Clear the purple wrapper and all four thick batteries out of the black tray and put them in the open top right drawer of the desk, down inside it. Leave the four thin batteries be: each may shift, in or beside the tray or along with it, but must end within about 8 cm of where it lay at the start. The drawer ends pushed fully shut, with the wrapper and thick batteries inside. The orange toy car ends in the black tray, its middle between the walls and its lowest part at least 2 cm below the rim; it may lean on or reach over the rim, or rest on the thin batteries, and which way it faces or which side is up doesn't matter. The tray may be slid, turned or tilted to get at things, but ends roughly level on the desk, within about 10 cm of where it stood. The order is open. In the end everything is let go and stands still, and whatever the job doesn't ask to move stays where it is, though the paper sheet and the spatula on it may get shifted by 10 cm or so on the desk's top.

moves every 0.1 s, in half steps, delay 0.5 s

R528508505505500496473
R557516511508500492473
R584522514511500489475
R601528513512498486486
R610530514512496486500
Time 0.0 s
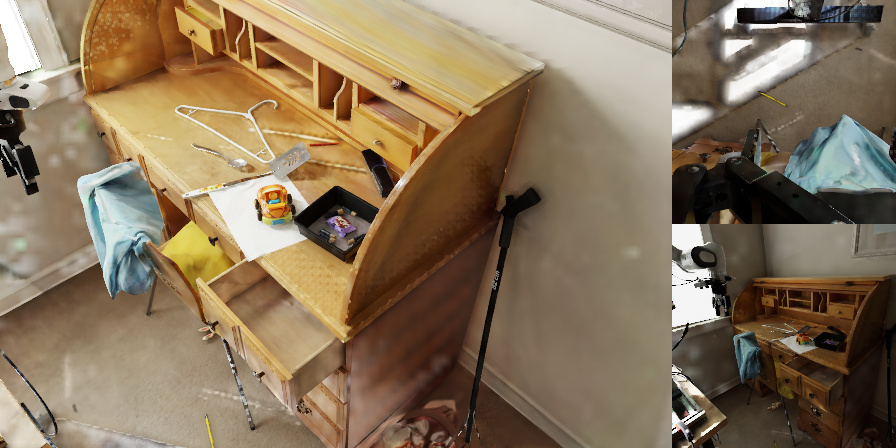C545 R348682459497598481426511567088e279578383

R585522511509496490500
R586520513509496490500
R592518517510496487500
R604518519511496485500
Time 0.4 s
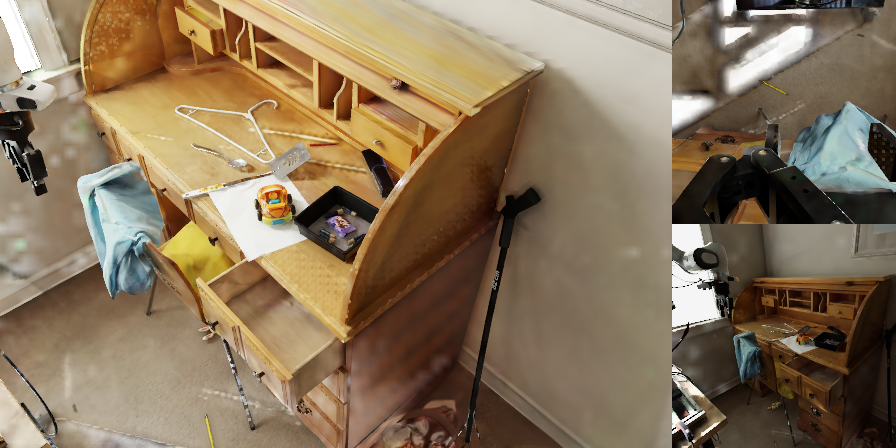C545 R355685461501599486427510568061e281577384

R586514513508496488500
R589516514508496488500
R594518516508496488500
R606520518509496485500
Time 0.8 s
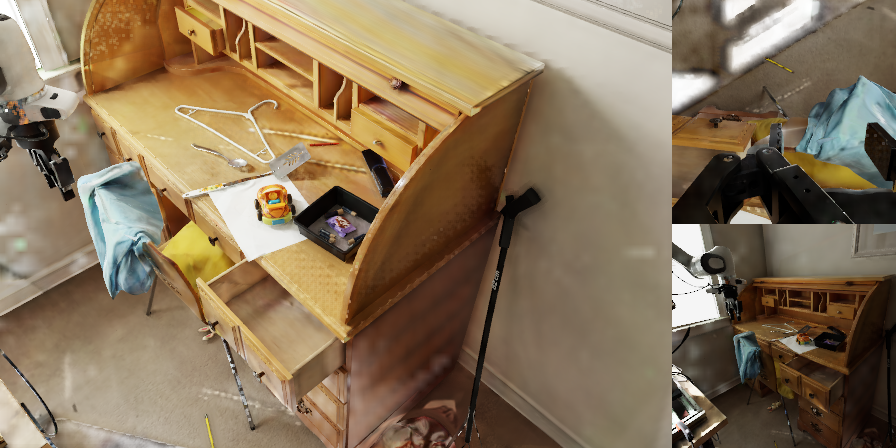C545 R367689463506599492428510568061e286577388

R588516513508496488500
R591518514508496488500
R596518516510496487500
R606520520511494485500
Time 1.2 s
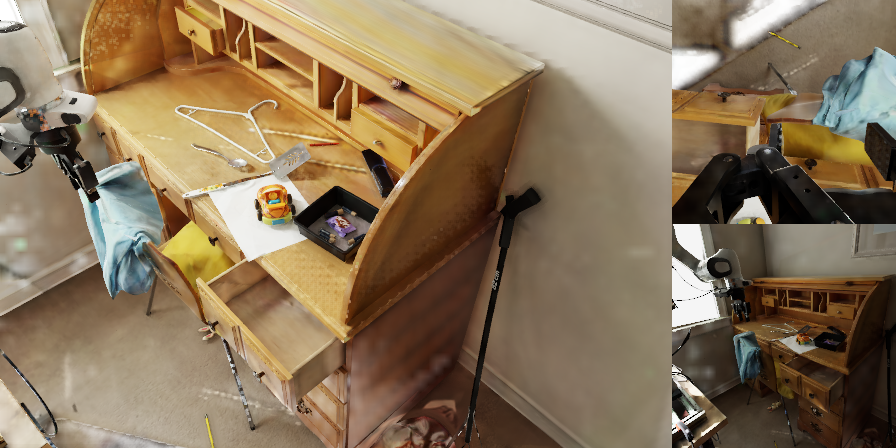C545 R376691465511599496428510569061e291577392

R589516514508496488500
R591518514508496488500
R597520518508496488500
R606520520511496485500
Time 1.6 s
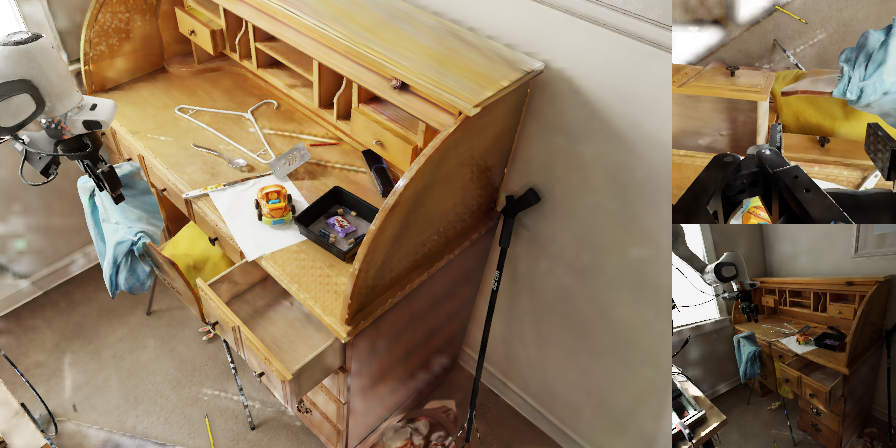C545 R389694467517599502429510569061e297577397

R588516517508496488500
R590520516509496490500
R593520519511496489500
R603520523514496487500
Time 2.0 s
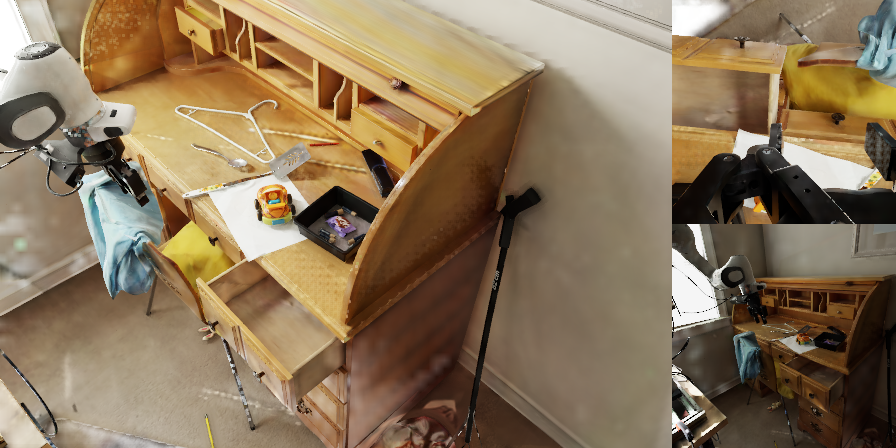C545 R399697469521598506429511569061e303578400

R586516518511498489500
R590518518511498489500
R596518520512496486500
R606520524513496486500
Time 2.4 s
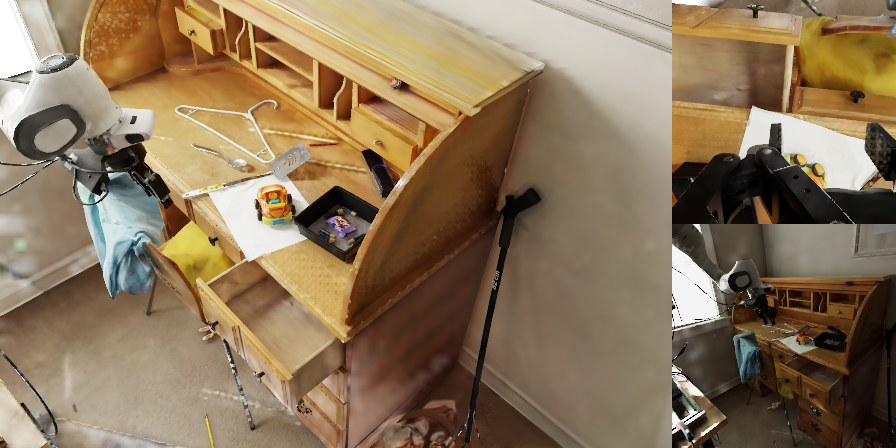C545 R412700471527596511429512569061e311581405

R587518520511496489500
R588520523511498489500
R592520526511498489500
R601518529511496489500
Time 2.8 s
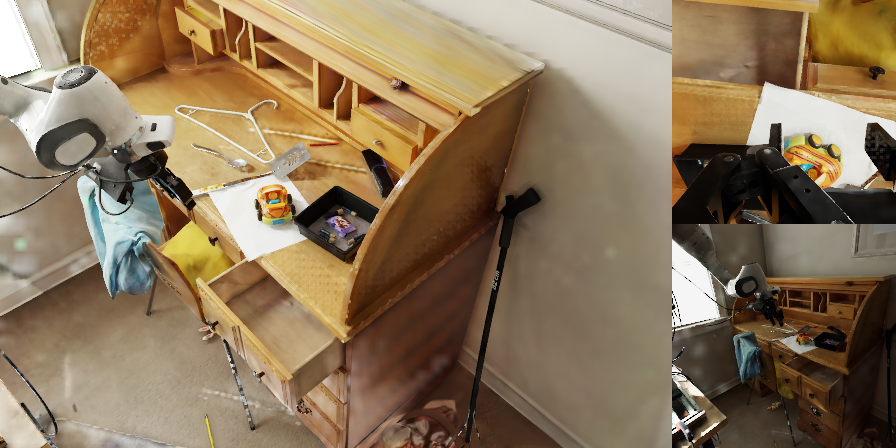C545 R423703473532593516429512570061e318584409

R586516524508496492500
R591518524508498492500
R596518526509498492500
R604518530511498491500
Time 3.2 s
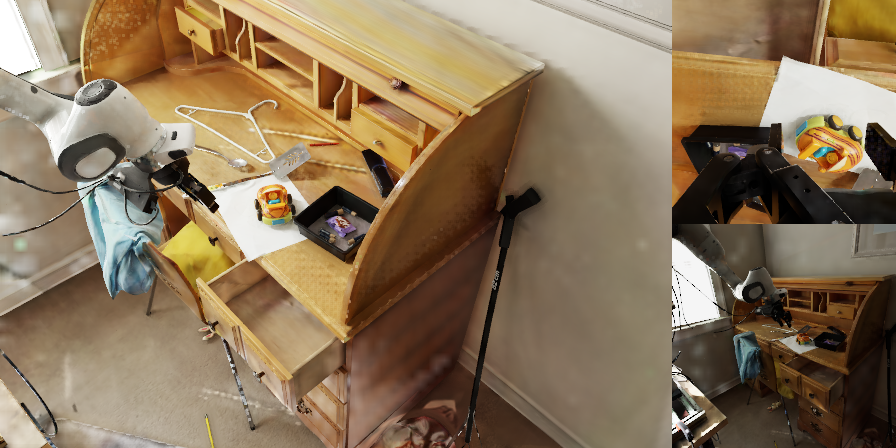C545 R433706474536591520430513570061e325588412

R587516526509496492500
R591518524509496492500
R596518526509498492500
R606518529511498489500
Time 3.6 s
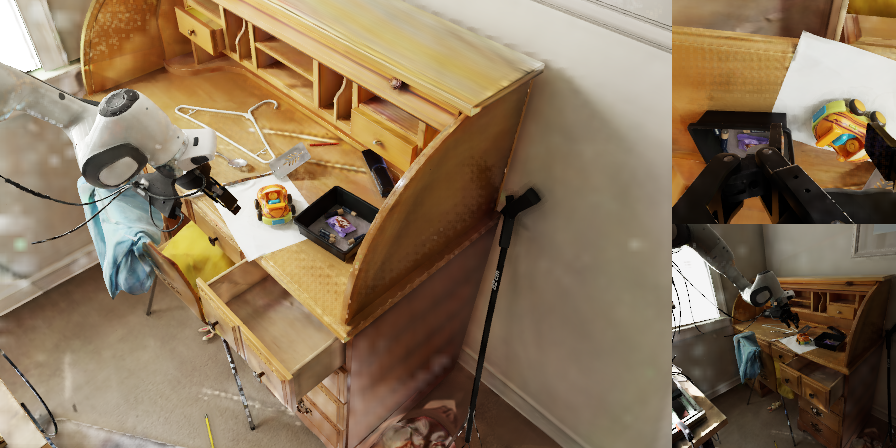C545 R444709476539589523430513570061e333593415

R589514525509498492500
R593516525509498492500
R599518528509498492500
R603516528511496489500
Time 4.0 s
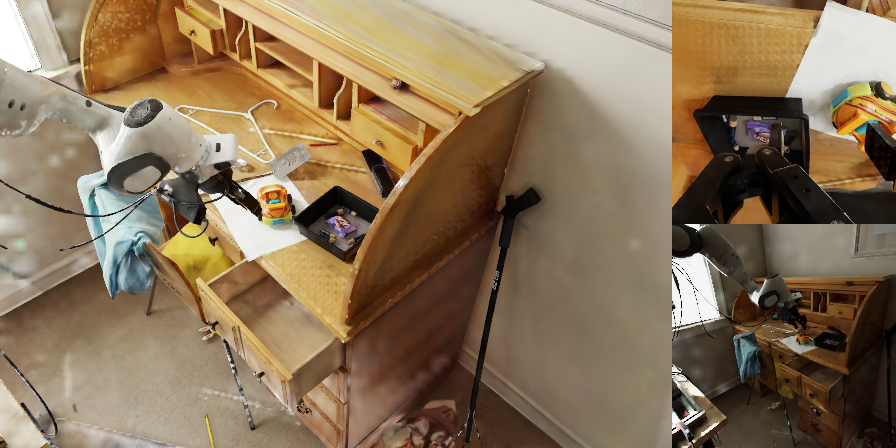C545 R457712479541587526430513570061e342601416

R589514525509496492500
R581514522508496492500
R572510521508498494500
R566508522507498495500
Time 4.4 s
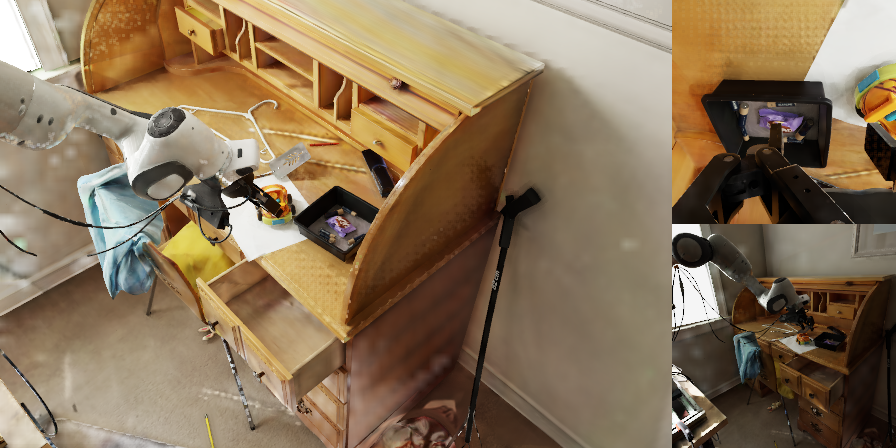C545 R468715481544585528430513571061e349609417

R556506520507498497500
R548504516506496498500
R540502513506496498500
R535500511
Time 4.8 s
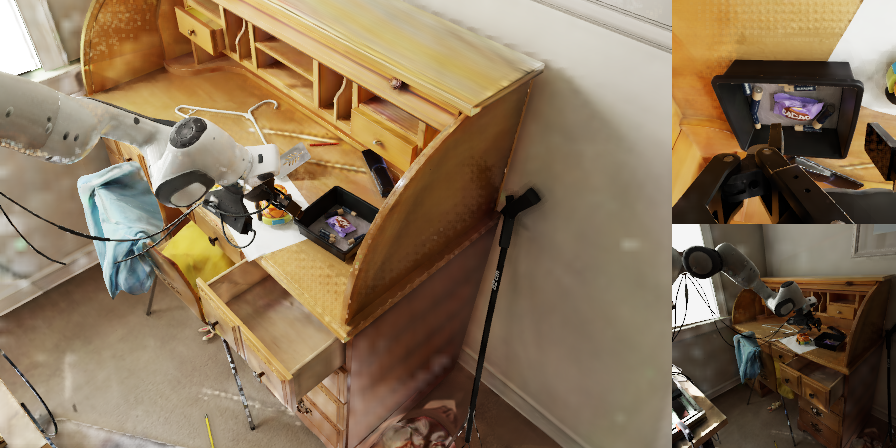C545 R478718482547583530431514571061e355617418

R533500510
R531500511
R529500512
R524500510
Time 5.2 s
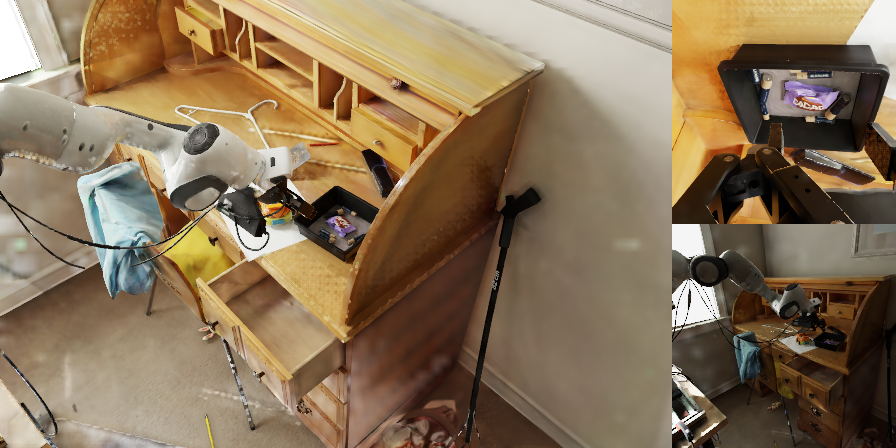C545 R485720484549581532431514571061e358624418

R518498507
R511498506
R509496505
R507496506
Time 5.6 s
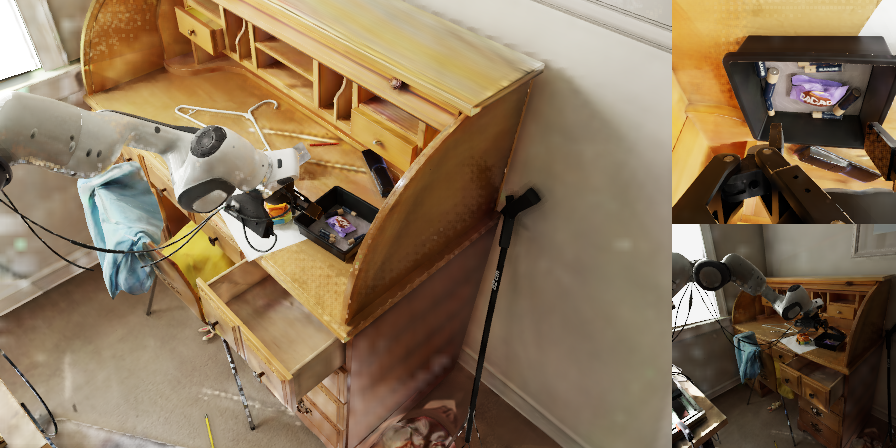C545 R488720485550580533431514571061e360627419

R507494506
R506494504
R503496503
R502500499
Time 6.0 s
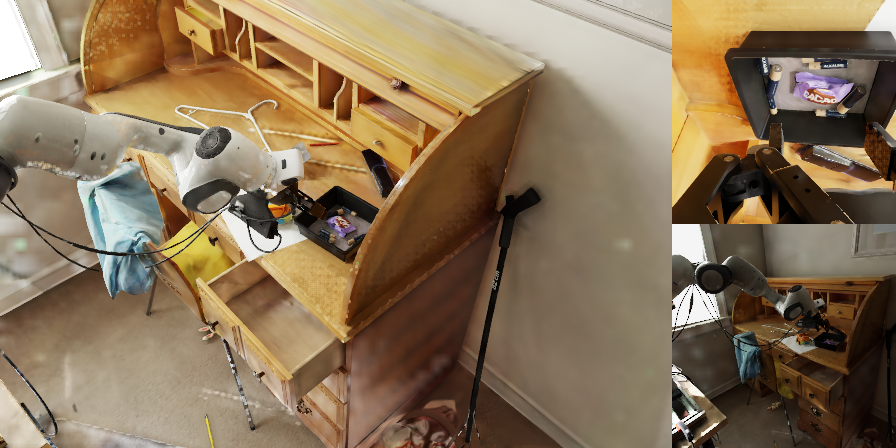C545 R489721485550580533431514571061e360629419

hold
hold
hold
hold
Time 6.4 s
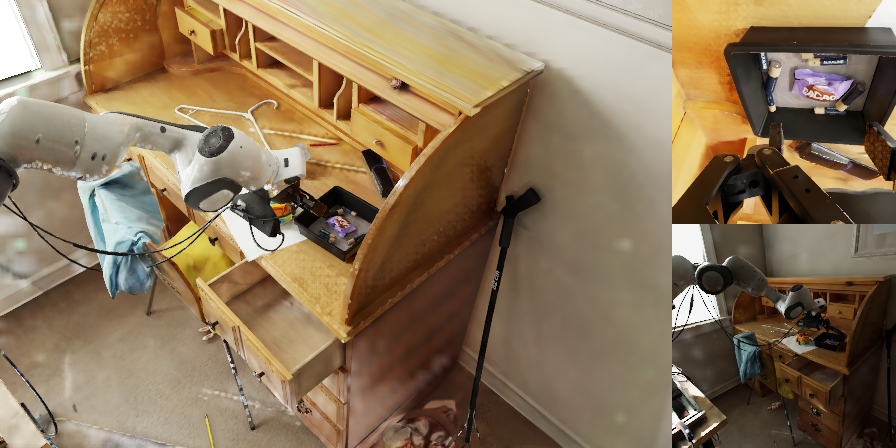C545 R490720486549580534430513570061e361630419

hold
hold
R510524509505500496500
R520548516508500492500
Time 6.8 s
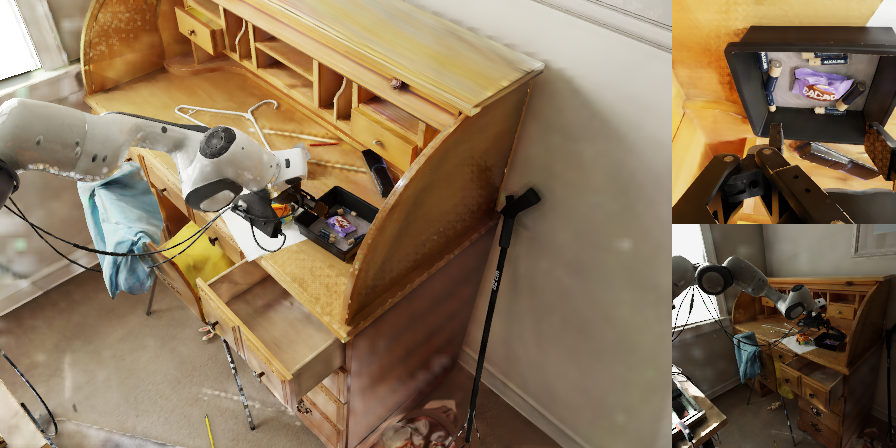C545 R490720486549580534430513570061e361631418

R534572523511502491500
R545586524513502486500
R547580523513502486500
R544574522511502485500
R542564521510504487500
R536556519506502489500
R529552518504502490500
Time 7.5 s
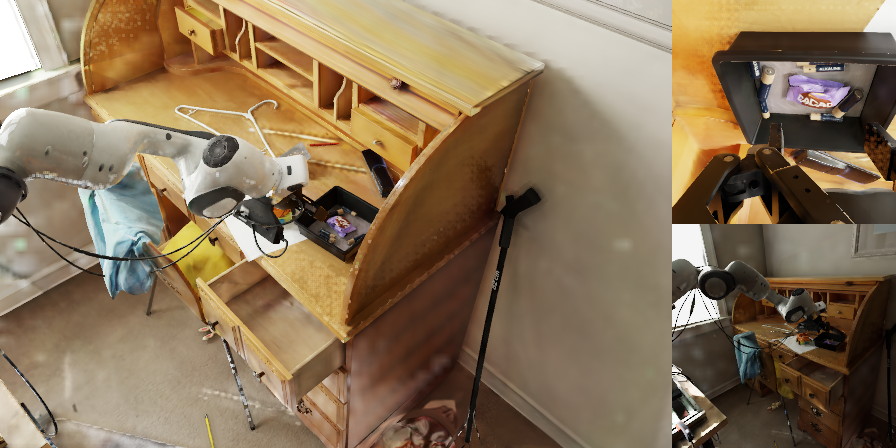C545 R492728488549579537430511570061e363638419

R514534507502502490500
R498518496501500491500
R483502486498500496500
R467502475493500505500
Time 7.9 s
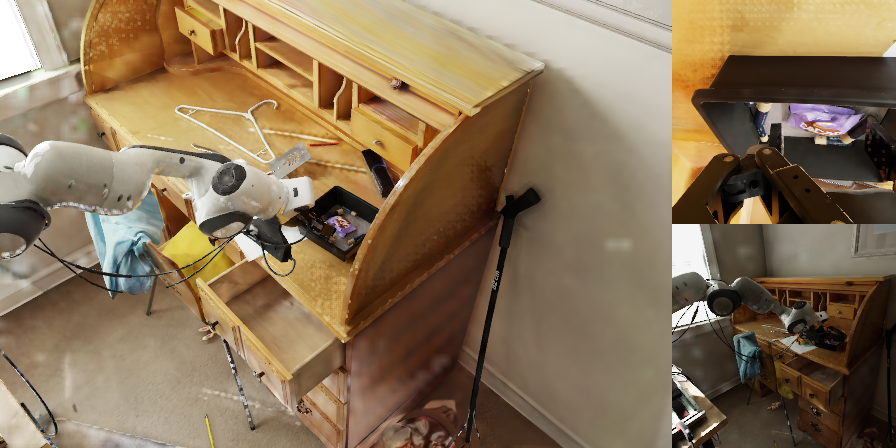C545 R495740490551576540430509571061e365651419

R445502458487502516500
R424502443481504526500
R409504430475506533500
R398504419471508539500
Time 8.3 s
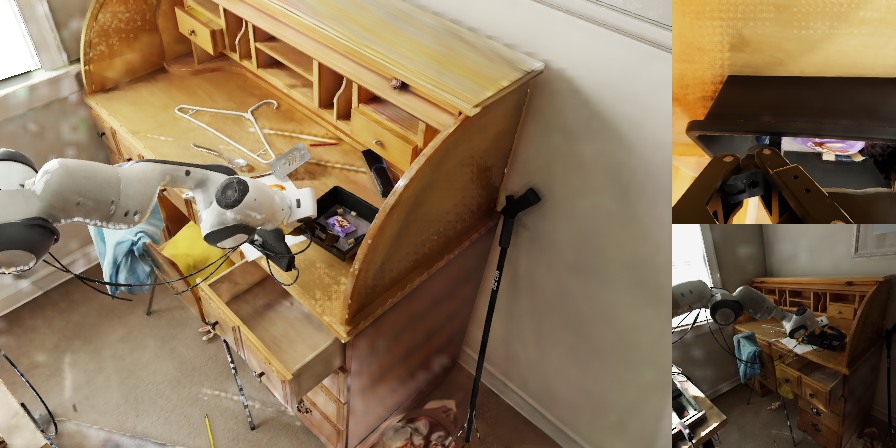C545 R497744490553575540431510572061e366657420

R397502416472510540500
R401500420474510537500
R413498428478510531500
R424498434481510526500
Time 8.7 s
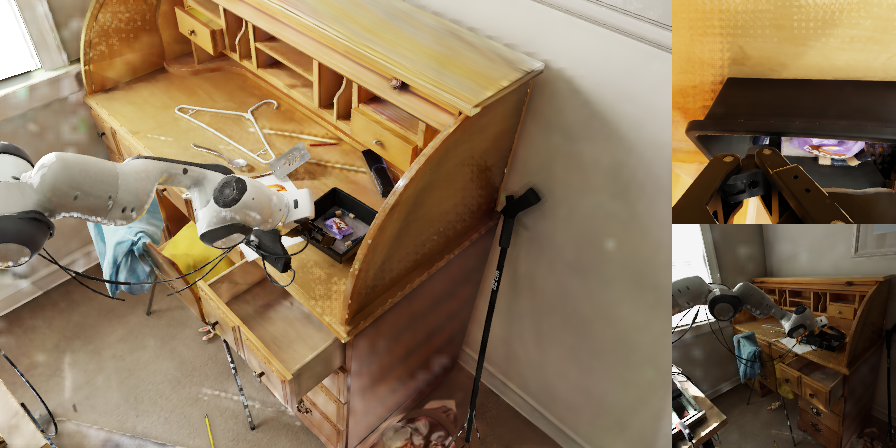C545 R493744487549578538431509571061e366652419

R434498443483510520500
R443498448483508516500
R450498454484508513500
R460498463487508510500
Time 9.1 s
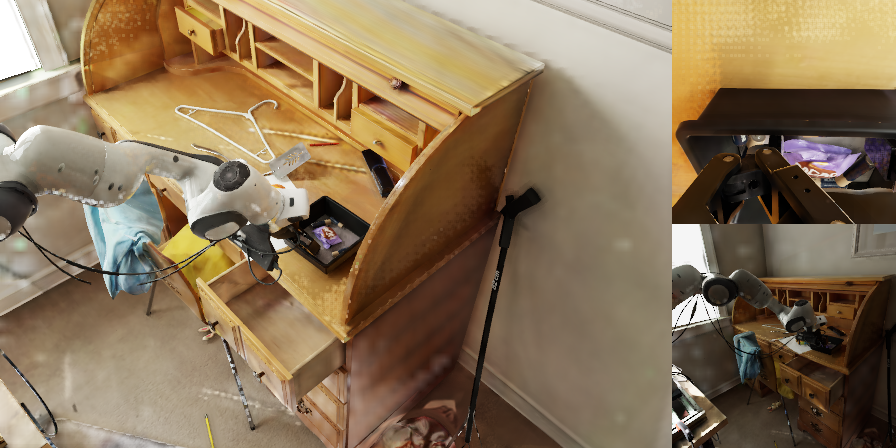C545 R483745479536589529430505571061e364640418

R463496464490508507500
R465496465492506506500
R466496462491506504500
R466494460493506503500
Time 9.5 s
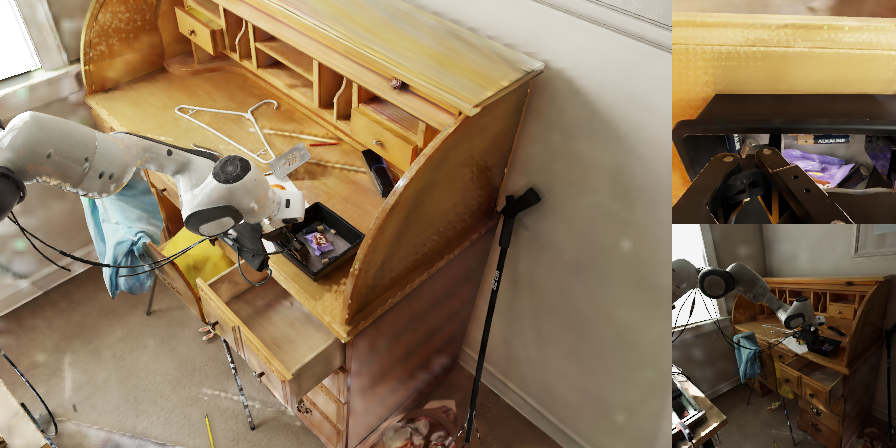C545 R477745474528593524431502572061e362634418

R468494461493506503500
R474494465494506501500
R479494470494506501500
R484494472496506500500
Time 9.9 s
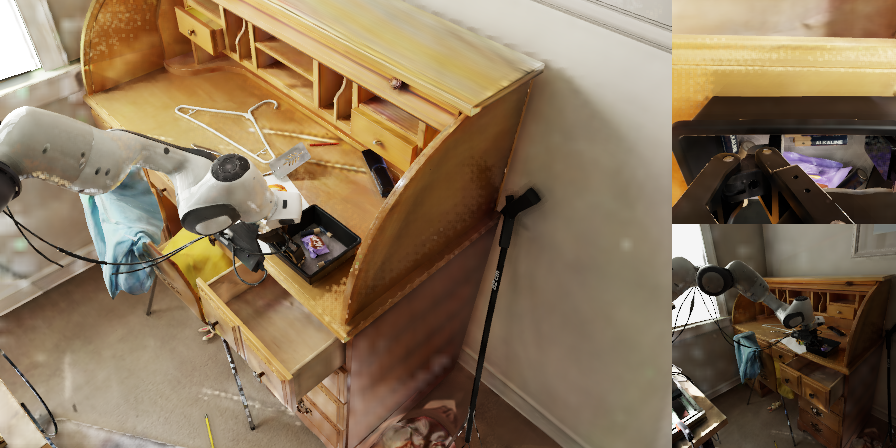C545 R474745473526594522431502572061e362631418

R485494474496506500500
R486494473496506500500
R488494477496506500500
R488498483
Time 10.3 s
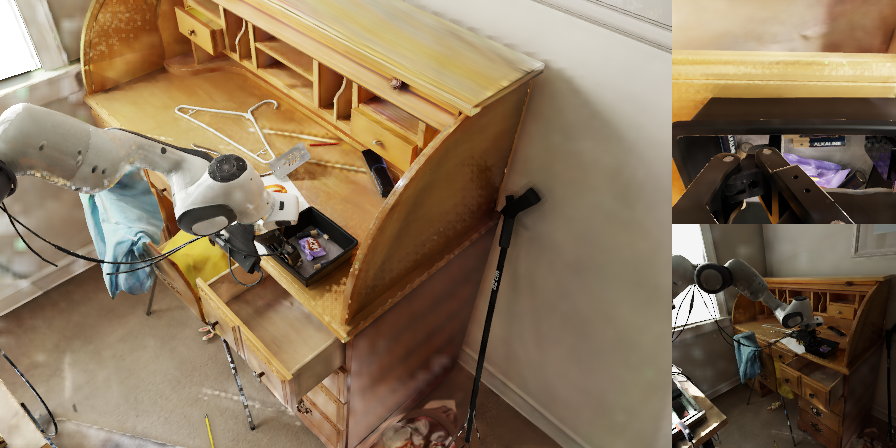C545 R472745471524595521431502572061e361629418

R490502491
R495504498
R499506503
R502506504
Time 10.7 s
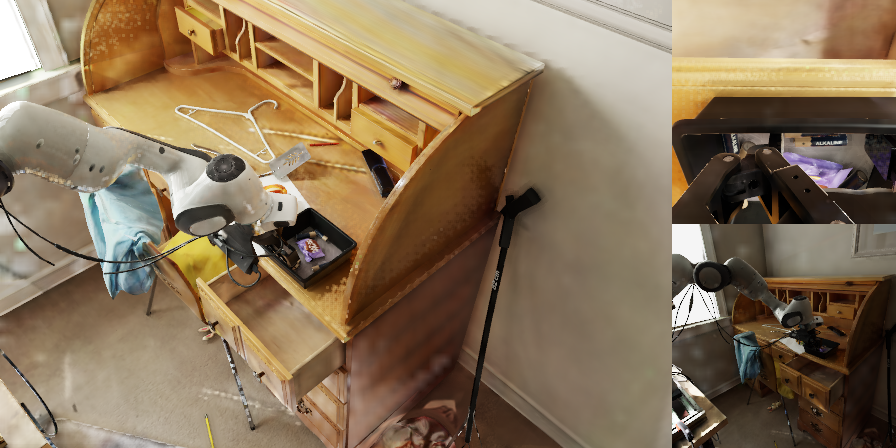C545 R471745469524595520432502573061e360628417

R502504504
R503504503
R505502502
R505502502
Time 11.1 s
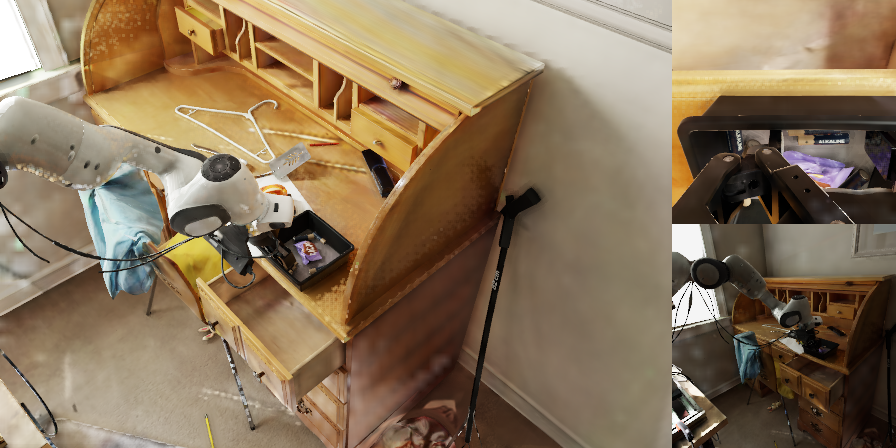C545 R470744467525595519434502575061e359625417

R505502502
R505502502
R505502502
R505502502
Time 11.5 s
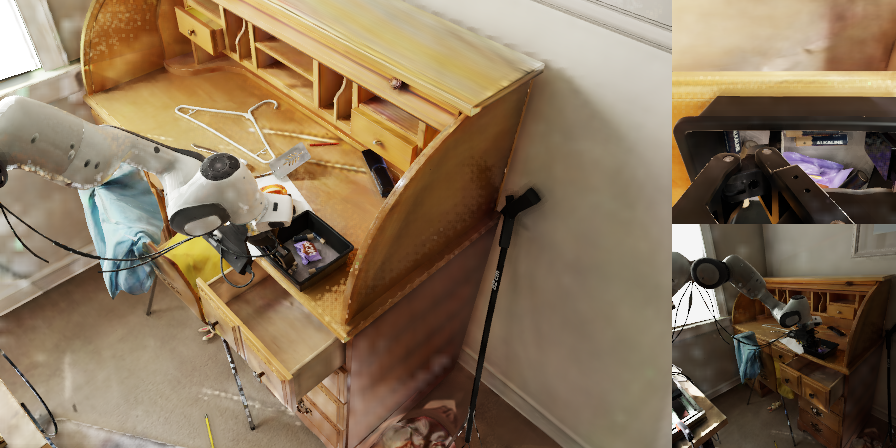C545 R469744468525595518433503574061e359625418

R505502502
R505502502
R505502502
R505502502
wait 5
R498472501
R502446504
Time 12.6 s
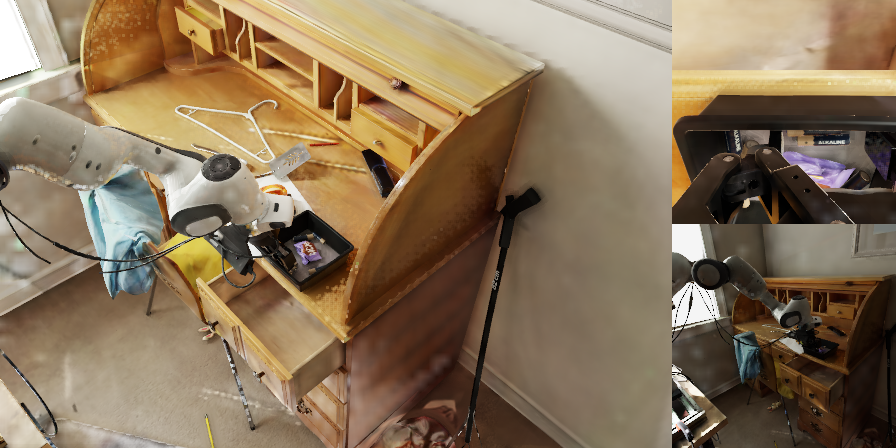C545 R470745468525595518433503574061e360626418

R506416515495500504527
R508392525489500511527
R516376548480500519525
R523384560477502523515
R522410556478502520505
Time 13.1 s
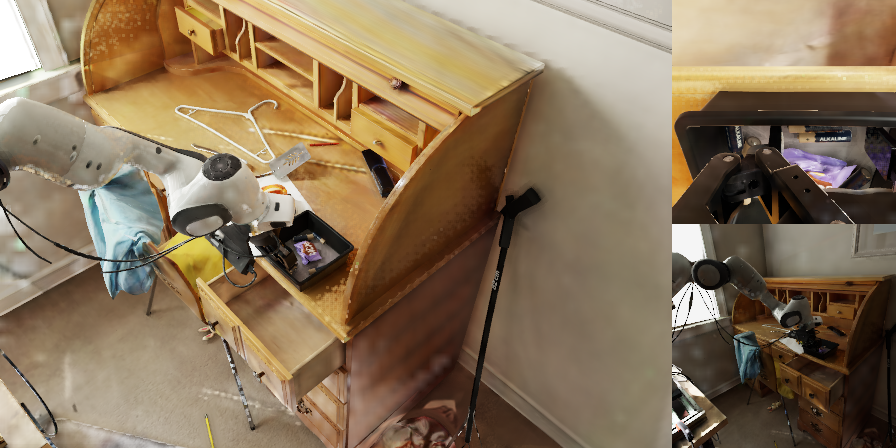C545 R471743468526595519433504574061e359626418

R521454539486502513500
R519496520492502506500
R515518504
R510520498
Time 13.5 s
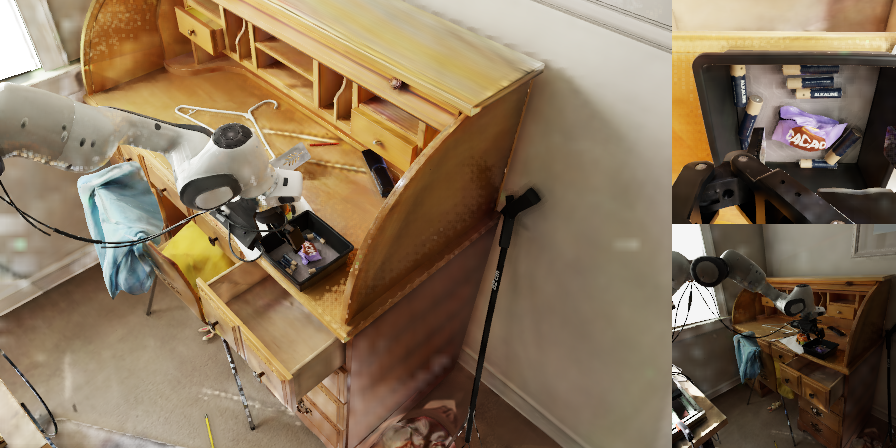C545 R473727473518598512432504573088e358626420

R504510500
hold
R499496503
R498496501
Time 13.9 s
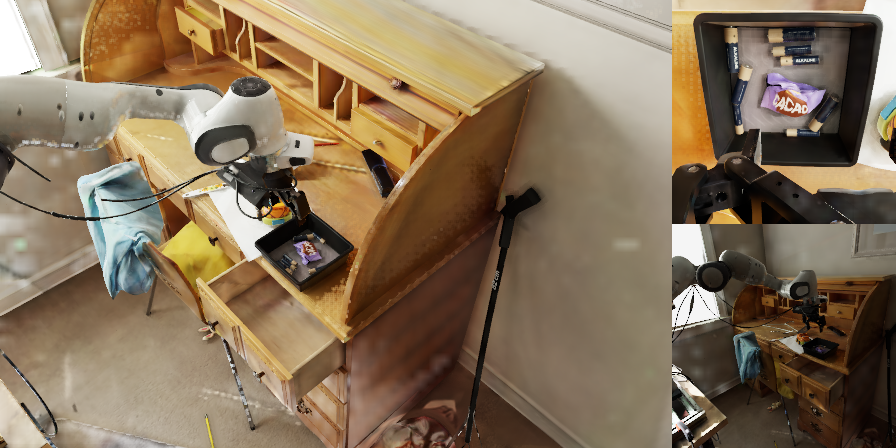C545 R475720478514599506432505573088e359630424

hold
hold
R497502499
hold
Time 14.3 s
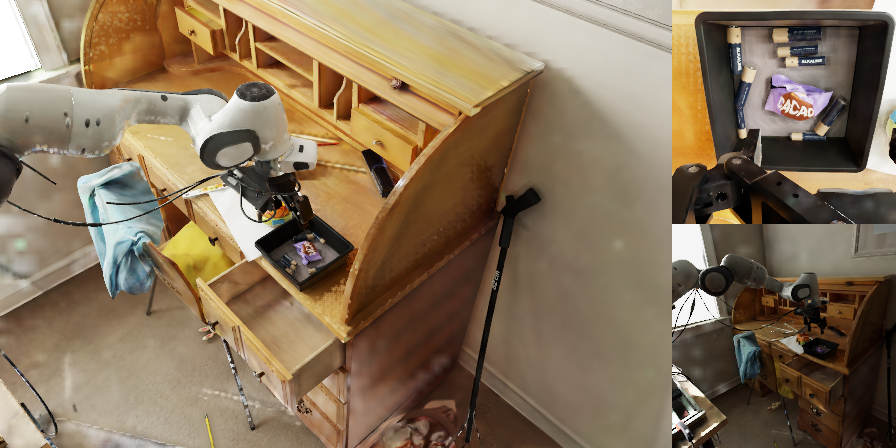C545 R476722478514599506433505574088e360634425

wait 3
R514522503508500494492
R530544505514498487492
R532572499519498488493
R525592493522496491500
R517594493524494494500
R505564496520494500500
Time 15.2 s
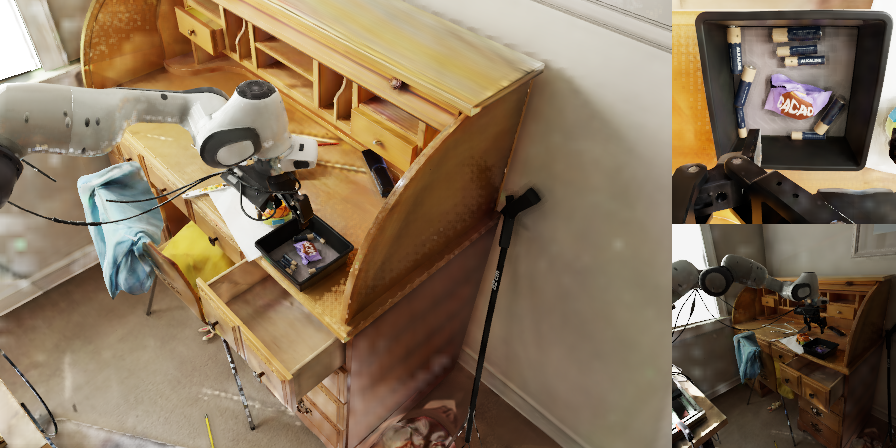C545 R476721478513599505433505574087e360635425

R494532501514494503500
R502524514513494499500
R512530528514496496500
R512528528514496496500
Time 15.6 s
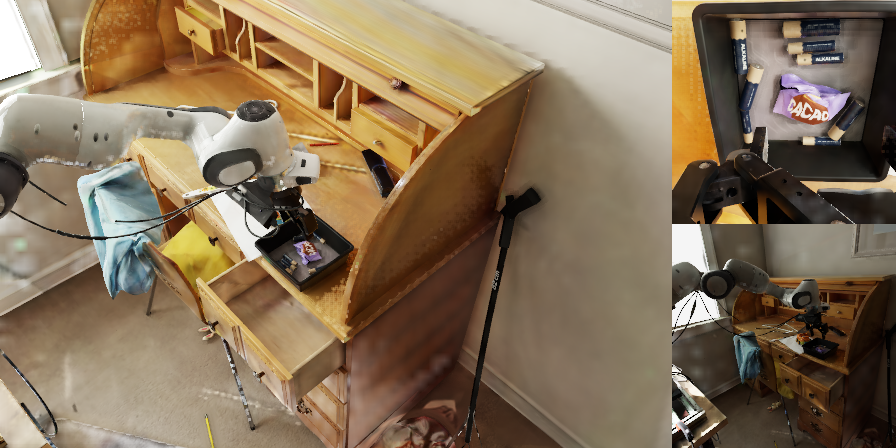C545 R480733476518598510433505574080e361638423

R515538524512496497500
R516540522510496498500
R515530520510496498500
R512524519510496498500
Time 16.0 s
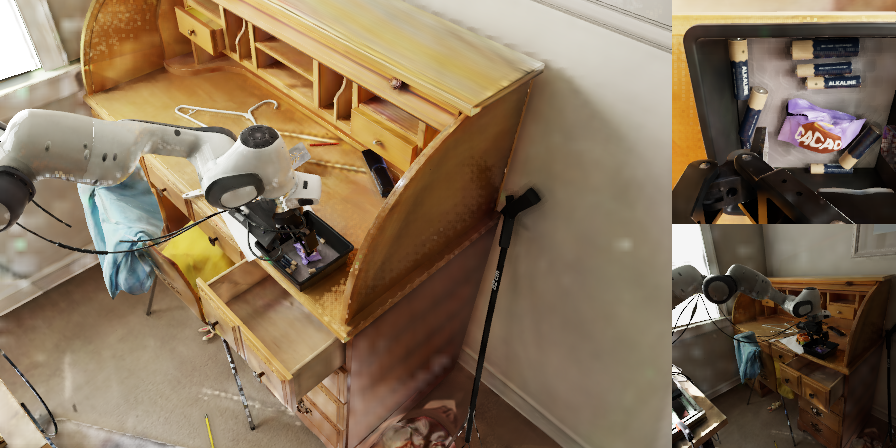C545 R480739474517598512433503574080e363641422

R510520518508496499500
R510516518508496499500
R512516519508496499500
R510516519508496499500
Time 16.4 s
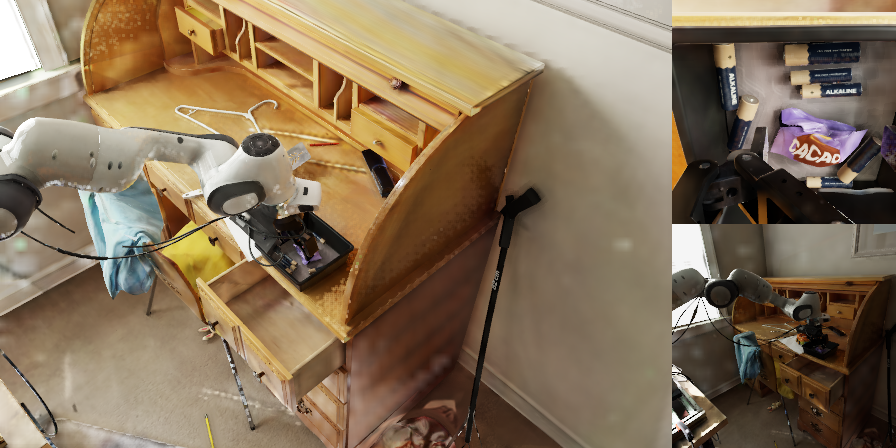C545 R479746476516598512433502574080e364646423

R510518518508496499500
R509512516509496501500
R506512515507496501500
R504512514507496501500
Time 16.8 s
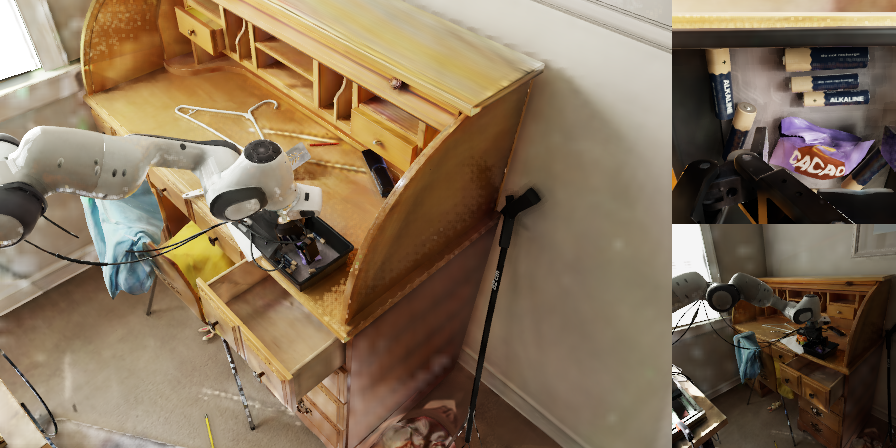C545 R480748476516598513433502574080e364649423

R501510513507496501500
R501506513507496501500
R500504511507496501500
R500502511507496501500
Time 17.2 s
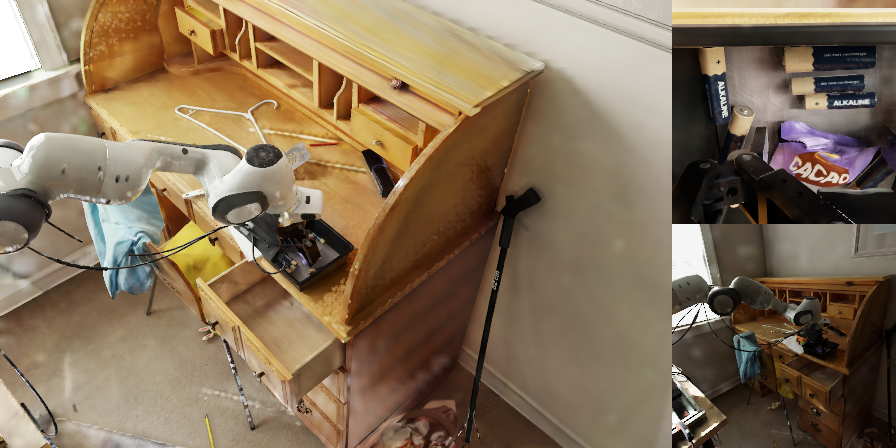C545 R481751477517598513432502574080e364653423

R500502511508496503500
R500502511508496503500
R500502511508498503500
R499502507505498502500
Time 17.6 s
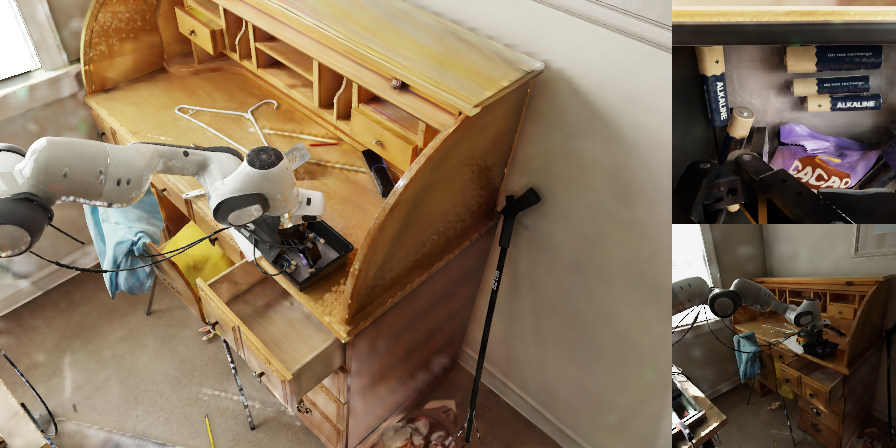C545 R481752477517598513432502574080e364655423

R500500504
hold
hold
hold
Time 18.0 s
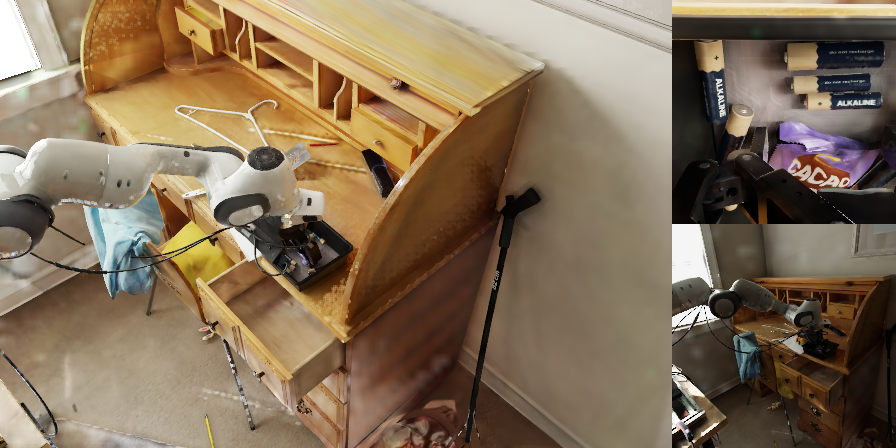C545 R481753478516598515432500573080e364656423

hold
hold
R498500501500500500478
R500500500500500500478
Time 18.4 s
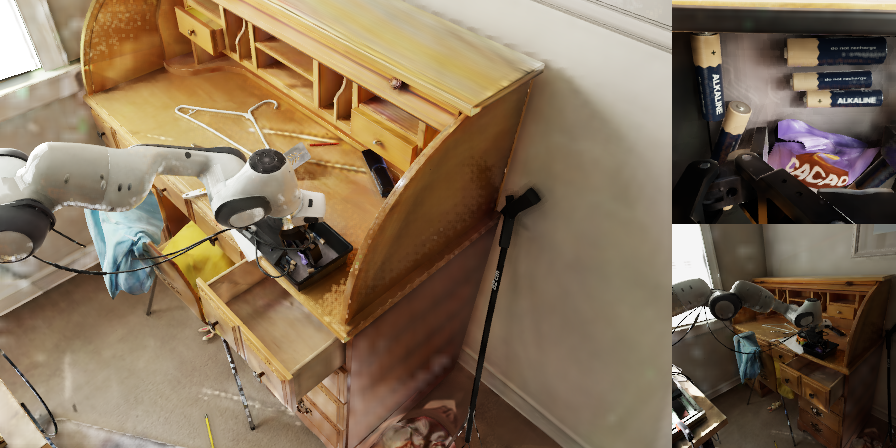C545 R481753478515597516431499573080e365657423

R499500498500500500481
R499504494497500499486
R499502494497500499486
R499502494497500499486
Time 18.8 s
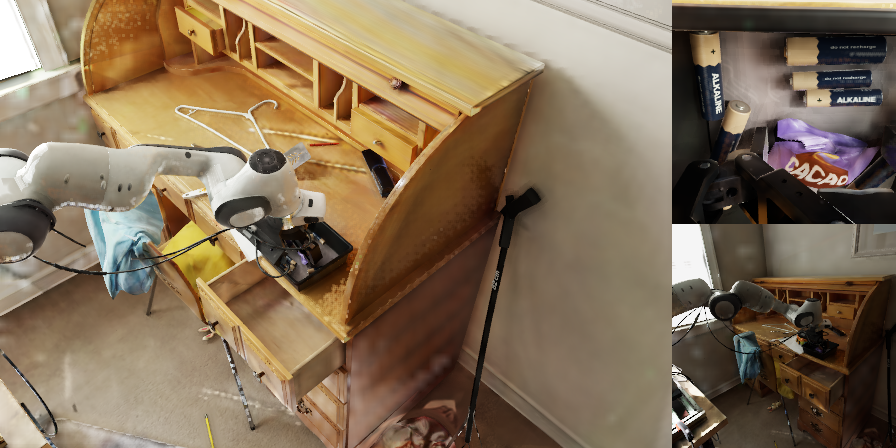C545 R481753479515597516431499573077e365657423

R499502494
R499502494
R499502494
R499502494
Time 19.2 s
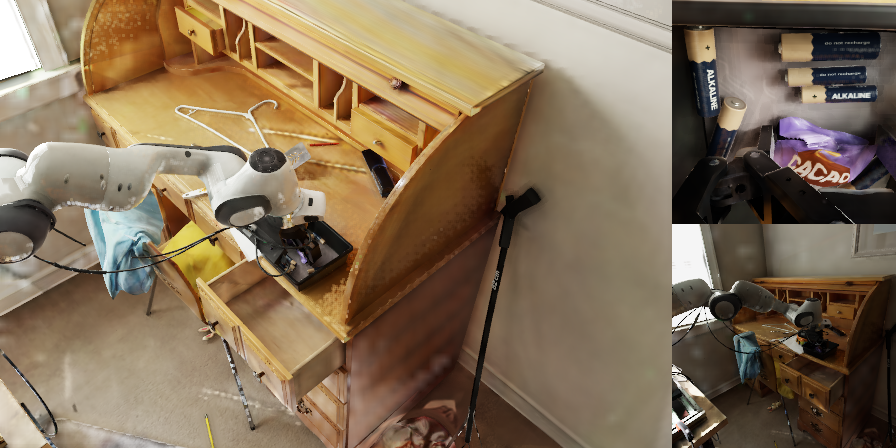C545 R481752479515597517431498572072e365657423

R499502494
R499502494
R499502494
R500502496
R501502497
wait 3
R485478489498500505490
R468452481495500509490
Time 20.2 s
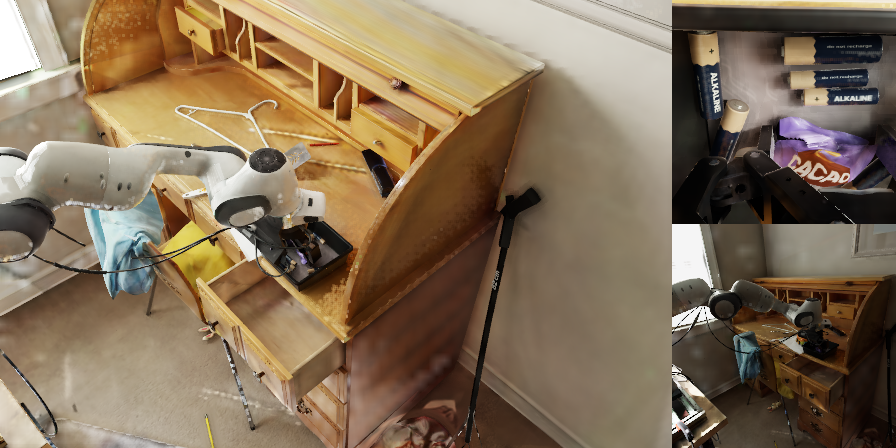C545 R481752479515597516431498573072e365656423

R464420476495500509490
R463390479499500507490
R477366488503500501490
R490358496507500495490
R494394501507500495490
R492434506505500496490
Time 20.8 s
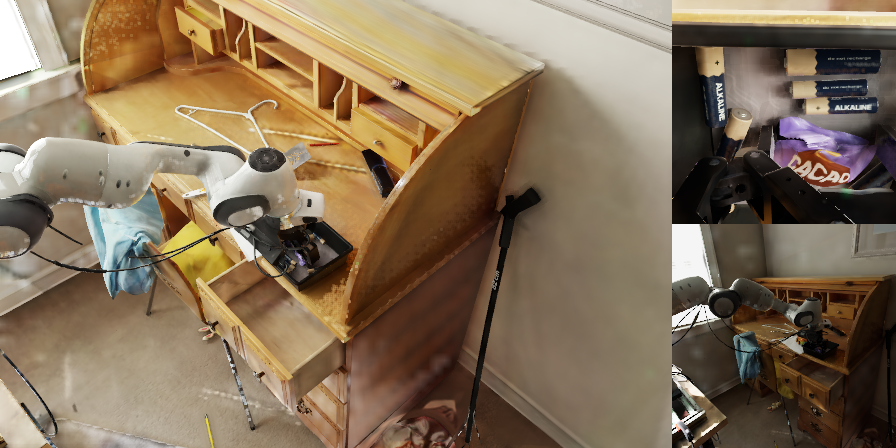C545 R479751476513598514431499573072e364651422

R491470510
R495488513
R500490515
R503486516
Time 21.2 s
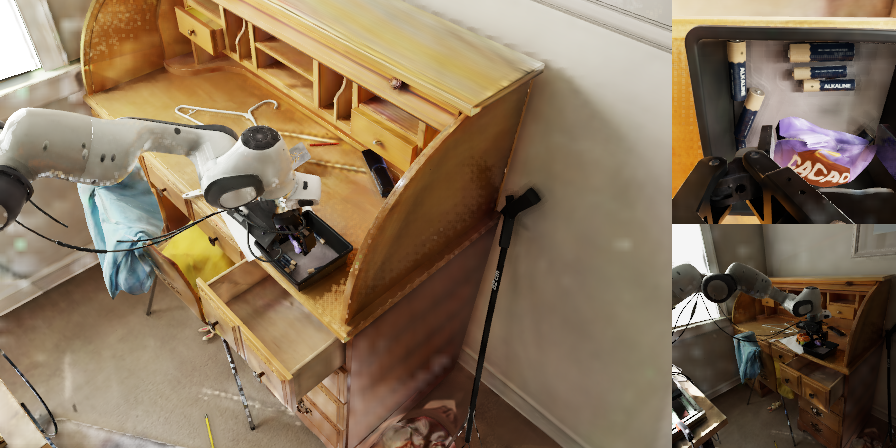C545 R478736474514598514432500573072e363638421

R504482516
R502484514
R500488511
R501494506
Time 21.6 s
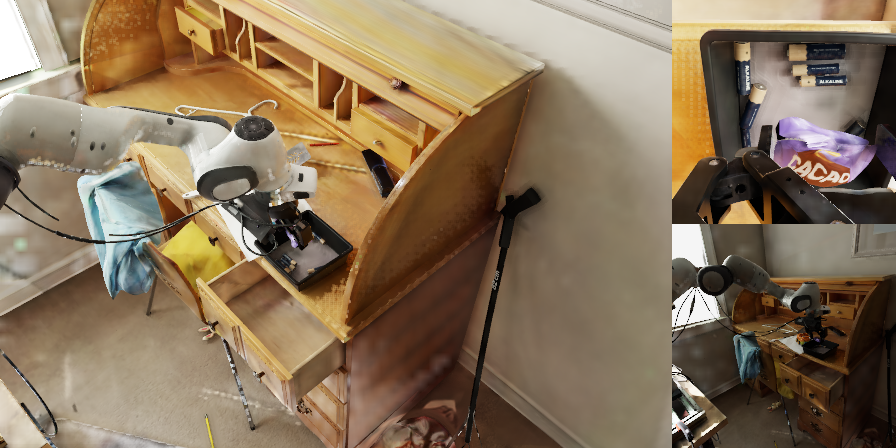C545 R477732473515598514432500573072e361632420

hold
R501504497
R501504497
R501504497
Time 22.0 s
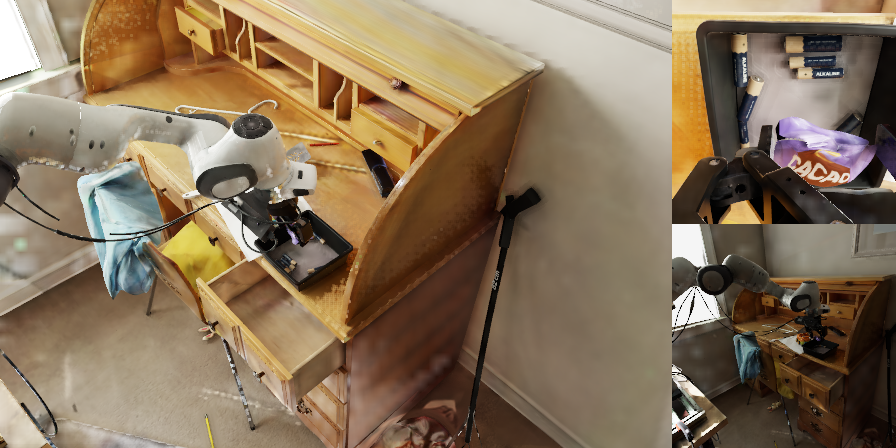C545 R477730474516597515431500573072e361632420

hold
hold
hold
hold
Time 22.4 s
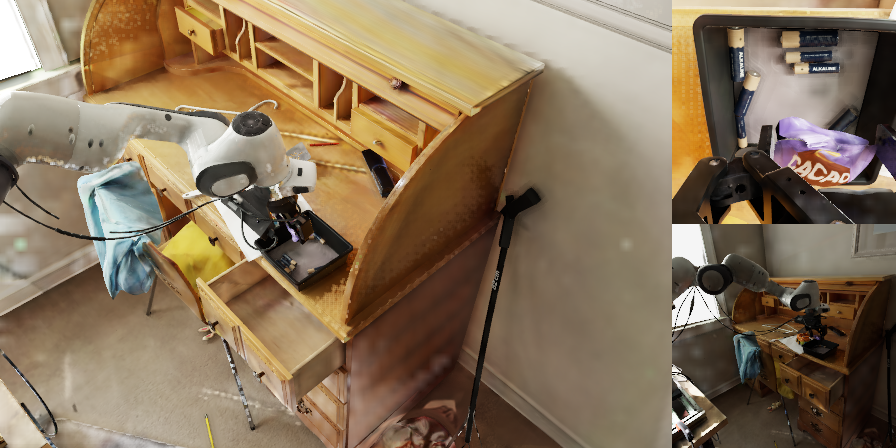C545 R477729475516597516431500573072e361631420

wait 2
R493502473499500503490
R485502445
R476498419495500504490
R470490404495500504490
R465482402
R468480431499500503490
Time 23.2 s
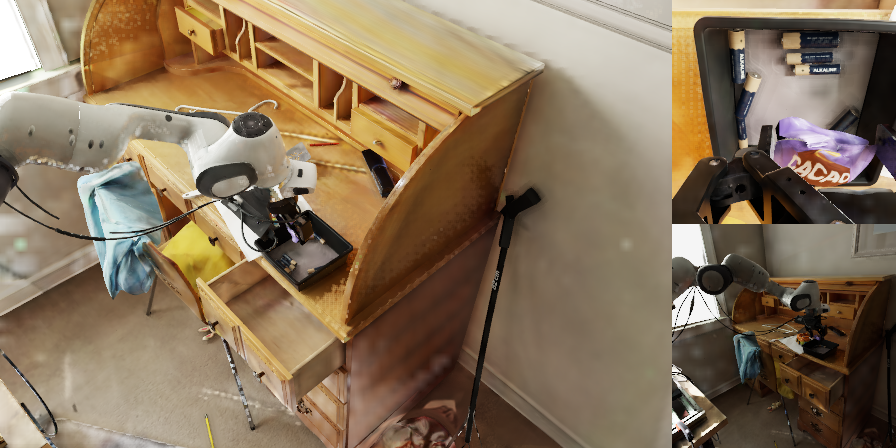C545 R477729474516597516432499573072e361631419

R466480430498500501490
R465482428498500501490
R465484417498502501490
R471494406497502499490
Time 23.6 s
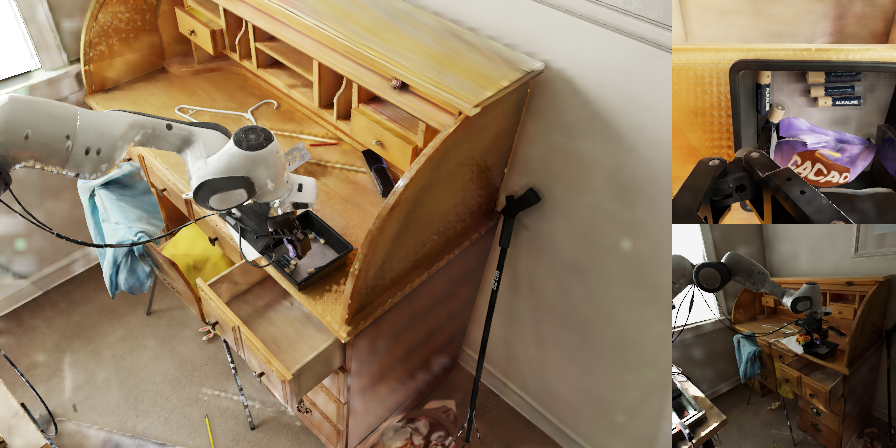C545 R476732464513598514432499573072e361628416

R477502401
R481508410496502495490
R490534437496502495490
R500556463496502495490
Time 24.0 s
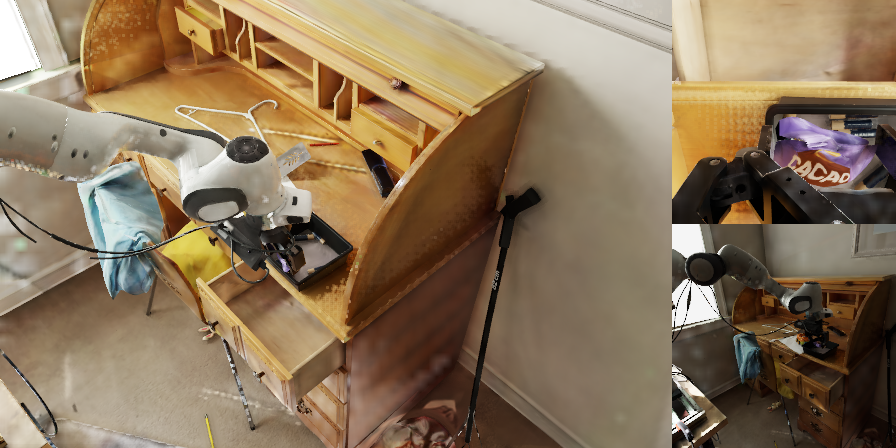C545 R472731451511599512431499573072e359621411

R509574481495502493490
R517590493496502495490
R522600495494500496490
R526602500494500496490
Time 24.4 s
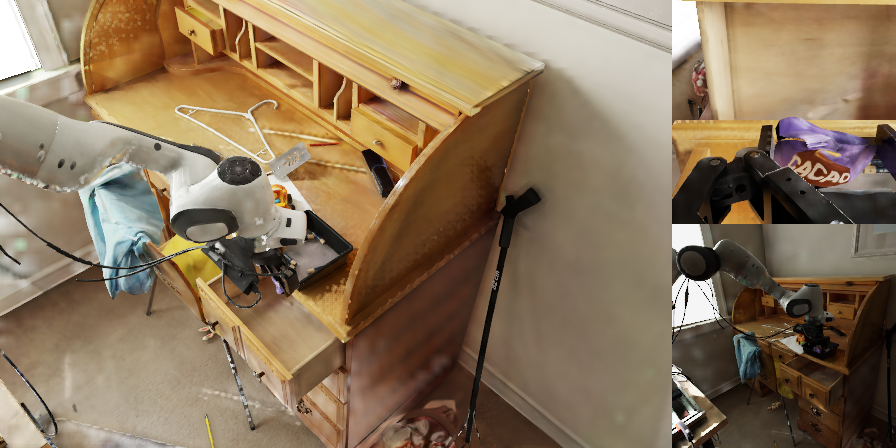C545 R470733439511599511432500573072e359618407

R530572500494500496490
R533572501493500494490
R535574500493500494490
R535584500493500494490
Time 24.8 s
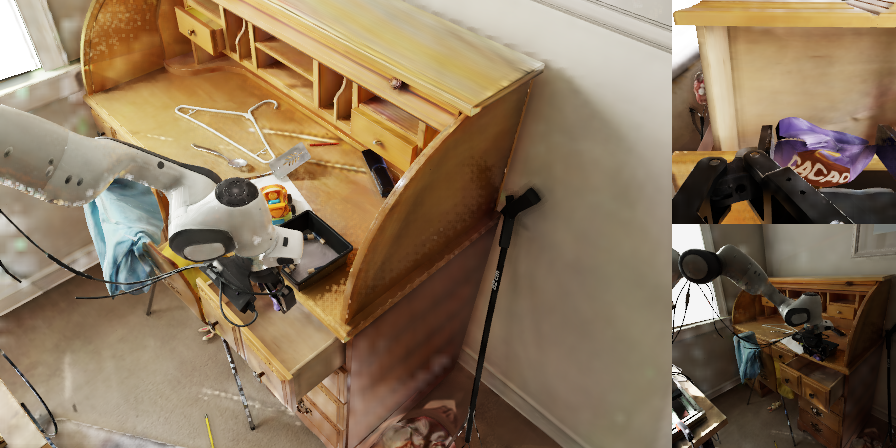C545 R469743436511599510432500574072e360621406

R532568499493502494490
R532574497493502494490
R530580498493502494490
R527588497493502494490
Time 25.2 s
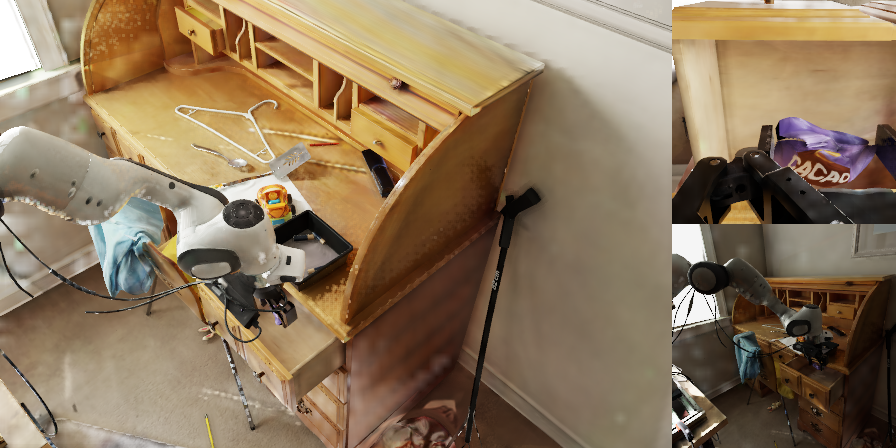C545 R469756437509599509432499573072e364630407

R523596497492502497490
R518598497493500499490
R516584496491500499490
R513570495492500501490
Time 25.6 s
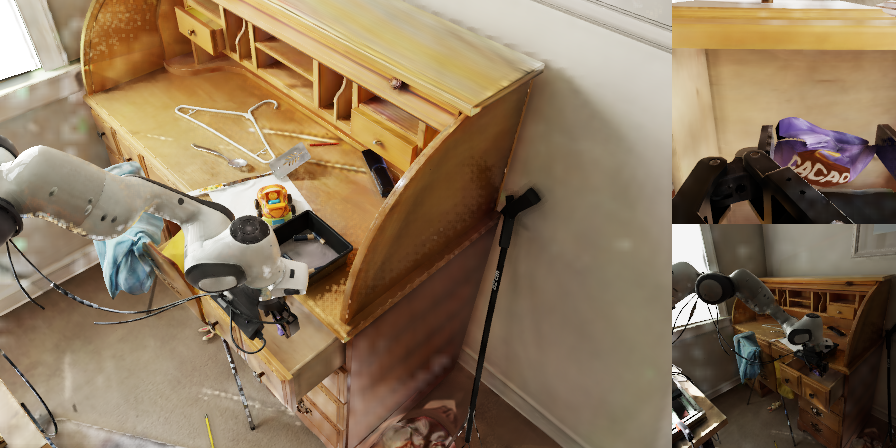C545 R469767437508599509432499573072e367639408

R510542493492500501490
R508520492492500501490
R510504493492500501490
R510496493492500501490
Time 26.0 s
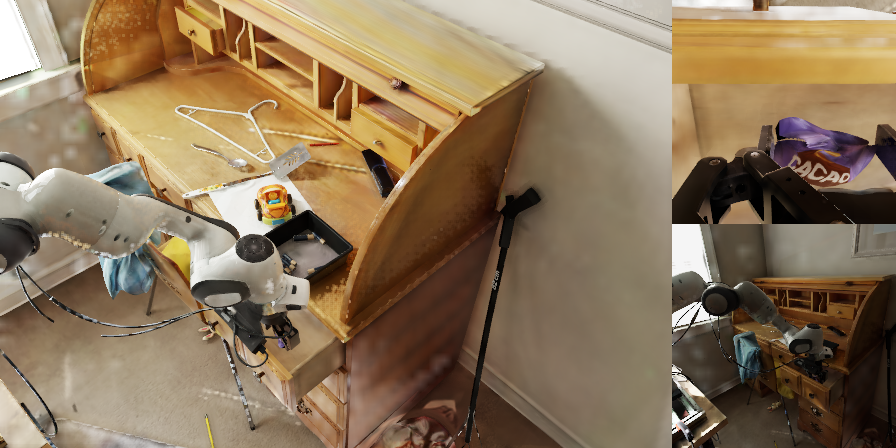C545 R468782437506599508432498573072e369651409

R510496493492500501516
R508498492491500499516
R508500492491500499516
R506502493493502499508
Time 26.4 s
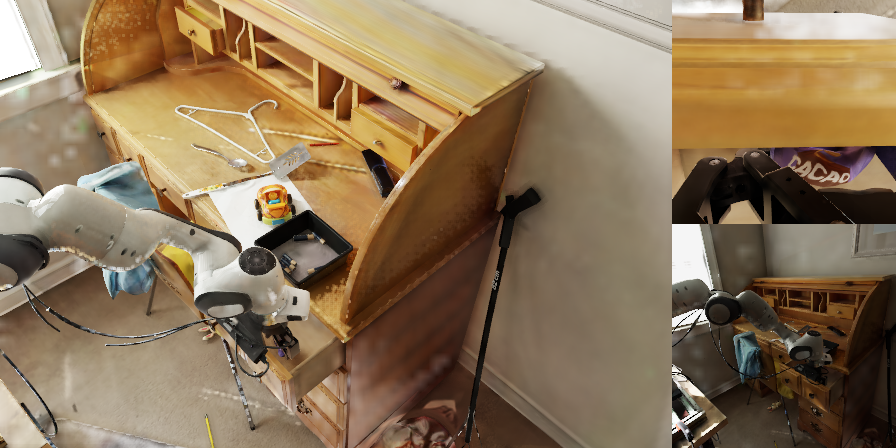C545 R468788437505600508432497573072e369657409

R505502496
R504502498
hold
hold
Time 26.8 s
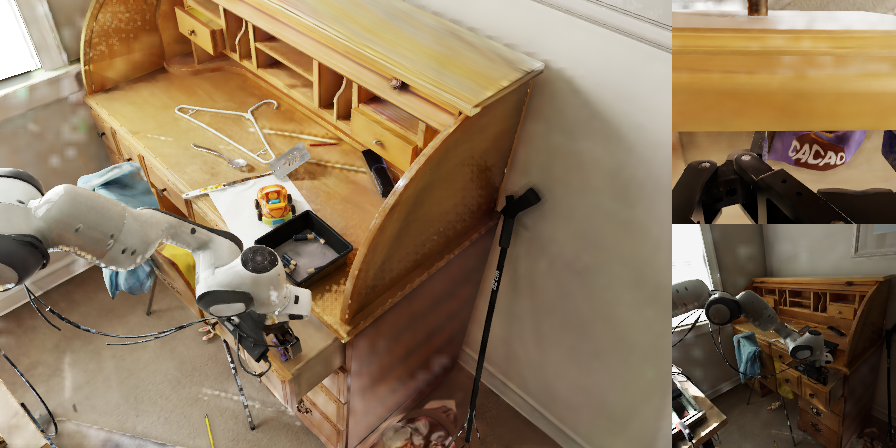C545 R468787437505600507432498573084e369657409

hold
hold
hold
R493498499499500503500
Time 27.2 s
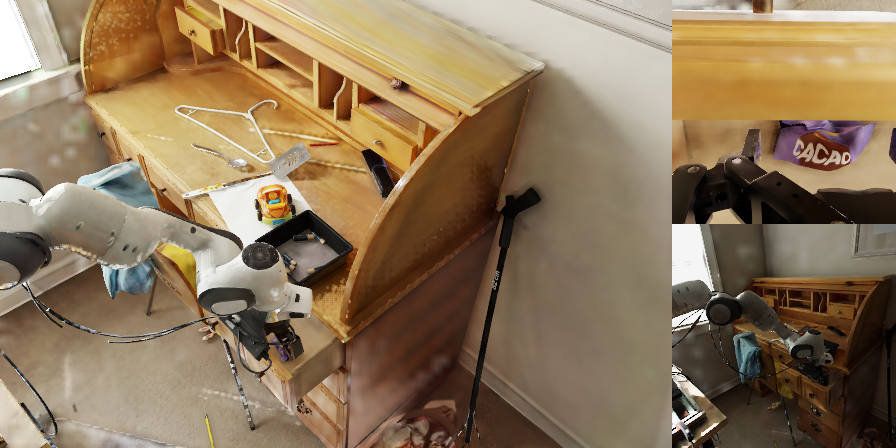C545 R469788437505600505432500574088e369658411

R488500498500500504500
R478472494499500509500
R470444491498500512500
R469398487498500512500
R463362485498500510500
R461338484499500509500
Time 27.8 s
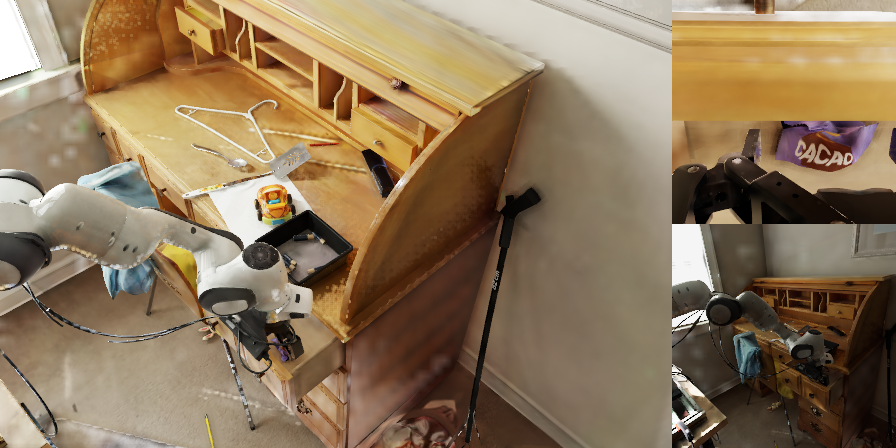C545 R469788437505600504433500574088e369658411

R456328484499500507500
R452330484501498506500
R448334481
R452340490501496502500
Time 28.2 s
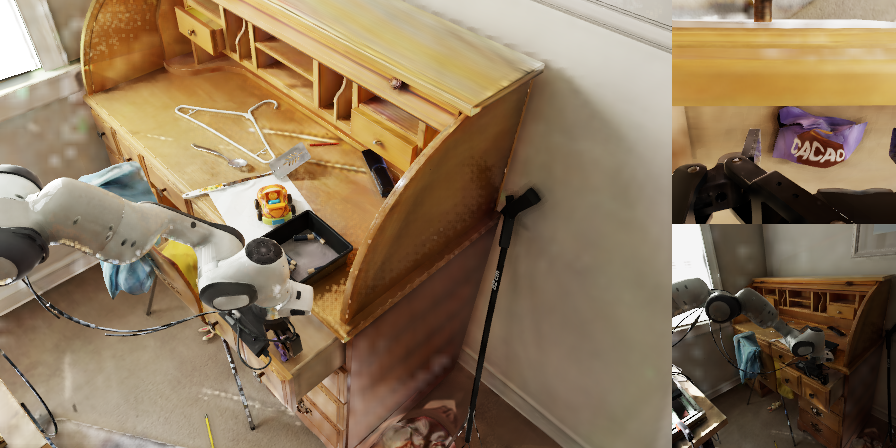C545 R468780436501600503433499574088e368652410

R460344498502496499500
R472382527503496497478
R482422555504494494478
R491456580504494494480
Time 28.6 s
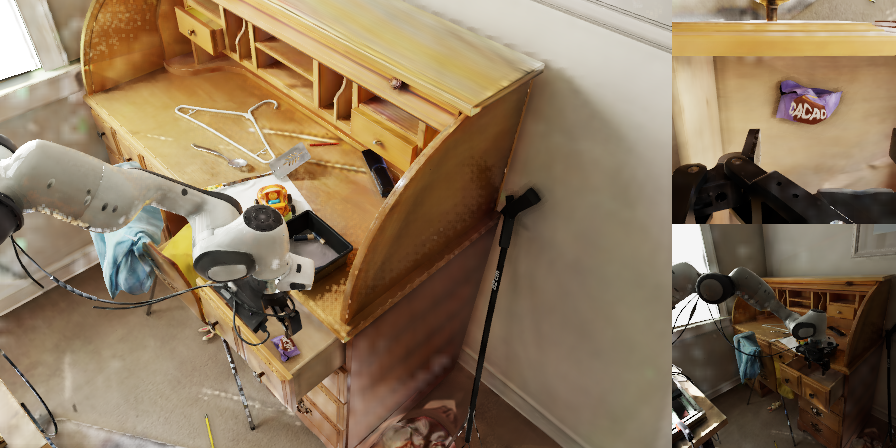C545 R468756435500600503433498574088e365635409

R489482572503496497491
R498494577503496497500
R509498581503498497500
R516502584505498496500
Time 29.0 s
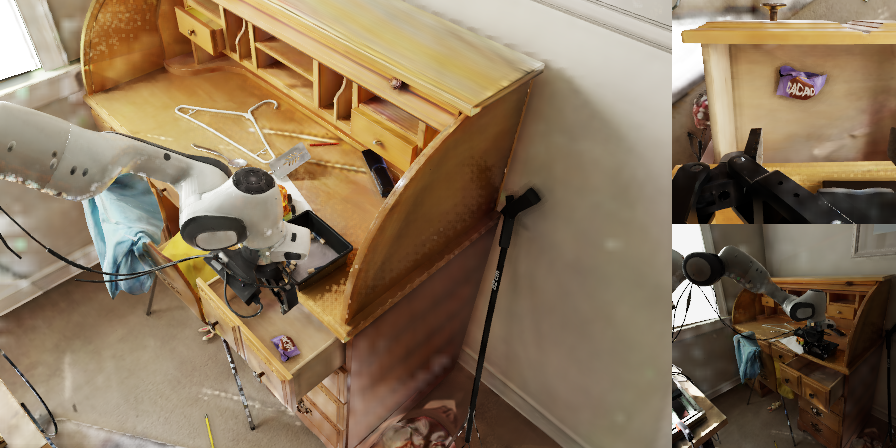C545 R468736437503600504432499573075e360622409

R515506572
R513508566
R513508555
R511506552
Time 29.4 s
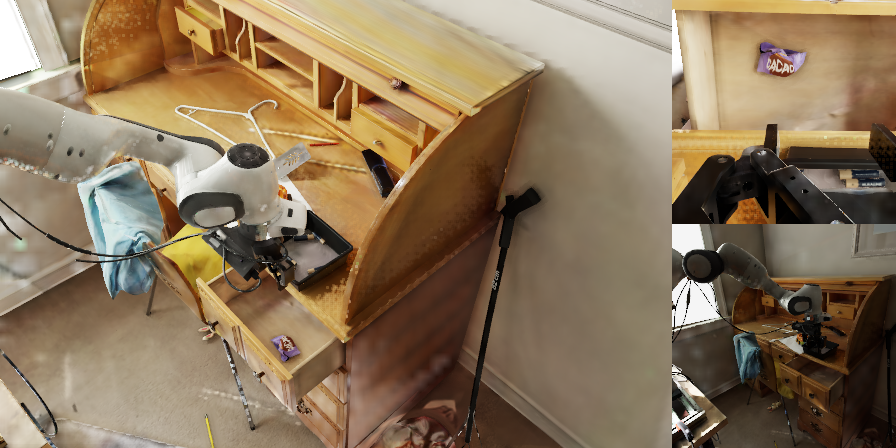C545 R467734446505600504431500572066e359621412

R510504548
R509504542
R507502536503496501500
R505502533
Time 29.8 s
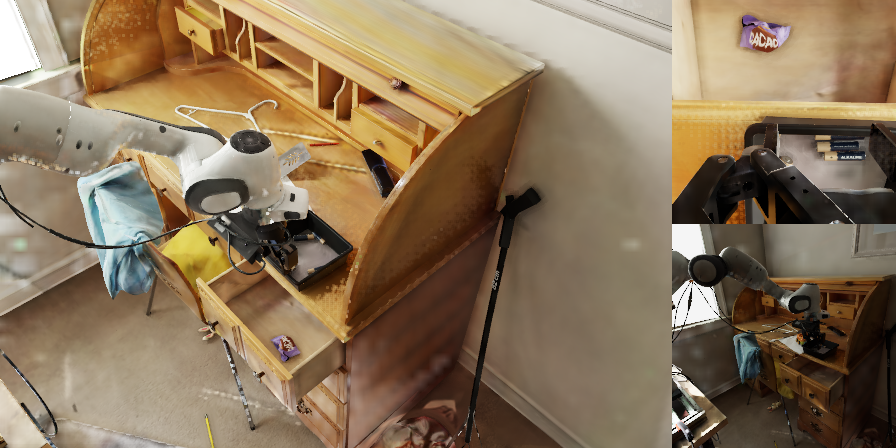C545 R469734457506600505431501572066e359625416

R504502531
R504502529
R504502529
R501502523
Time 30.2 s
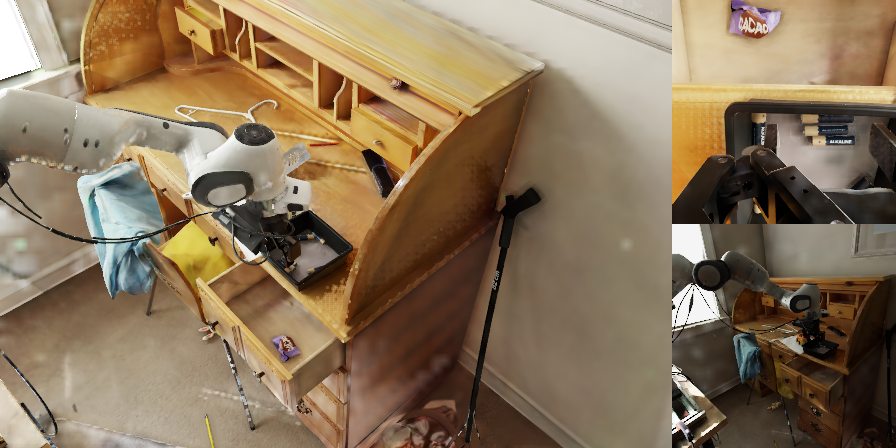C545 R470734463506600505430501572066e360628418

R501502517
R499502513
R500502511
R498500510
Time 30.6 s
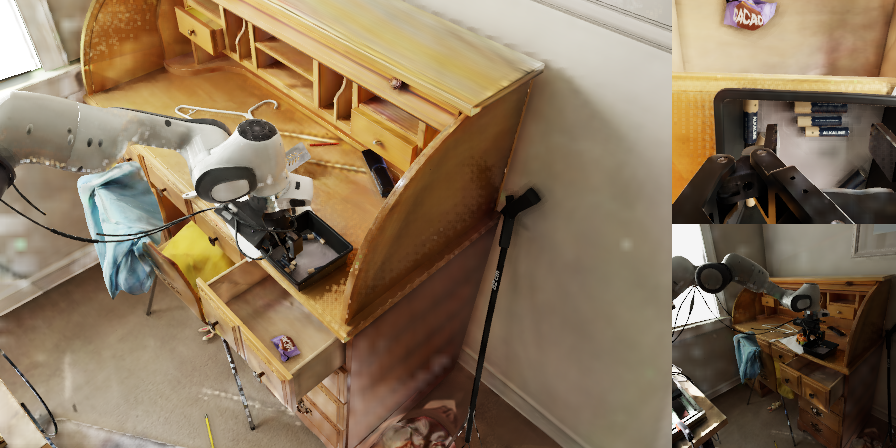C545 R470735465506600505430501571066e361630420

R499500509
R498500505
hold
hold
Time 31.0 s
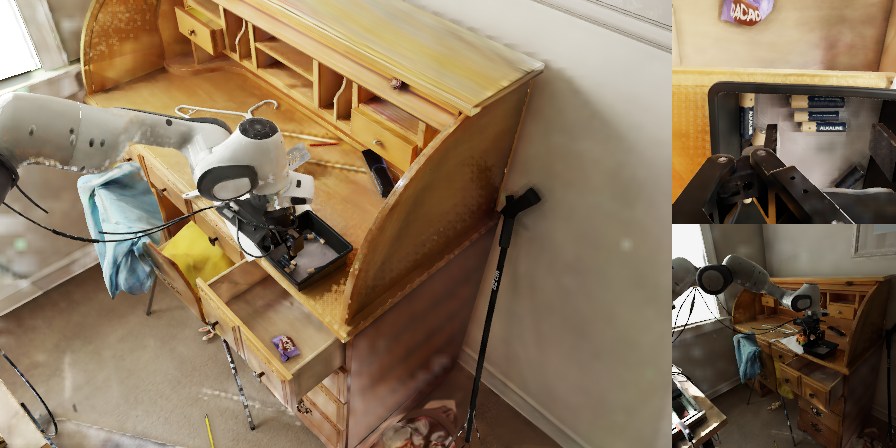C545 R471735467506600505430501571066e361632420

hold
hold
hold
hold
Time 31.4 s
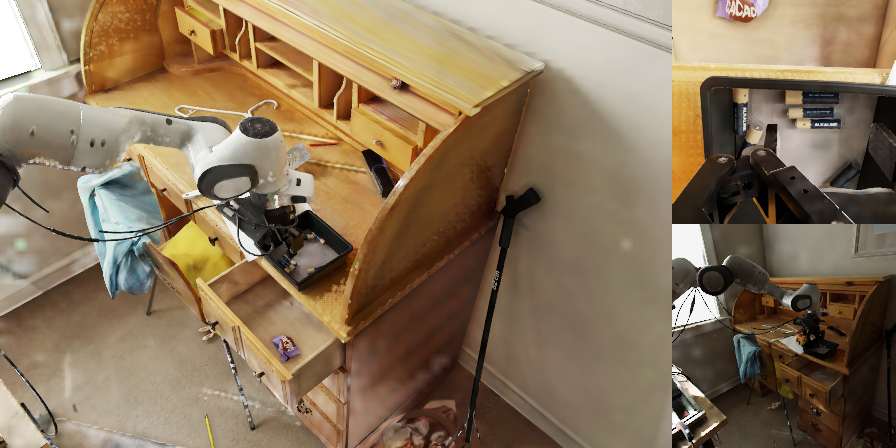C545 R471735468506600506429500571066e361632420

hold
hold
hold
R510520504500500496500
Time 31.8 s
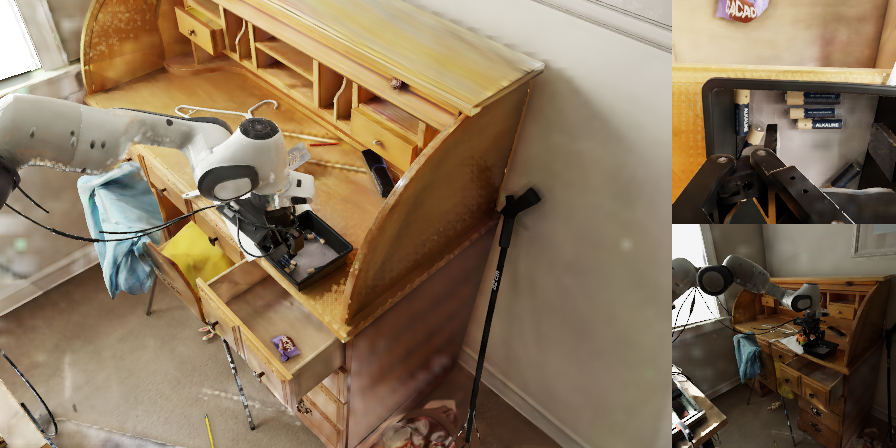C545 R471735468506600506430500571066e361633420

R519542509503498492500
R520558511503498492500
R520564511503498492500
R519560509501498493500
R519538509501498493500
R517528508502498495500
R514520507
R512516508501498497500
R511518506
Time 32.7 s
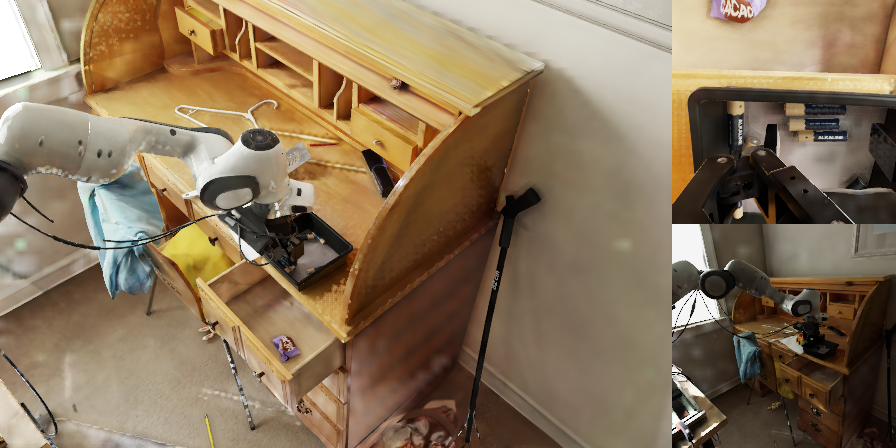C545 R471744468506600506430500571066e362637420

R511518506
R509514505
R507514506
R506516504499498498500
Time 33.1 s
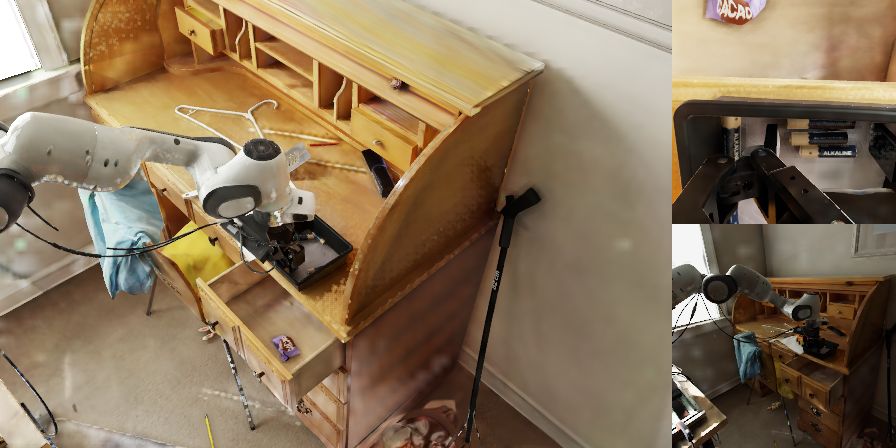C545 R471748468506600506430500571066e363640421

R506512504
R507508506
R507504506
R507502506
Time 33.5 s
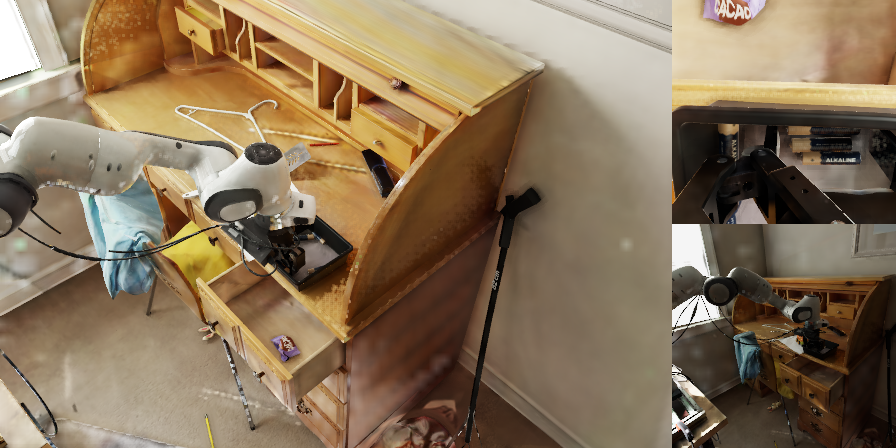C545 R471750468505600506430499571066e364642421

R507500506
R506500504
R504500505
R503500503
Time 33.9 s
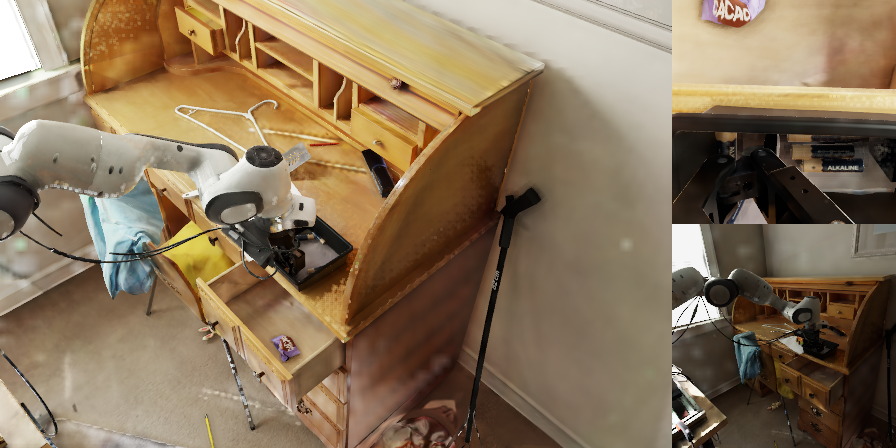C545 R471751468505600506430499571066e364643421

hold
hold
R503502497
R503500497
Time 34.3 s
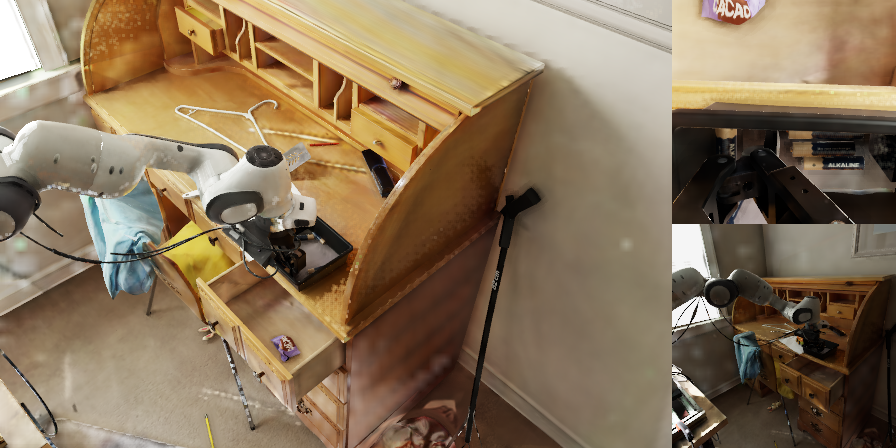C545 R471751469505600506429500571066e364644421

R503500497
hold
hold
R500500500500500500460
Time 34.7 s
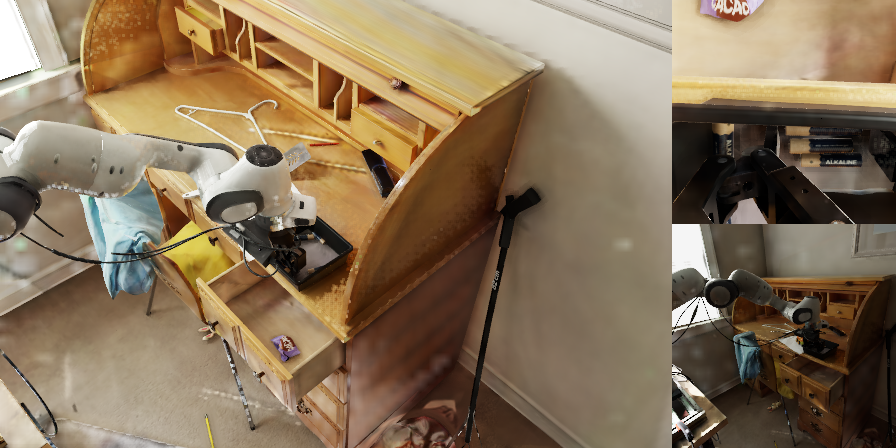C545 R471751469506600506429500570066e364644421

R500500500500500500460
R498500501502500499460
R498500501502500499460
R498502501500500500460
R498502501500502500460
R498502501500502500460
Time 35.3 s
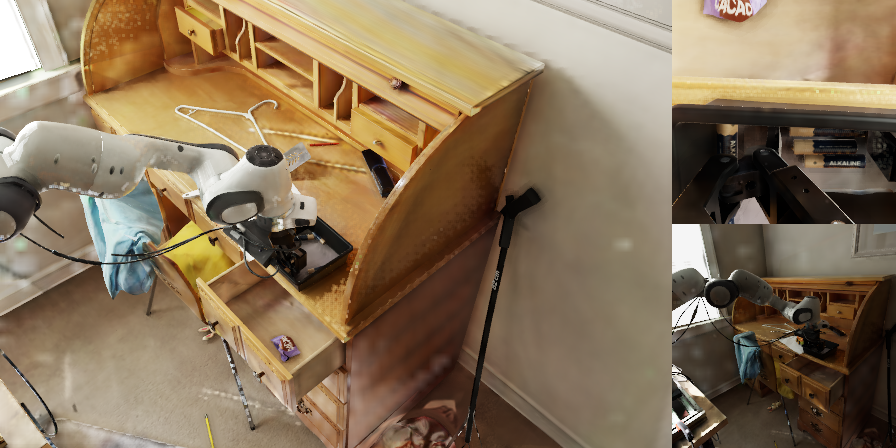C545 R472751469506600506429500570058e364644421

hold
hold
hold
hold
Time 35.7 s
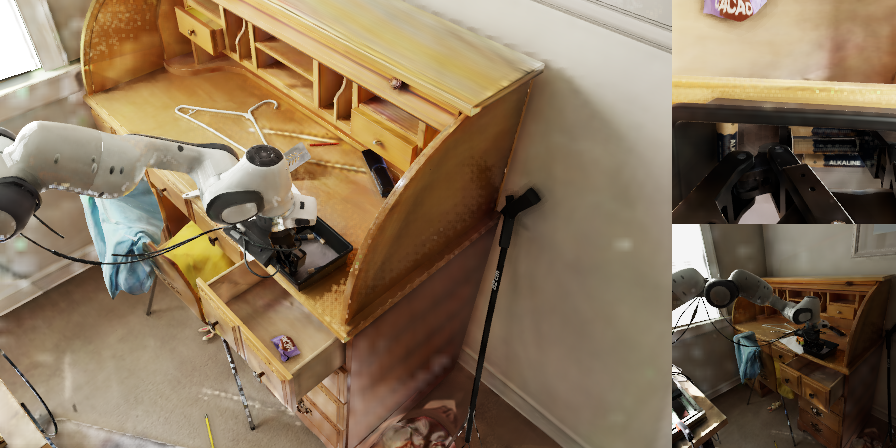C545 R472751469506600506429500570049e364644421

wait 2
R496502500
R492502497501502502490
R487482495500500504490
R480464493499500507490
R479438492498500510490
R476412490498500510490
R488392497500500504490
R498382501502500499490
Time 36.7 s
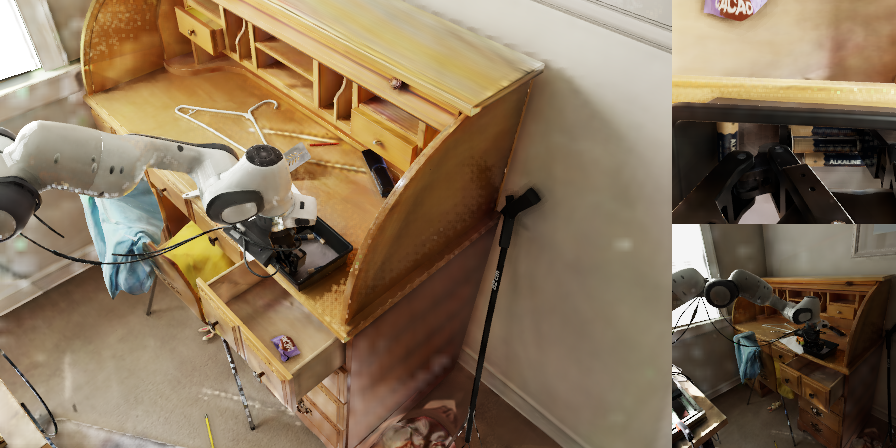C545 R472751469506600506429501570049e364644421

R495410498
R485442496
R479472492499500507490
R477486492498500510490
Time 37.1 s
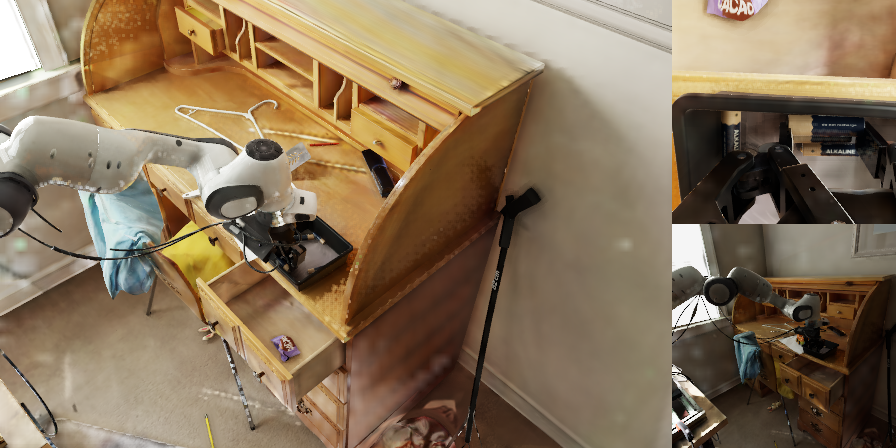C545 R472746469506600505429501570049e363641421

R480488493499500507490
R482486494499500507490
R485484496
R490484496
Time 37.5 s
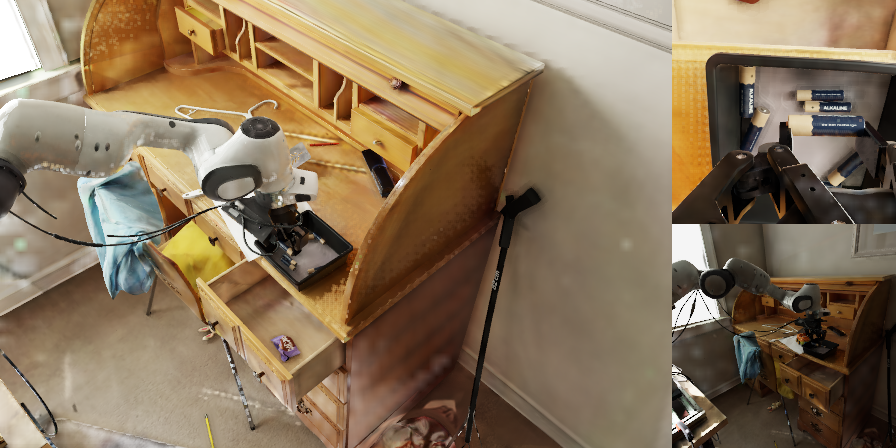C545 R474735470510599507429502571049e362635421

R493488499
R496494500
hold
R500504500
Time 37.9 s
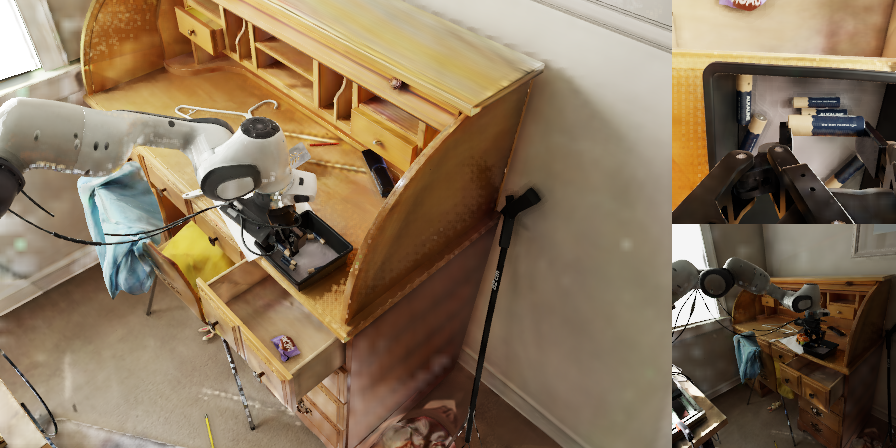C545 R473735469508600506429501571049e362634421

R502506499
R503504501
R504502500
R505500502
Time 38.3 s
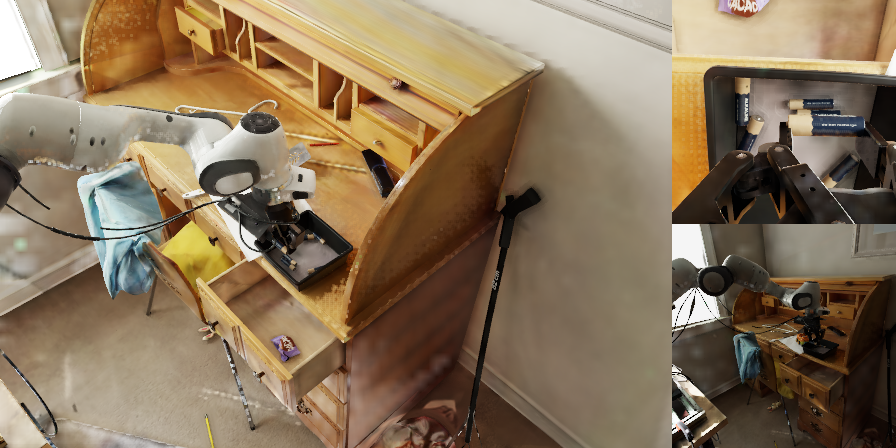C545 R472733469506600506429500571049e361633420

R505500502
R505500502
R503500503
R504500505
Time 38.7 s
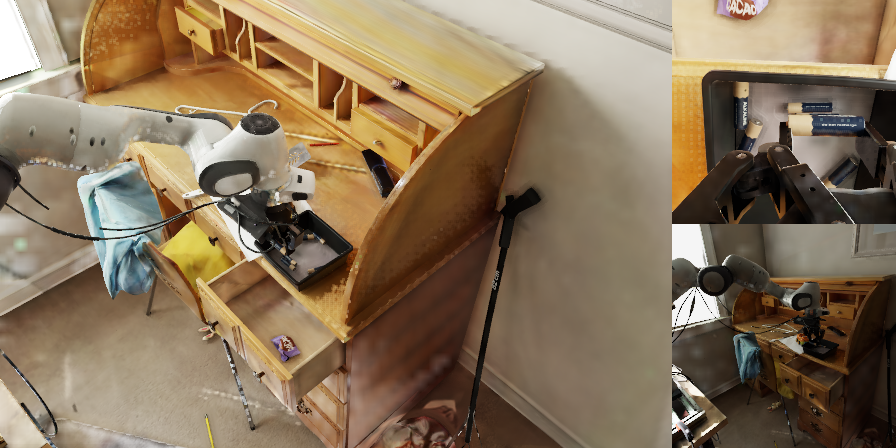C545 R471733469506600506429500571049e361632420

R504500505
R504500505
R504500505
R504500505
R503502503
R505502502
R504502500
R504502500
R503504501
R503504501
R503504501
R484502478503498497490
R466502456504496494490
R443498433508494492490
R421490416508494492490
R409480415506494493490
R401480412509492490490
R397486411511490485490
R407490424509492485490
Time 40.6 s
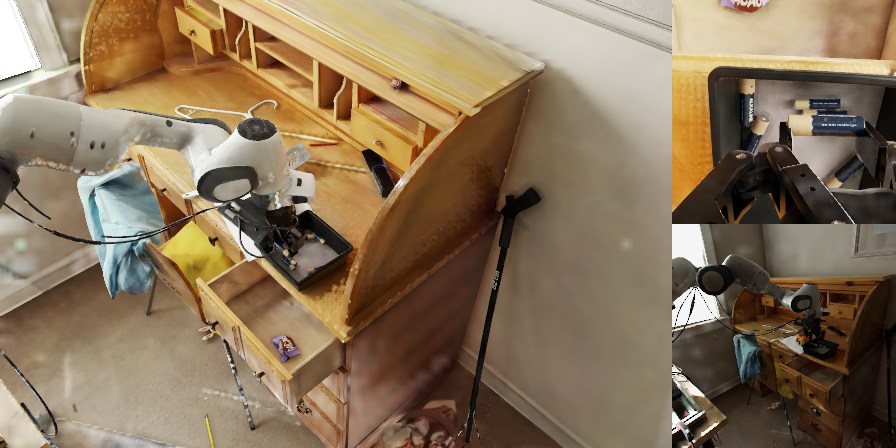C545 R473735467510599508429501570049e361630419

R426520443507492486490
R449546467508492483490
R465554484509492485490
R480570498508492488490
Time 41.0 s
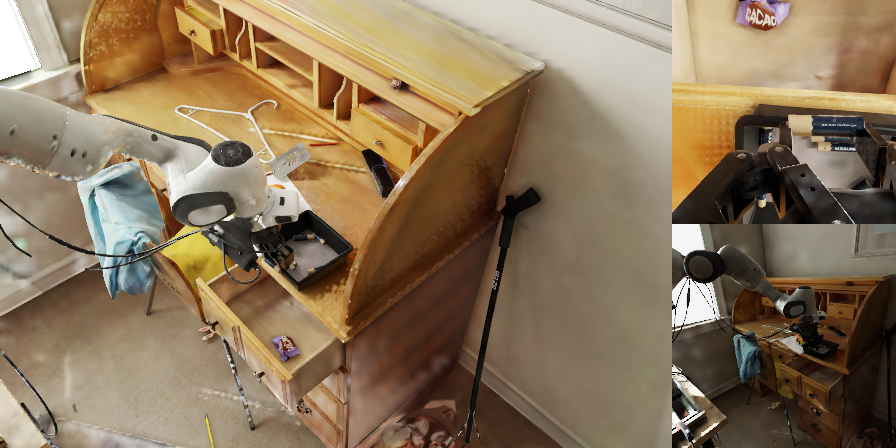C545 R467735455518597515427503569049e357618411

R493582505506492489490
R502584510507492491490
R508590514504494494490
R515594515504496494490
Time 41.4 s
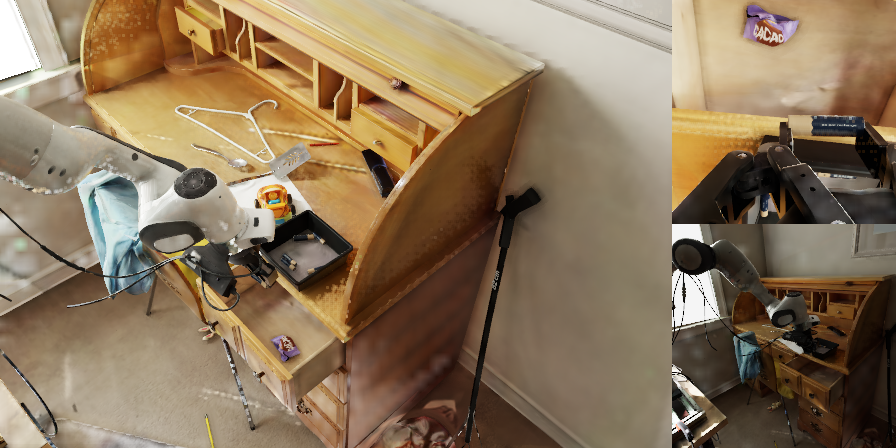C545 R461739449525595519426505567049e355613406

R520590517502496495490
R521592519
R521596519499496498490
R520592517
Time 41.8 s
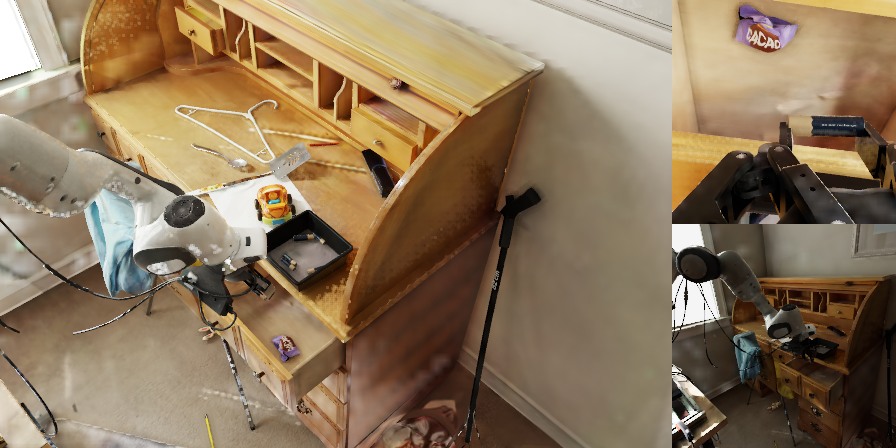C545 R460752450529593524425507565049e360620404

R519594518496496502490
R513594516494496502490
R509584511495496504490
R505576507493494505490
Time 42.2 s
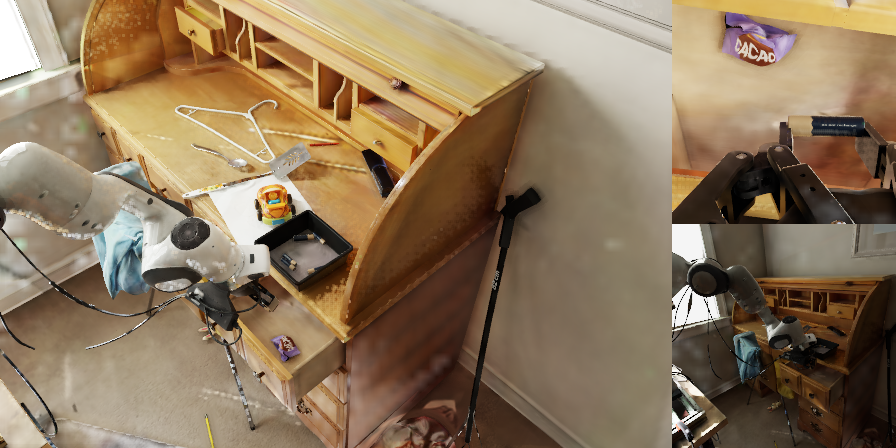C545 R462765452530592525425507566049e365631405

R500552500492494506490
R495532498492494506490
R494514496492494506490
R494506496492494506490
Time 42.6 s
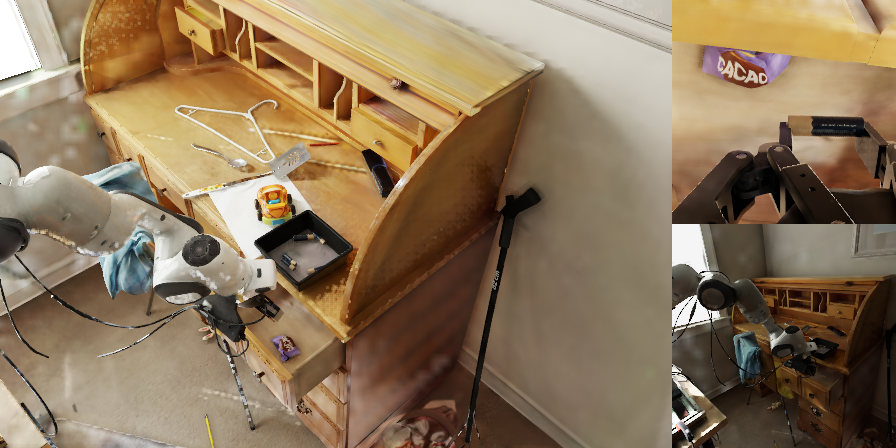C545 R463777454529592526425505566049e368641406

R494502496492494506517
R493504494492494506517
R491504495492494506517
R489506494493494505511
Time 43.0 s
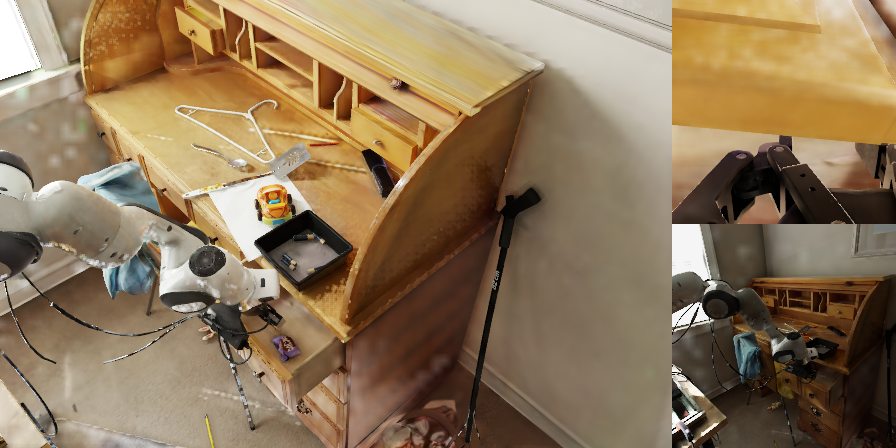C545 R463784455528593526425504566049e369648407

R491504495493496503500
R494500496
R497498497
R497496499
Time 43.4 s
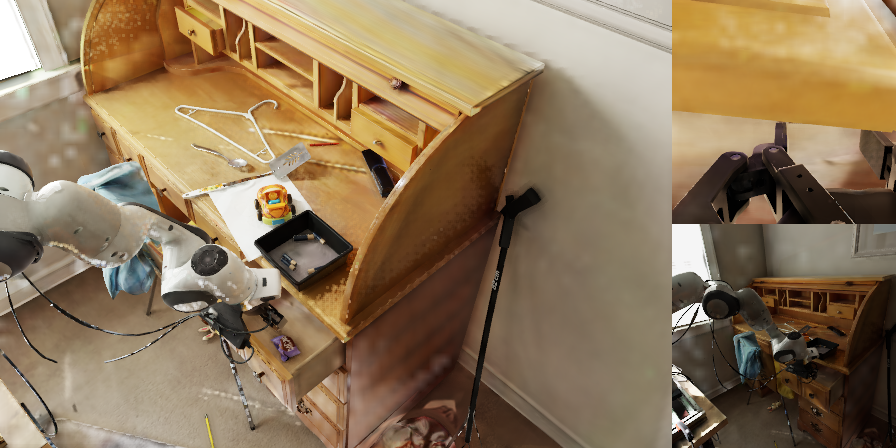C545 R463784455527593525425504566064e369649408

R497496499
R499496498
R497496499
R497496499
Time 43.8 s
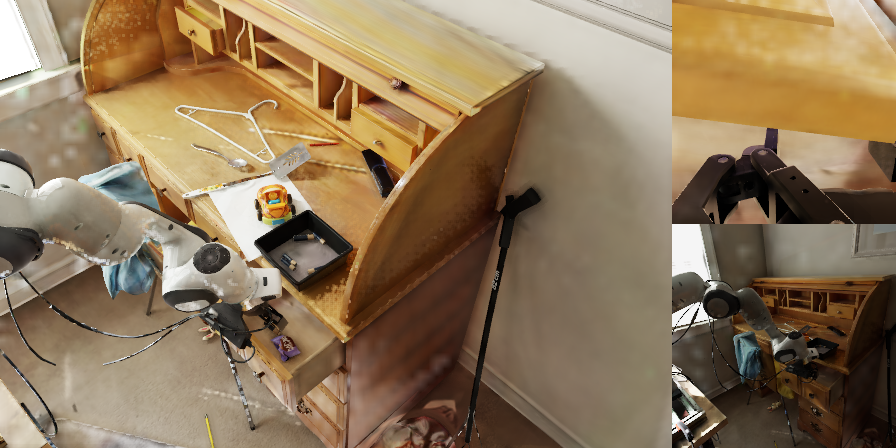C545 R463785454525594523423505564065e368649409

R493498499
R488500497500500504500
R473478488499500507500
R461452480498500510500
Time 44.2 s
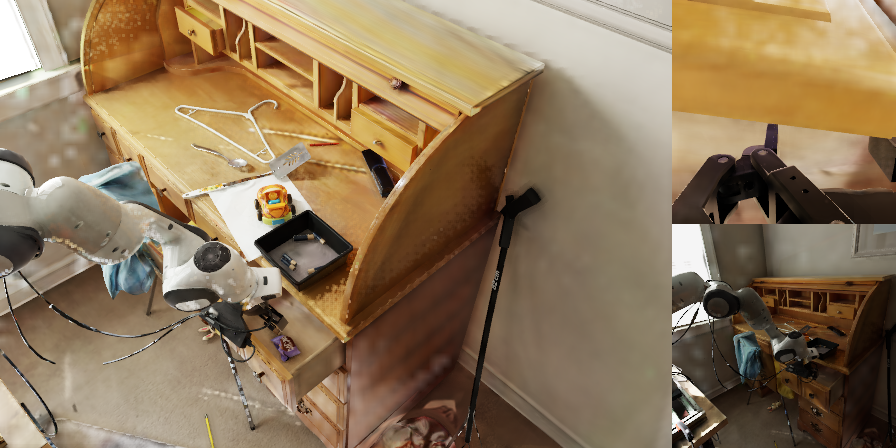C545 R463785454525594523423505564065e368649410

R453412472498500510500
R447382468498500510500
R446362466499500507500
R444354465499498507500
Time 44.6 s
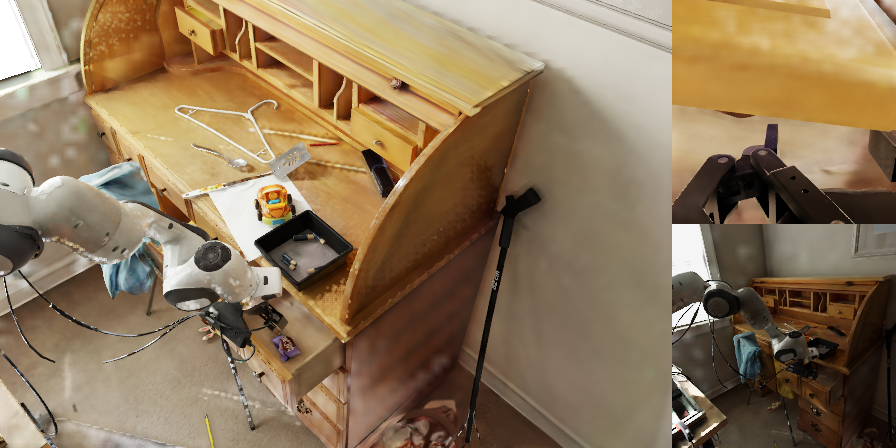C545 R462785454524594522424504564065e368646409

R442354466501508506500
R441356469502518506500
R447358477505528502500
R454358483506534499500
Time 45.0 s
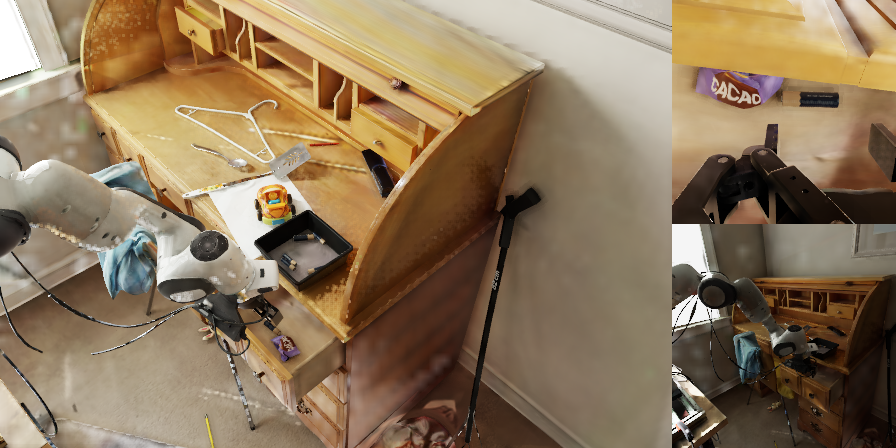C545 R459772451522595521424503565065e365635408

R479384511506536499464
R500412537507536497464
R515440556507532497466
R530472574507530497477
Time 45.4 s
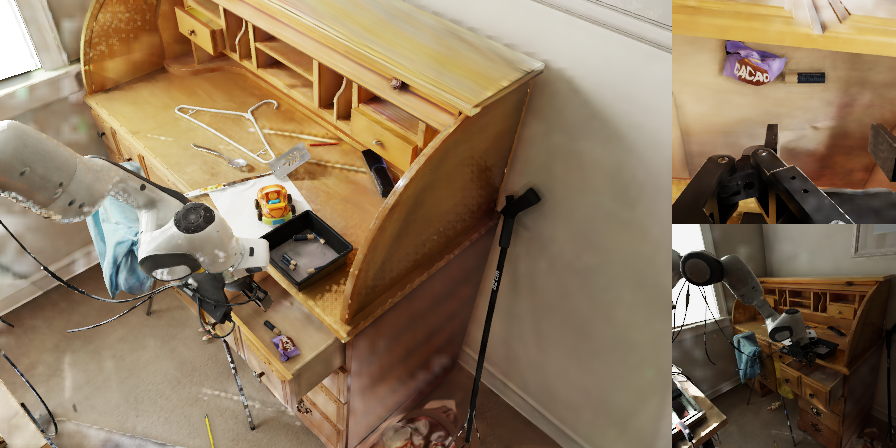C545 R456754447521596519427503568065e359619405

R543490581507528497487
R557500587507528497500
R551510568506518498500
R556516570506518499500
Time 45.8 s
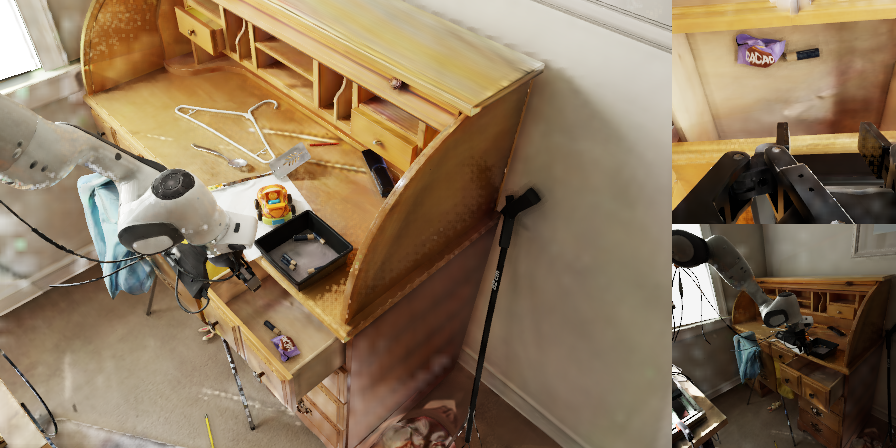C545 R455734449527595517442502581042e350607408

R559520573506522499500
R564518579506524499500
R567518591506526499500
R566518598506524499500
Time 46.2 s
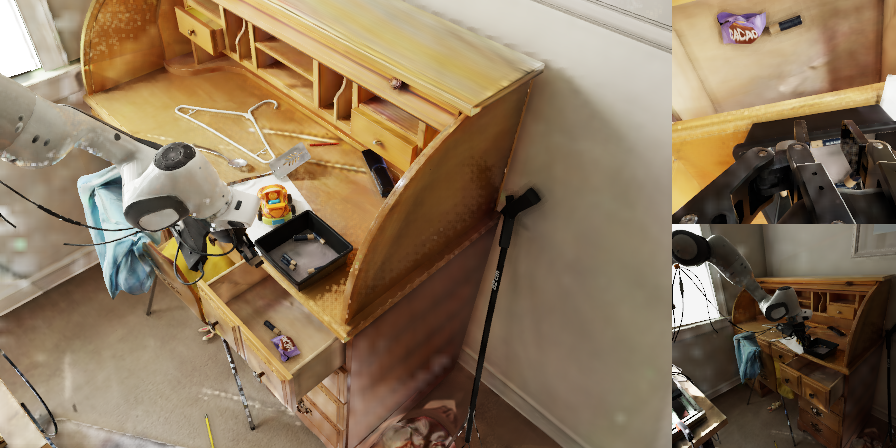C545 R458730458530594515452501588029e348607414

R564520594504524500500
R553522573504516500500
R551522563504514498500
R547522554504512498500
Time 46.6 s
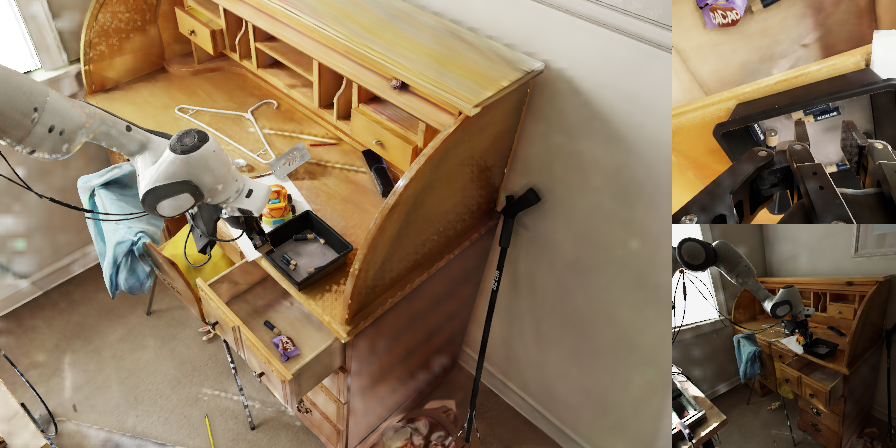C545 R464730466531594513463499593029e350612421

R543520549504512500500
R536520548504510500500
R532520545504508500500
R528520540504506498500
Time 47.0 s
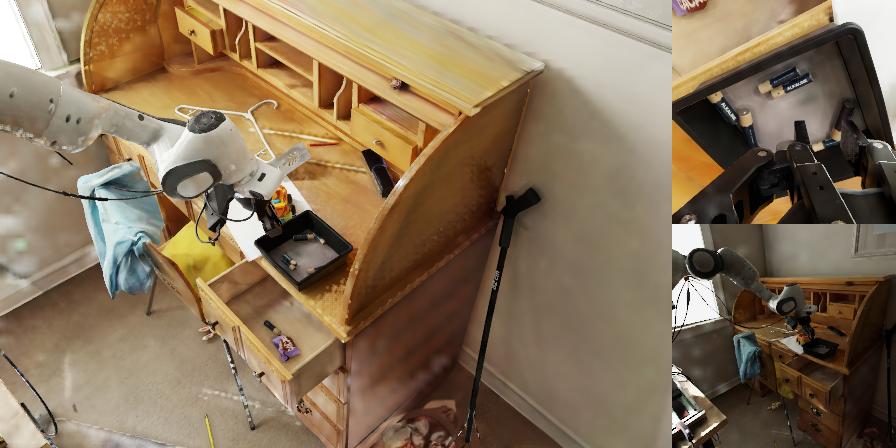C545 R470730477532594511474498597029e351620428

R525522537
R522522536504504498500
R519522535
R518520532503502501500
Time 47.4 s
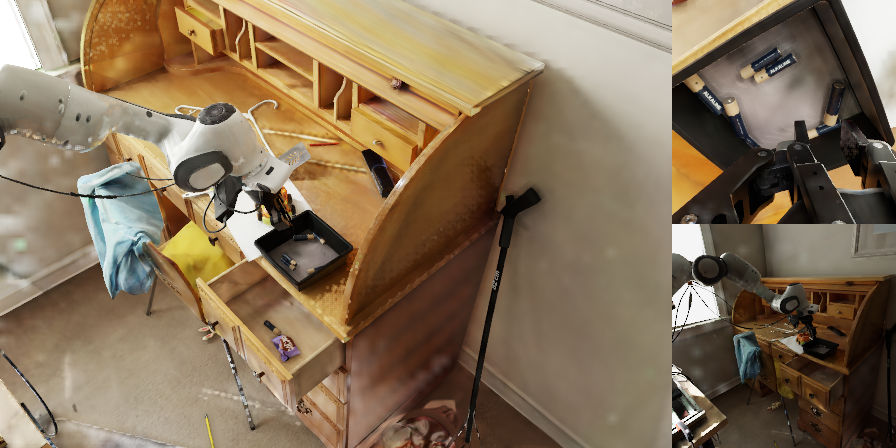C545 R474730483532594509481497598029e353626431

R515520526
R513520521
R510520518
R507520517
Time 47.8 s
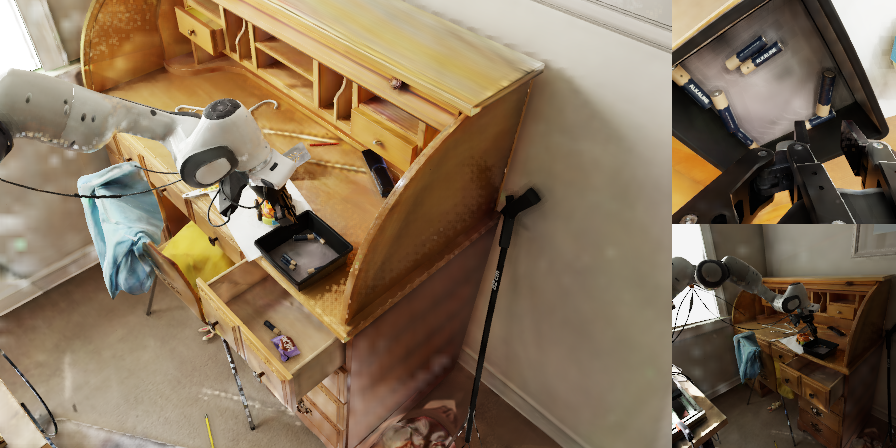C545 R477730486533594509484497599029e354630433

R507520517
R504520516
R504518516
R503514512
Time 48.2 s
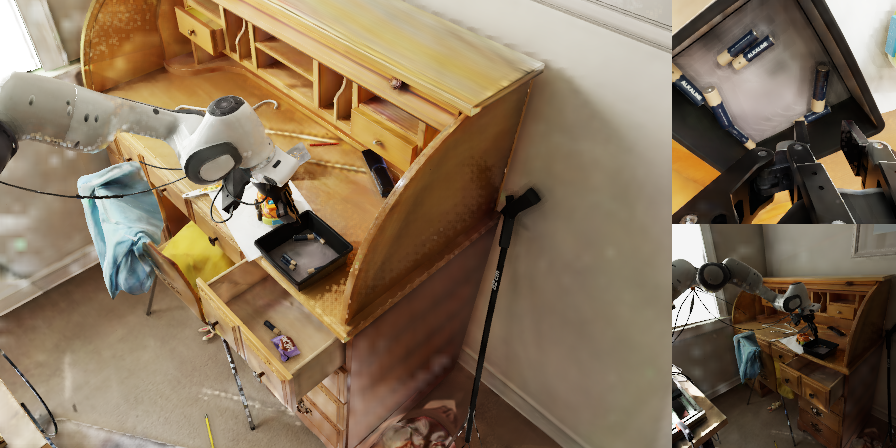C545 R478730487533594508485497599029e354632433

R503508507
R502500504
R501496502
R499494498
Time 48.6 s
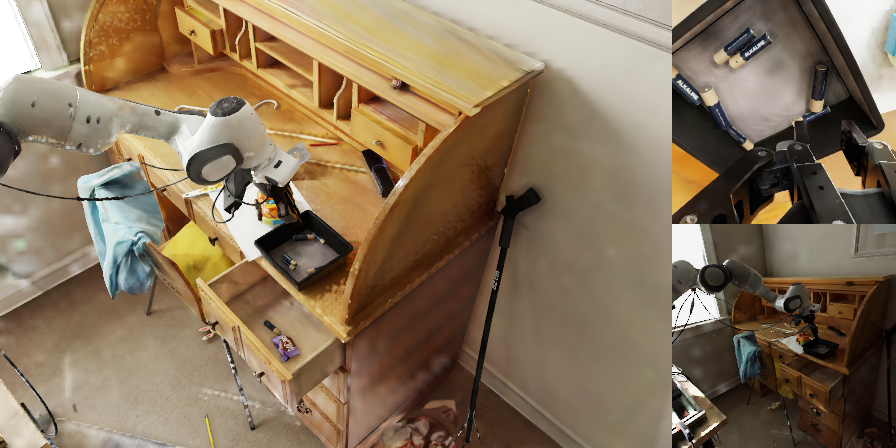C545 R478731488533594508485497599029e355634434

R498496496
R498498496
R498498496
R498500496
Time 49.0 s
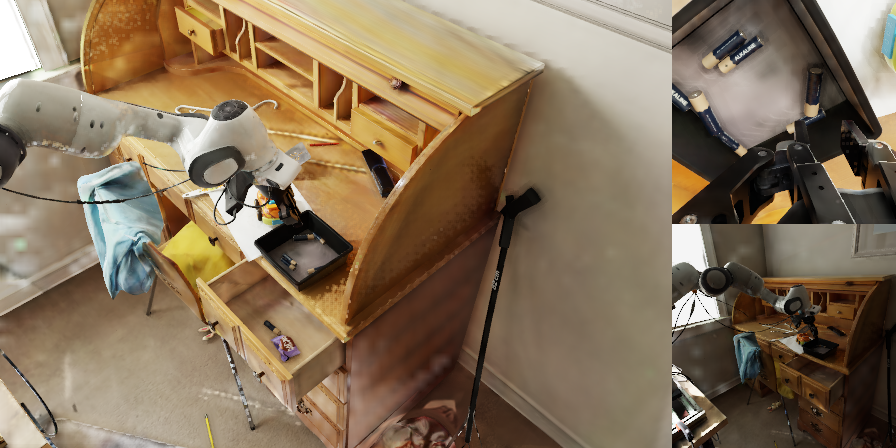C545 R479733489533594509485495599029e355636434

R497500497
R514518503503502497500
R530538509506502493500
R537560510504502494500
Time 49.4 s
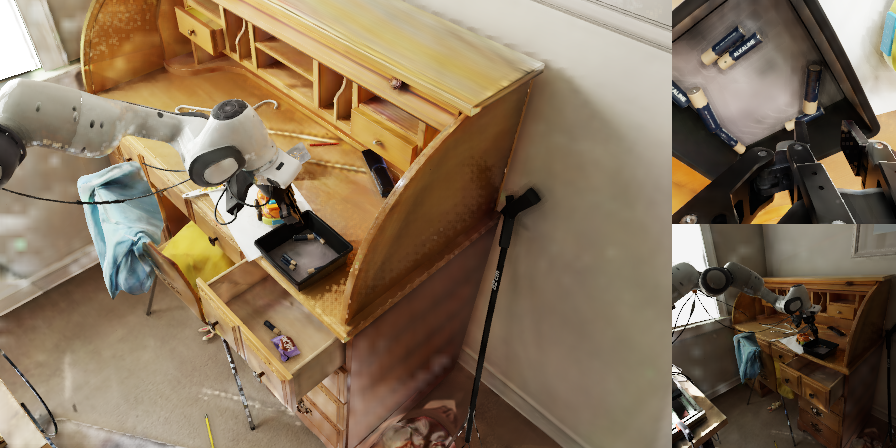C545 R479732489533594509485495599029e355636434

R541572511504500494500
R538566512504500494500
R530556513503500497500
R523542514
R517532514502502499500
R514528512
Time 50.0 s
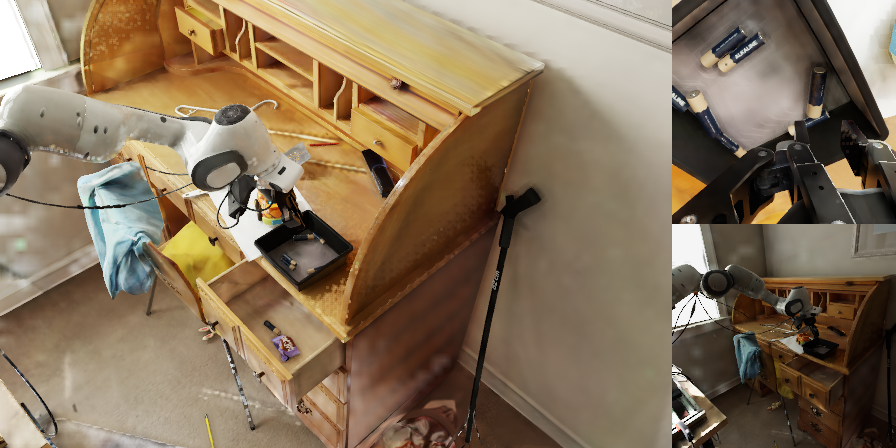C545 R481738489533594509485496599029e357641434

R510520509
R507514506503502501500
R506510499
R507506495
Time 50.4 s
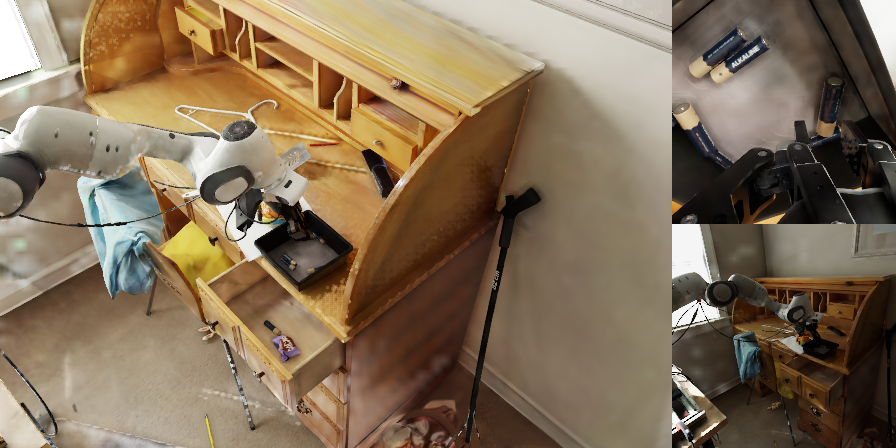C545 R483745489534594509484496599029e359650434

R508506492
R508508492
R503512492
R501516493
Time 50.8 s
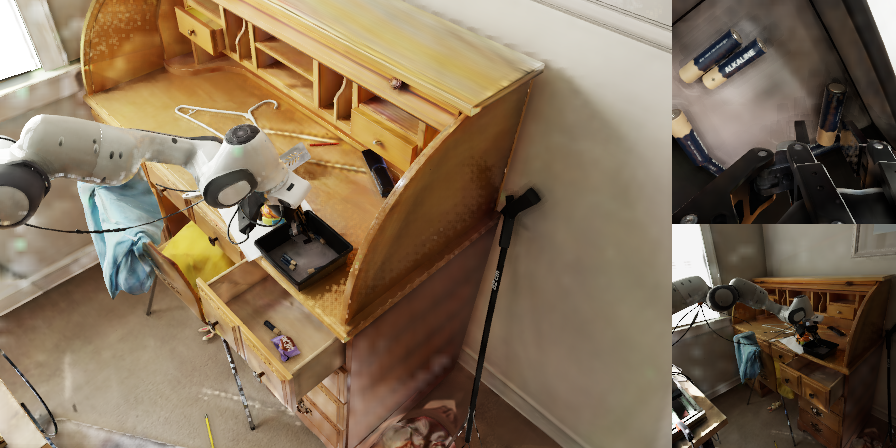C545 R484747489534594509484497599029e359654433

R500516496
R499516498
R497516499
R497516499
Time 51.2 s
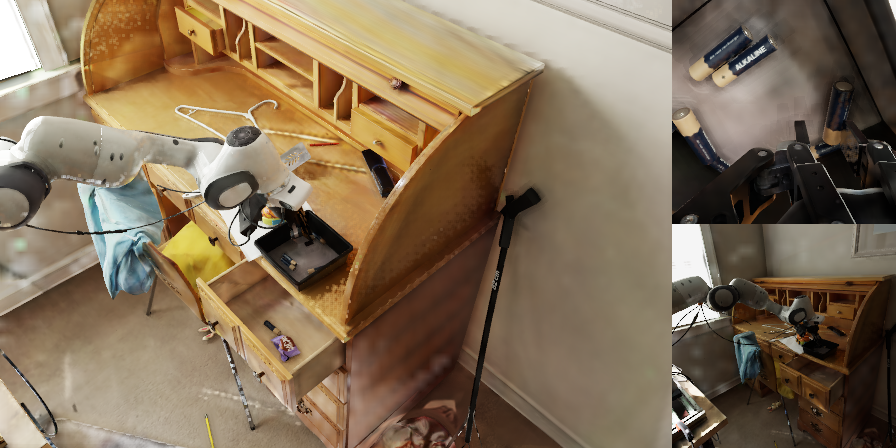C545 R485747488534594509485497599029e359654433

R497516499
R497516499
R497516499
R497516499
R497516499
R497514499
R497506497
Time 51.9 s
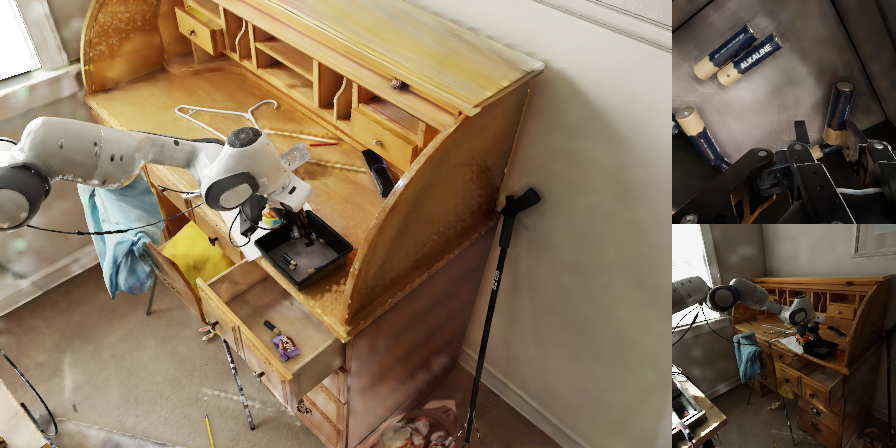C545 R485747487533594509485496599029e360654432

R495496498499500503500
R502494504505502502508
R508492508510504502508
R508492509512504502506
R510490509509502501500
R509490511
R509494511
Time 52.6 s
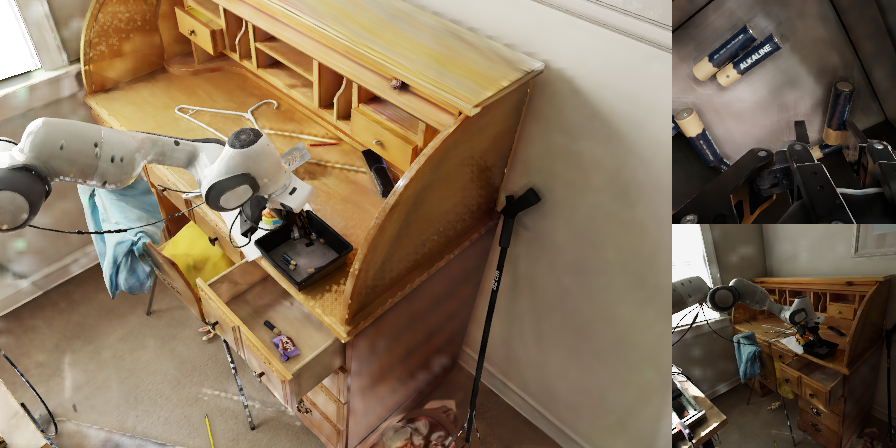C545 R485747487533594510485495599030e360654432

R507500512
R507504510
R507508510
R504508509
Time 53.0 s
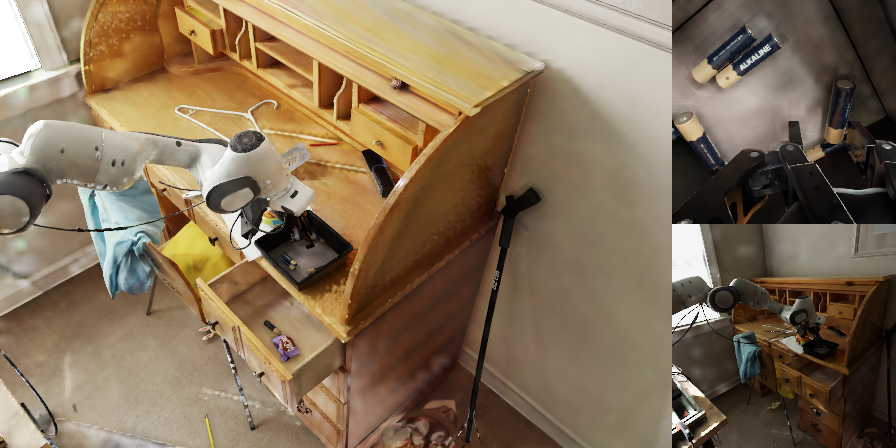C545 R485747487532594513487491599037e361654431

R503508507
R503504507
R506498508
R506496508
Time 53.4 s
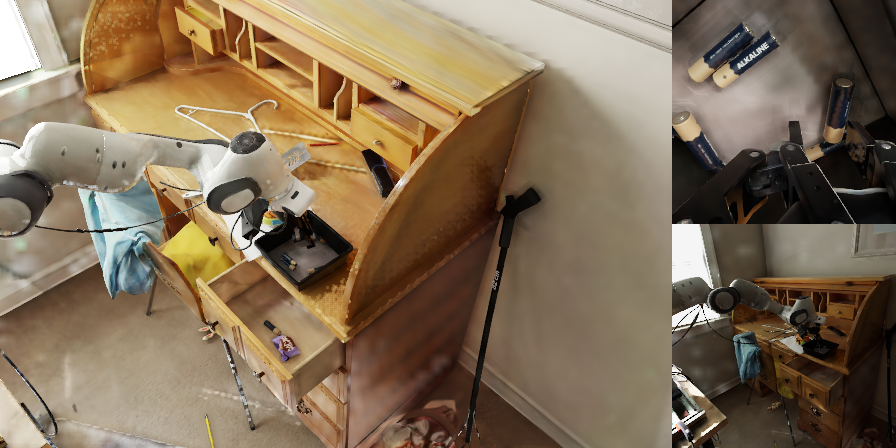C545 R486748488532594513486491599037e361655431

R506496508
R506496508
R506496508
R505496507
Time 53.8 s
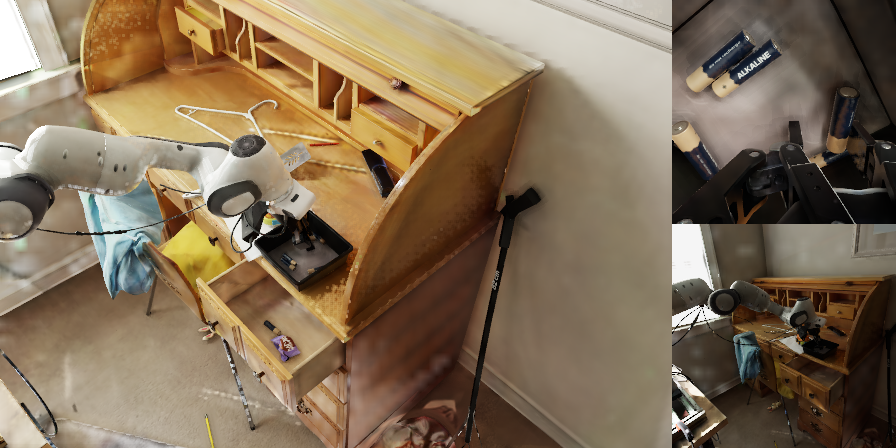C545 R485750488532594513486491599037e361657431

R504496505
R502496504
hold
hold
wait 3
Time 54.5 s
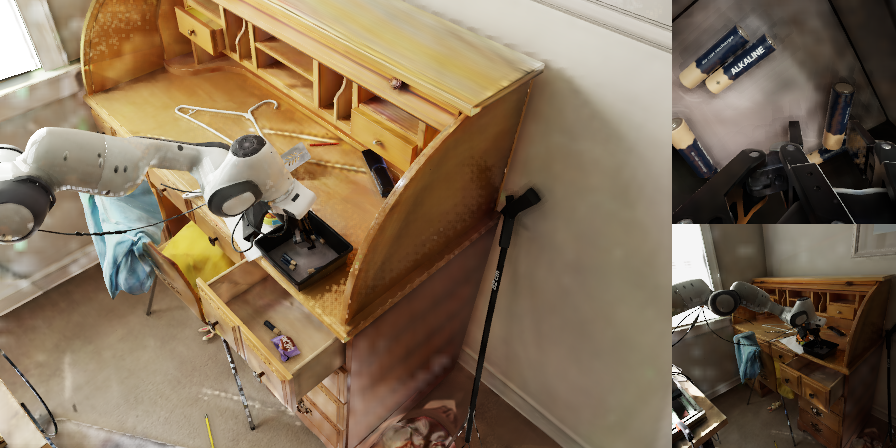C545 R486749488532594514486490599037e361658431

R499500498500500500463
R499500498500500500463
R499500498500500500466
R499500498500500500476
R499500498500500500487
R499500498500500500487
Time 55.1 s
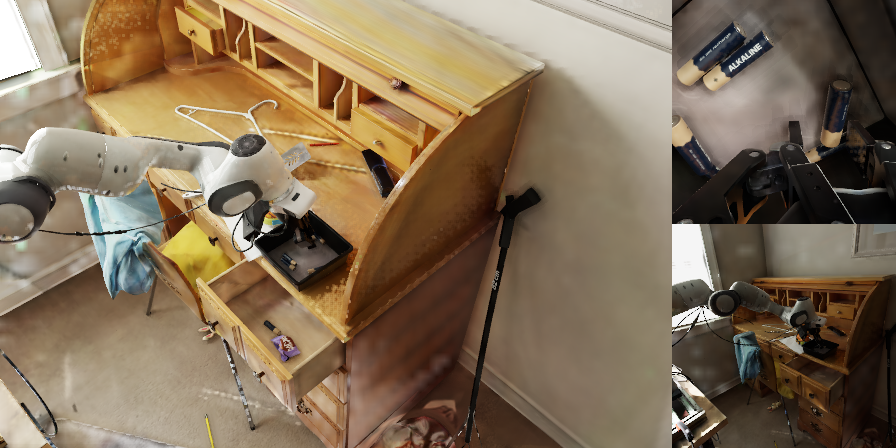C545 R486749489533593514486490599034e361658431

R499500498500500500488
hold
hold
hold
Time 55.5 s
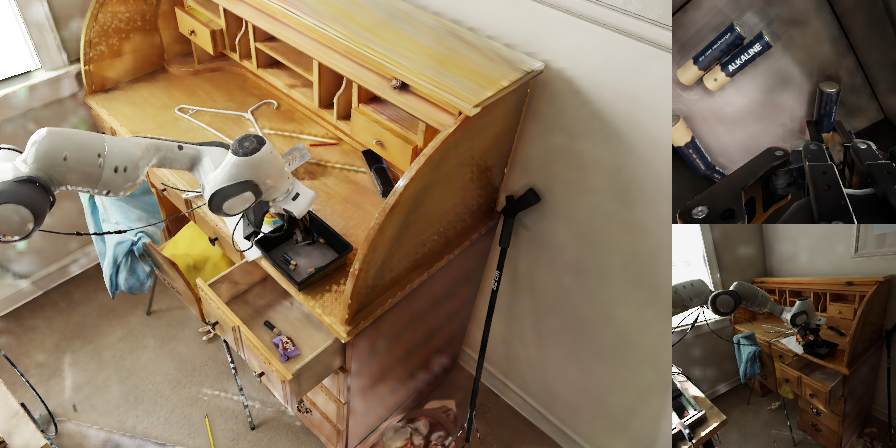C545 R486749489533593514486490599013e361657431

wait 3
R496502500498500501490
R492504497
R479486492498500505490
R468466485494500507490
R457440481495500509490
R453416481496500506490
R460394487498500501490
R467386490502500495490
R474416489
R477450488
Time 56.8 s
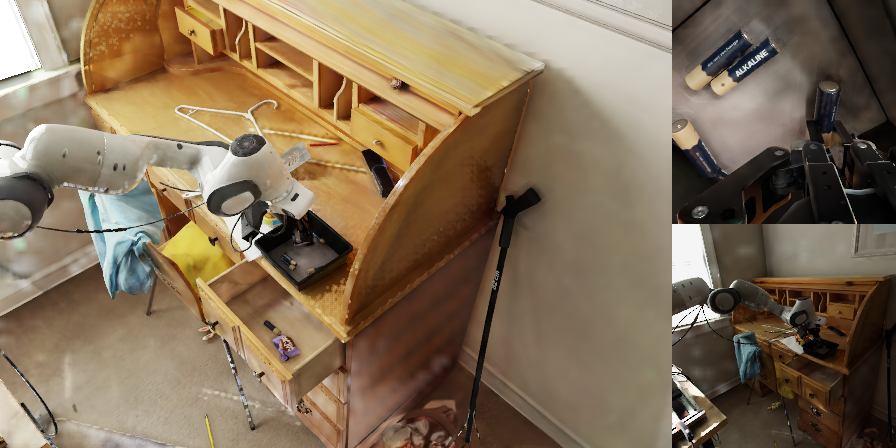C545 R484748487531594513487490599013e360652431

R482480488
R488496492
R494498496
R497496499
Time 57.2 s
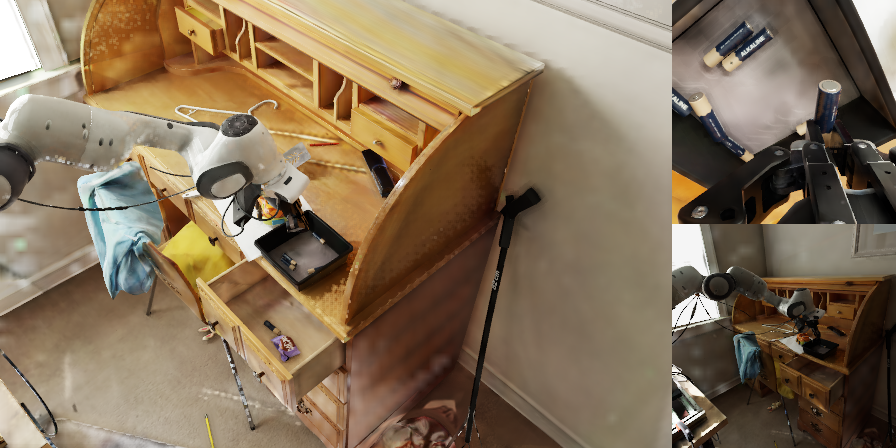C545 R482735487532594514487489599013e358640431

R502490499
R504490498
R506492498
R503496497
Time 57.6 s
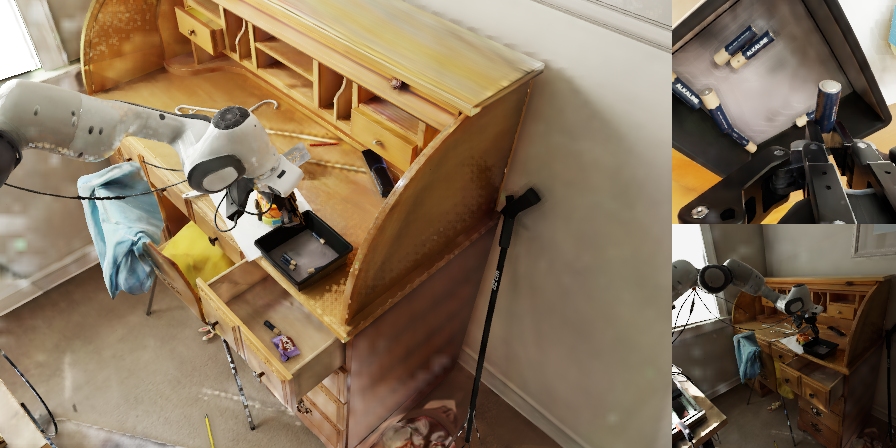C545 R479732486532594514487489599013e356633430

R503502497
hold
hold
hold
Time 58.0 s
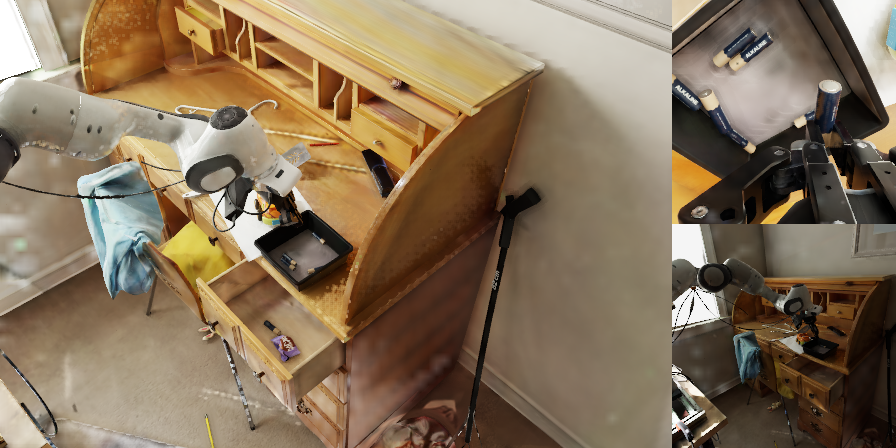C545 R479731486532593515487489599013e356632430

hold
R490504476498494501490
R479504450496488500490
R468502425496482500490
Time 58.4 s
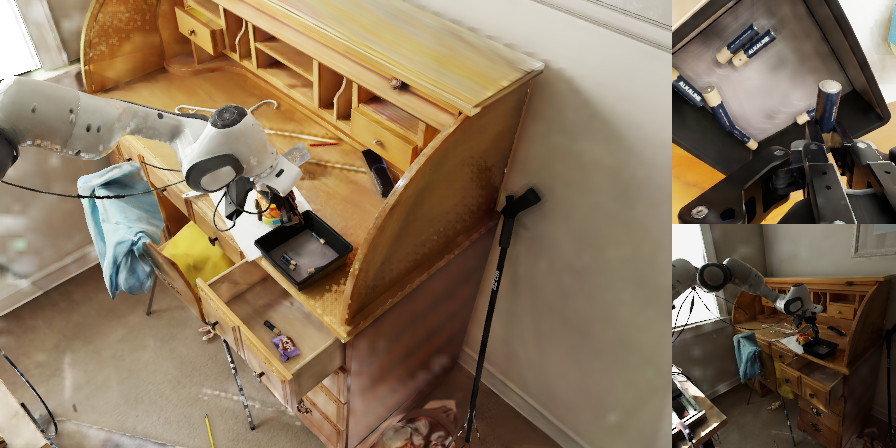C545 R479730485533593514487490599012e356631430

R459496409498480501490
R453492411499480503490
R446488414501478502490
R442488420501478502490
R443488427501478502490
R442488425501478502490
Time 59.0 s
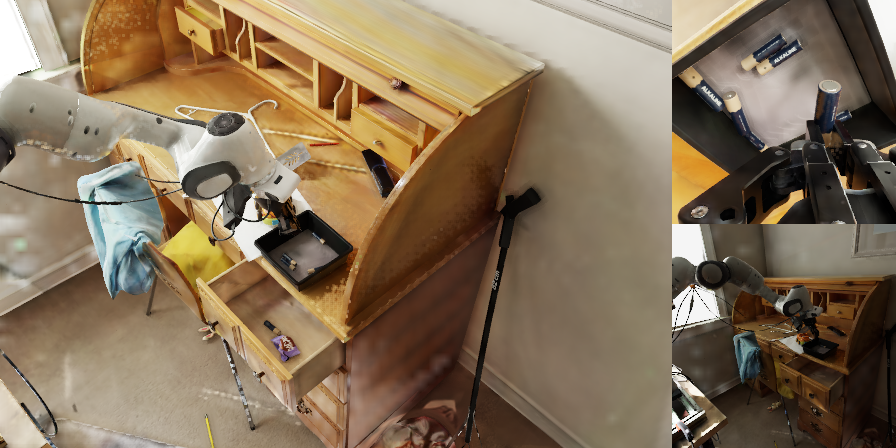C545 R478732479532594513481493598012e355628429

R446488423502476499490
R449488426502478499490
R454490424501476497490
R458492422500474496490
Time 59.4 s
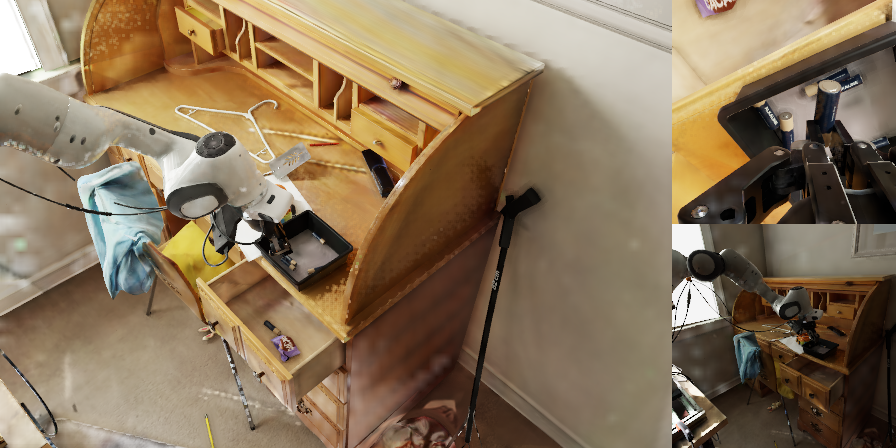C545 R472733462529595513470496595012e354619420

R465492434501476493490
R484518452501472491490
R499544472500468489490
R509550492501472491490
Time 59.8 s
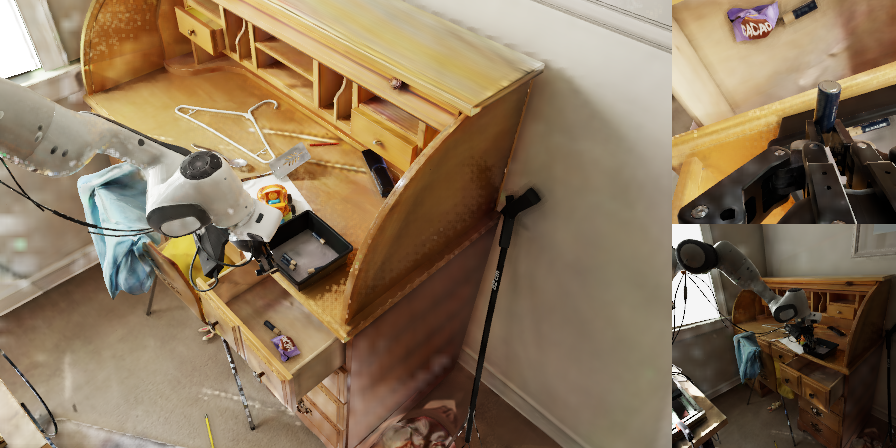C545 R466734451527595515462497592012e353613414

R522568510501474491490
R534578523499476494490
R541584530499476494490
R551590533499480494490
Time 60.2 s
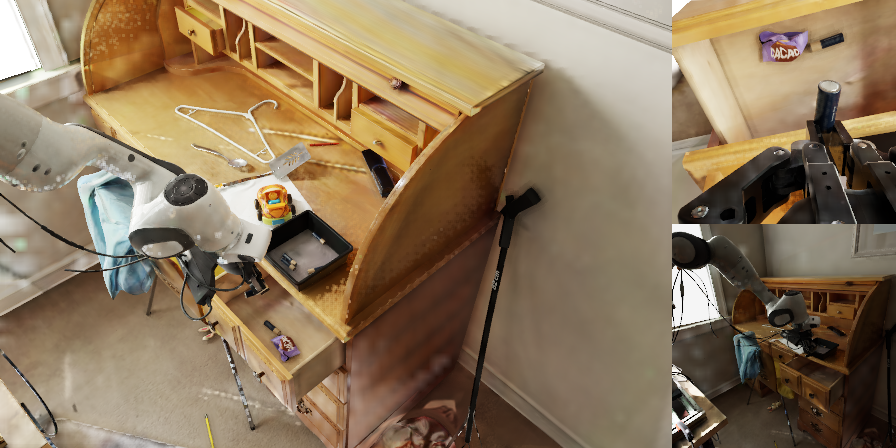C545 R462736439526595517448499585012e353610406

R555594533501486493490
R556592530501490493490
R556594528501492493490
R554596529502496495490
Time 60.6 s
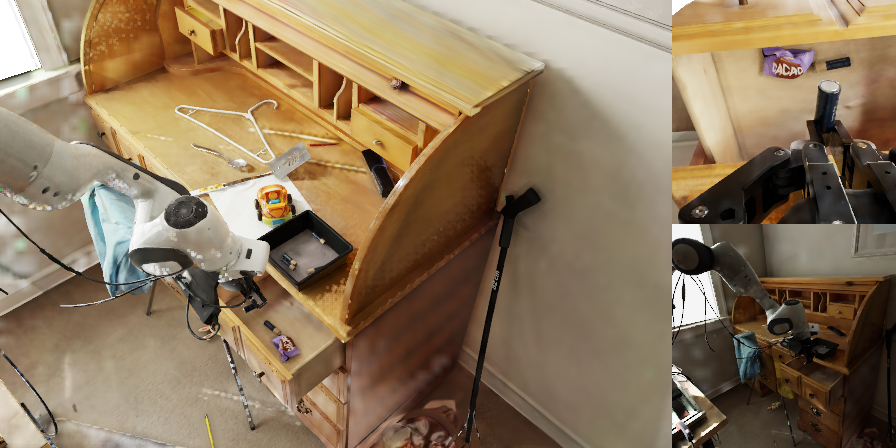C545 R460747438524595518438501578012e357615404

R552594530502498495490
R547594530
R542594528501498497490
R536584524499498498490
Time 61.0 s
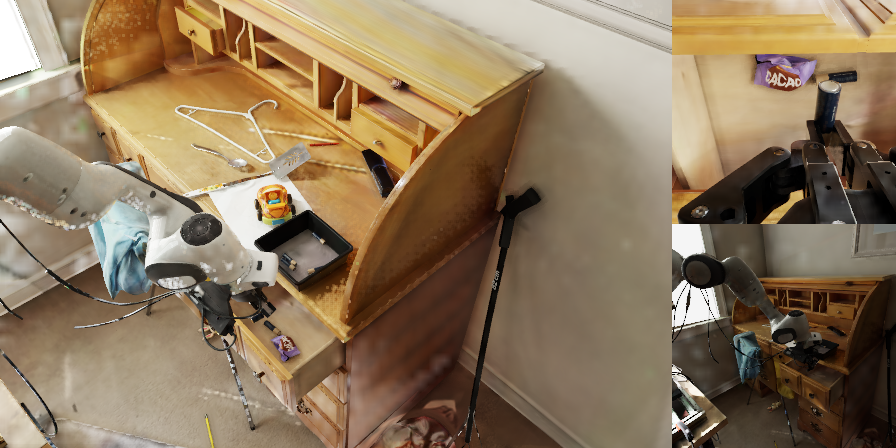C545 R463759441523596519434501575012e362624405

R532574519500500500490
R526548511498500501490
R519528505499500503490
R519512503
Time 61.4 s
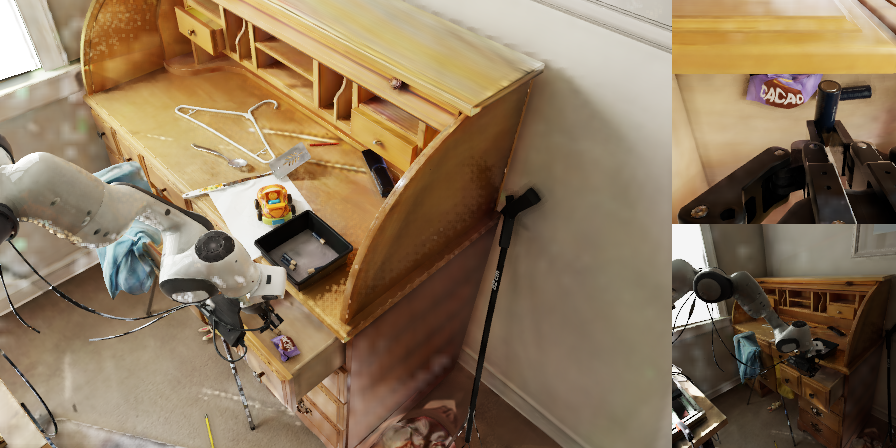C545 R465774444522596519433501574012e367638407

R518502501
R518500501498500501517
R516502502498500501517
R515504500498500501517
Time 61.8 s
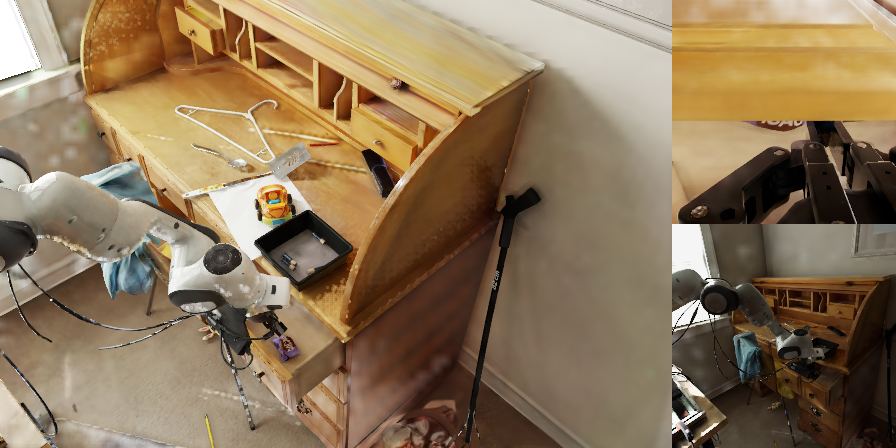C545 R466783446521596519432500574012e368646408

R513504501498502501508
R513504499
R509506501
R504504500
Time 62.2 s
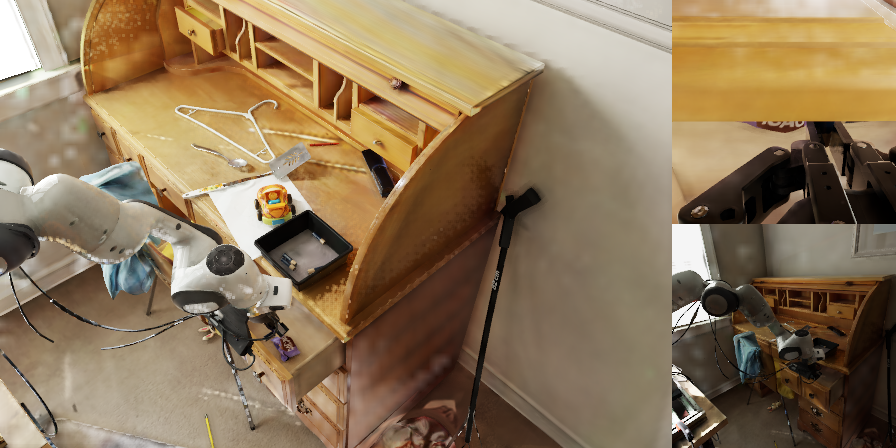C545 R466783446520596519432500573021e368647408

hold
hold
hold
hold
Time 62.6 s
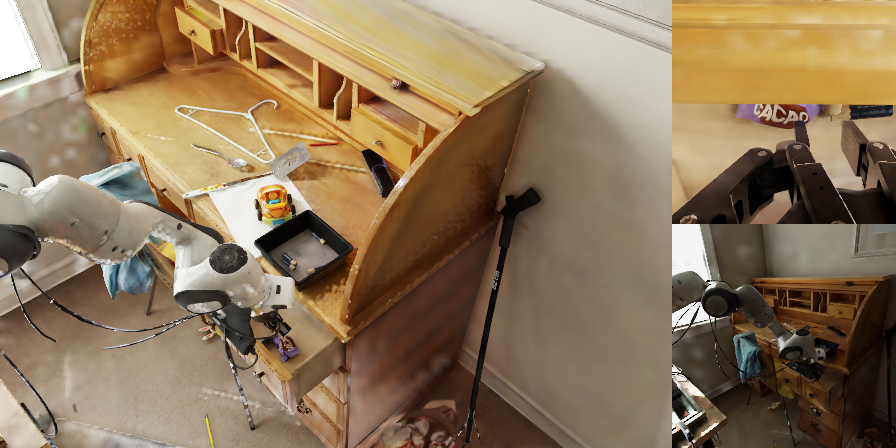C545 R468783446520596518432500573029e368648408

R495498498501498502500
R490500498500498504500
R476476490499498507500
R466450482498500510500
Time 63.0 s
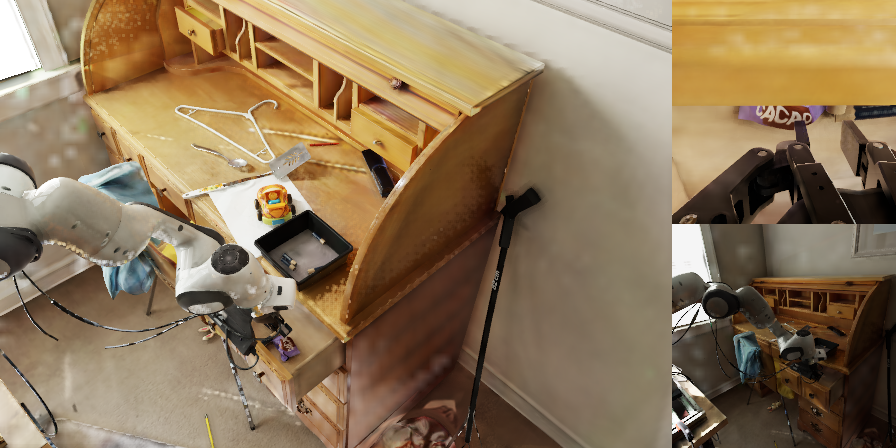C545 R468783446520596518433500574029e369649408

R457412475498500510500
R447380468498500510500
R441358464497500508500
R436348462499500507500
R430348463502496504500
R425350462504494500500
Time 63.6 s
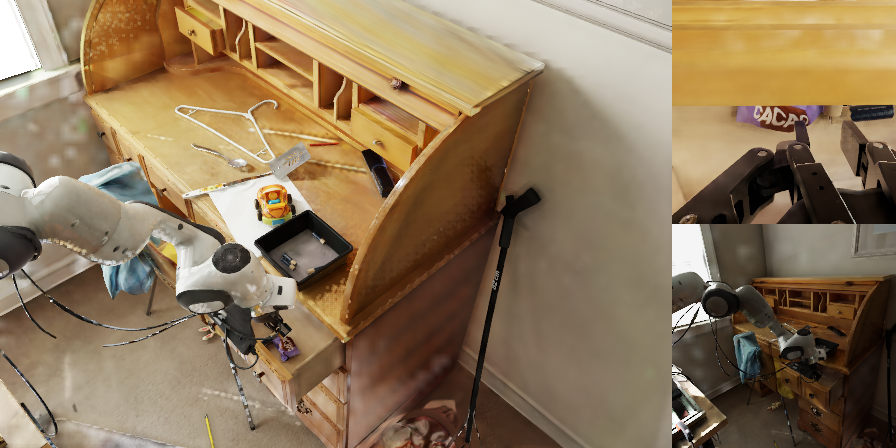C545 R467782445518597518433499574029e368647408

R430354469508490494500
R436354473511486491500
R471380493512484486520
R503404512513486484520
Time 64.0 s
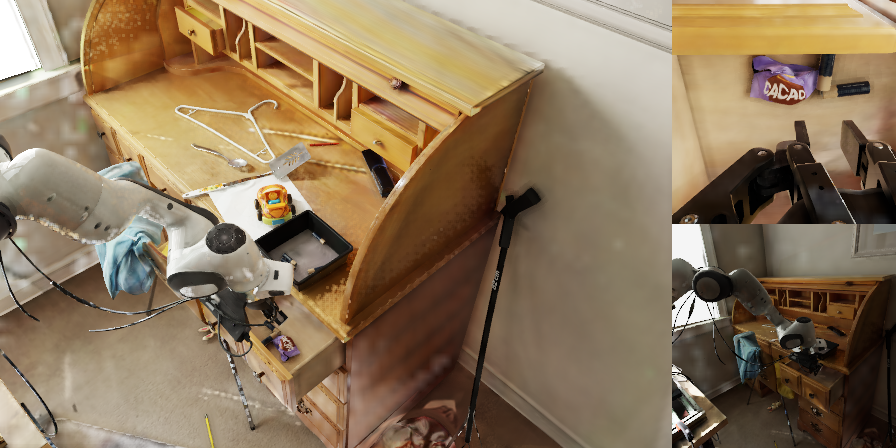C545 R465762441517597517433499574029e364630405

R530430529512486482518
R549458544513488484507
R568476552513488484500
R582488554513490484500
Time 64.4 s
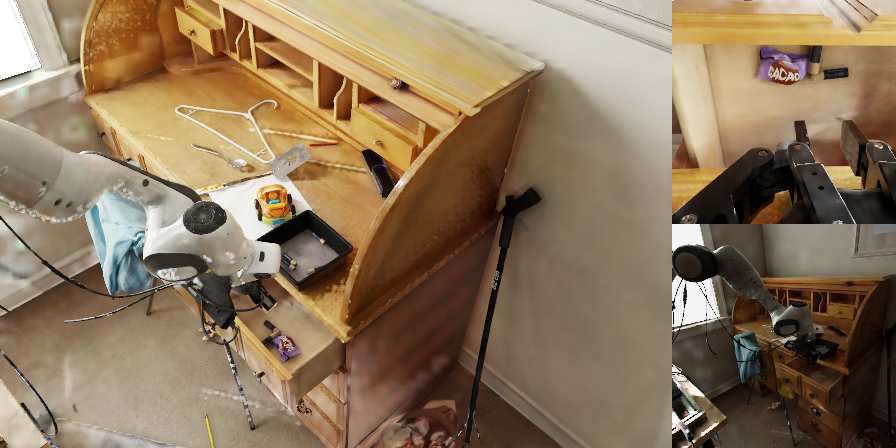C545 R462745438519596520431499572030e359616400

R592498557513490486500
R592504557512490488500
R587506556511490491500
R565506546508490492500
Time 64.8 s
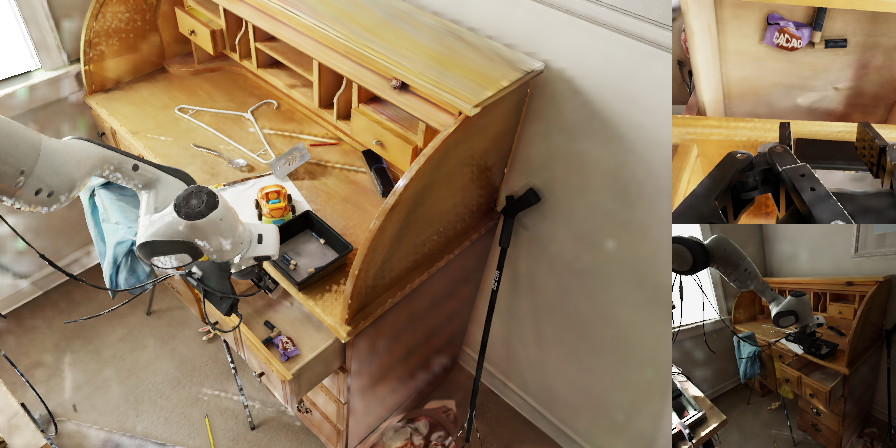C545 R467733441525594525427501568049e357613397

R557504541506492493500
R548502536507492495500
R543500534507492495500
R539500529505492496500
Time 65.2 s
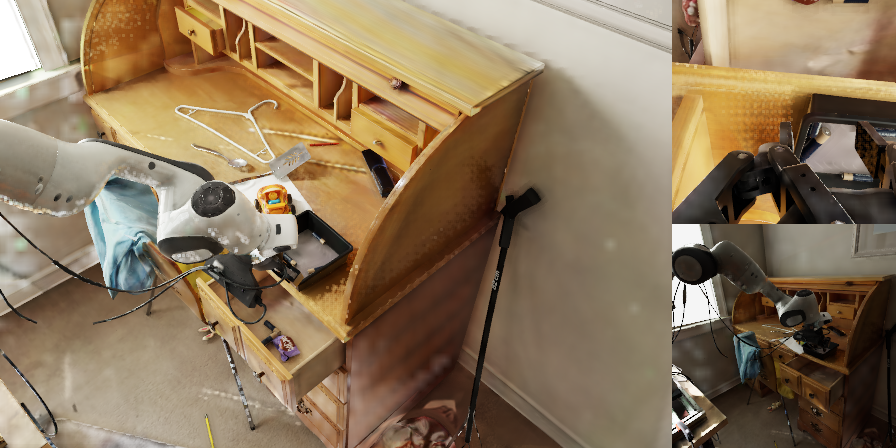C545 R477732446529591529425503566048e360618398

R533500527505492496500
R529500527504492494500
R525500524504492494500
R523500523503492497500
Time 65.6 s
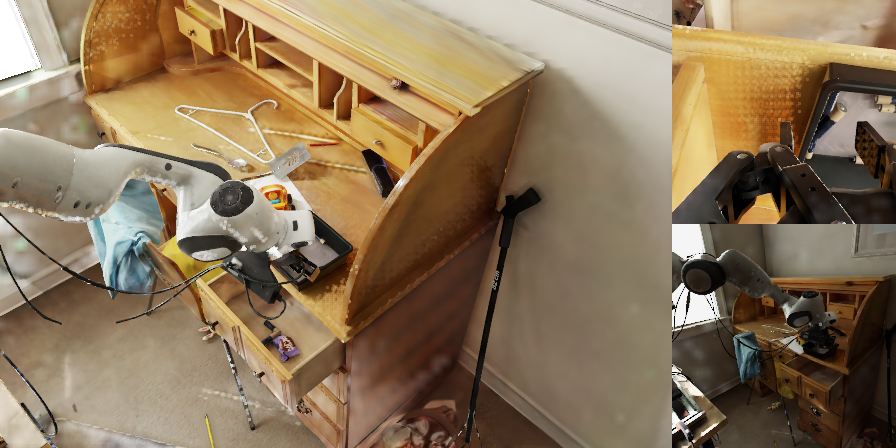C545 R486733451530590531424503565048e364626400

R523500523503492497500
R519498520503492497500
R516498517503492497500
R510500513503492497500
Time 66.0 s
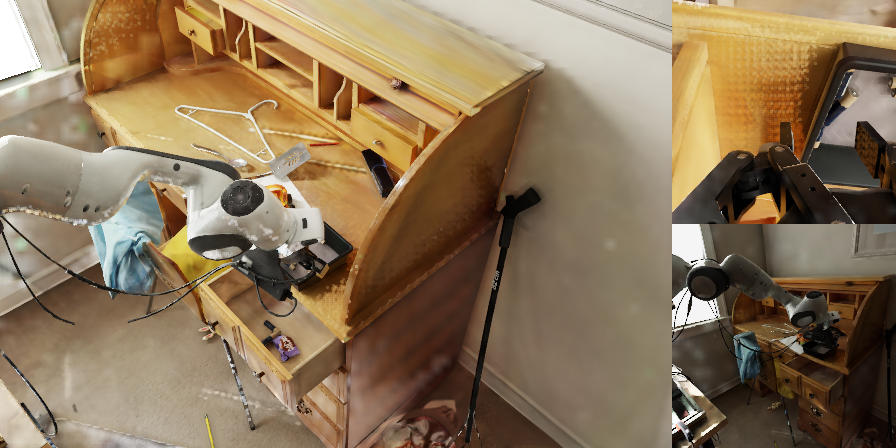C545 R490733453531589533424503565048e365630401

R505500513503494497500
R503498512501494497500
R501498513501494497500
R500498511501494497500
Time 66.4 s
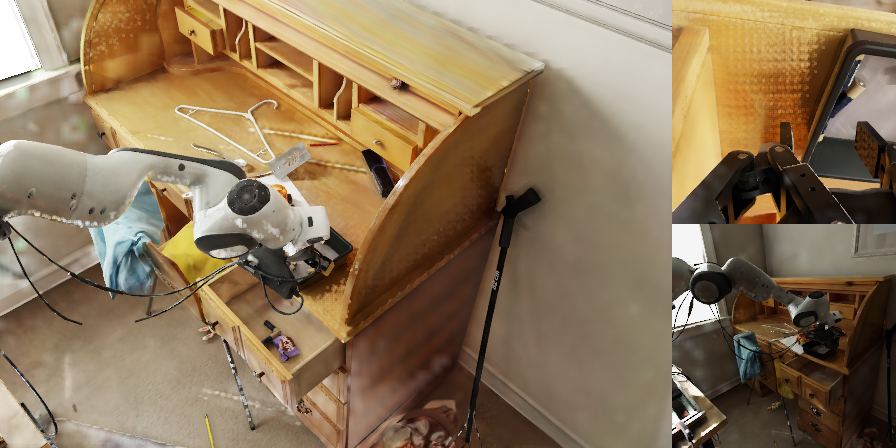C545 R492733454531589533423503564048e366633402

R501498508
R500500504
hold
hold
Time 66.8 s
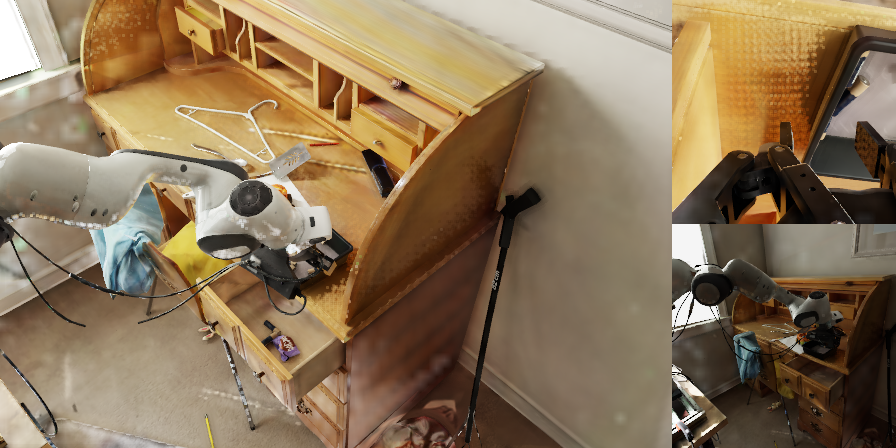C545 R493733455531589534423503563048e367634402

hold
hold
R514514503504504498500
R529528507506508498500
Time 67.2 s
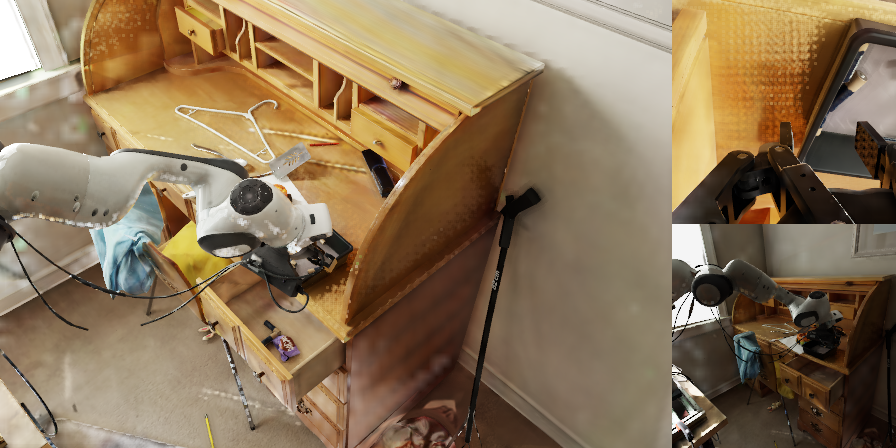C545 R493733456531588535421504561048e367635402

R527526508506506498500
R528536510506508499500
R524538511505510502500
R521530513503508503500
R515528515503508503500
R513524514502506504500
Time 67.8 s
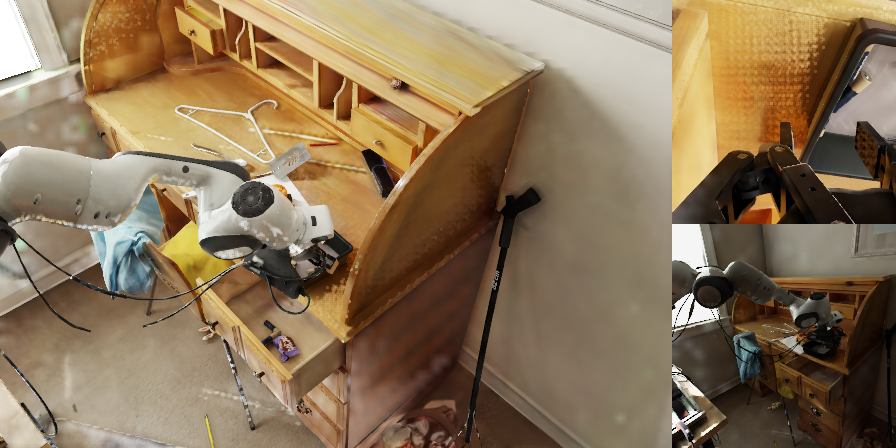C545 R494735456532588535422503562048e367638402

R509514511502506504500
R508512509501506502500
R508512509
R508512509
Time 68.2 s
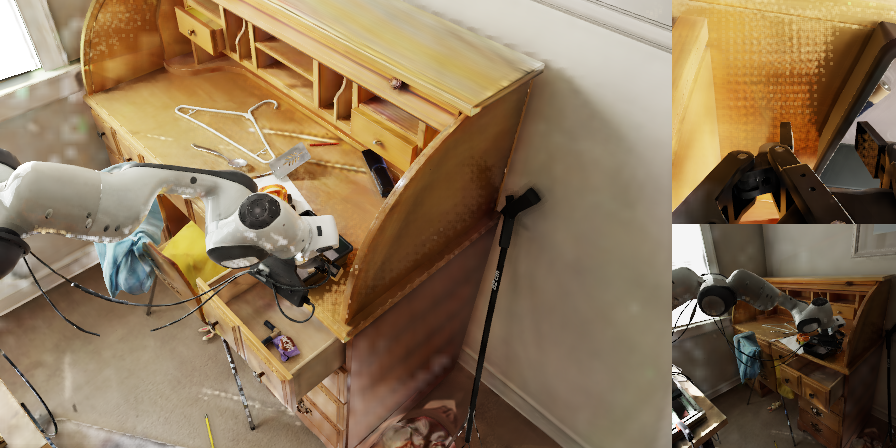C545 R497740457532588536423502564048e369644403

R506516508499506503500
R504518509498504505500
R503518507498504505500
R504512505497506503500
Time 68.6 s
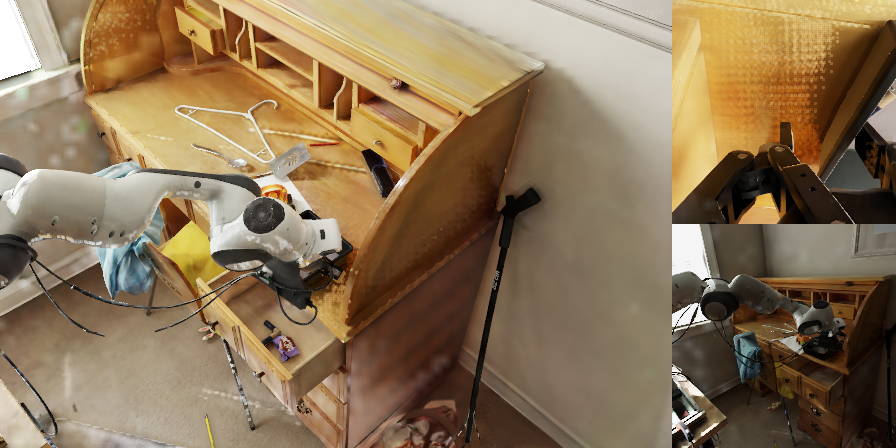C545 R498742458532587537423501564048e369648404

R505506502498506501500
R503504501496506502500
hold
R504504500
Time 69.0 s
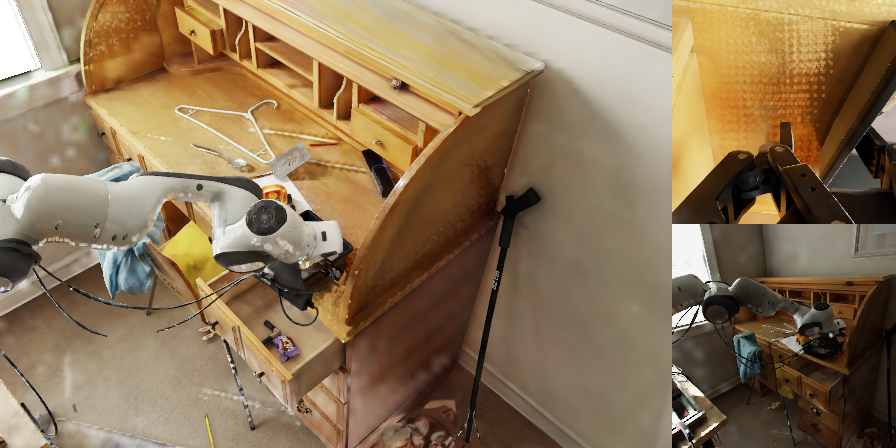C545 R498744459531588537423500564048e369651405

R503506503497504499500
R503510503
R502514499
R503514497
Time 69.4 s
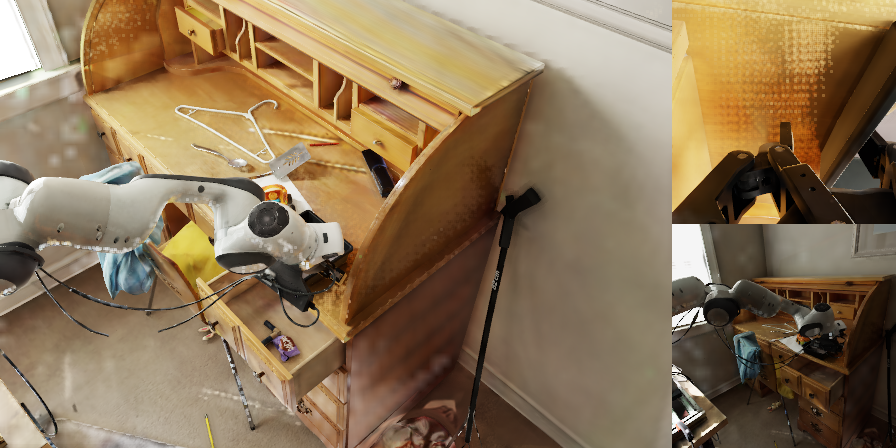C545 R498745459531588537423500564048e369653405

R505514496
R503514497
R501514497
R502512499
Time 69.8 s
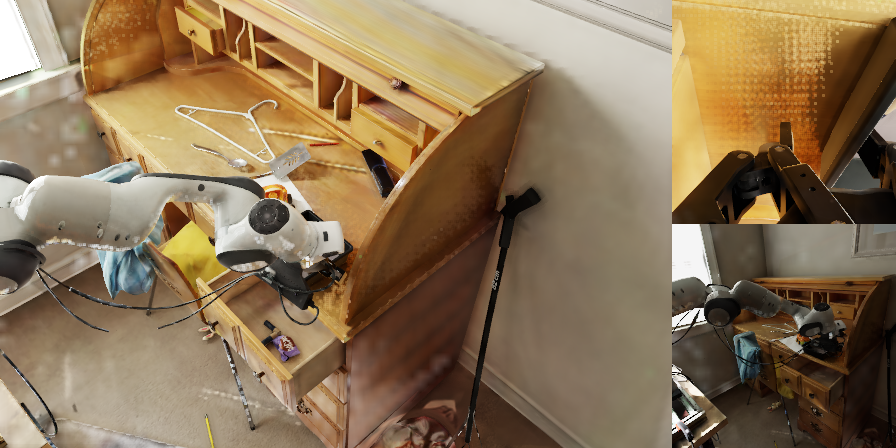C545 R498746460531588536424500565048e369654406

R504506498
R506502499
R506500499
R506500499
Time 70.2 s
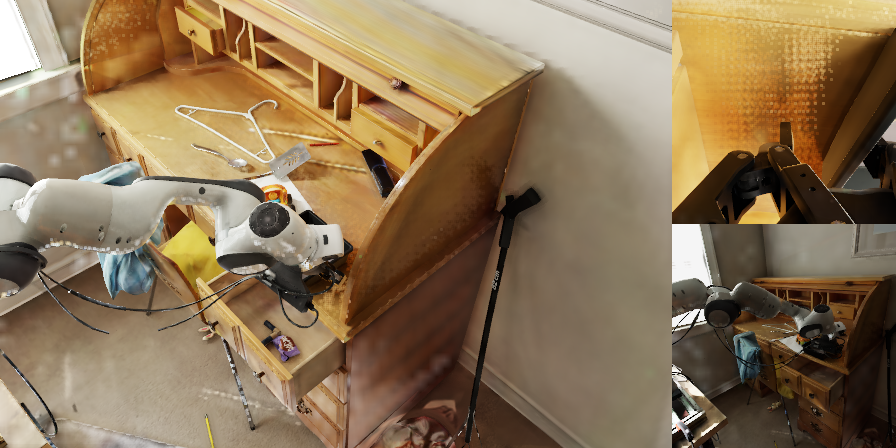C545 R498748459530588536424500565048e369655407

R506502498
R506502498
R504502498
hold
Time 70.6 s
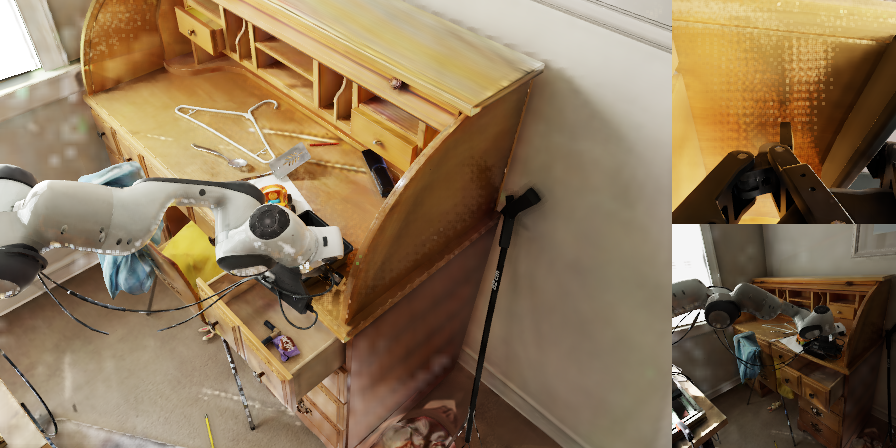C545 R498749459530588536424500565048e369656407

hold
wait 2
R493500503
R489500509
R484500513
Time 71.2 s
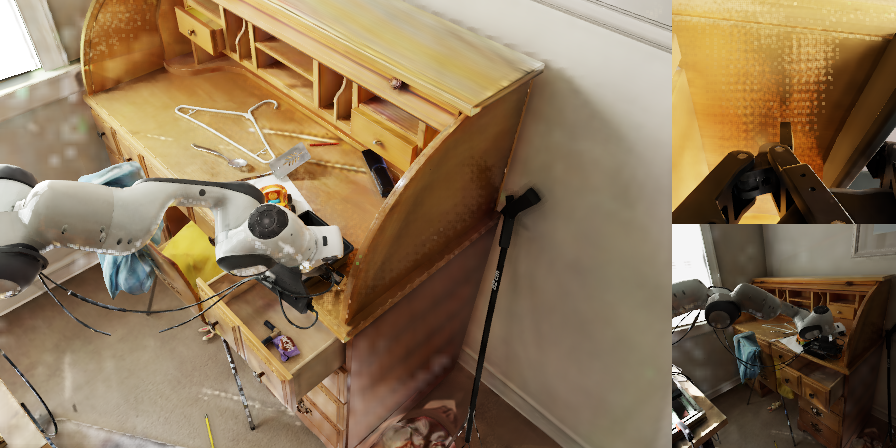C545 R498749460532588535424501565048e369656407

R480498519
R480494515
R482492510
R484490504498498505500
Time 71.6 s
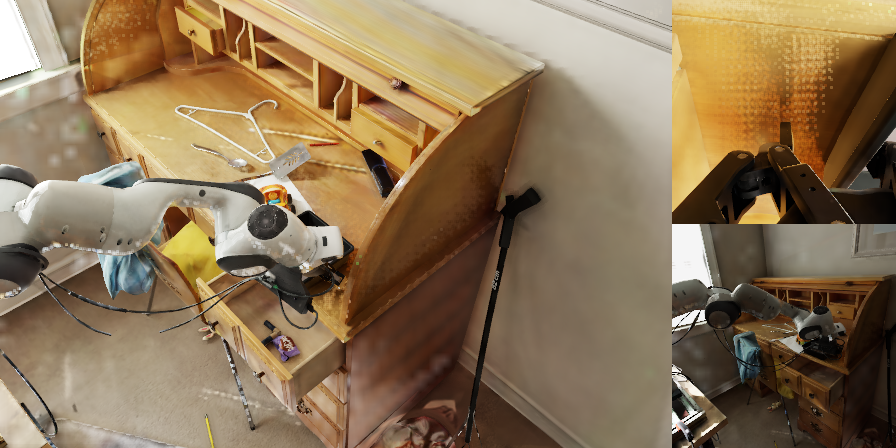C545 R499749460532588535425501566048e369656407

R485488500499498507500
R482480499499498507500
R481470495498498510500
R476458490498498510500
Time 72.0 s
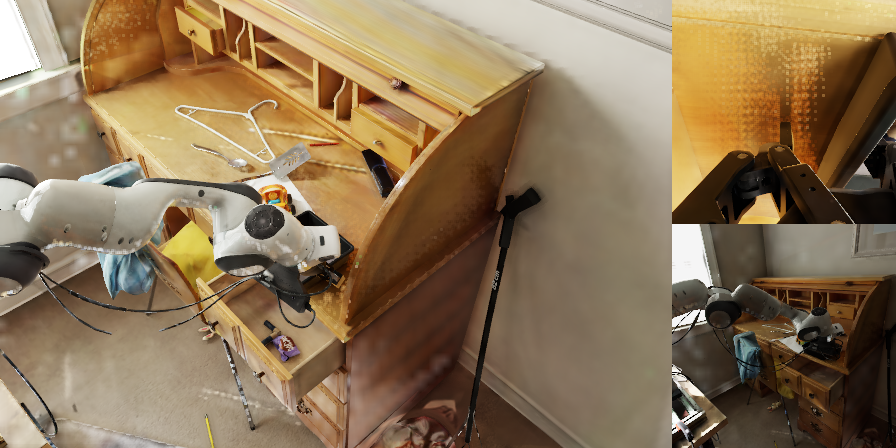C545 R498751462533587535425502566048e369656408

R472452486498498512500
R460436478498498512500
R450424469498498512500
R448428479499510509474
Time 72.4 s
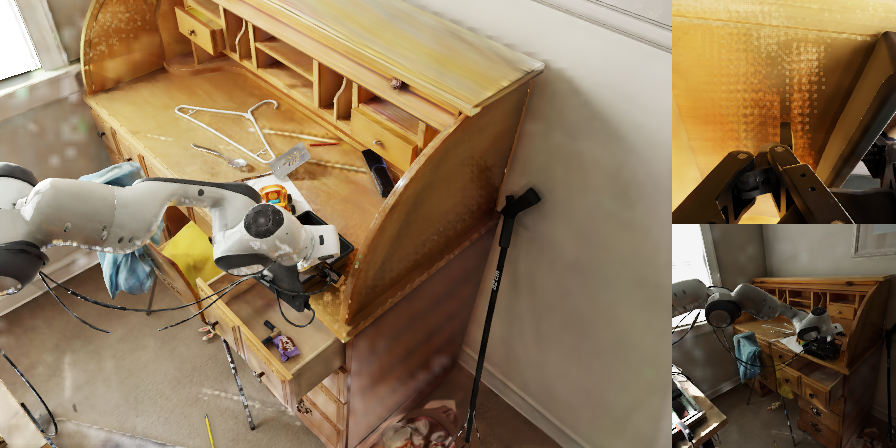C545 R498750462533587535425502566048e369655408

R449438493501522506474
R446456512499536507477
R442472527499542507488
R442482533499544507500
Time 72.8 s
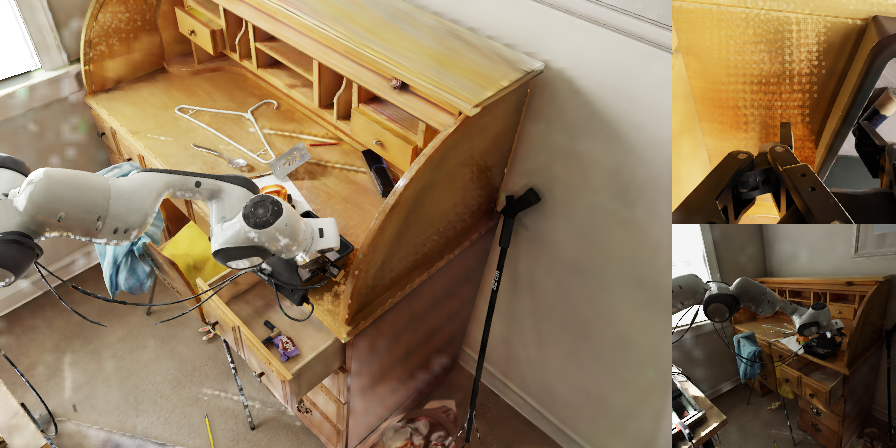C545 R497743460533588534425502567048e368647407

R446484532498540505500
R453486522498534505500
R463488511500524504500
R469488509500520504500
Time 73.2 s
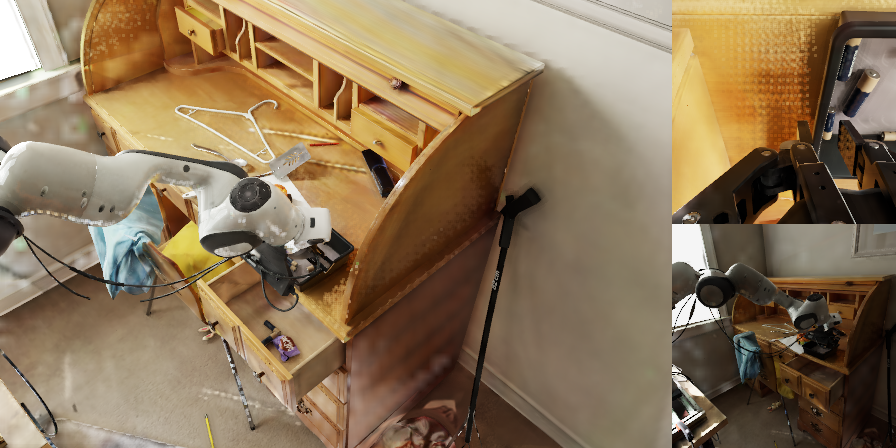C545 R493735459535589529436500577023e366636408

R473490507500518504500
R472492512500518504500
R471492519501518502500
R471492523501518502500
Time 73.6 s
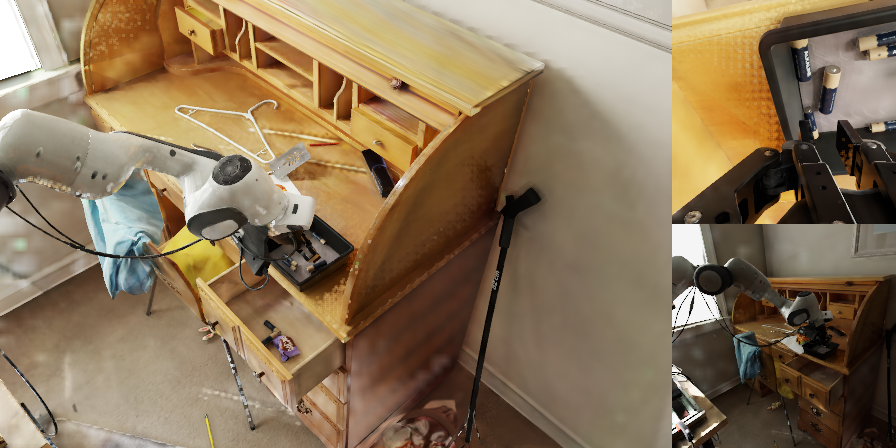C545 R488734463539590521450501587023e362630415

R474494520501514502500
R478496516502508504500
R482496510
R485498506
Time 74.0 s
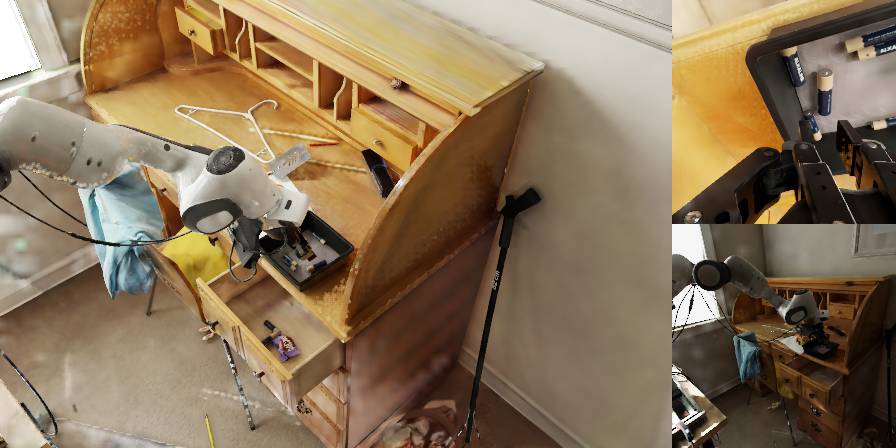C545 R486733464540590517460501592023e360628419

R484498504
R484500509
R485500511
R489498509
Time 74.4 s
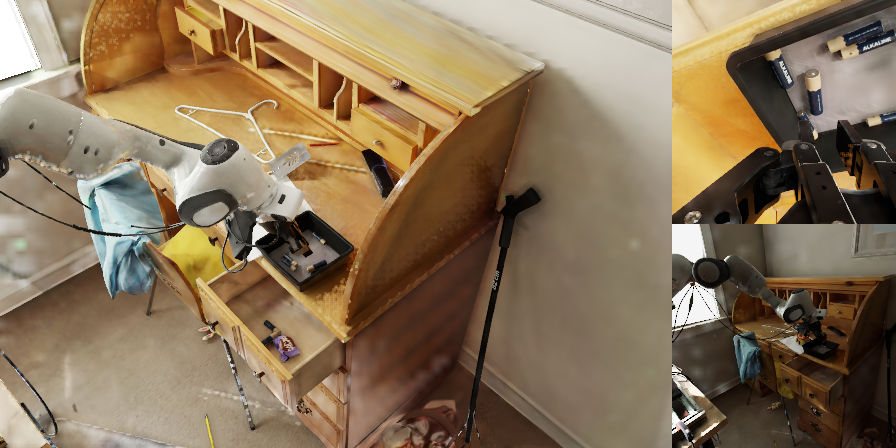C545 R485732466541590514467501594023e358627422

R491500508
R495500504
hold
hold
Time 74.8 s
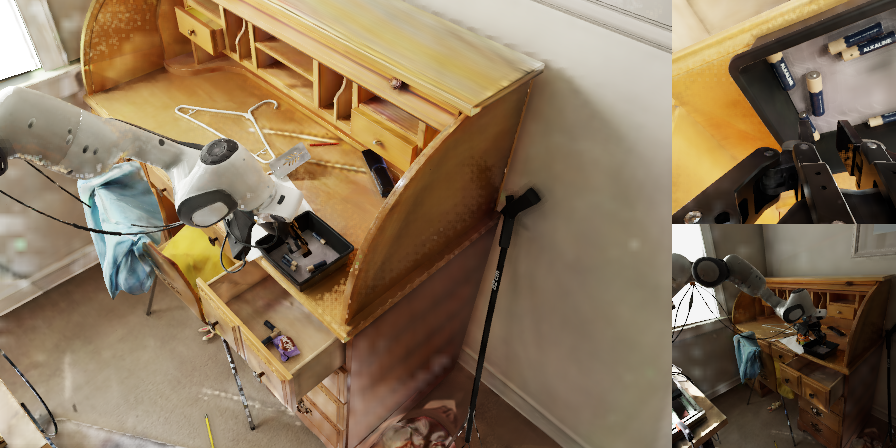C545 R484732465541590513468501595023e358626422

hold
hold
hold
R509504501497490497500
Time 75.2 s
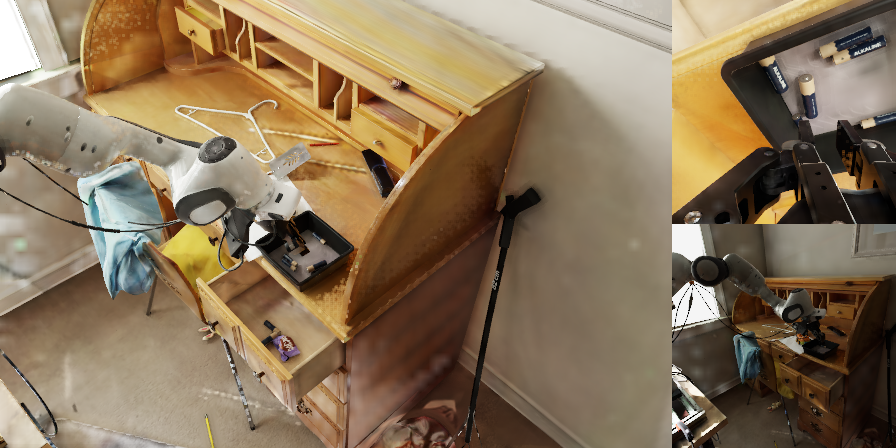C545 R483732466540591514467500594023e357625422

R515506504493482494500
R527522508492480492500
R540536513493482490500
R548554515496488491500
R552566515497492493500
R549562512497496493500
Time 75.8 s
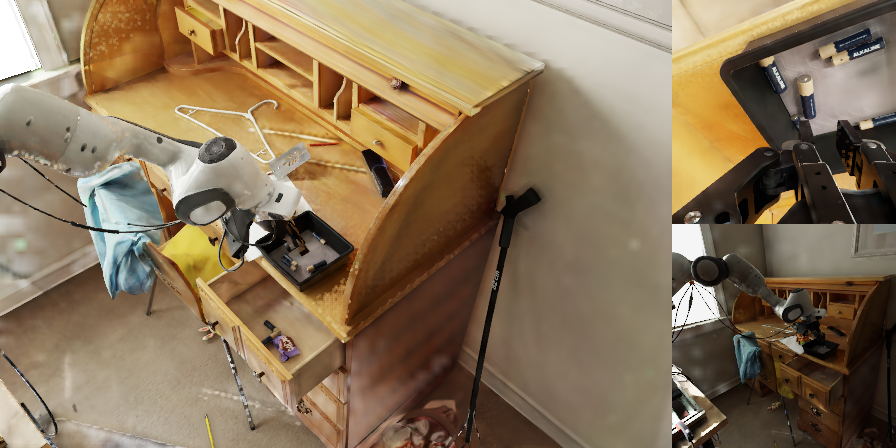C545 R483732466540591515464501593023e358626422

R543558510498498494500
R539550510
R532536508497498497500
R529530507
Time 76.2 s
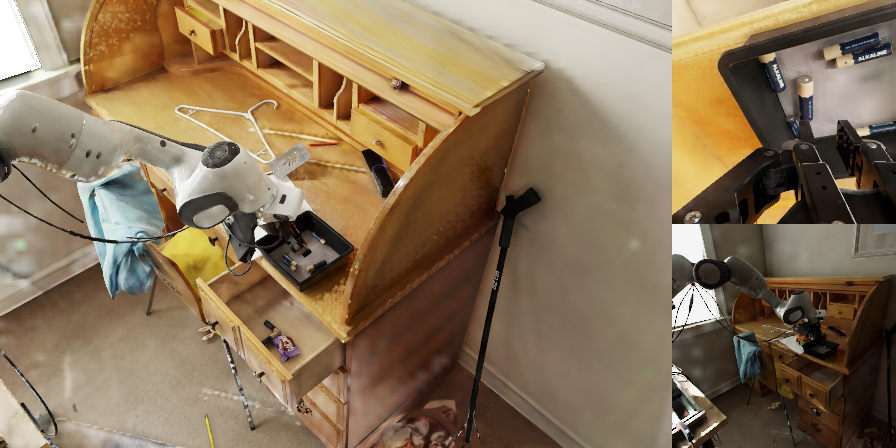C545 R484736468540590516457503590023e359630422

R527526506
R527526506
R527528506
R522526506
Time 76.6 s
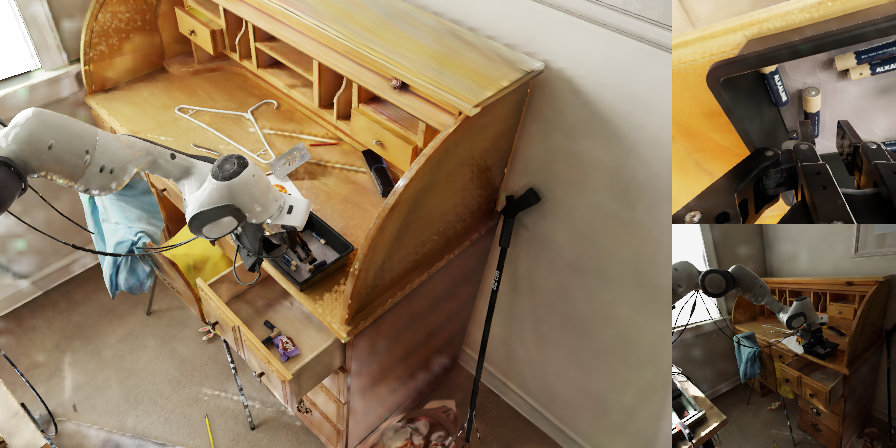C545 R487743468540590516457503590023e362637422

R521528504
R519528503495498498500
R517526504
R517520504
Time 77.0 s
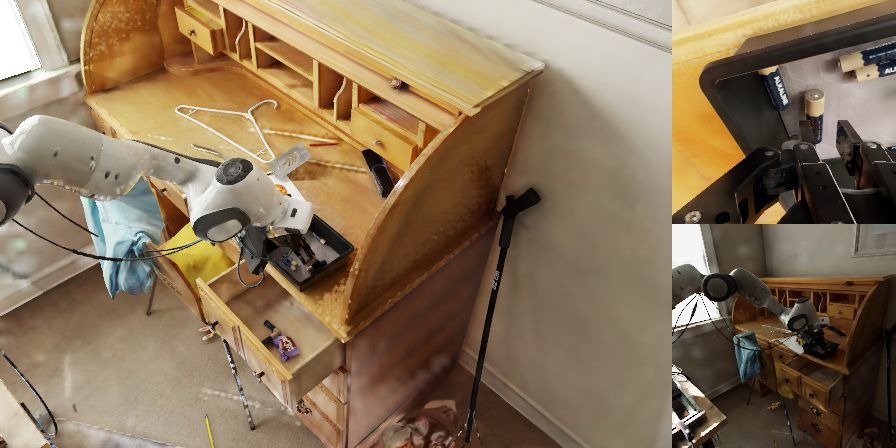C545 R488745469540590516457503590023e363640422

R516516502
R516514502
R513512501
R513512501
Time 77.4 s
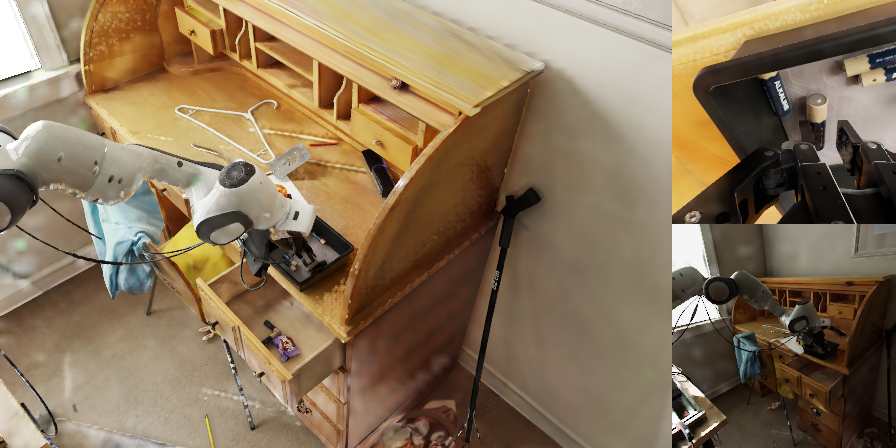C545 R489748469539591516457503590023e363643423

R513510501
R512506502
R508502503
R505498502
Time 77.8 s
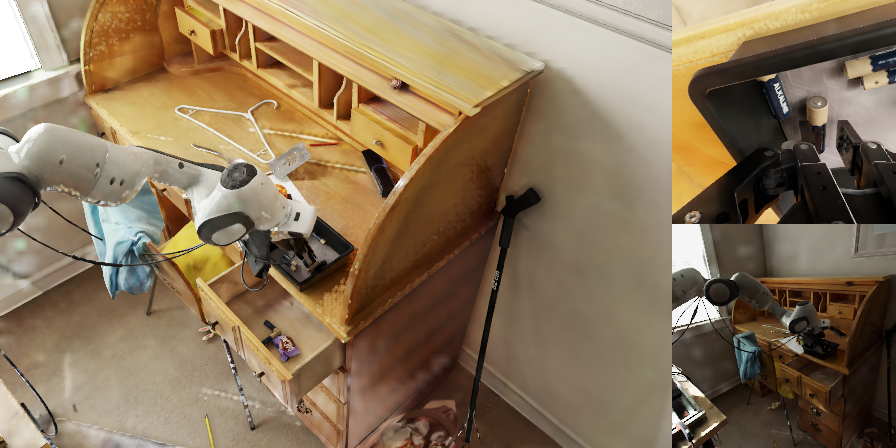C545 R489749469539591516456503590023e363645423

hold
hold
hold
hold
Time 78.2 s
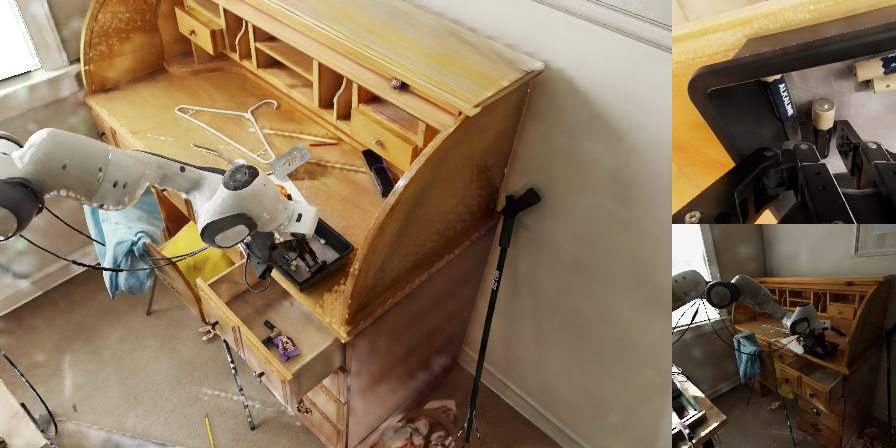C545 R491750469540591515455505589023e364647423

R497498499501500502477
R497498499501500502477
R497498499500500500479
R497498499500500500487
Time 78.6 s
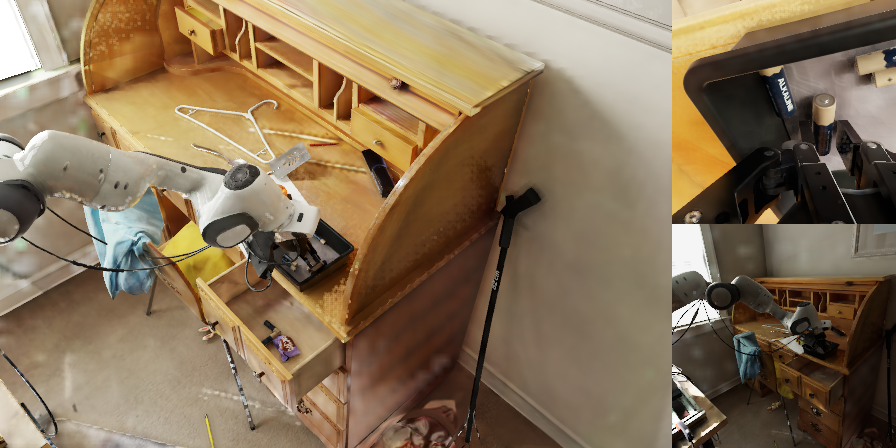C545 R491750469540590515456505590023e364648423

R497498499500500500487
R497498499500500500487
hold
hold
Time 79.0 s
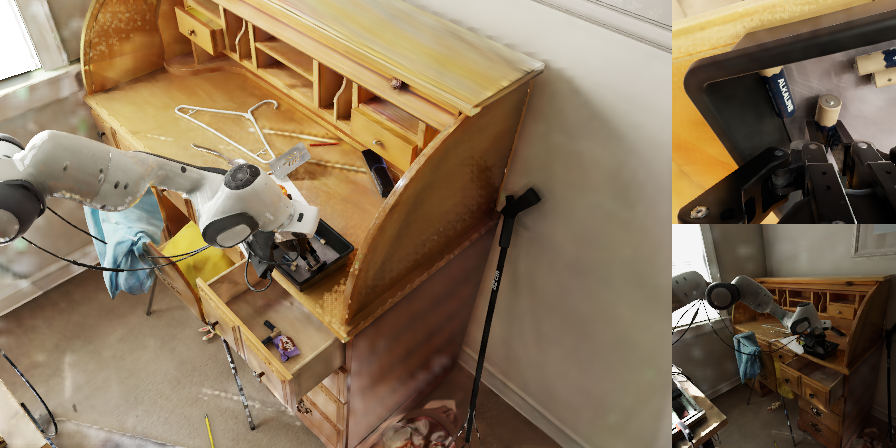C545 R491750469540590515456505590013e364648423

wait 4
R495500498499500503490
R492502497
R477484492498500505490
R461464486497500508490
R452438484497500508490
R445416482497500508490
R449398487499500503490
R457390490500500496490
R466422493
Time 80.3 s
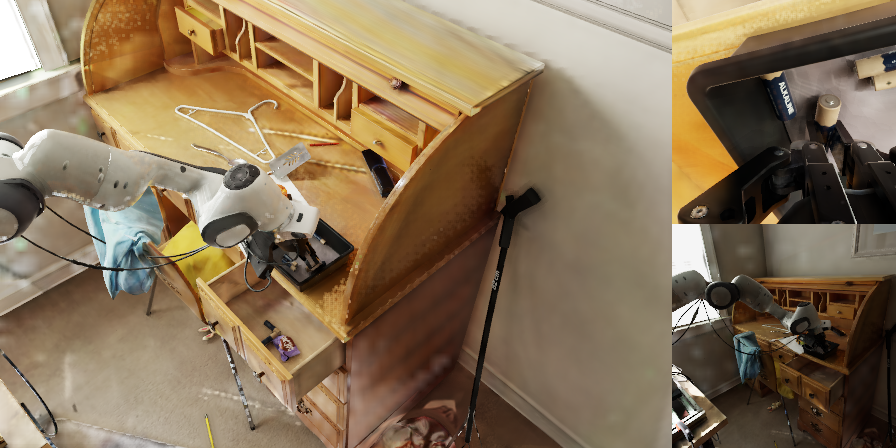C545 R490749468539591514456505590013e363644422

R475456493
R484486494
R493502494
R501506497
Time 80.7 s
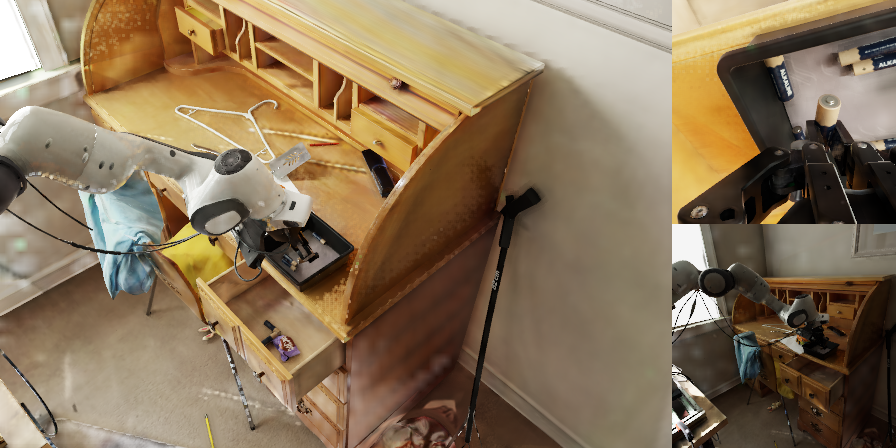C545 R486736467538591514457504590013e360632421

R506502499
R507498501
R507496501
R505498502
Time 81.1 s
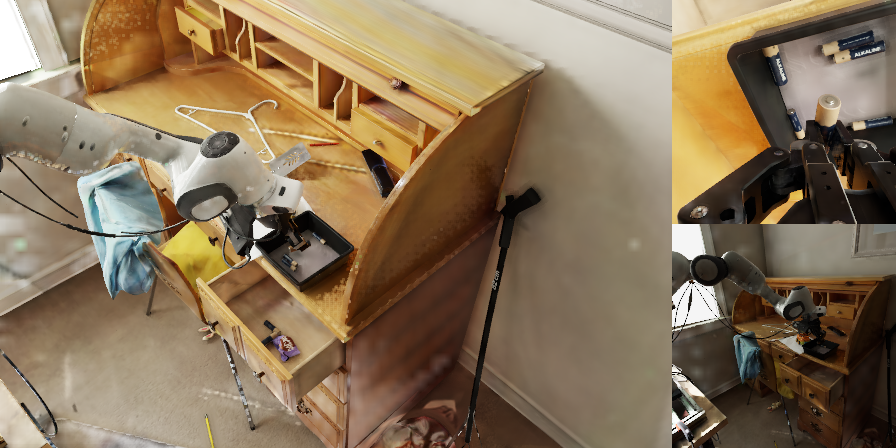C545 R482730466538591514457504590013e357624421

R504498500
hold
hold
hold
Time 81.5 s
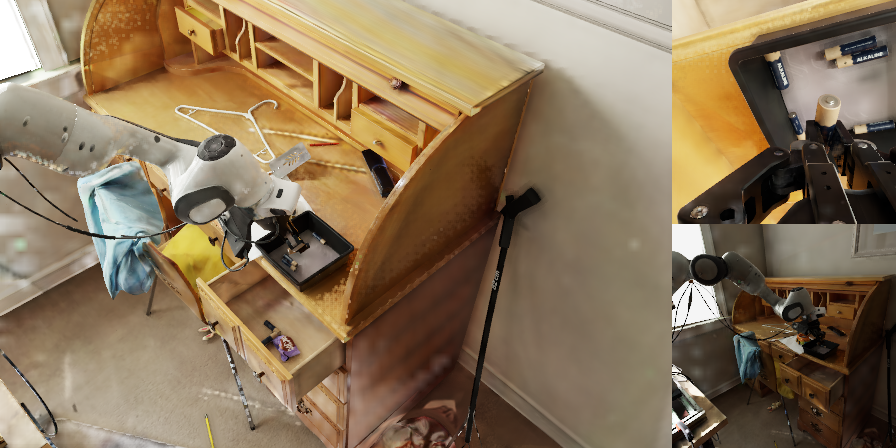C545 R482731466539591514457505590013e357624421

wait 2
R481502482501496502490
R460502463500492504490
R439504443501488506490
R421500432499484509490
R419496437501484508490
R412492437501484508490
R410490441501482506490
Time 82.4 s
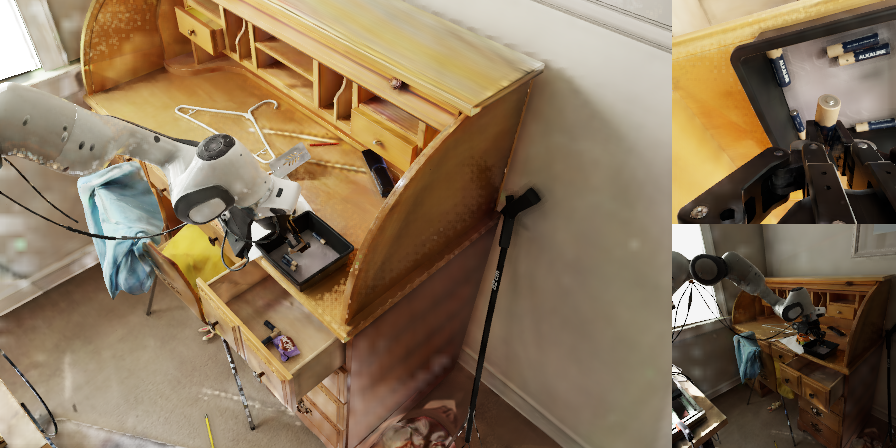C545 R482731465540591514457506590013e357623420

R415492449501484506490
R416502447502482506490
R419512443502480504490
R435512456503482503490
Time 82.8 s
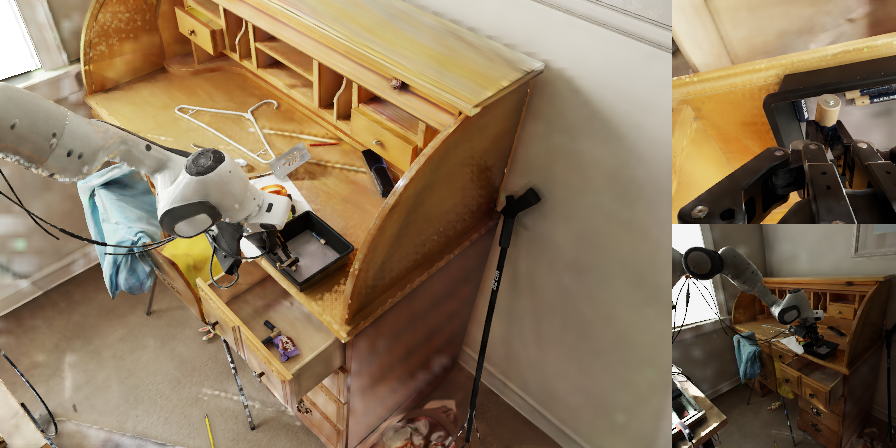C545 R475733456537592514453506588013e356617415

R461534475502482504490
R483554496502482504490
R496560510503482501490
R509578520503482503490
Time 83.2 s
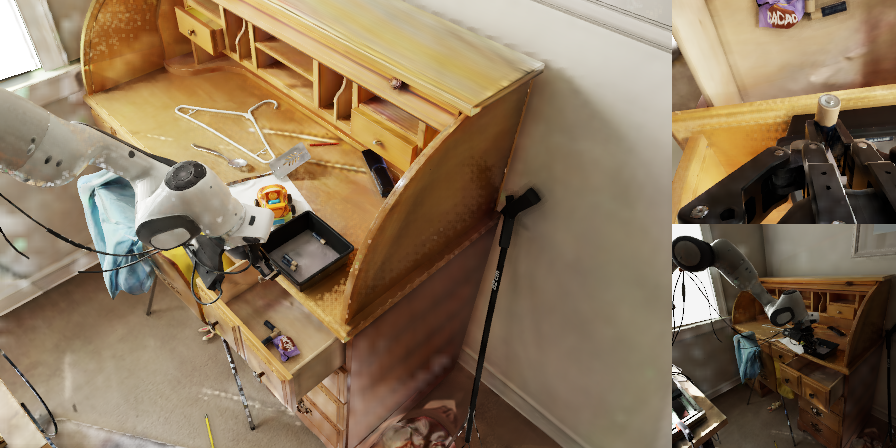C545 R466733447534593515447505584013e353610409

R522590526503484503490
R532588523502486504490
R537594526503488503490
R538598527503490501490
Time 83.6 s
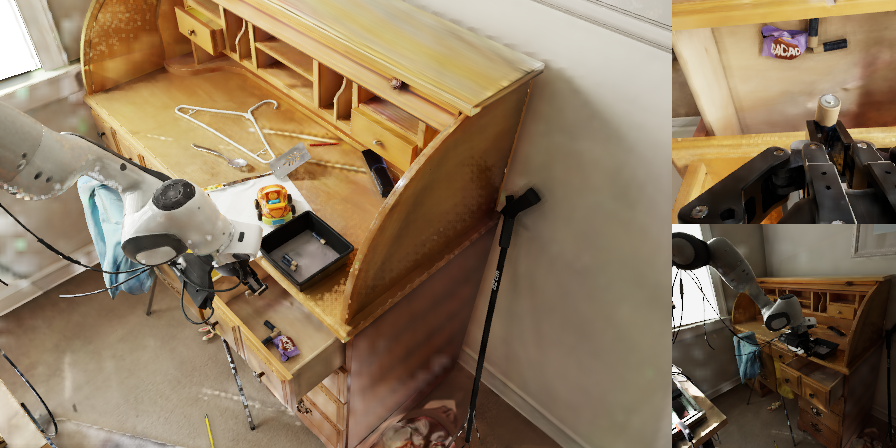C545 R459739442530594517440505580013e354610404

R536590528503492501490
R536594528503494501490
R537596530
R533590527
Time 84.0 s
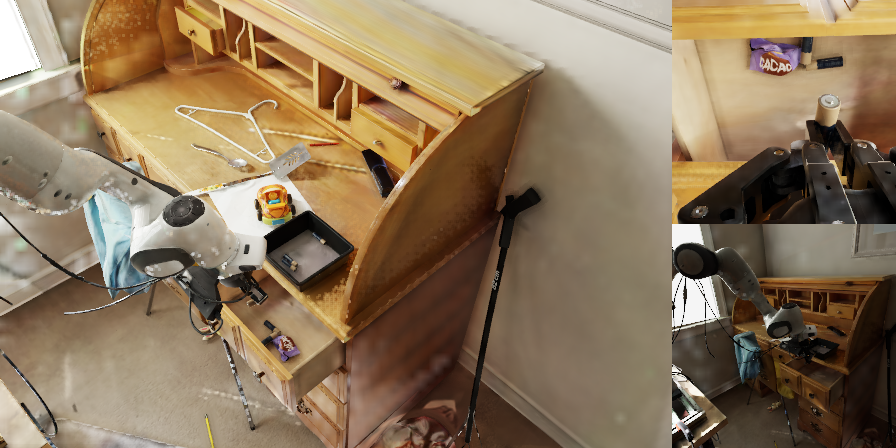C545 R460749443527595518435504576013e358617404

R530594524503496501490
R526596521501496502490
R522588517500496504490
R517580514500496504490
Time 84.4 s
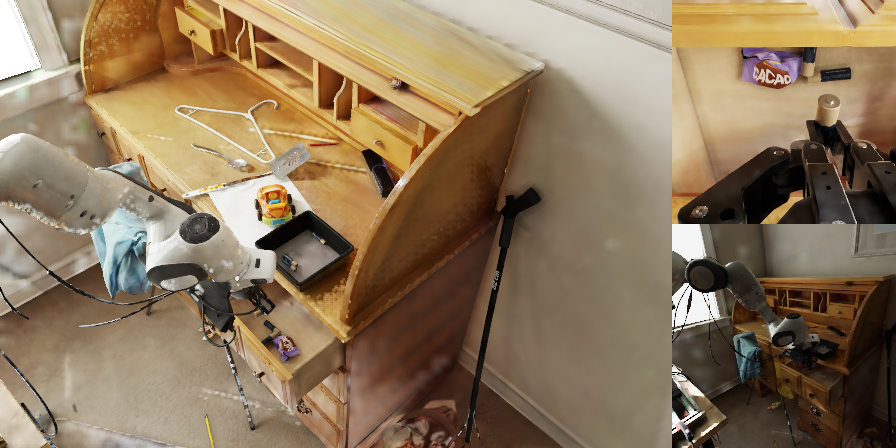C545 R462764446525595518434503575013e364629406

R510556509499498507490
R505536502499498507490
R504518500499498507490
R504508500498498505490
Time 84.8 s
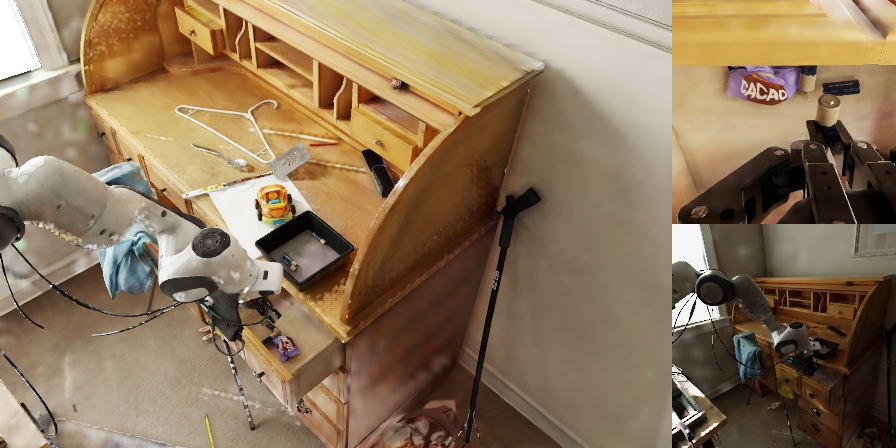C545 R464776449524595519433502575013e367639408

R504506500498498505516
R503508501500498504516
R500508500500498504516
R500510500500498504508
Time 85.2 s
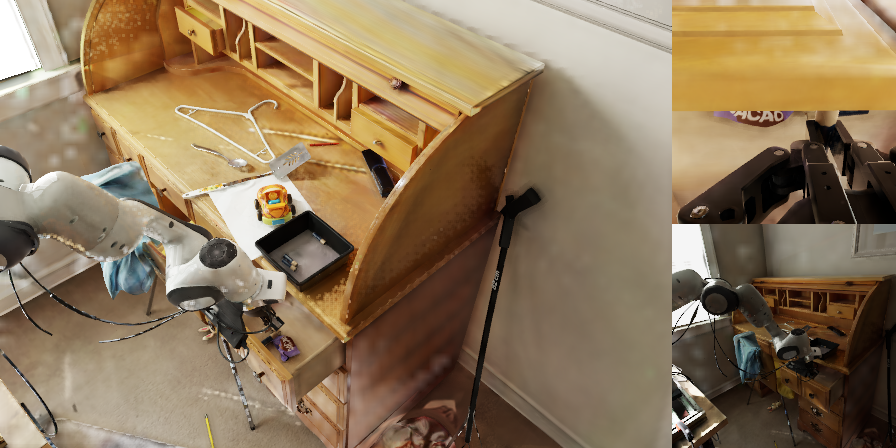C545 R464782449522596519433501574013e368646409

R500508500
R502506499
R502504499
hold
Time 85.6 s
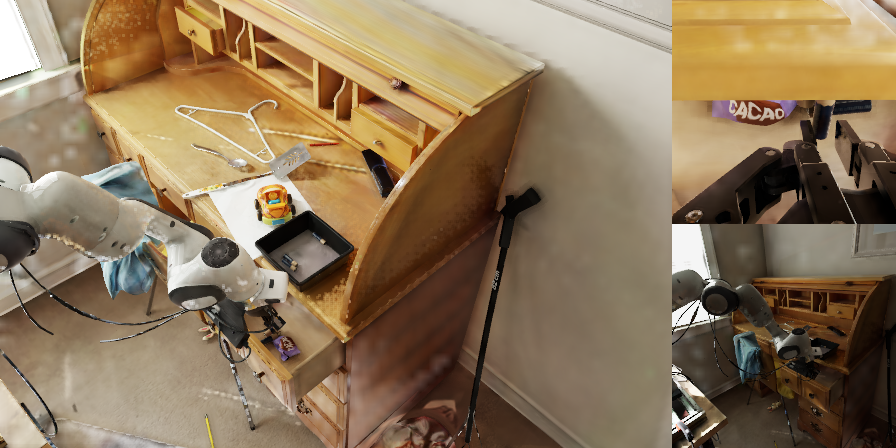C545 R465782450522596519433501574025e368646409

hold
hold
hold
R495500498499500503500
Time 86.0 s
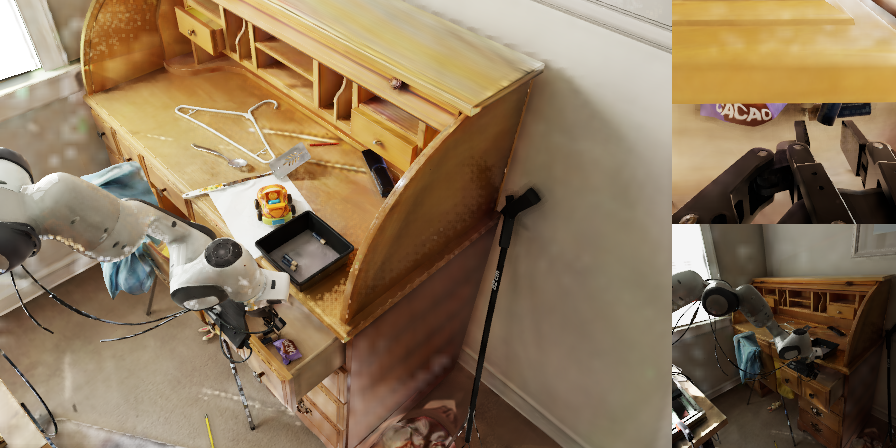C545 R465783449520596518433500574029e368647409

R490502498
R478476490499500507500
R467450484498500510500
R458414477498500510500
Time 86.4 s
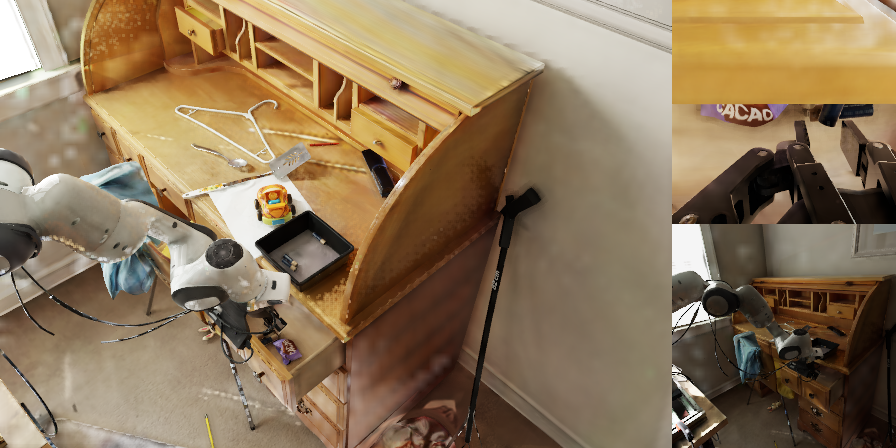C545 R465783449520596518432500574029e368648409

R451384471497502508500
R445364467499502507500
R439356465499502507500
R434356463500500504500
R430360464503498503500
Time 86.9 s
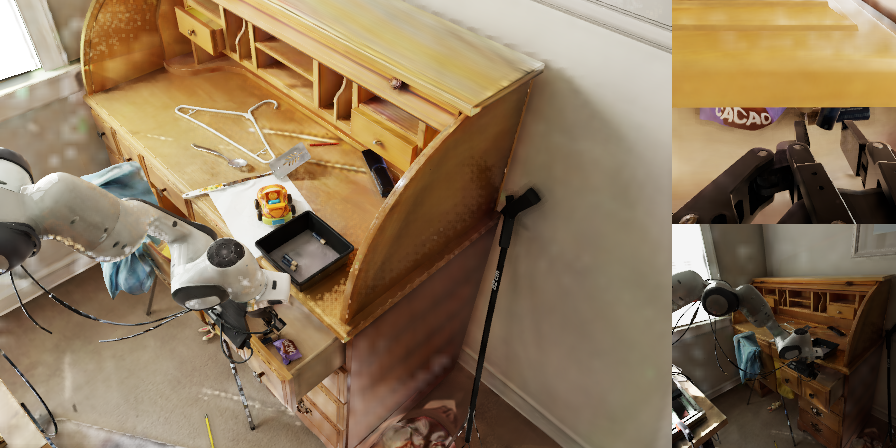C545 R464782449518597518432499573029e368646409

R430362469504494500500
R430364473508490499500
R462370483511488495520
R493376494511486491520
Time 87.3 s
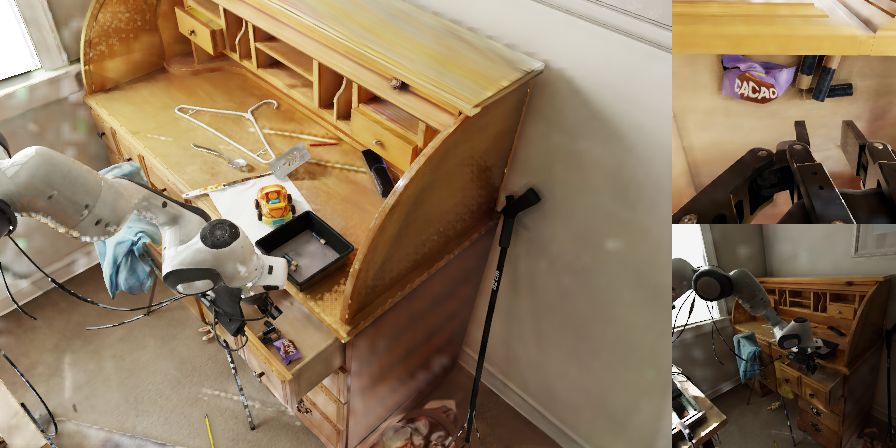C545 R462763445517597517432500573029e364630406

R527410508511486489518
R548444521511488489508
R563472532511490491500
R577490539510490493500
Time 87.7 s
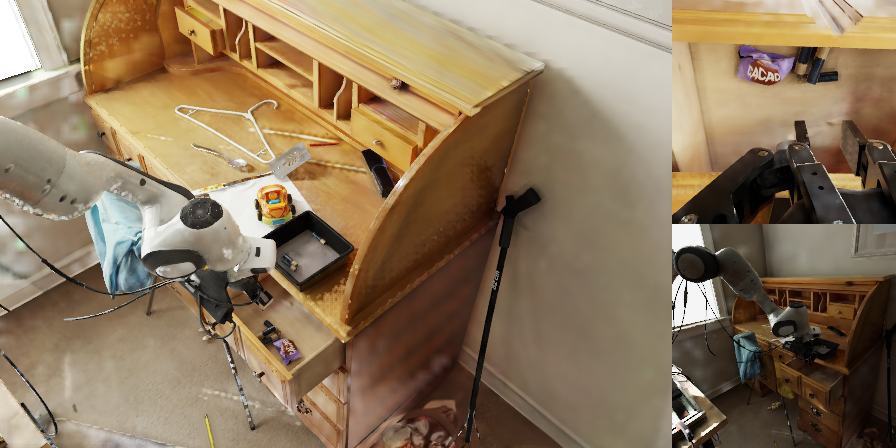C545 R459745441519596520429500570031e358616401

R584500538511492495500
R583506536511492495500
R562506528509496496500
R555506527507496497500
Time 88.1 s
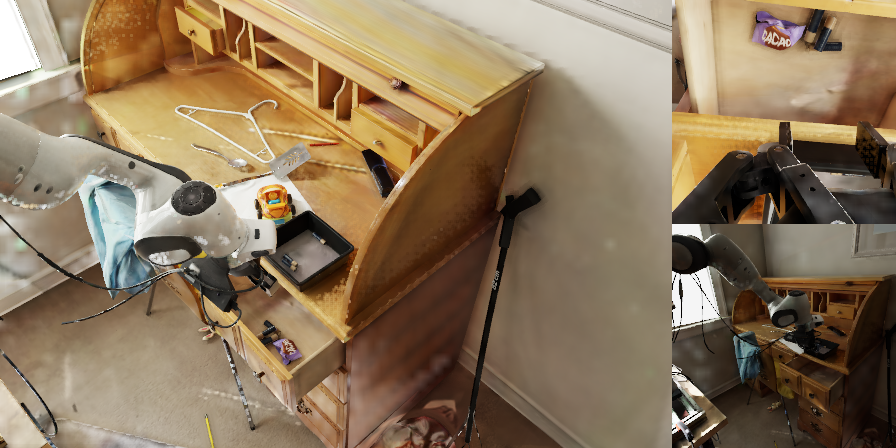C545 R464734441523594523425502566049e355611397

R546502526507496497500
R543500525506496498500
R538498523506496498500
R533498521504496498500
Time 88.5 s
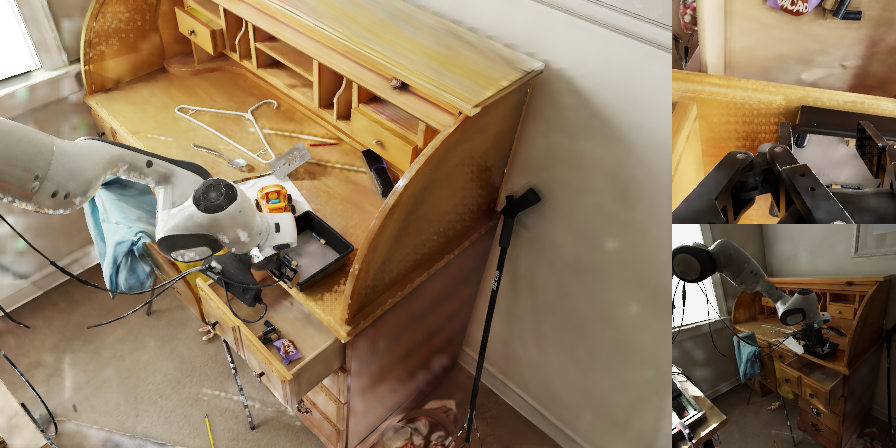C545 R474732445525593527422503563049e359617397

R528500521
R526500519
R526500519504498498500
R525500518
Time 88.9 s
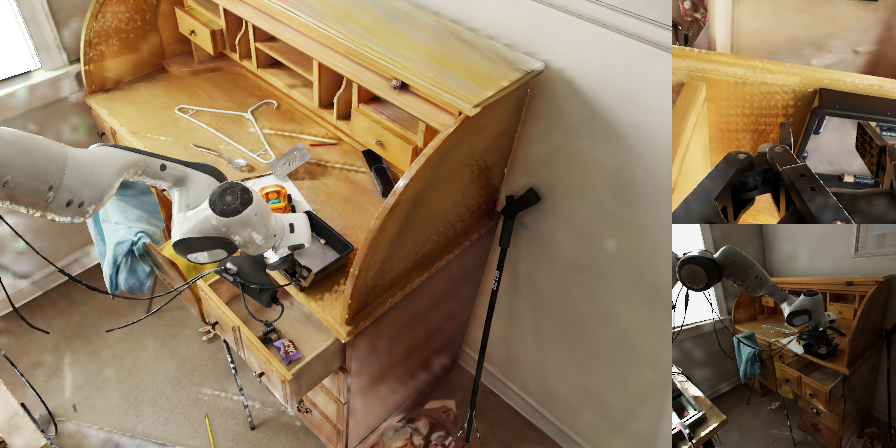C545 R481733447525592529421502561049e363623398

R519500514
R512500512
R507500512
R503500512
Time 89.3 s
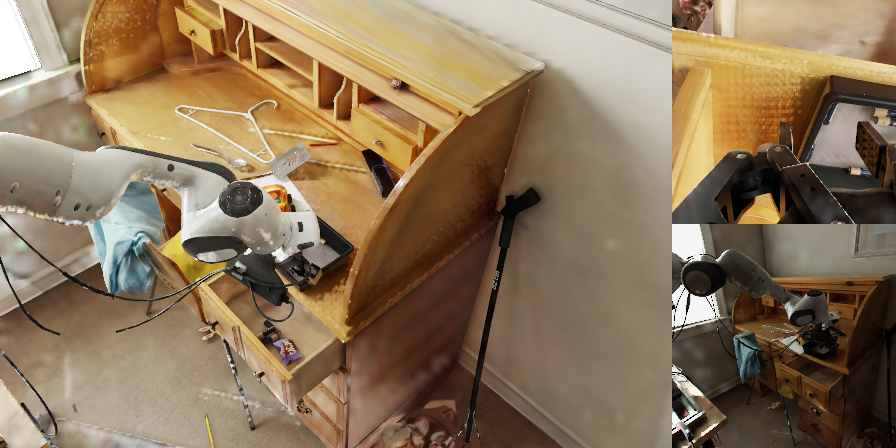C545 R484733448525592530420502560049e364626398

R503498512
R502498510
R501498508
R500500504
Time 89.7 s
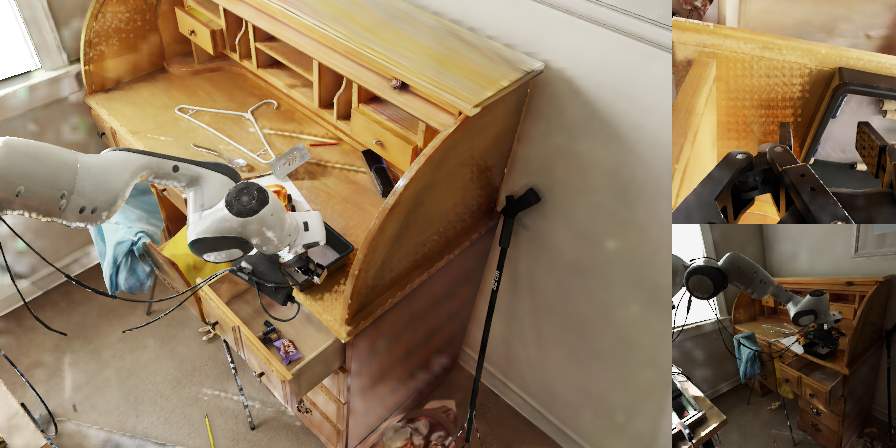C545 R487733448526592531420502560049e365629399

hold
hold
hold
hold
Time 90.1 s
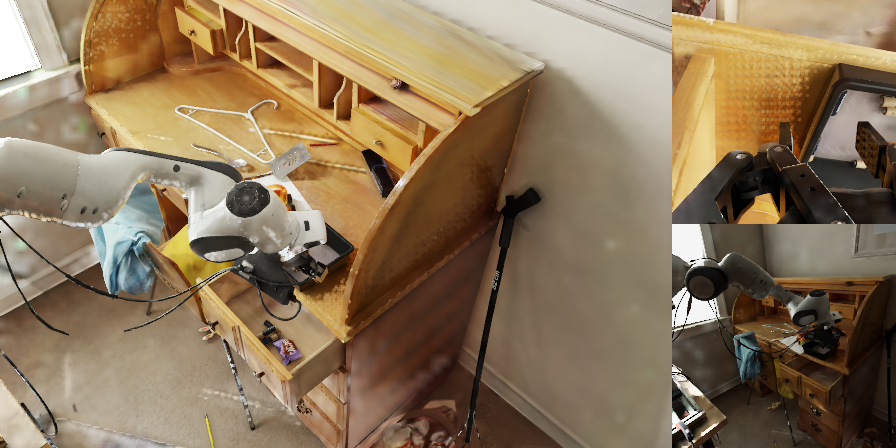C545 R487733450526591531420502560049e365629399

hold
R514514503501500497500
R527528508502500495500
R525528509502500495500
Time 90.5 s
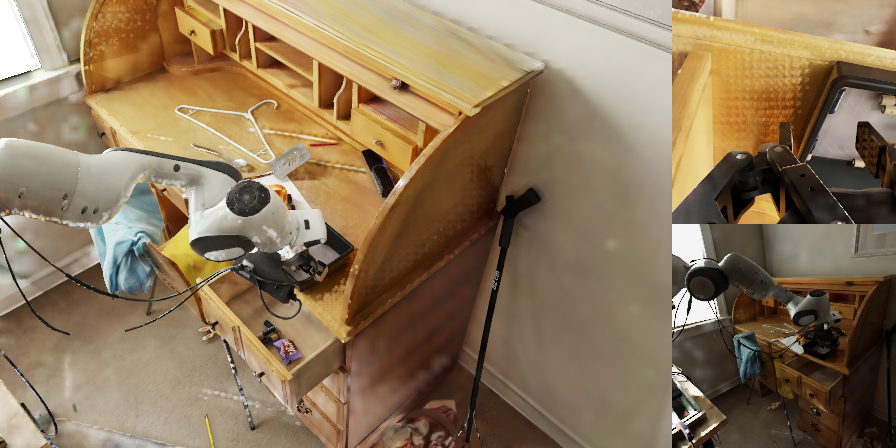C545 R487733450526591531420502560049e365630399

R525536509
R524538510
R522530510
R518526512
R514524512499498498500
R511514511
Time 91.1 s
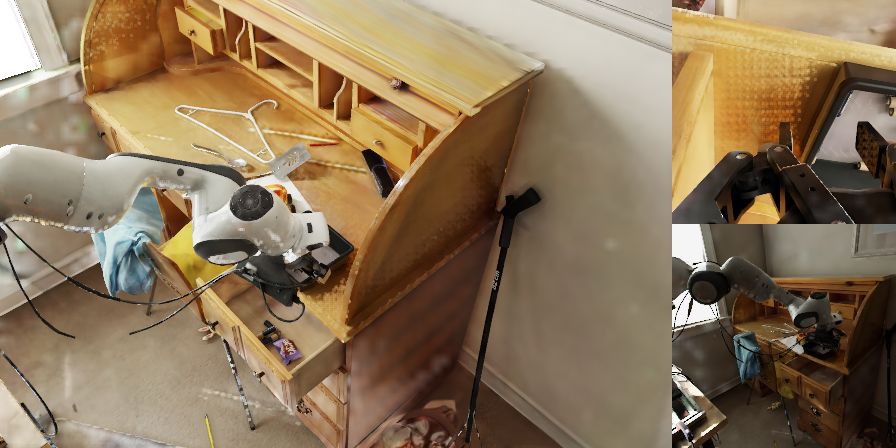C545 R489736450526591532420502560049e367634399

R511514511
R508514509
R508514509
R506516508
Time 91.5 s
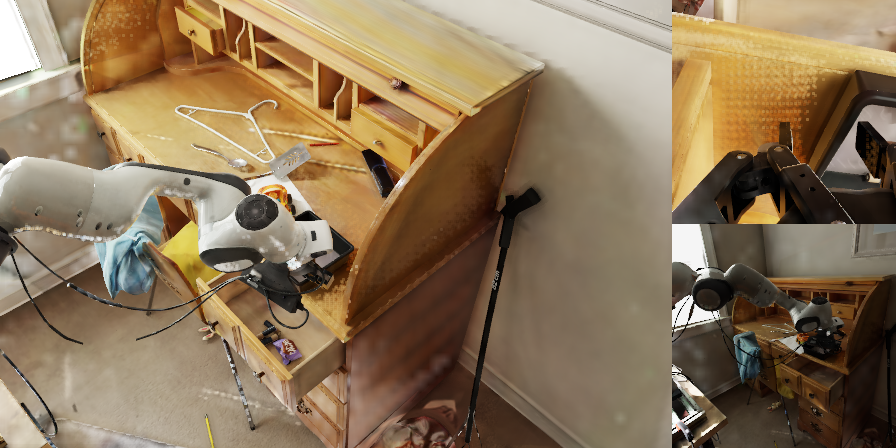C545 R491741451526591532420502560049e368639400

R503518507
R503516507498498501500
R502512506
R502506506
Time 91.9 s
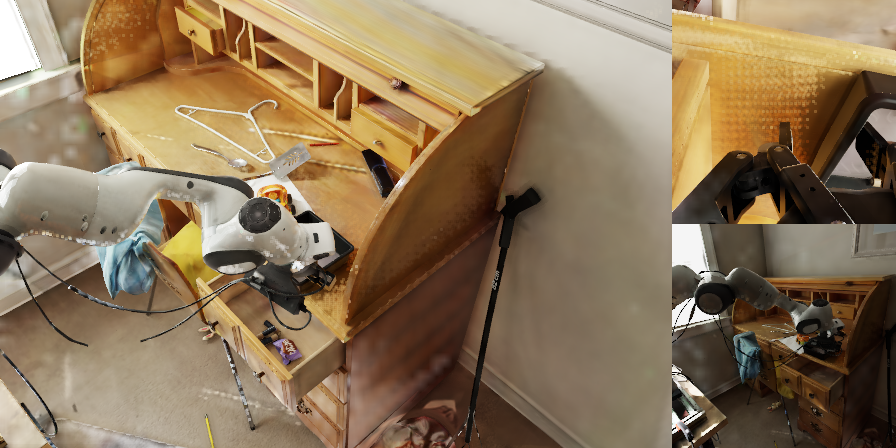C545 R492743452526591533420502560049e369641401

R502502504
hold
hold
hold
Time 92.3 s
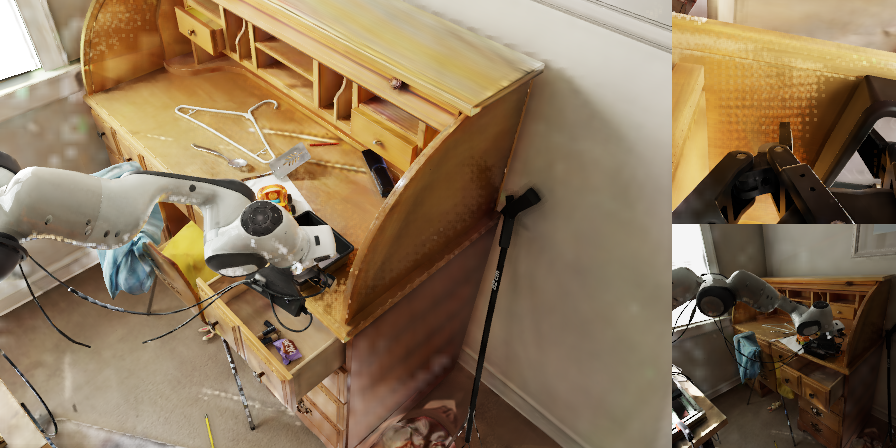C545 R492745452526591533420501560049e369643401

R502504504
R503508501
R504512498
R503514497
R503516497
R503514497
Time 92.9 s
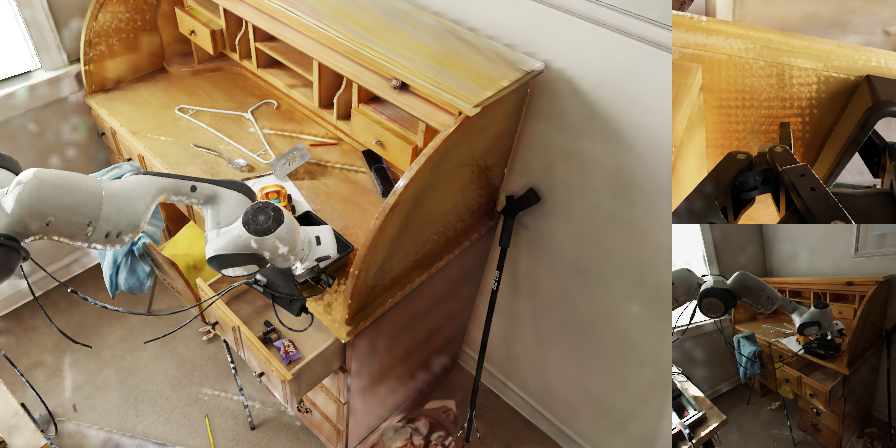C545 R492745453526591533419501559049e369645402

R501514497
R500514496
R500510496
R500510496
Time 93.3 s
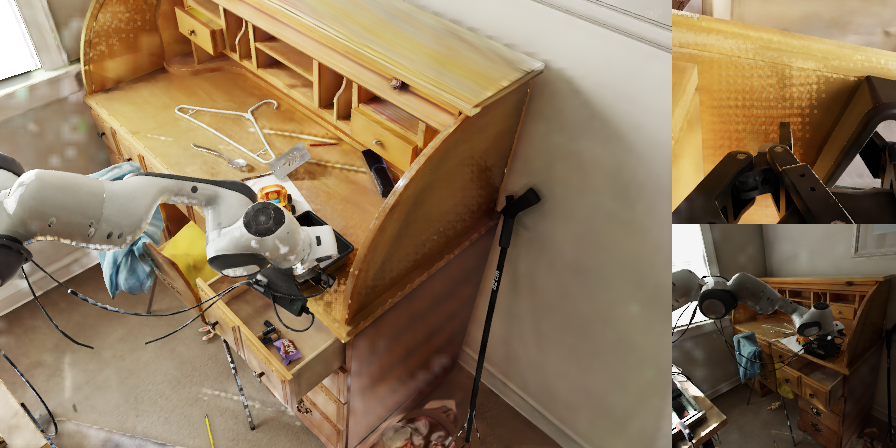C545 R492747453526591533419501559049e369646402

R500510496
R500510496
R500510496
R500510496
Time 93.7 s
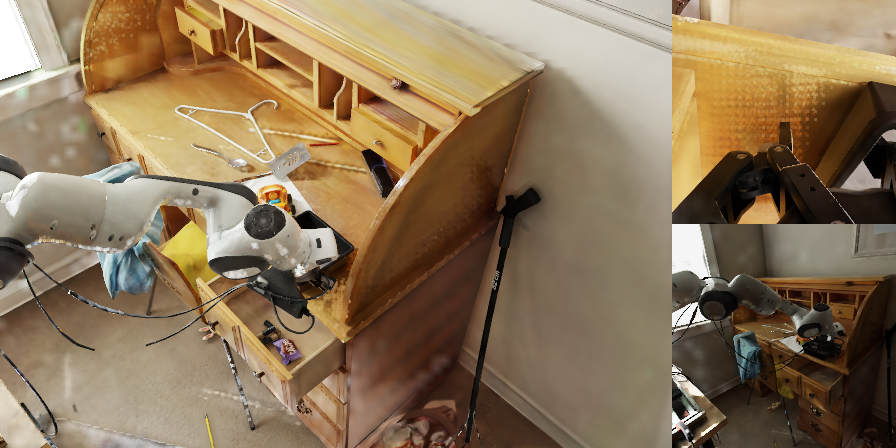C545 R492748453525591533419501559049e369647402

R500510496
R500510496
R498510496
R494510502
R490510507
R484510513
R479510518
R479510518
R479510513
R477512508
R477512503
R477506501499504503500
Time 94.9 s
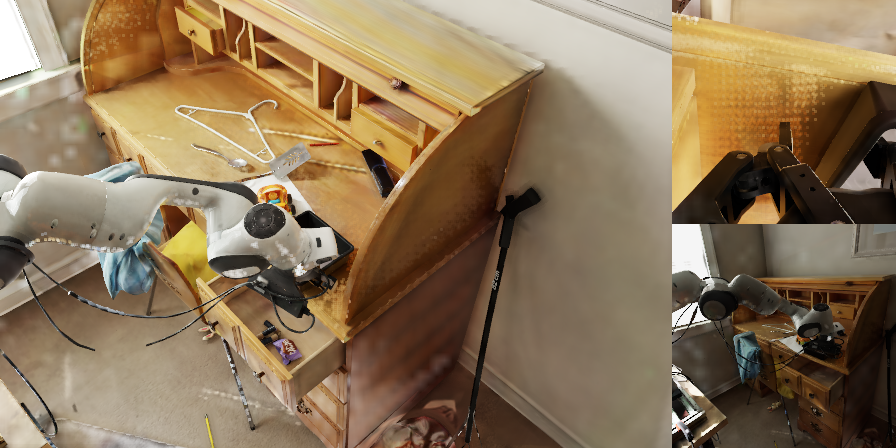C545 R492748454526591533419502559049e369647403

R476500499
R476494499
R476488499
R482484494
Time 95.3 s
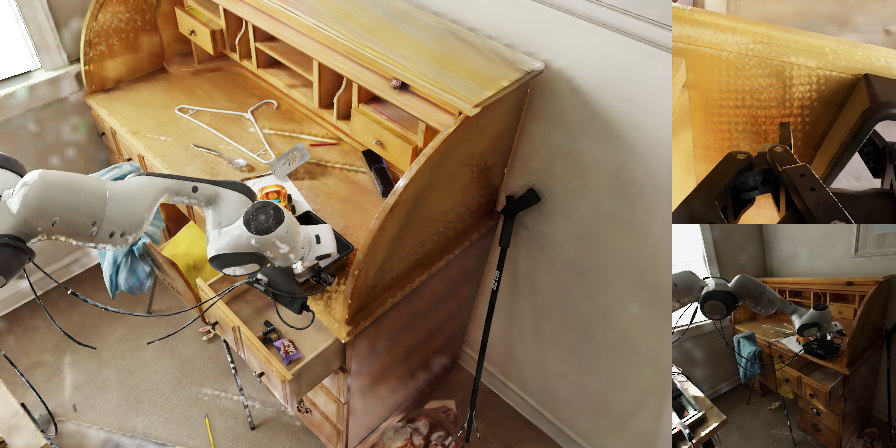C545 R492748455526591533419503558049e369647403

R490482491
R495480487
R498480486
R502482484
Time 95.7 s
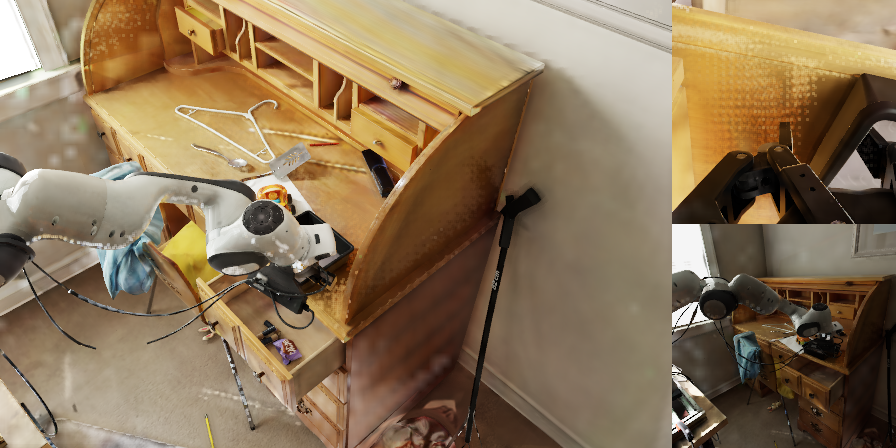C545 R491748456526591533418502558049e369646403

R506482482
R503482488
R501482493
R498484496
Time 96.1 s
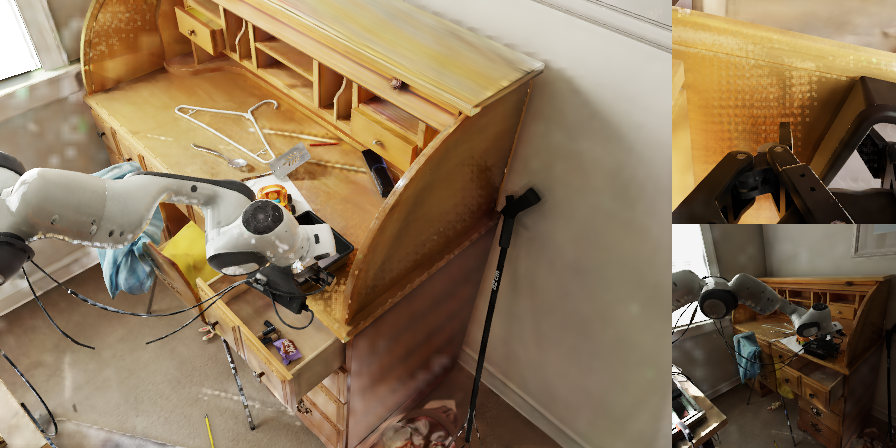C545 R491748455526591532419503558049e369646403

R497486497
R497486497
R497486497
R497486497
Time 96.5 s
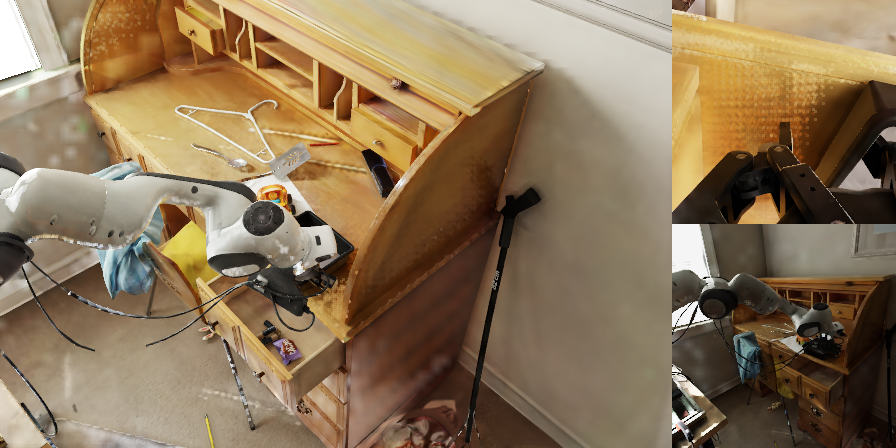C545 R492748453526591531419504558049e369646403

R497488499
R496488500
R496492502
R495494504
R493498505
R493502505
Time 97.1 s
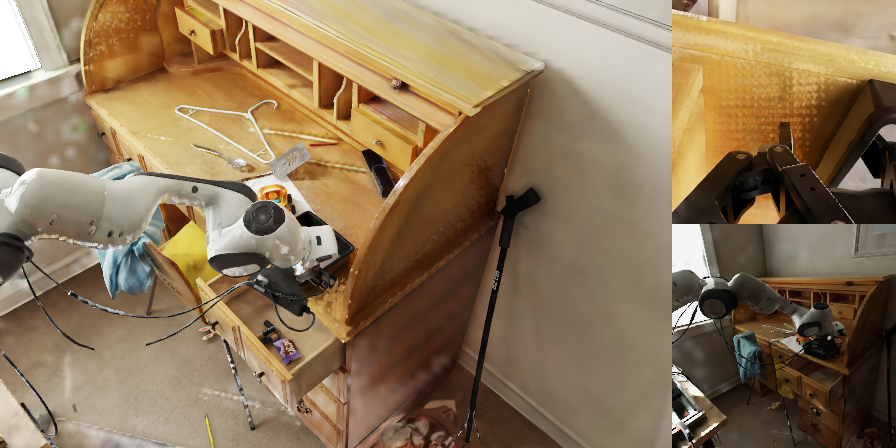C545 R493747453526591531419503559049e369646403

R493502503
R496502502
hold
hold
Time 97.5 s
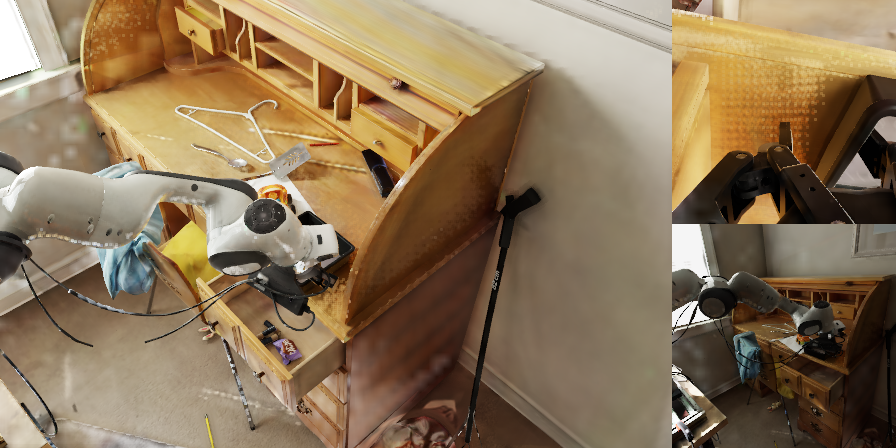C545 R493745452526591531420502560049e369645402

hold
hold
R503504501
R503508501501500497500
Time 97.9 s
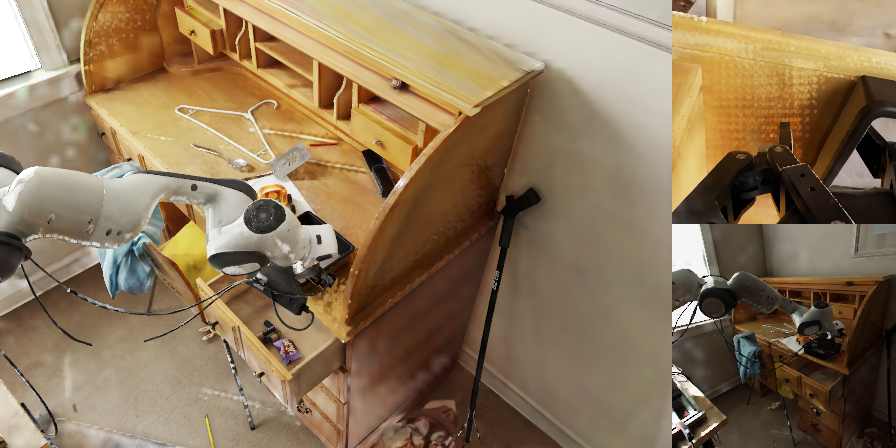C545 R492746453525591532420502560049e369645402

R503510501
R505514502
R507514501
R510516502
R507518501
R507522501
R509520501
R512516502
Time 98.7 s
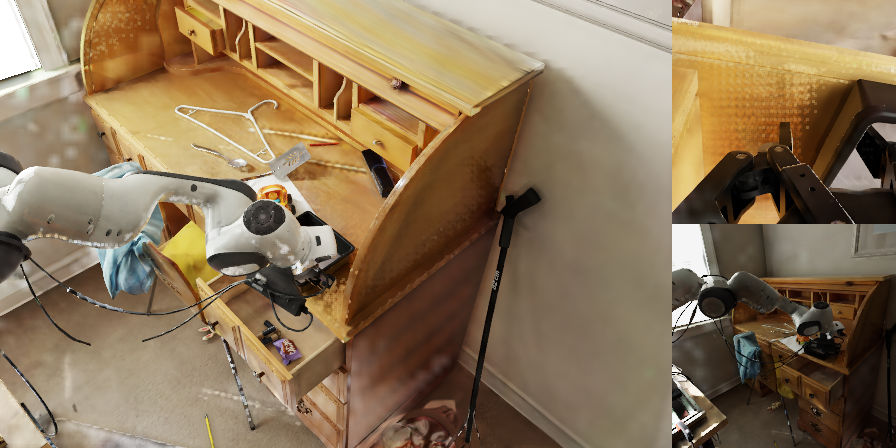C545 R491746453525592532420501560049e369645402

R514512503
R516512502
R516510502
R516510502499500494500
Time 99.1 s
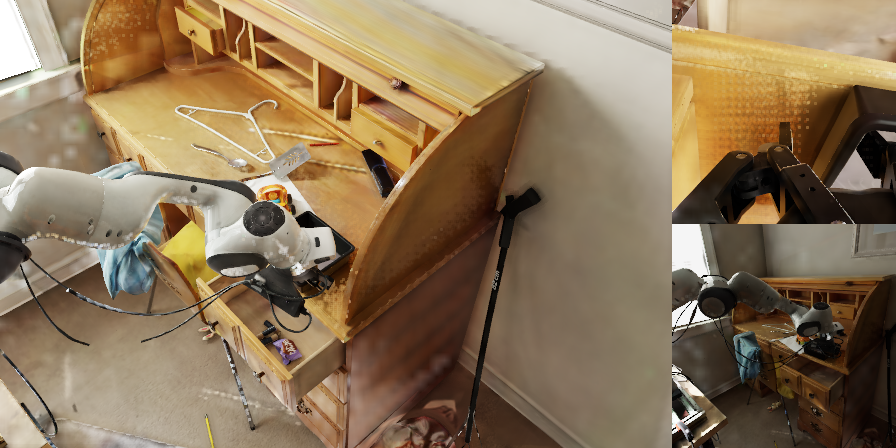C545 R490748453524592532420500560049e369645402

R514510503
R510510504
R510510502
R508510503
R505510502
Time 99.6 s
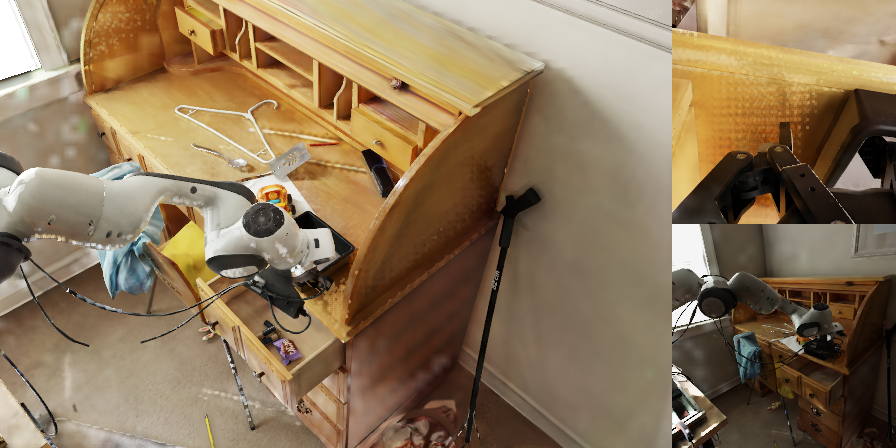C545 R490748453524592532420501560049e369645402

R501510502
R498510501
R498510501
R492510506
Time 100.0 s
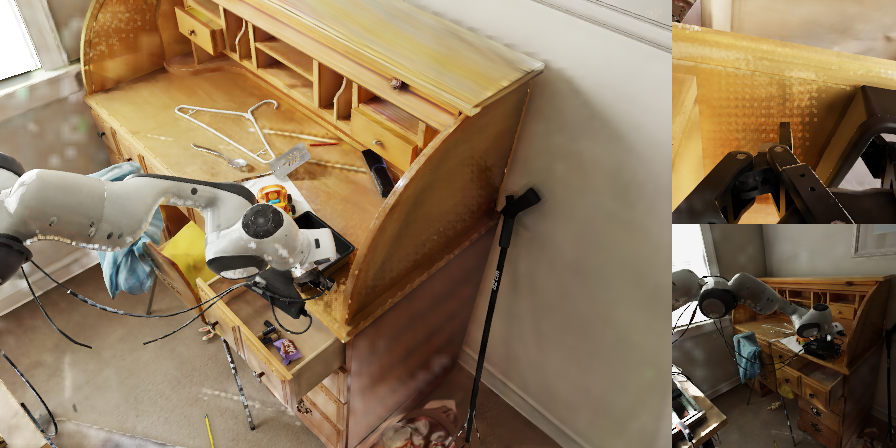C545 R492748453526591532420502560049e369646402

R486510513
R481510517
R476510521
R474512515
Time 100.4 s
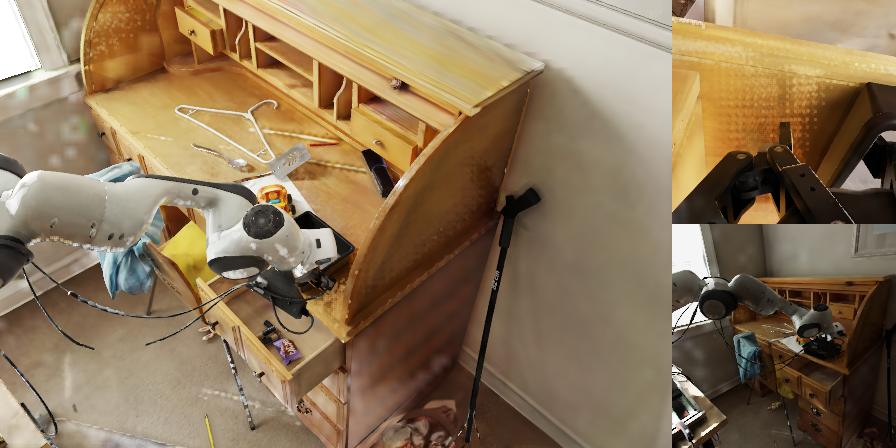C545 R492748453526591532420502560049e369646402

R474512511
R474512505498500505500
R472514501499500507500
R471508499497500508500
R469502498497500508500
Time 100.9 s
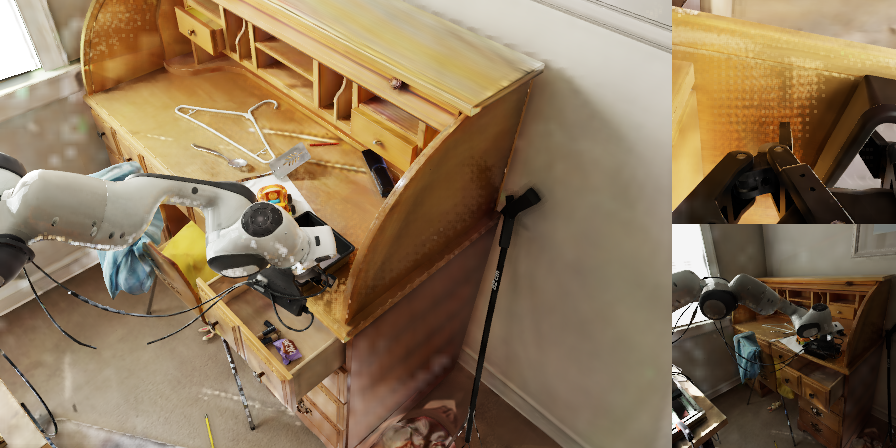C545 R493748455528590532420503560049e369646403

R471494499497500508500
R471488499497500508500
R476484495497500508500
R481482491499500507500
R484480487499500507500
R488482483499500507500
R492482482499500507500
R496484480498500505500
R494484485499498507500
R493484488499498507500
R491484493499498507500
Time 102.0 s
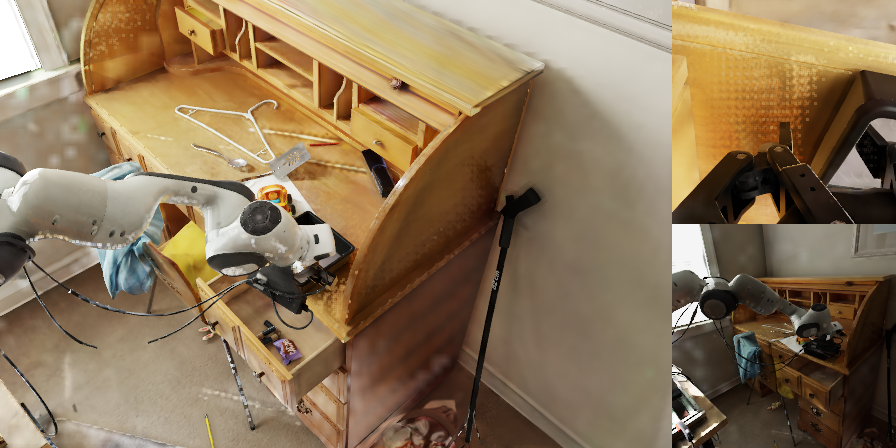C545 R493748455528590532420504560049e369646403

R491484495499498507500
R490486496499498507500
R490486496499498507500
R491486495
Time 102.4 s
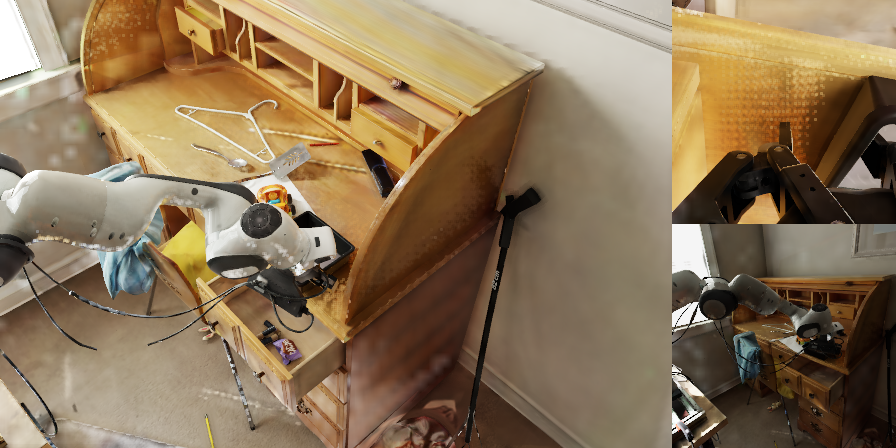C545 R493748454528590532420504560049e369646403

R492488497
R494490496
R495494498
R495498498
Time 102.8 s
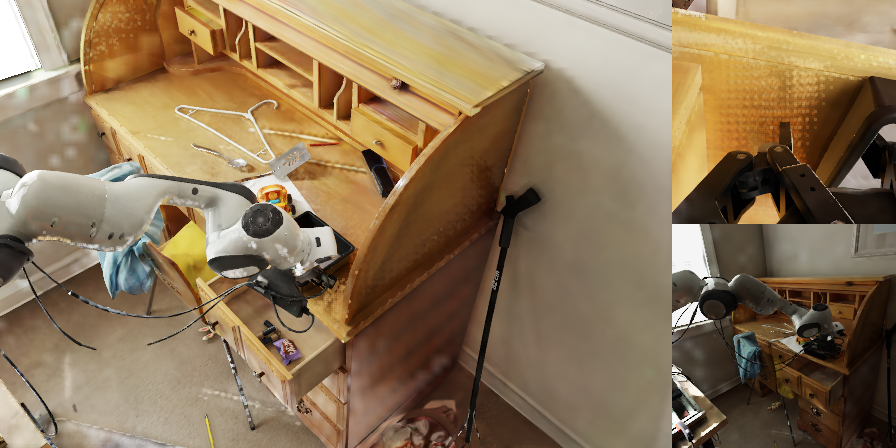C545 R493747453527591532420503560049e369646403

R495500498
R495502498
R495502498
R497504499
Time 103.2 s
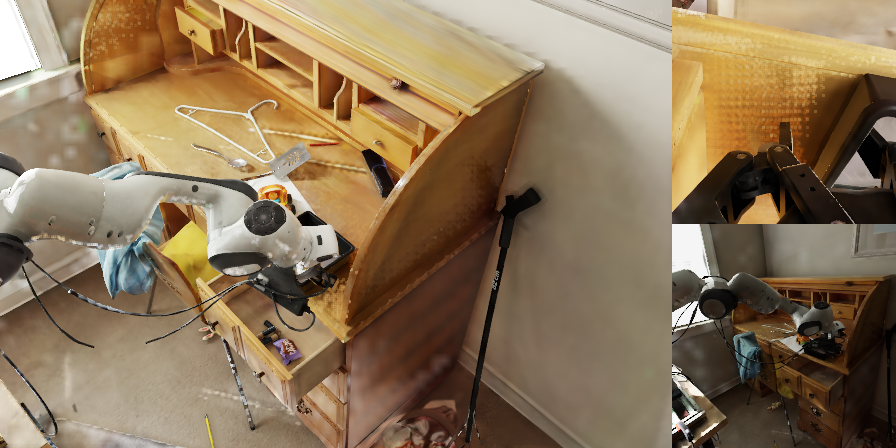C545 R493746453526591532419502559049e369646402

R500506500499500498500
R503508501
R504510500
R505512502
R507516501
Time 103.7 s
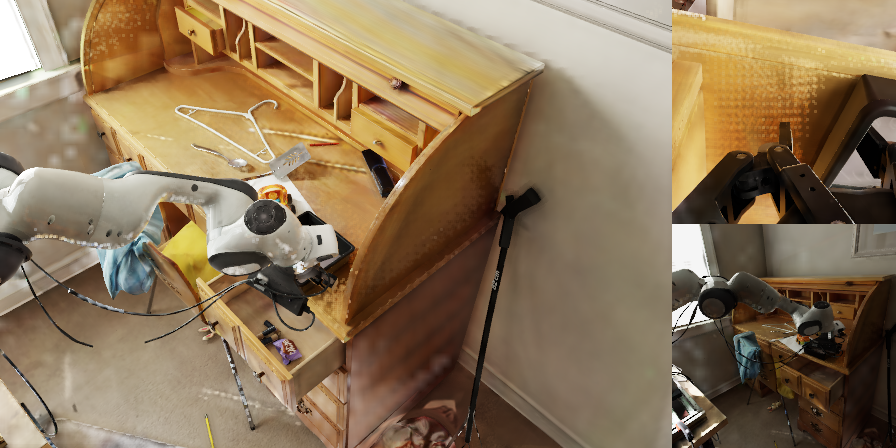C545 R492746453525591532419501559049e369645402

R506518499
R506520499
R506518499
R511516500
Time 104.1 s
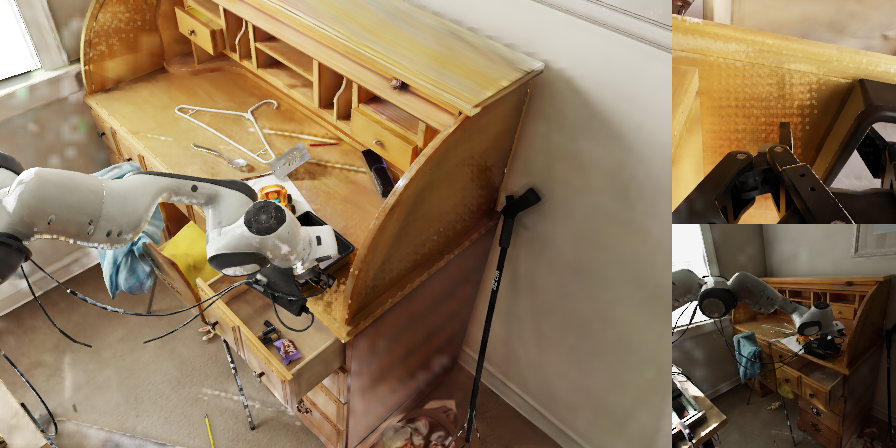C545 R491747453524592532419501559049e369645402

R513514501
R513512501
R513510501
R513510501
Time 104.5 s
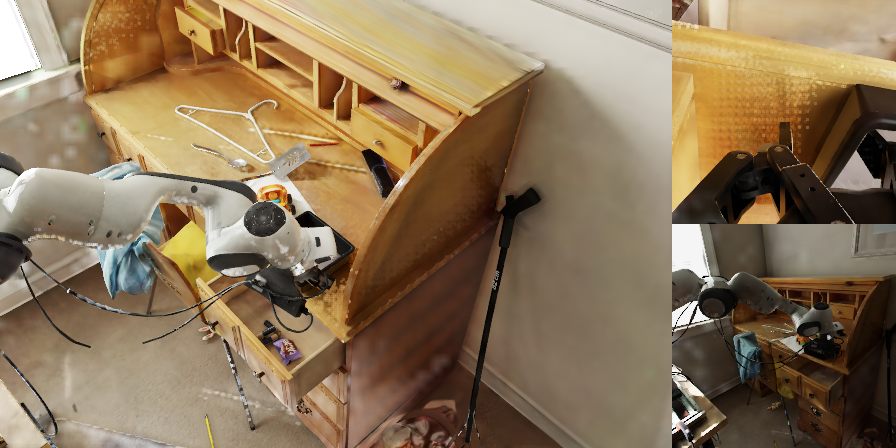C545 R490748453524592532419500559049e369645402

R515510500
R513510501
R509510501
R507510501
R505510502
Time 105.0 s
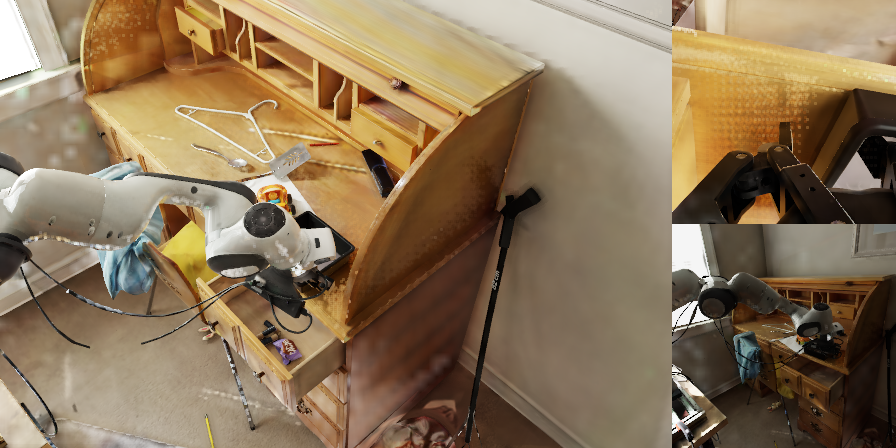C545 R490748453524592532419500559049e369645402

R503510501
R497510508
R492510512
R486510519
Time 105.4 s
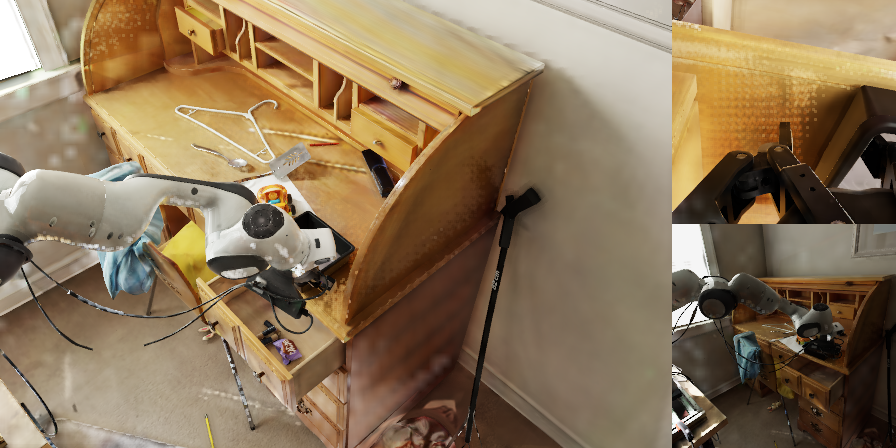C545 R492748453526591532419502559049e369646402

R481510521
R480512519
R478512516
R478512509
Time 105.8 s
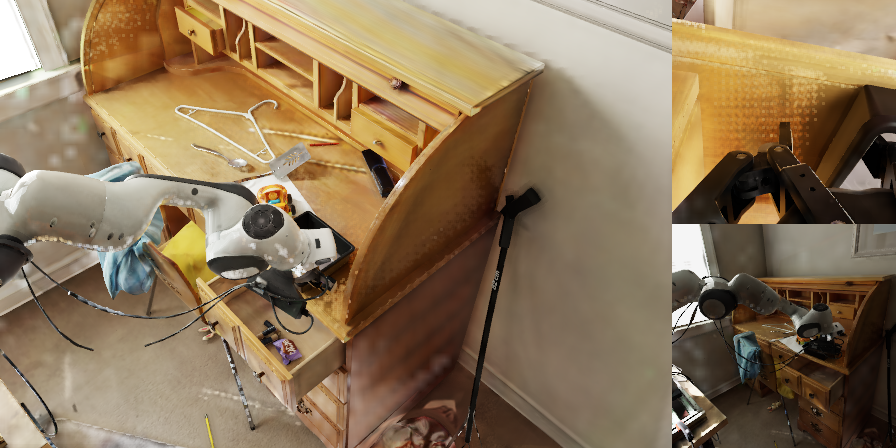C545 R492748453526591532420502559049e369646402

R476514504499500507500
R473502503498500510500
R471492499498500510500
R465478493497500512500
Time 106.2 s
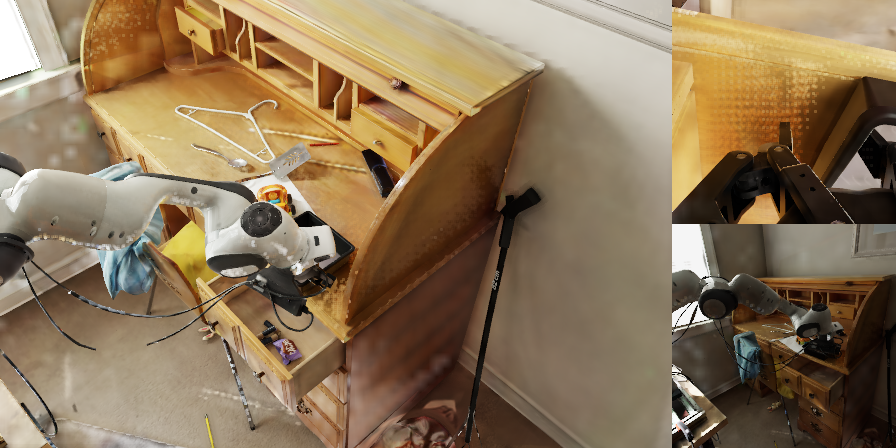C545 R492748455528591532419504559049e369646403

R460462487497500512500
R454436483497502512474
R449410476494504511474
R447412494488516512476
R445424513483524512487
R447446523479526513500
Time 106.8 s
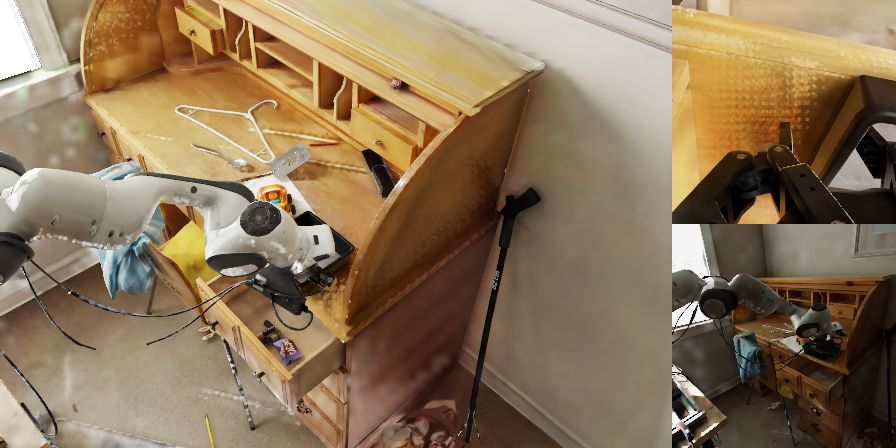C545 R492748455527591532419504559049e369645403

R449464528479524511500
R456476519481522510500
R464480507482520510500
R468482496484518509500
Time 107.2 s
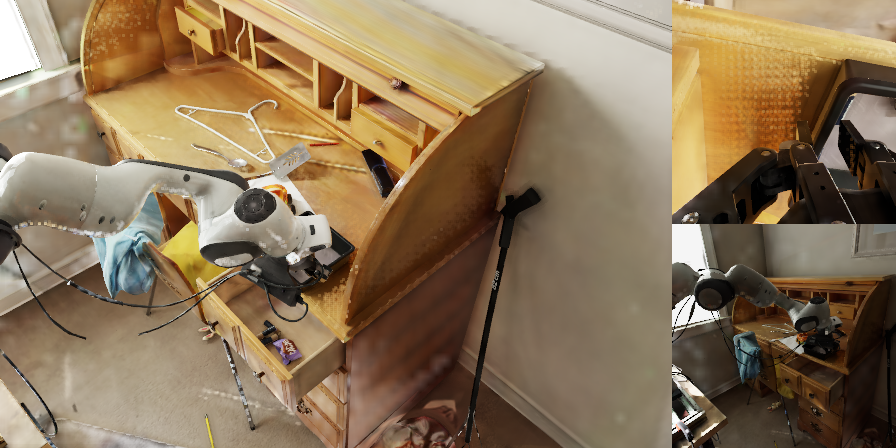C545 R490739454528591530421504561024e367637403

R473480492486518508500
R473478494486516508500
R473476498486516508500
R474476500486514508500
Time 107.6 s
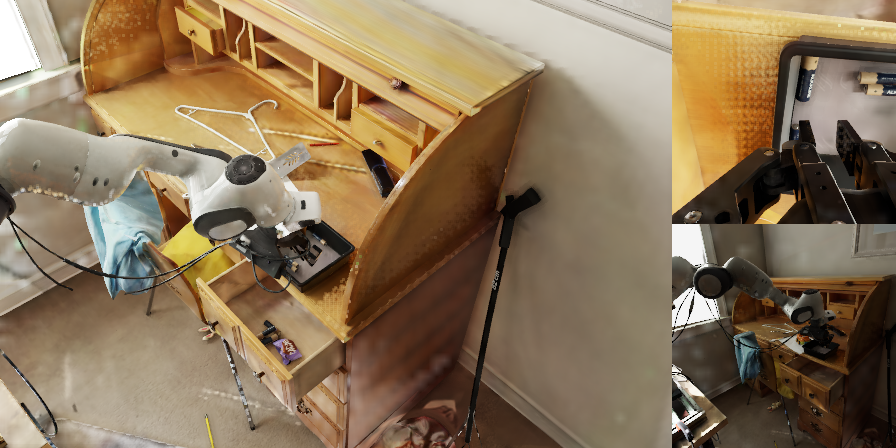C545 R486735461528593521427506568023e364632411

R479476496488512507500
R483478490492508506500
R485480485492508506500
R488480481494506507500
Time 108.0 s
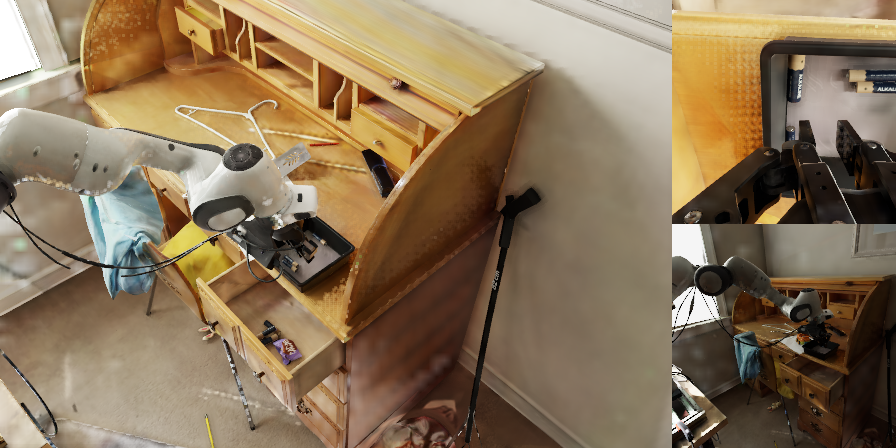C545 R484735463529594516431509572023e363631415

R487480484494506507500
R487482490495504504500
R491486493
R492494497
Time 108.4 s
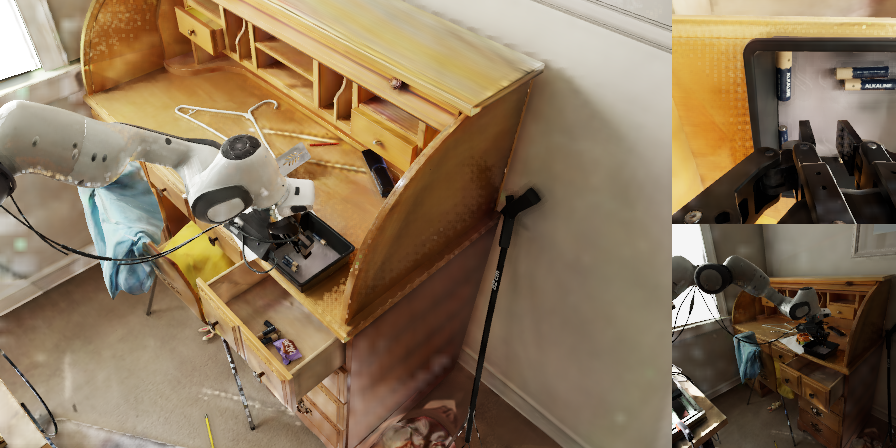C545 R483735465528595513433510574023e362630417

R493502499
R494506501
R496506500
hold
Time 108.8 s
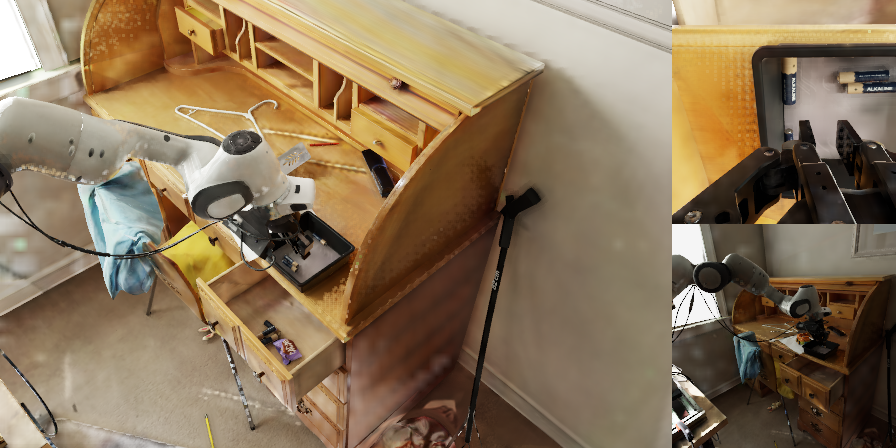C545 R482732463527596510435510575023e361629417

hold
R504496500
R505496502
R503498503
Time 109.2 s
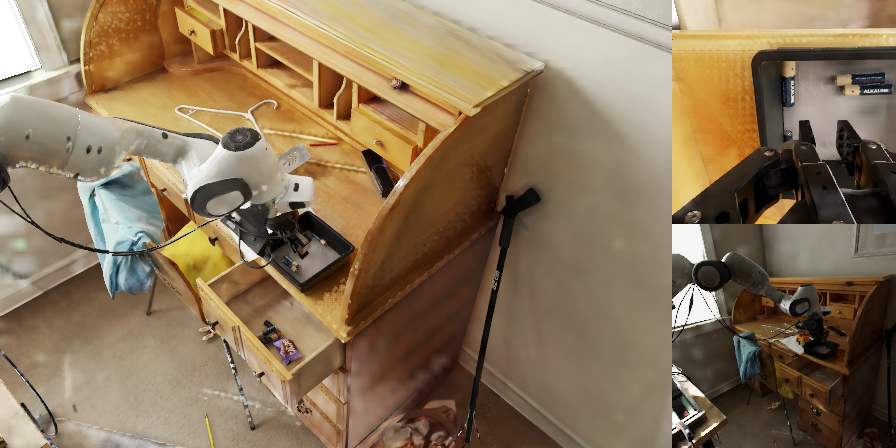C545 R481732463526596509435510576023e361628417

hold
hold
hold
hold
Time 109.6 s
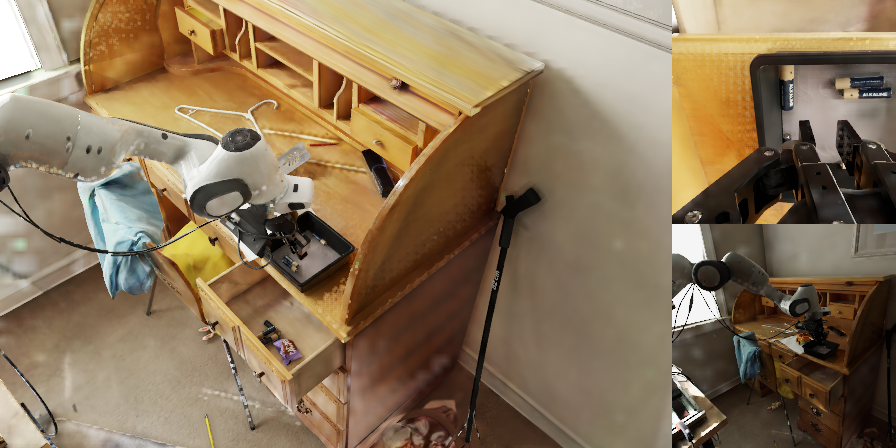C545 R481732463526596509435510576023e361628417

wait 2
R508502488506494498526
R515502474511486495526
R522502454520476491524
R526502439530468489514
R527500436534466488500
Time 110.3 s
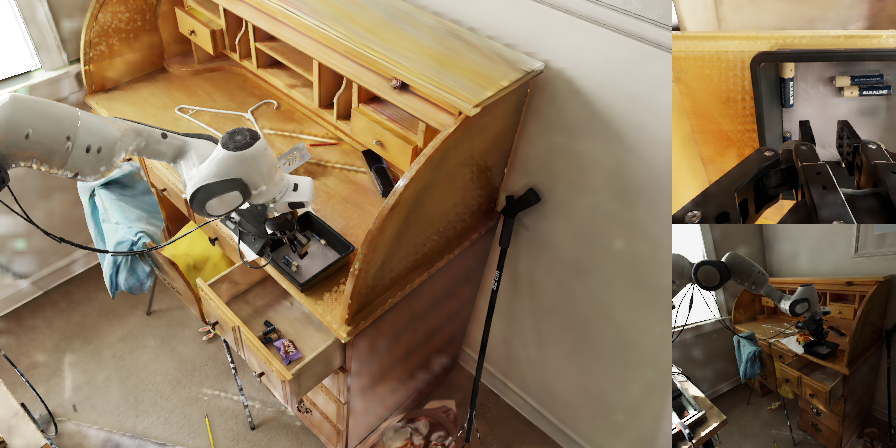C545 R481732463526596509435510575023e361627416

R529496440536464487500
R530506468528472488500
R535520496521480489500
R535538522517490493500
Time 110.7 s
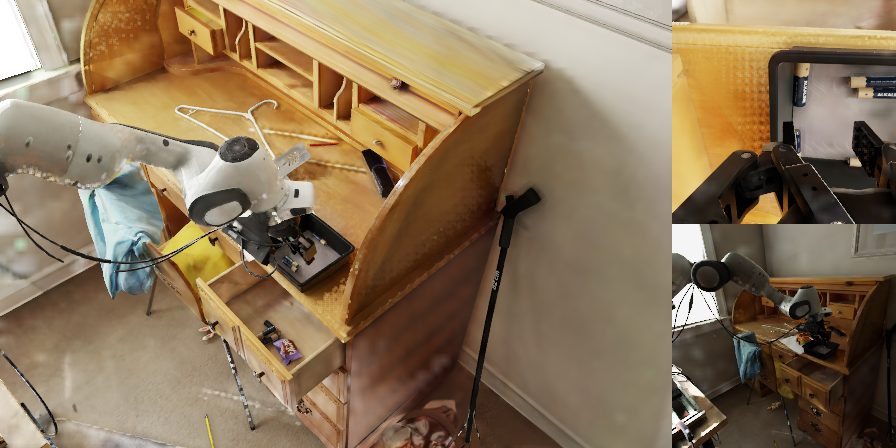C545 R484733459529595515431510571047e362627412

R534546538513494495500
R535542535512496497500
R535536526510498498500
R534530518508500499500
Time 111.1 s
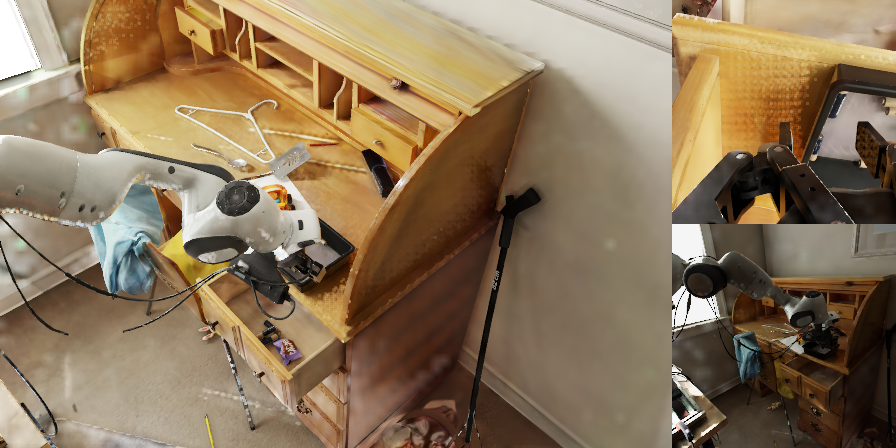C545 R487733448530590530421506561049e365628399

R531520513508500499500
R528518510506500499500
R527516508506500499500
R525516509
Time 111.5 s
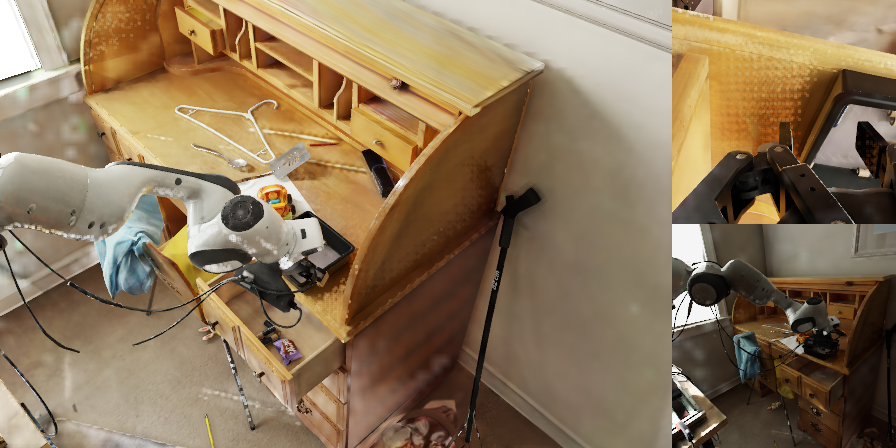C545 R488739451530589534419505559049e367633398

R525520507
R522522506
R519524505503498503500
R518518501
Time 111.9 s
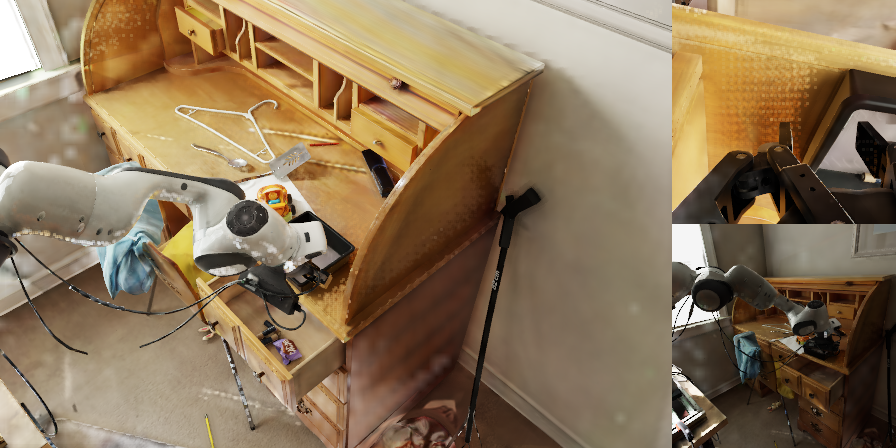C545 R490742453531589534419505559049e368638399

R515514500
R514508498
R512506497
R512506497
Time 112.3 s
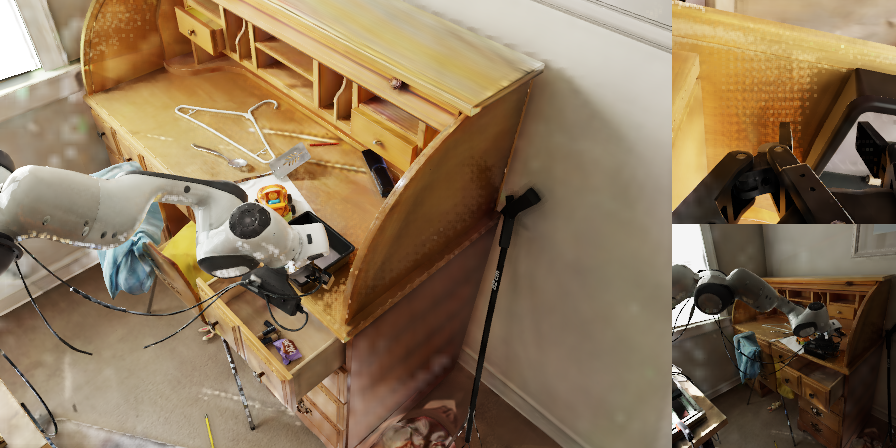C545 R491744454531588535420505559049e369641400

R512506497
R514504496
R514498498
R511496500
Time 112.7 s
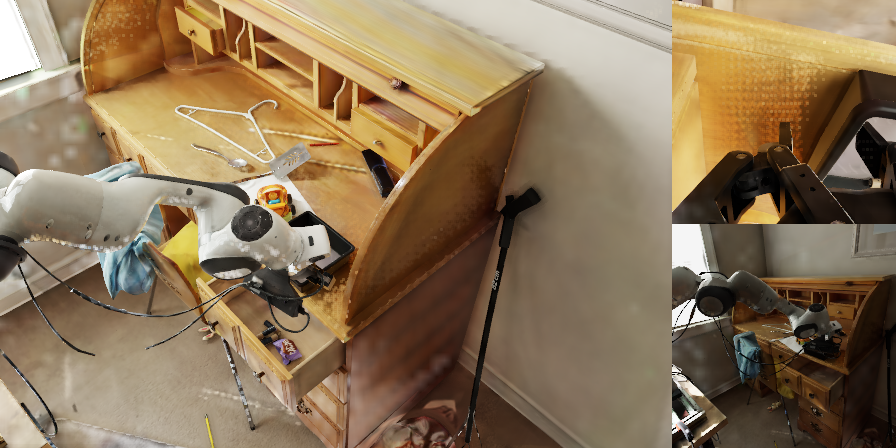C545 R492745454531588535420505559049e369643400

R507494501
R503494501
R498496501
hold
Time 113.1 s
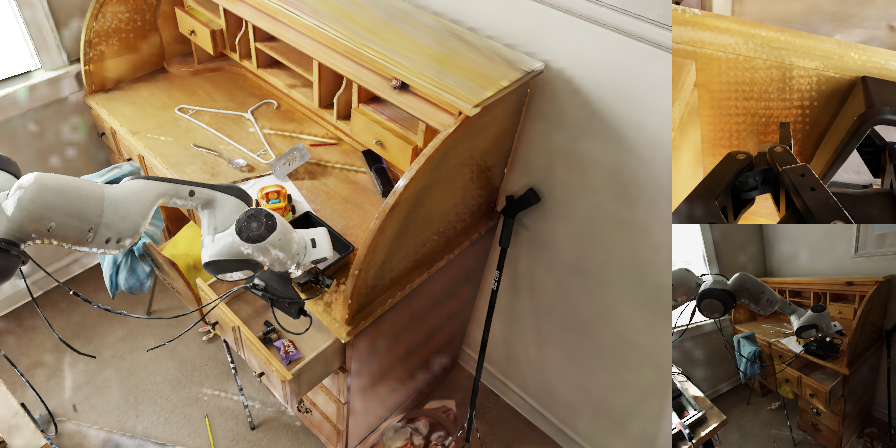C545 R492747454529589536419504558049e369644400

hold
R497500497
hold
hold
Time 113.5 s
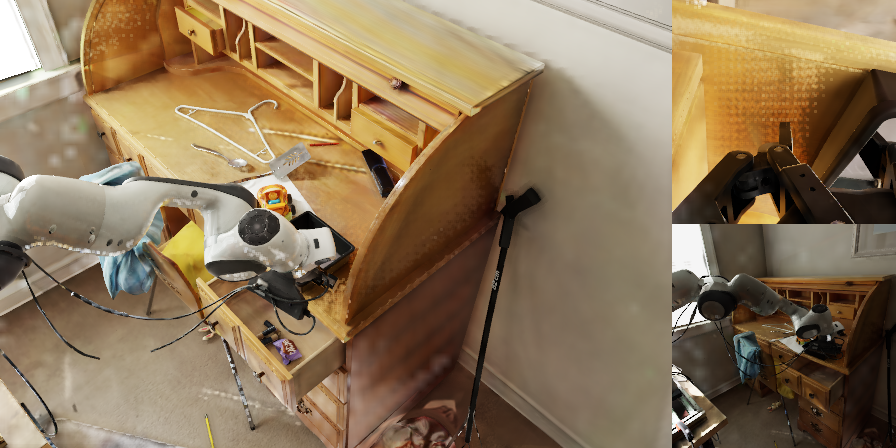C545 R494746454530588536419503558049e369646400

hold
R498504501
R499508503502500499500
R499514503
R496518502
R498516501
R498510501
R498506505
R496506506
R493506509
R490506513
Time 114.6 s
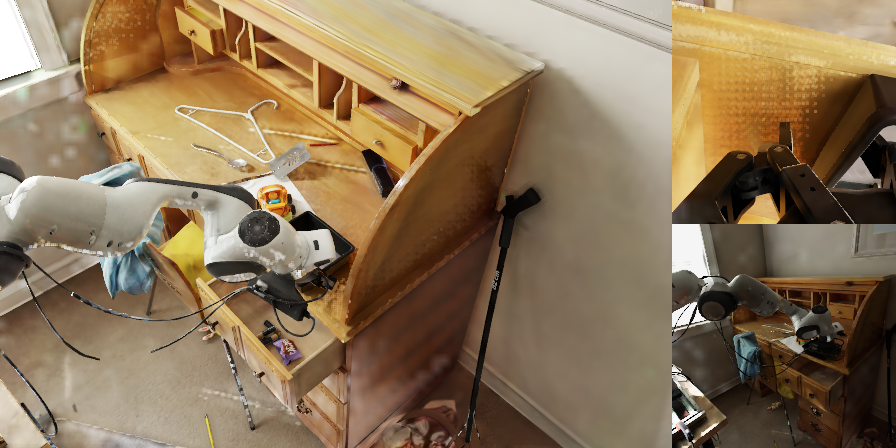C545 R493748454529588537419503558049e369646400

R488504514
R486506517
R487506514
R487506510
R488506507
R489506505
R489506505
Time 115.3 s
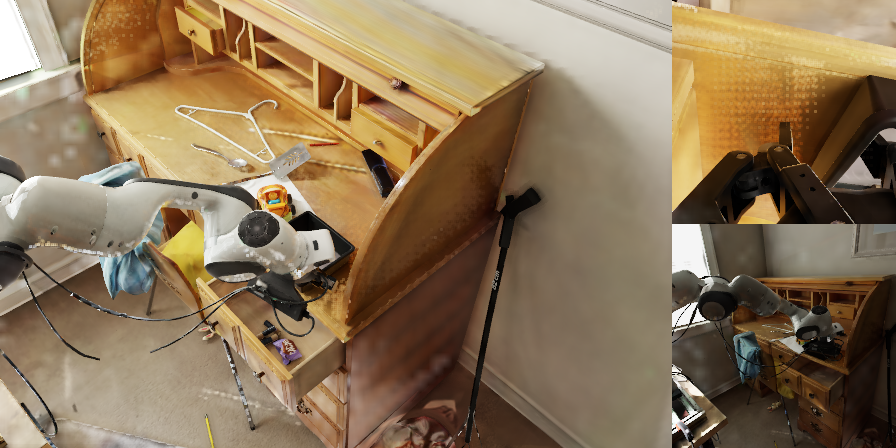C545 R493748455529588537419503558049e369646401

R489506505
R491506504
R491506504
R492506501
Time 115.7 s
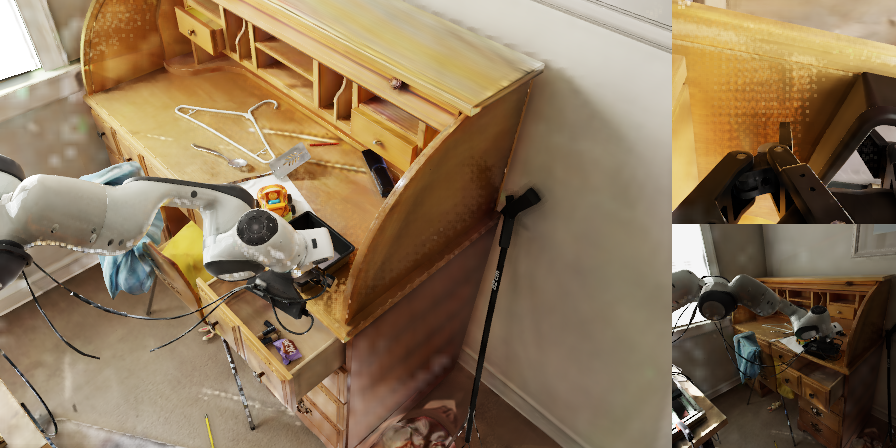C545 R492748456530588537419503558049e369646401

R496506500
R497504499
R500502496
R500502496
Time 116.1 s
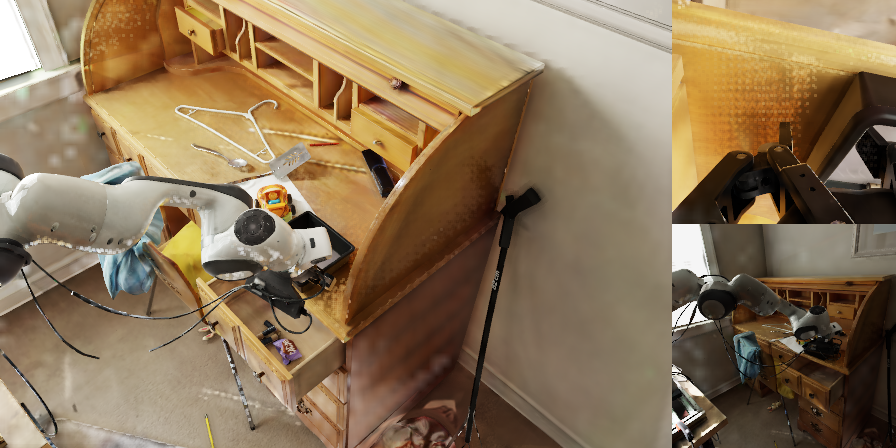C545 R492748456530588537419504558049e369645401

R500496496499502503500
R498488494
R504486490
R509484485
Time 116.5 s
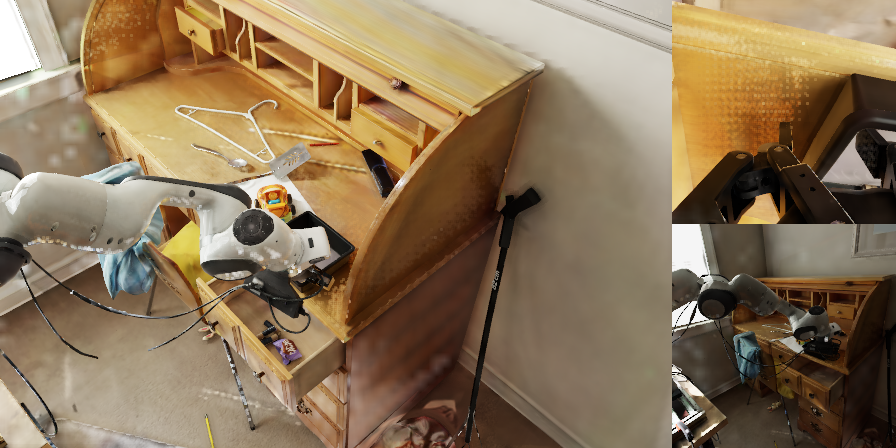C545 R491748457530588537419504558049e369645401

R518482481
R524482479
R522482484
R521482487
R518488492500500500500
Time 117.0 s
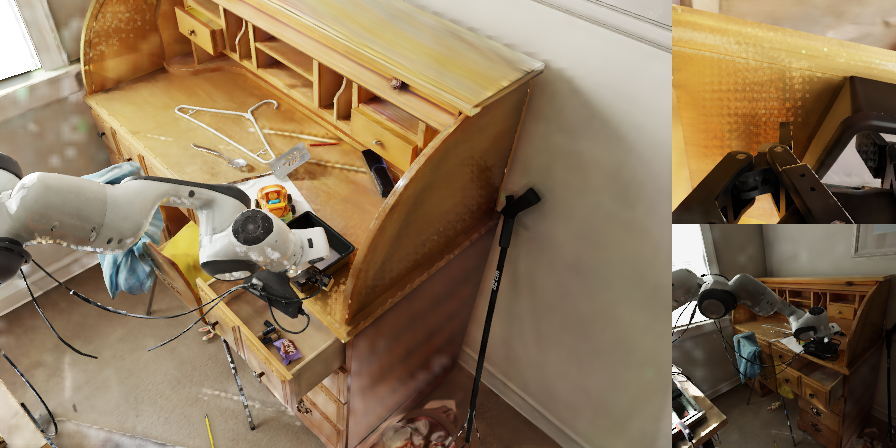C545 R491749457530588537419503558049e369644401

R517494495
R516498497
R514502498
R514502496
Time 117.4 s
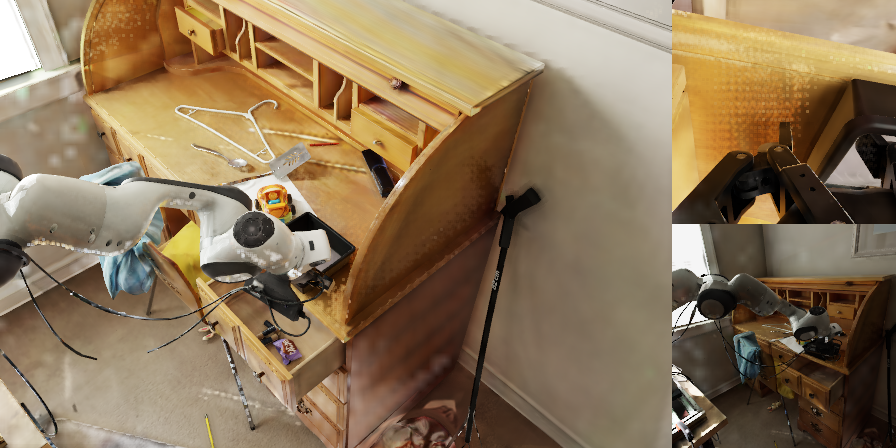C545 R491748455530588537419503559049e369644400

R512502497
R509502501
R506502504
R503502507
R498502512
R498502512
R501500508
R504490505500500500500
R510478502
R514476498
R520474496
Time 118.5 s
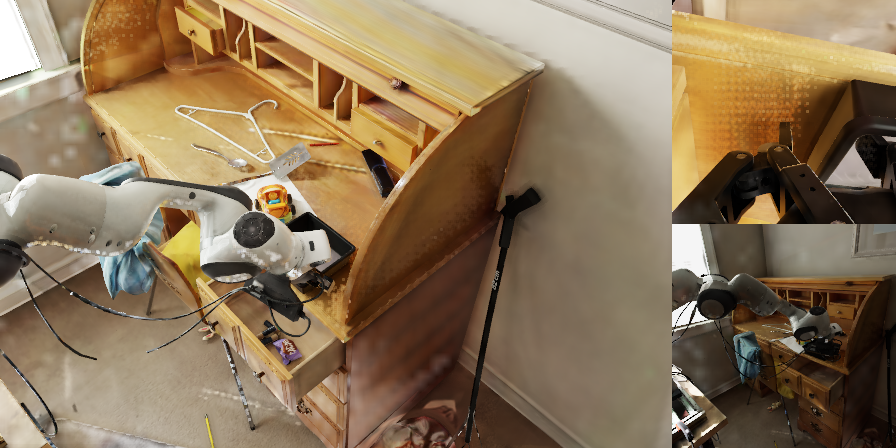C545 R491749455530588537419503558049e369645400

R519476494
R522478491
R523482488
R521484487
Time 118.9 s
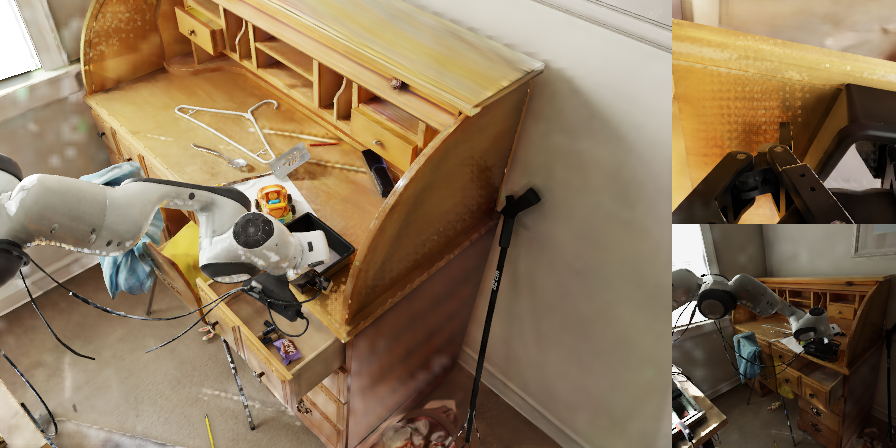C545 R490749455529588537419502558049e369644400

R518488490
R514492492
R513492495
R512492497
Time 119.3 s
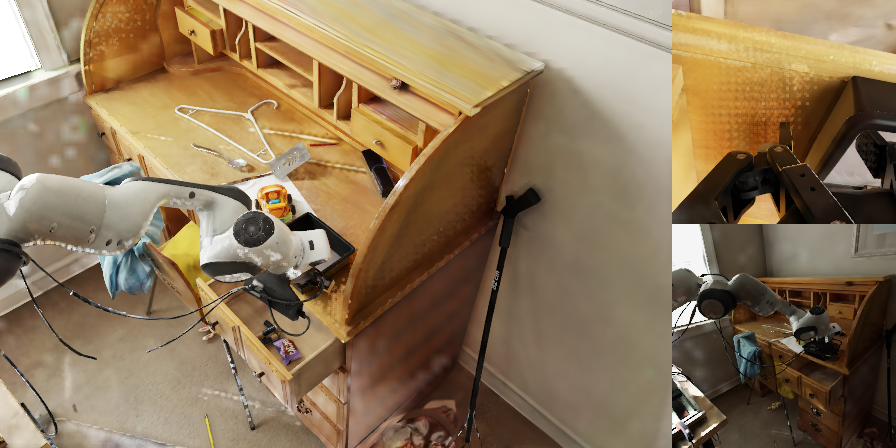C545 R491748455530588537419503559049e369644400

R512492497
R512494497
R512494497
R512496497
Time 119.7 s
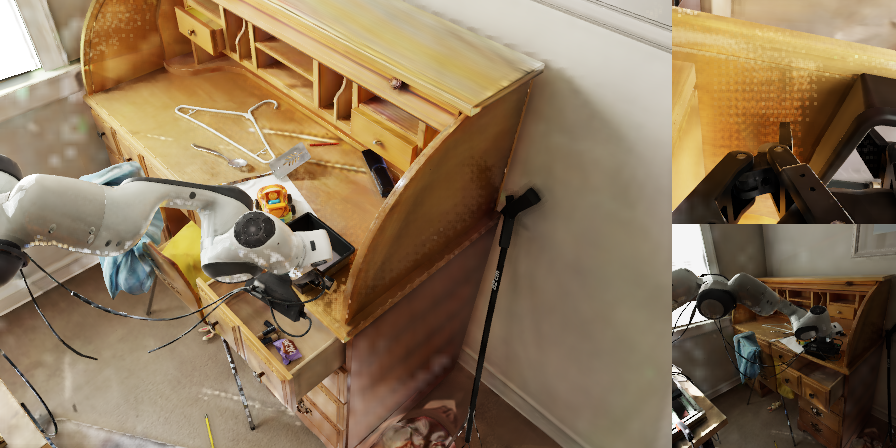C545 R492747454530588537419503559049e369644400

R508500499
R504502500
hold
hold
hold
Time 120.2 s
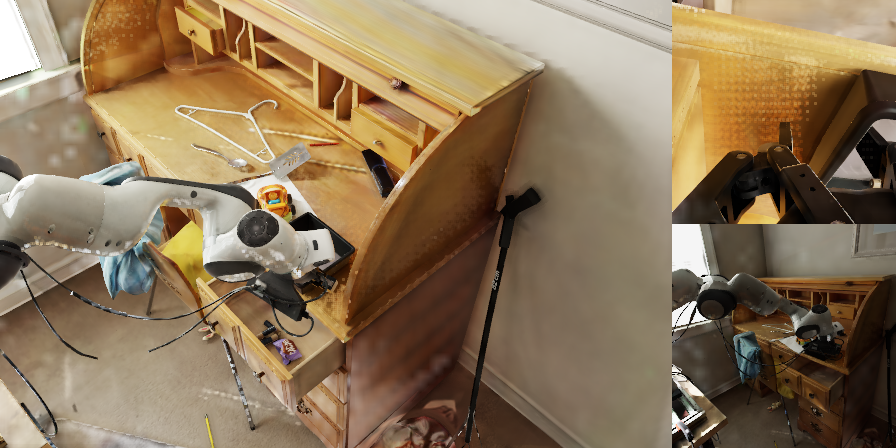C545 R493746453529588537419502559049e369645400

hold
hold
hold
R500502500
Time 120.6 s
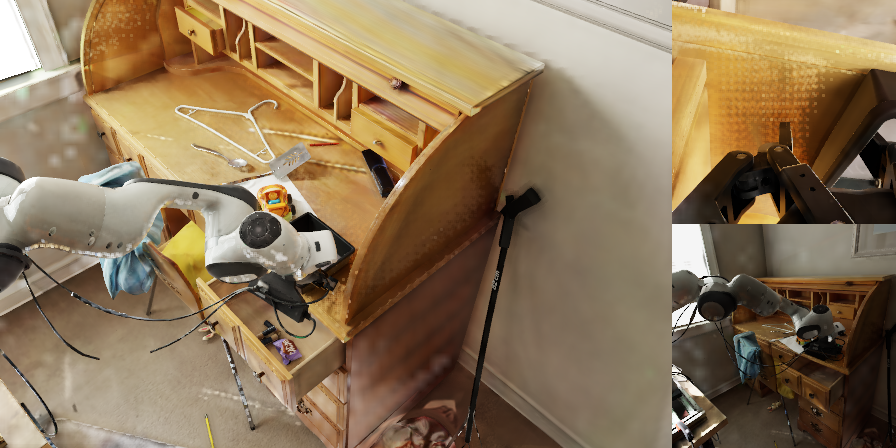C545 R494747453529588537419502559049e370646400

R503506501499500498500
R501512502
R501516502
R499518503
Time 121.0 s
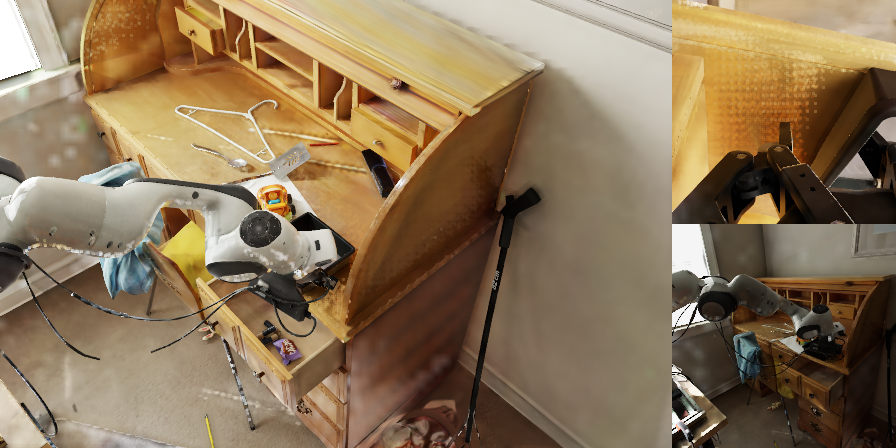C545 R494747454529588537419503558049e370646400

R500518500
R500516500
R500516500
R500516500
R500516500
R500516500
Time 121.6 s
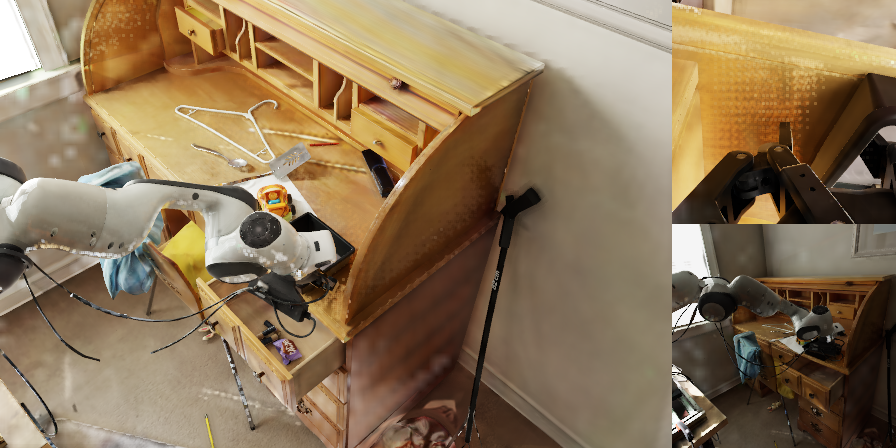C545 R493748454529588537419502558049e370647400

R500514500
R500514500
R500514500
R500514500
R500516500
R499514498
R497510499
R496506500
R494504502
R492504506
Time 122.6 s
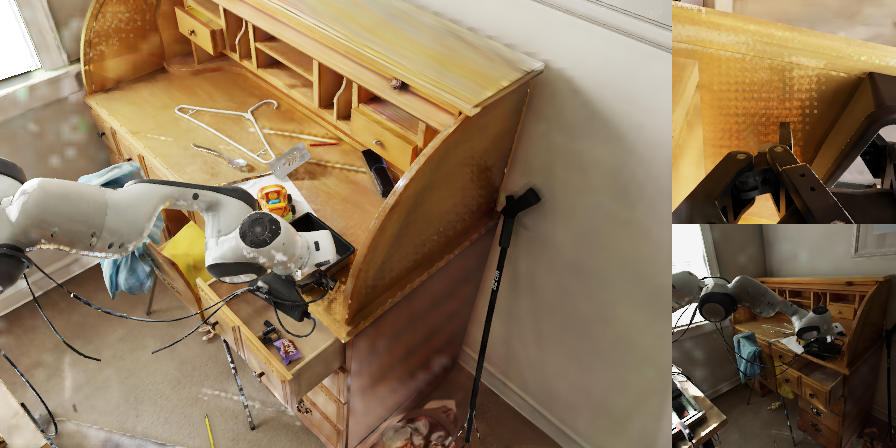C545 R493748454529588537419503558049e370647401

R491504508
R487504510
R486506508
R486506504
R487506501
R487506499
R487506499
R487504499
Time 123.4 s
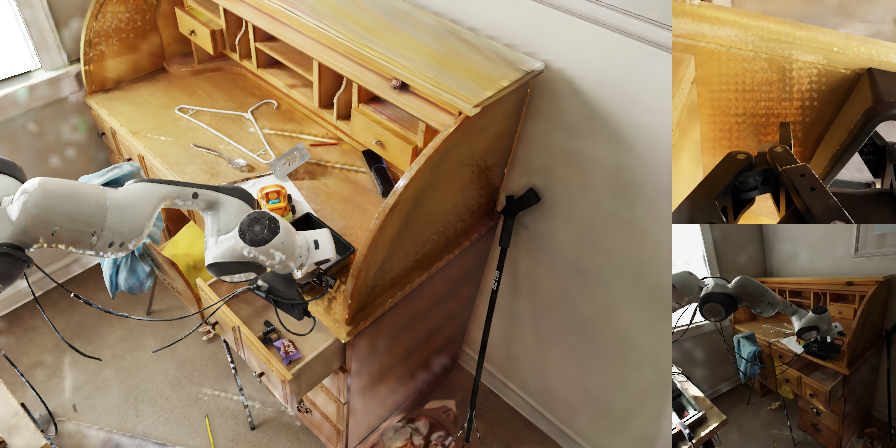C545 R494748455530588537419504558049e370647401

R487504499
R487506499
R486504502
R484504503
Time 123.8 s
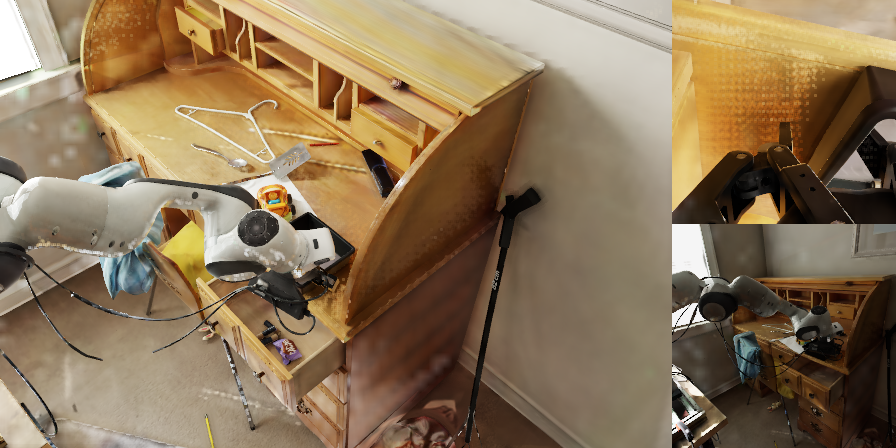C545 R494748455531588537419504558049e370647401

R483504505
R481504506
R481504506
R480504504
R482504503
R483504501
R484504498
R486504497
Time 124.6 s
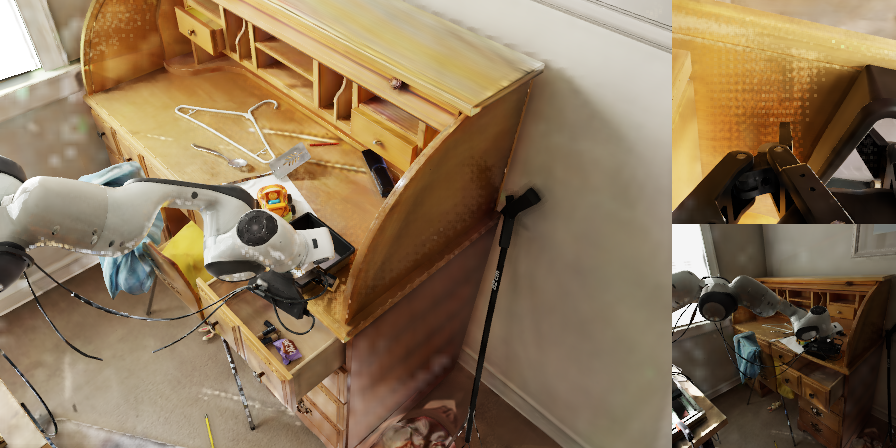C545 R493748456531588537419504558049e369647401

R490500496
R499488494
R506480493
R506480493
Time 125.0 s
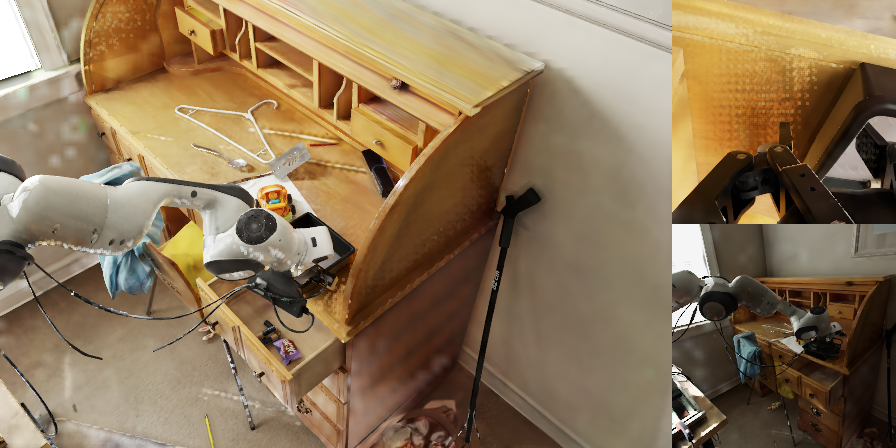C545 R493748457531588537418504558049e369646401

R503486497
R500494500
hold
R496504502
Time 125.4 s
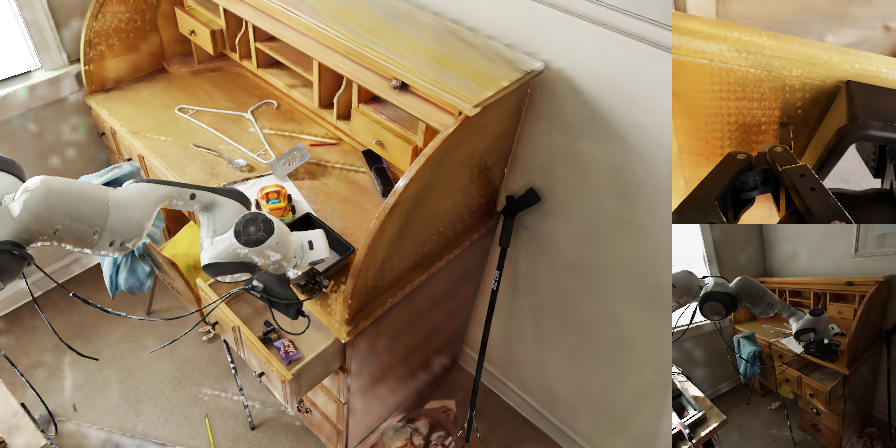C545 R491750457530588537418503558049e369646401

R498504501
hold
hold
hold
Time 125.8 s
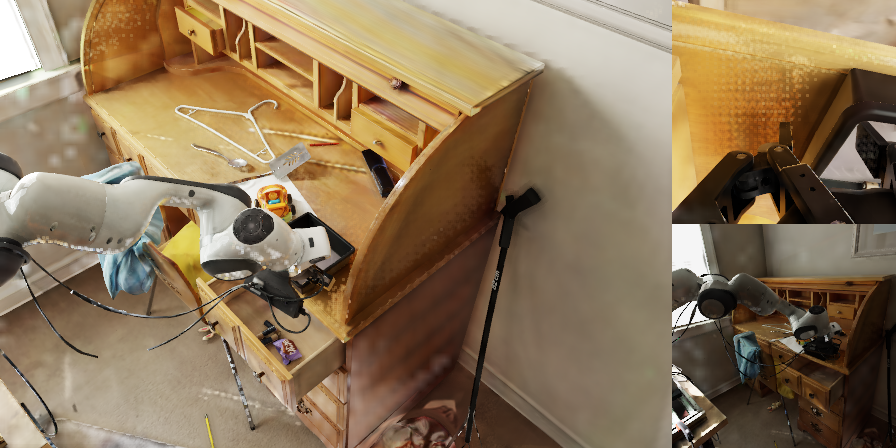C545 R491748456530588537419504558049e369644401

R501492502501500502486
R498484501499500503486
R503482501504508505488
R503486501509514507500
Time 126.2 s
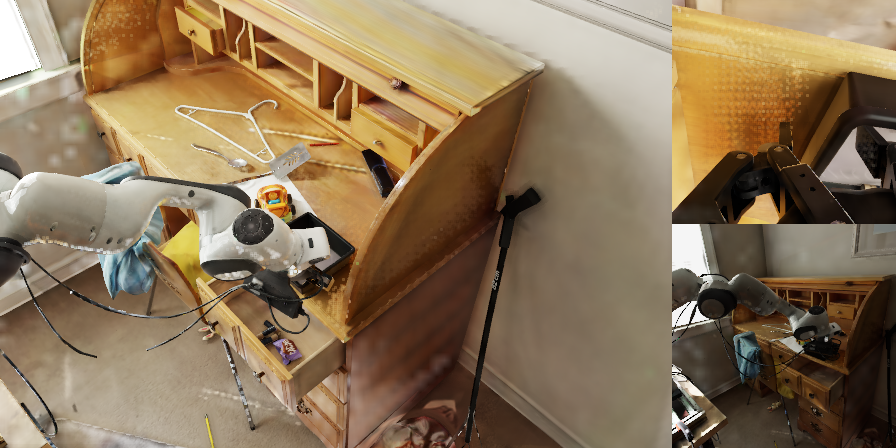C545 R491748456530588536419504558049e369644401

R503492501516522513500
R503496501522530515500
R504498500522528515500
R505498502521524513500
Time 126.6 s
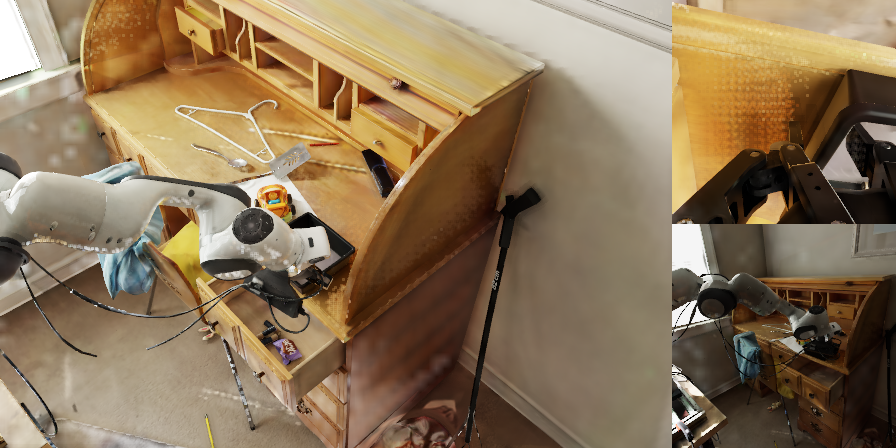C545 R491747456530588536419504559036e369644401

R508500499515516509500
R510502498511508506500
R511504500508504503500
R510504504508500503500
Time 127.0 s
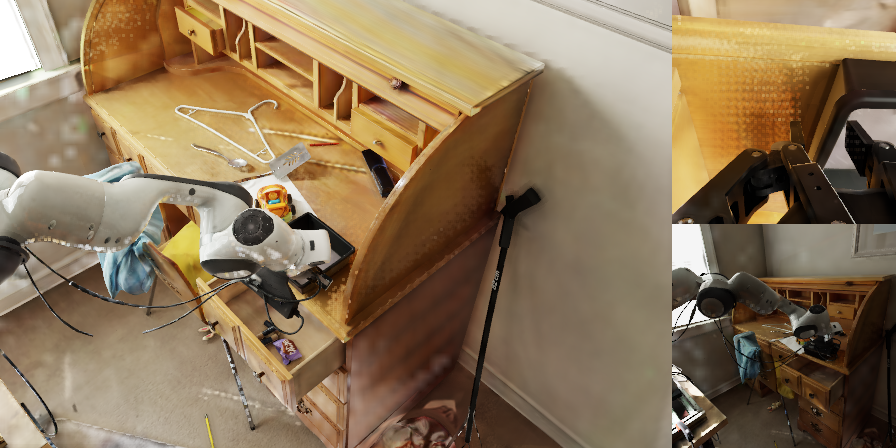C545 R492746456531587538427496568035e369643400

R509504507507500501500
R508504509507500501500
R509504511507500501500
R509504511507500501500
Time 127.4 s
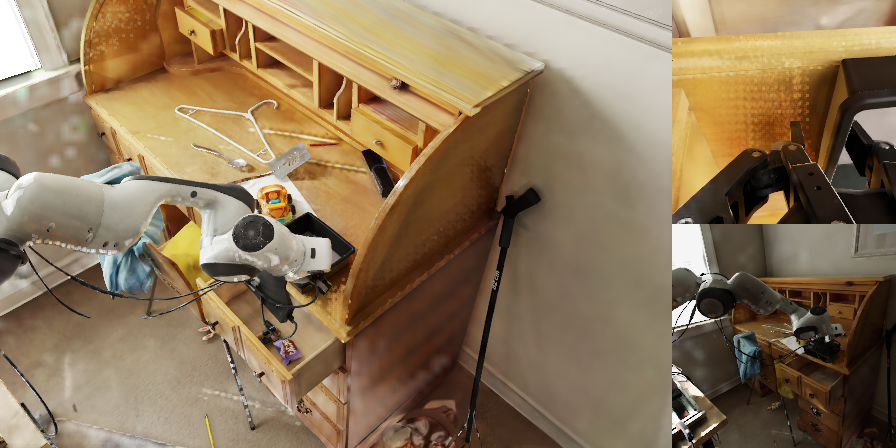C545 R493746454531586540433490573035e369643400

R509504511507500501500
R508504509507500501500
R507504506
R505504502
hold
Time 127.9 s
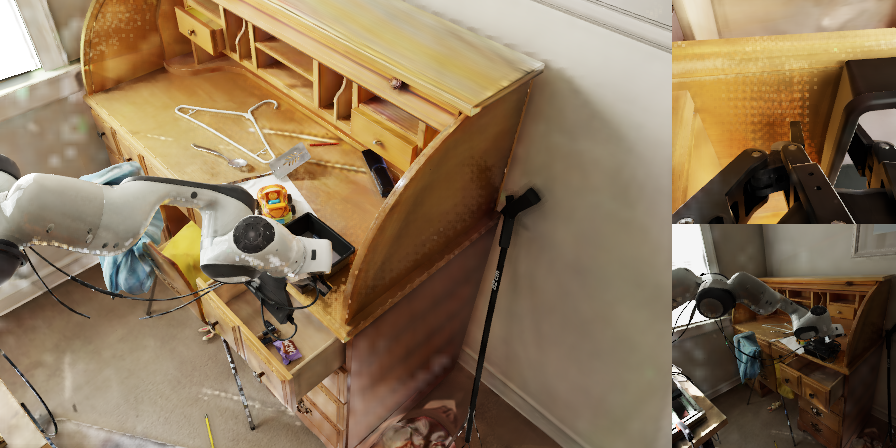C545 R493746454531586540433490574035e369644399

hold
hold
R499500503
R499504503
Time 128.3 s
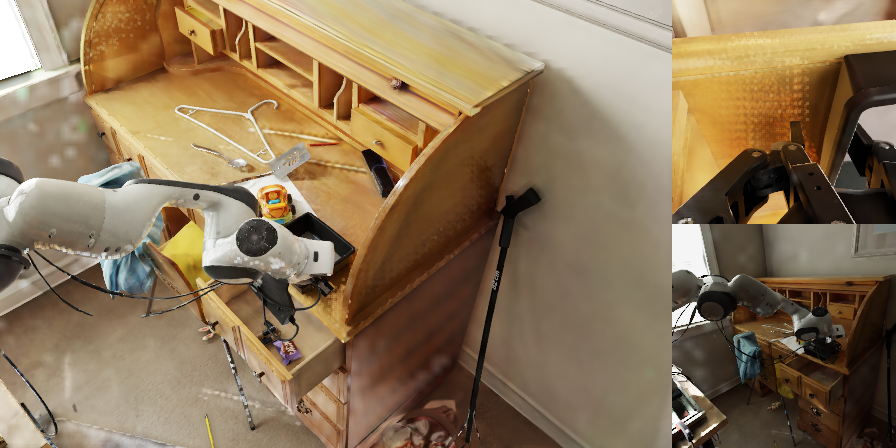C545 R494746455530586542434487574035e370646399

R499510503
R499514503
R497514503
R499514503
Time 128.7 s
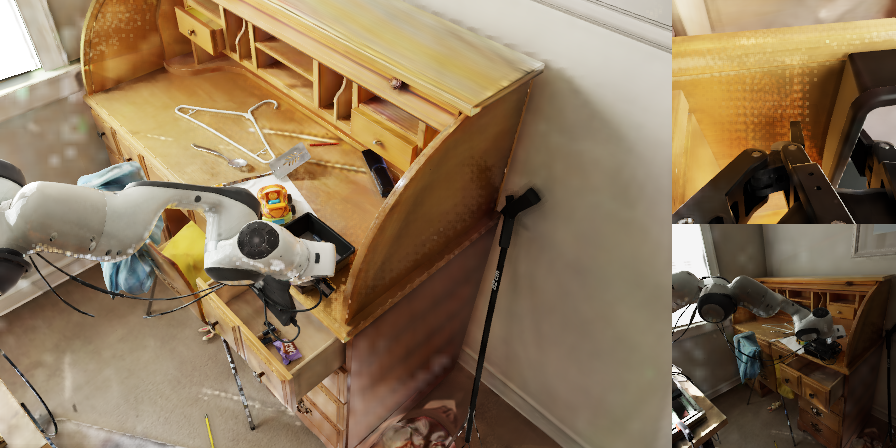C545 R494746455530585543434487574035e370647399

R499512503
R499512503
R499512503
R496514502
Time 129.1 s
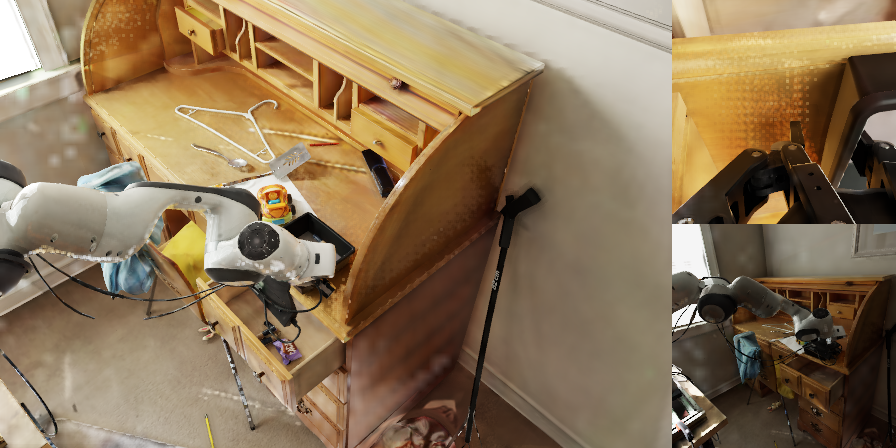C545 R494747455530585543433487573035e370647399

R496512502
R496512502
R496512502
R496512502
R496512502
R496512502
R496512502
R496512502
R496512502
R496512502
R496512502
R496512502
R496510502
R495506504
R492506508
R489506509
R488506512
R484506513
R485506511
R485506506
R486508504
R486508502
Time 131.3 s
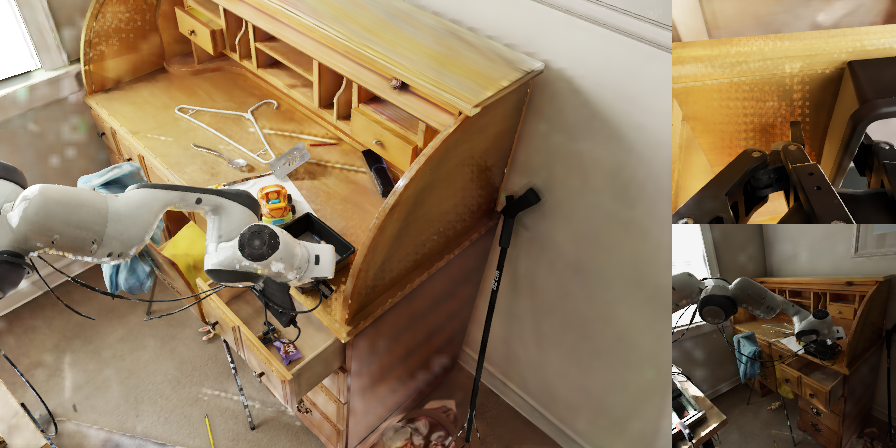C545 R494748456530585543433486573035e370648399

R486506502
R486506502
R486506502
R486506502
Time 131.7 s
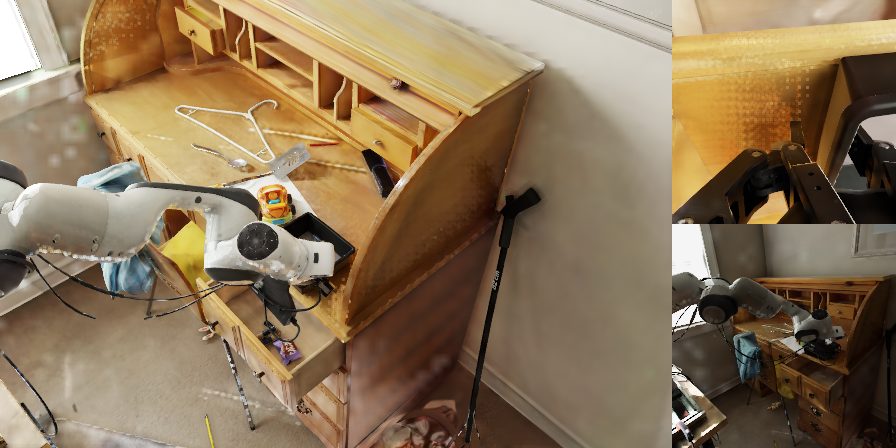C545 R494748457530585544433486573035e370648400

R486506502
R486506502
R484506504
R484506509
R483506512
R482508514
R483508512
R483508507
R484508503
R485508500
R485508500
R485508500
R485508500
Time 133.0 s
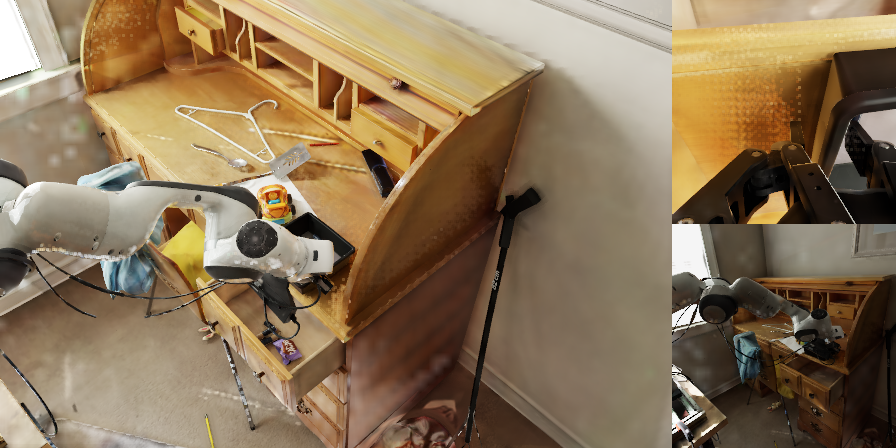C545 R493748458531585544433487573035e370648400

R485508500
R485508500
R485508500
R490498502
R496488502
R501486497
R503484492
R504484490
R506484484
R508486479
R509486475
R508488477
R506488482
R503490488
R502490490
R502490490
R502490490
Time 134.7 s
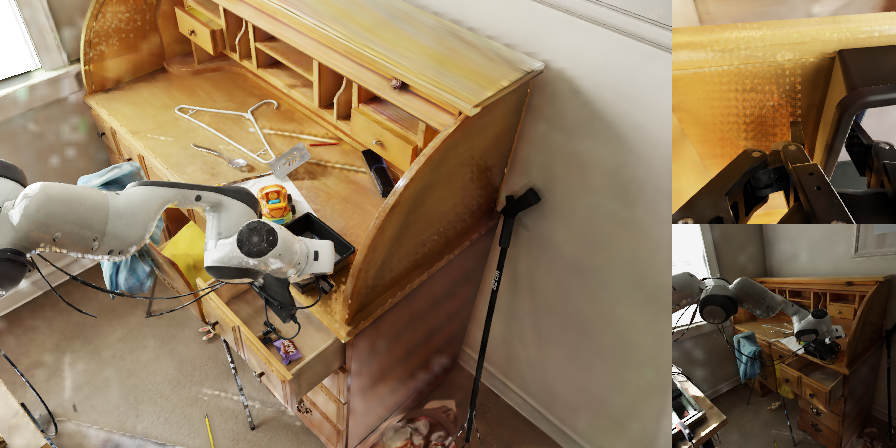C545 R494747457531584544433487573035e370648400

R502490490
R501492493
R500494496
R497496499
R497496499
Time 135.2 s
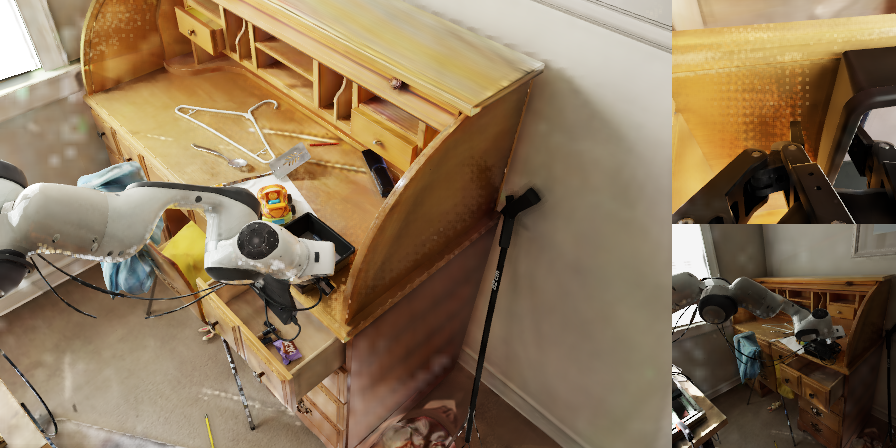C545 R494747456531585544433487573035e370648400

R498500501
R499504503
R499510503
R499512503
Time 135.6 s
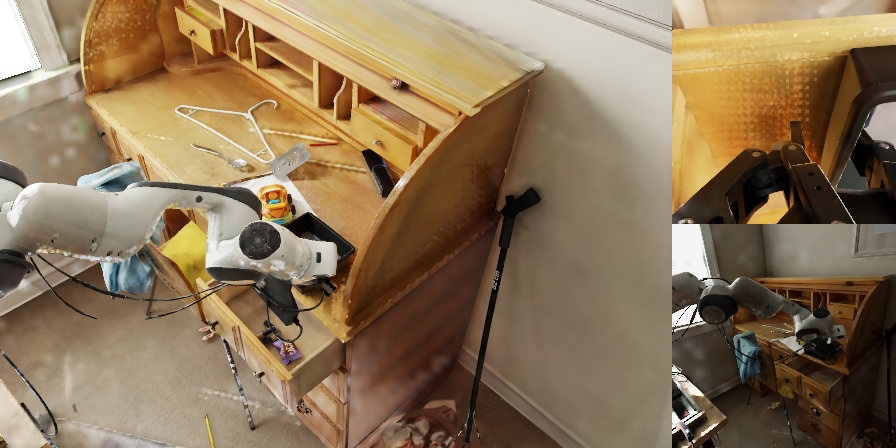C545 R495747455531585543433487573035e370648400

R500514500
R500518500
R498520501
R498524501
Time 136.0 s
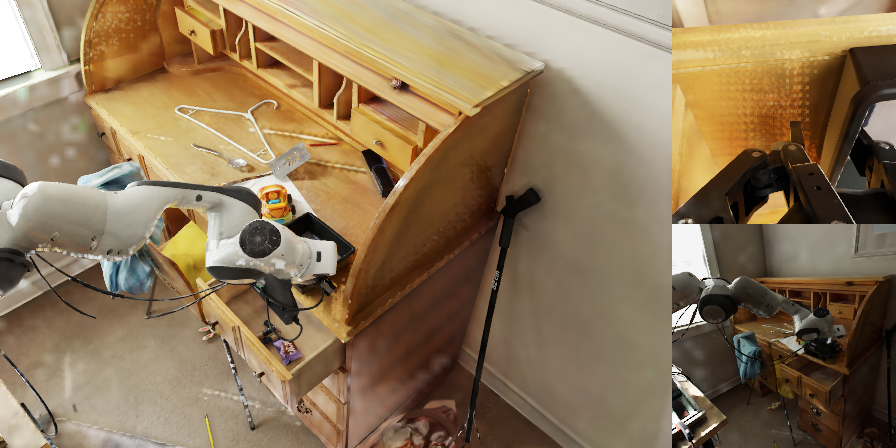C545 R495747456530585543433487573035e370648400

R499522503
R499518503
R501514502
R503512501
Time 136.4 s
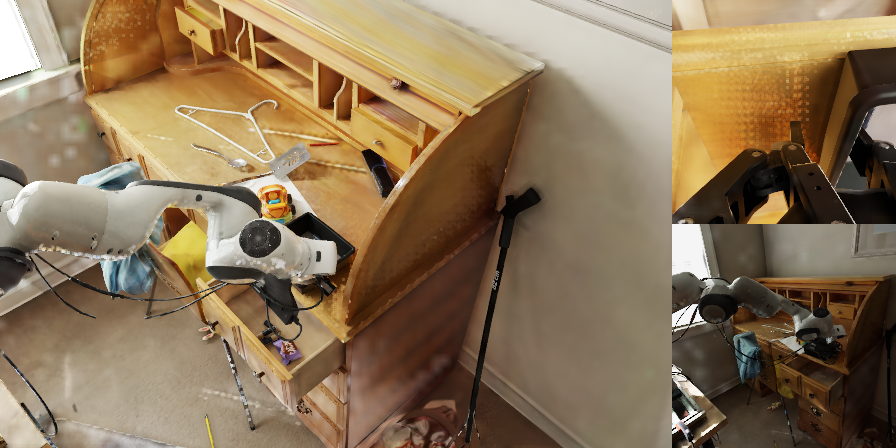C545 R494747456530585543433487573035e370648400

R503510501
R503510501
R503510501
R504508500
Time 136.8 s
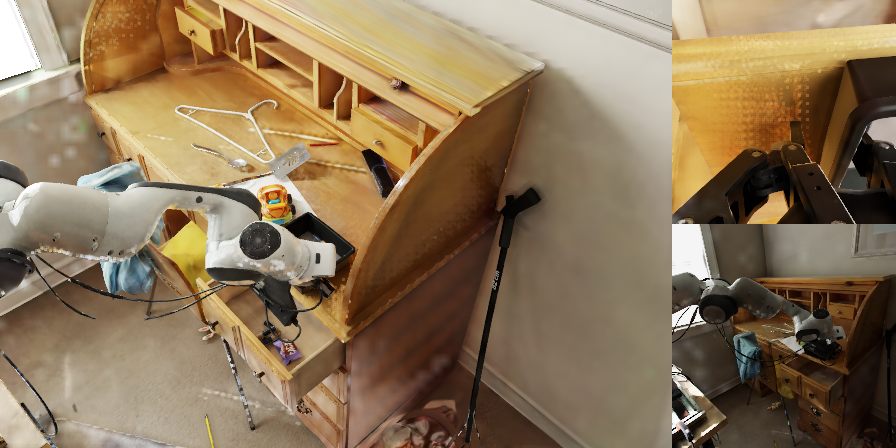C545 R494749456529586543433487573035e370649400

R507504501
R507500501
R507498501
R505496502
R503496503
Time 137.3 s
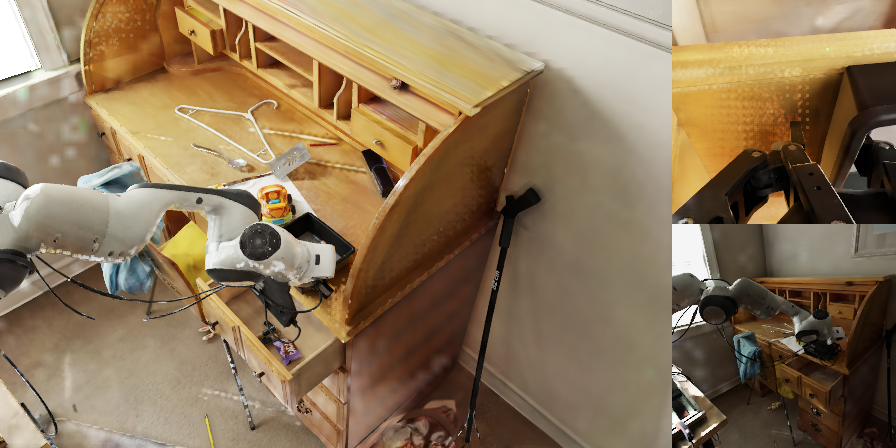C545 R493750456529586543433486573035e370649400

R502498504
hold
hold
hold
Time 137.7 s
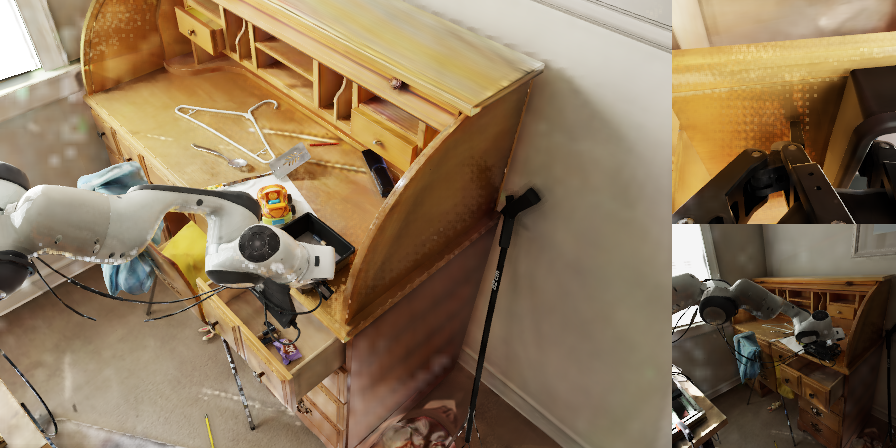C545 R494750456530585542433487573035e370650400

hold
hold
hold
R497498503
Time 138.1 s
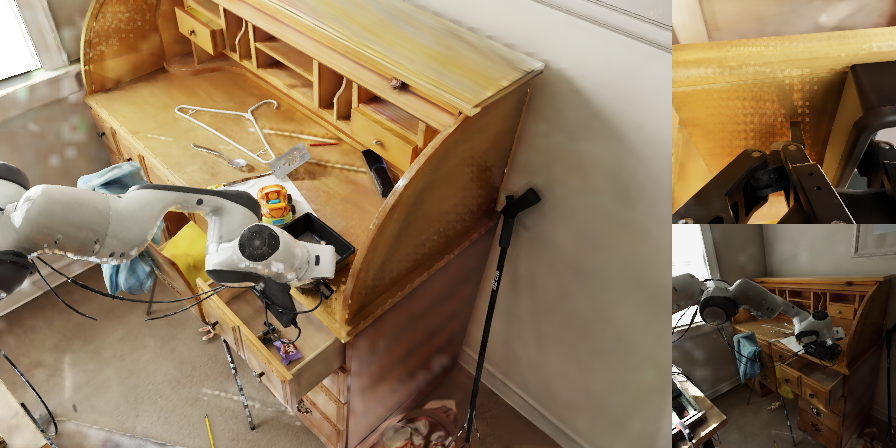C545 R494750456530585543433487573035e370650400

R492498508
R489498511
R484500513
R479502513
R477502512
R479500507
R482498503
R482496499
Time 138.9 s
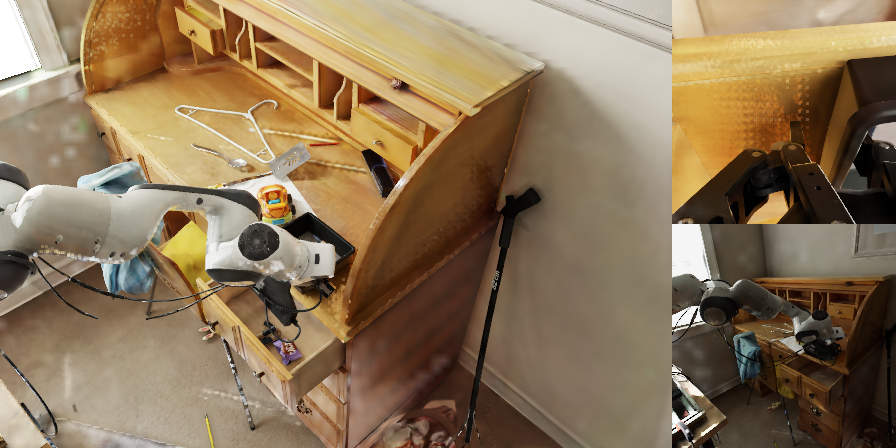C545 R494750457531585543433487573035e370650401

R481496497
R481488491495498504500
R479478487496498506500
R477470482496498506500
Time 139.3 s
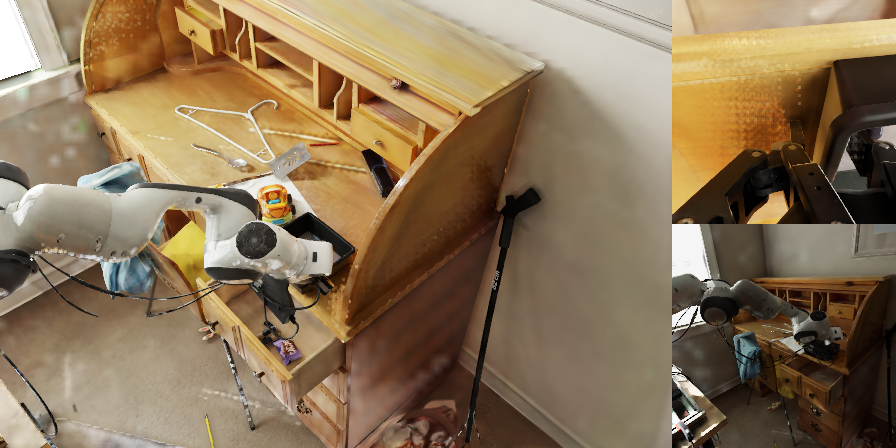C545 R493750459531585543433487573035e370650401

R473462477495498509500
R460448463496498510500
R447438451494498511500
R435426445496498510492
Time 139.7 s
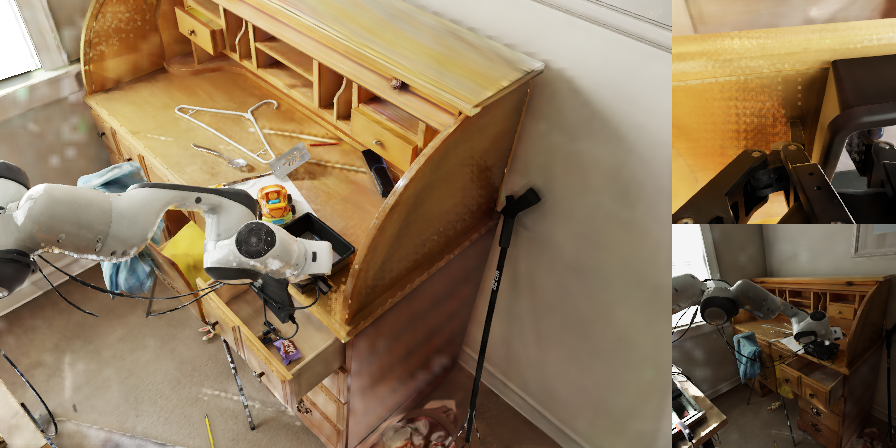C545 R493750459532584543433487574035e370649401

R429416445496498510492
R434428474487504510494
R440446502477510512500
R441470525470514515500
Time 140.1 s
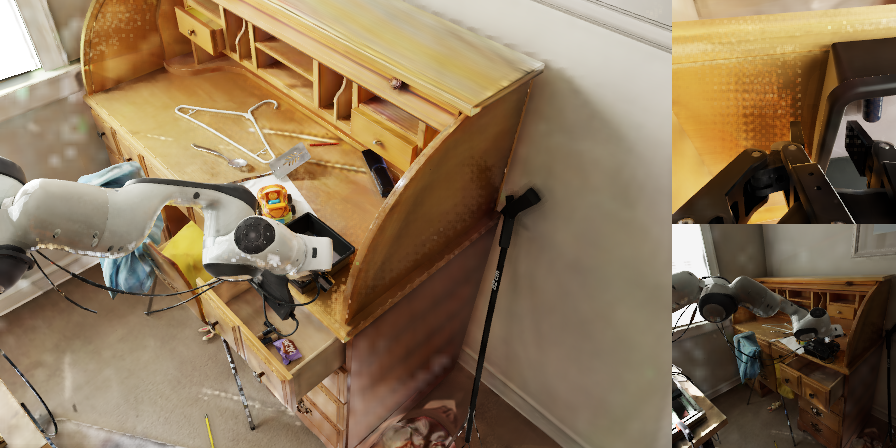C545 R494746458532584543434488574035e369646400

R447486534466516517500
R453494529468516516500
R467494503475512513500
R476492490479510511500
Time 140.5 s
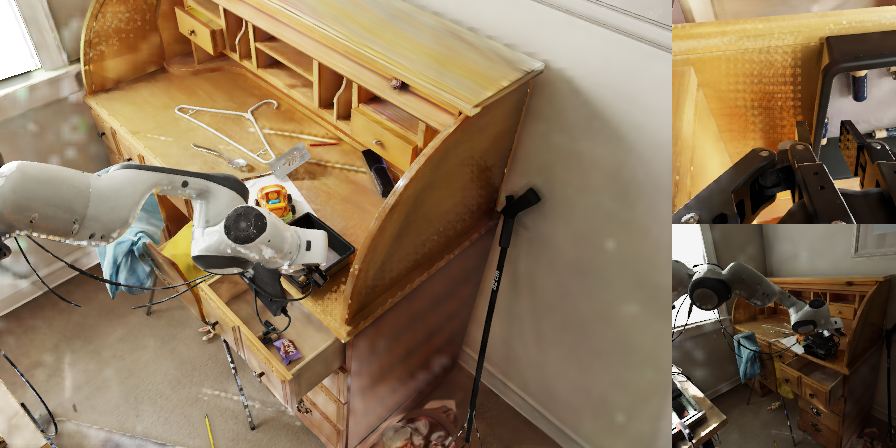C545 R490734453532586539436489576027e367634399

R483490481481510510500
R485488480481510510500
R485488489483510512500
R483488496483510512500
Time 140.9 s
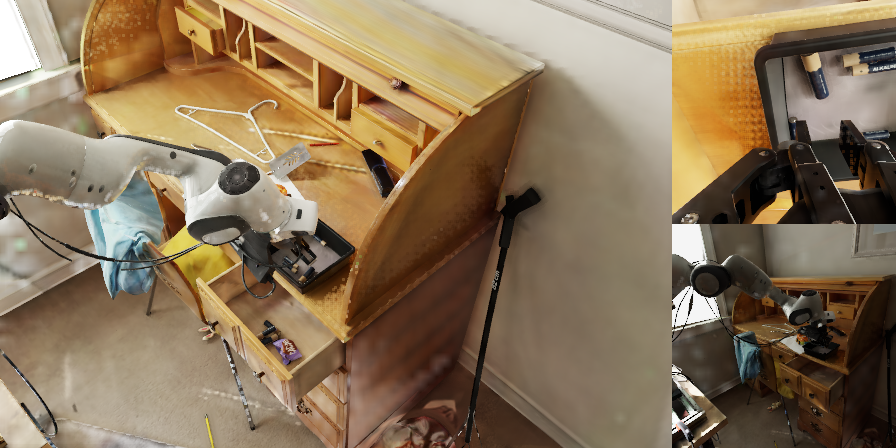C545 R485734462530591527441496580027e364629408

R484490498484508509500
R487492495484508509500
R491496489488506507500
R495496483492504506500
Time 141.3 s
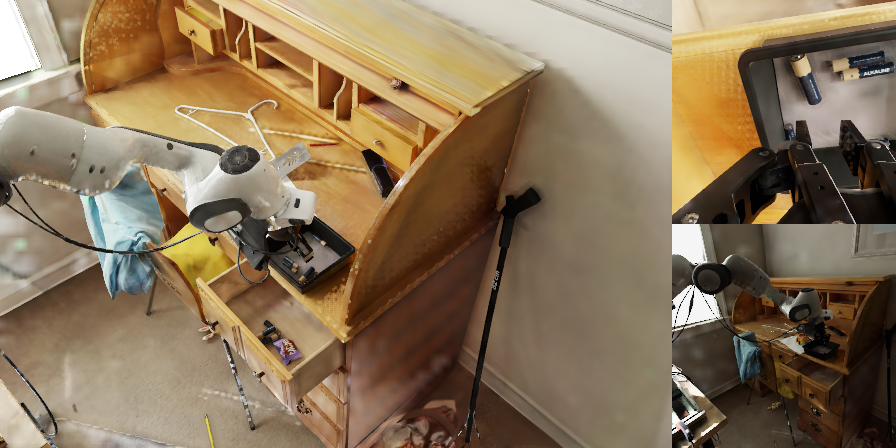C545 R484734464528594518444501583027e362629414

R498498479493504505500
R497500477493502505500
R495500478494502507500
R496498484495502504500
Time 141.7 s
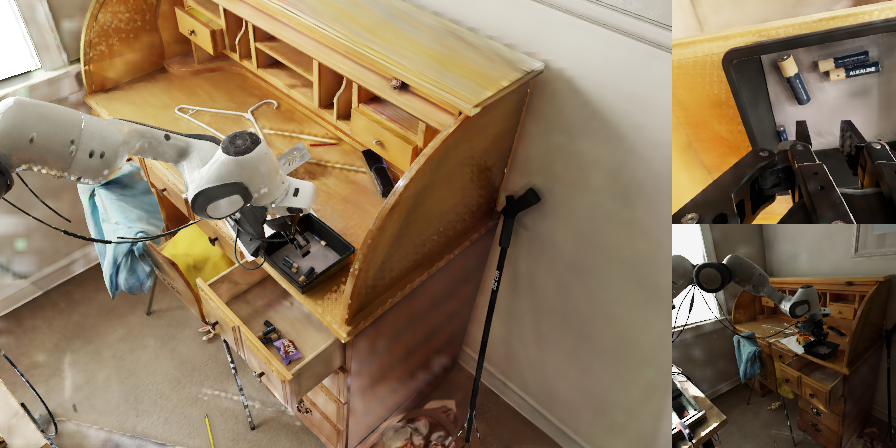C545 R482733466527596512447504585027e361629417

R497498493
hold
R496498502
hold
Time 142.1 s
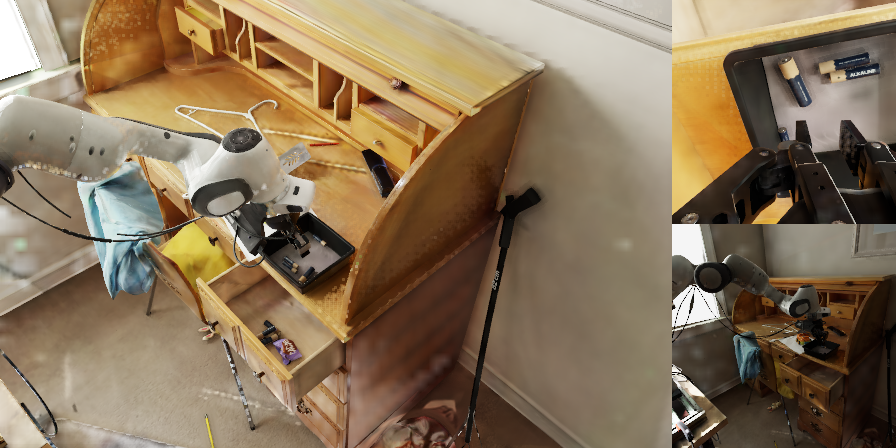C545 R482733465526596510448505585027e361629418

hold
hold
hold
hold
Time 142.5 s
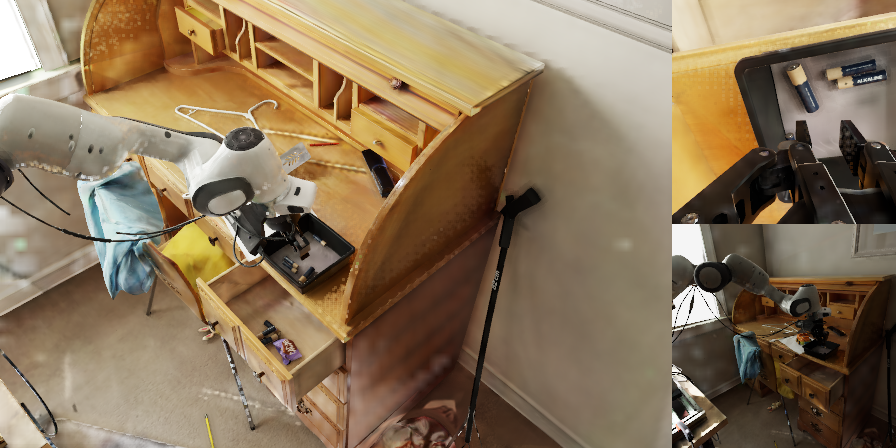C545 R482733464525596509448506585027e361629418

hold
R501500502500490500500
R505502502498480501500
R509504505494466501500
R513508505492454501500
R521516508493450499500
R528522510494450496500
R535544511498462494500
R538560512499476494500
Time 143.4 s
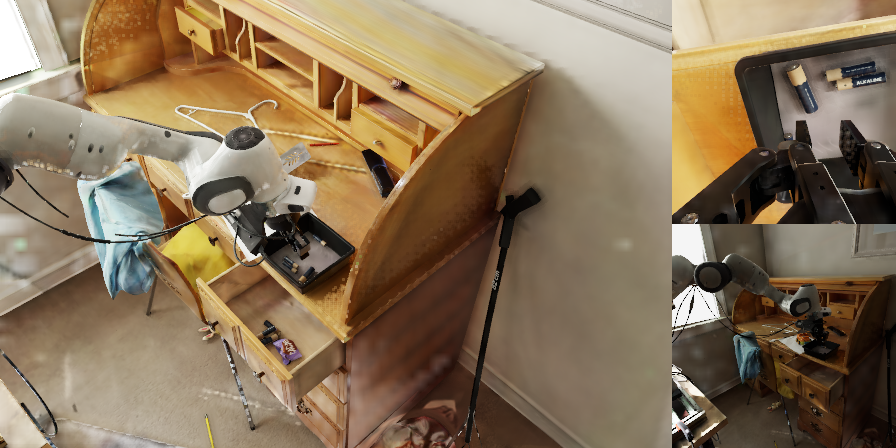C545 R481732464524597508443507582027e361630418

R533556512500484496500
R526558511501490497500
R522550510502492499500
R517540508502494499500
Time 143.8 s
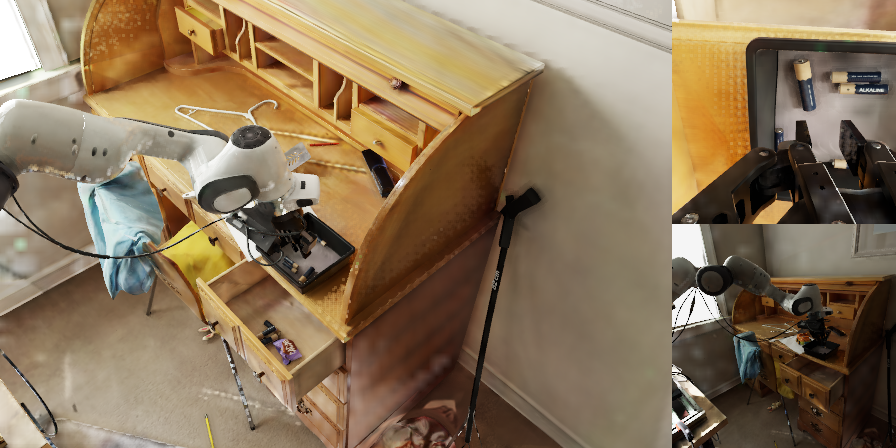C545 R483733464522597509429510569027e362633418

R514534507500494500500
R510528504500494500500
R509520505500494500500
R509518507502494499500
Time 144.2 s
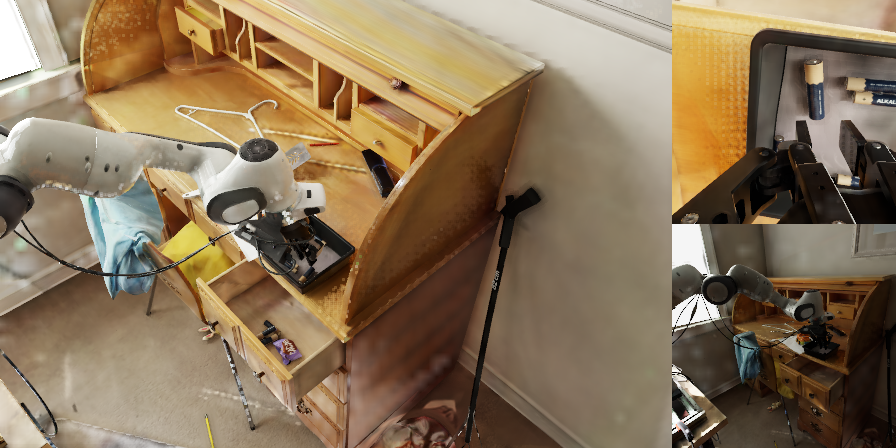C545 R485742465522597509425511565027e365642418

R509520507502494499500
R509518507502494499500
R509520505502494499500
R506522504500494500500
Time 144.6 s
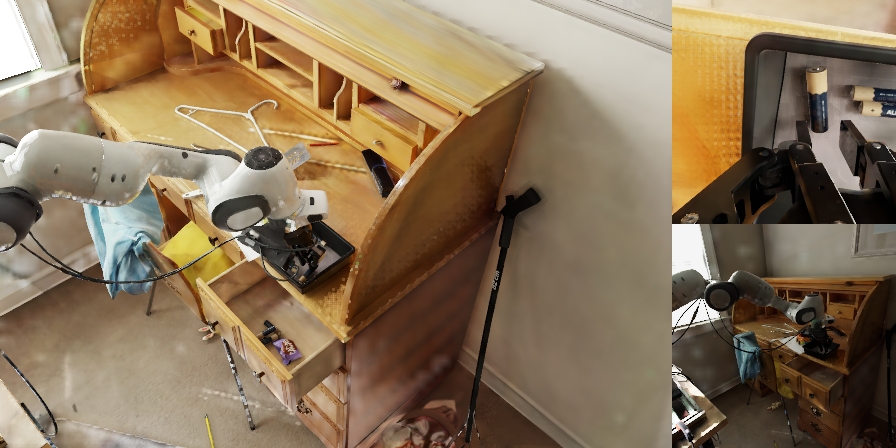C545 R486746465522597509425511565027e365647418

R506520504500494500500
R506516504502494499500
R506512504502494499500
R506508504502494499500
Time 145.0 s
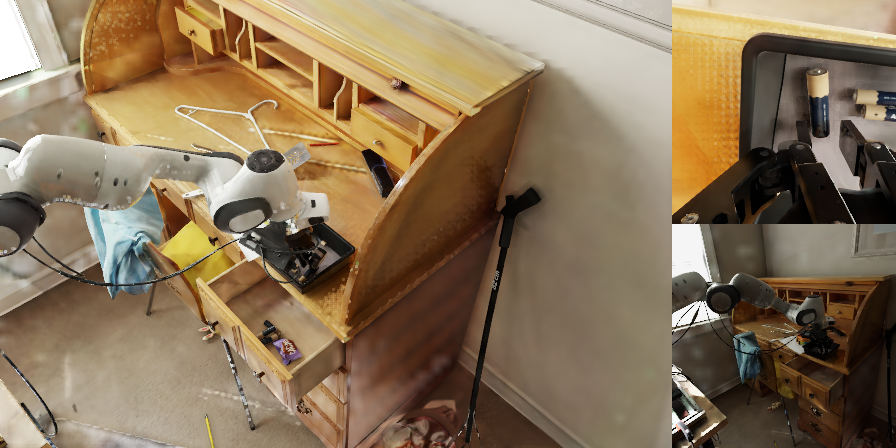C545 R486748466521597509424511565027e366650419

R506506504502494499500
R506504504502494499500
R504504505502494499500
R503506503
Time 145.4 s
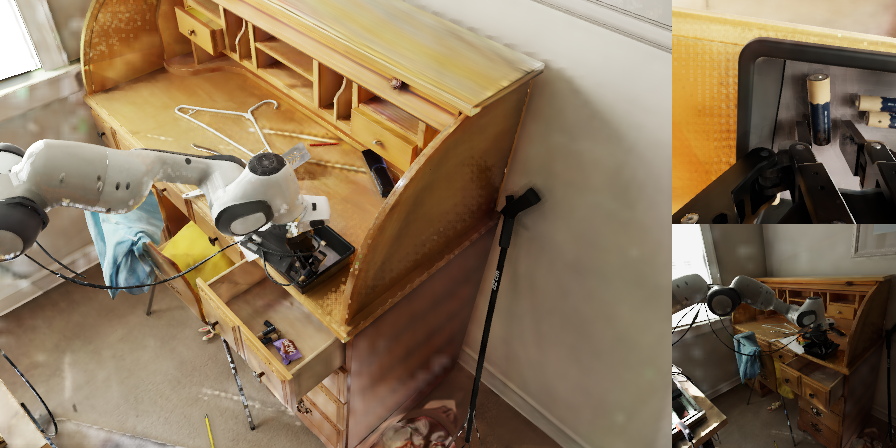C545 R486750465521597509424510565027e366652419

R504504498
R503502497
hold
hold
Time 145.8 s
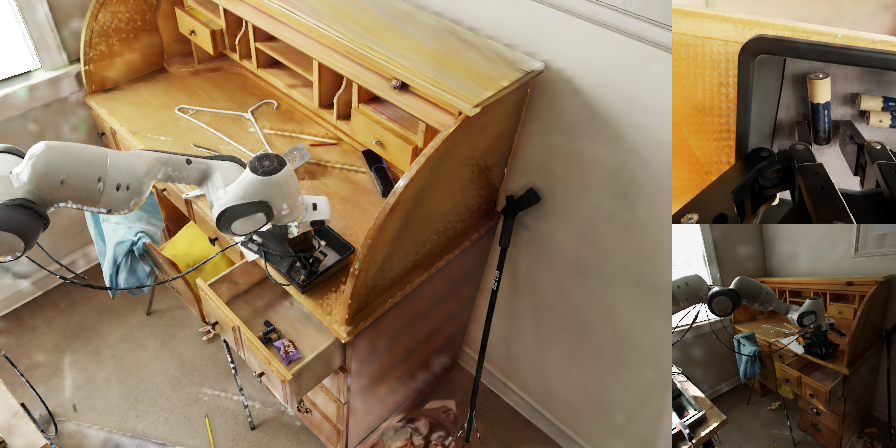C545 R487750466521597509424510564027e366653419

hold
hold
hold
hold
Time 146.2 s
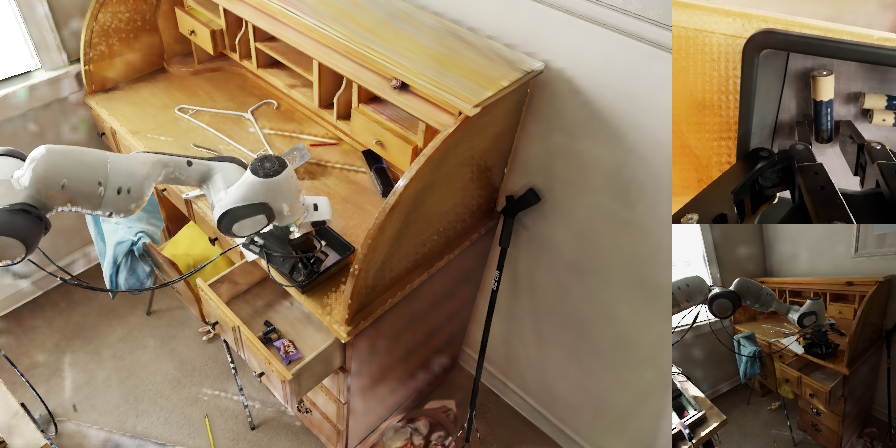C545 R487750466521597510423510563027e366654418

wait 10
R498502501500500500473
R498502501500500500473
R498502501500500500475
R501502497500500500486
R500502496500502500487
R500502496500502500487
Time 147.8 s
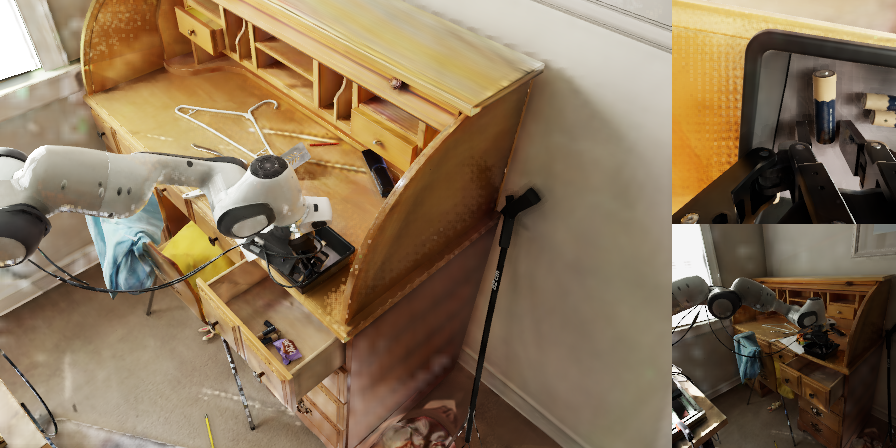C545 R487750466521597510423510563025e366654418

R500502496500502500487
hold
hold
hold
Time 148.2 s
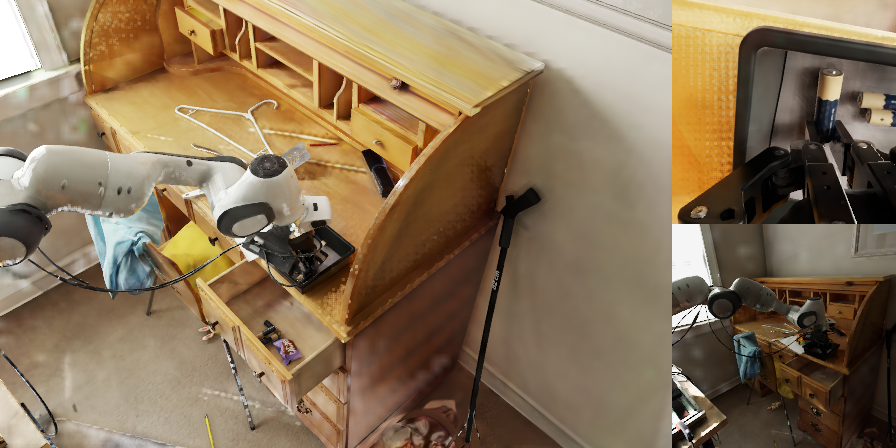C545 R487750466521597510423510562013e366653418

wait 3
R498502494
R493504494499500503490
R483484490498500505490
R472464486497500508490
R464436483497500508490
R462408482497500508490
R477380486500500500490
R488364492502500495490
R490392496
R490428498
R489460500
R494478501
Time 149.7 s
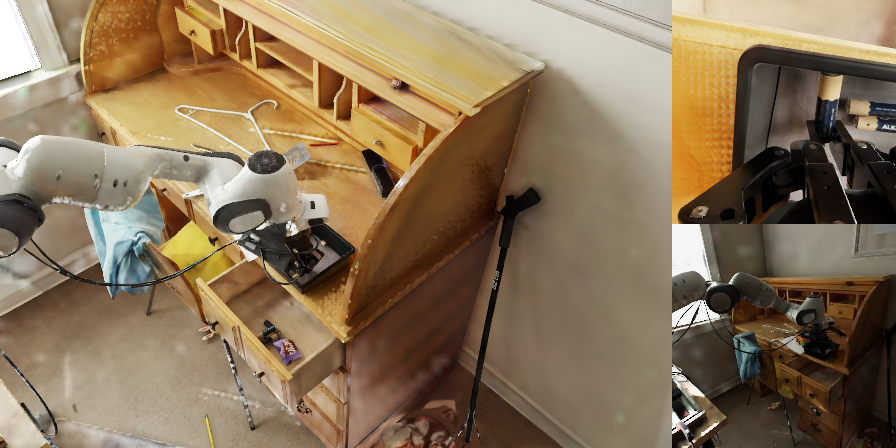C545 R484746465518598509422509562013e366647417

R499482503
R503478503
R504476505
R504480505
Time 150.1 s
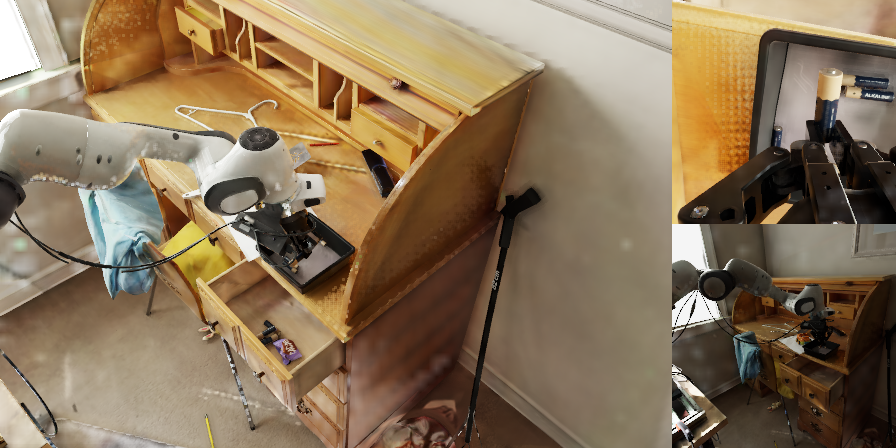C545 R483733464520598509422510562013e364635416

R502488504
R499496503
R499502503
R499506503
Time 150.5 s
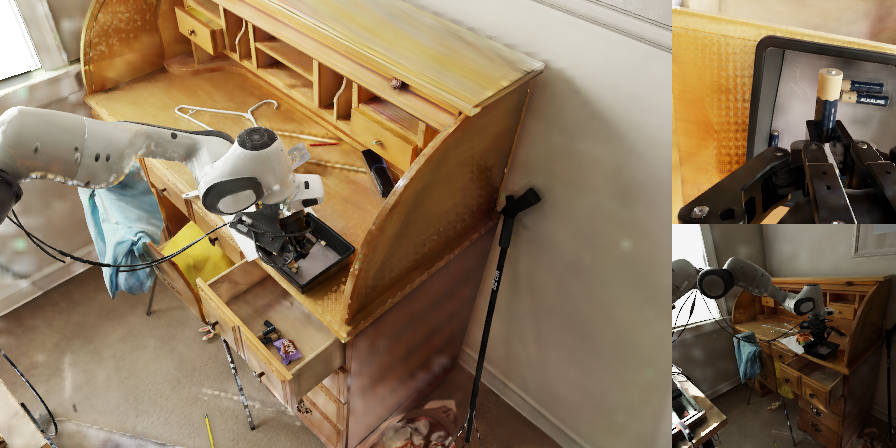C545 R482733463520598509422510562013e363634416

R502504504
R502502504
R503500503
R503500503
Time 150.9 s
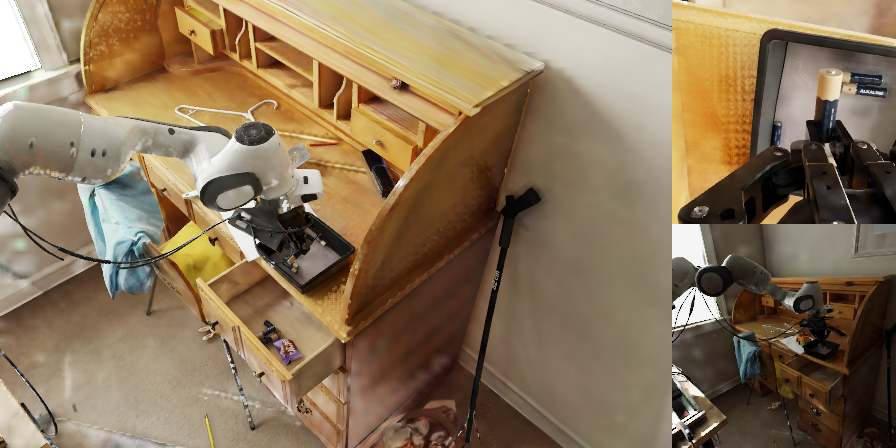C545 R483730464521597510423510562013e363632416

R503500503
R503500503
R503500503
hold
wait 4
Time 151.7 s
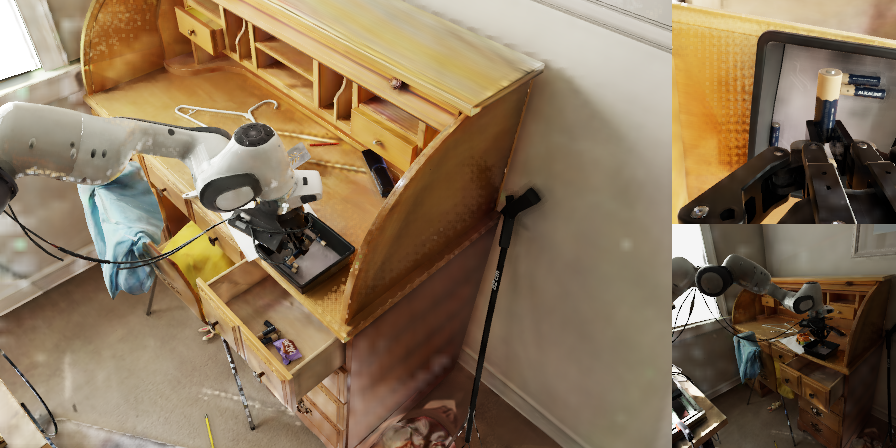C545 R482731464521597510423510563013e363632416

R502504499
R500504500
R500504500
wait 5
R481500480500502500490
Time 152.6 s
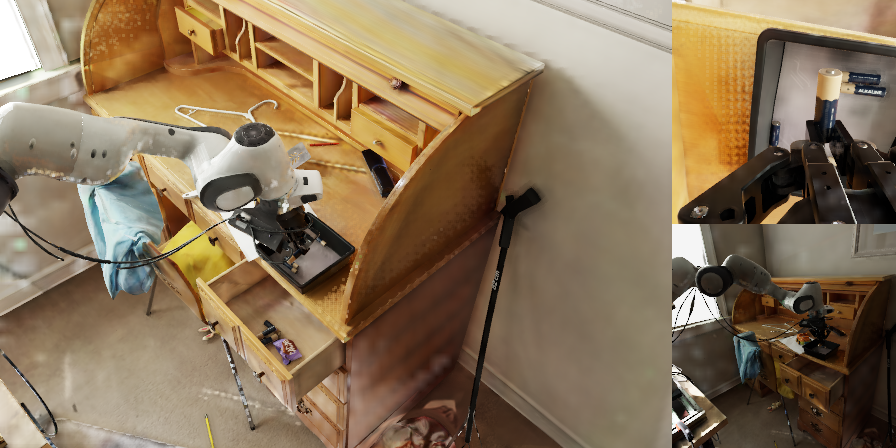C545 R483731464521597510423510563013e363632416

R459502461503504501490
R437504440504506500490
R418498424505506502490
R405490419505506502490
R396486418505504502490
R391484418506504499490
R396486425506504498490
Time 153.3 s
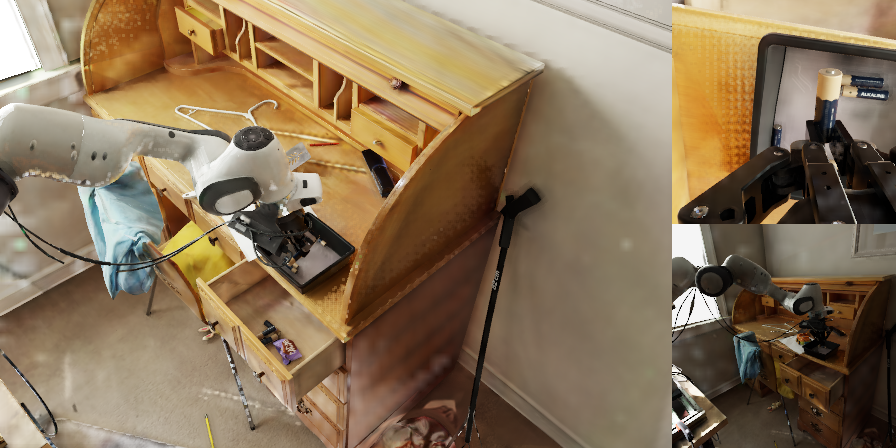C545 R482733461522597511424510564013e362630414

R411514438507504497490
R427542451508506494490
R444548465508504494490
R465564484507504497490
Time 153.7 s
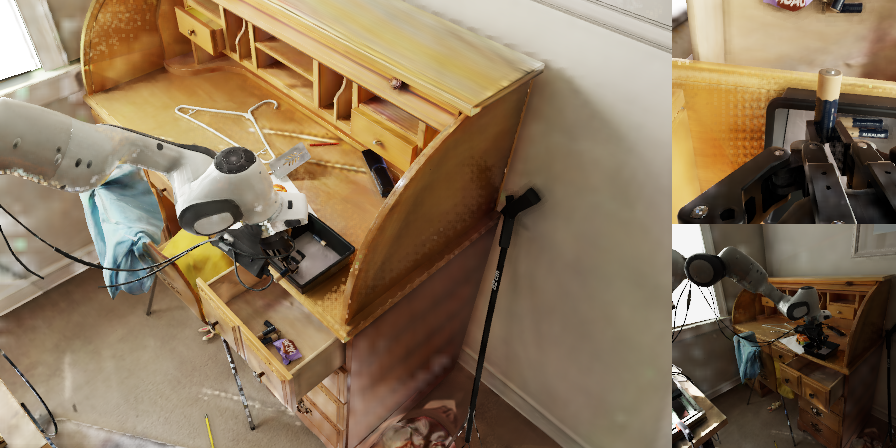C545 R474734451522597514427507568013e359620409

R485570500507502497490
R503580512507502497490
R512590519506502498490
R519596520
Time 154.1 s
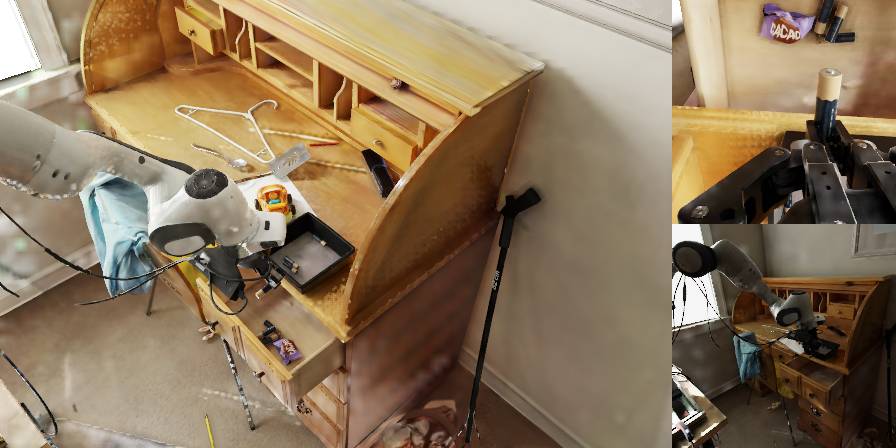C545 R466739443525595517430506571013e357615404

R526598521504502498490
R527598523
R527600523
R525598524501498497490
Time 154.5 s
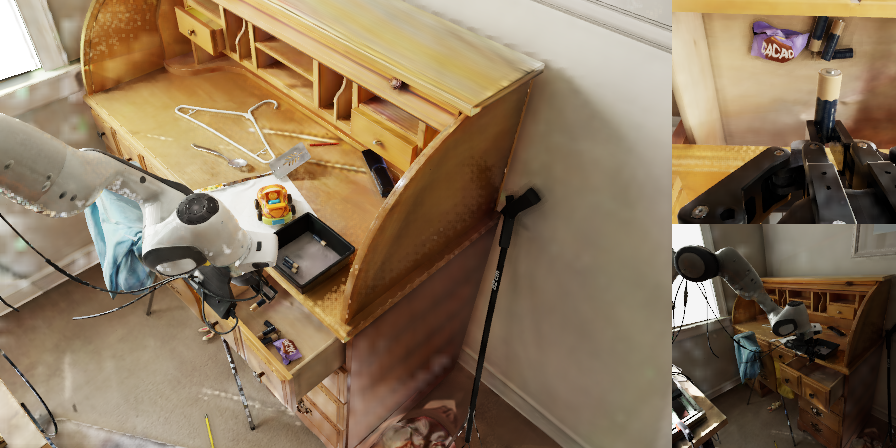C545 R464748443525595519432504573013e359619403

R523598523500498500490
R519596520498498501490
R513584516497498503490
R507572512495498504490
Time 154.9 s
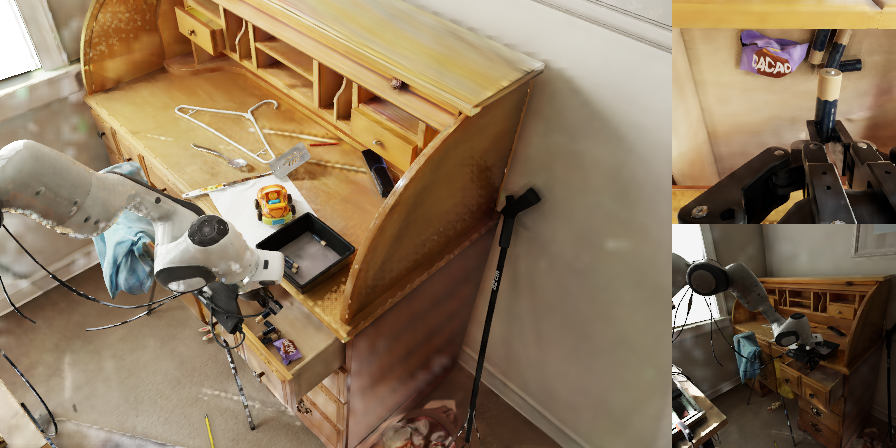C545 R466764445525595520433502574013e365631405

R502548504494498507490
R497526499494498507490
R498510496493498505490
R498500494493498505490
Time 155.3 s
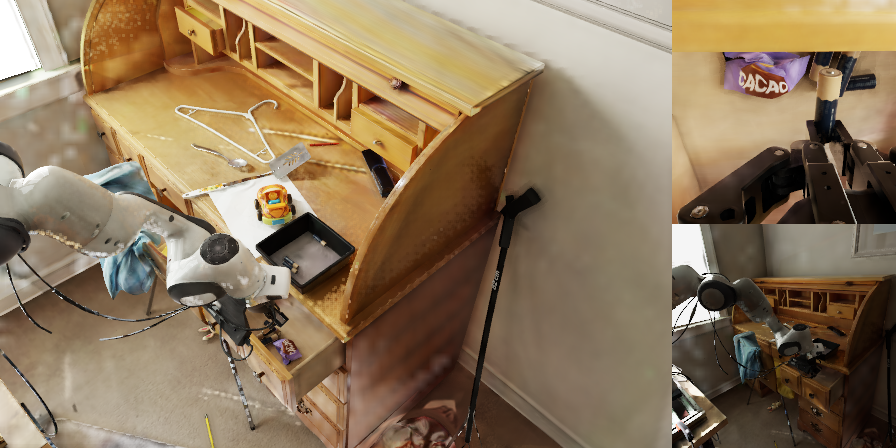C545 R467776448524595521433500574013e368642406

R496498495493498503516
R495500493493498503516
R493502494494498502516
R493502494494498502508
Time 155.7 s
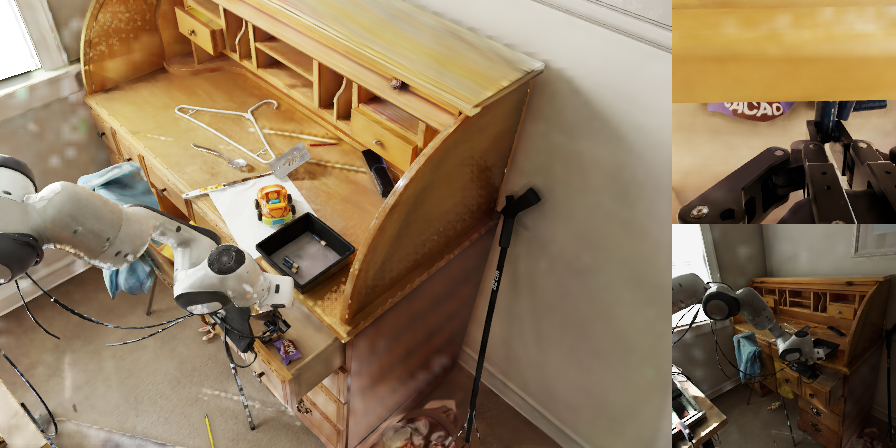C545 R468784449522595521433499574013e369650407

R493500494495498504500
R494500496
R497498497
R497498497
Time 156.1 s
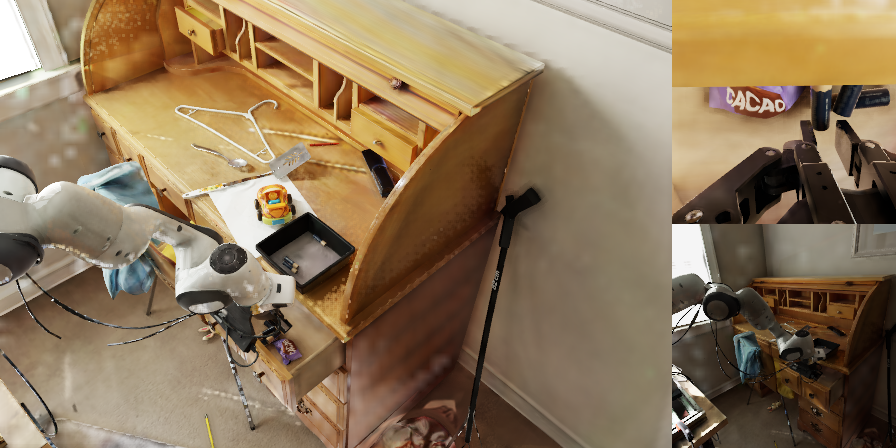C545 R468784449522595521433499574025e369651408

R499496498
R499496498
R499496498
R495498498
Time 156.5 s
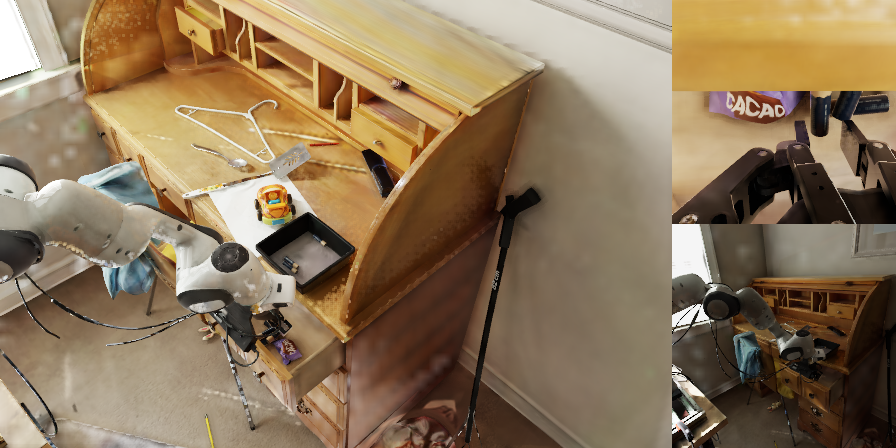C545 R468784449520596519432500574029e369651408

R490500496499500503500
R475474487497500508500
R461448480496500510500
R451406473496500510500
R443374468498500510500
R439352465499500507500
R435344460
R432344462501506502500
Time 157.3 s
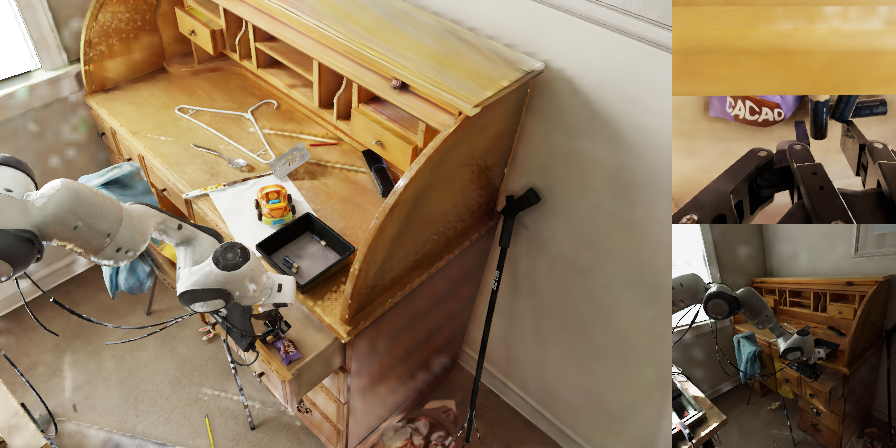C545 R467783448518597518433499574029e368647408

R430348464503514501500
R434352483505520496522
R441354499508524492522
R456386534507522491519
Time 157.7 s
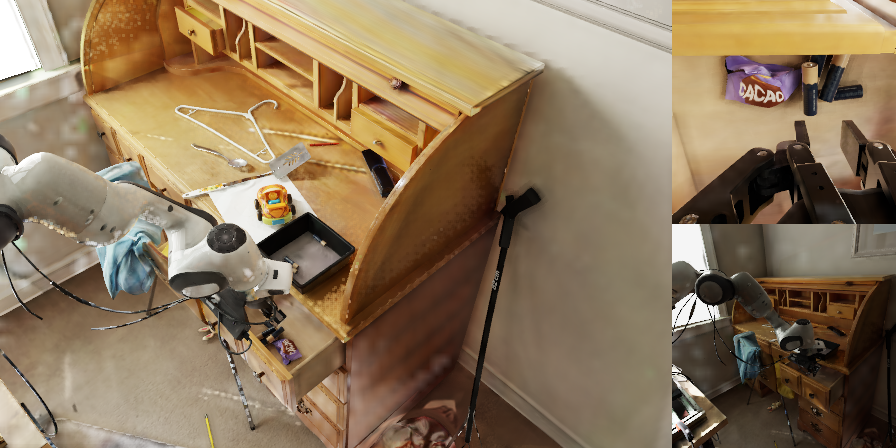C545 R464765444516597516433499574029e365632406

R472418562506518489509
R486448584505514487500
R493476570506508489500
R500488572506508489500
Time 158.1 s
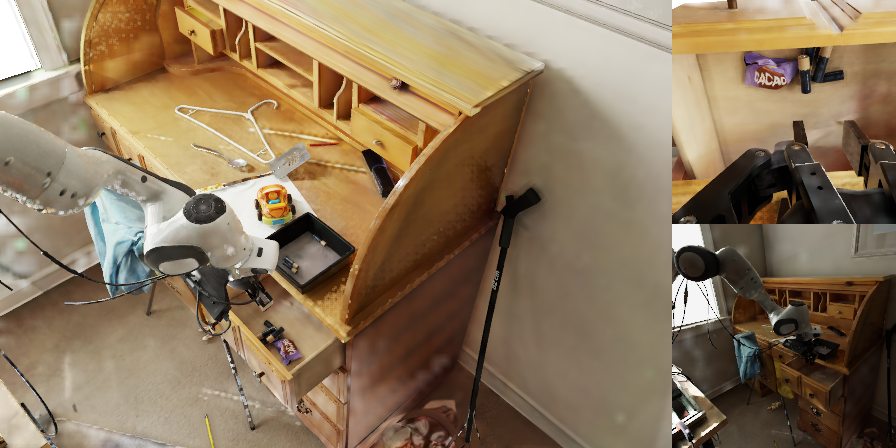C545 R459743440519597515439499579041e356614405

R505492572505508491500
R509490583505508491500
R513488597504508490500
R514488605504508490500
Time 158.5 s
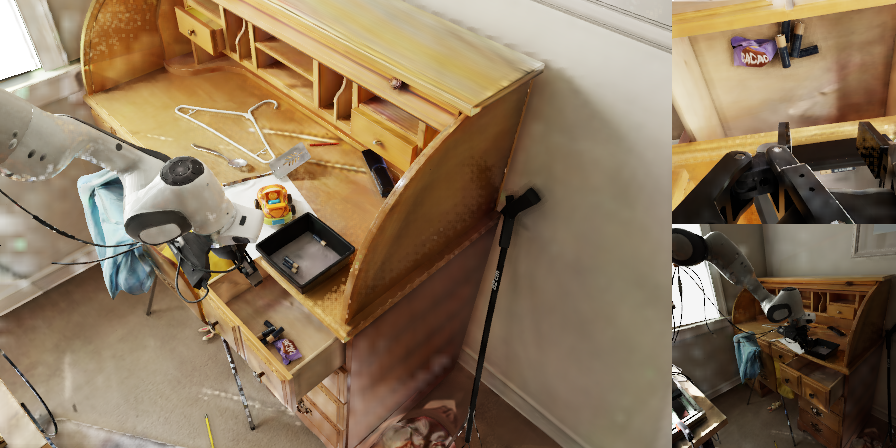C545 R456732451523596515445500584051e350606408

R516494604503508492500
R520498602503508492500
R521500600501508493500
R520502598501506493500
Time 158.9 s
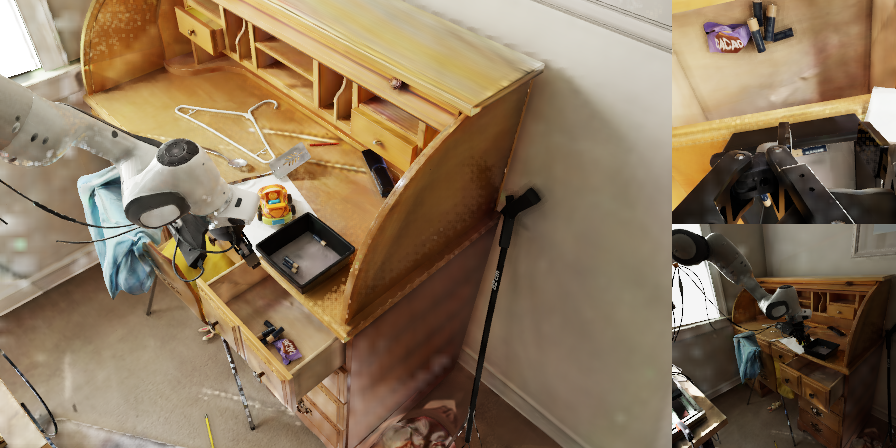C545 R455730459525596515448500586051e348606413

R519502601500506496500
R517502601500506496500
R517502597500506496500
R518506573
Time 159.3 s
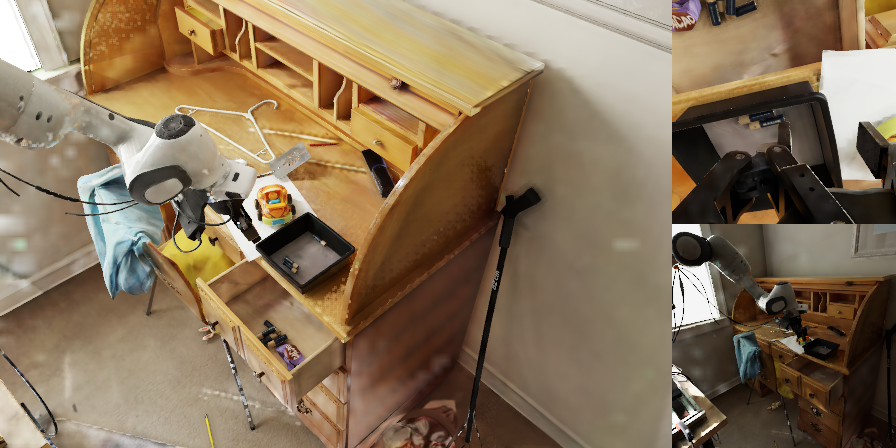C545 R454726476529594516453500588051e346607421

R518508562501504497500
R520508552
R520508548501504497500
R518508547
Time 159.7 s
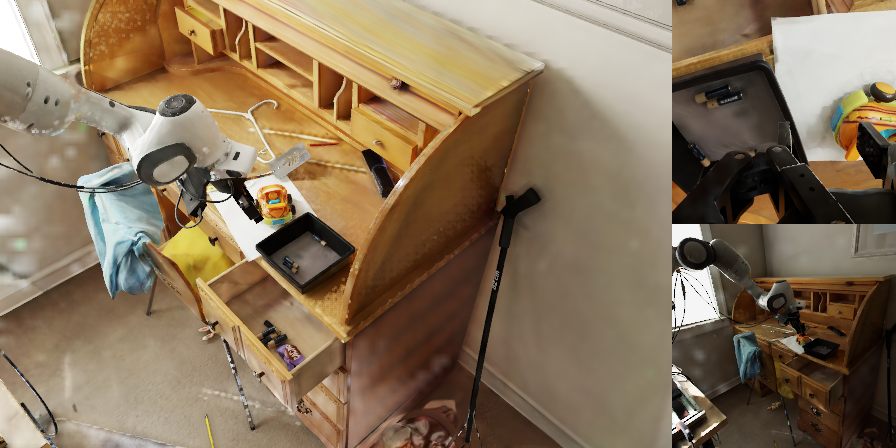C545 R455725489531594515456500590051e345610427

R514510542
R512512538
R511512532498500496500
R513512529
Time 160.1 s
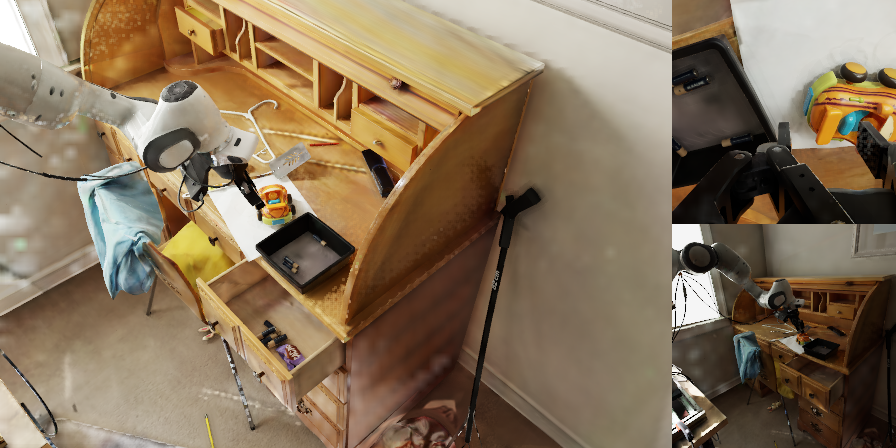C545 R455724498532594515459499591051e344613432

R512512528
R510510528
R509512522
R510512518
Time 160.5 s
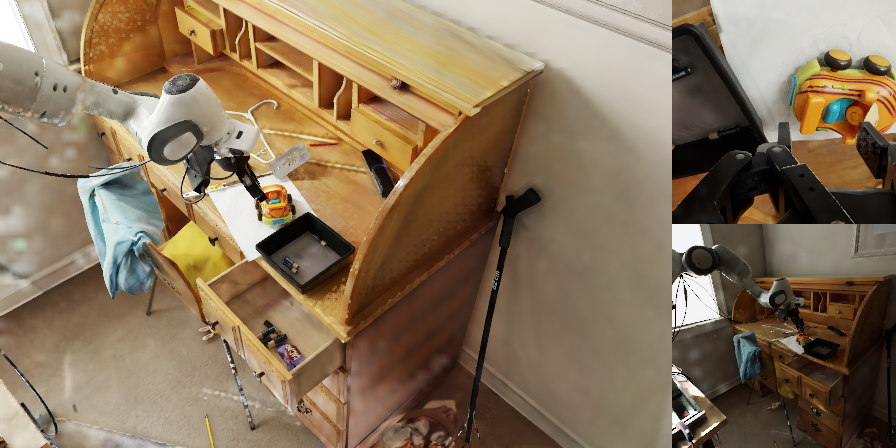C545 R456723503533593515460499592051e344616434

R507514512
R508514509
R506514508
R507514510
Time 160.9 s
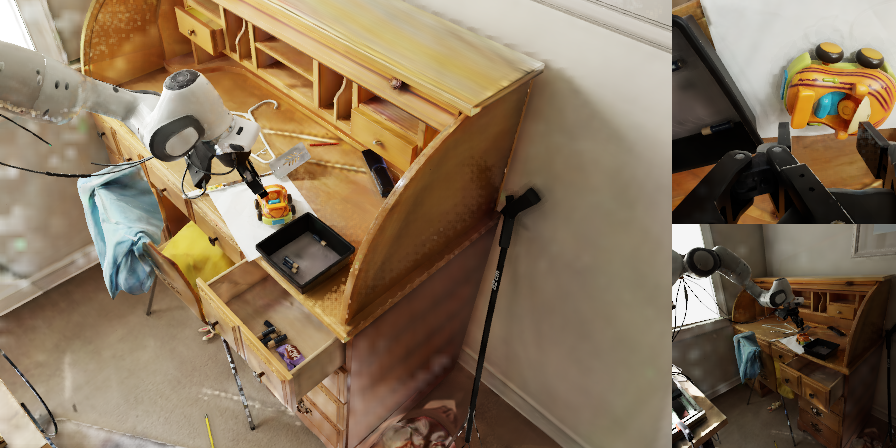C545 R456722506534593514461500592051e344617436

R506512508
R505508507
R502504506
hold
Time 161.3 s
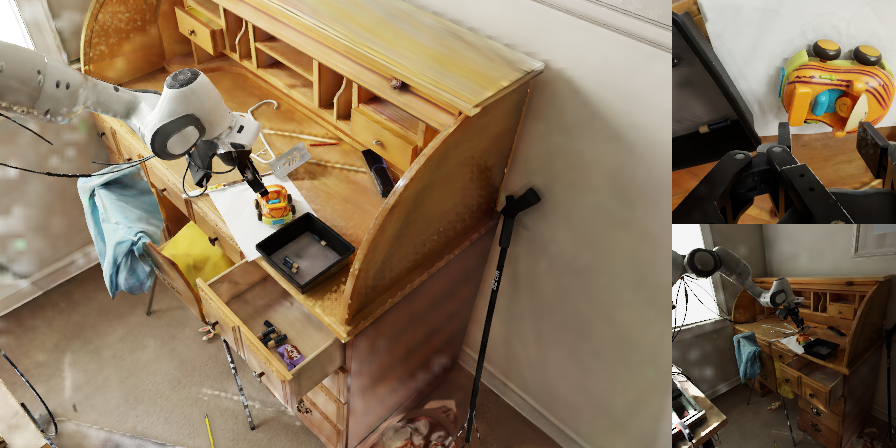C545 R457722506534593514461500592051e344618436

hold
hold
hold
hold
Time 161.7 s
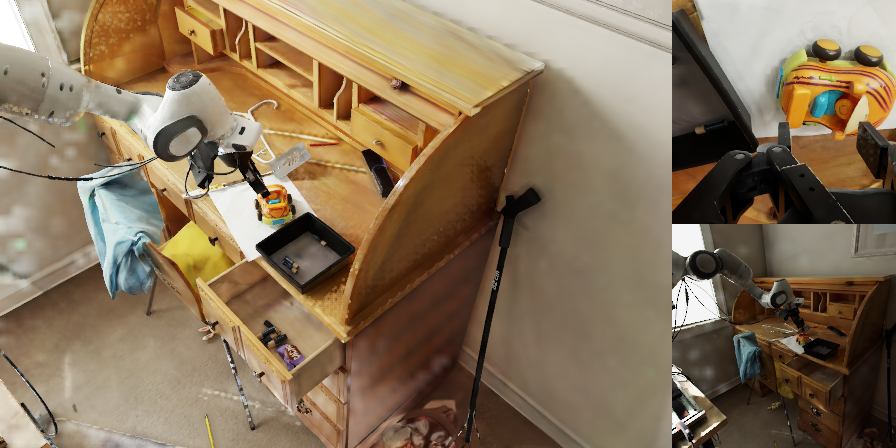C545 R457724507534593514460501592051e345620437

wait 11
R512516503503512497500
R528534510507522495500
R533552510504528494500
R539562514502526495500
R536554517502520495500
R535548520502512495500
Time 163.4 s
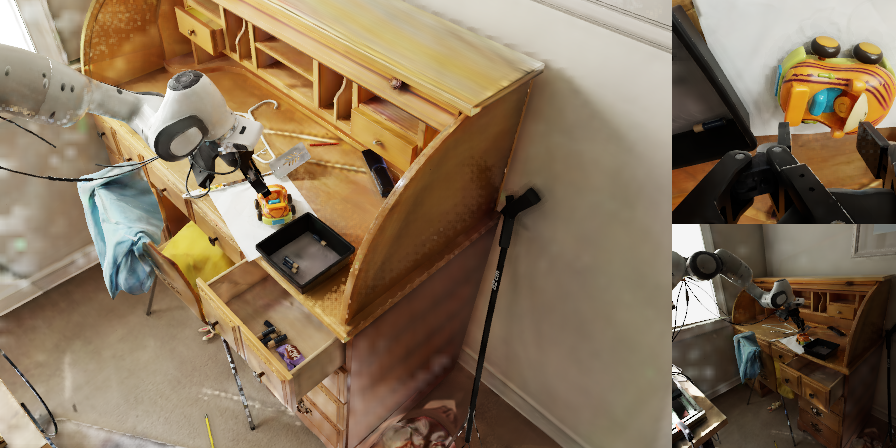C545 R458724508534593514460500592051e345620437

R533540516502508495500
R530532515502504495500
R527528512
R523526512501502497500
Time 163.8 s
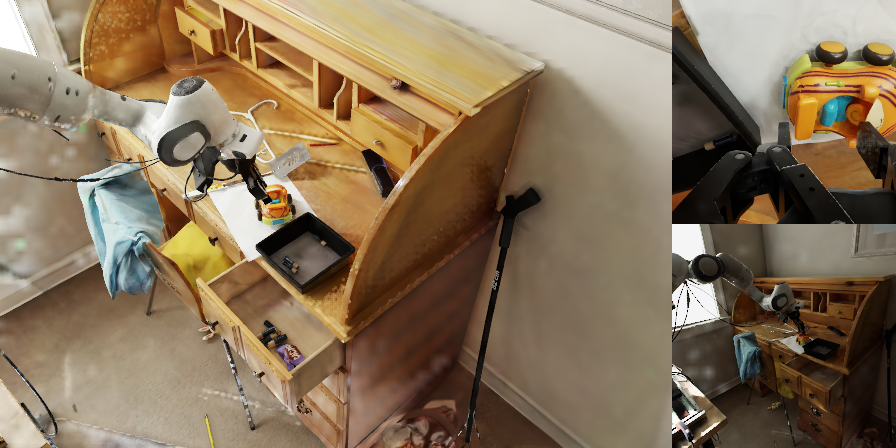C545 R459730507535593511472500596051e346624439

R522526510
R519526509500502500500
R518526507
R518520507
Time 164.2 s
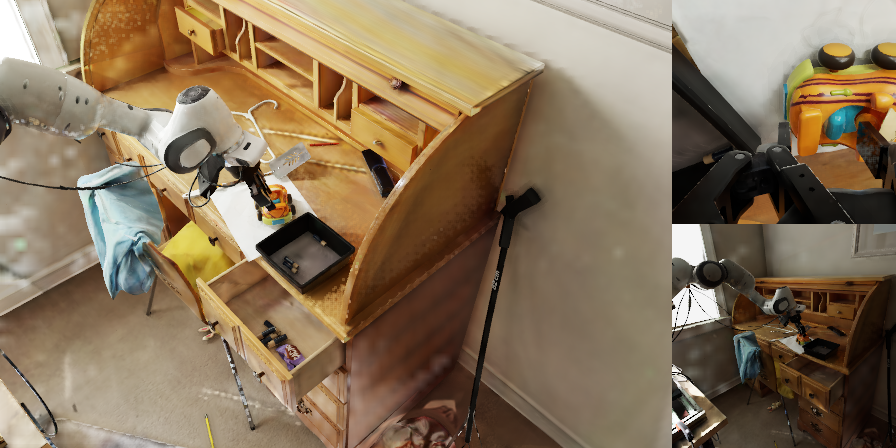C545 R461735507536593509475500597051e347629441

R517516508
R516512506
R514510507
R514510507
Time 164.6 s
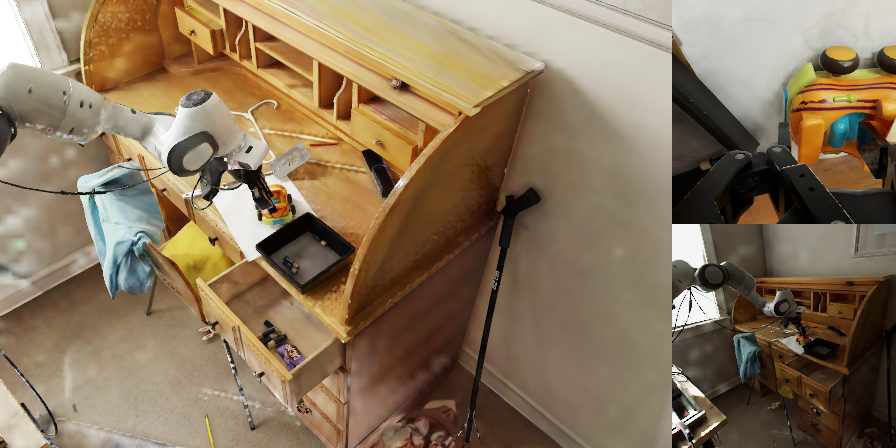C545 R462738508536593509475501597051e348632442

R514508507
R513508505
R509508505
R506504504
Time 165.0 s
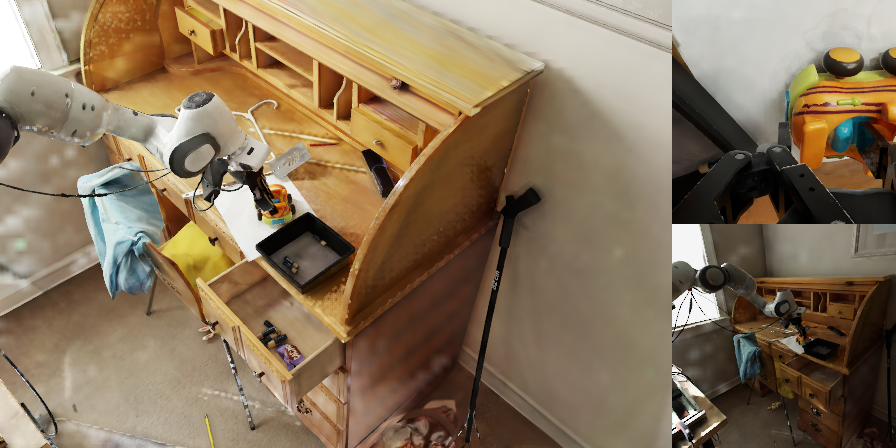C545 R462739508536593508475501597051e348634442

hold
hold
hold
R497498499
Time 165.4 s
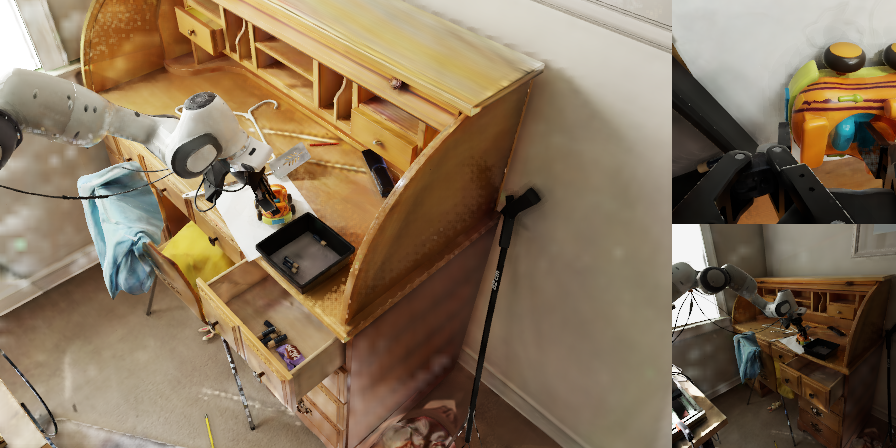C545 R464740508536593508476501597051e349635442

R497500497
R497500497
R497500497
R497500497
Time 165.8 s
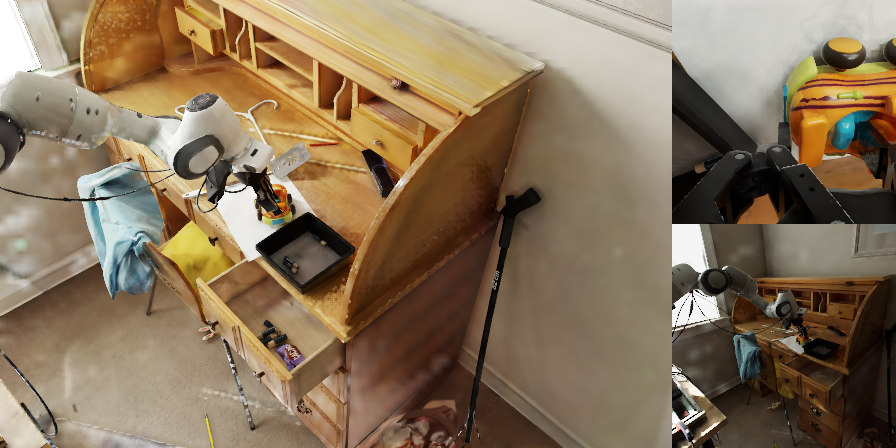C545 R464740509537593509476500597051e349637442

R497500497
R497500497
R497500497
R497500497500500500460
R497500499500500500460
R497498499500500500460
R495502498500498500463
R495502498500498500467
R495502498500498500468
R496502500500500500468
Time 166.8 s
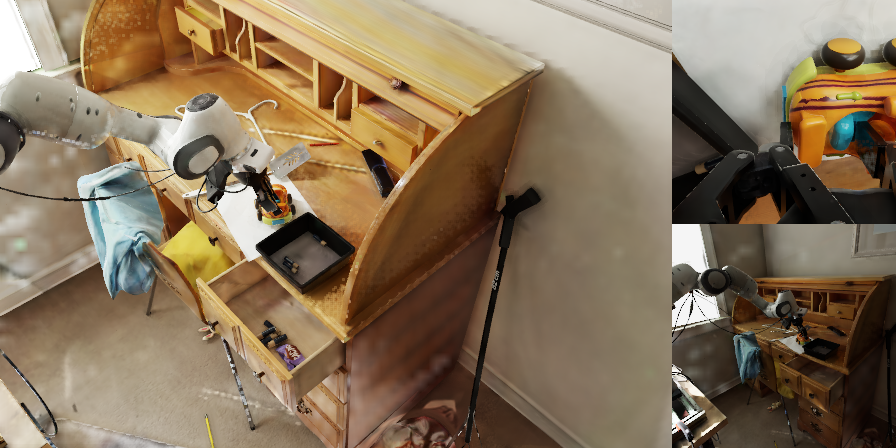C545 R464740509536593509476500597043e349637442

R496502500
R496502502
R496502502
R496502502
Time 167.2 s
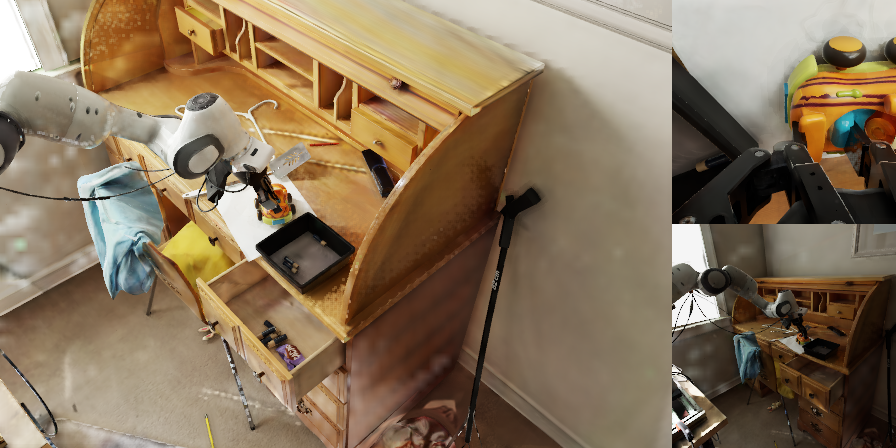C545 R464740508537593509476500597032e349636442

hold
hold
R496504500499500503490
R492506497
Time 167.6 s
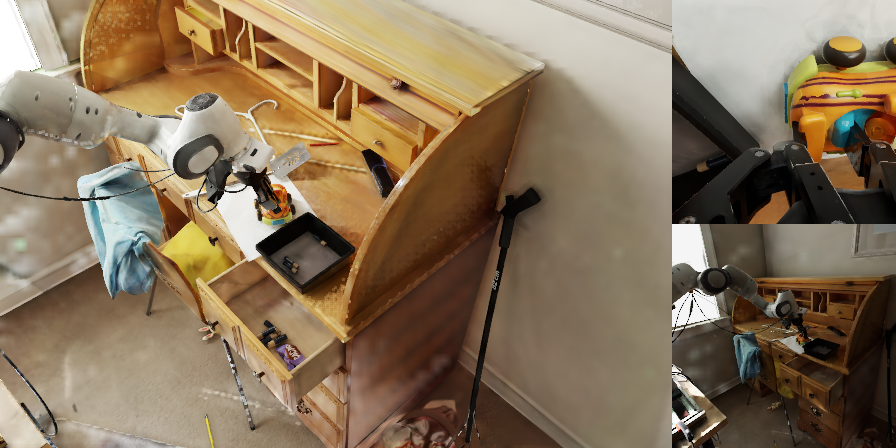C545 R464740508537593509476500597032e349636442

R481480486495500509490
R470456476494500511490
R479408476496500506490
R495360483503500497490
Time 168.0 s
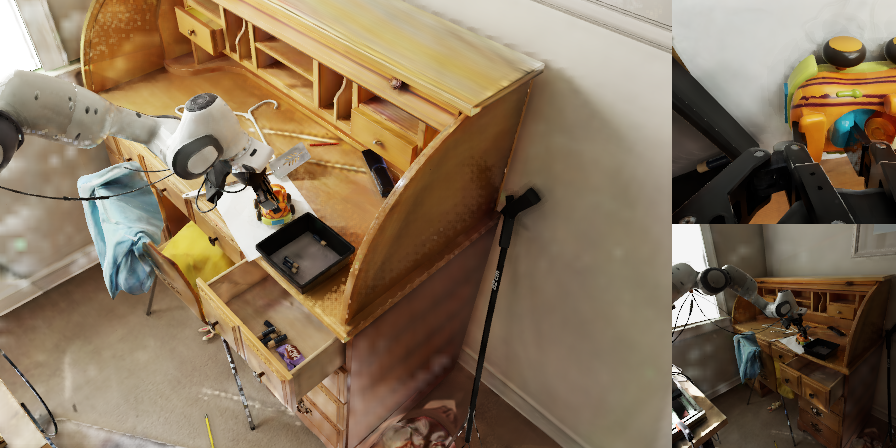C545 R464740508537593509476500597032e349635442

R502372490504500494490
R502404488
R500448489
R502476490
R507486495
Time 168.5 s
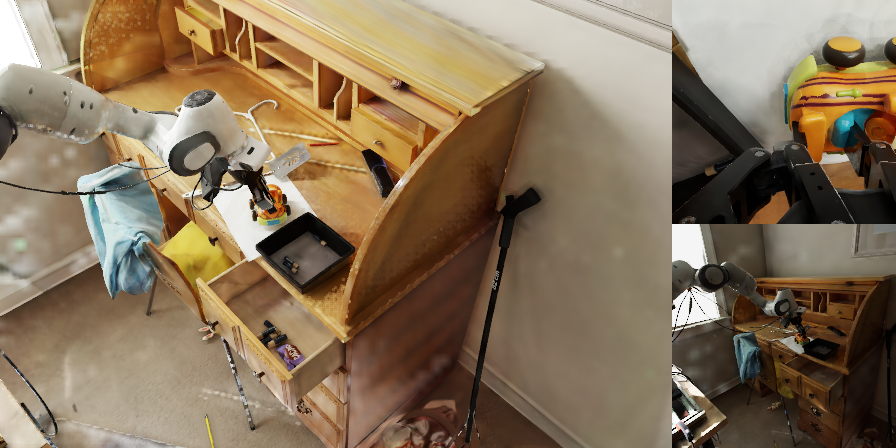C545 R461736507535594508476501597032e348631442

R512482497
R513478499
R513480501
R510486502
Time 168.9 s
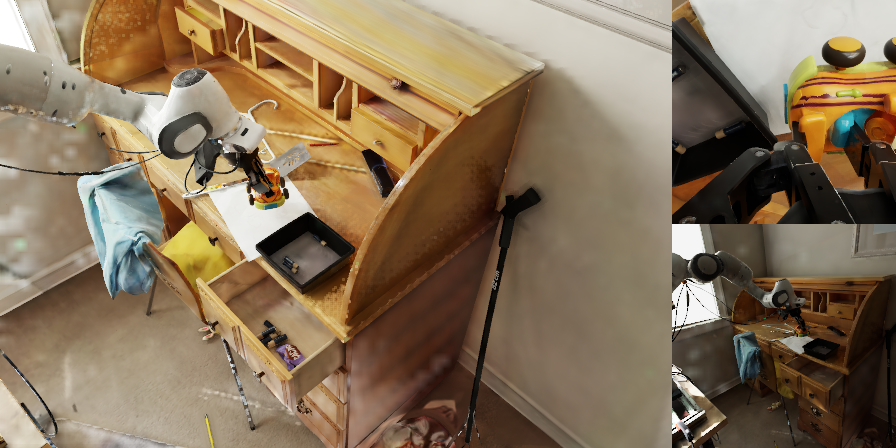C545 R461724506536593510476499597032e345622439

R507492501
hold
hold
R502504499
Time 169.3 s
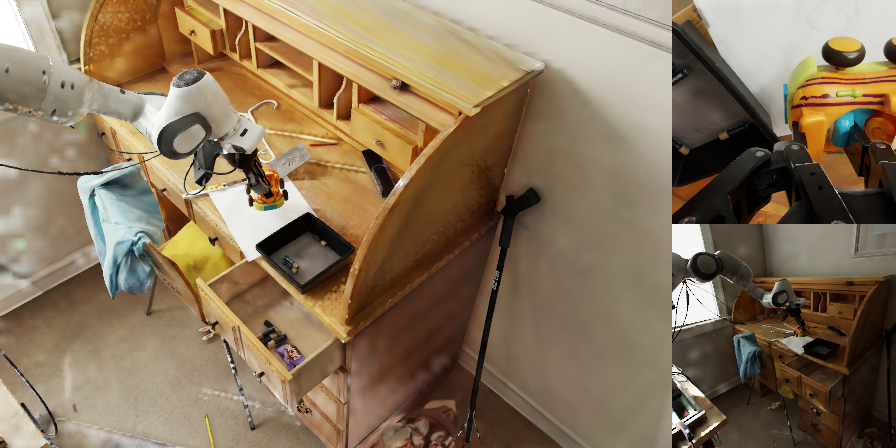C545 R461724505536593509476499597032e345622439

R503504501
R503504501
R503504501
R503504501
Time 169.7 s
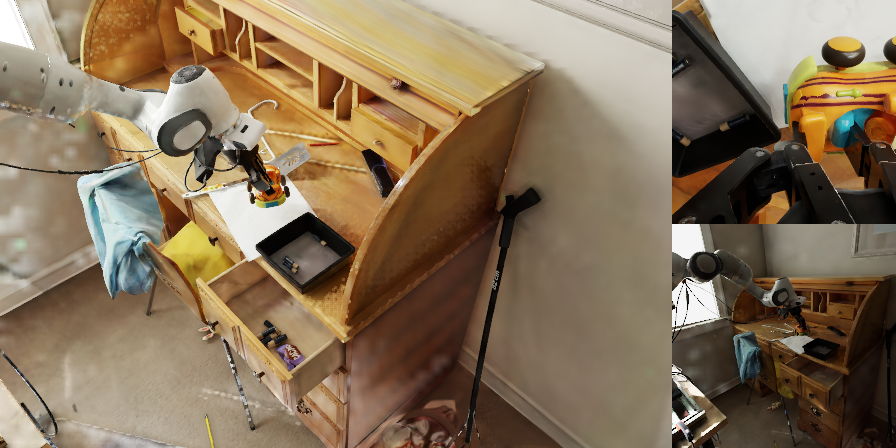C545 R462722505537593509476500597032e344621439

R518502481500490500490
R536502461501482502490
R553502440501472502490
R563500429503466501490
R562500432504464500490
R558498438505462502490
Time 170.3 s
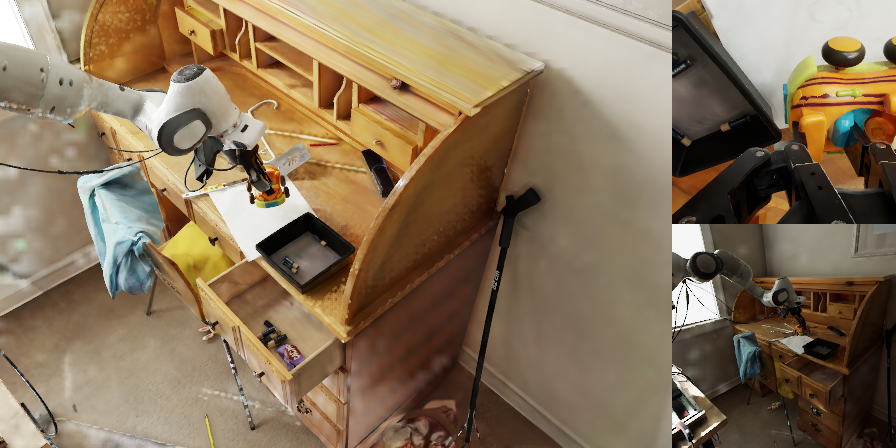C545 R462722505537593509475501597032e345621438

R557498445507462501490
R553500451507462501490
R556500452508462503490
R558500452508460503490
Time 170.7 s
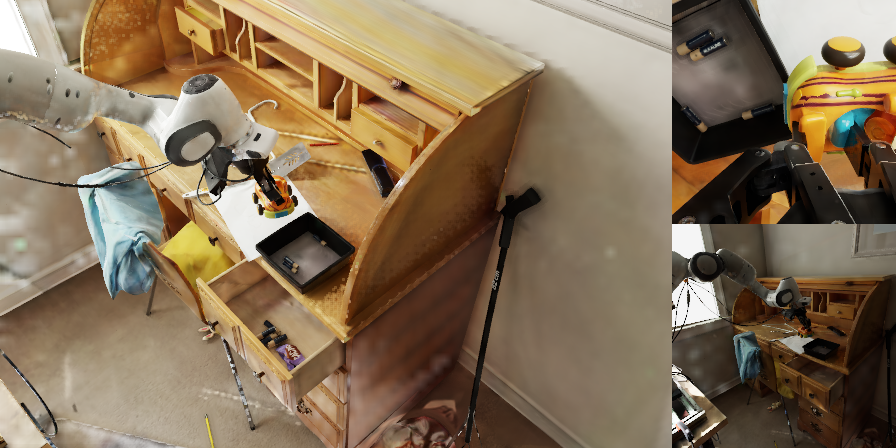C545 R469722495535593511464503593032e349622433

R552500463510466502490
R547502471509472501490
R540504483511476500490
R535508491511482500490
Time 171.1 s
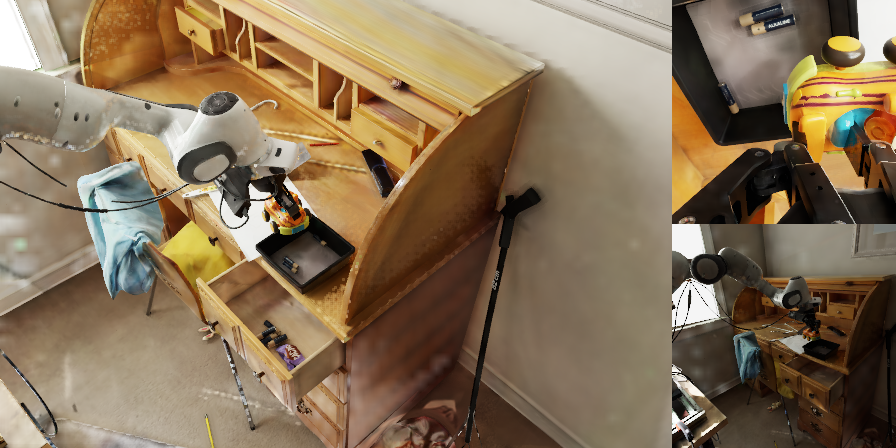C545 R479721481532593516446504584032e356624423

R533510497510488498490
R532520499510494498490
R531528502511496495490
R522546510512496497490
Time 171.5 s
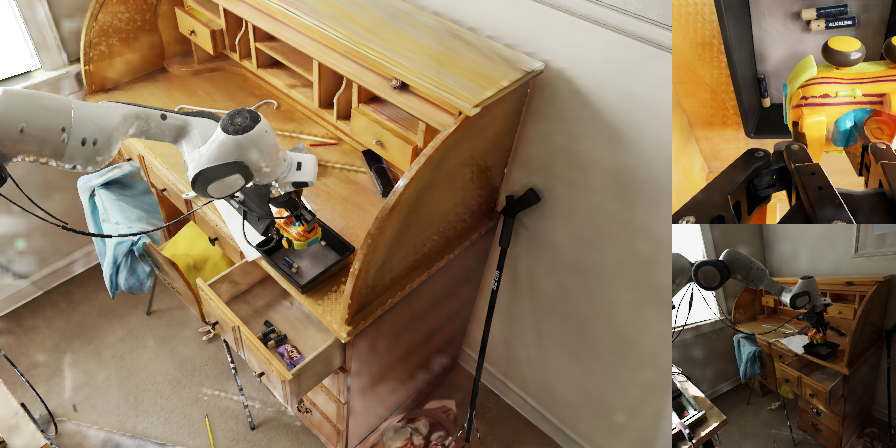C545 R485721472529594520435503576032e361627417

R515554515512498497490
R512552519511498495490
R510546519511498495490
R508536518509498496490
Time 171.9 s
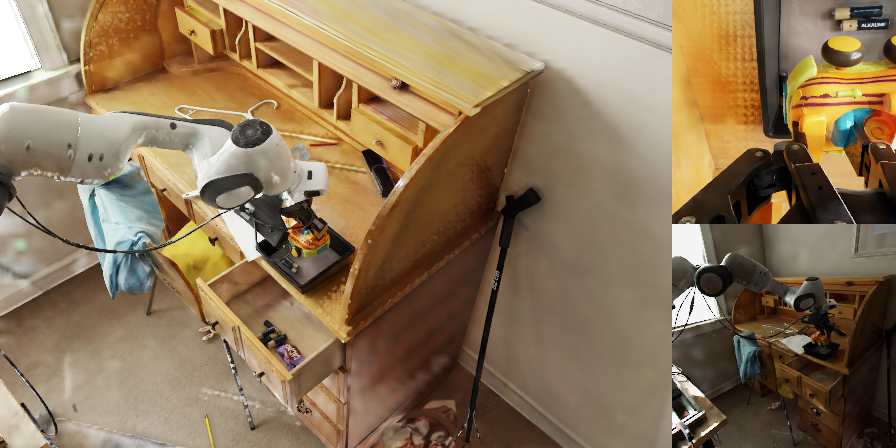C545 R490723468529593522432504573032e363633414

R507528517509498496490
R510516518509500496490
R509512516509500496490
R507512517509500496490
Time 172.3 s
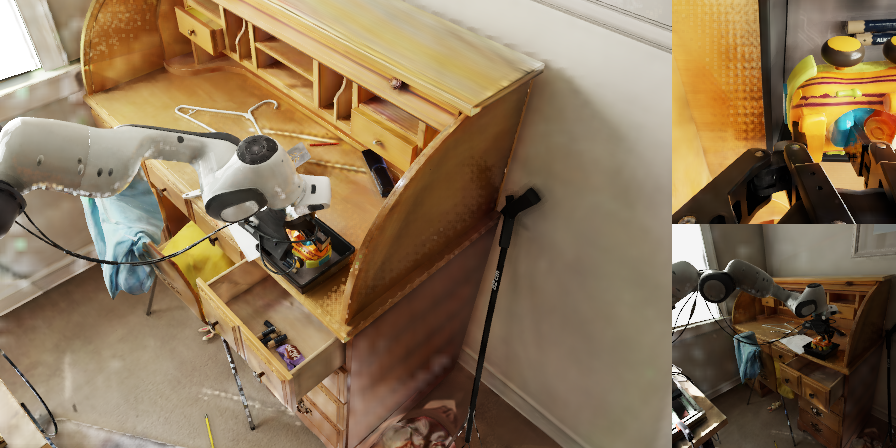C545 R490732467528593522431503572032e365638414

R504514516510500498490
R502516514508500499490
R504516514508500499490
R504512516510500498490
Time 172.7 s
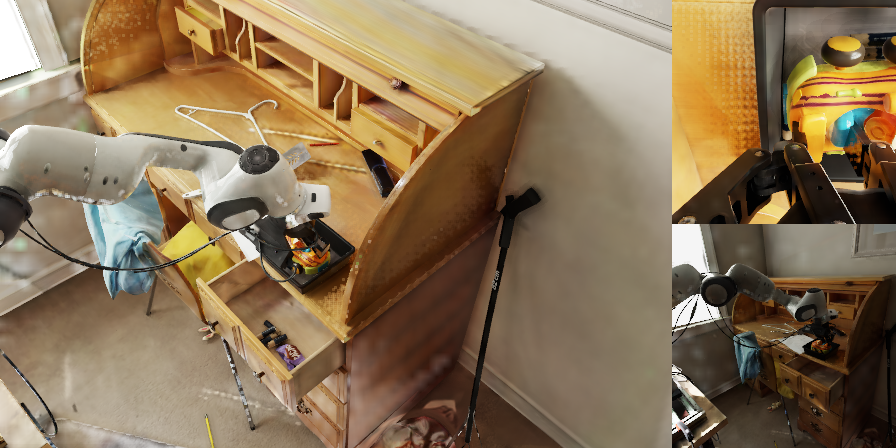C545 R490736467527594522431502572032e366640414

R504510516510500498490
R504510516508500499490
R504510516508500499490
R504510516508500499490
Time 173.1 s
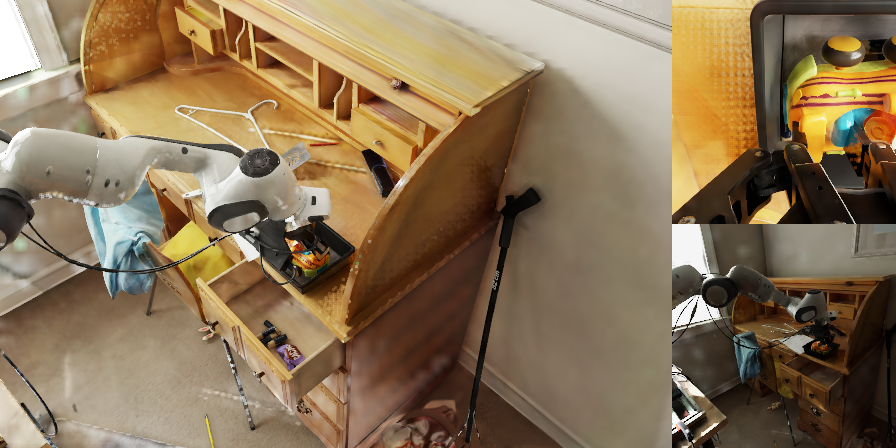C545 R490737467526594522431502572032e366641414

R502510514507498497490
R502508510506498498490
R505502507
R503498501
hold
R500498500500500500515
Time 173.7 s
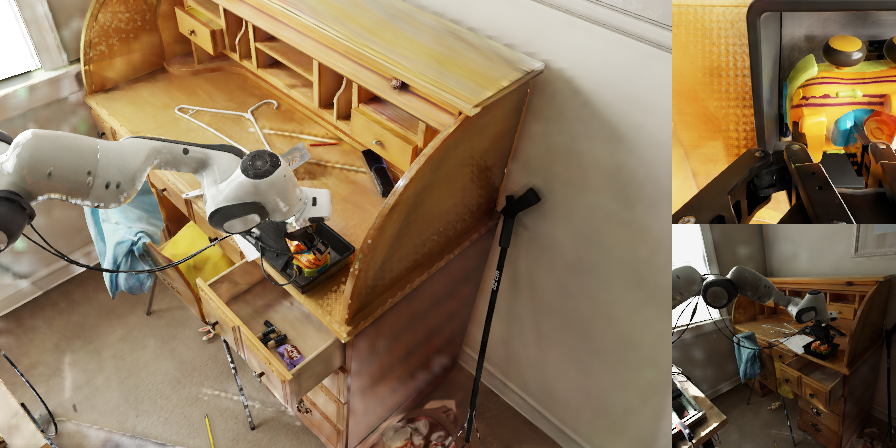C545 R490738468526594524431501572032e366642414

R500498500500500500515
R500498500500500500515
R499498498500500500509
hold
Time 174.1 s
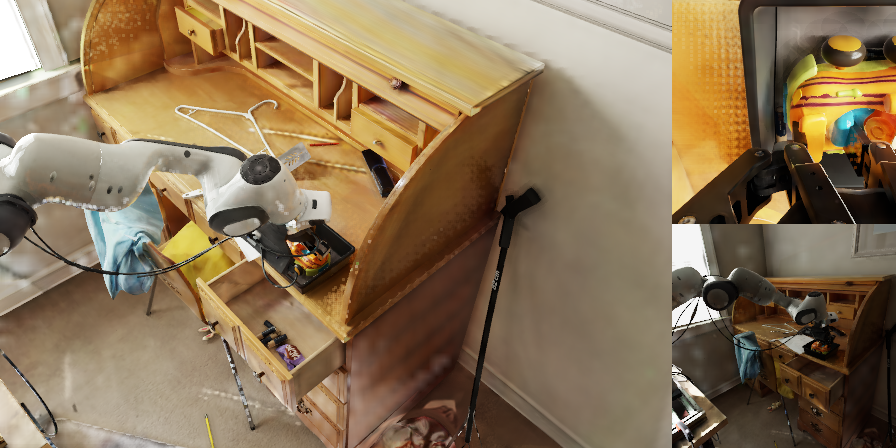C545 R490739469526593526431500572032e366643414

hold
hold
hold
hold
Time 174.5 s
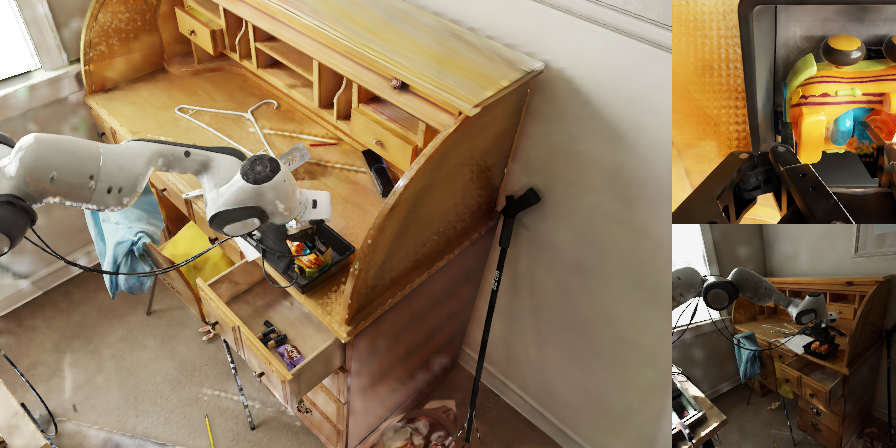C545 R490739469527593526431500572047e366642414

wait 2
R495500498
R490502498499500503500
R477478486498500505500
R462456477497500508500
R443432463498500505524
R423414452499500503524
R404440448499500498522
R388474446499502498512
R391502453
R395518458
R408518463
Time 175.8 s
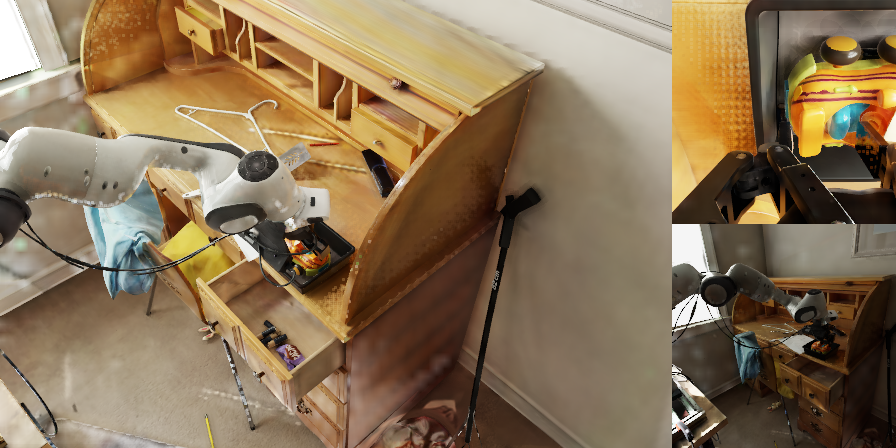C545 R488733467527593526431499572059e364635412

R421512468495500504500
R434506472
R444500476
R454498478
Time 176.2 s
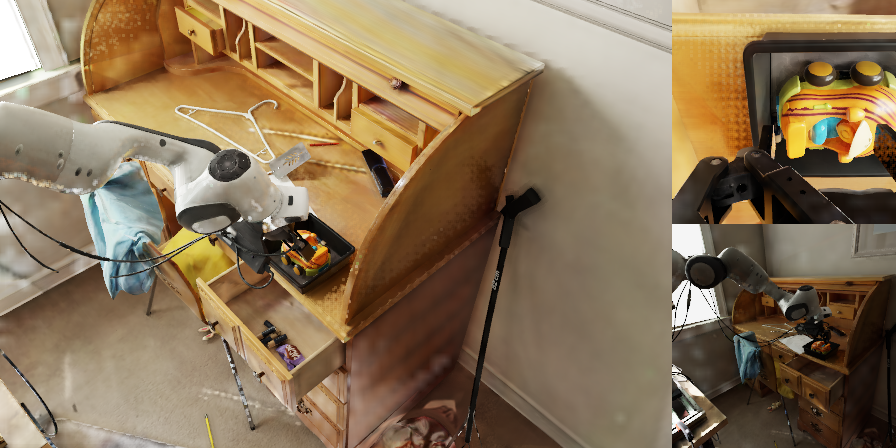C545 R479730462529592527431500573071e361622408

R460496478497502503500
R464496481
R466496482
R469498483
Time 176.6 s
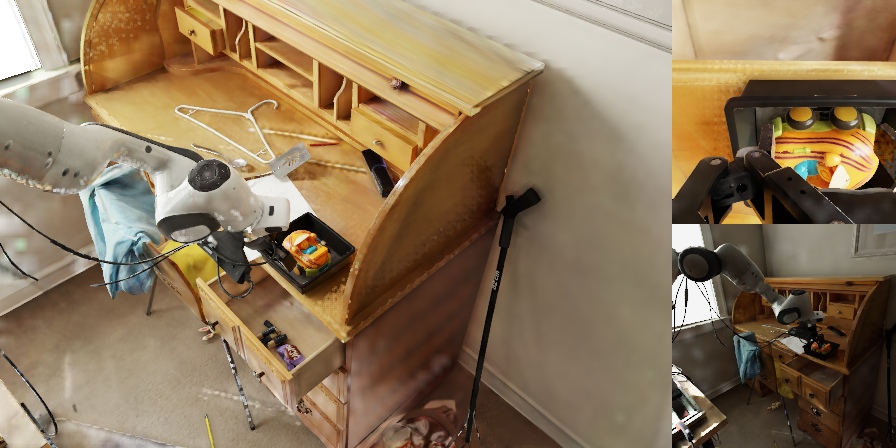C545 R470734459528593526431500573071e358617407

R473496483
R478494485
R484492487
R485490491
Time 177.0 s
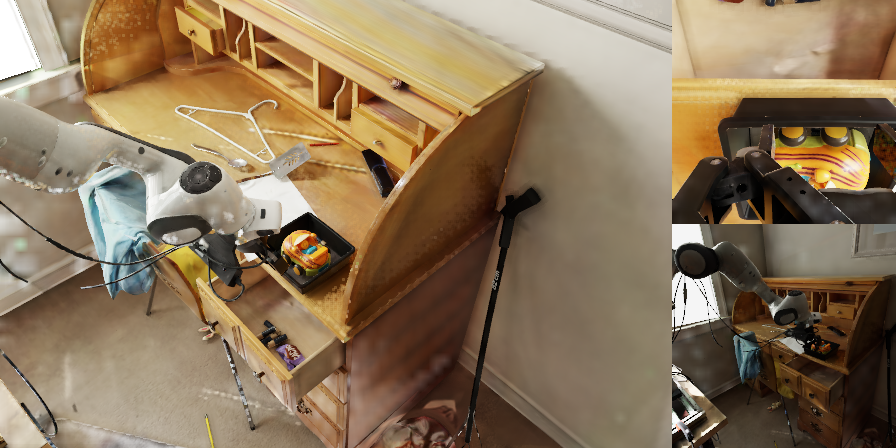C545 R466735457527593525431500573071e356614406

R487490490
R488492492
R491494495
R495496498
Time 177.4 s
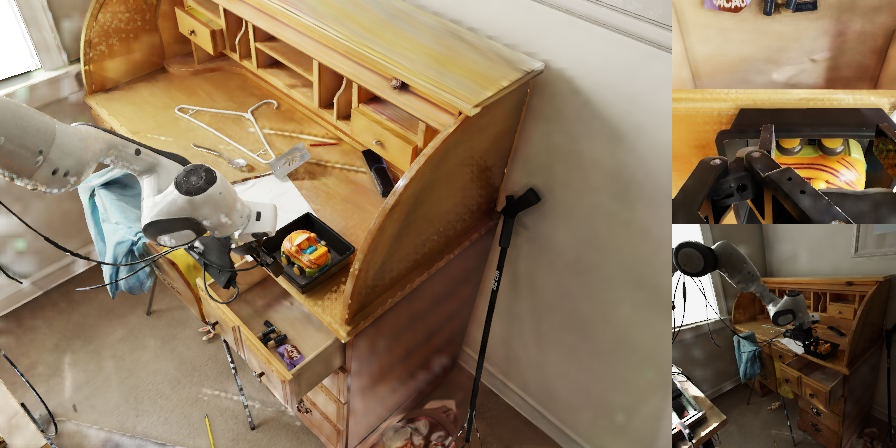C545 R464736456527593525432500573071e356613406

hold
hold
R503504501
R504504500
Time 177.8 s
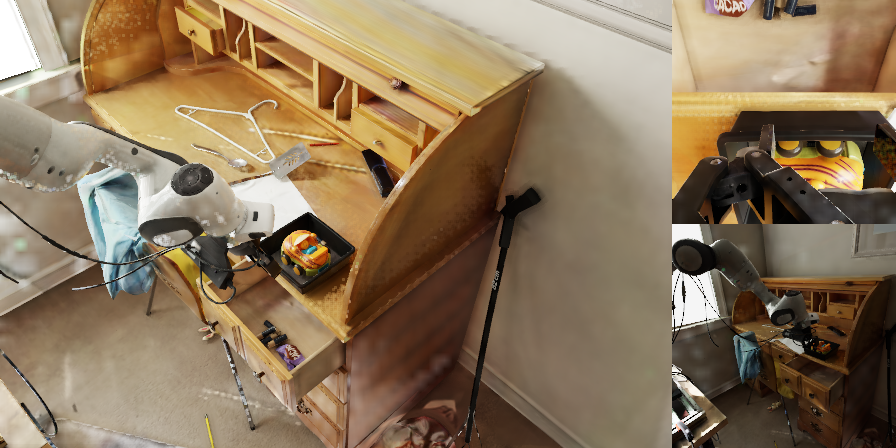C545 R463735455526593524432500573071e355612406

R504502500
R516526506503500497500
R527548512503500492500
R527570517502500495500
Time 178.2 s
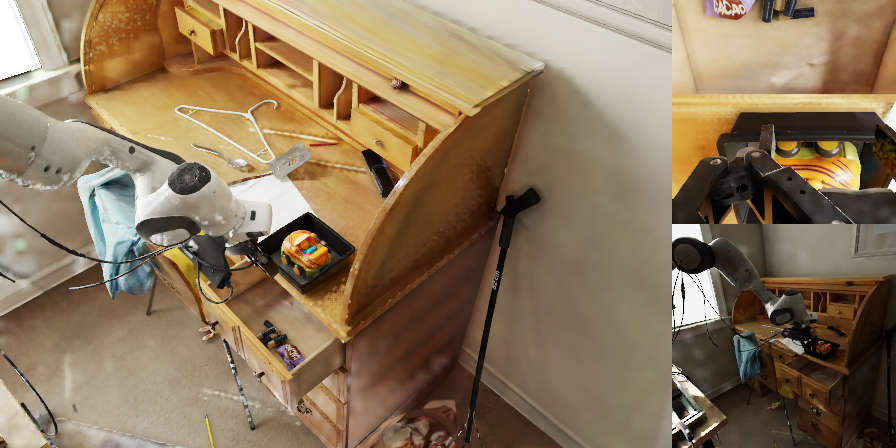C545 R462734455526593524432500573071e354611405

R526586519500500500500
R531572528
R541550535499498503500
R555528546498496501500
R564516553496492502500
R570512557495488504500
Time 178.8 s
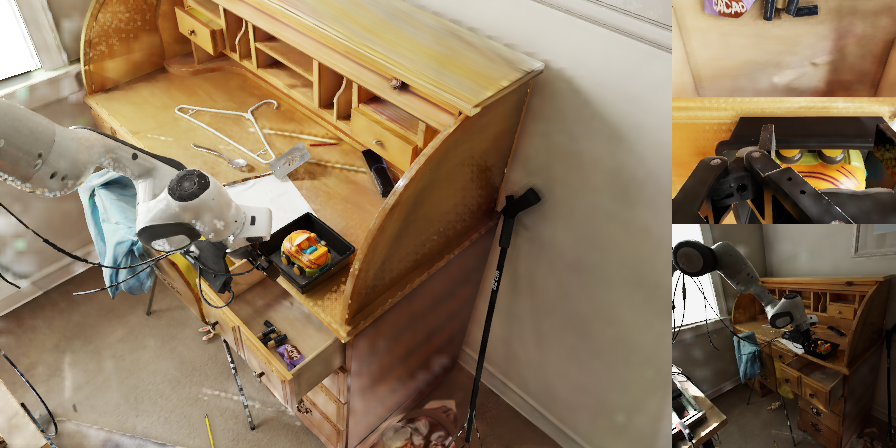C545 R463740455528593525432500574071e357615406

R577512558494486502500
R579514558494484501500
R574518551493486499500
R565522544493486499500
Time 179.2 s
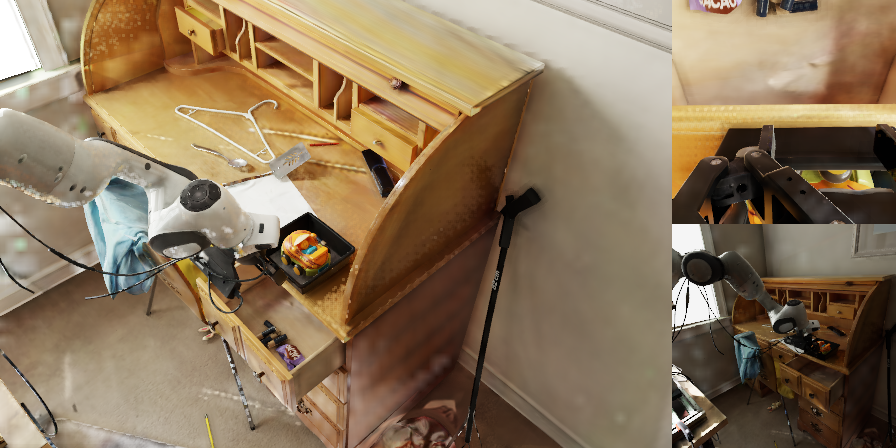C545 R467745461527593527432499573071e360622408

R555522537493488499500
R549520533493490499500
R543518529493492499500
R537516526492494501500
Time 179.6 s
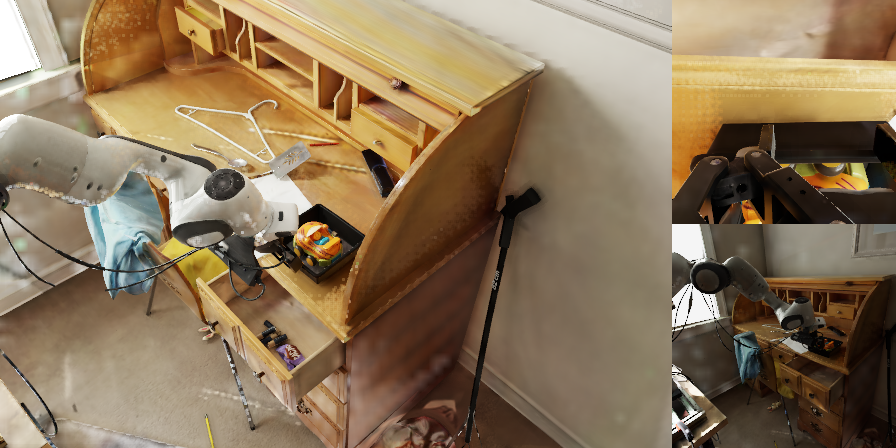C545 R474744468525593529428498570071e363628411

R528516519492494501500
R524514516491496499500
R523514514491496499500
R522514517491496499500
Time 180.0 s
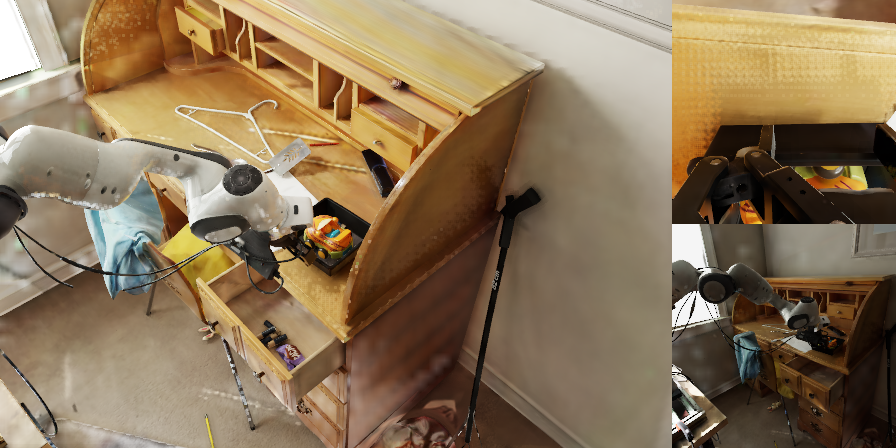C545 R480744473524592530425498567071e365636413

R520512516491496499500
R516512513491498499500
R512512508491498499500
R508512503491498499500
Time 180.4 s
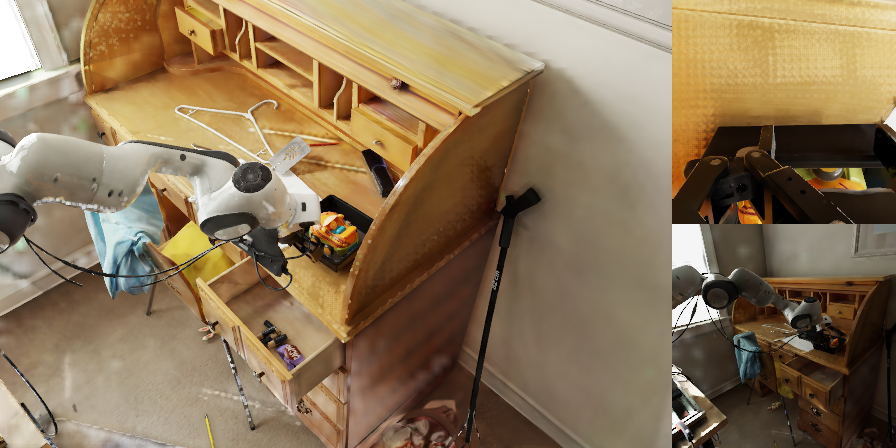C545 R483745475523592531424497566071e366642414

R507512501489498500500
R504512500489498500500
R504512500489498500500
R504510500492500501500
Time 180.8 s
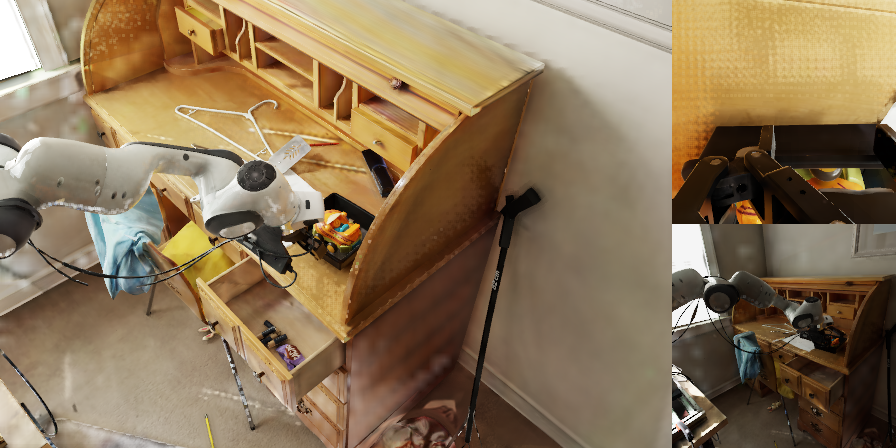C545 R485745477523592531424497565071e366645415

R506504499
R507500497
R507496495
R505496496
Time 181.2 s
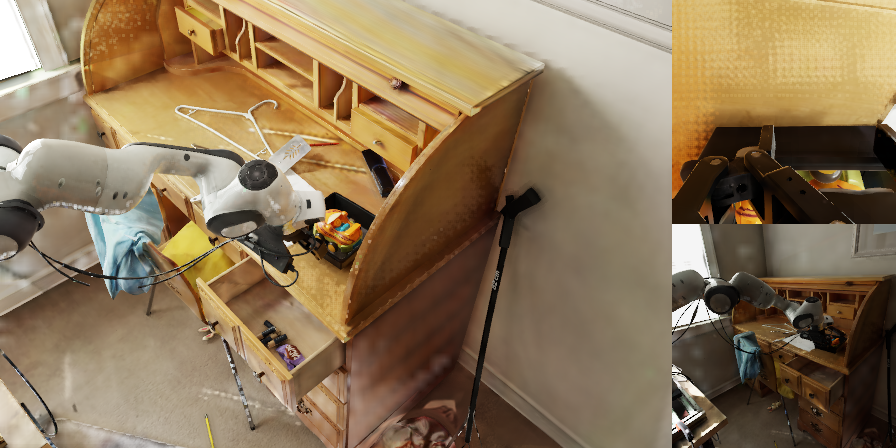C545 R485746477523593530423498564071e366647416

R501496497
hold
hold
hold
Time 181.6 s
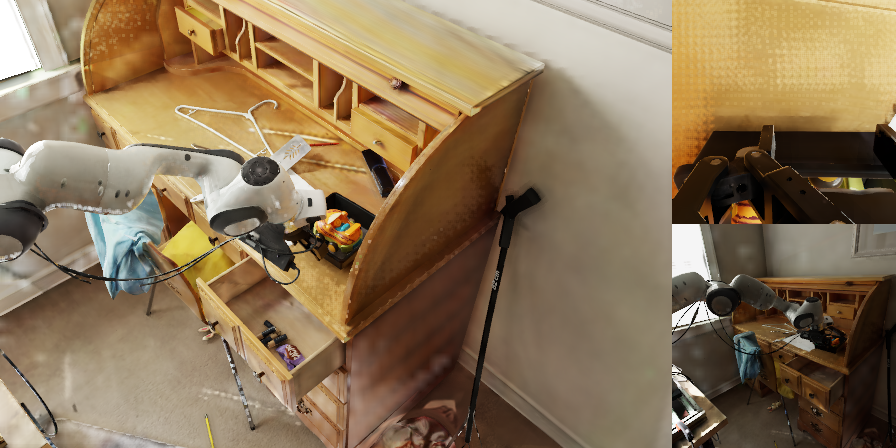C545 R485747478523594527423500564071e366649417

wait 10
R474494481
R453488461
R453488461
R439484448500498500479
R429482441500498500479
R419482432499498498482
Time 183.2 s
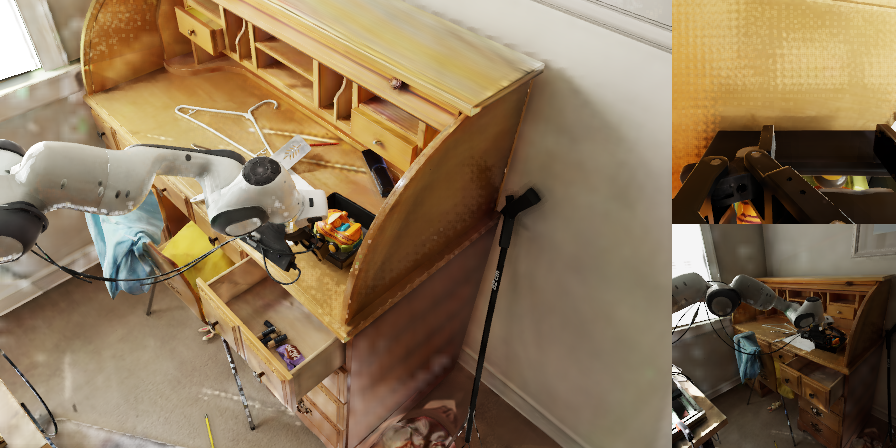C545 R486747477523594527424500565071e366648417

R433484446499498498493
R429488441501500497500
R429492437503502497500
R424498428503504497500
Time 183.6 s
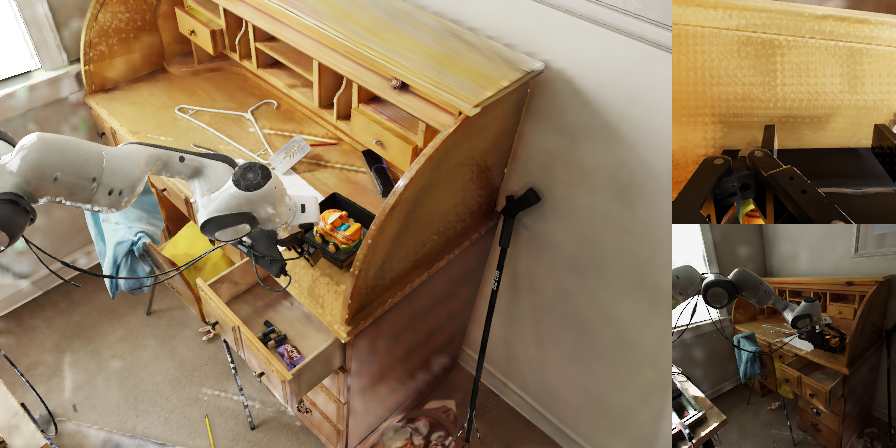C545 R481746472523594527425500566063e365640414

R440498441
R441496438503504497500
R438494437503504497500
R433496431503504497500
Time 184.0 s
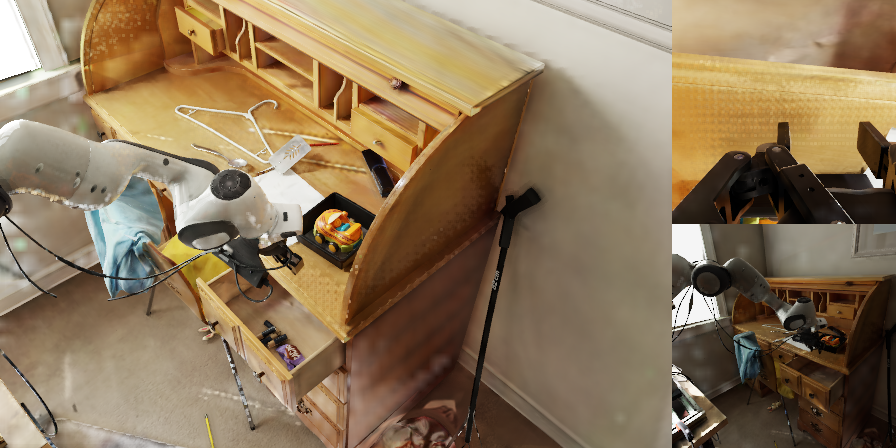C545 R473745464523594526425500566051e363628409

R446496440
R446494438503504497500
R444494435503506497500
R439496428502506495500
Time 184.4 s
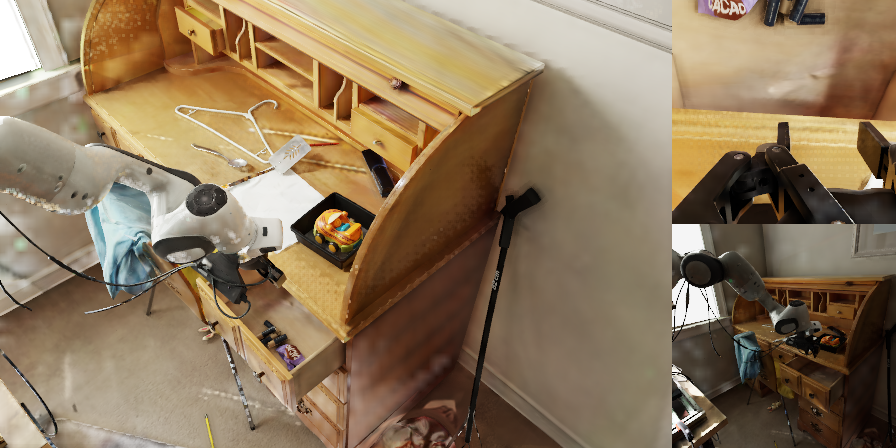C545 R463746454524593526426500568051e360619403

R453496440500506496500
R451496436502506495500
R452494433503506492500
R449494426502506490500
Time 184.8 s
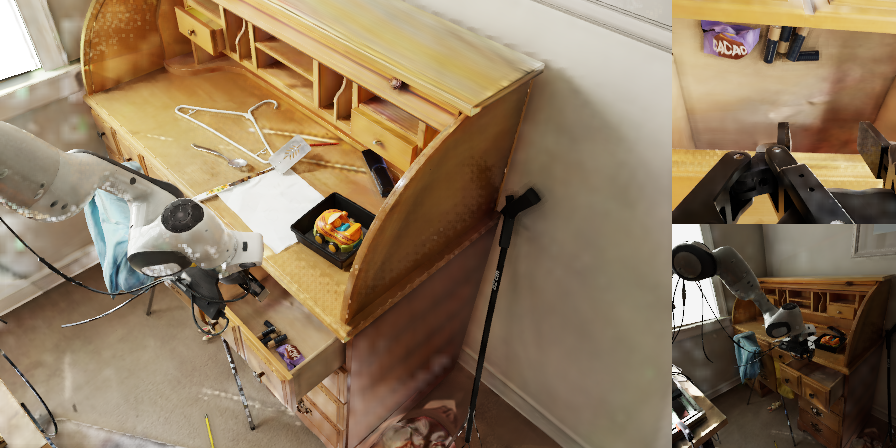C545 R454747446524593526428499569051e357614398

R457520425505506487500
R467544432506506482500
R480552448508506483500
R498574470508504483500
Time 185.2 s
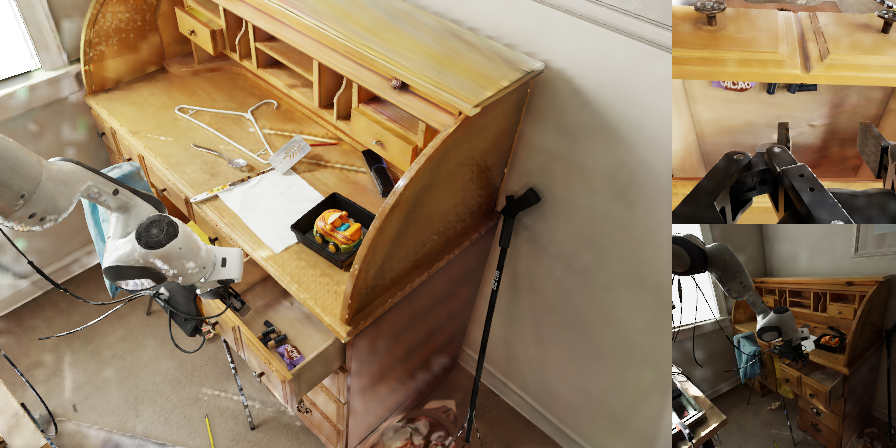C545 R447748438525593526429499571051e355610393

R516588491509502485500
R530600505510502483500
R534582507509502485500
R535588505508502488500
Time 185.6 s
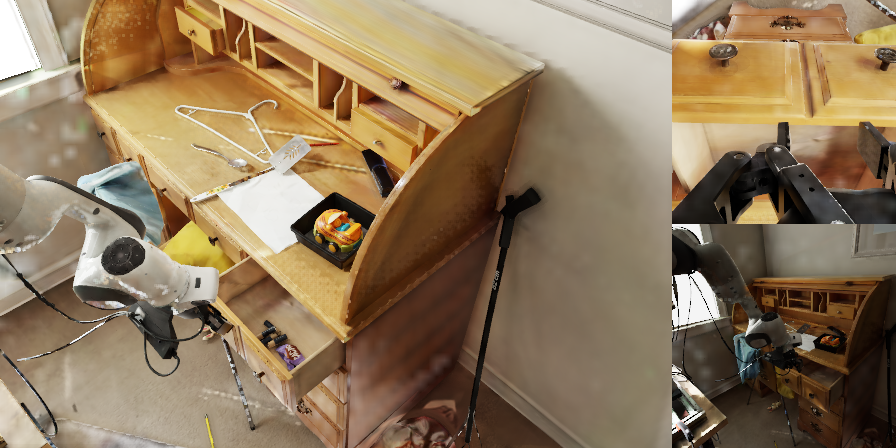C545 R438752427531591527431502573051e355610383

R535592500507502491500
R534600498507502491500
R535598505506502493500
R536594508503502497500
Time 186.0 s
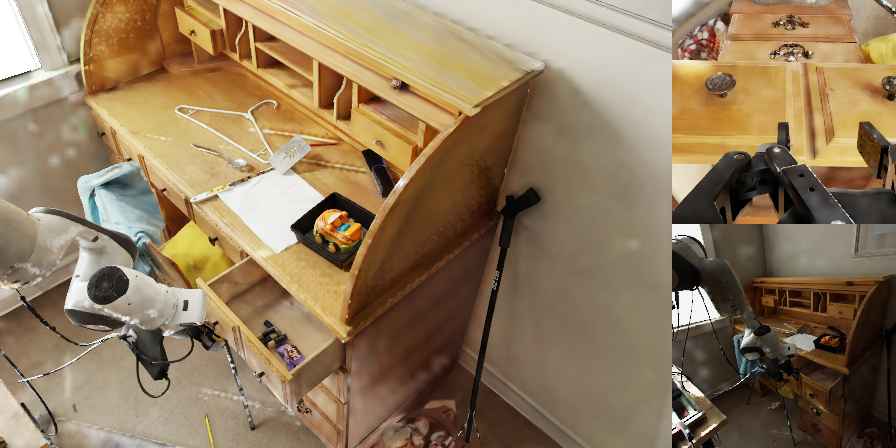C545 R437761426535589530432502573051e359618377

R542570512
R546548515499502498500
R548532515
R547524513
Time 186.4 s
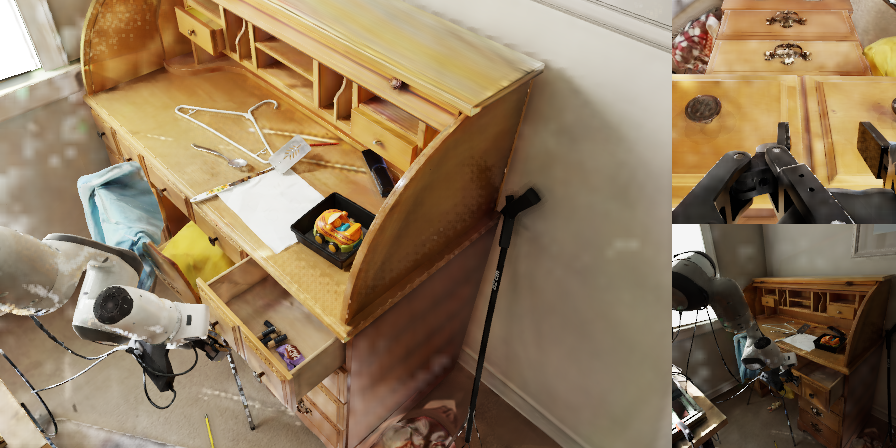C545 R437774429536587534432500573051e364631374

R543524510
R540526507
R540526507
R544524512
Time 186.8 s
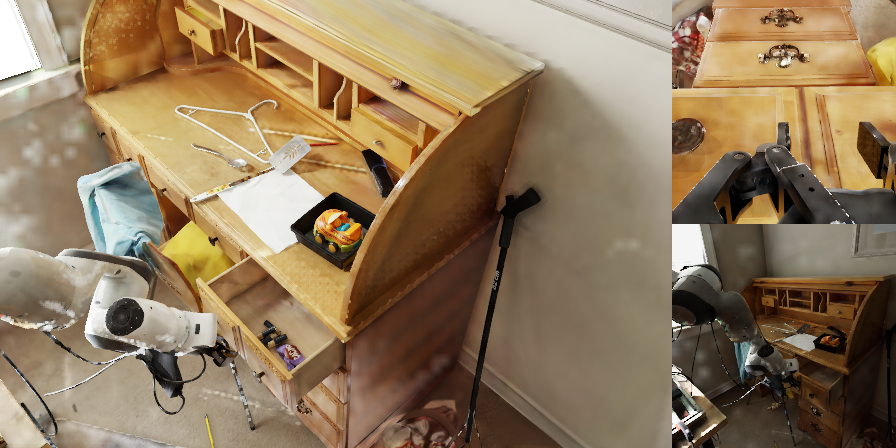C545 R440780432537586535432499573051e367639374

R559522525
R570522536
R581522548499504498500
R591522555
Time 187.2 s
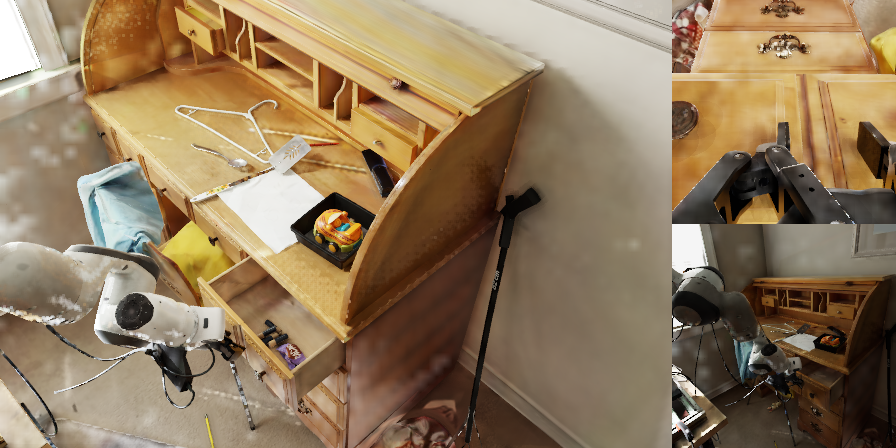C545 R443780435537586536431499573051e367640377

R595522560500504496500
R595522560500504496500
R592522558500504496500
R588522554500504496500
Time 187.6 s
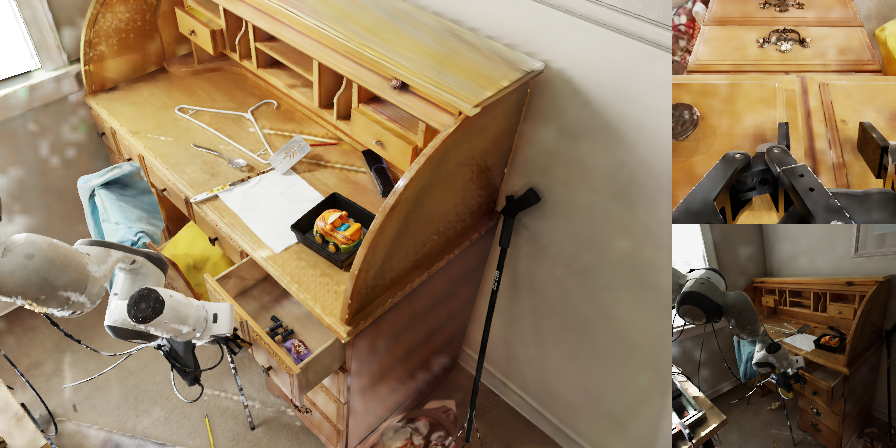C545 R448780439536586535431499573051e369642382

R570522537
R559522527
R552522519
R548522516
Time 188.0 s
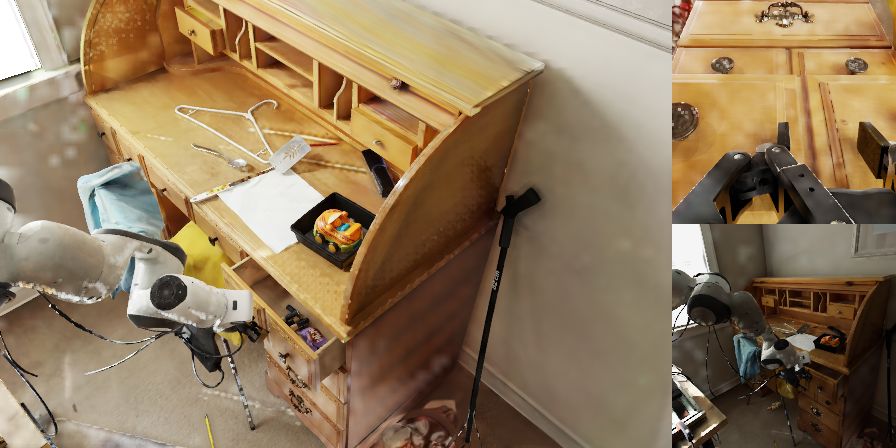C545 R457780447537586536431499572051e370645389

R548522516
R546520517
R544520516
R540518513
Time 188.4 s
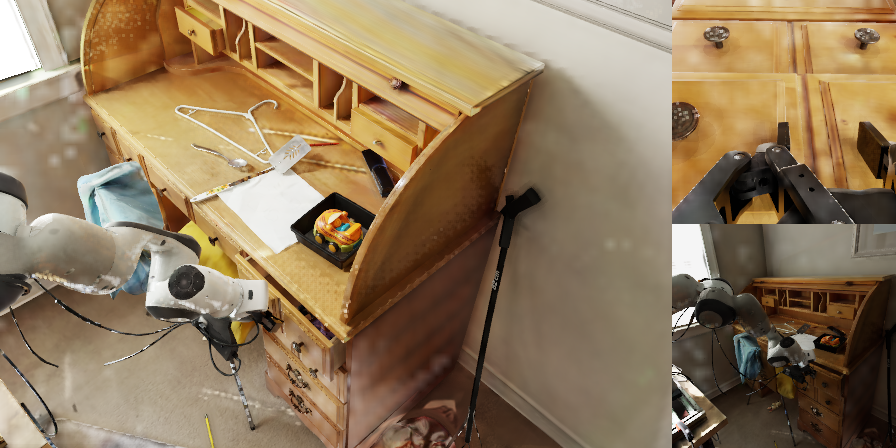C545 R464780454538585537431500572051e370650395

R540518511
R537518510
R537518510
R534518507
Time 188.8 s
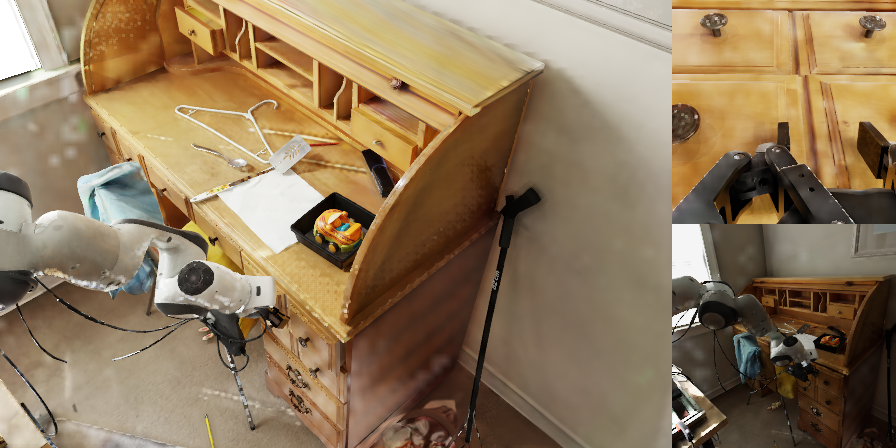C545 R468780457538585537431499572051e370652398

R529518503
R523518499
R524516501
R522516501
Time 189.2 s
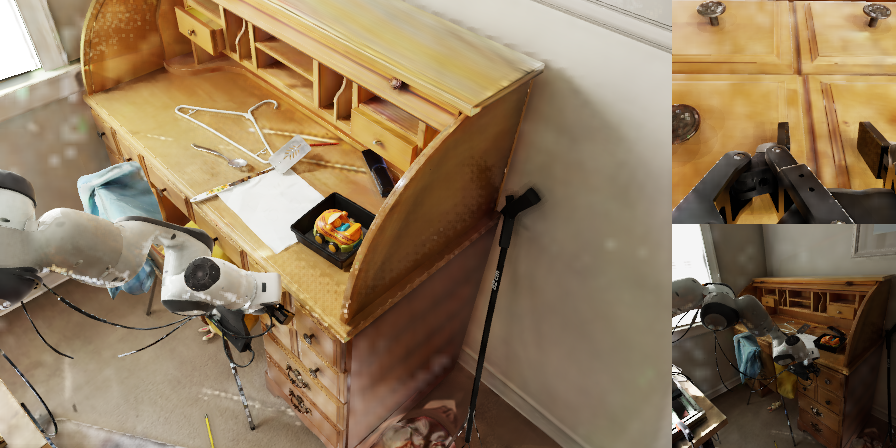C545 R470780459538585537431499572051e370654400

R522514501
R522514501
R520510502
R520504502
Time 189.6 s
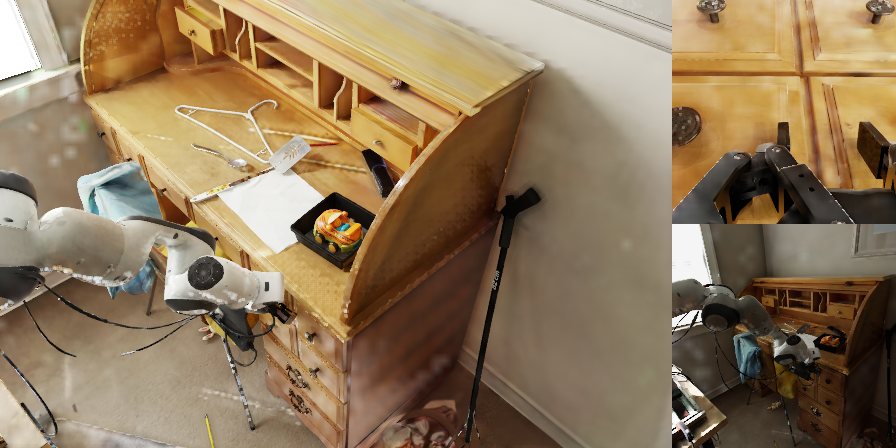C545 R471781459538585537431499573051e370655401

R522496501
R522492501
R520490502
R520490502
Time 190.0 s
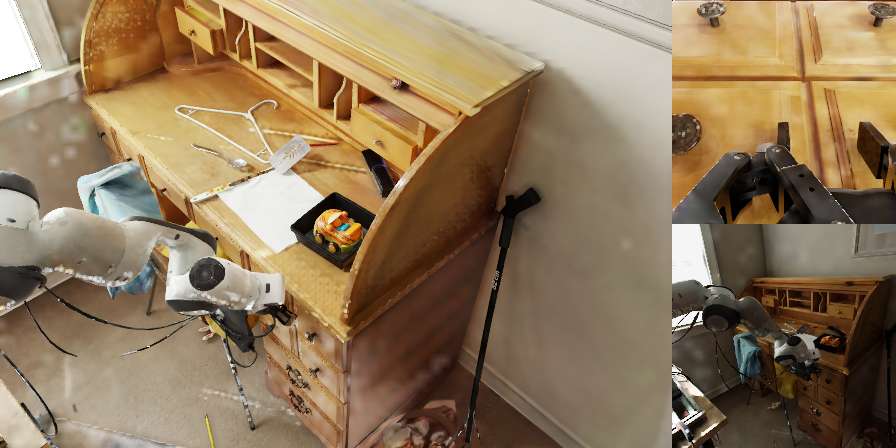C545 R471783459537586536432499573051e370656402

R520490502
R497486484
R475484463
R475482463
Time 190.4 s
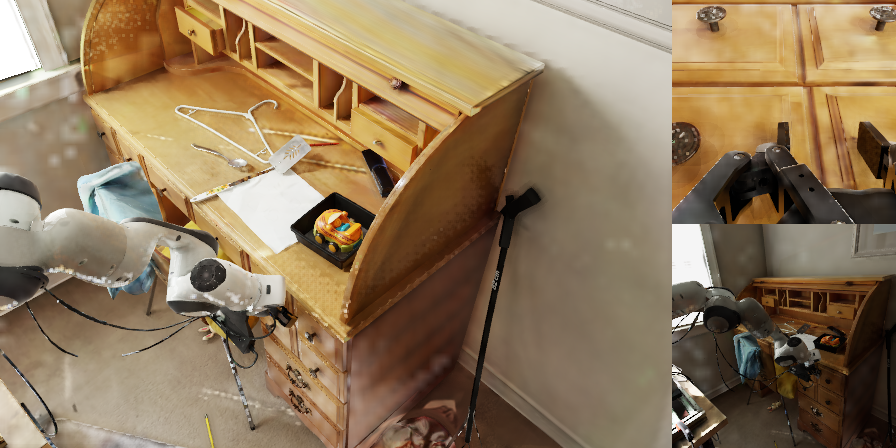C545 R471784459537586535432499573051e370657402

R455470445501500497537
R440456436501498497537
R429444430501498497535
R433444439499496498524
R420418434499494498515
R408394428497494499505
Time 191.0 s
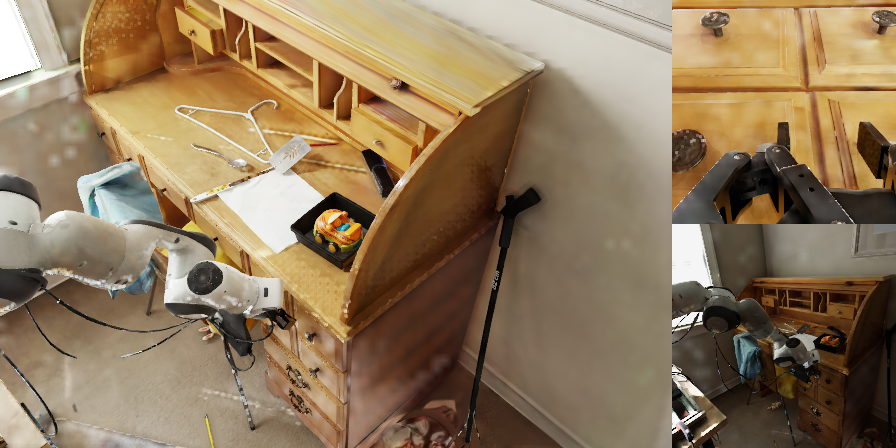C545 R470784457538585535433500574052e370656400

R421406442497494499500
R435426456497494499500
R451452473497494497500
R463470485497494497500
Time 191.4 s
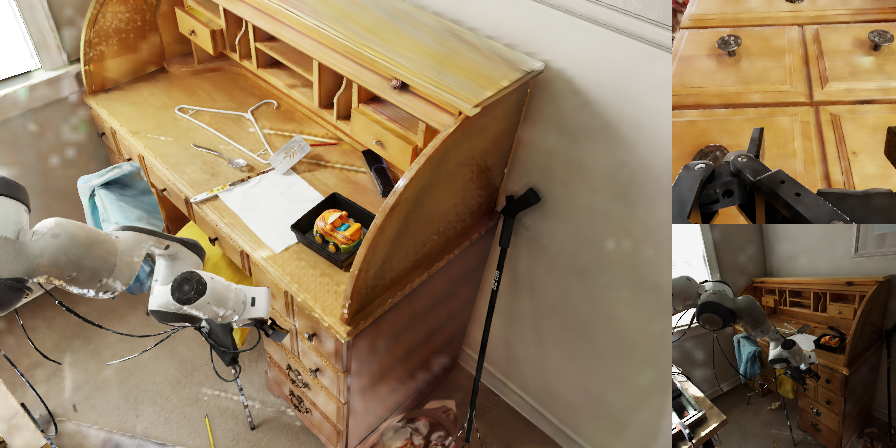C545 R465781449539585535434499576085e370650393

R472480490498494496500
R480482489498496494500
R484484487
R485490491
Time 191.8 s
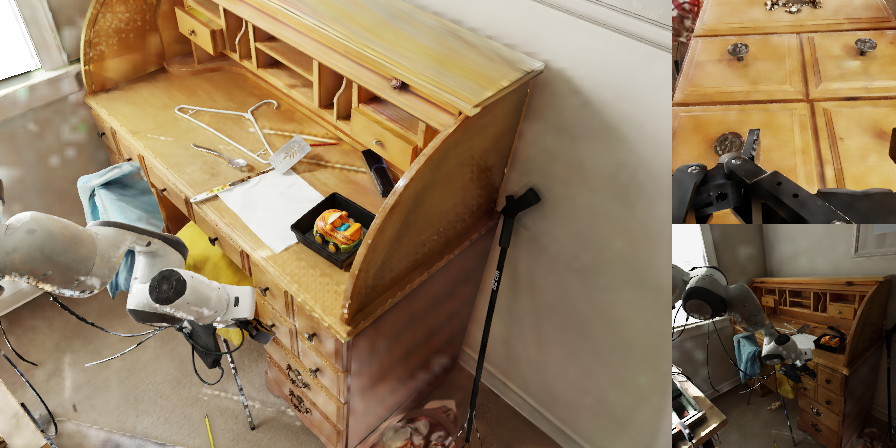C545 R458771443538585536434498575088e368639386

R490494496
R496498500
hold
R503502503
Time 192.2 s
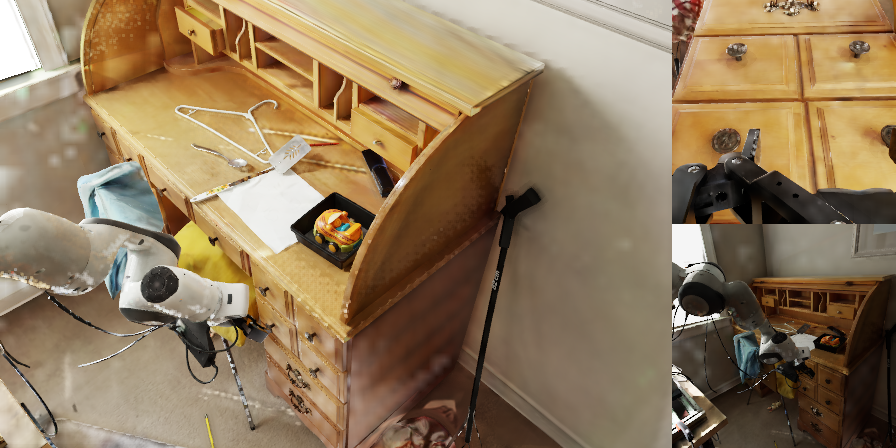C545 R456769442539585535433500575088e367635385

R503504503
R503504501
R503504501
R503504501
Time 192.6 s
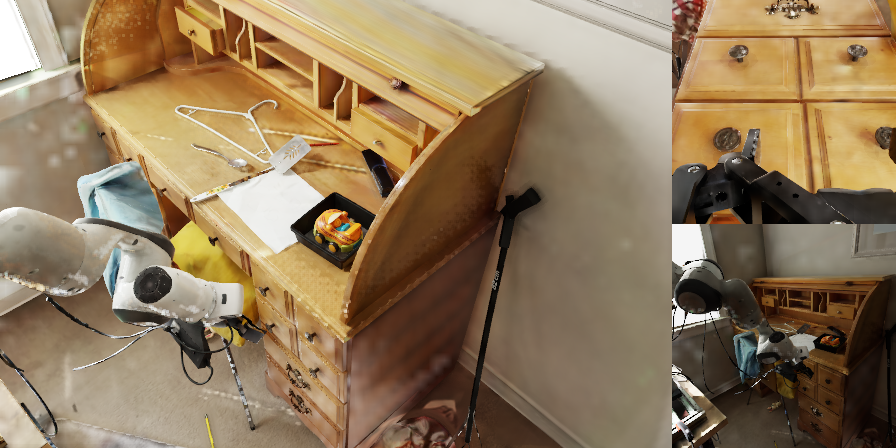C545 R454768441539585535433500574088e367634383

R503504501
R503504501
R503504501
R503504501
R503504501
R503504501
R503504501
R504504500
R504502500
R504502500
R504500500
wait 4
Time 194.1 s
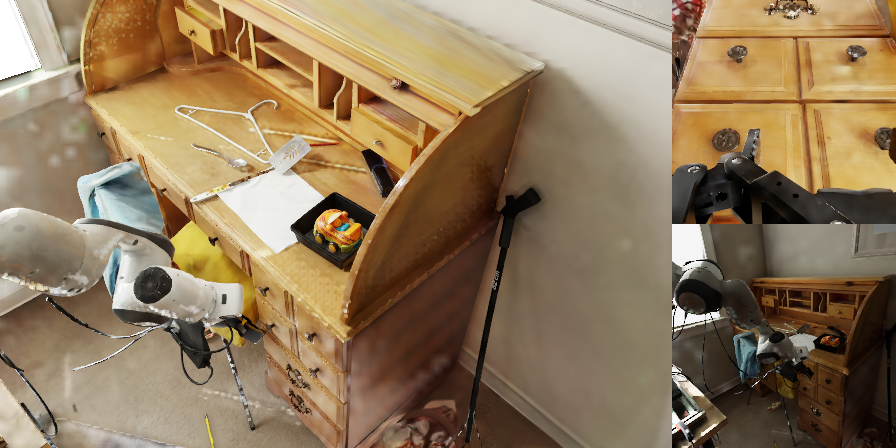C545 R454768441539585535433500574088e367634383

hold
hold
hold
hold
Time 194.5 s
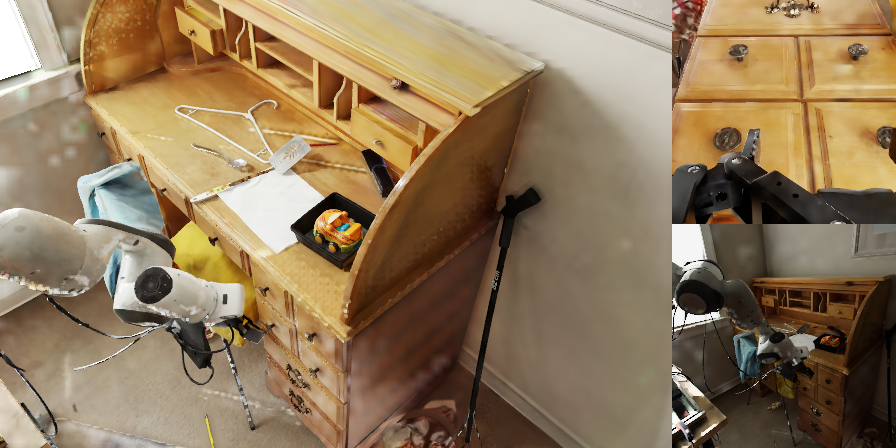C545 R454768441539585535433500574088e367634383

hold
hold
hold
hold
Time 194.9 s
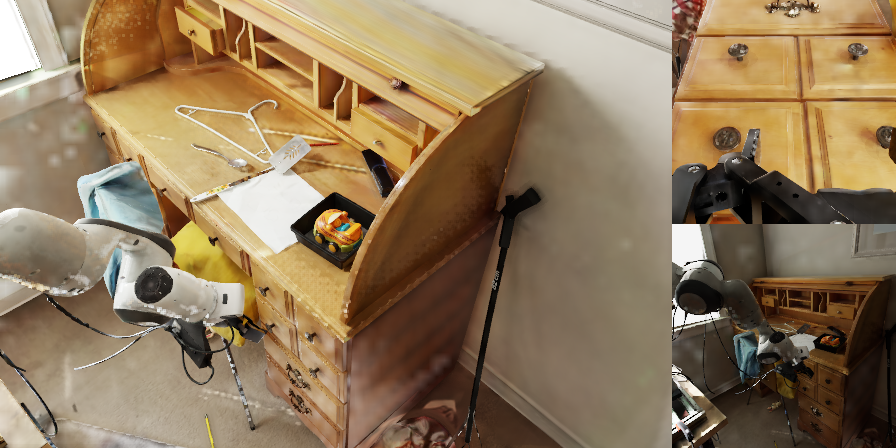C545 R454768441539585535433500574088e367634384

hold
hold
hold
hold
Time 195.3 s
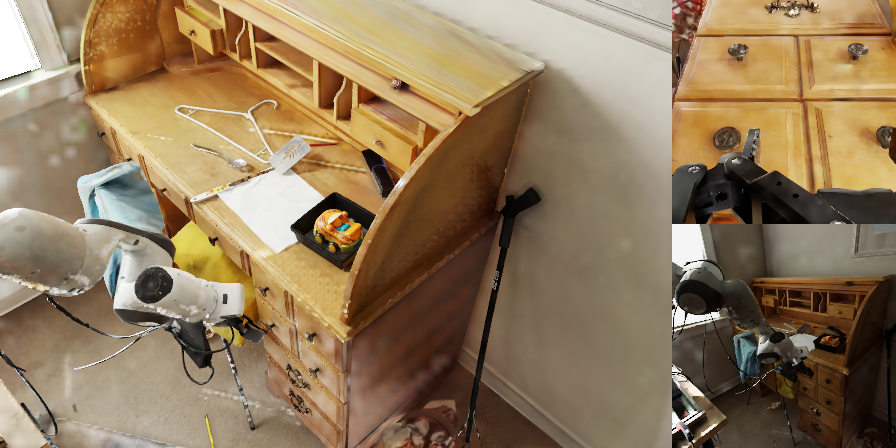C545 R454768441539585535433500574088e367634384

done
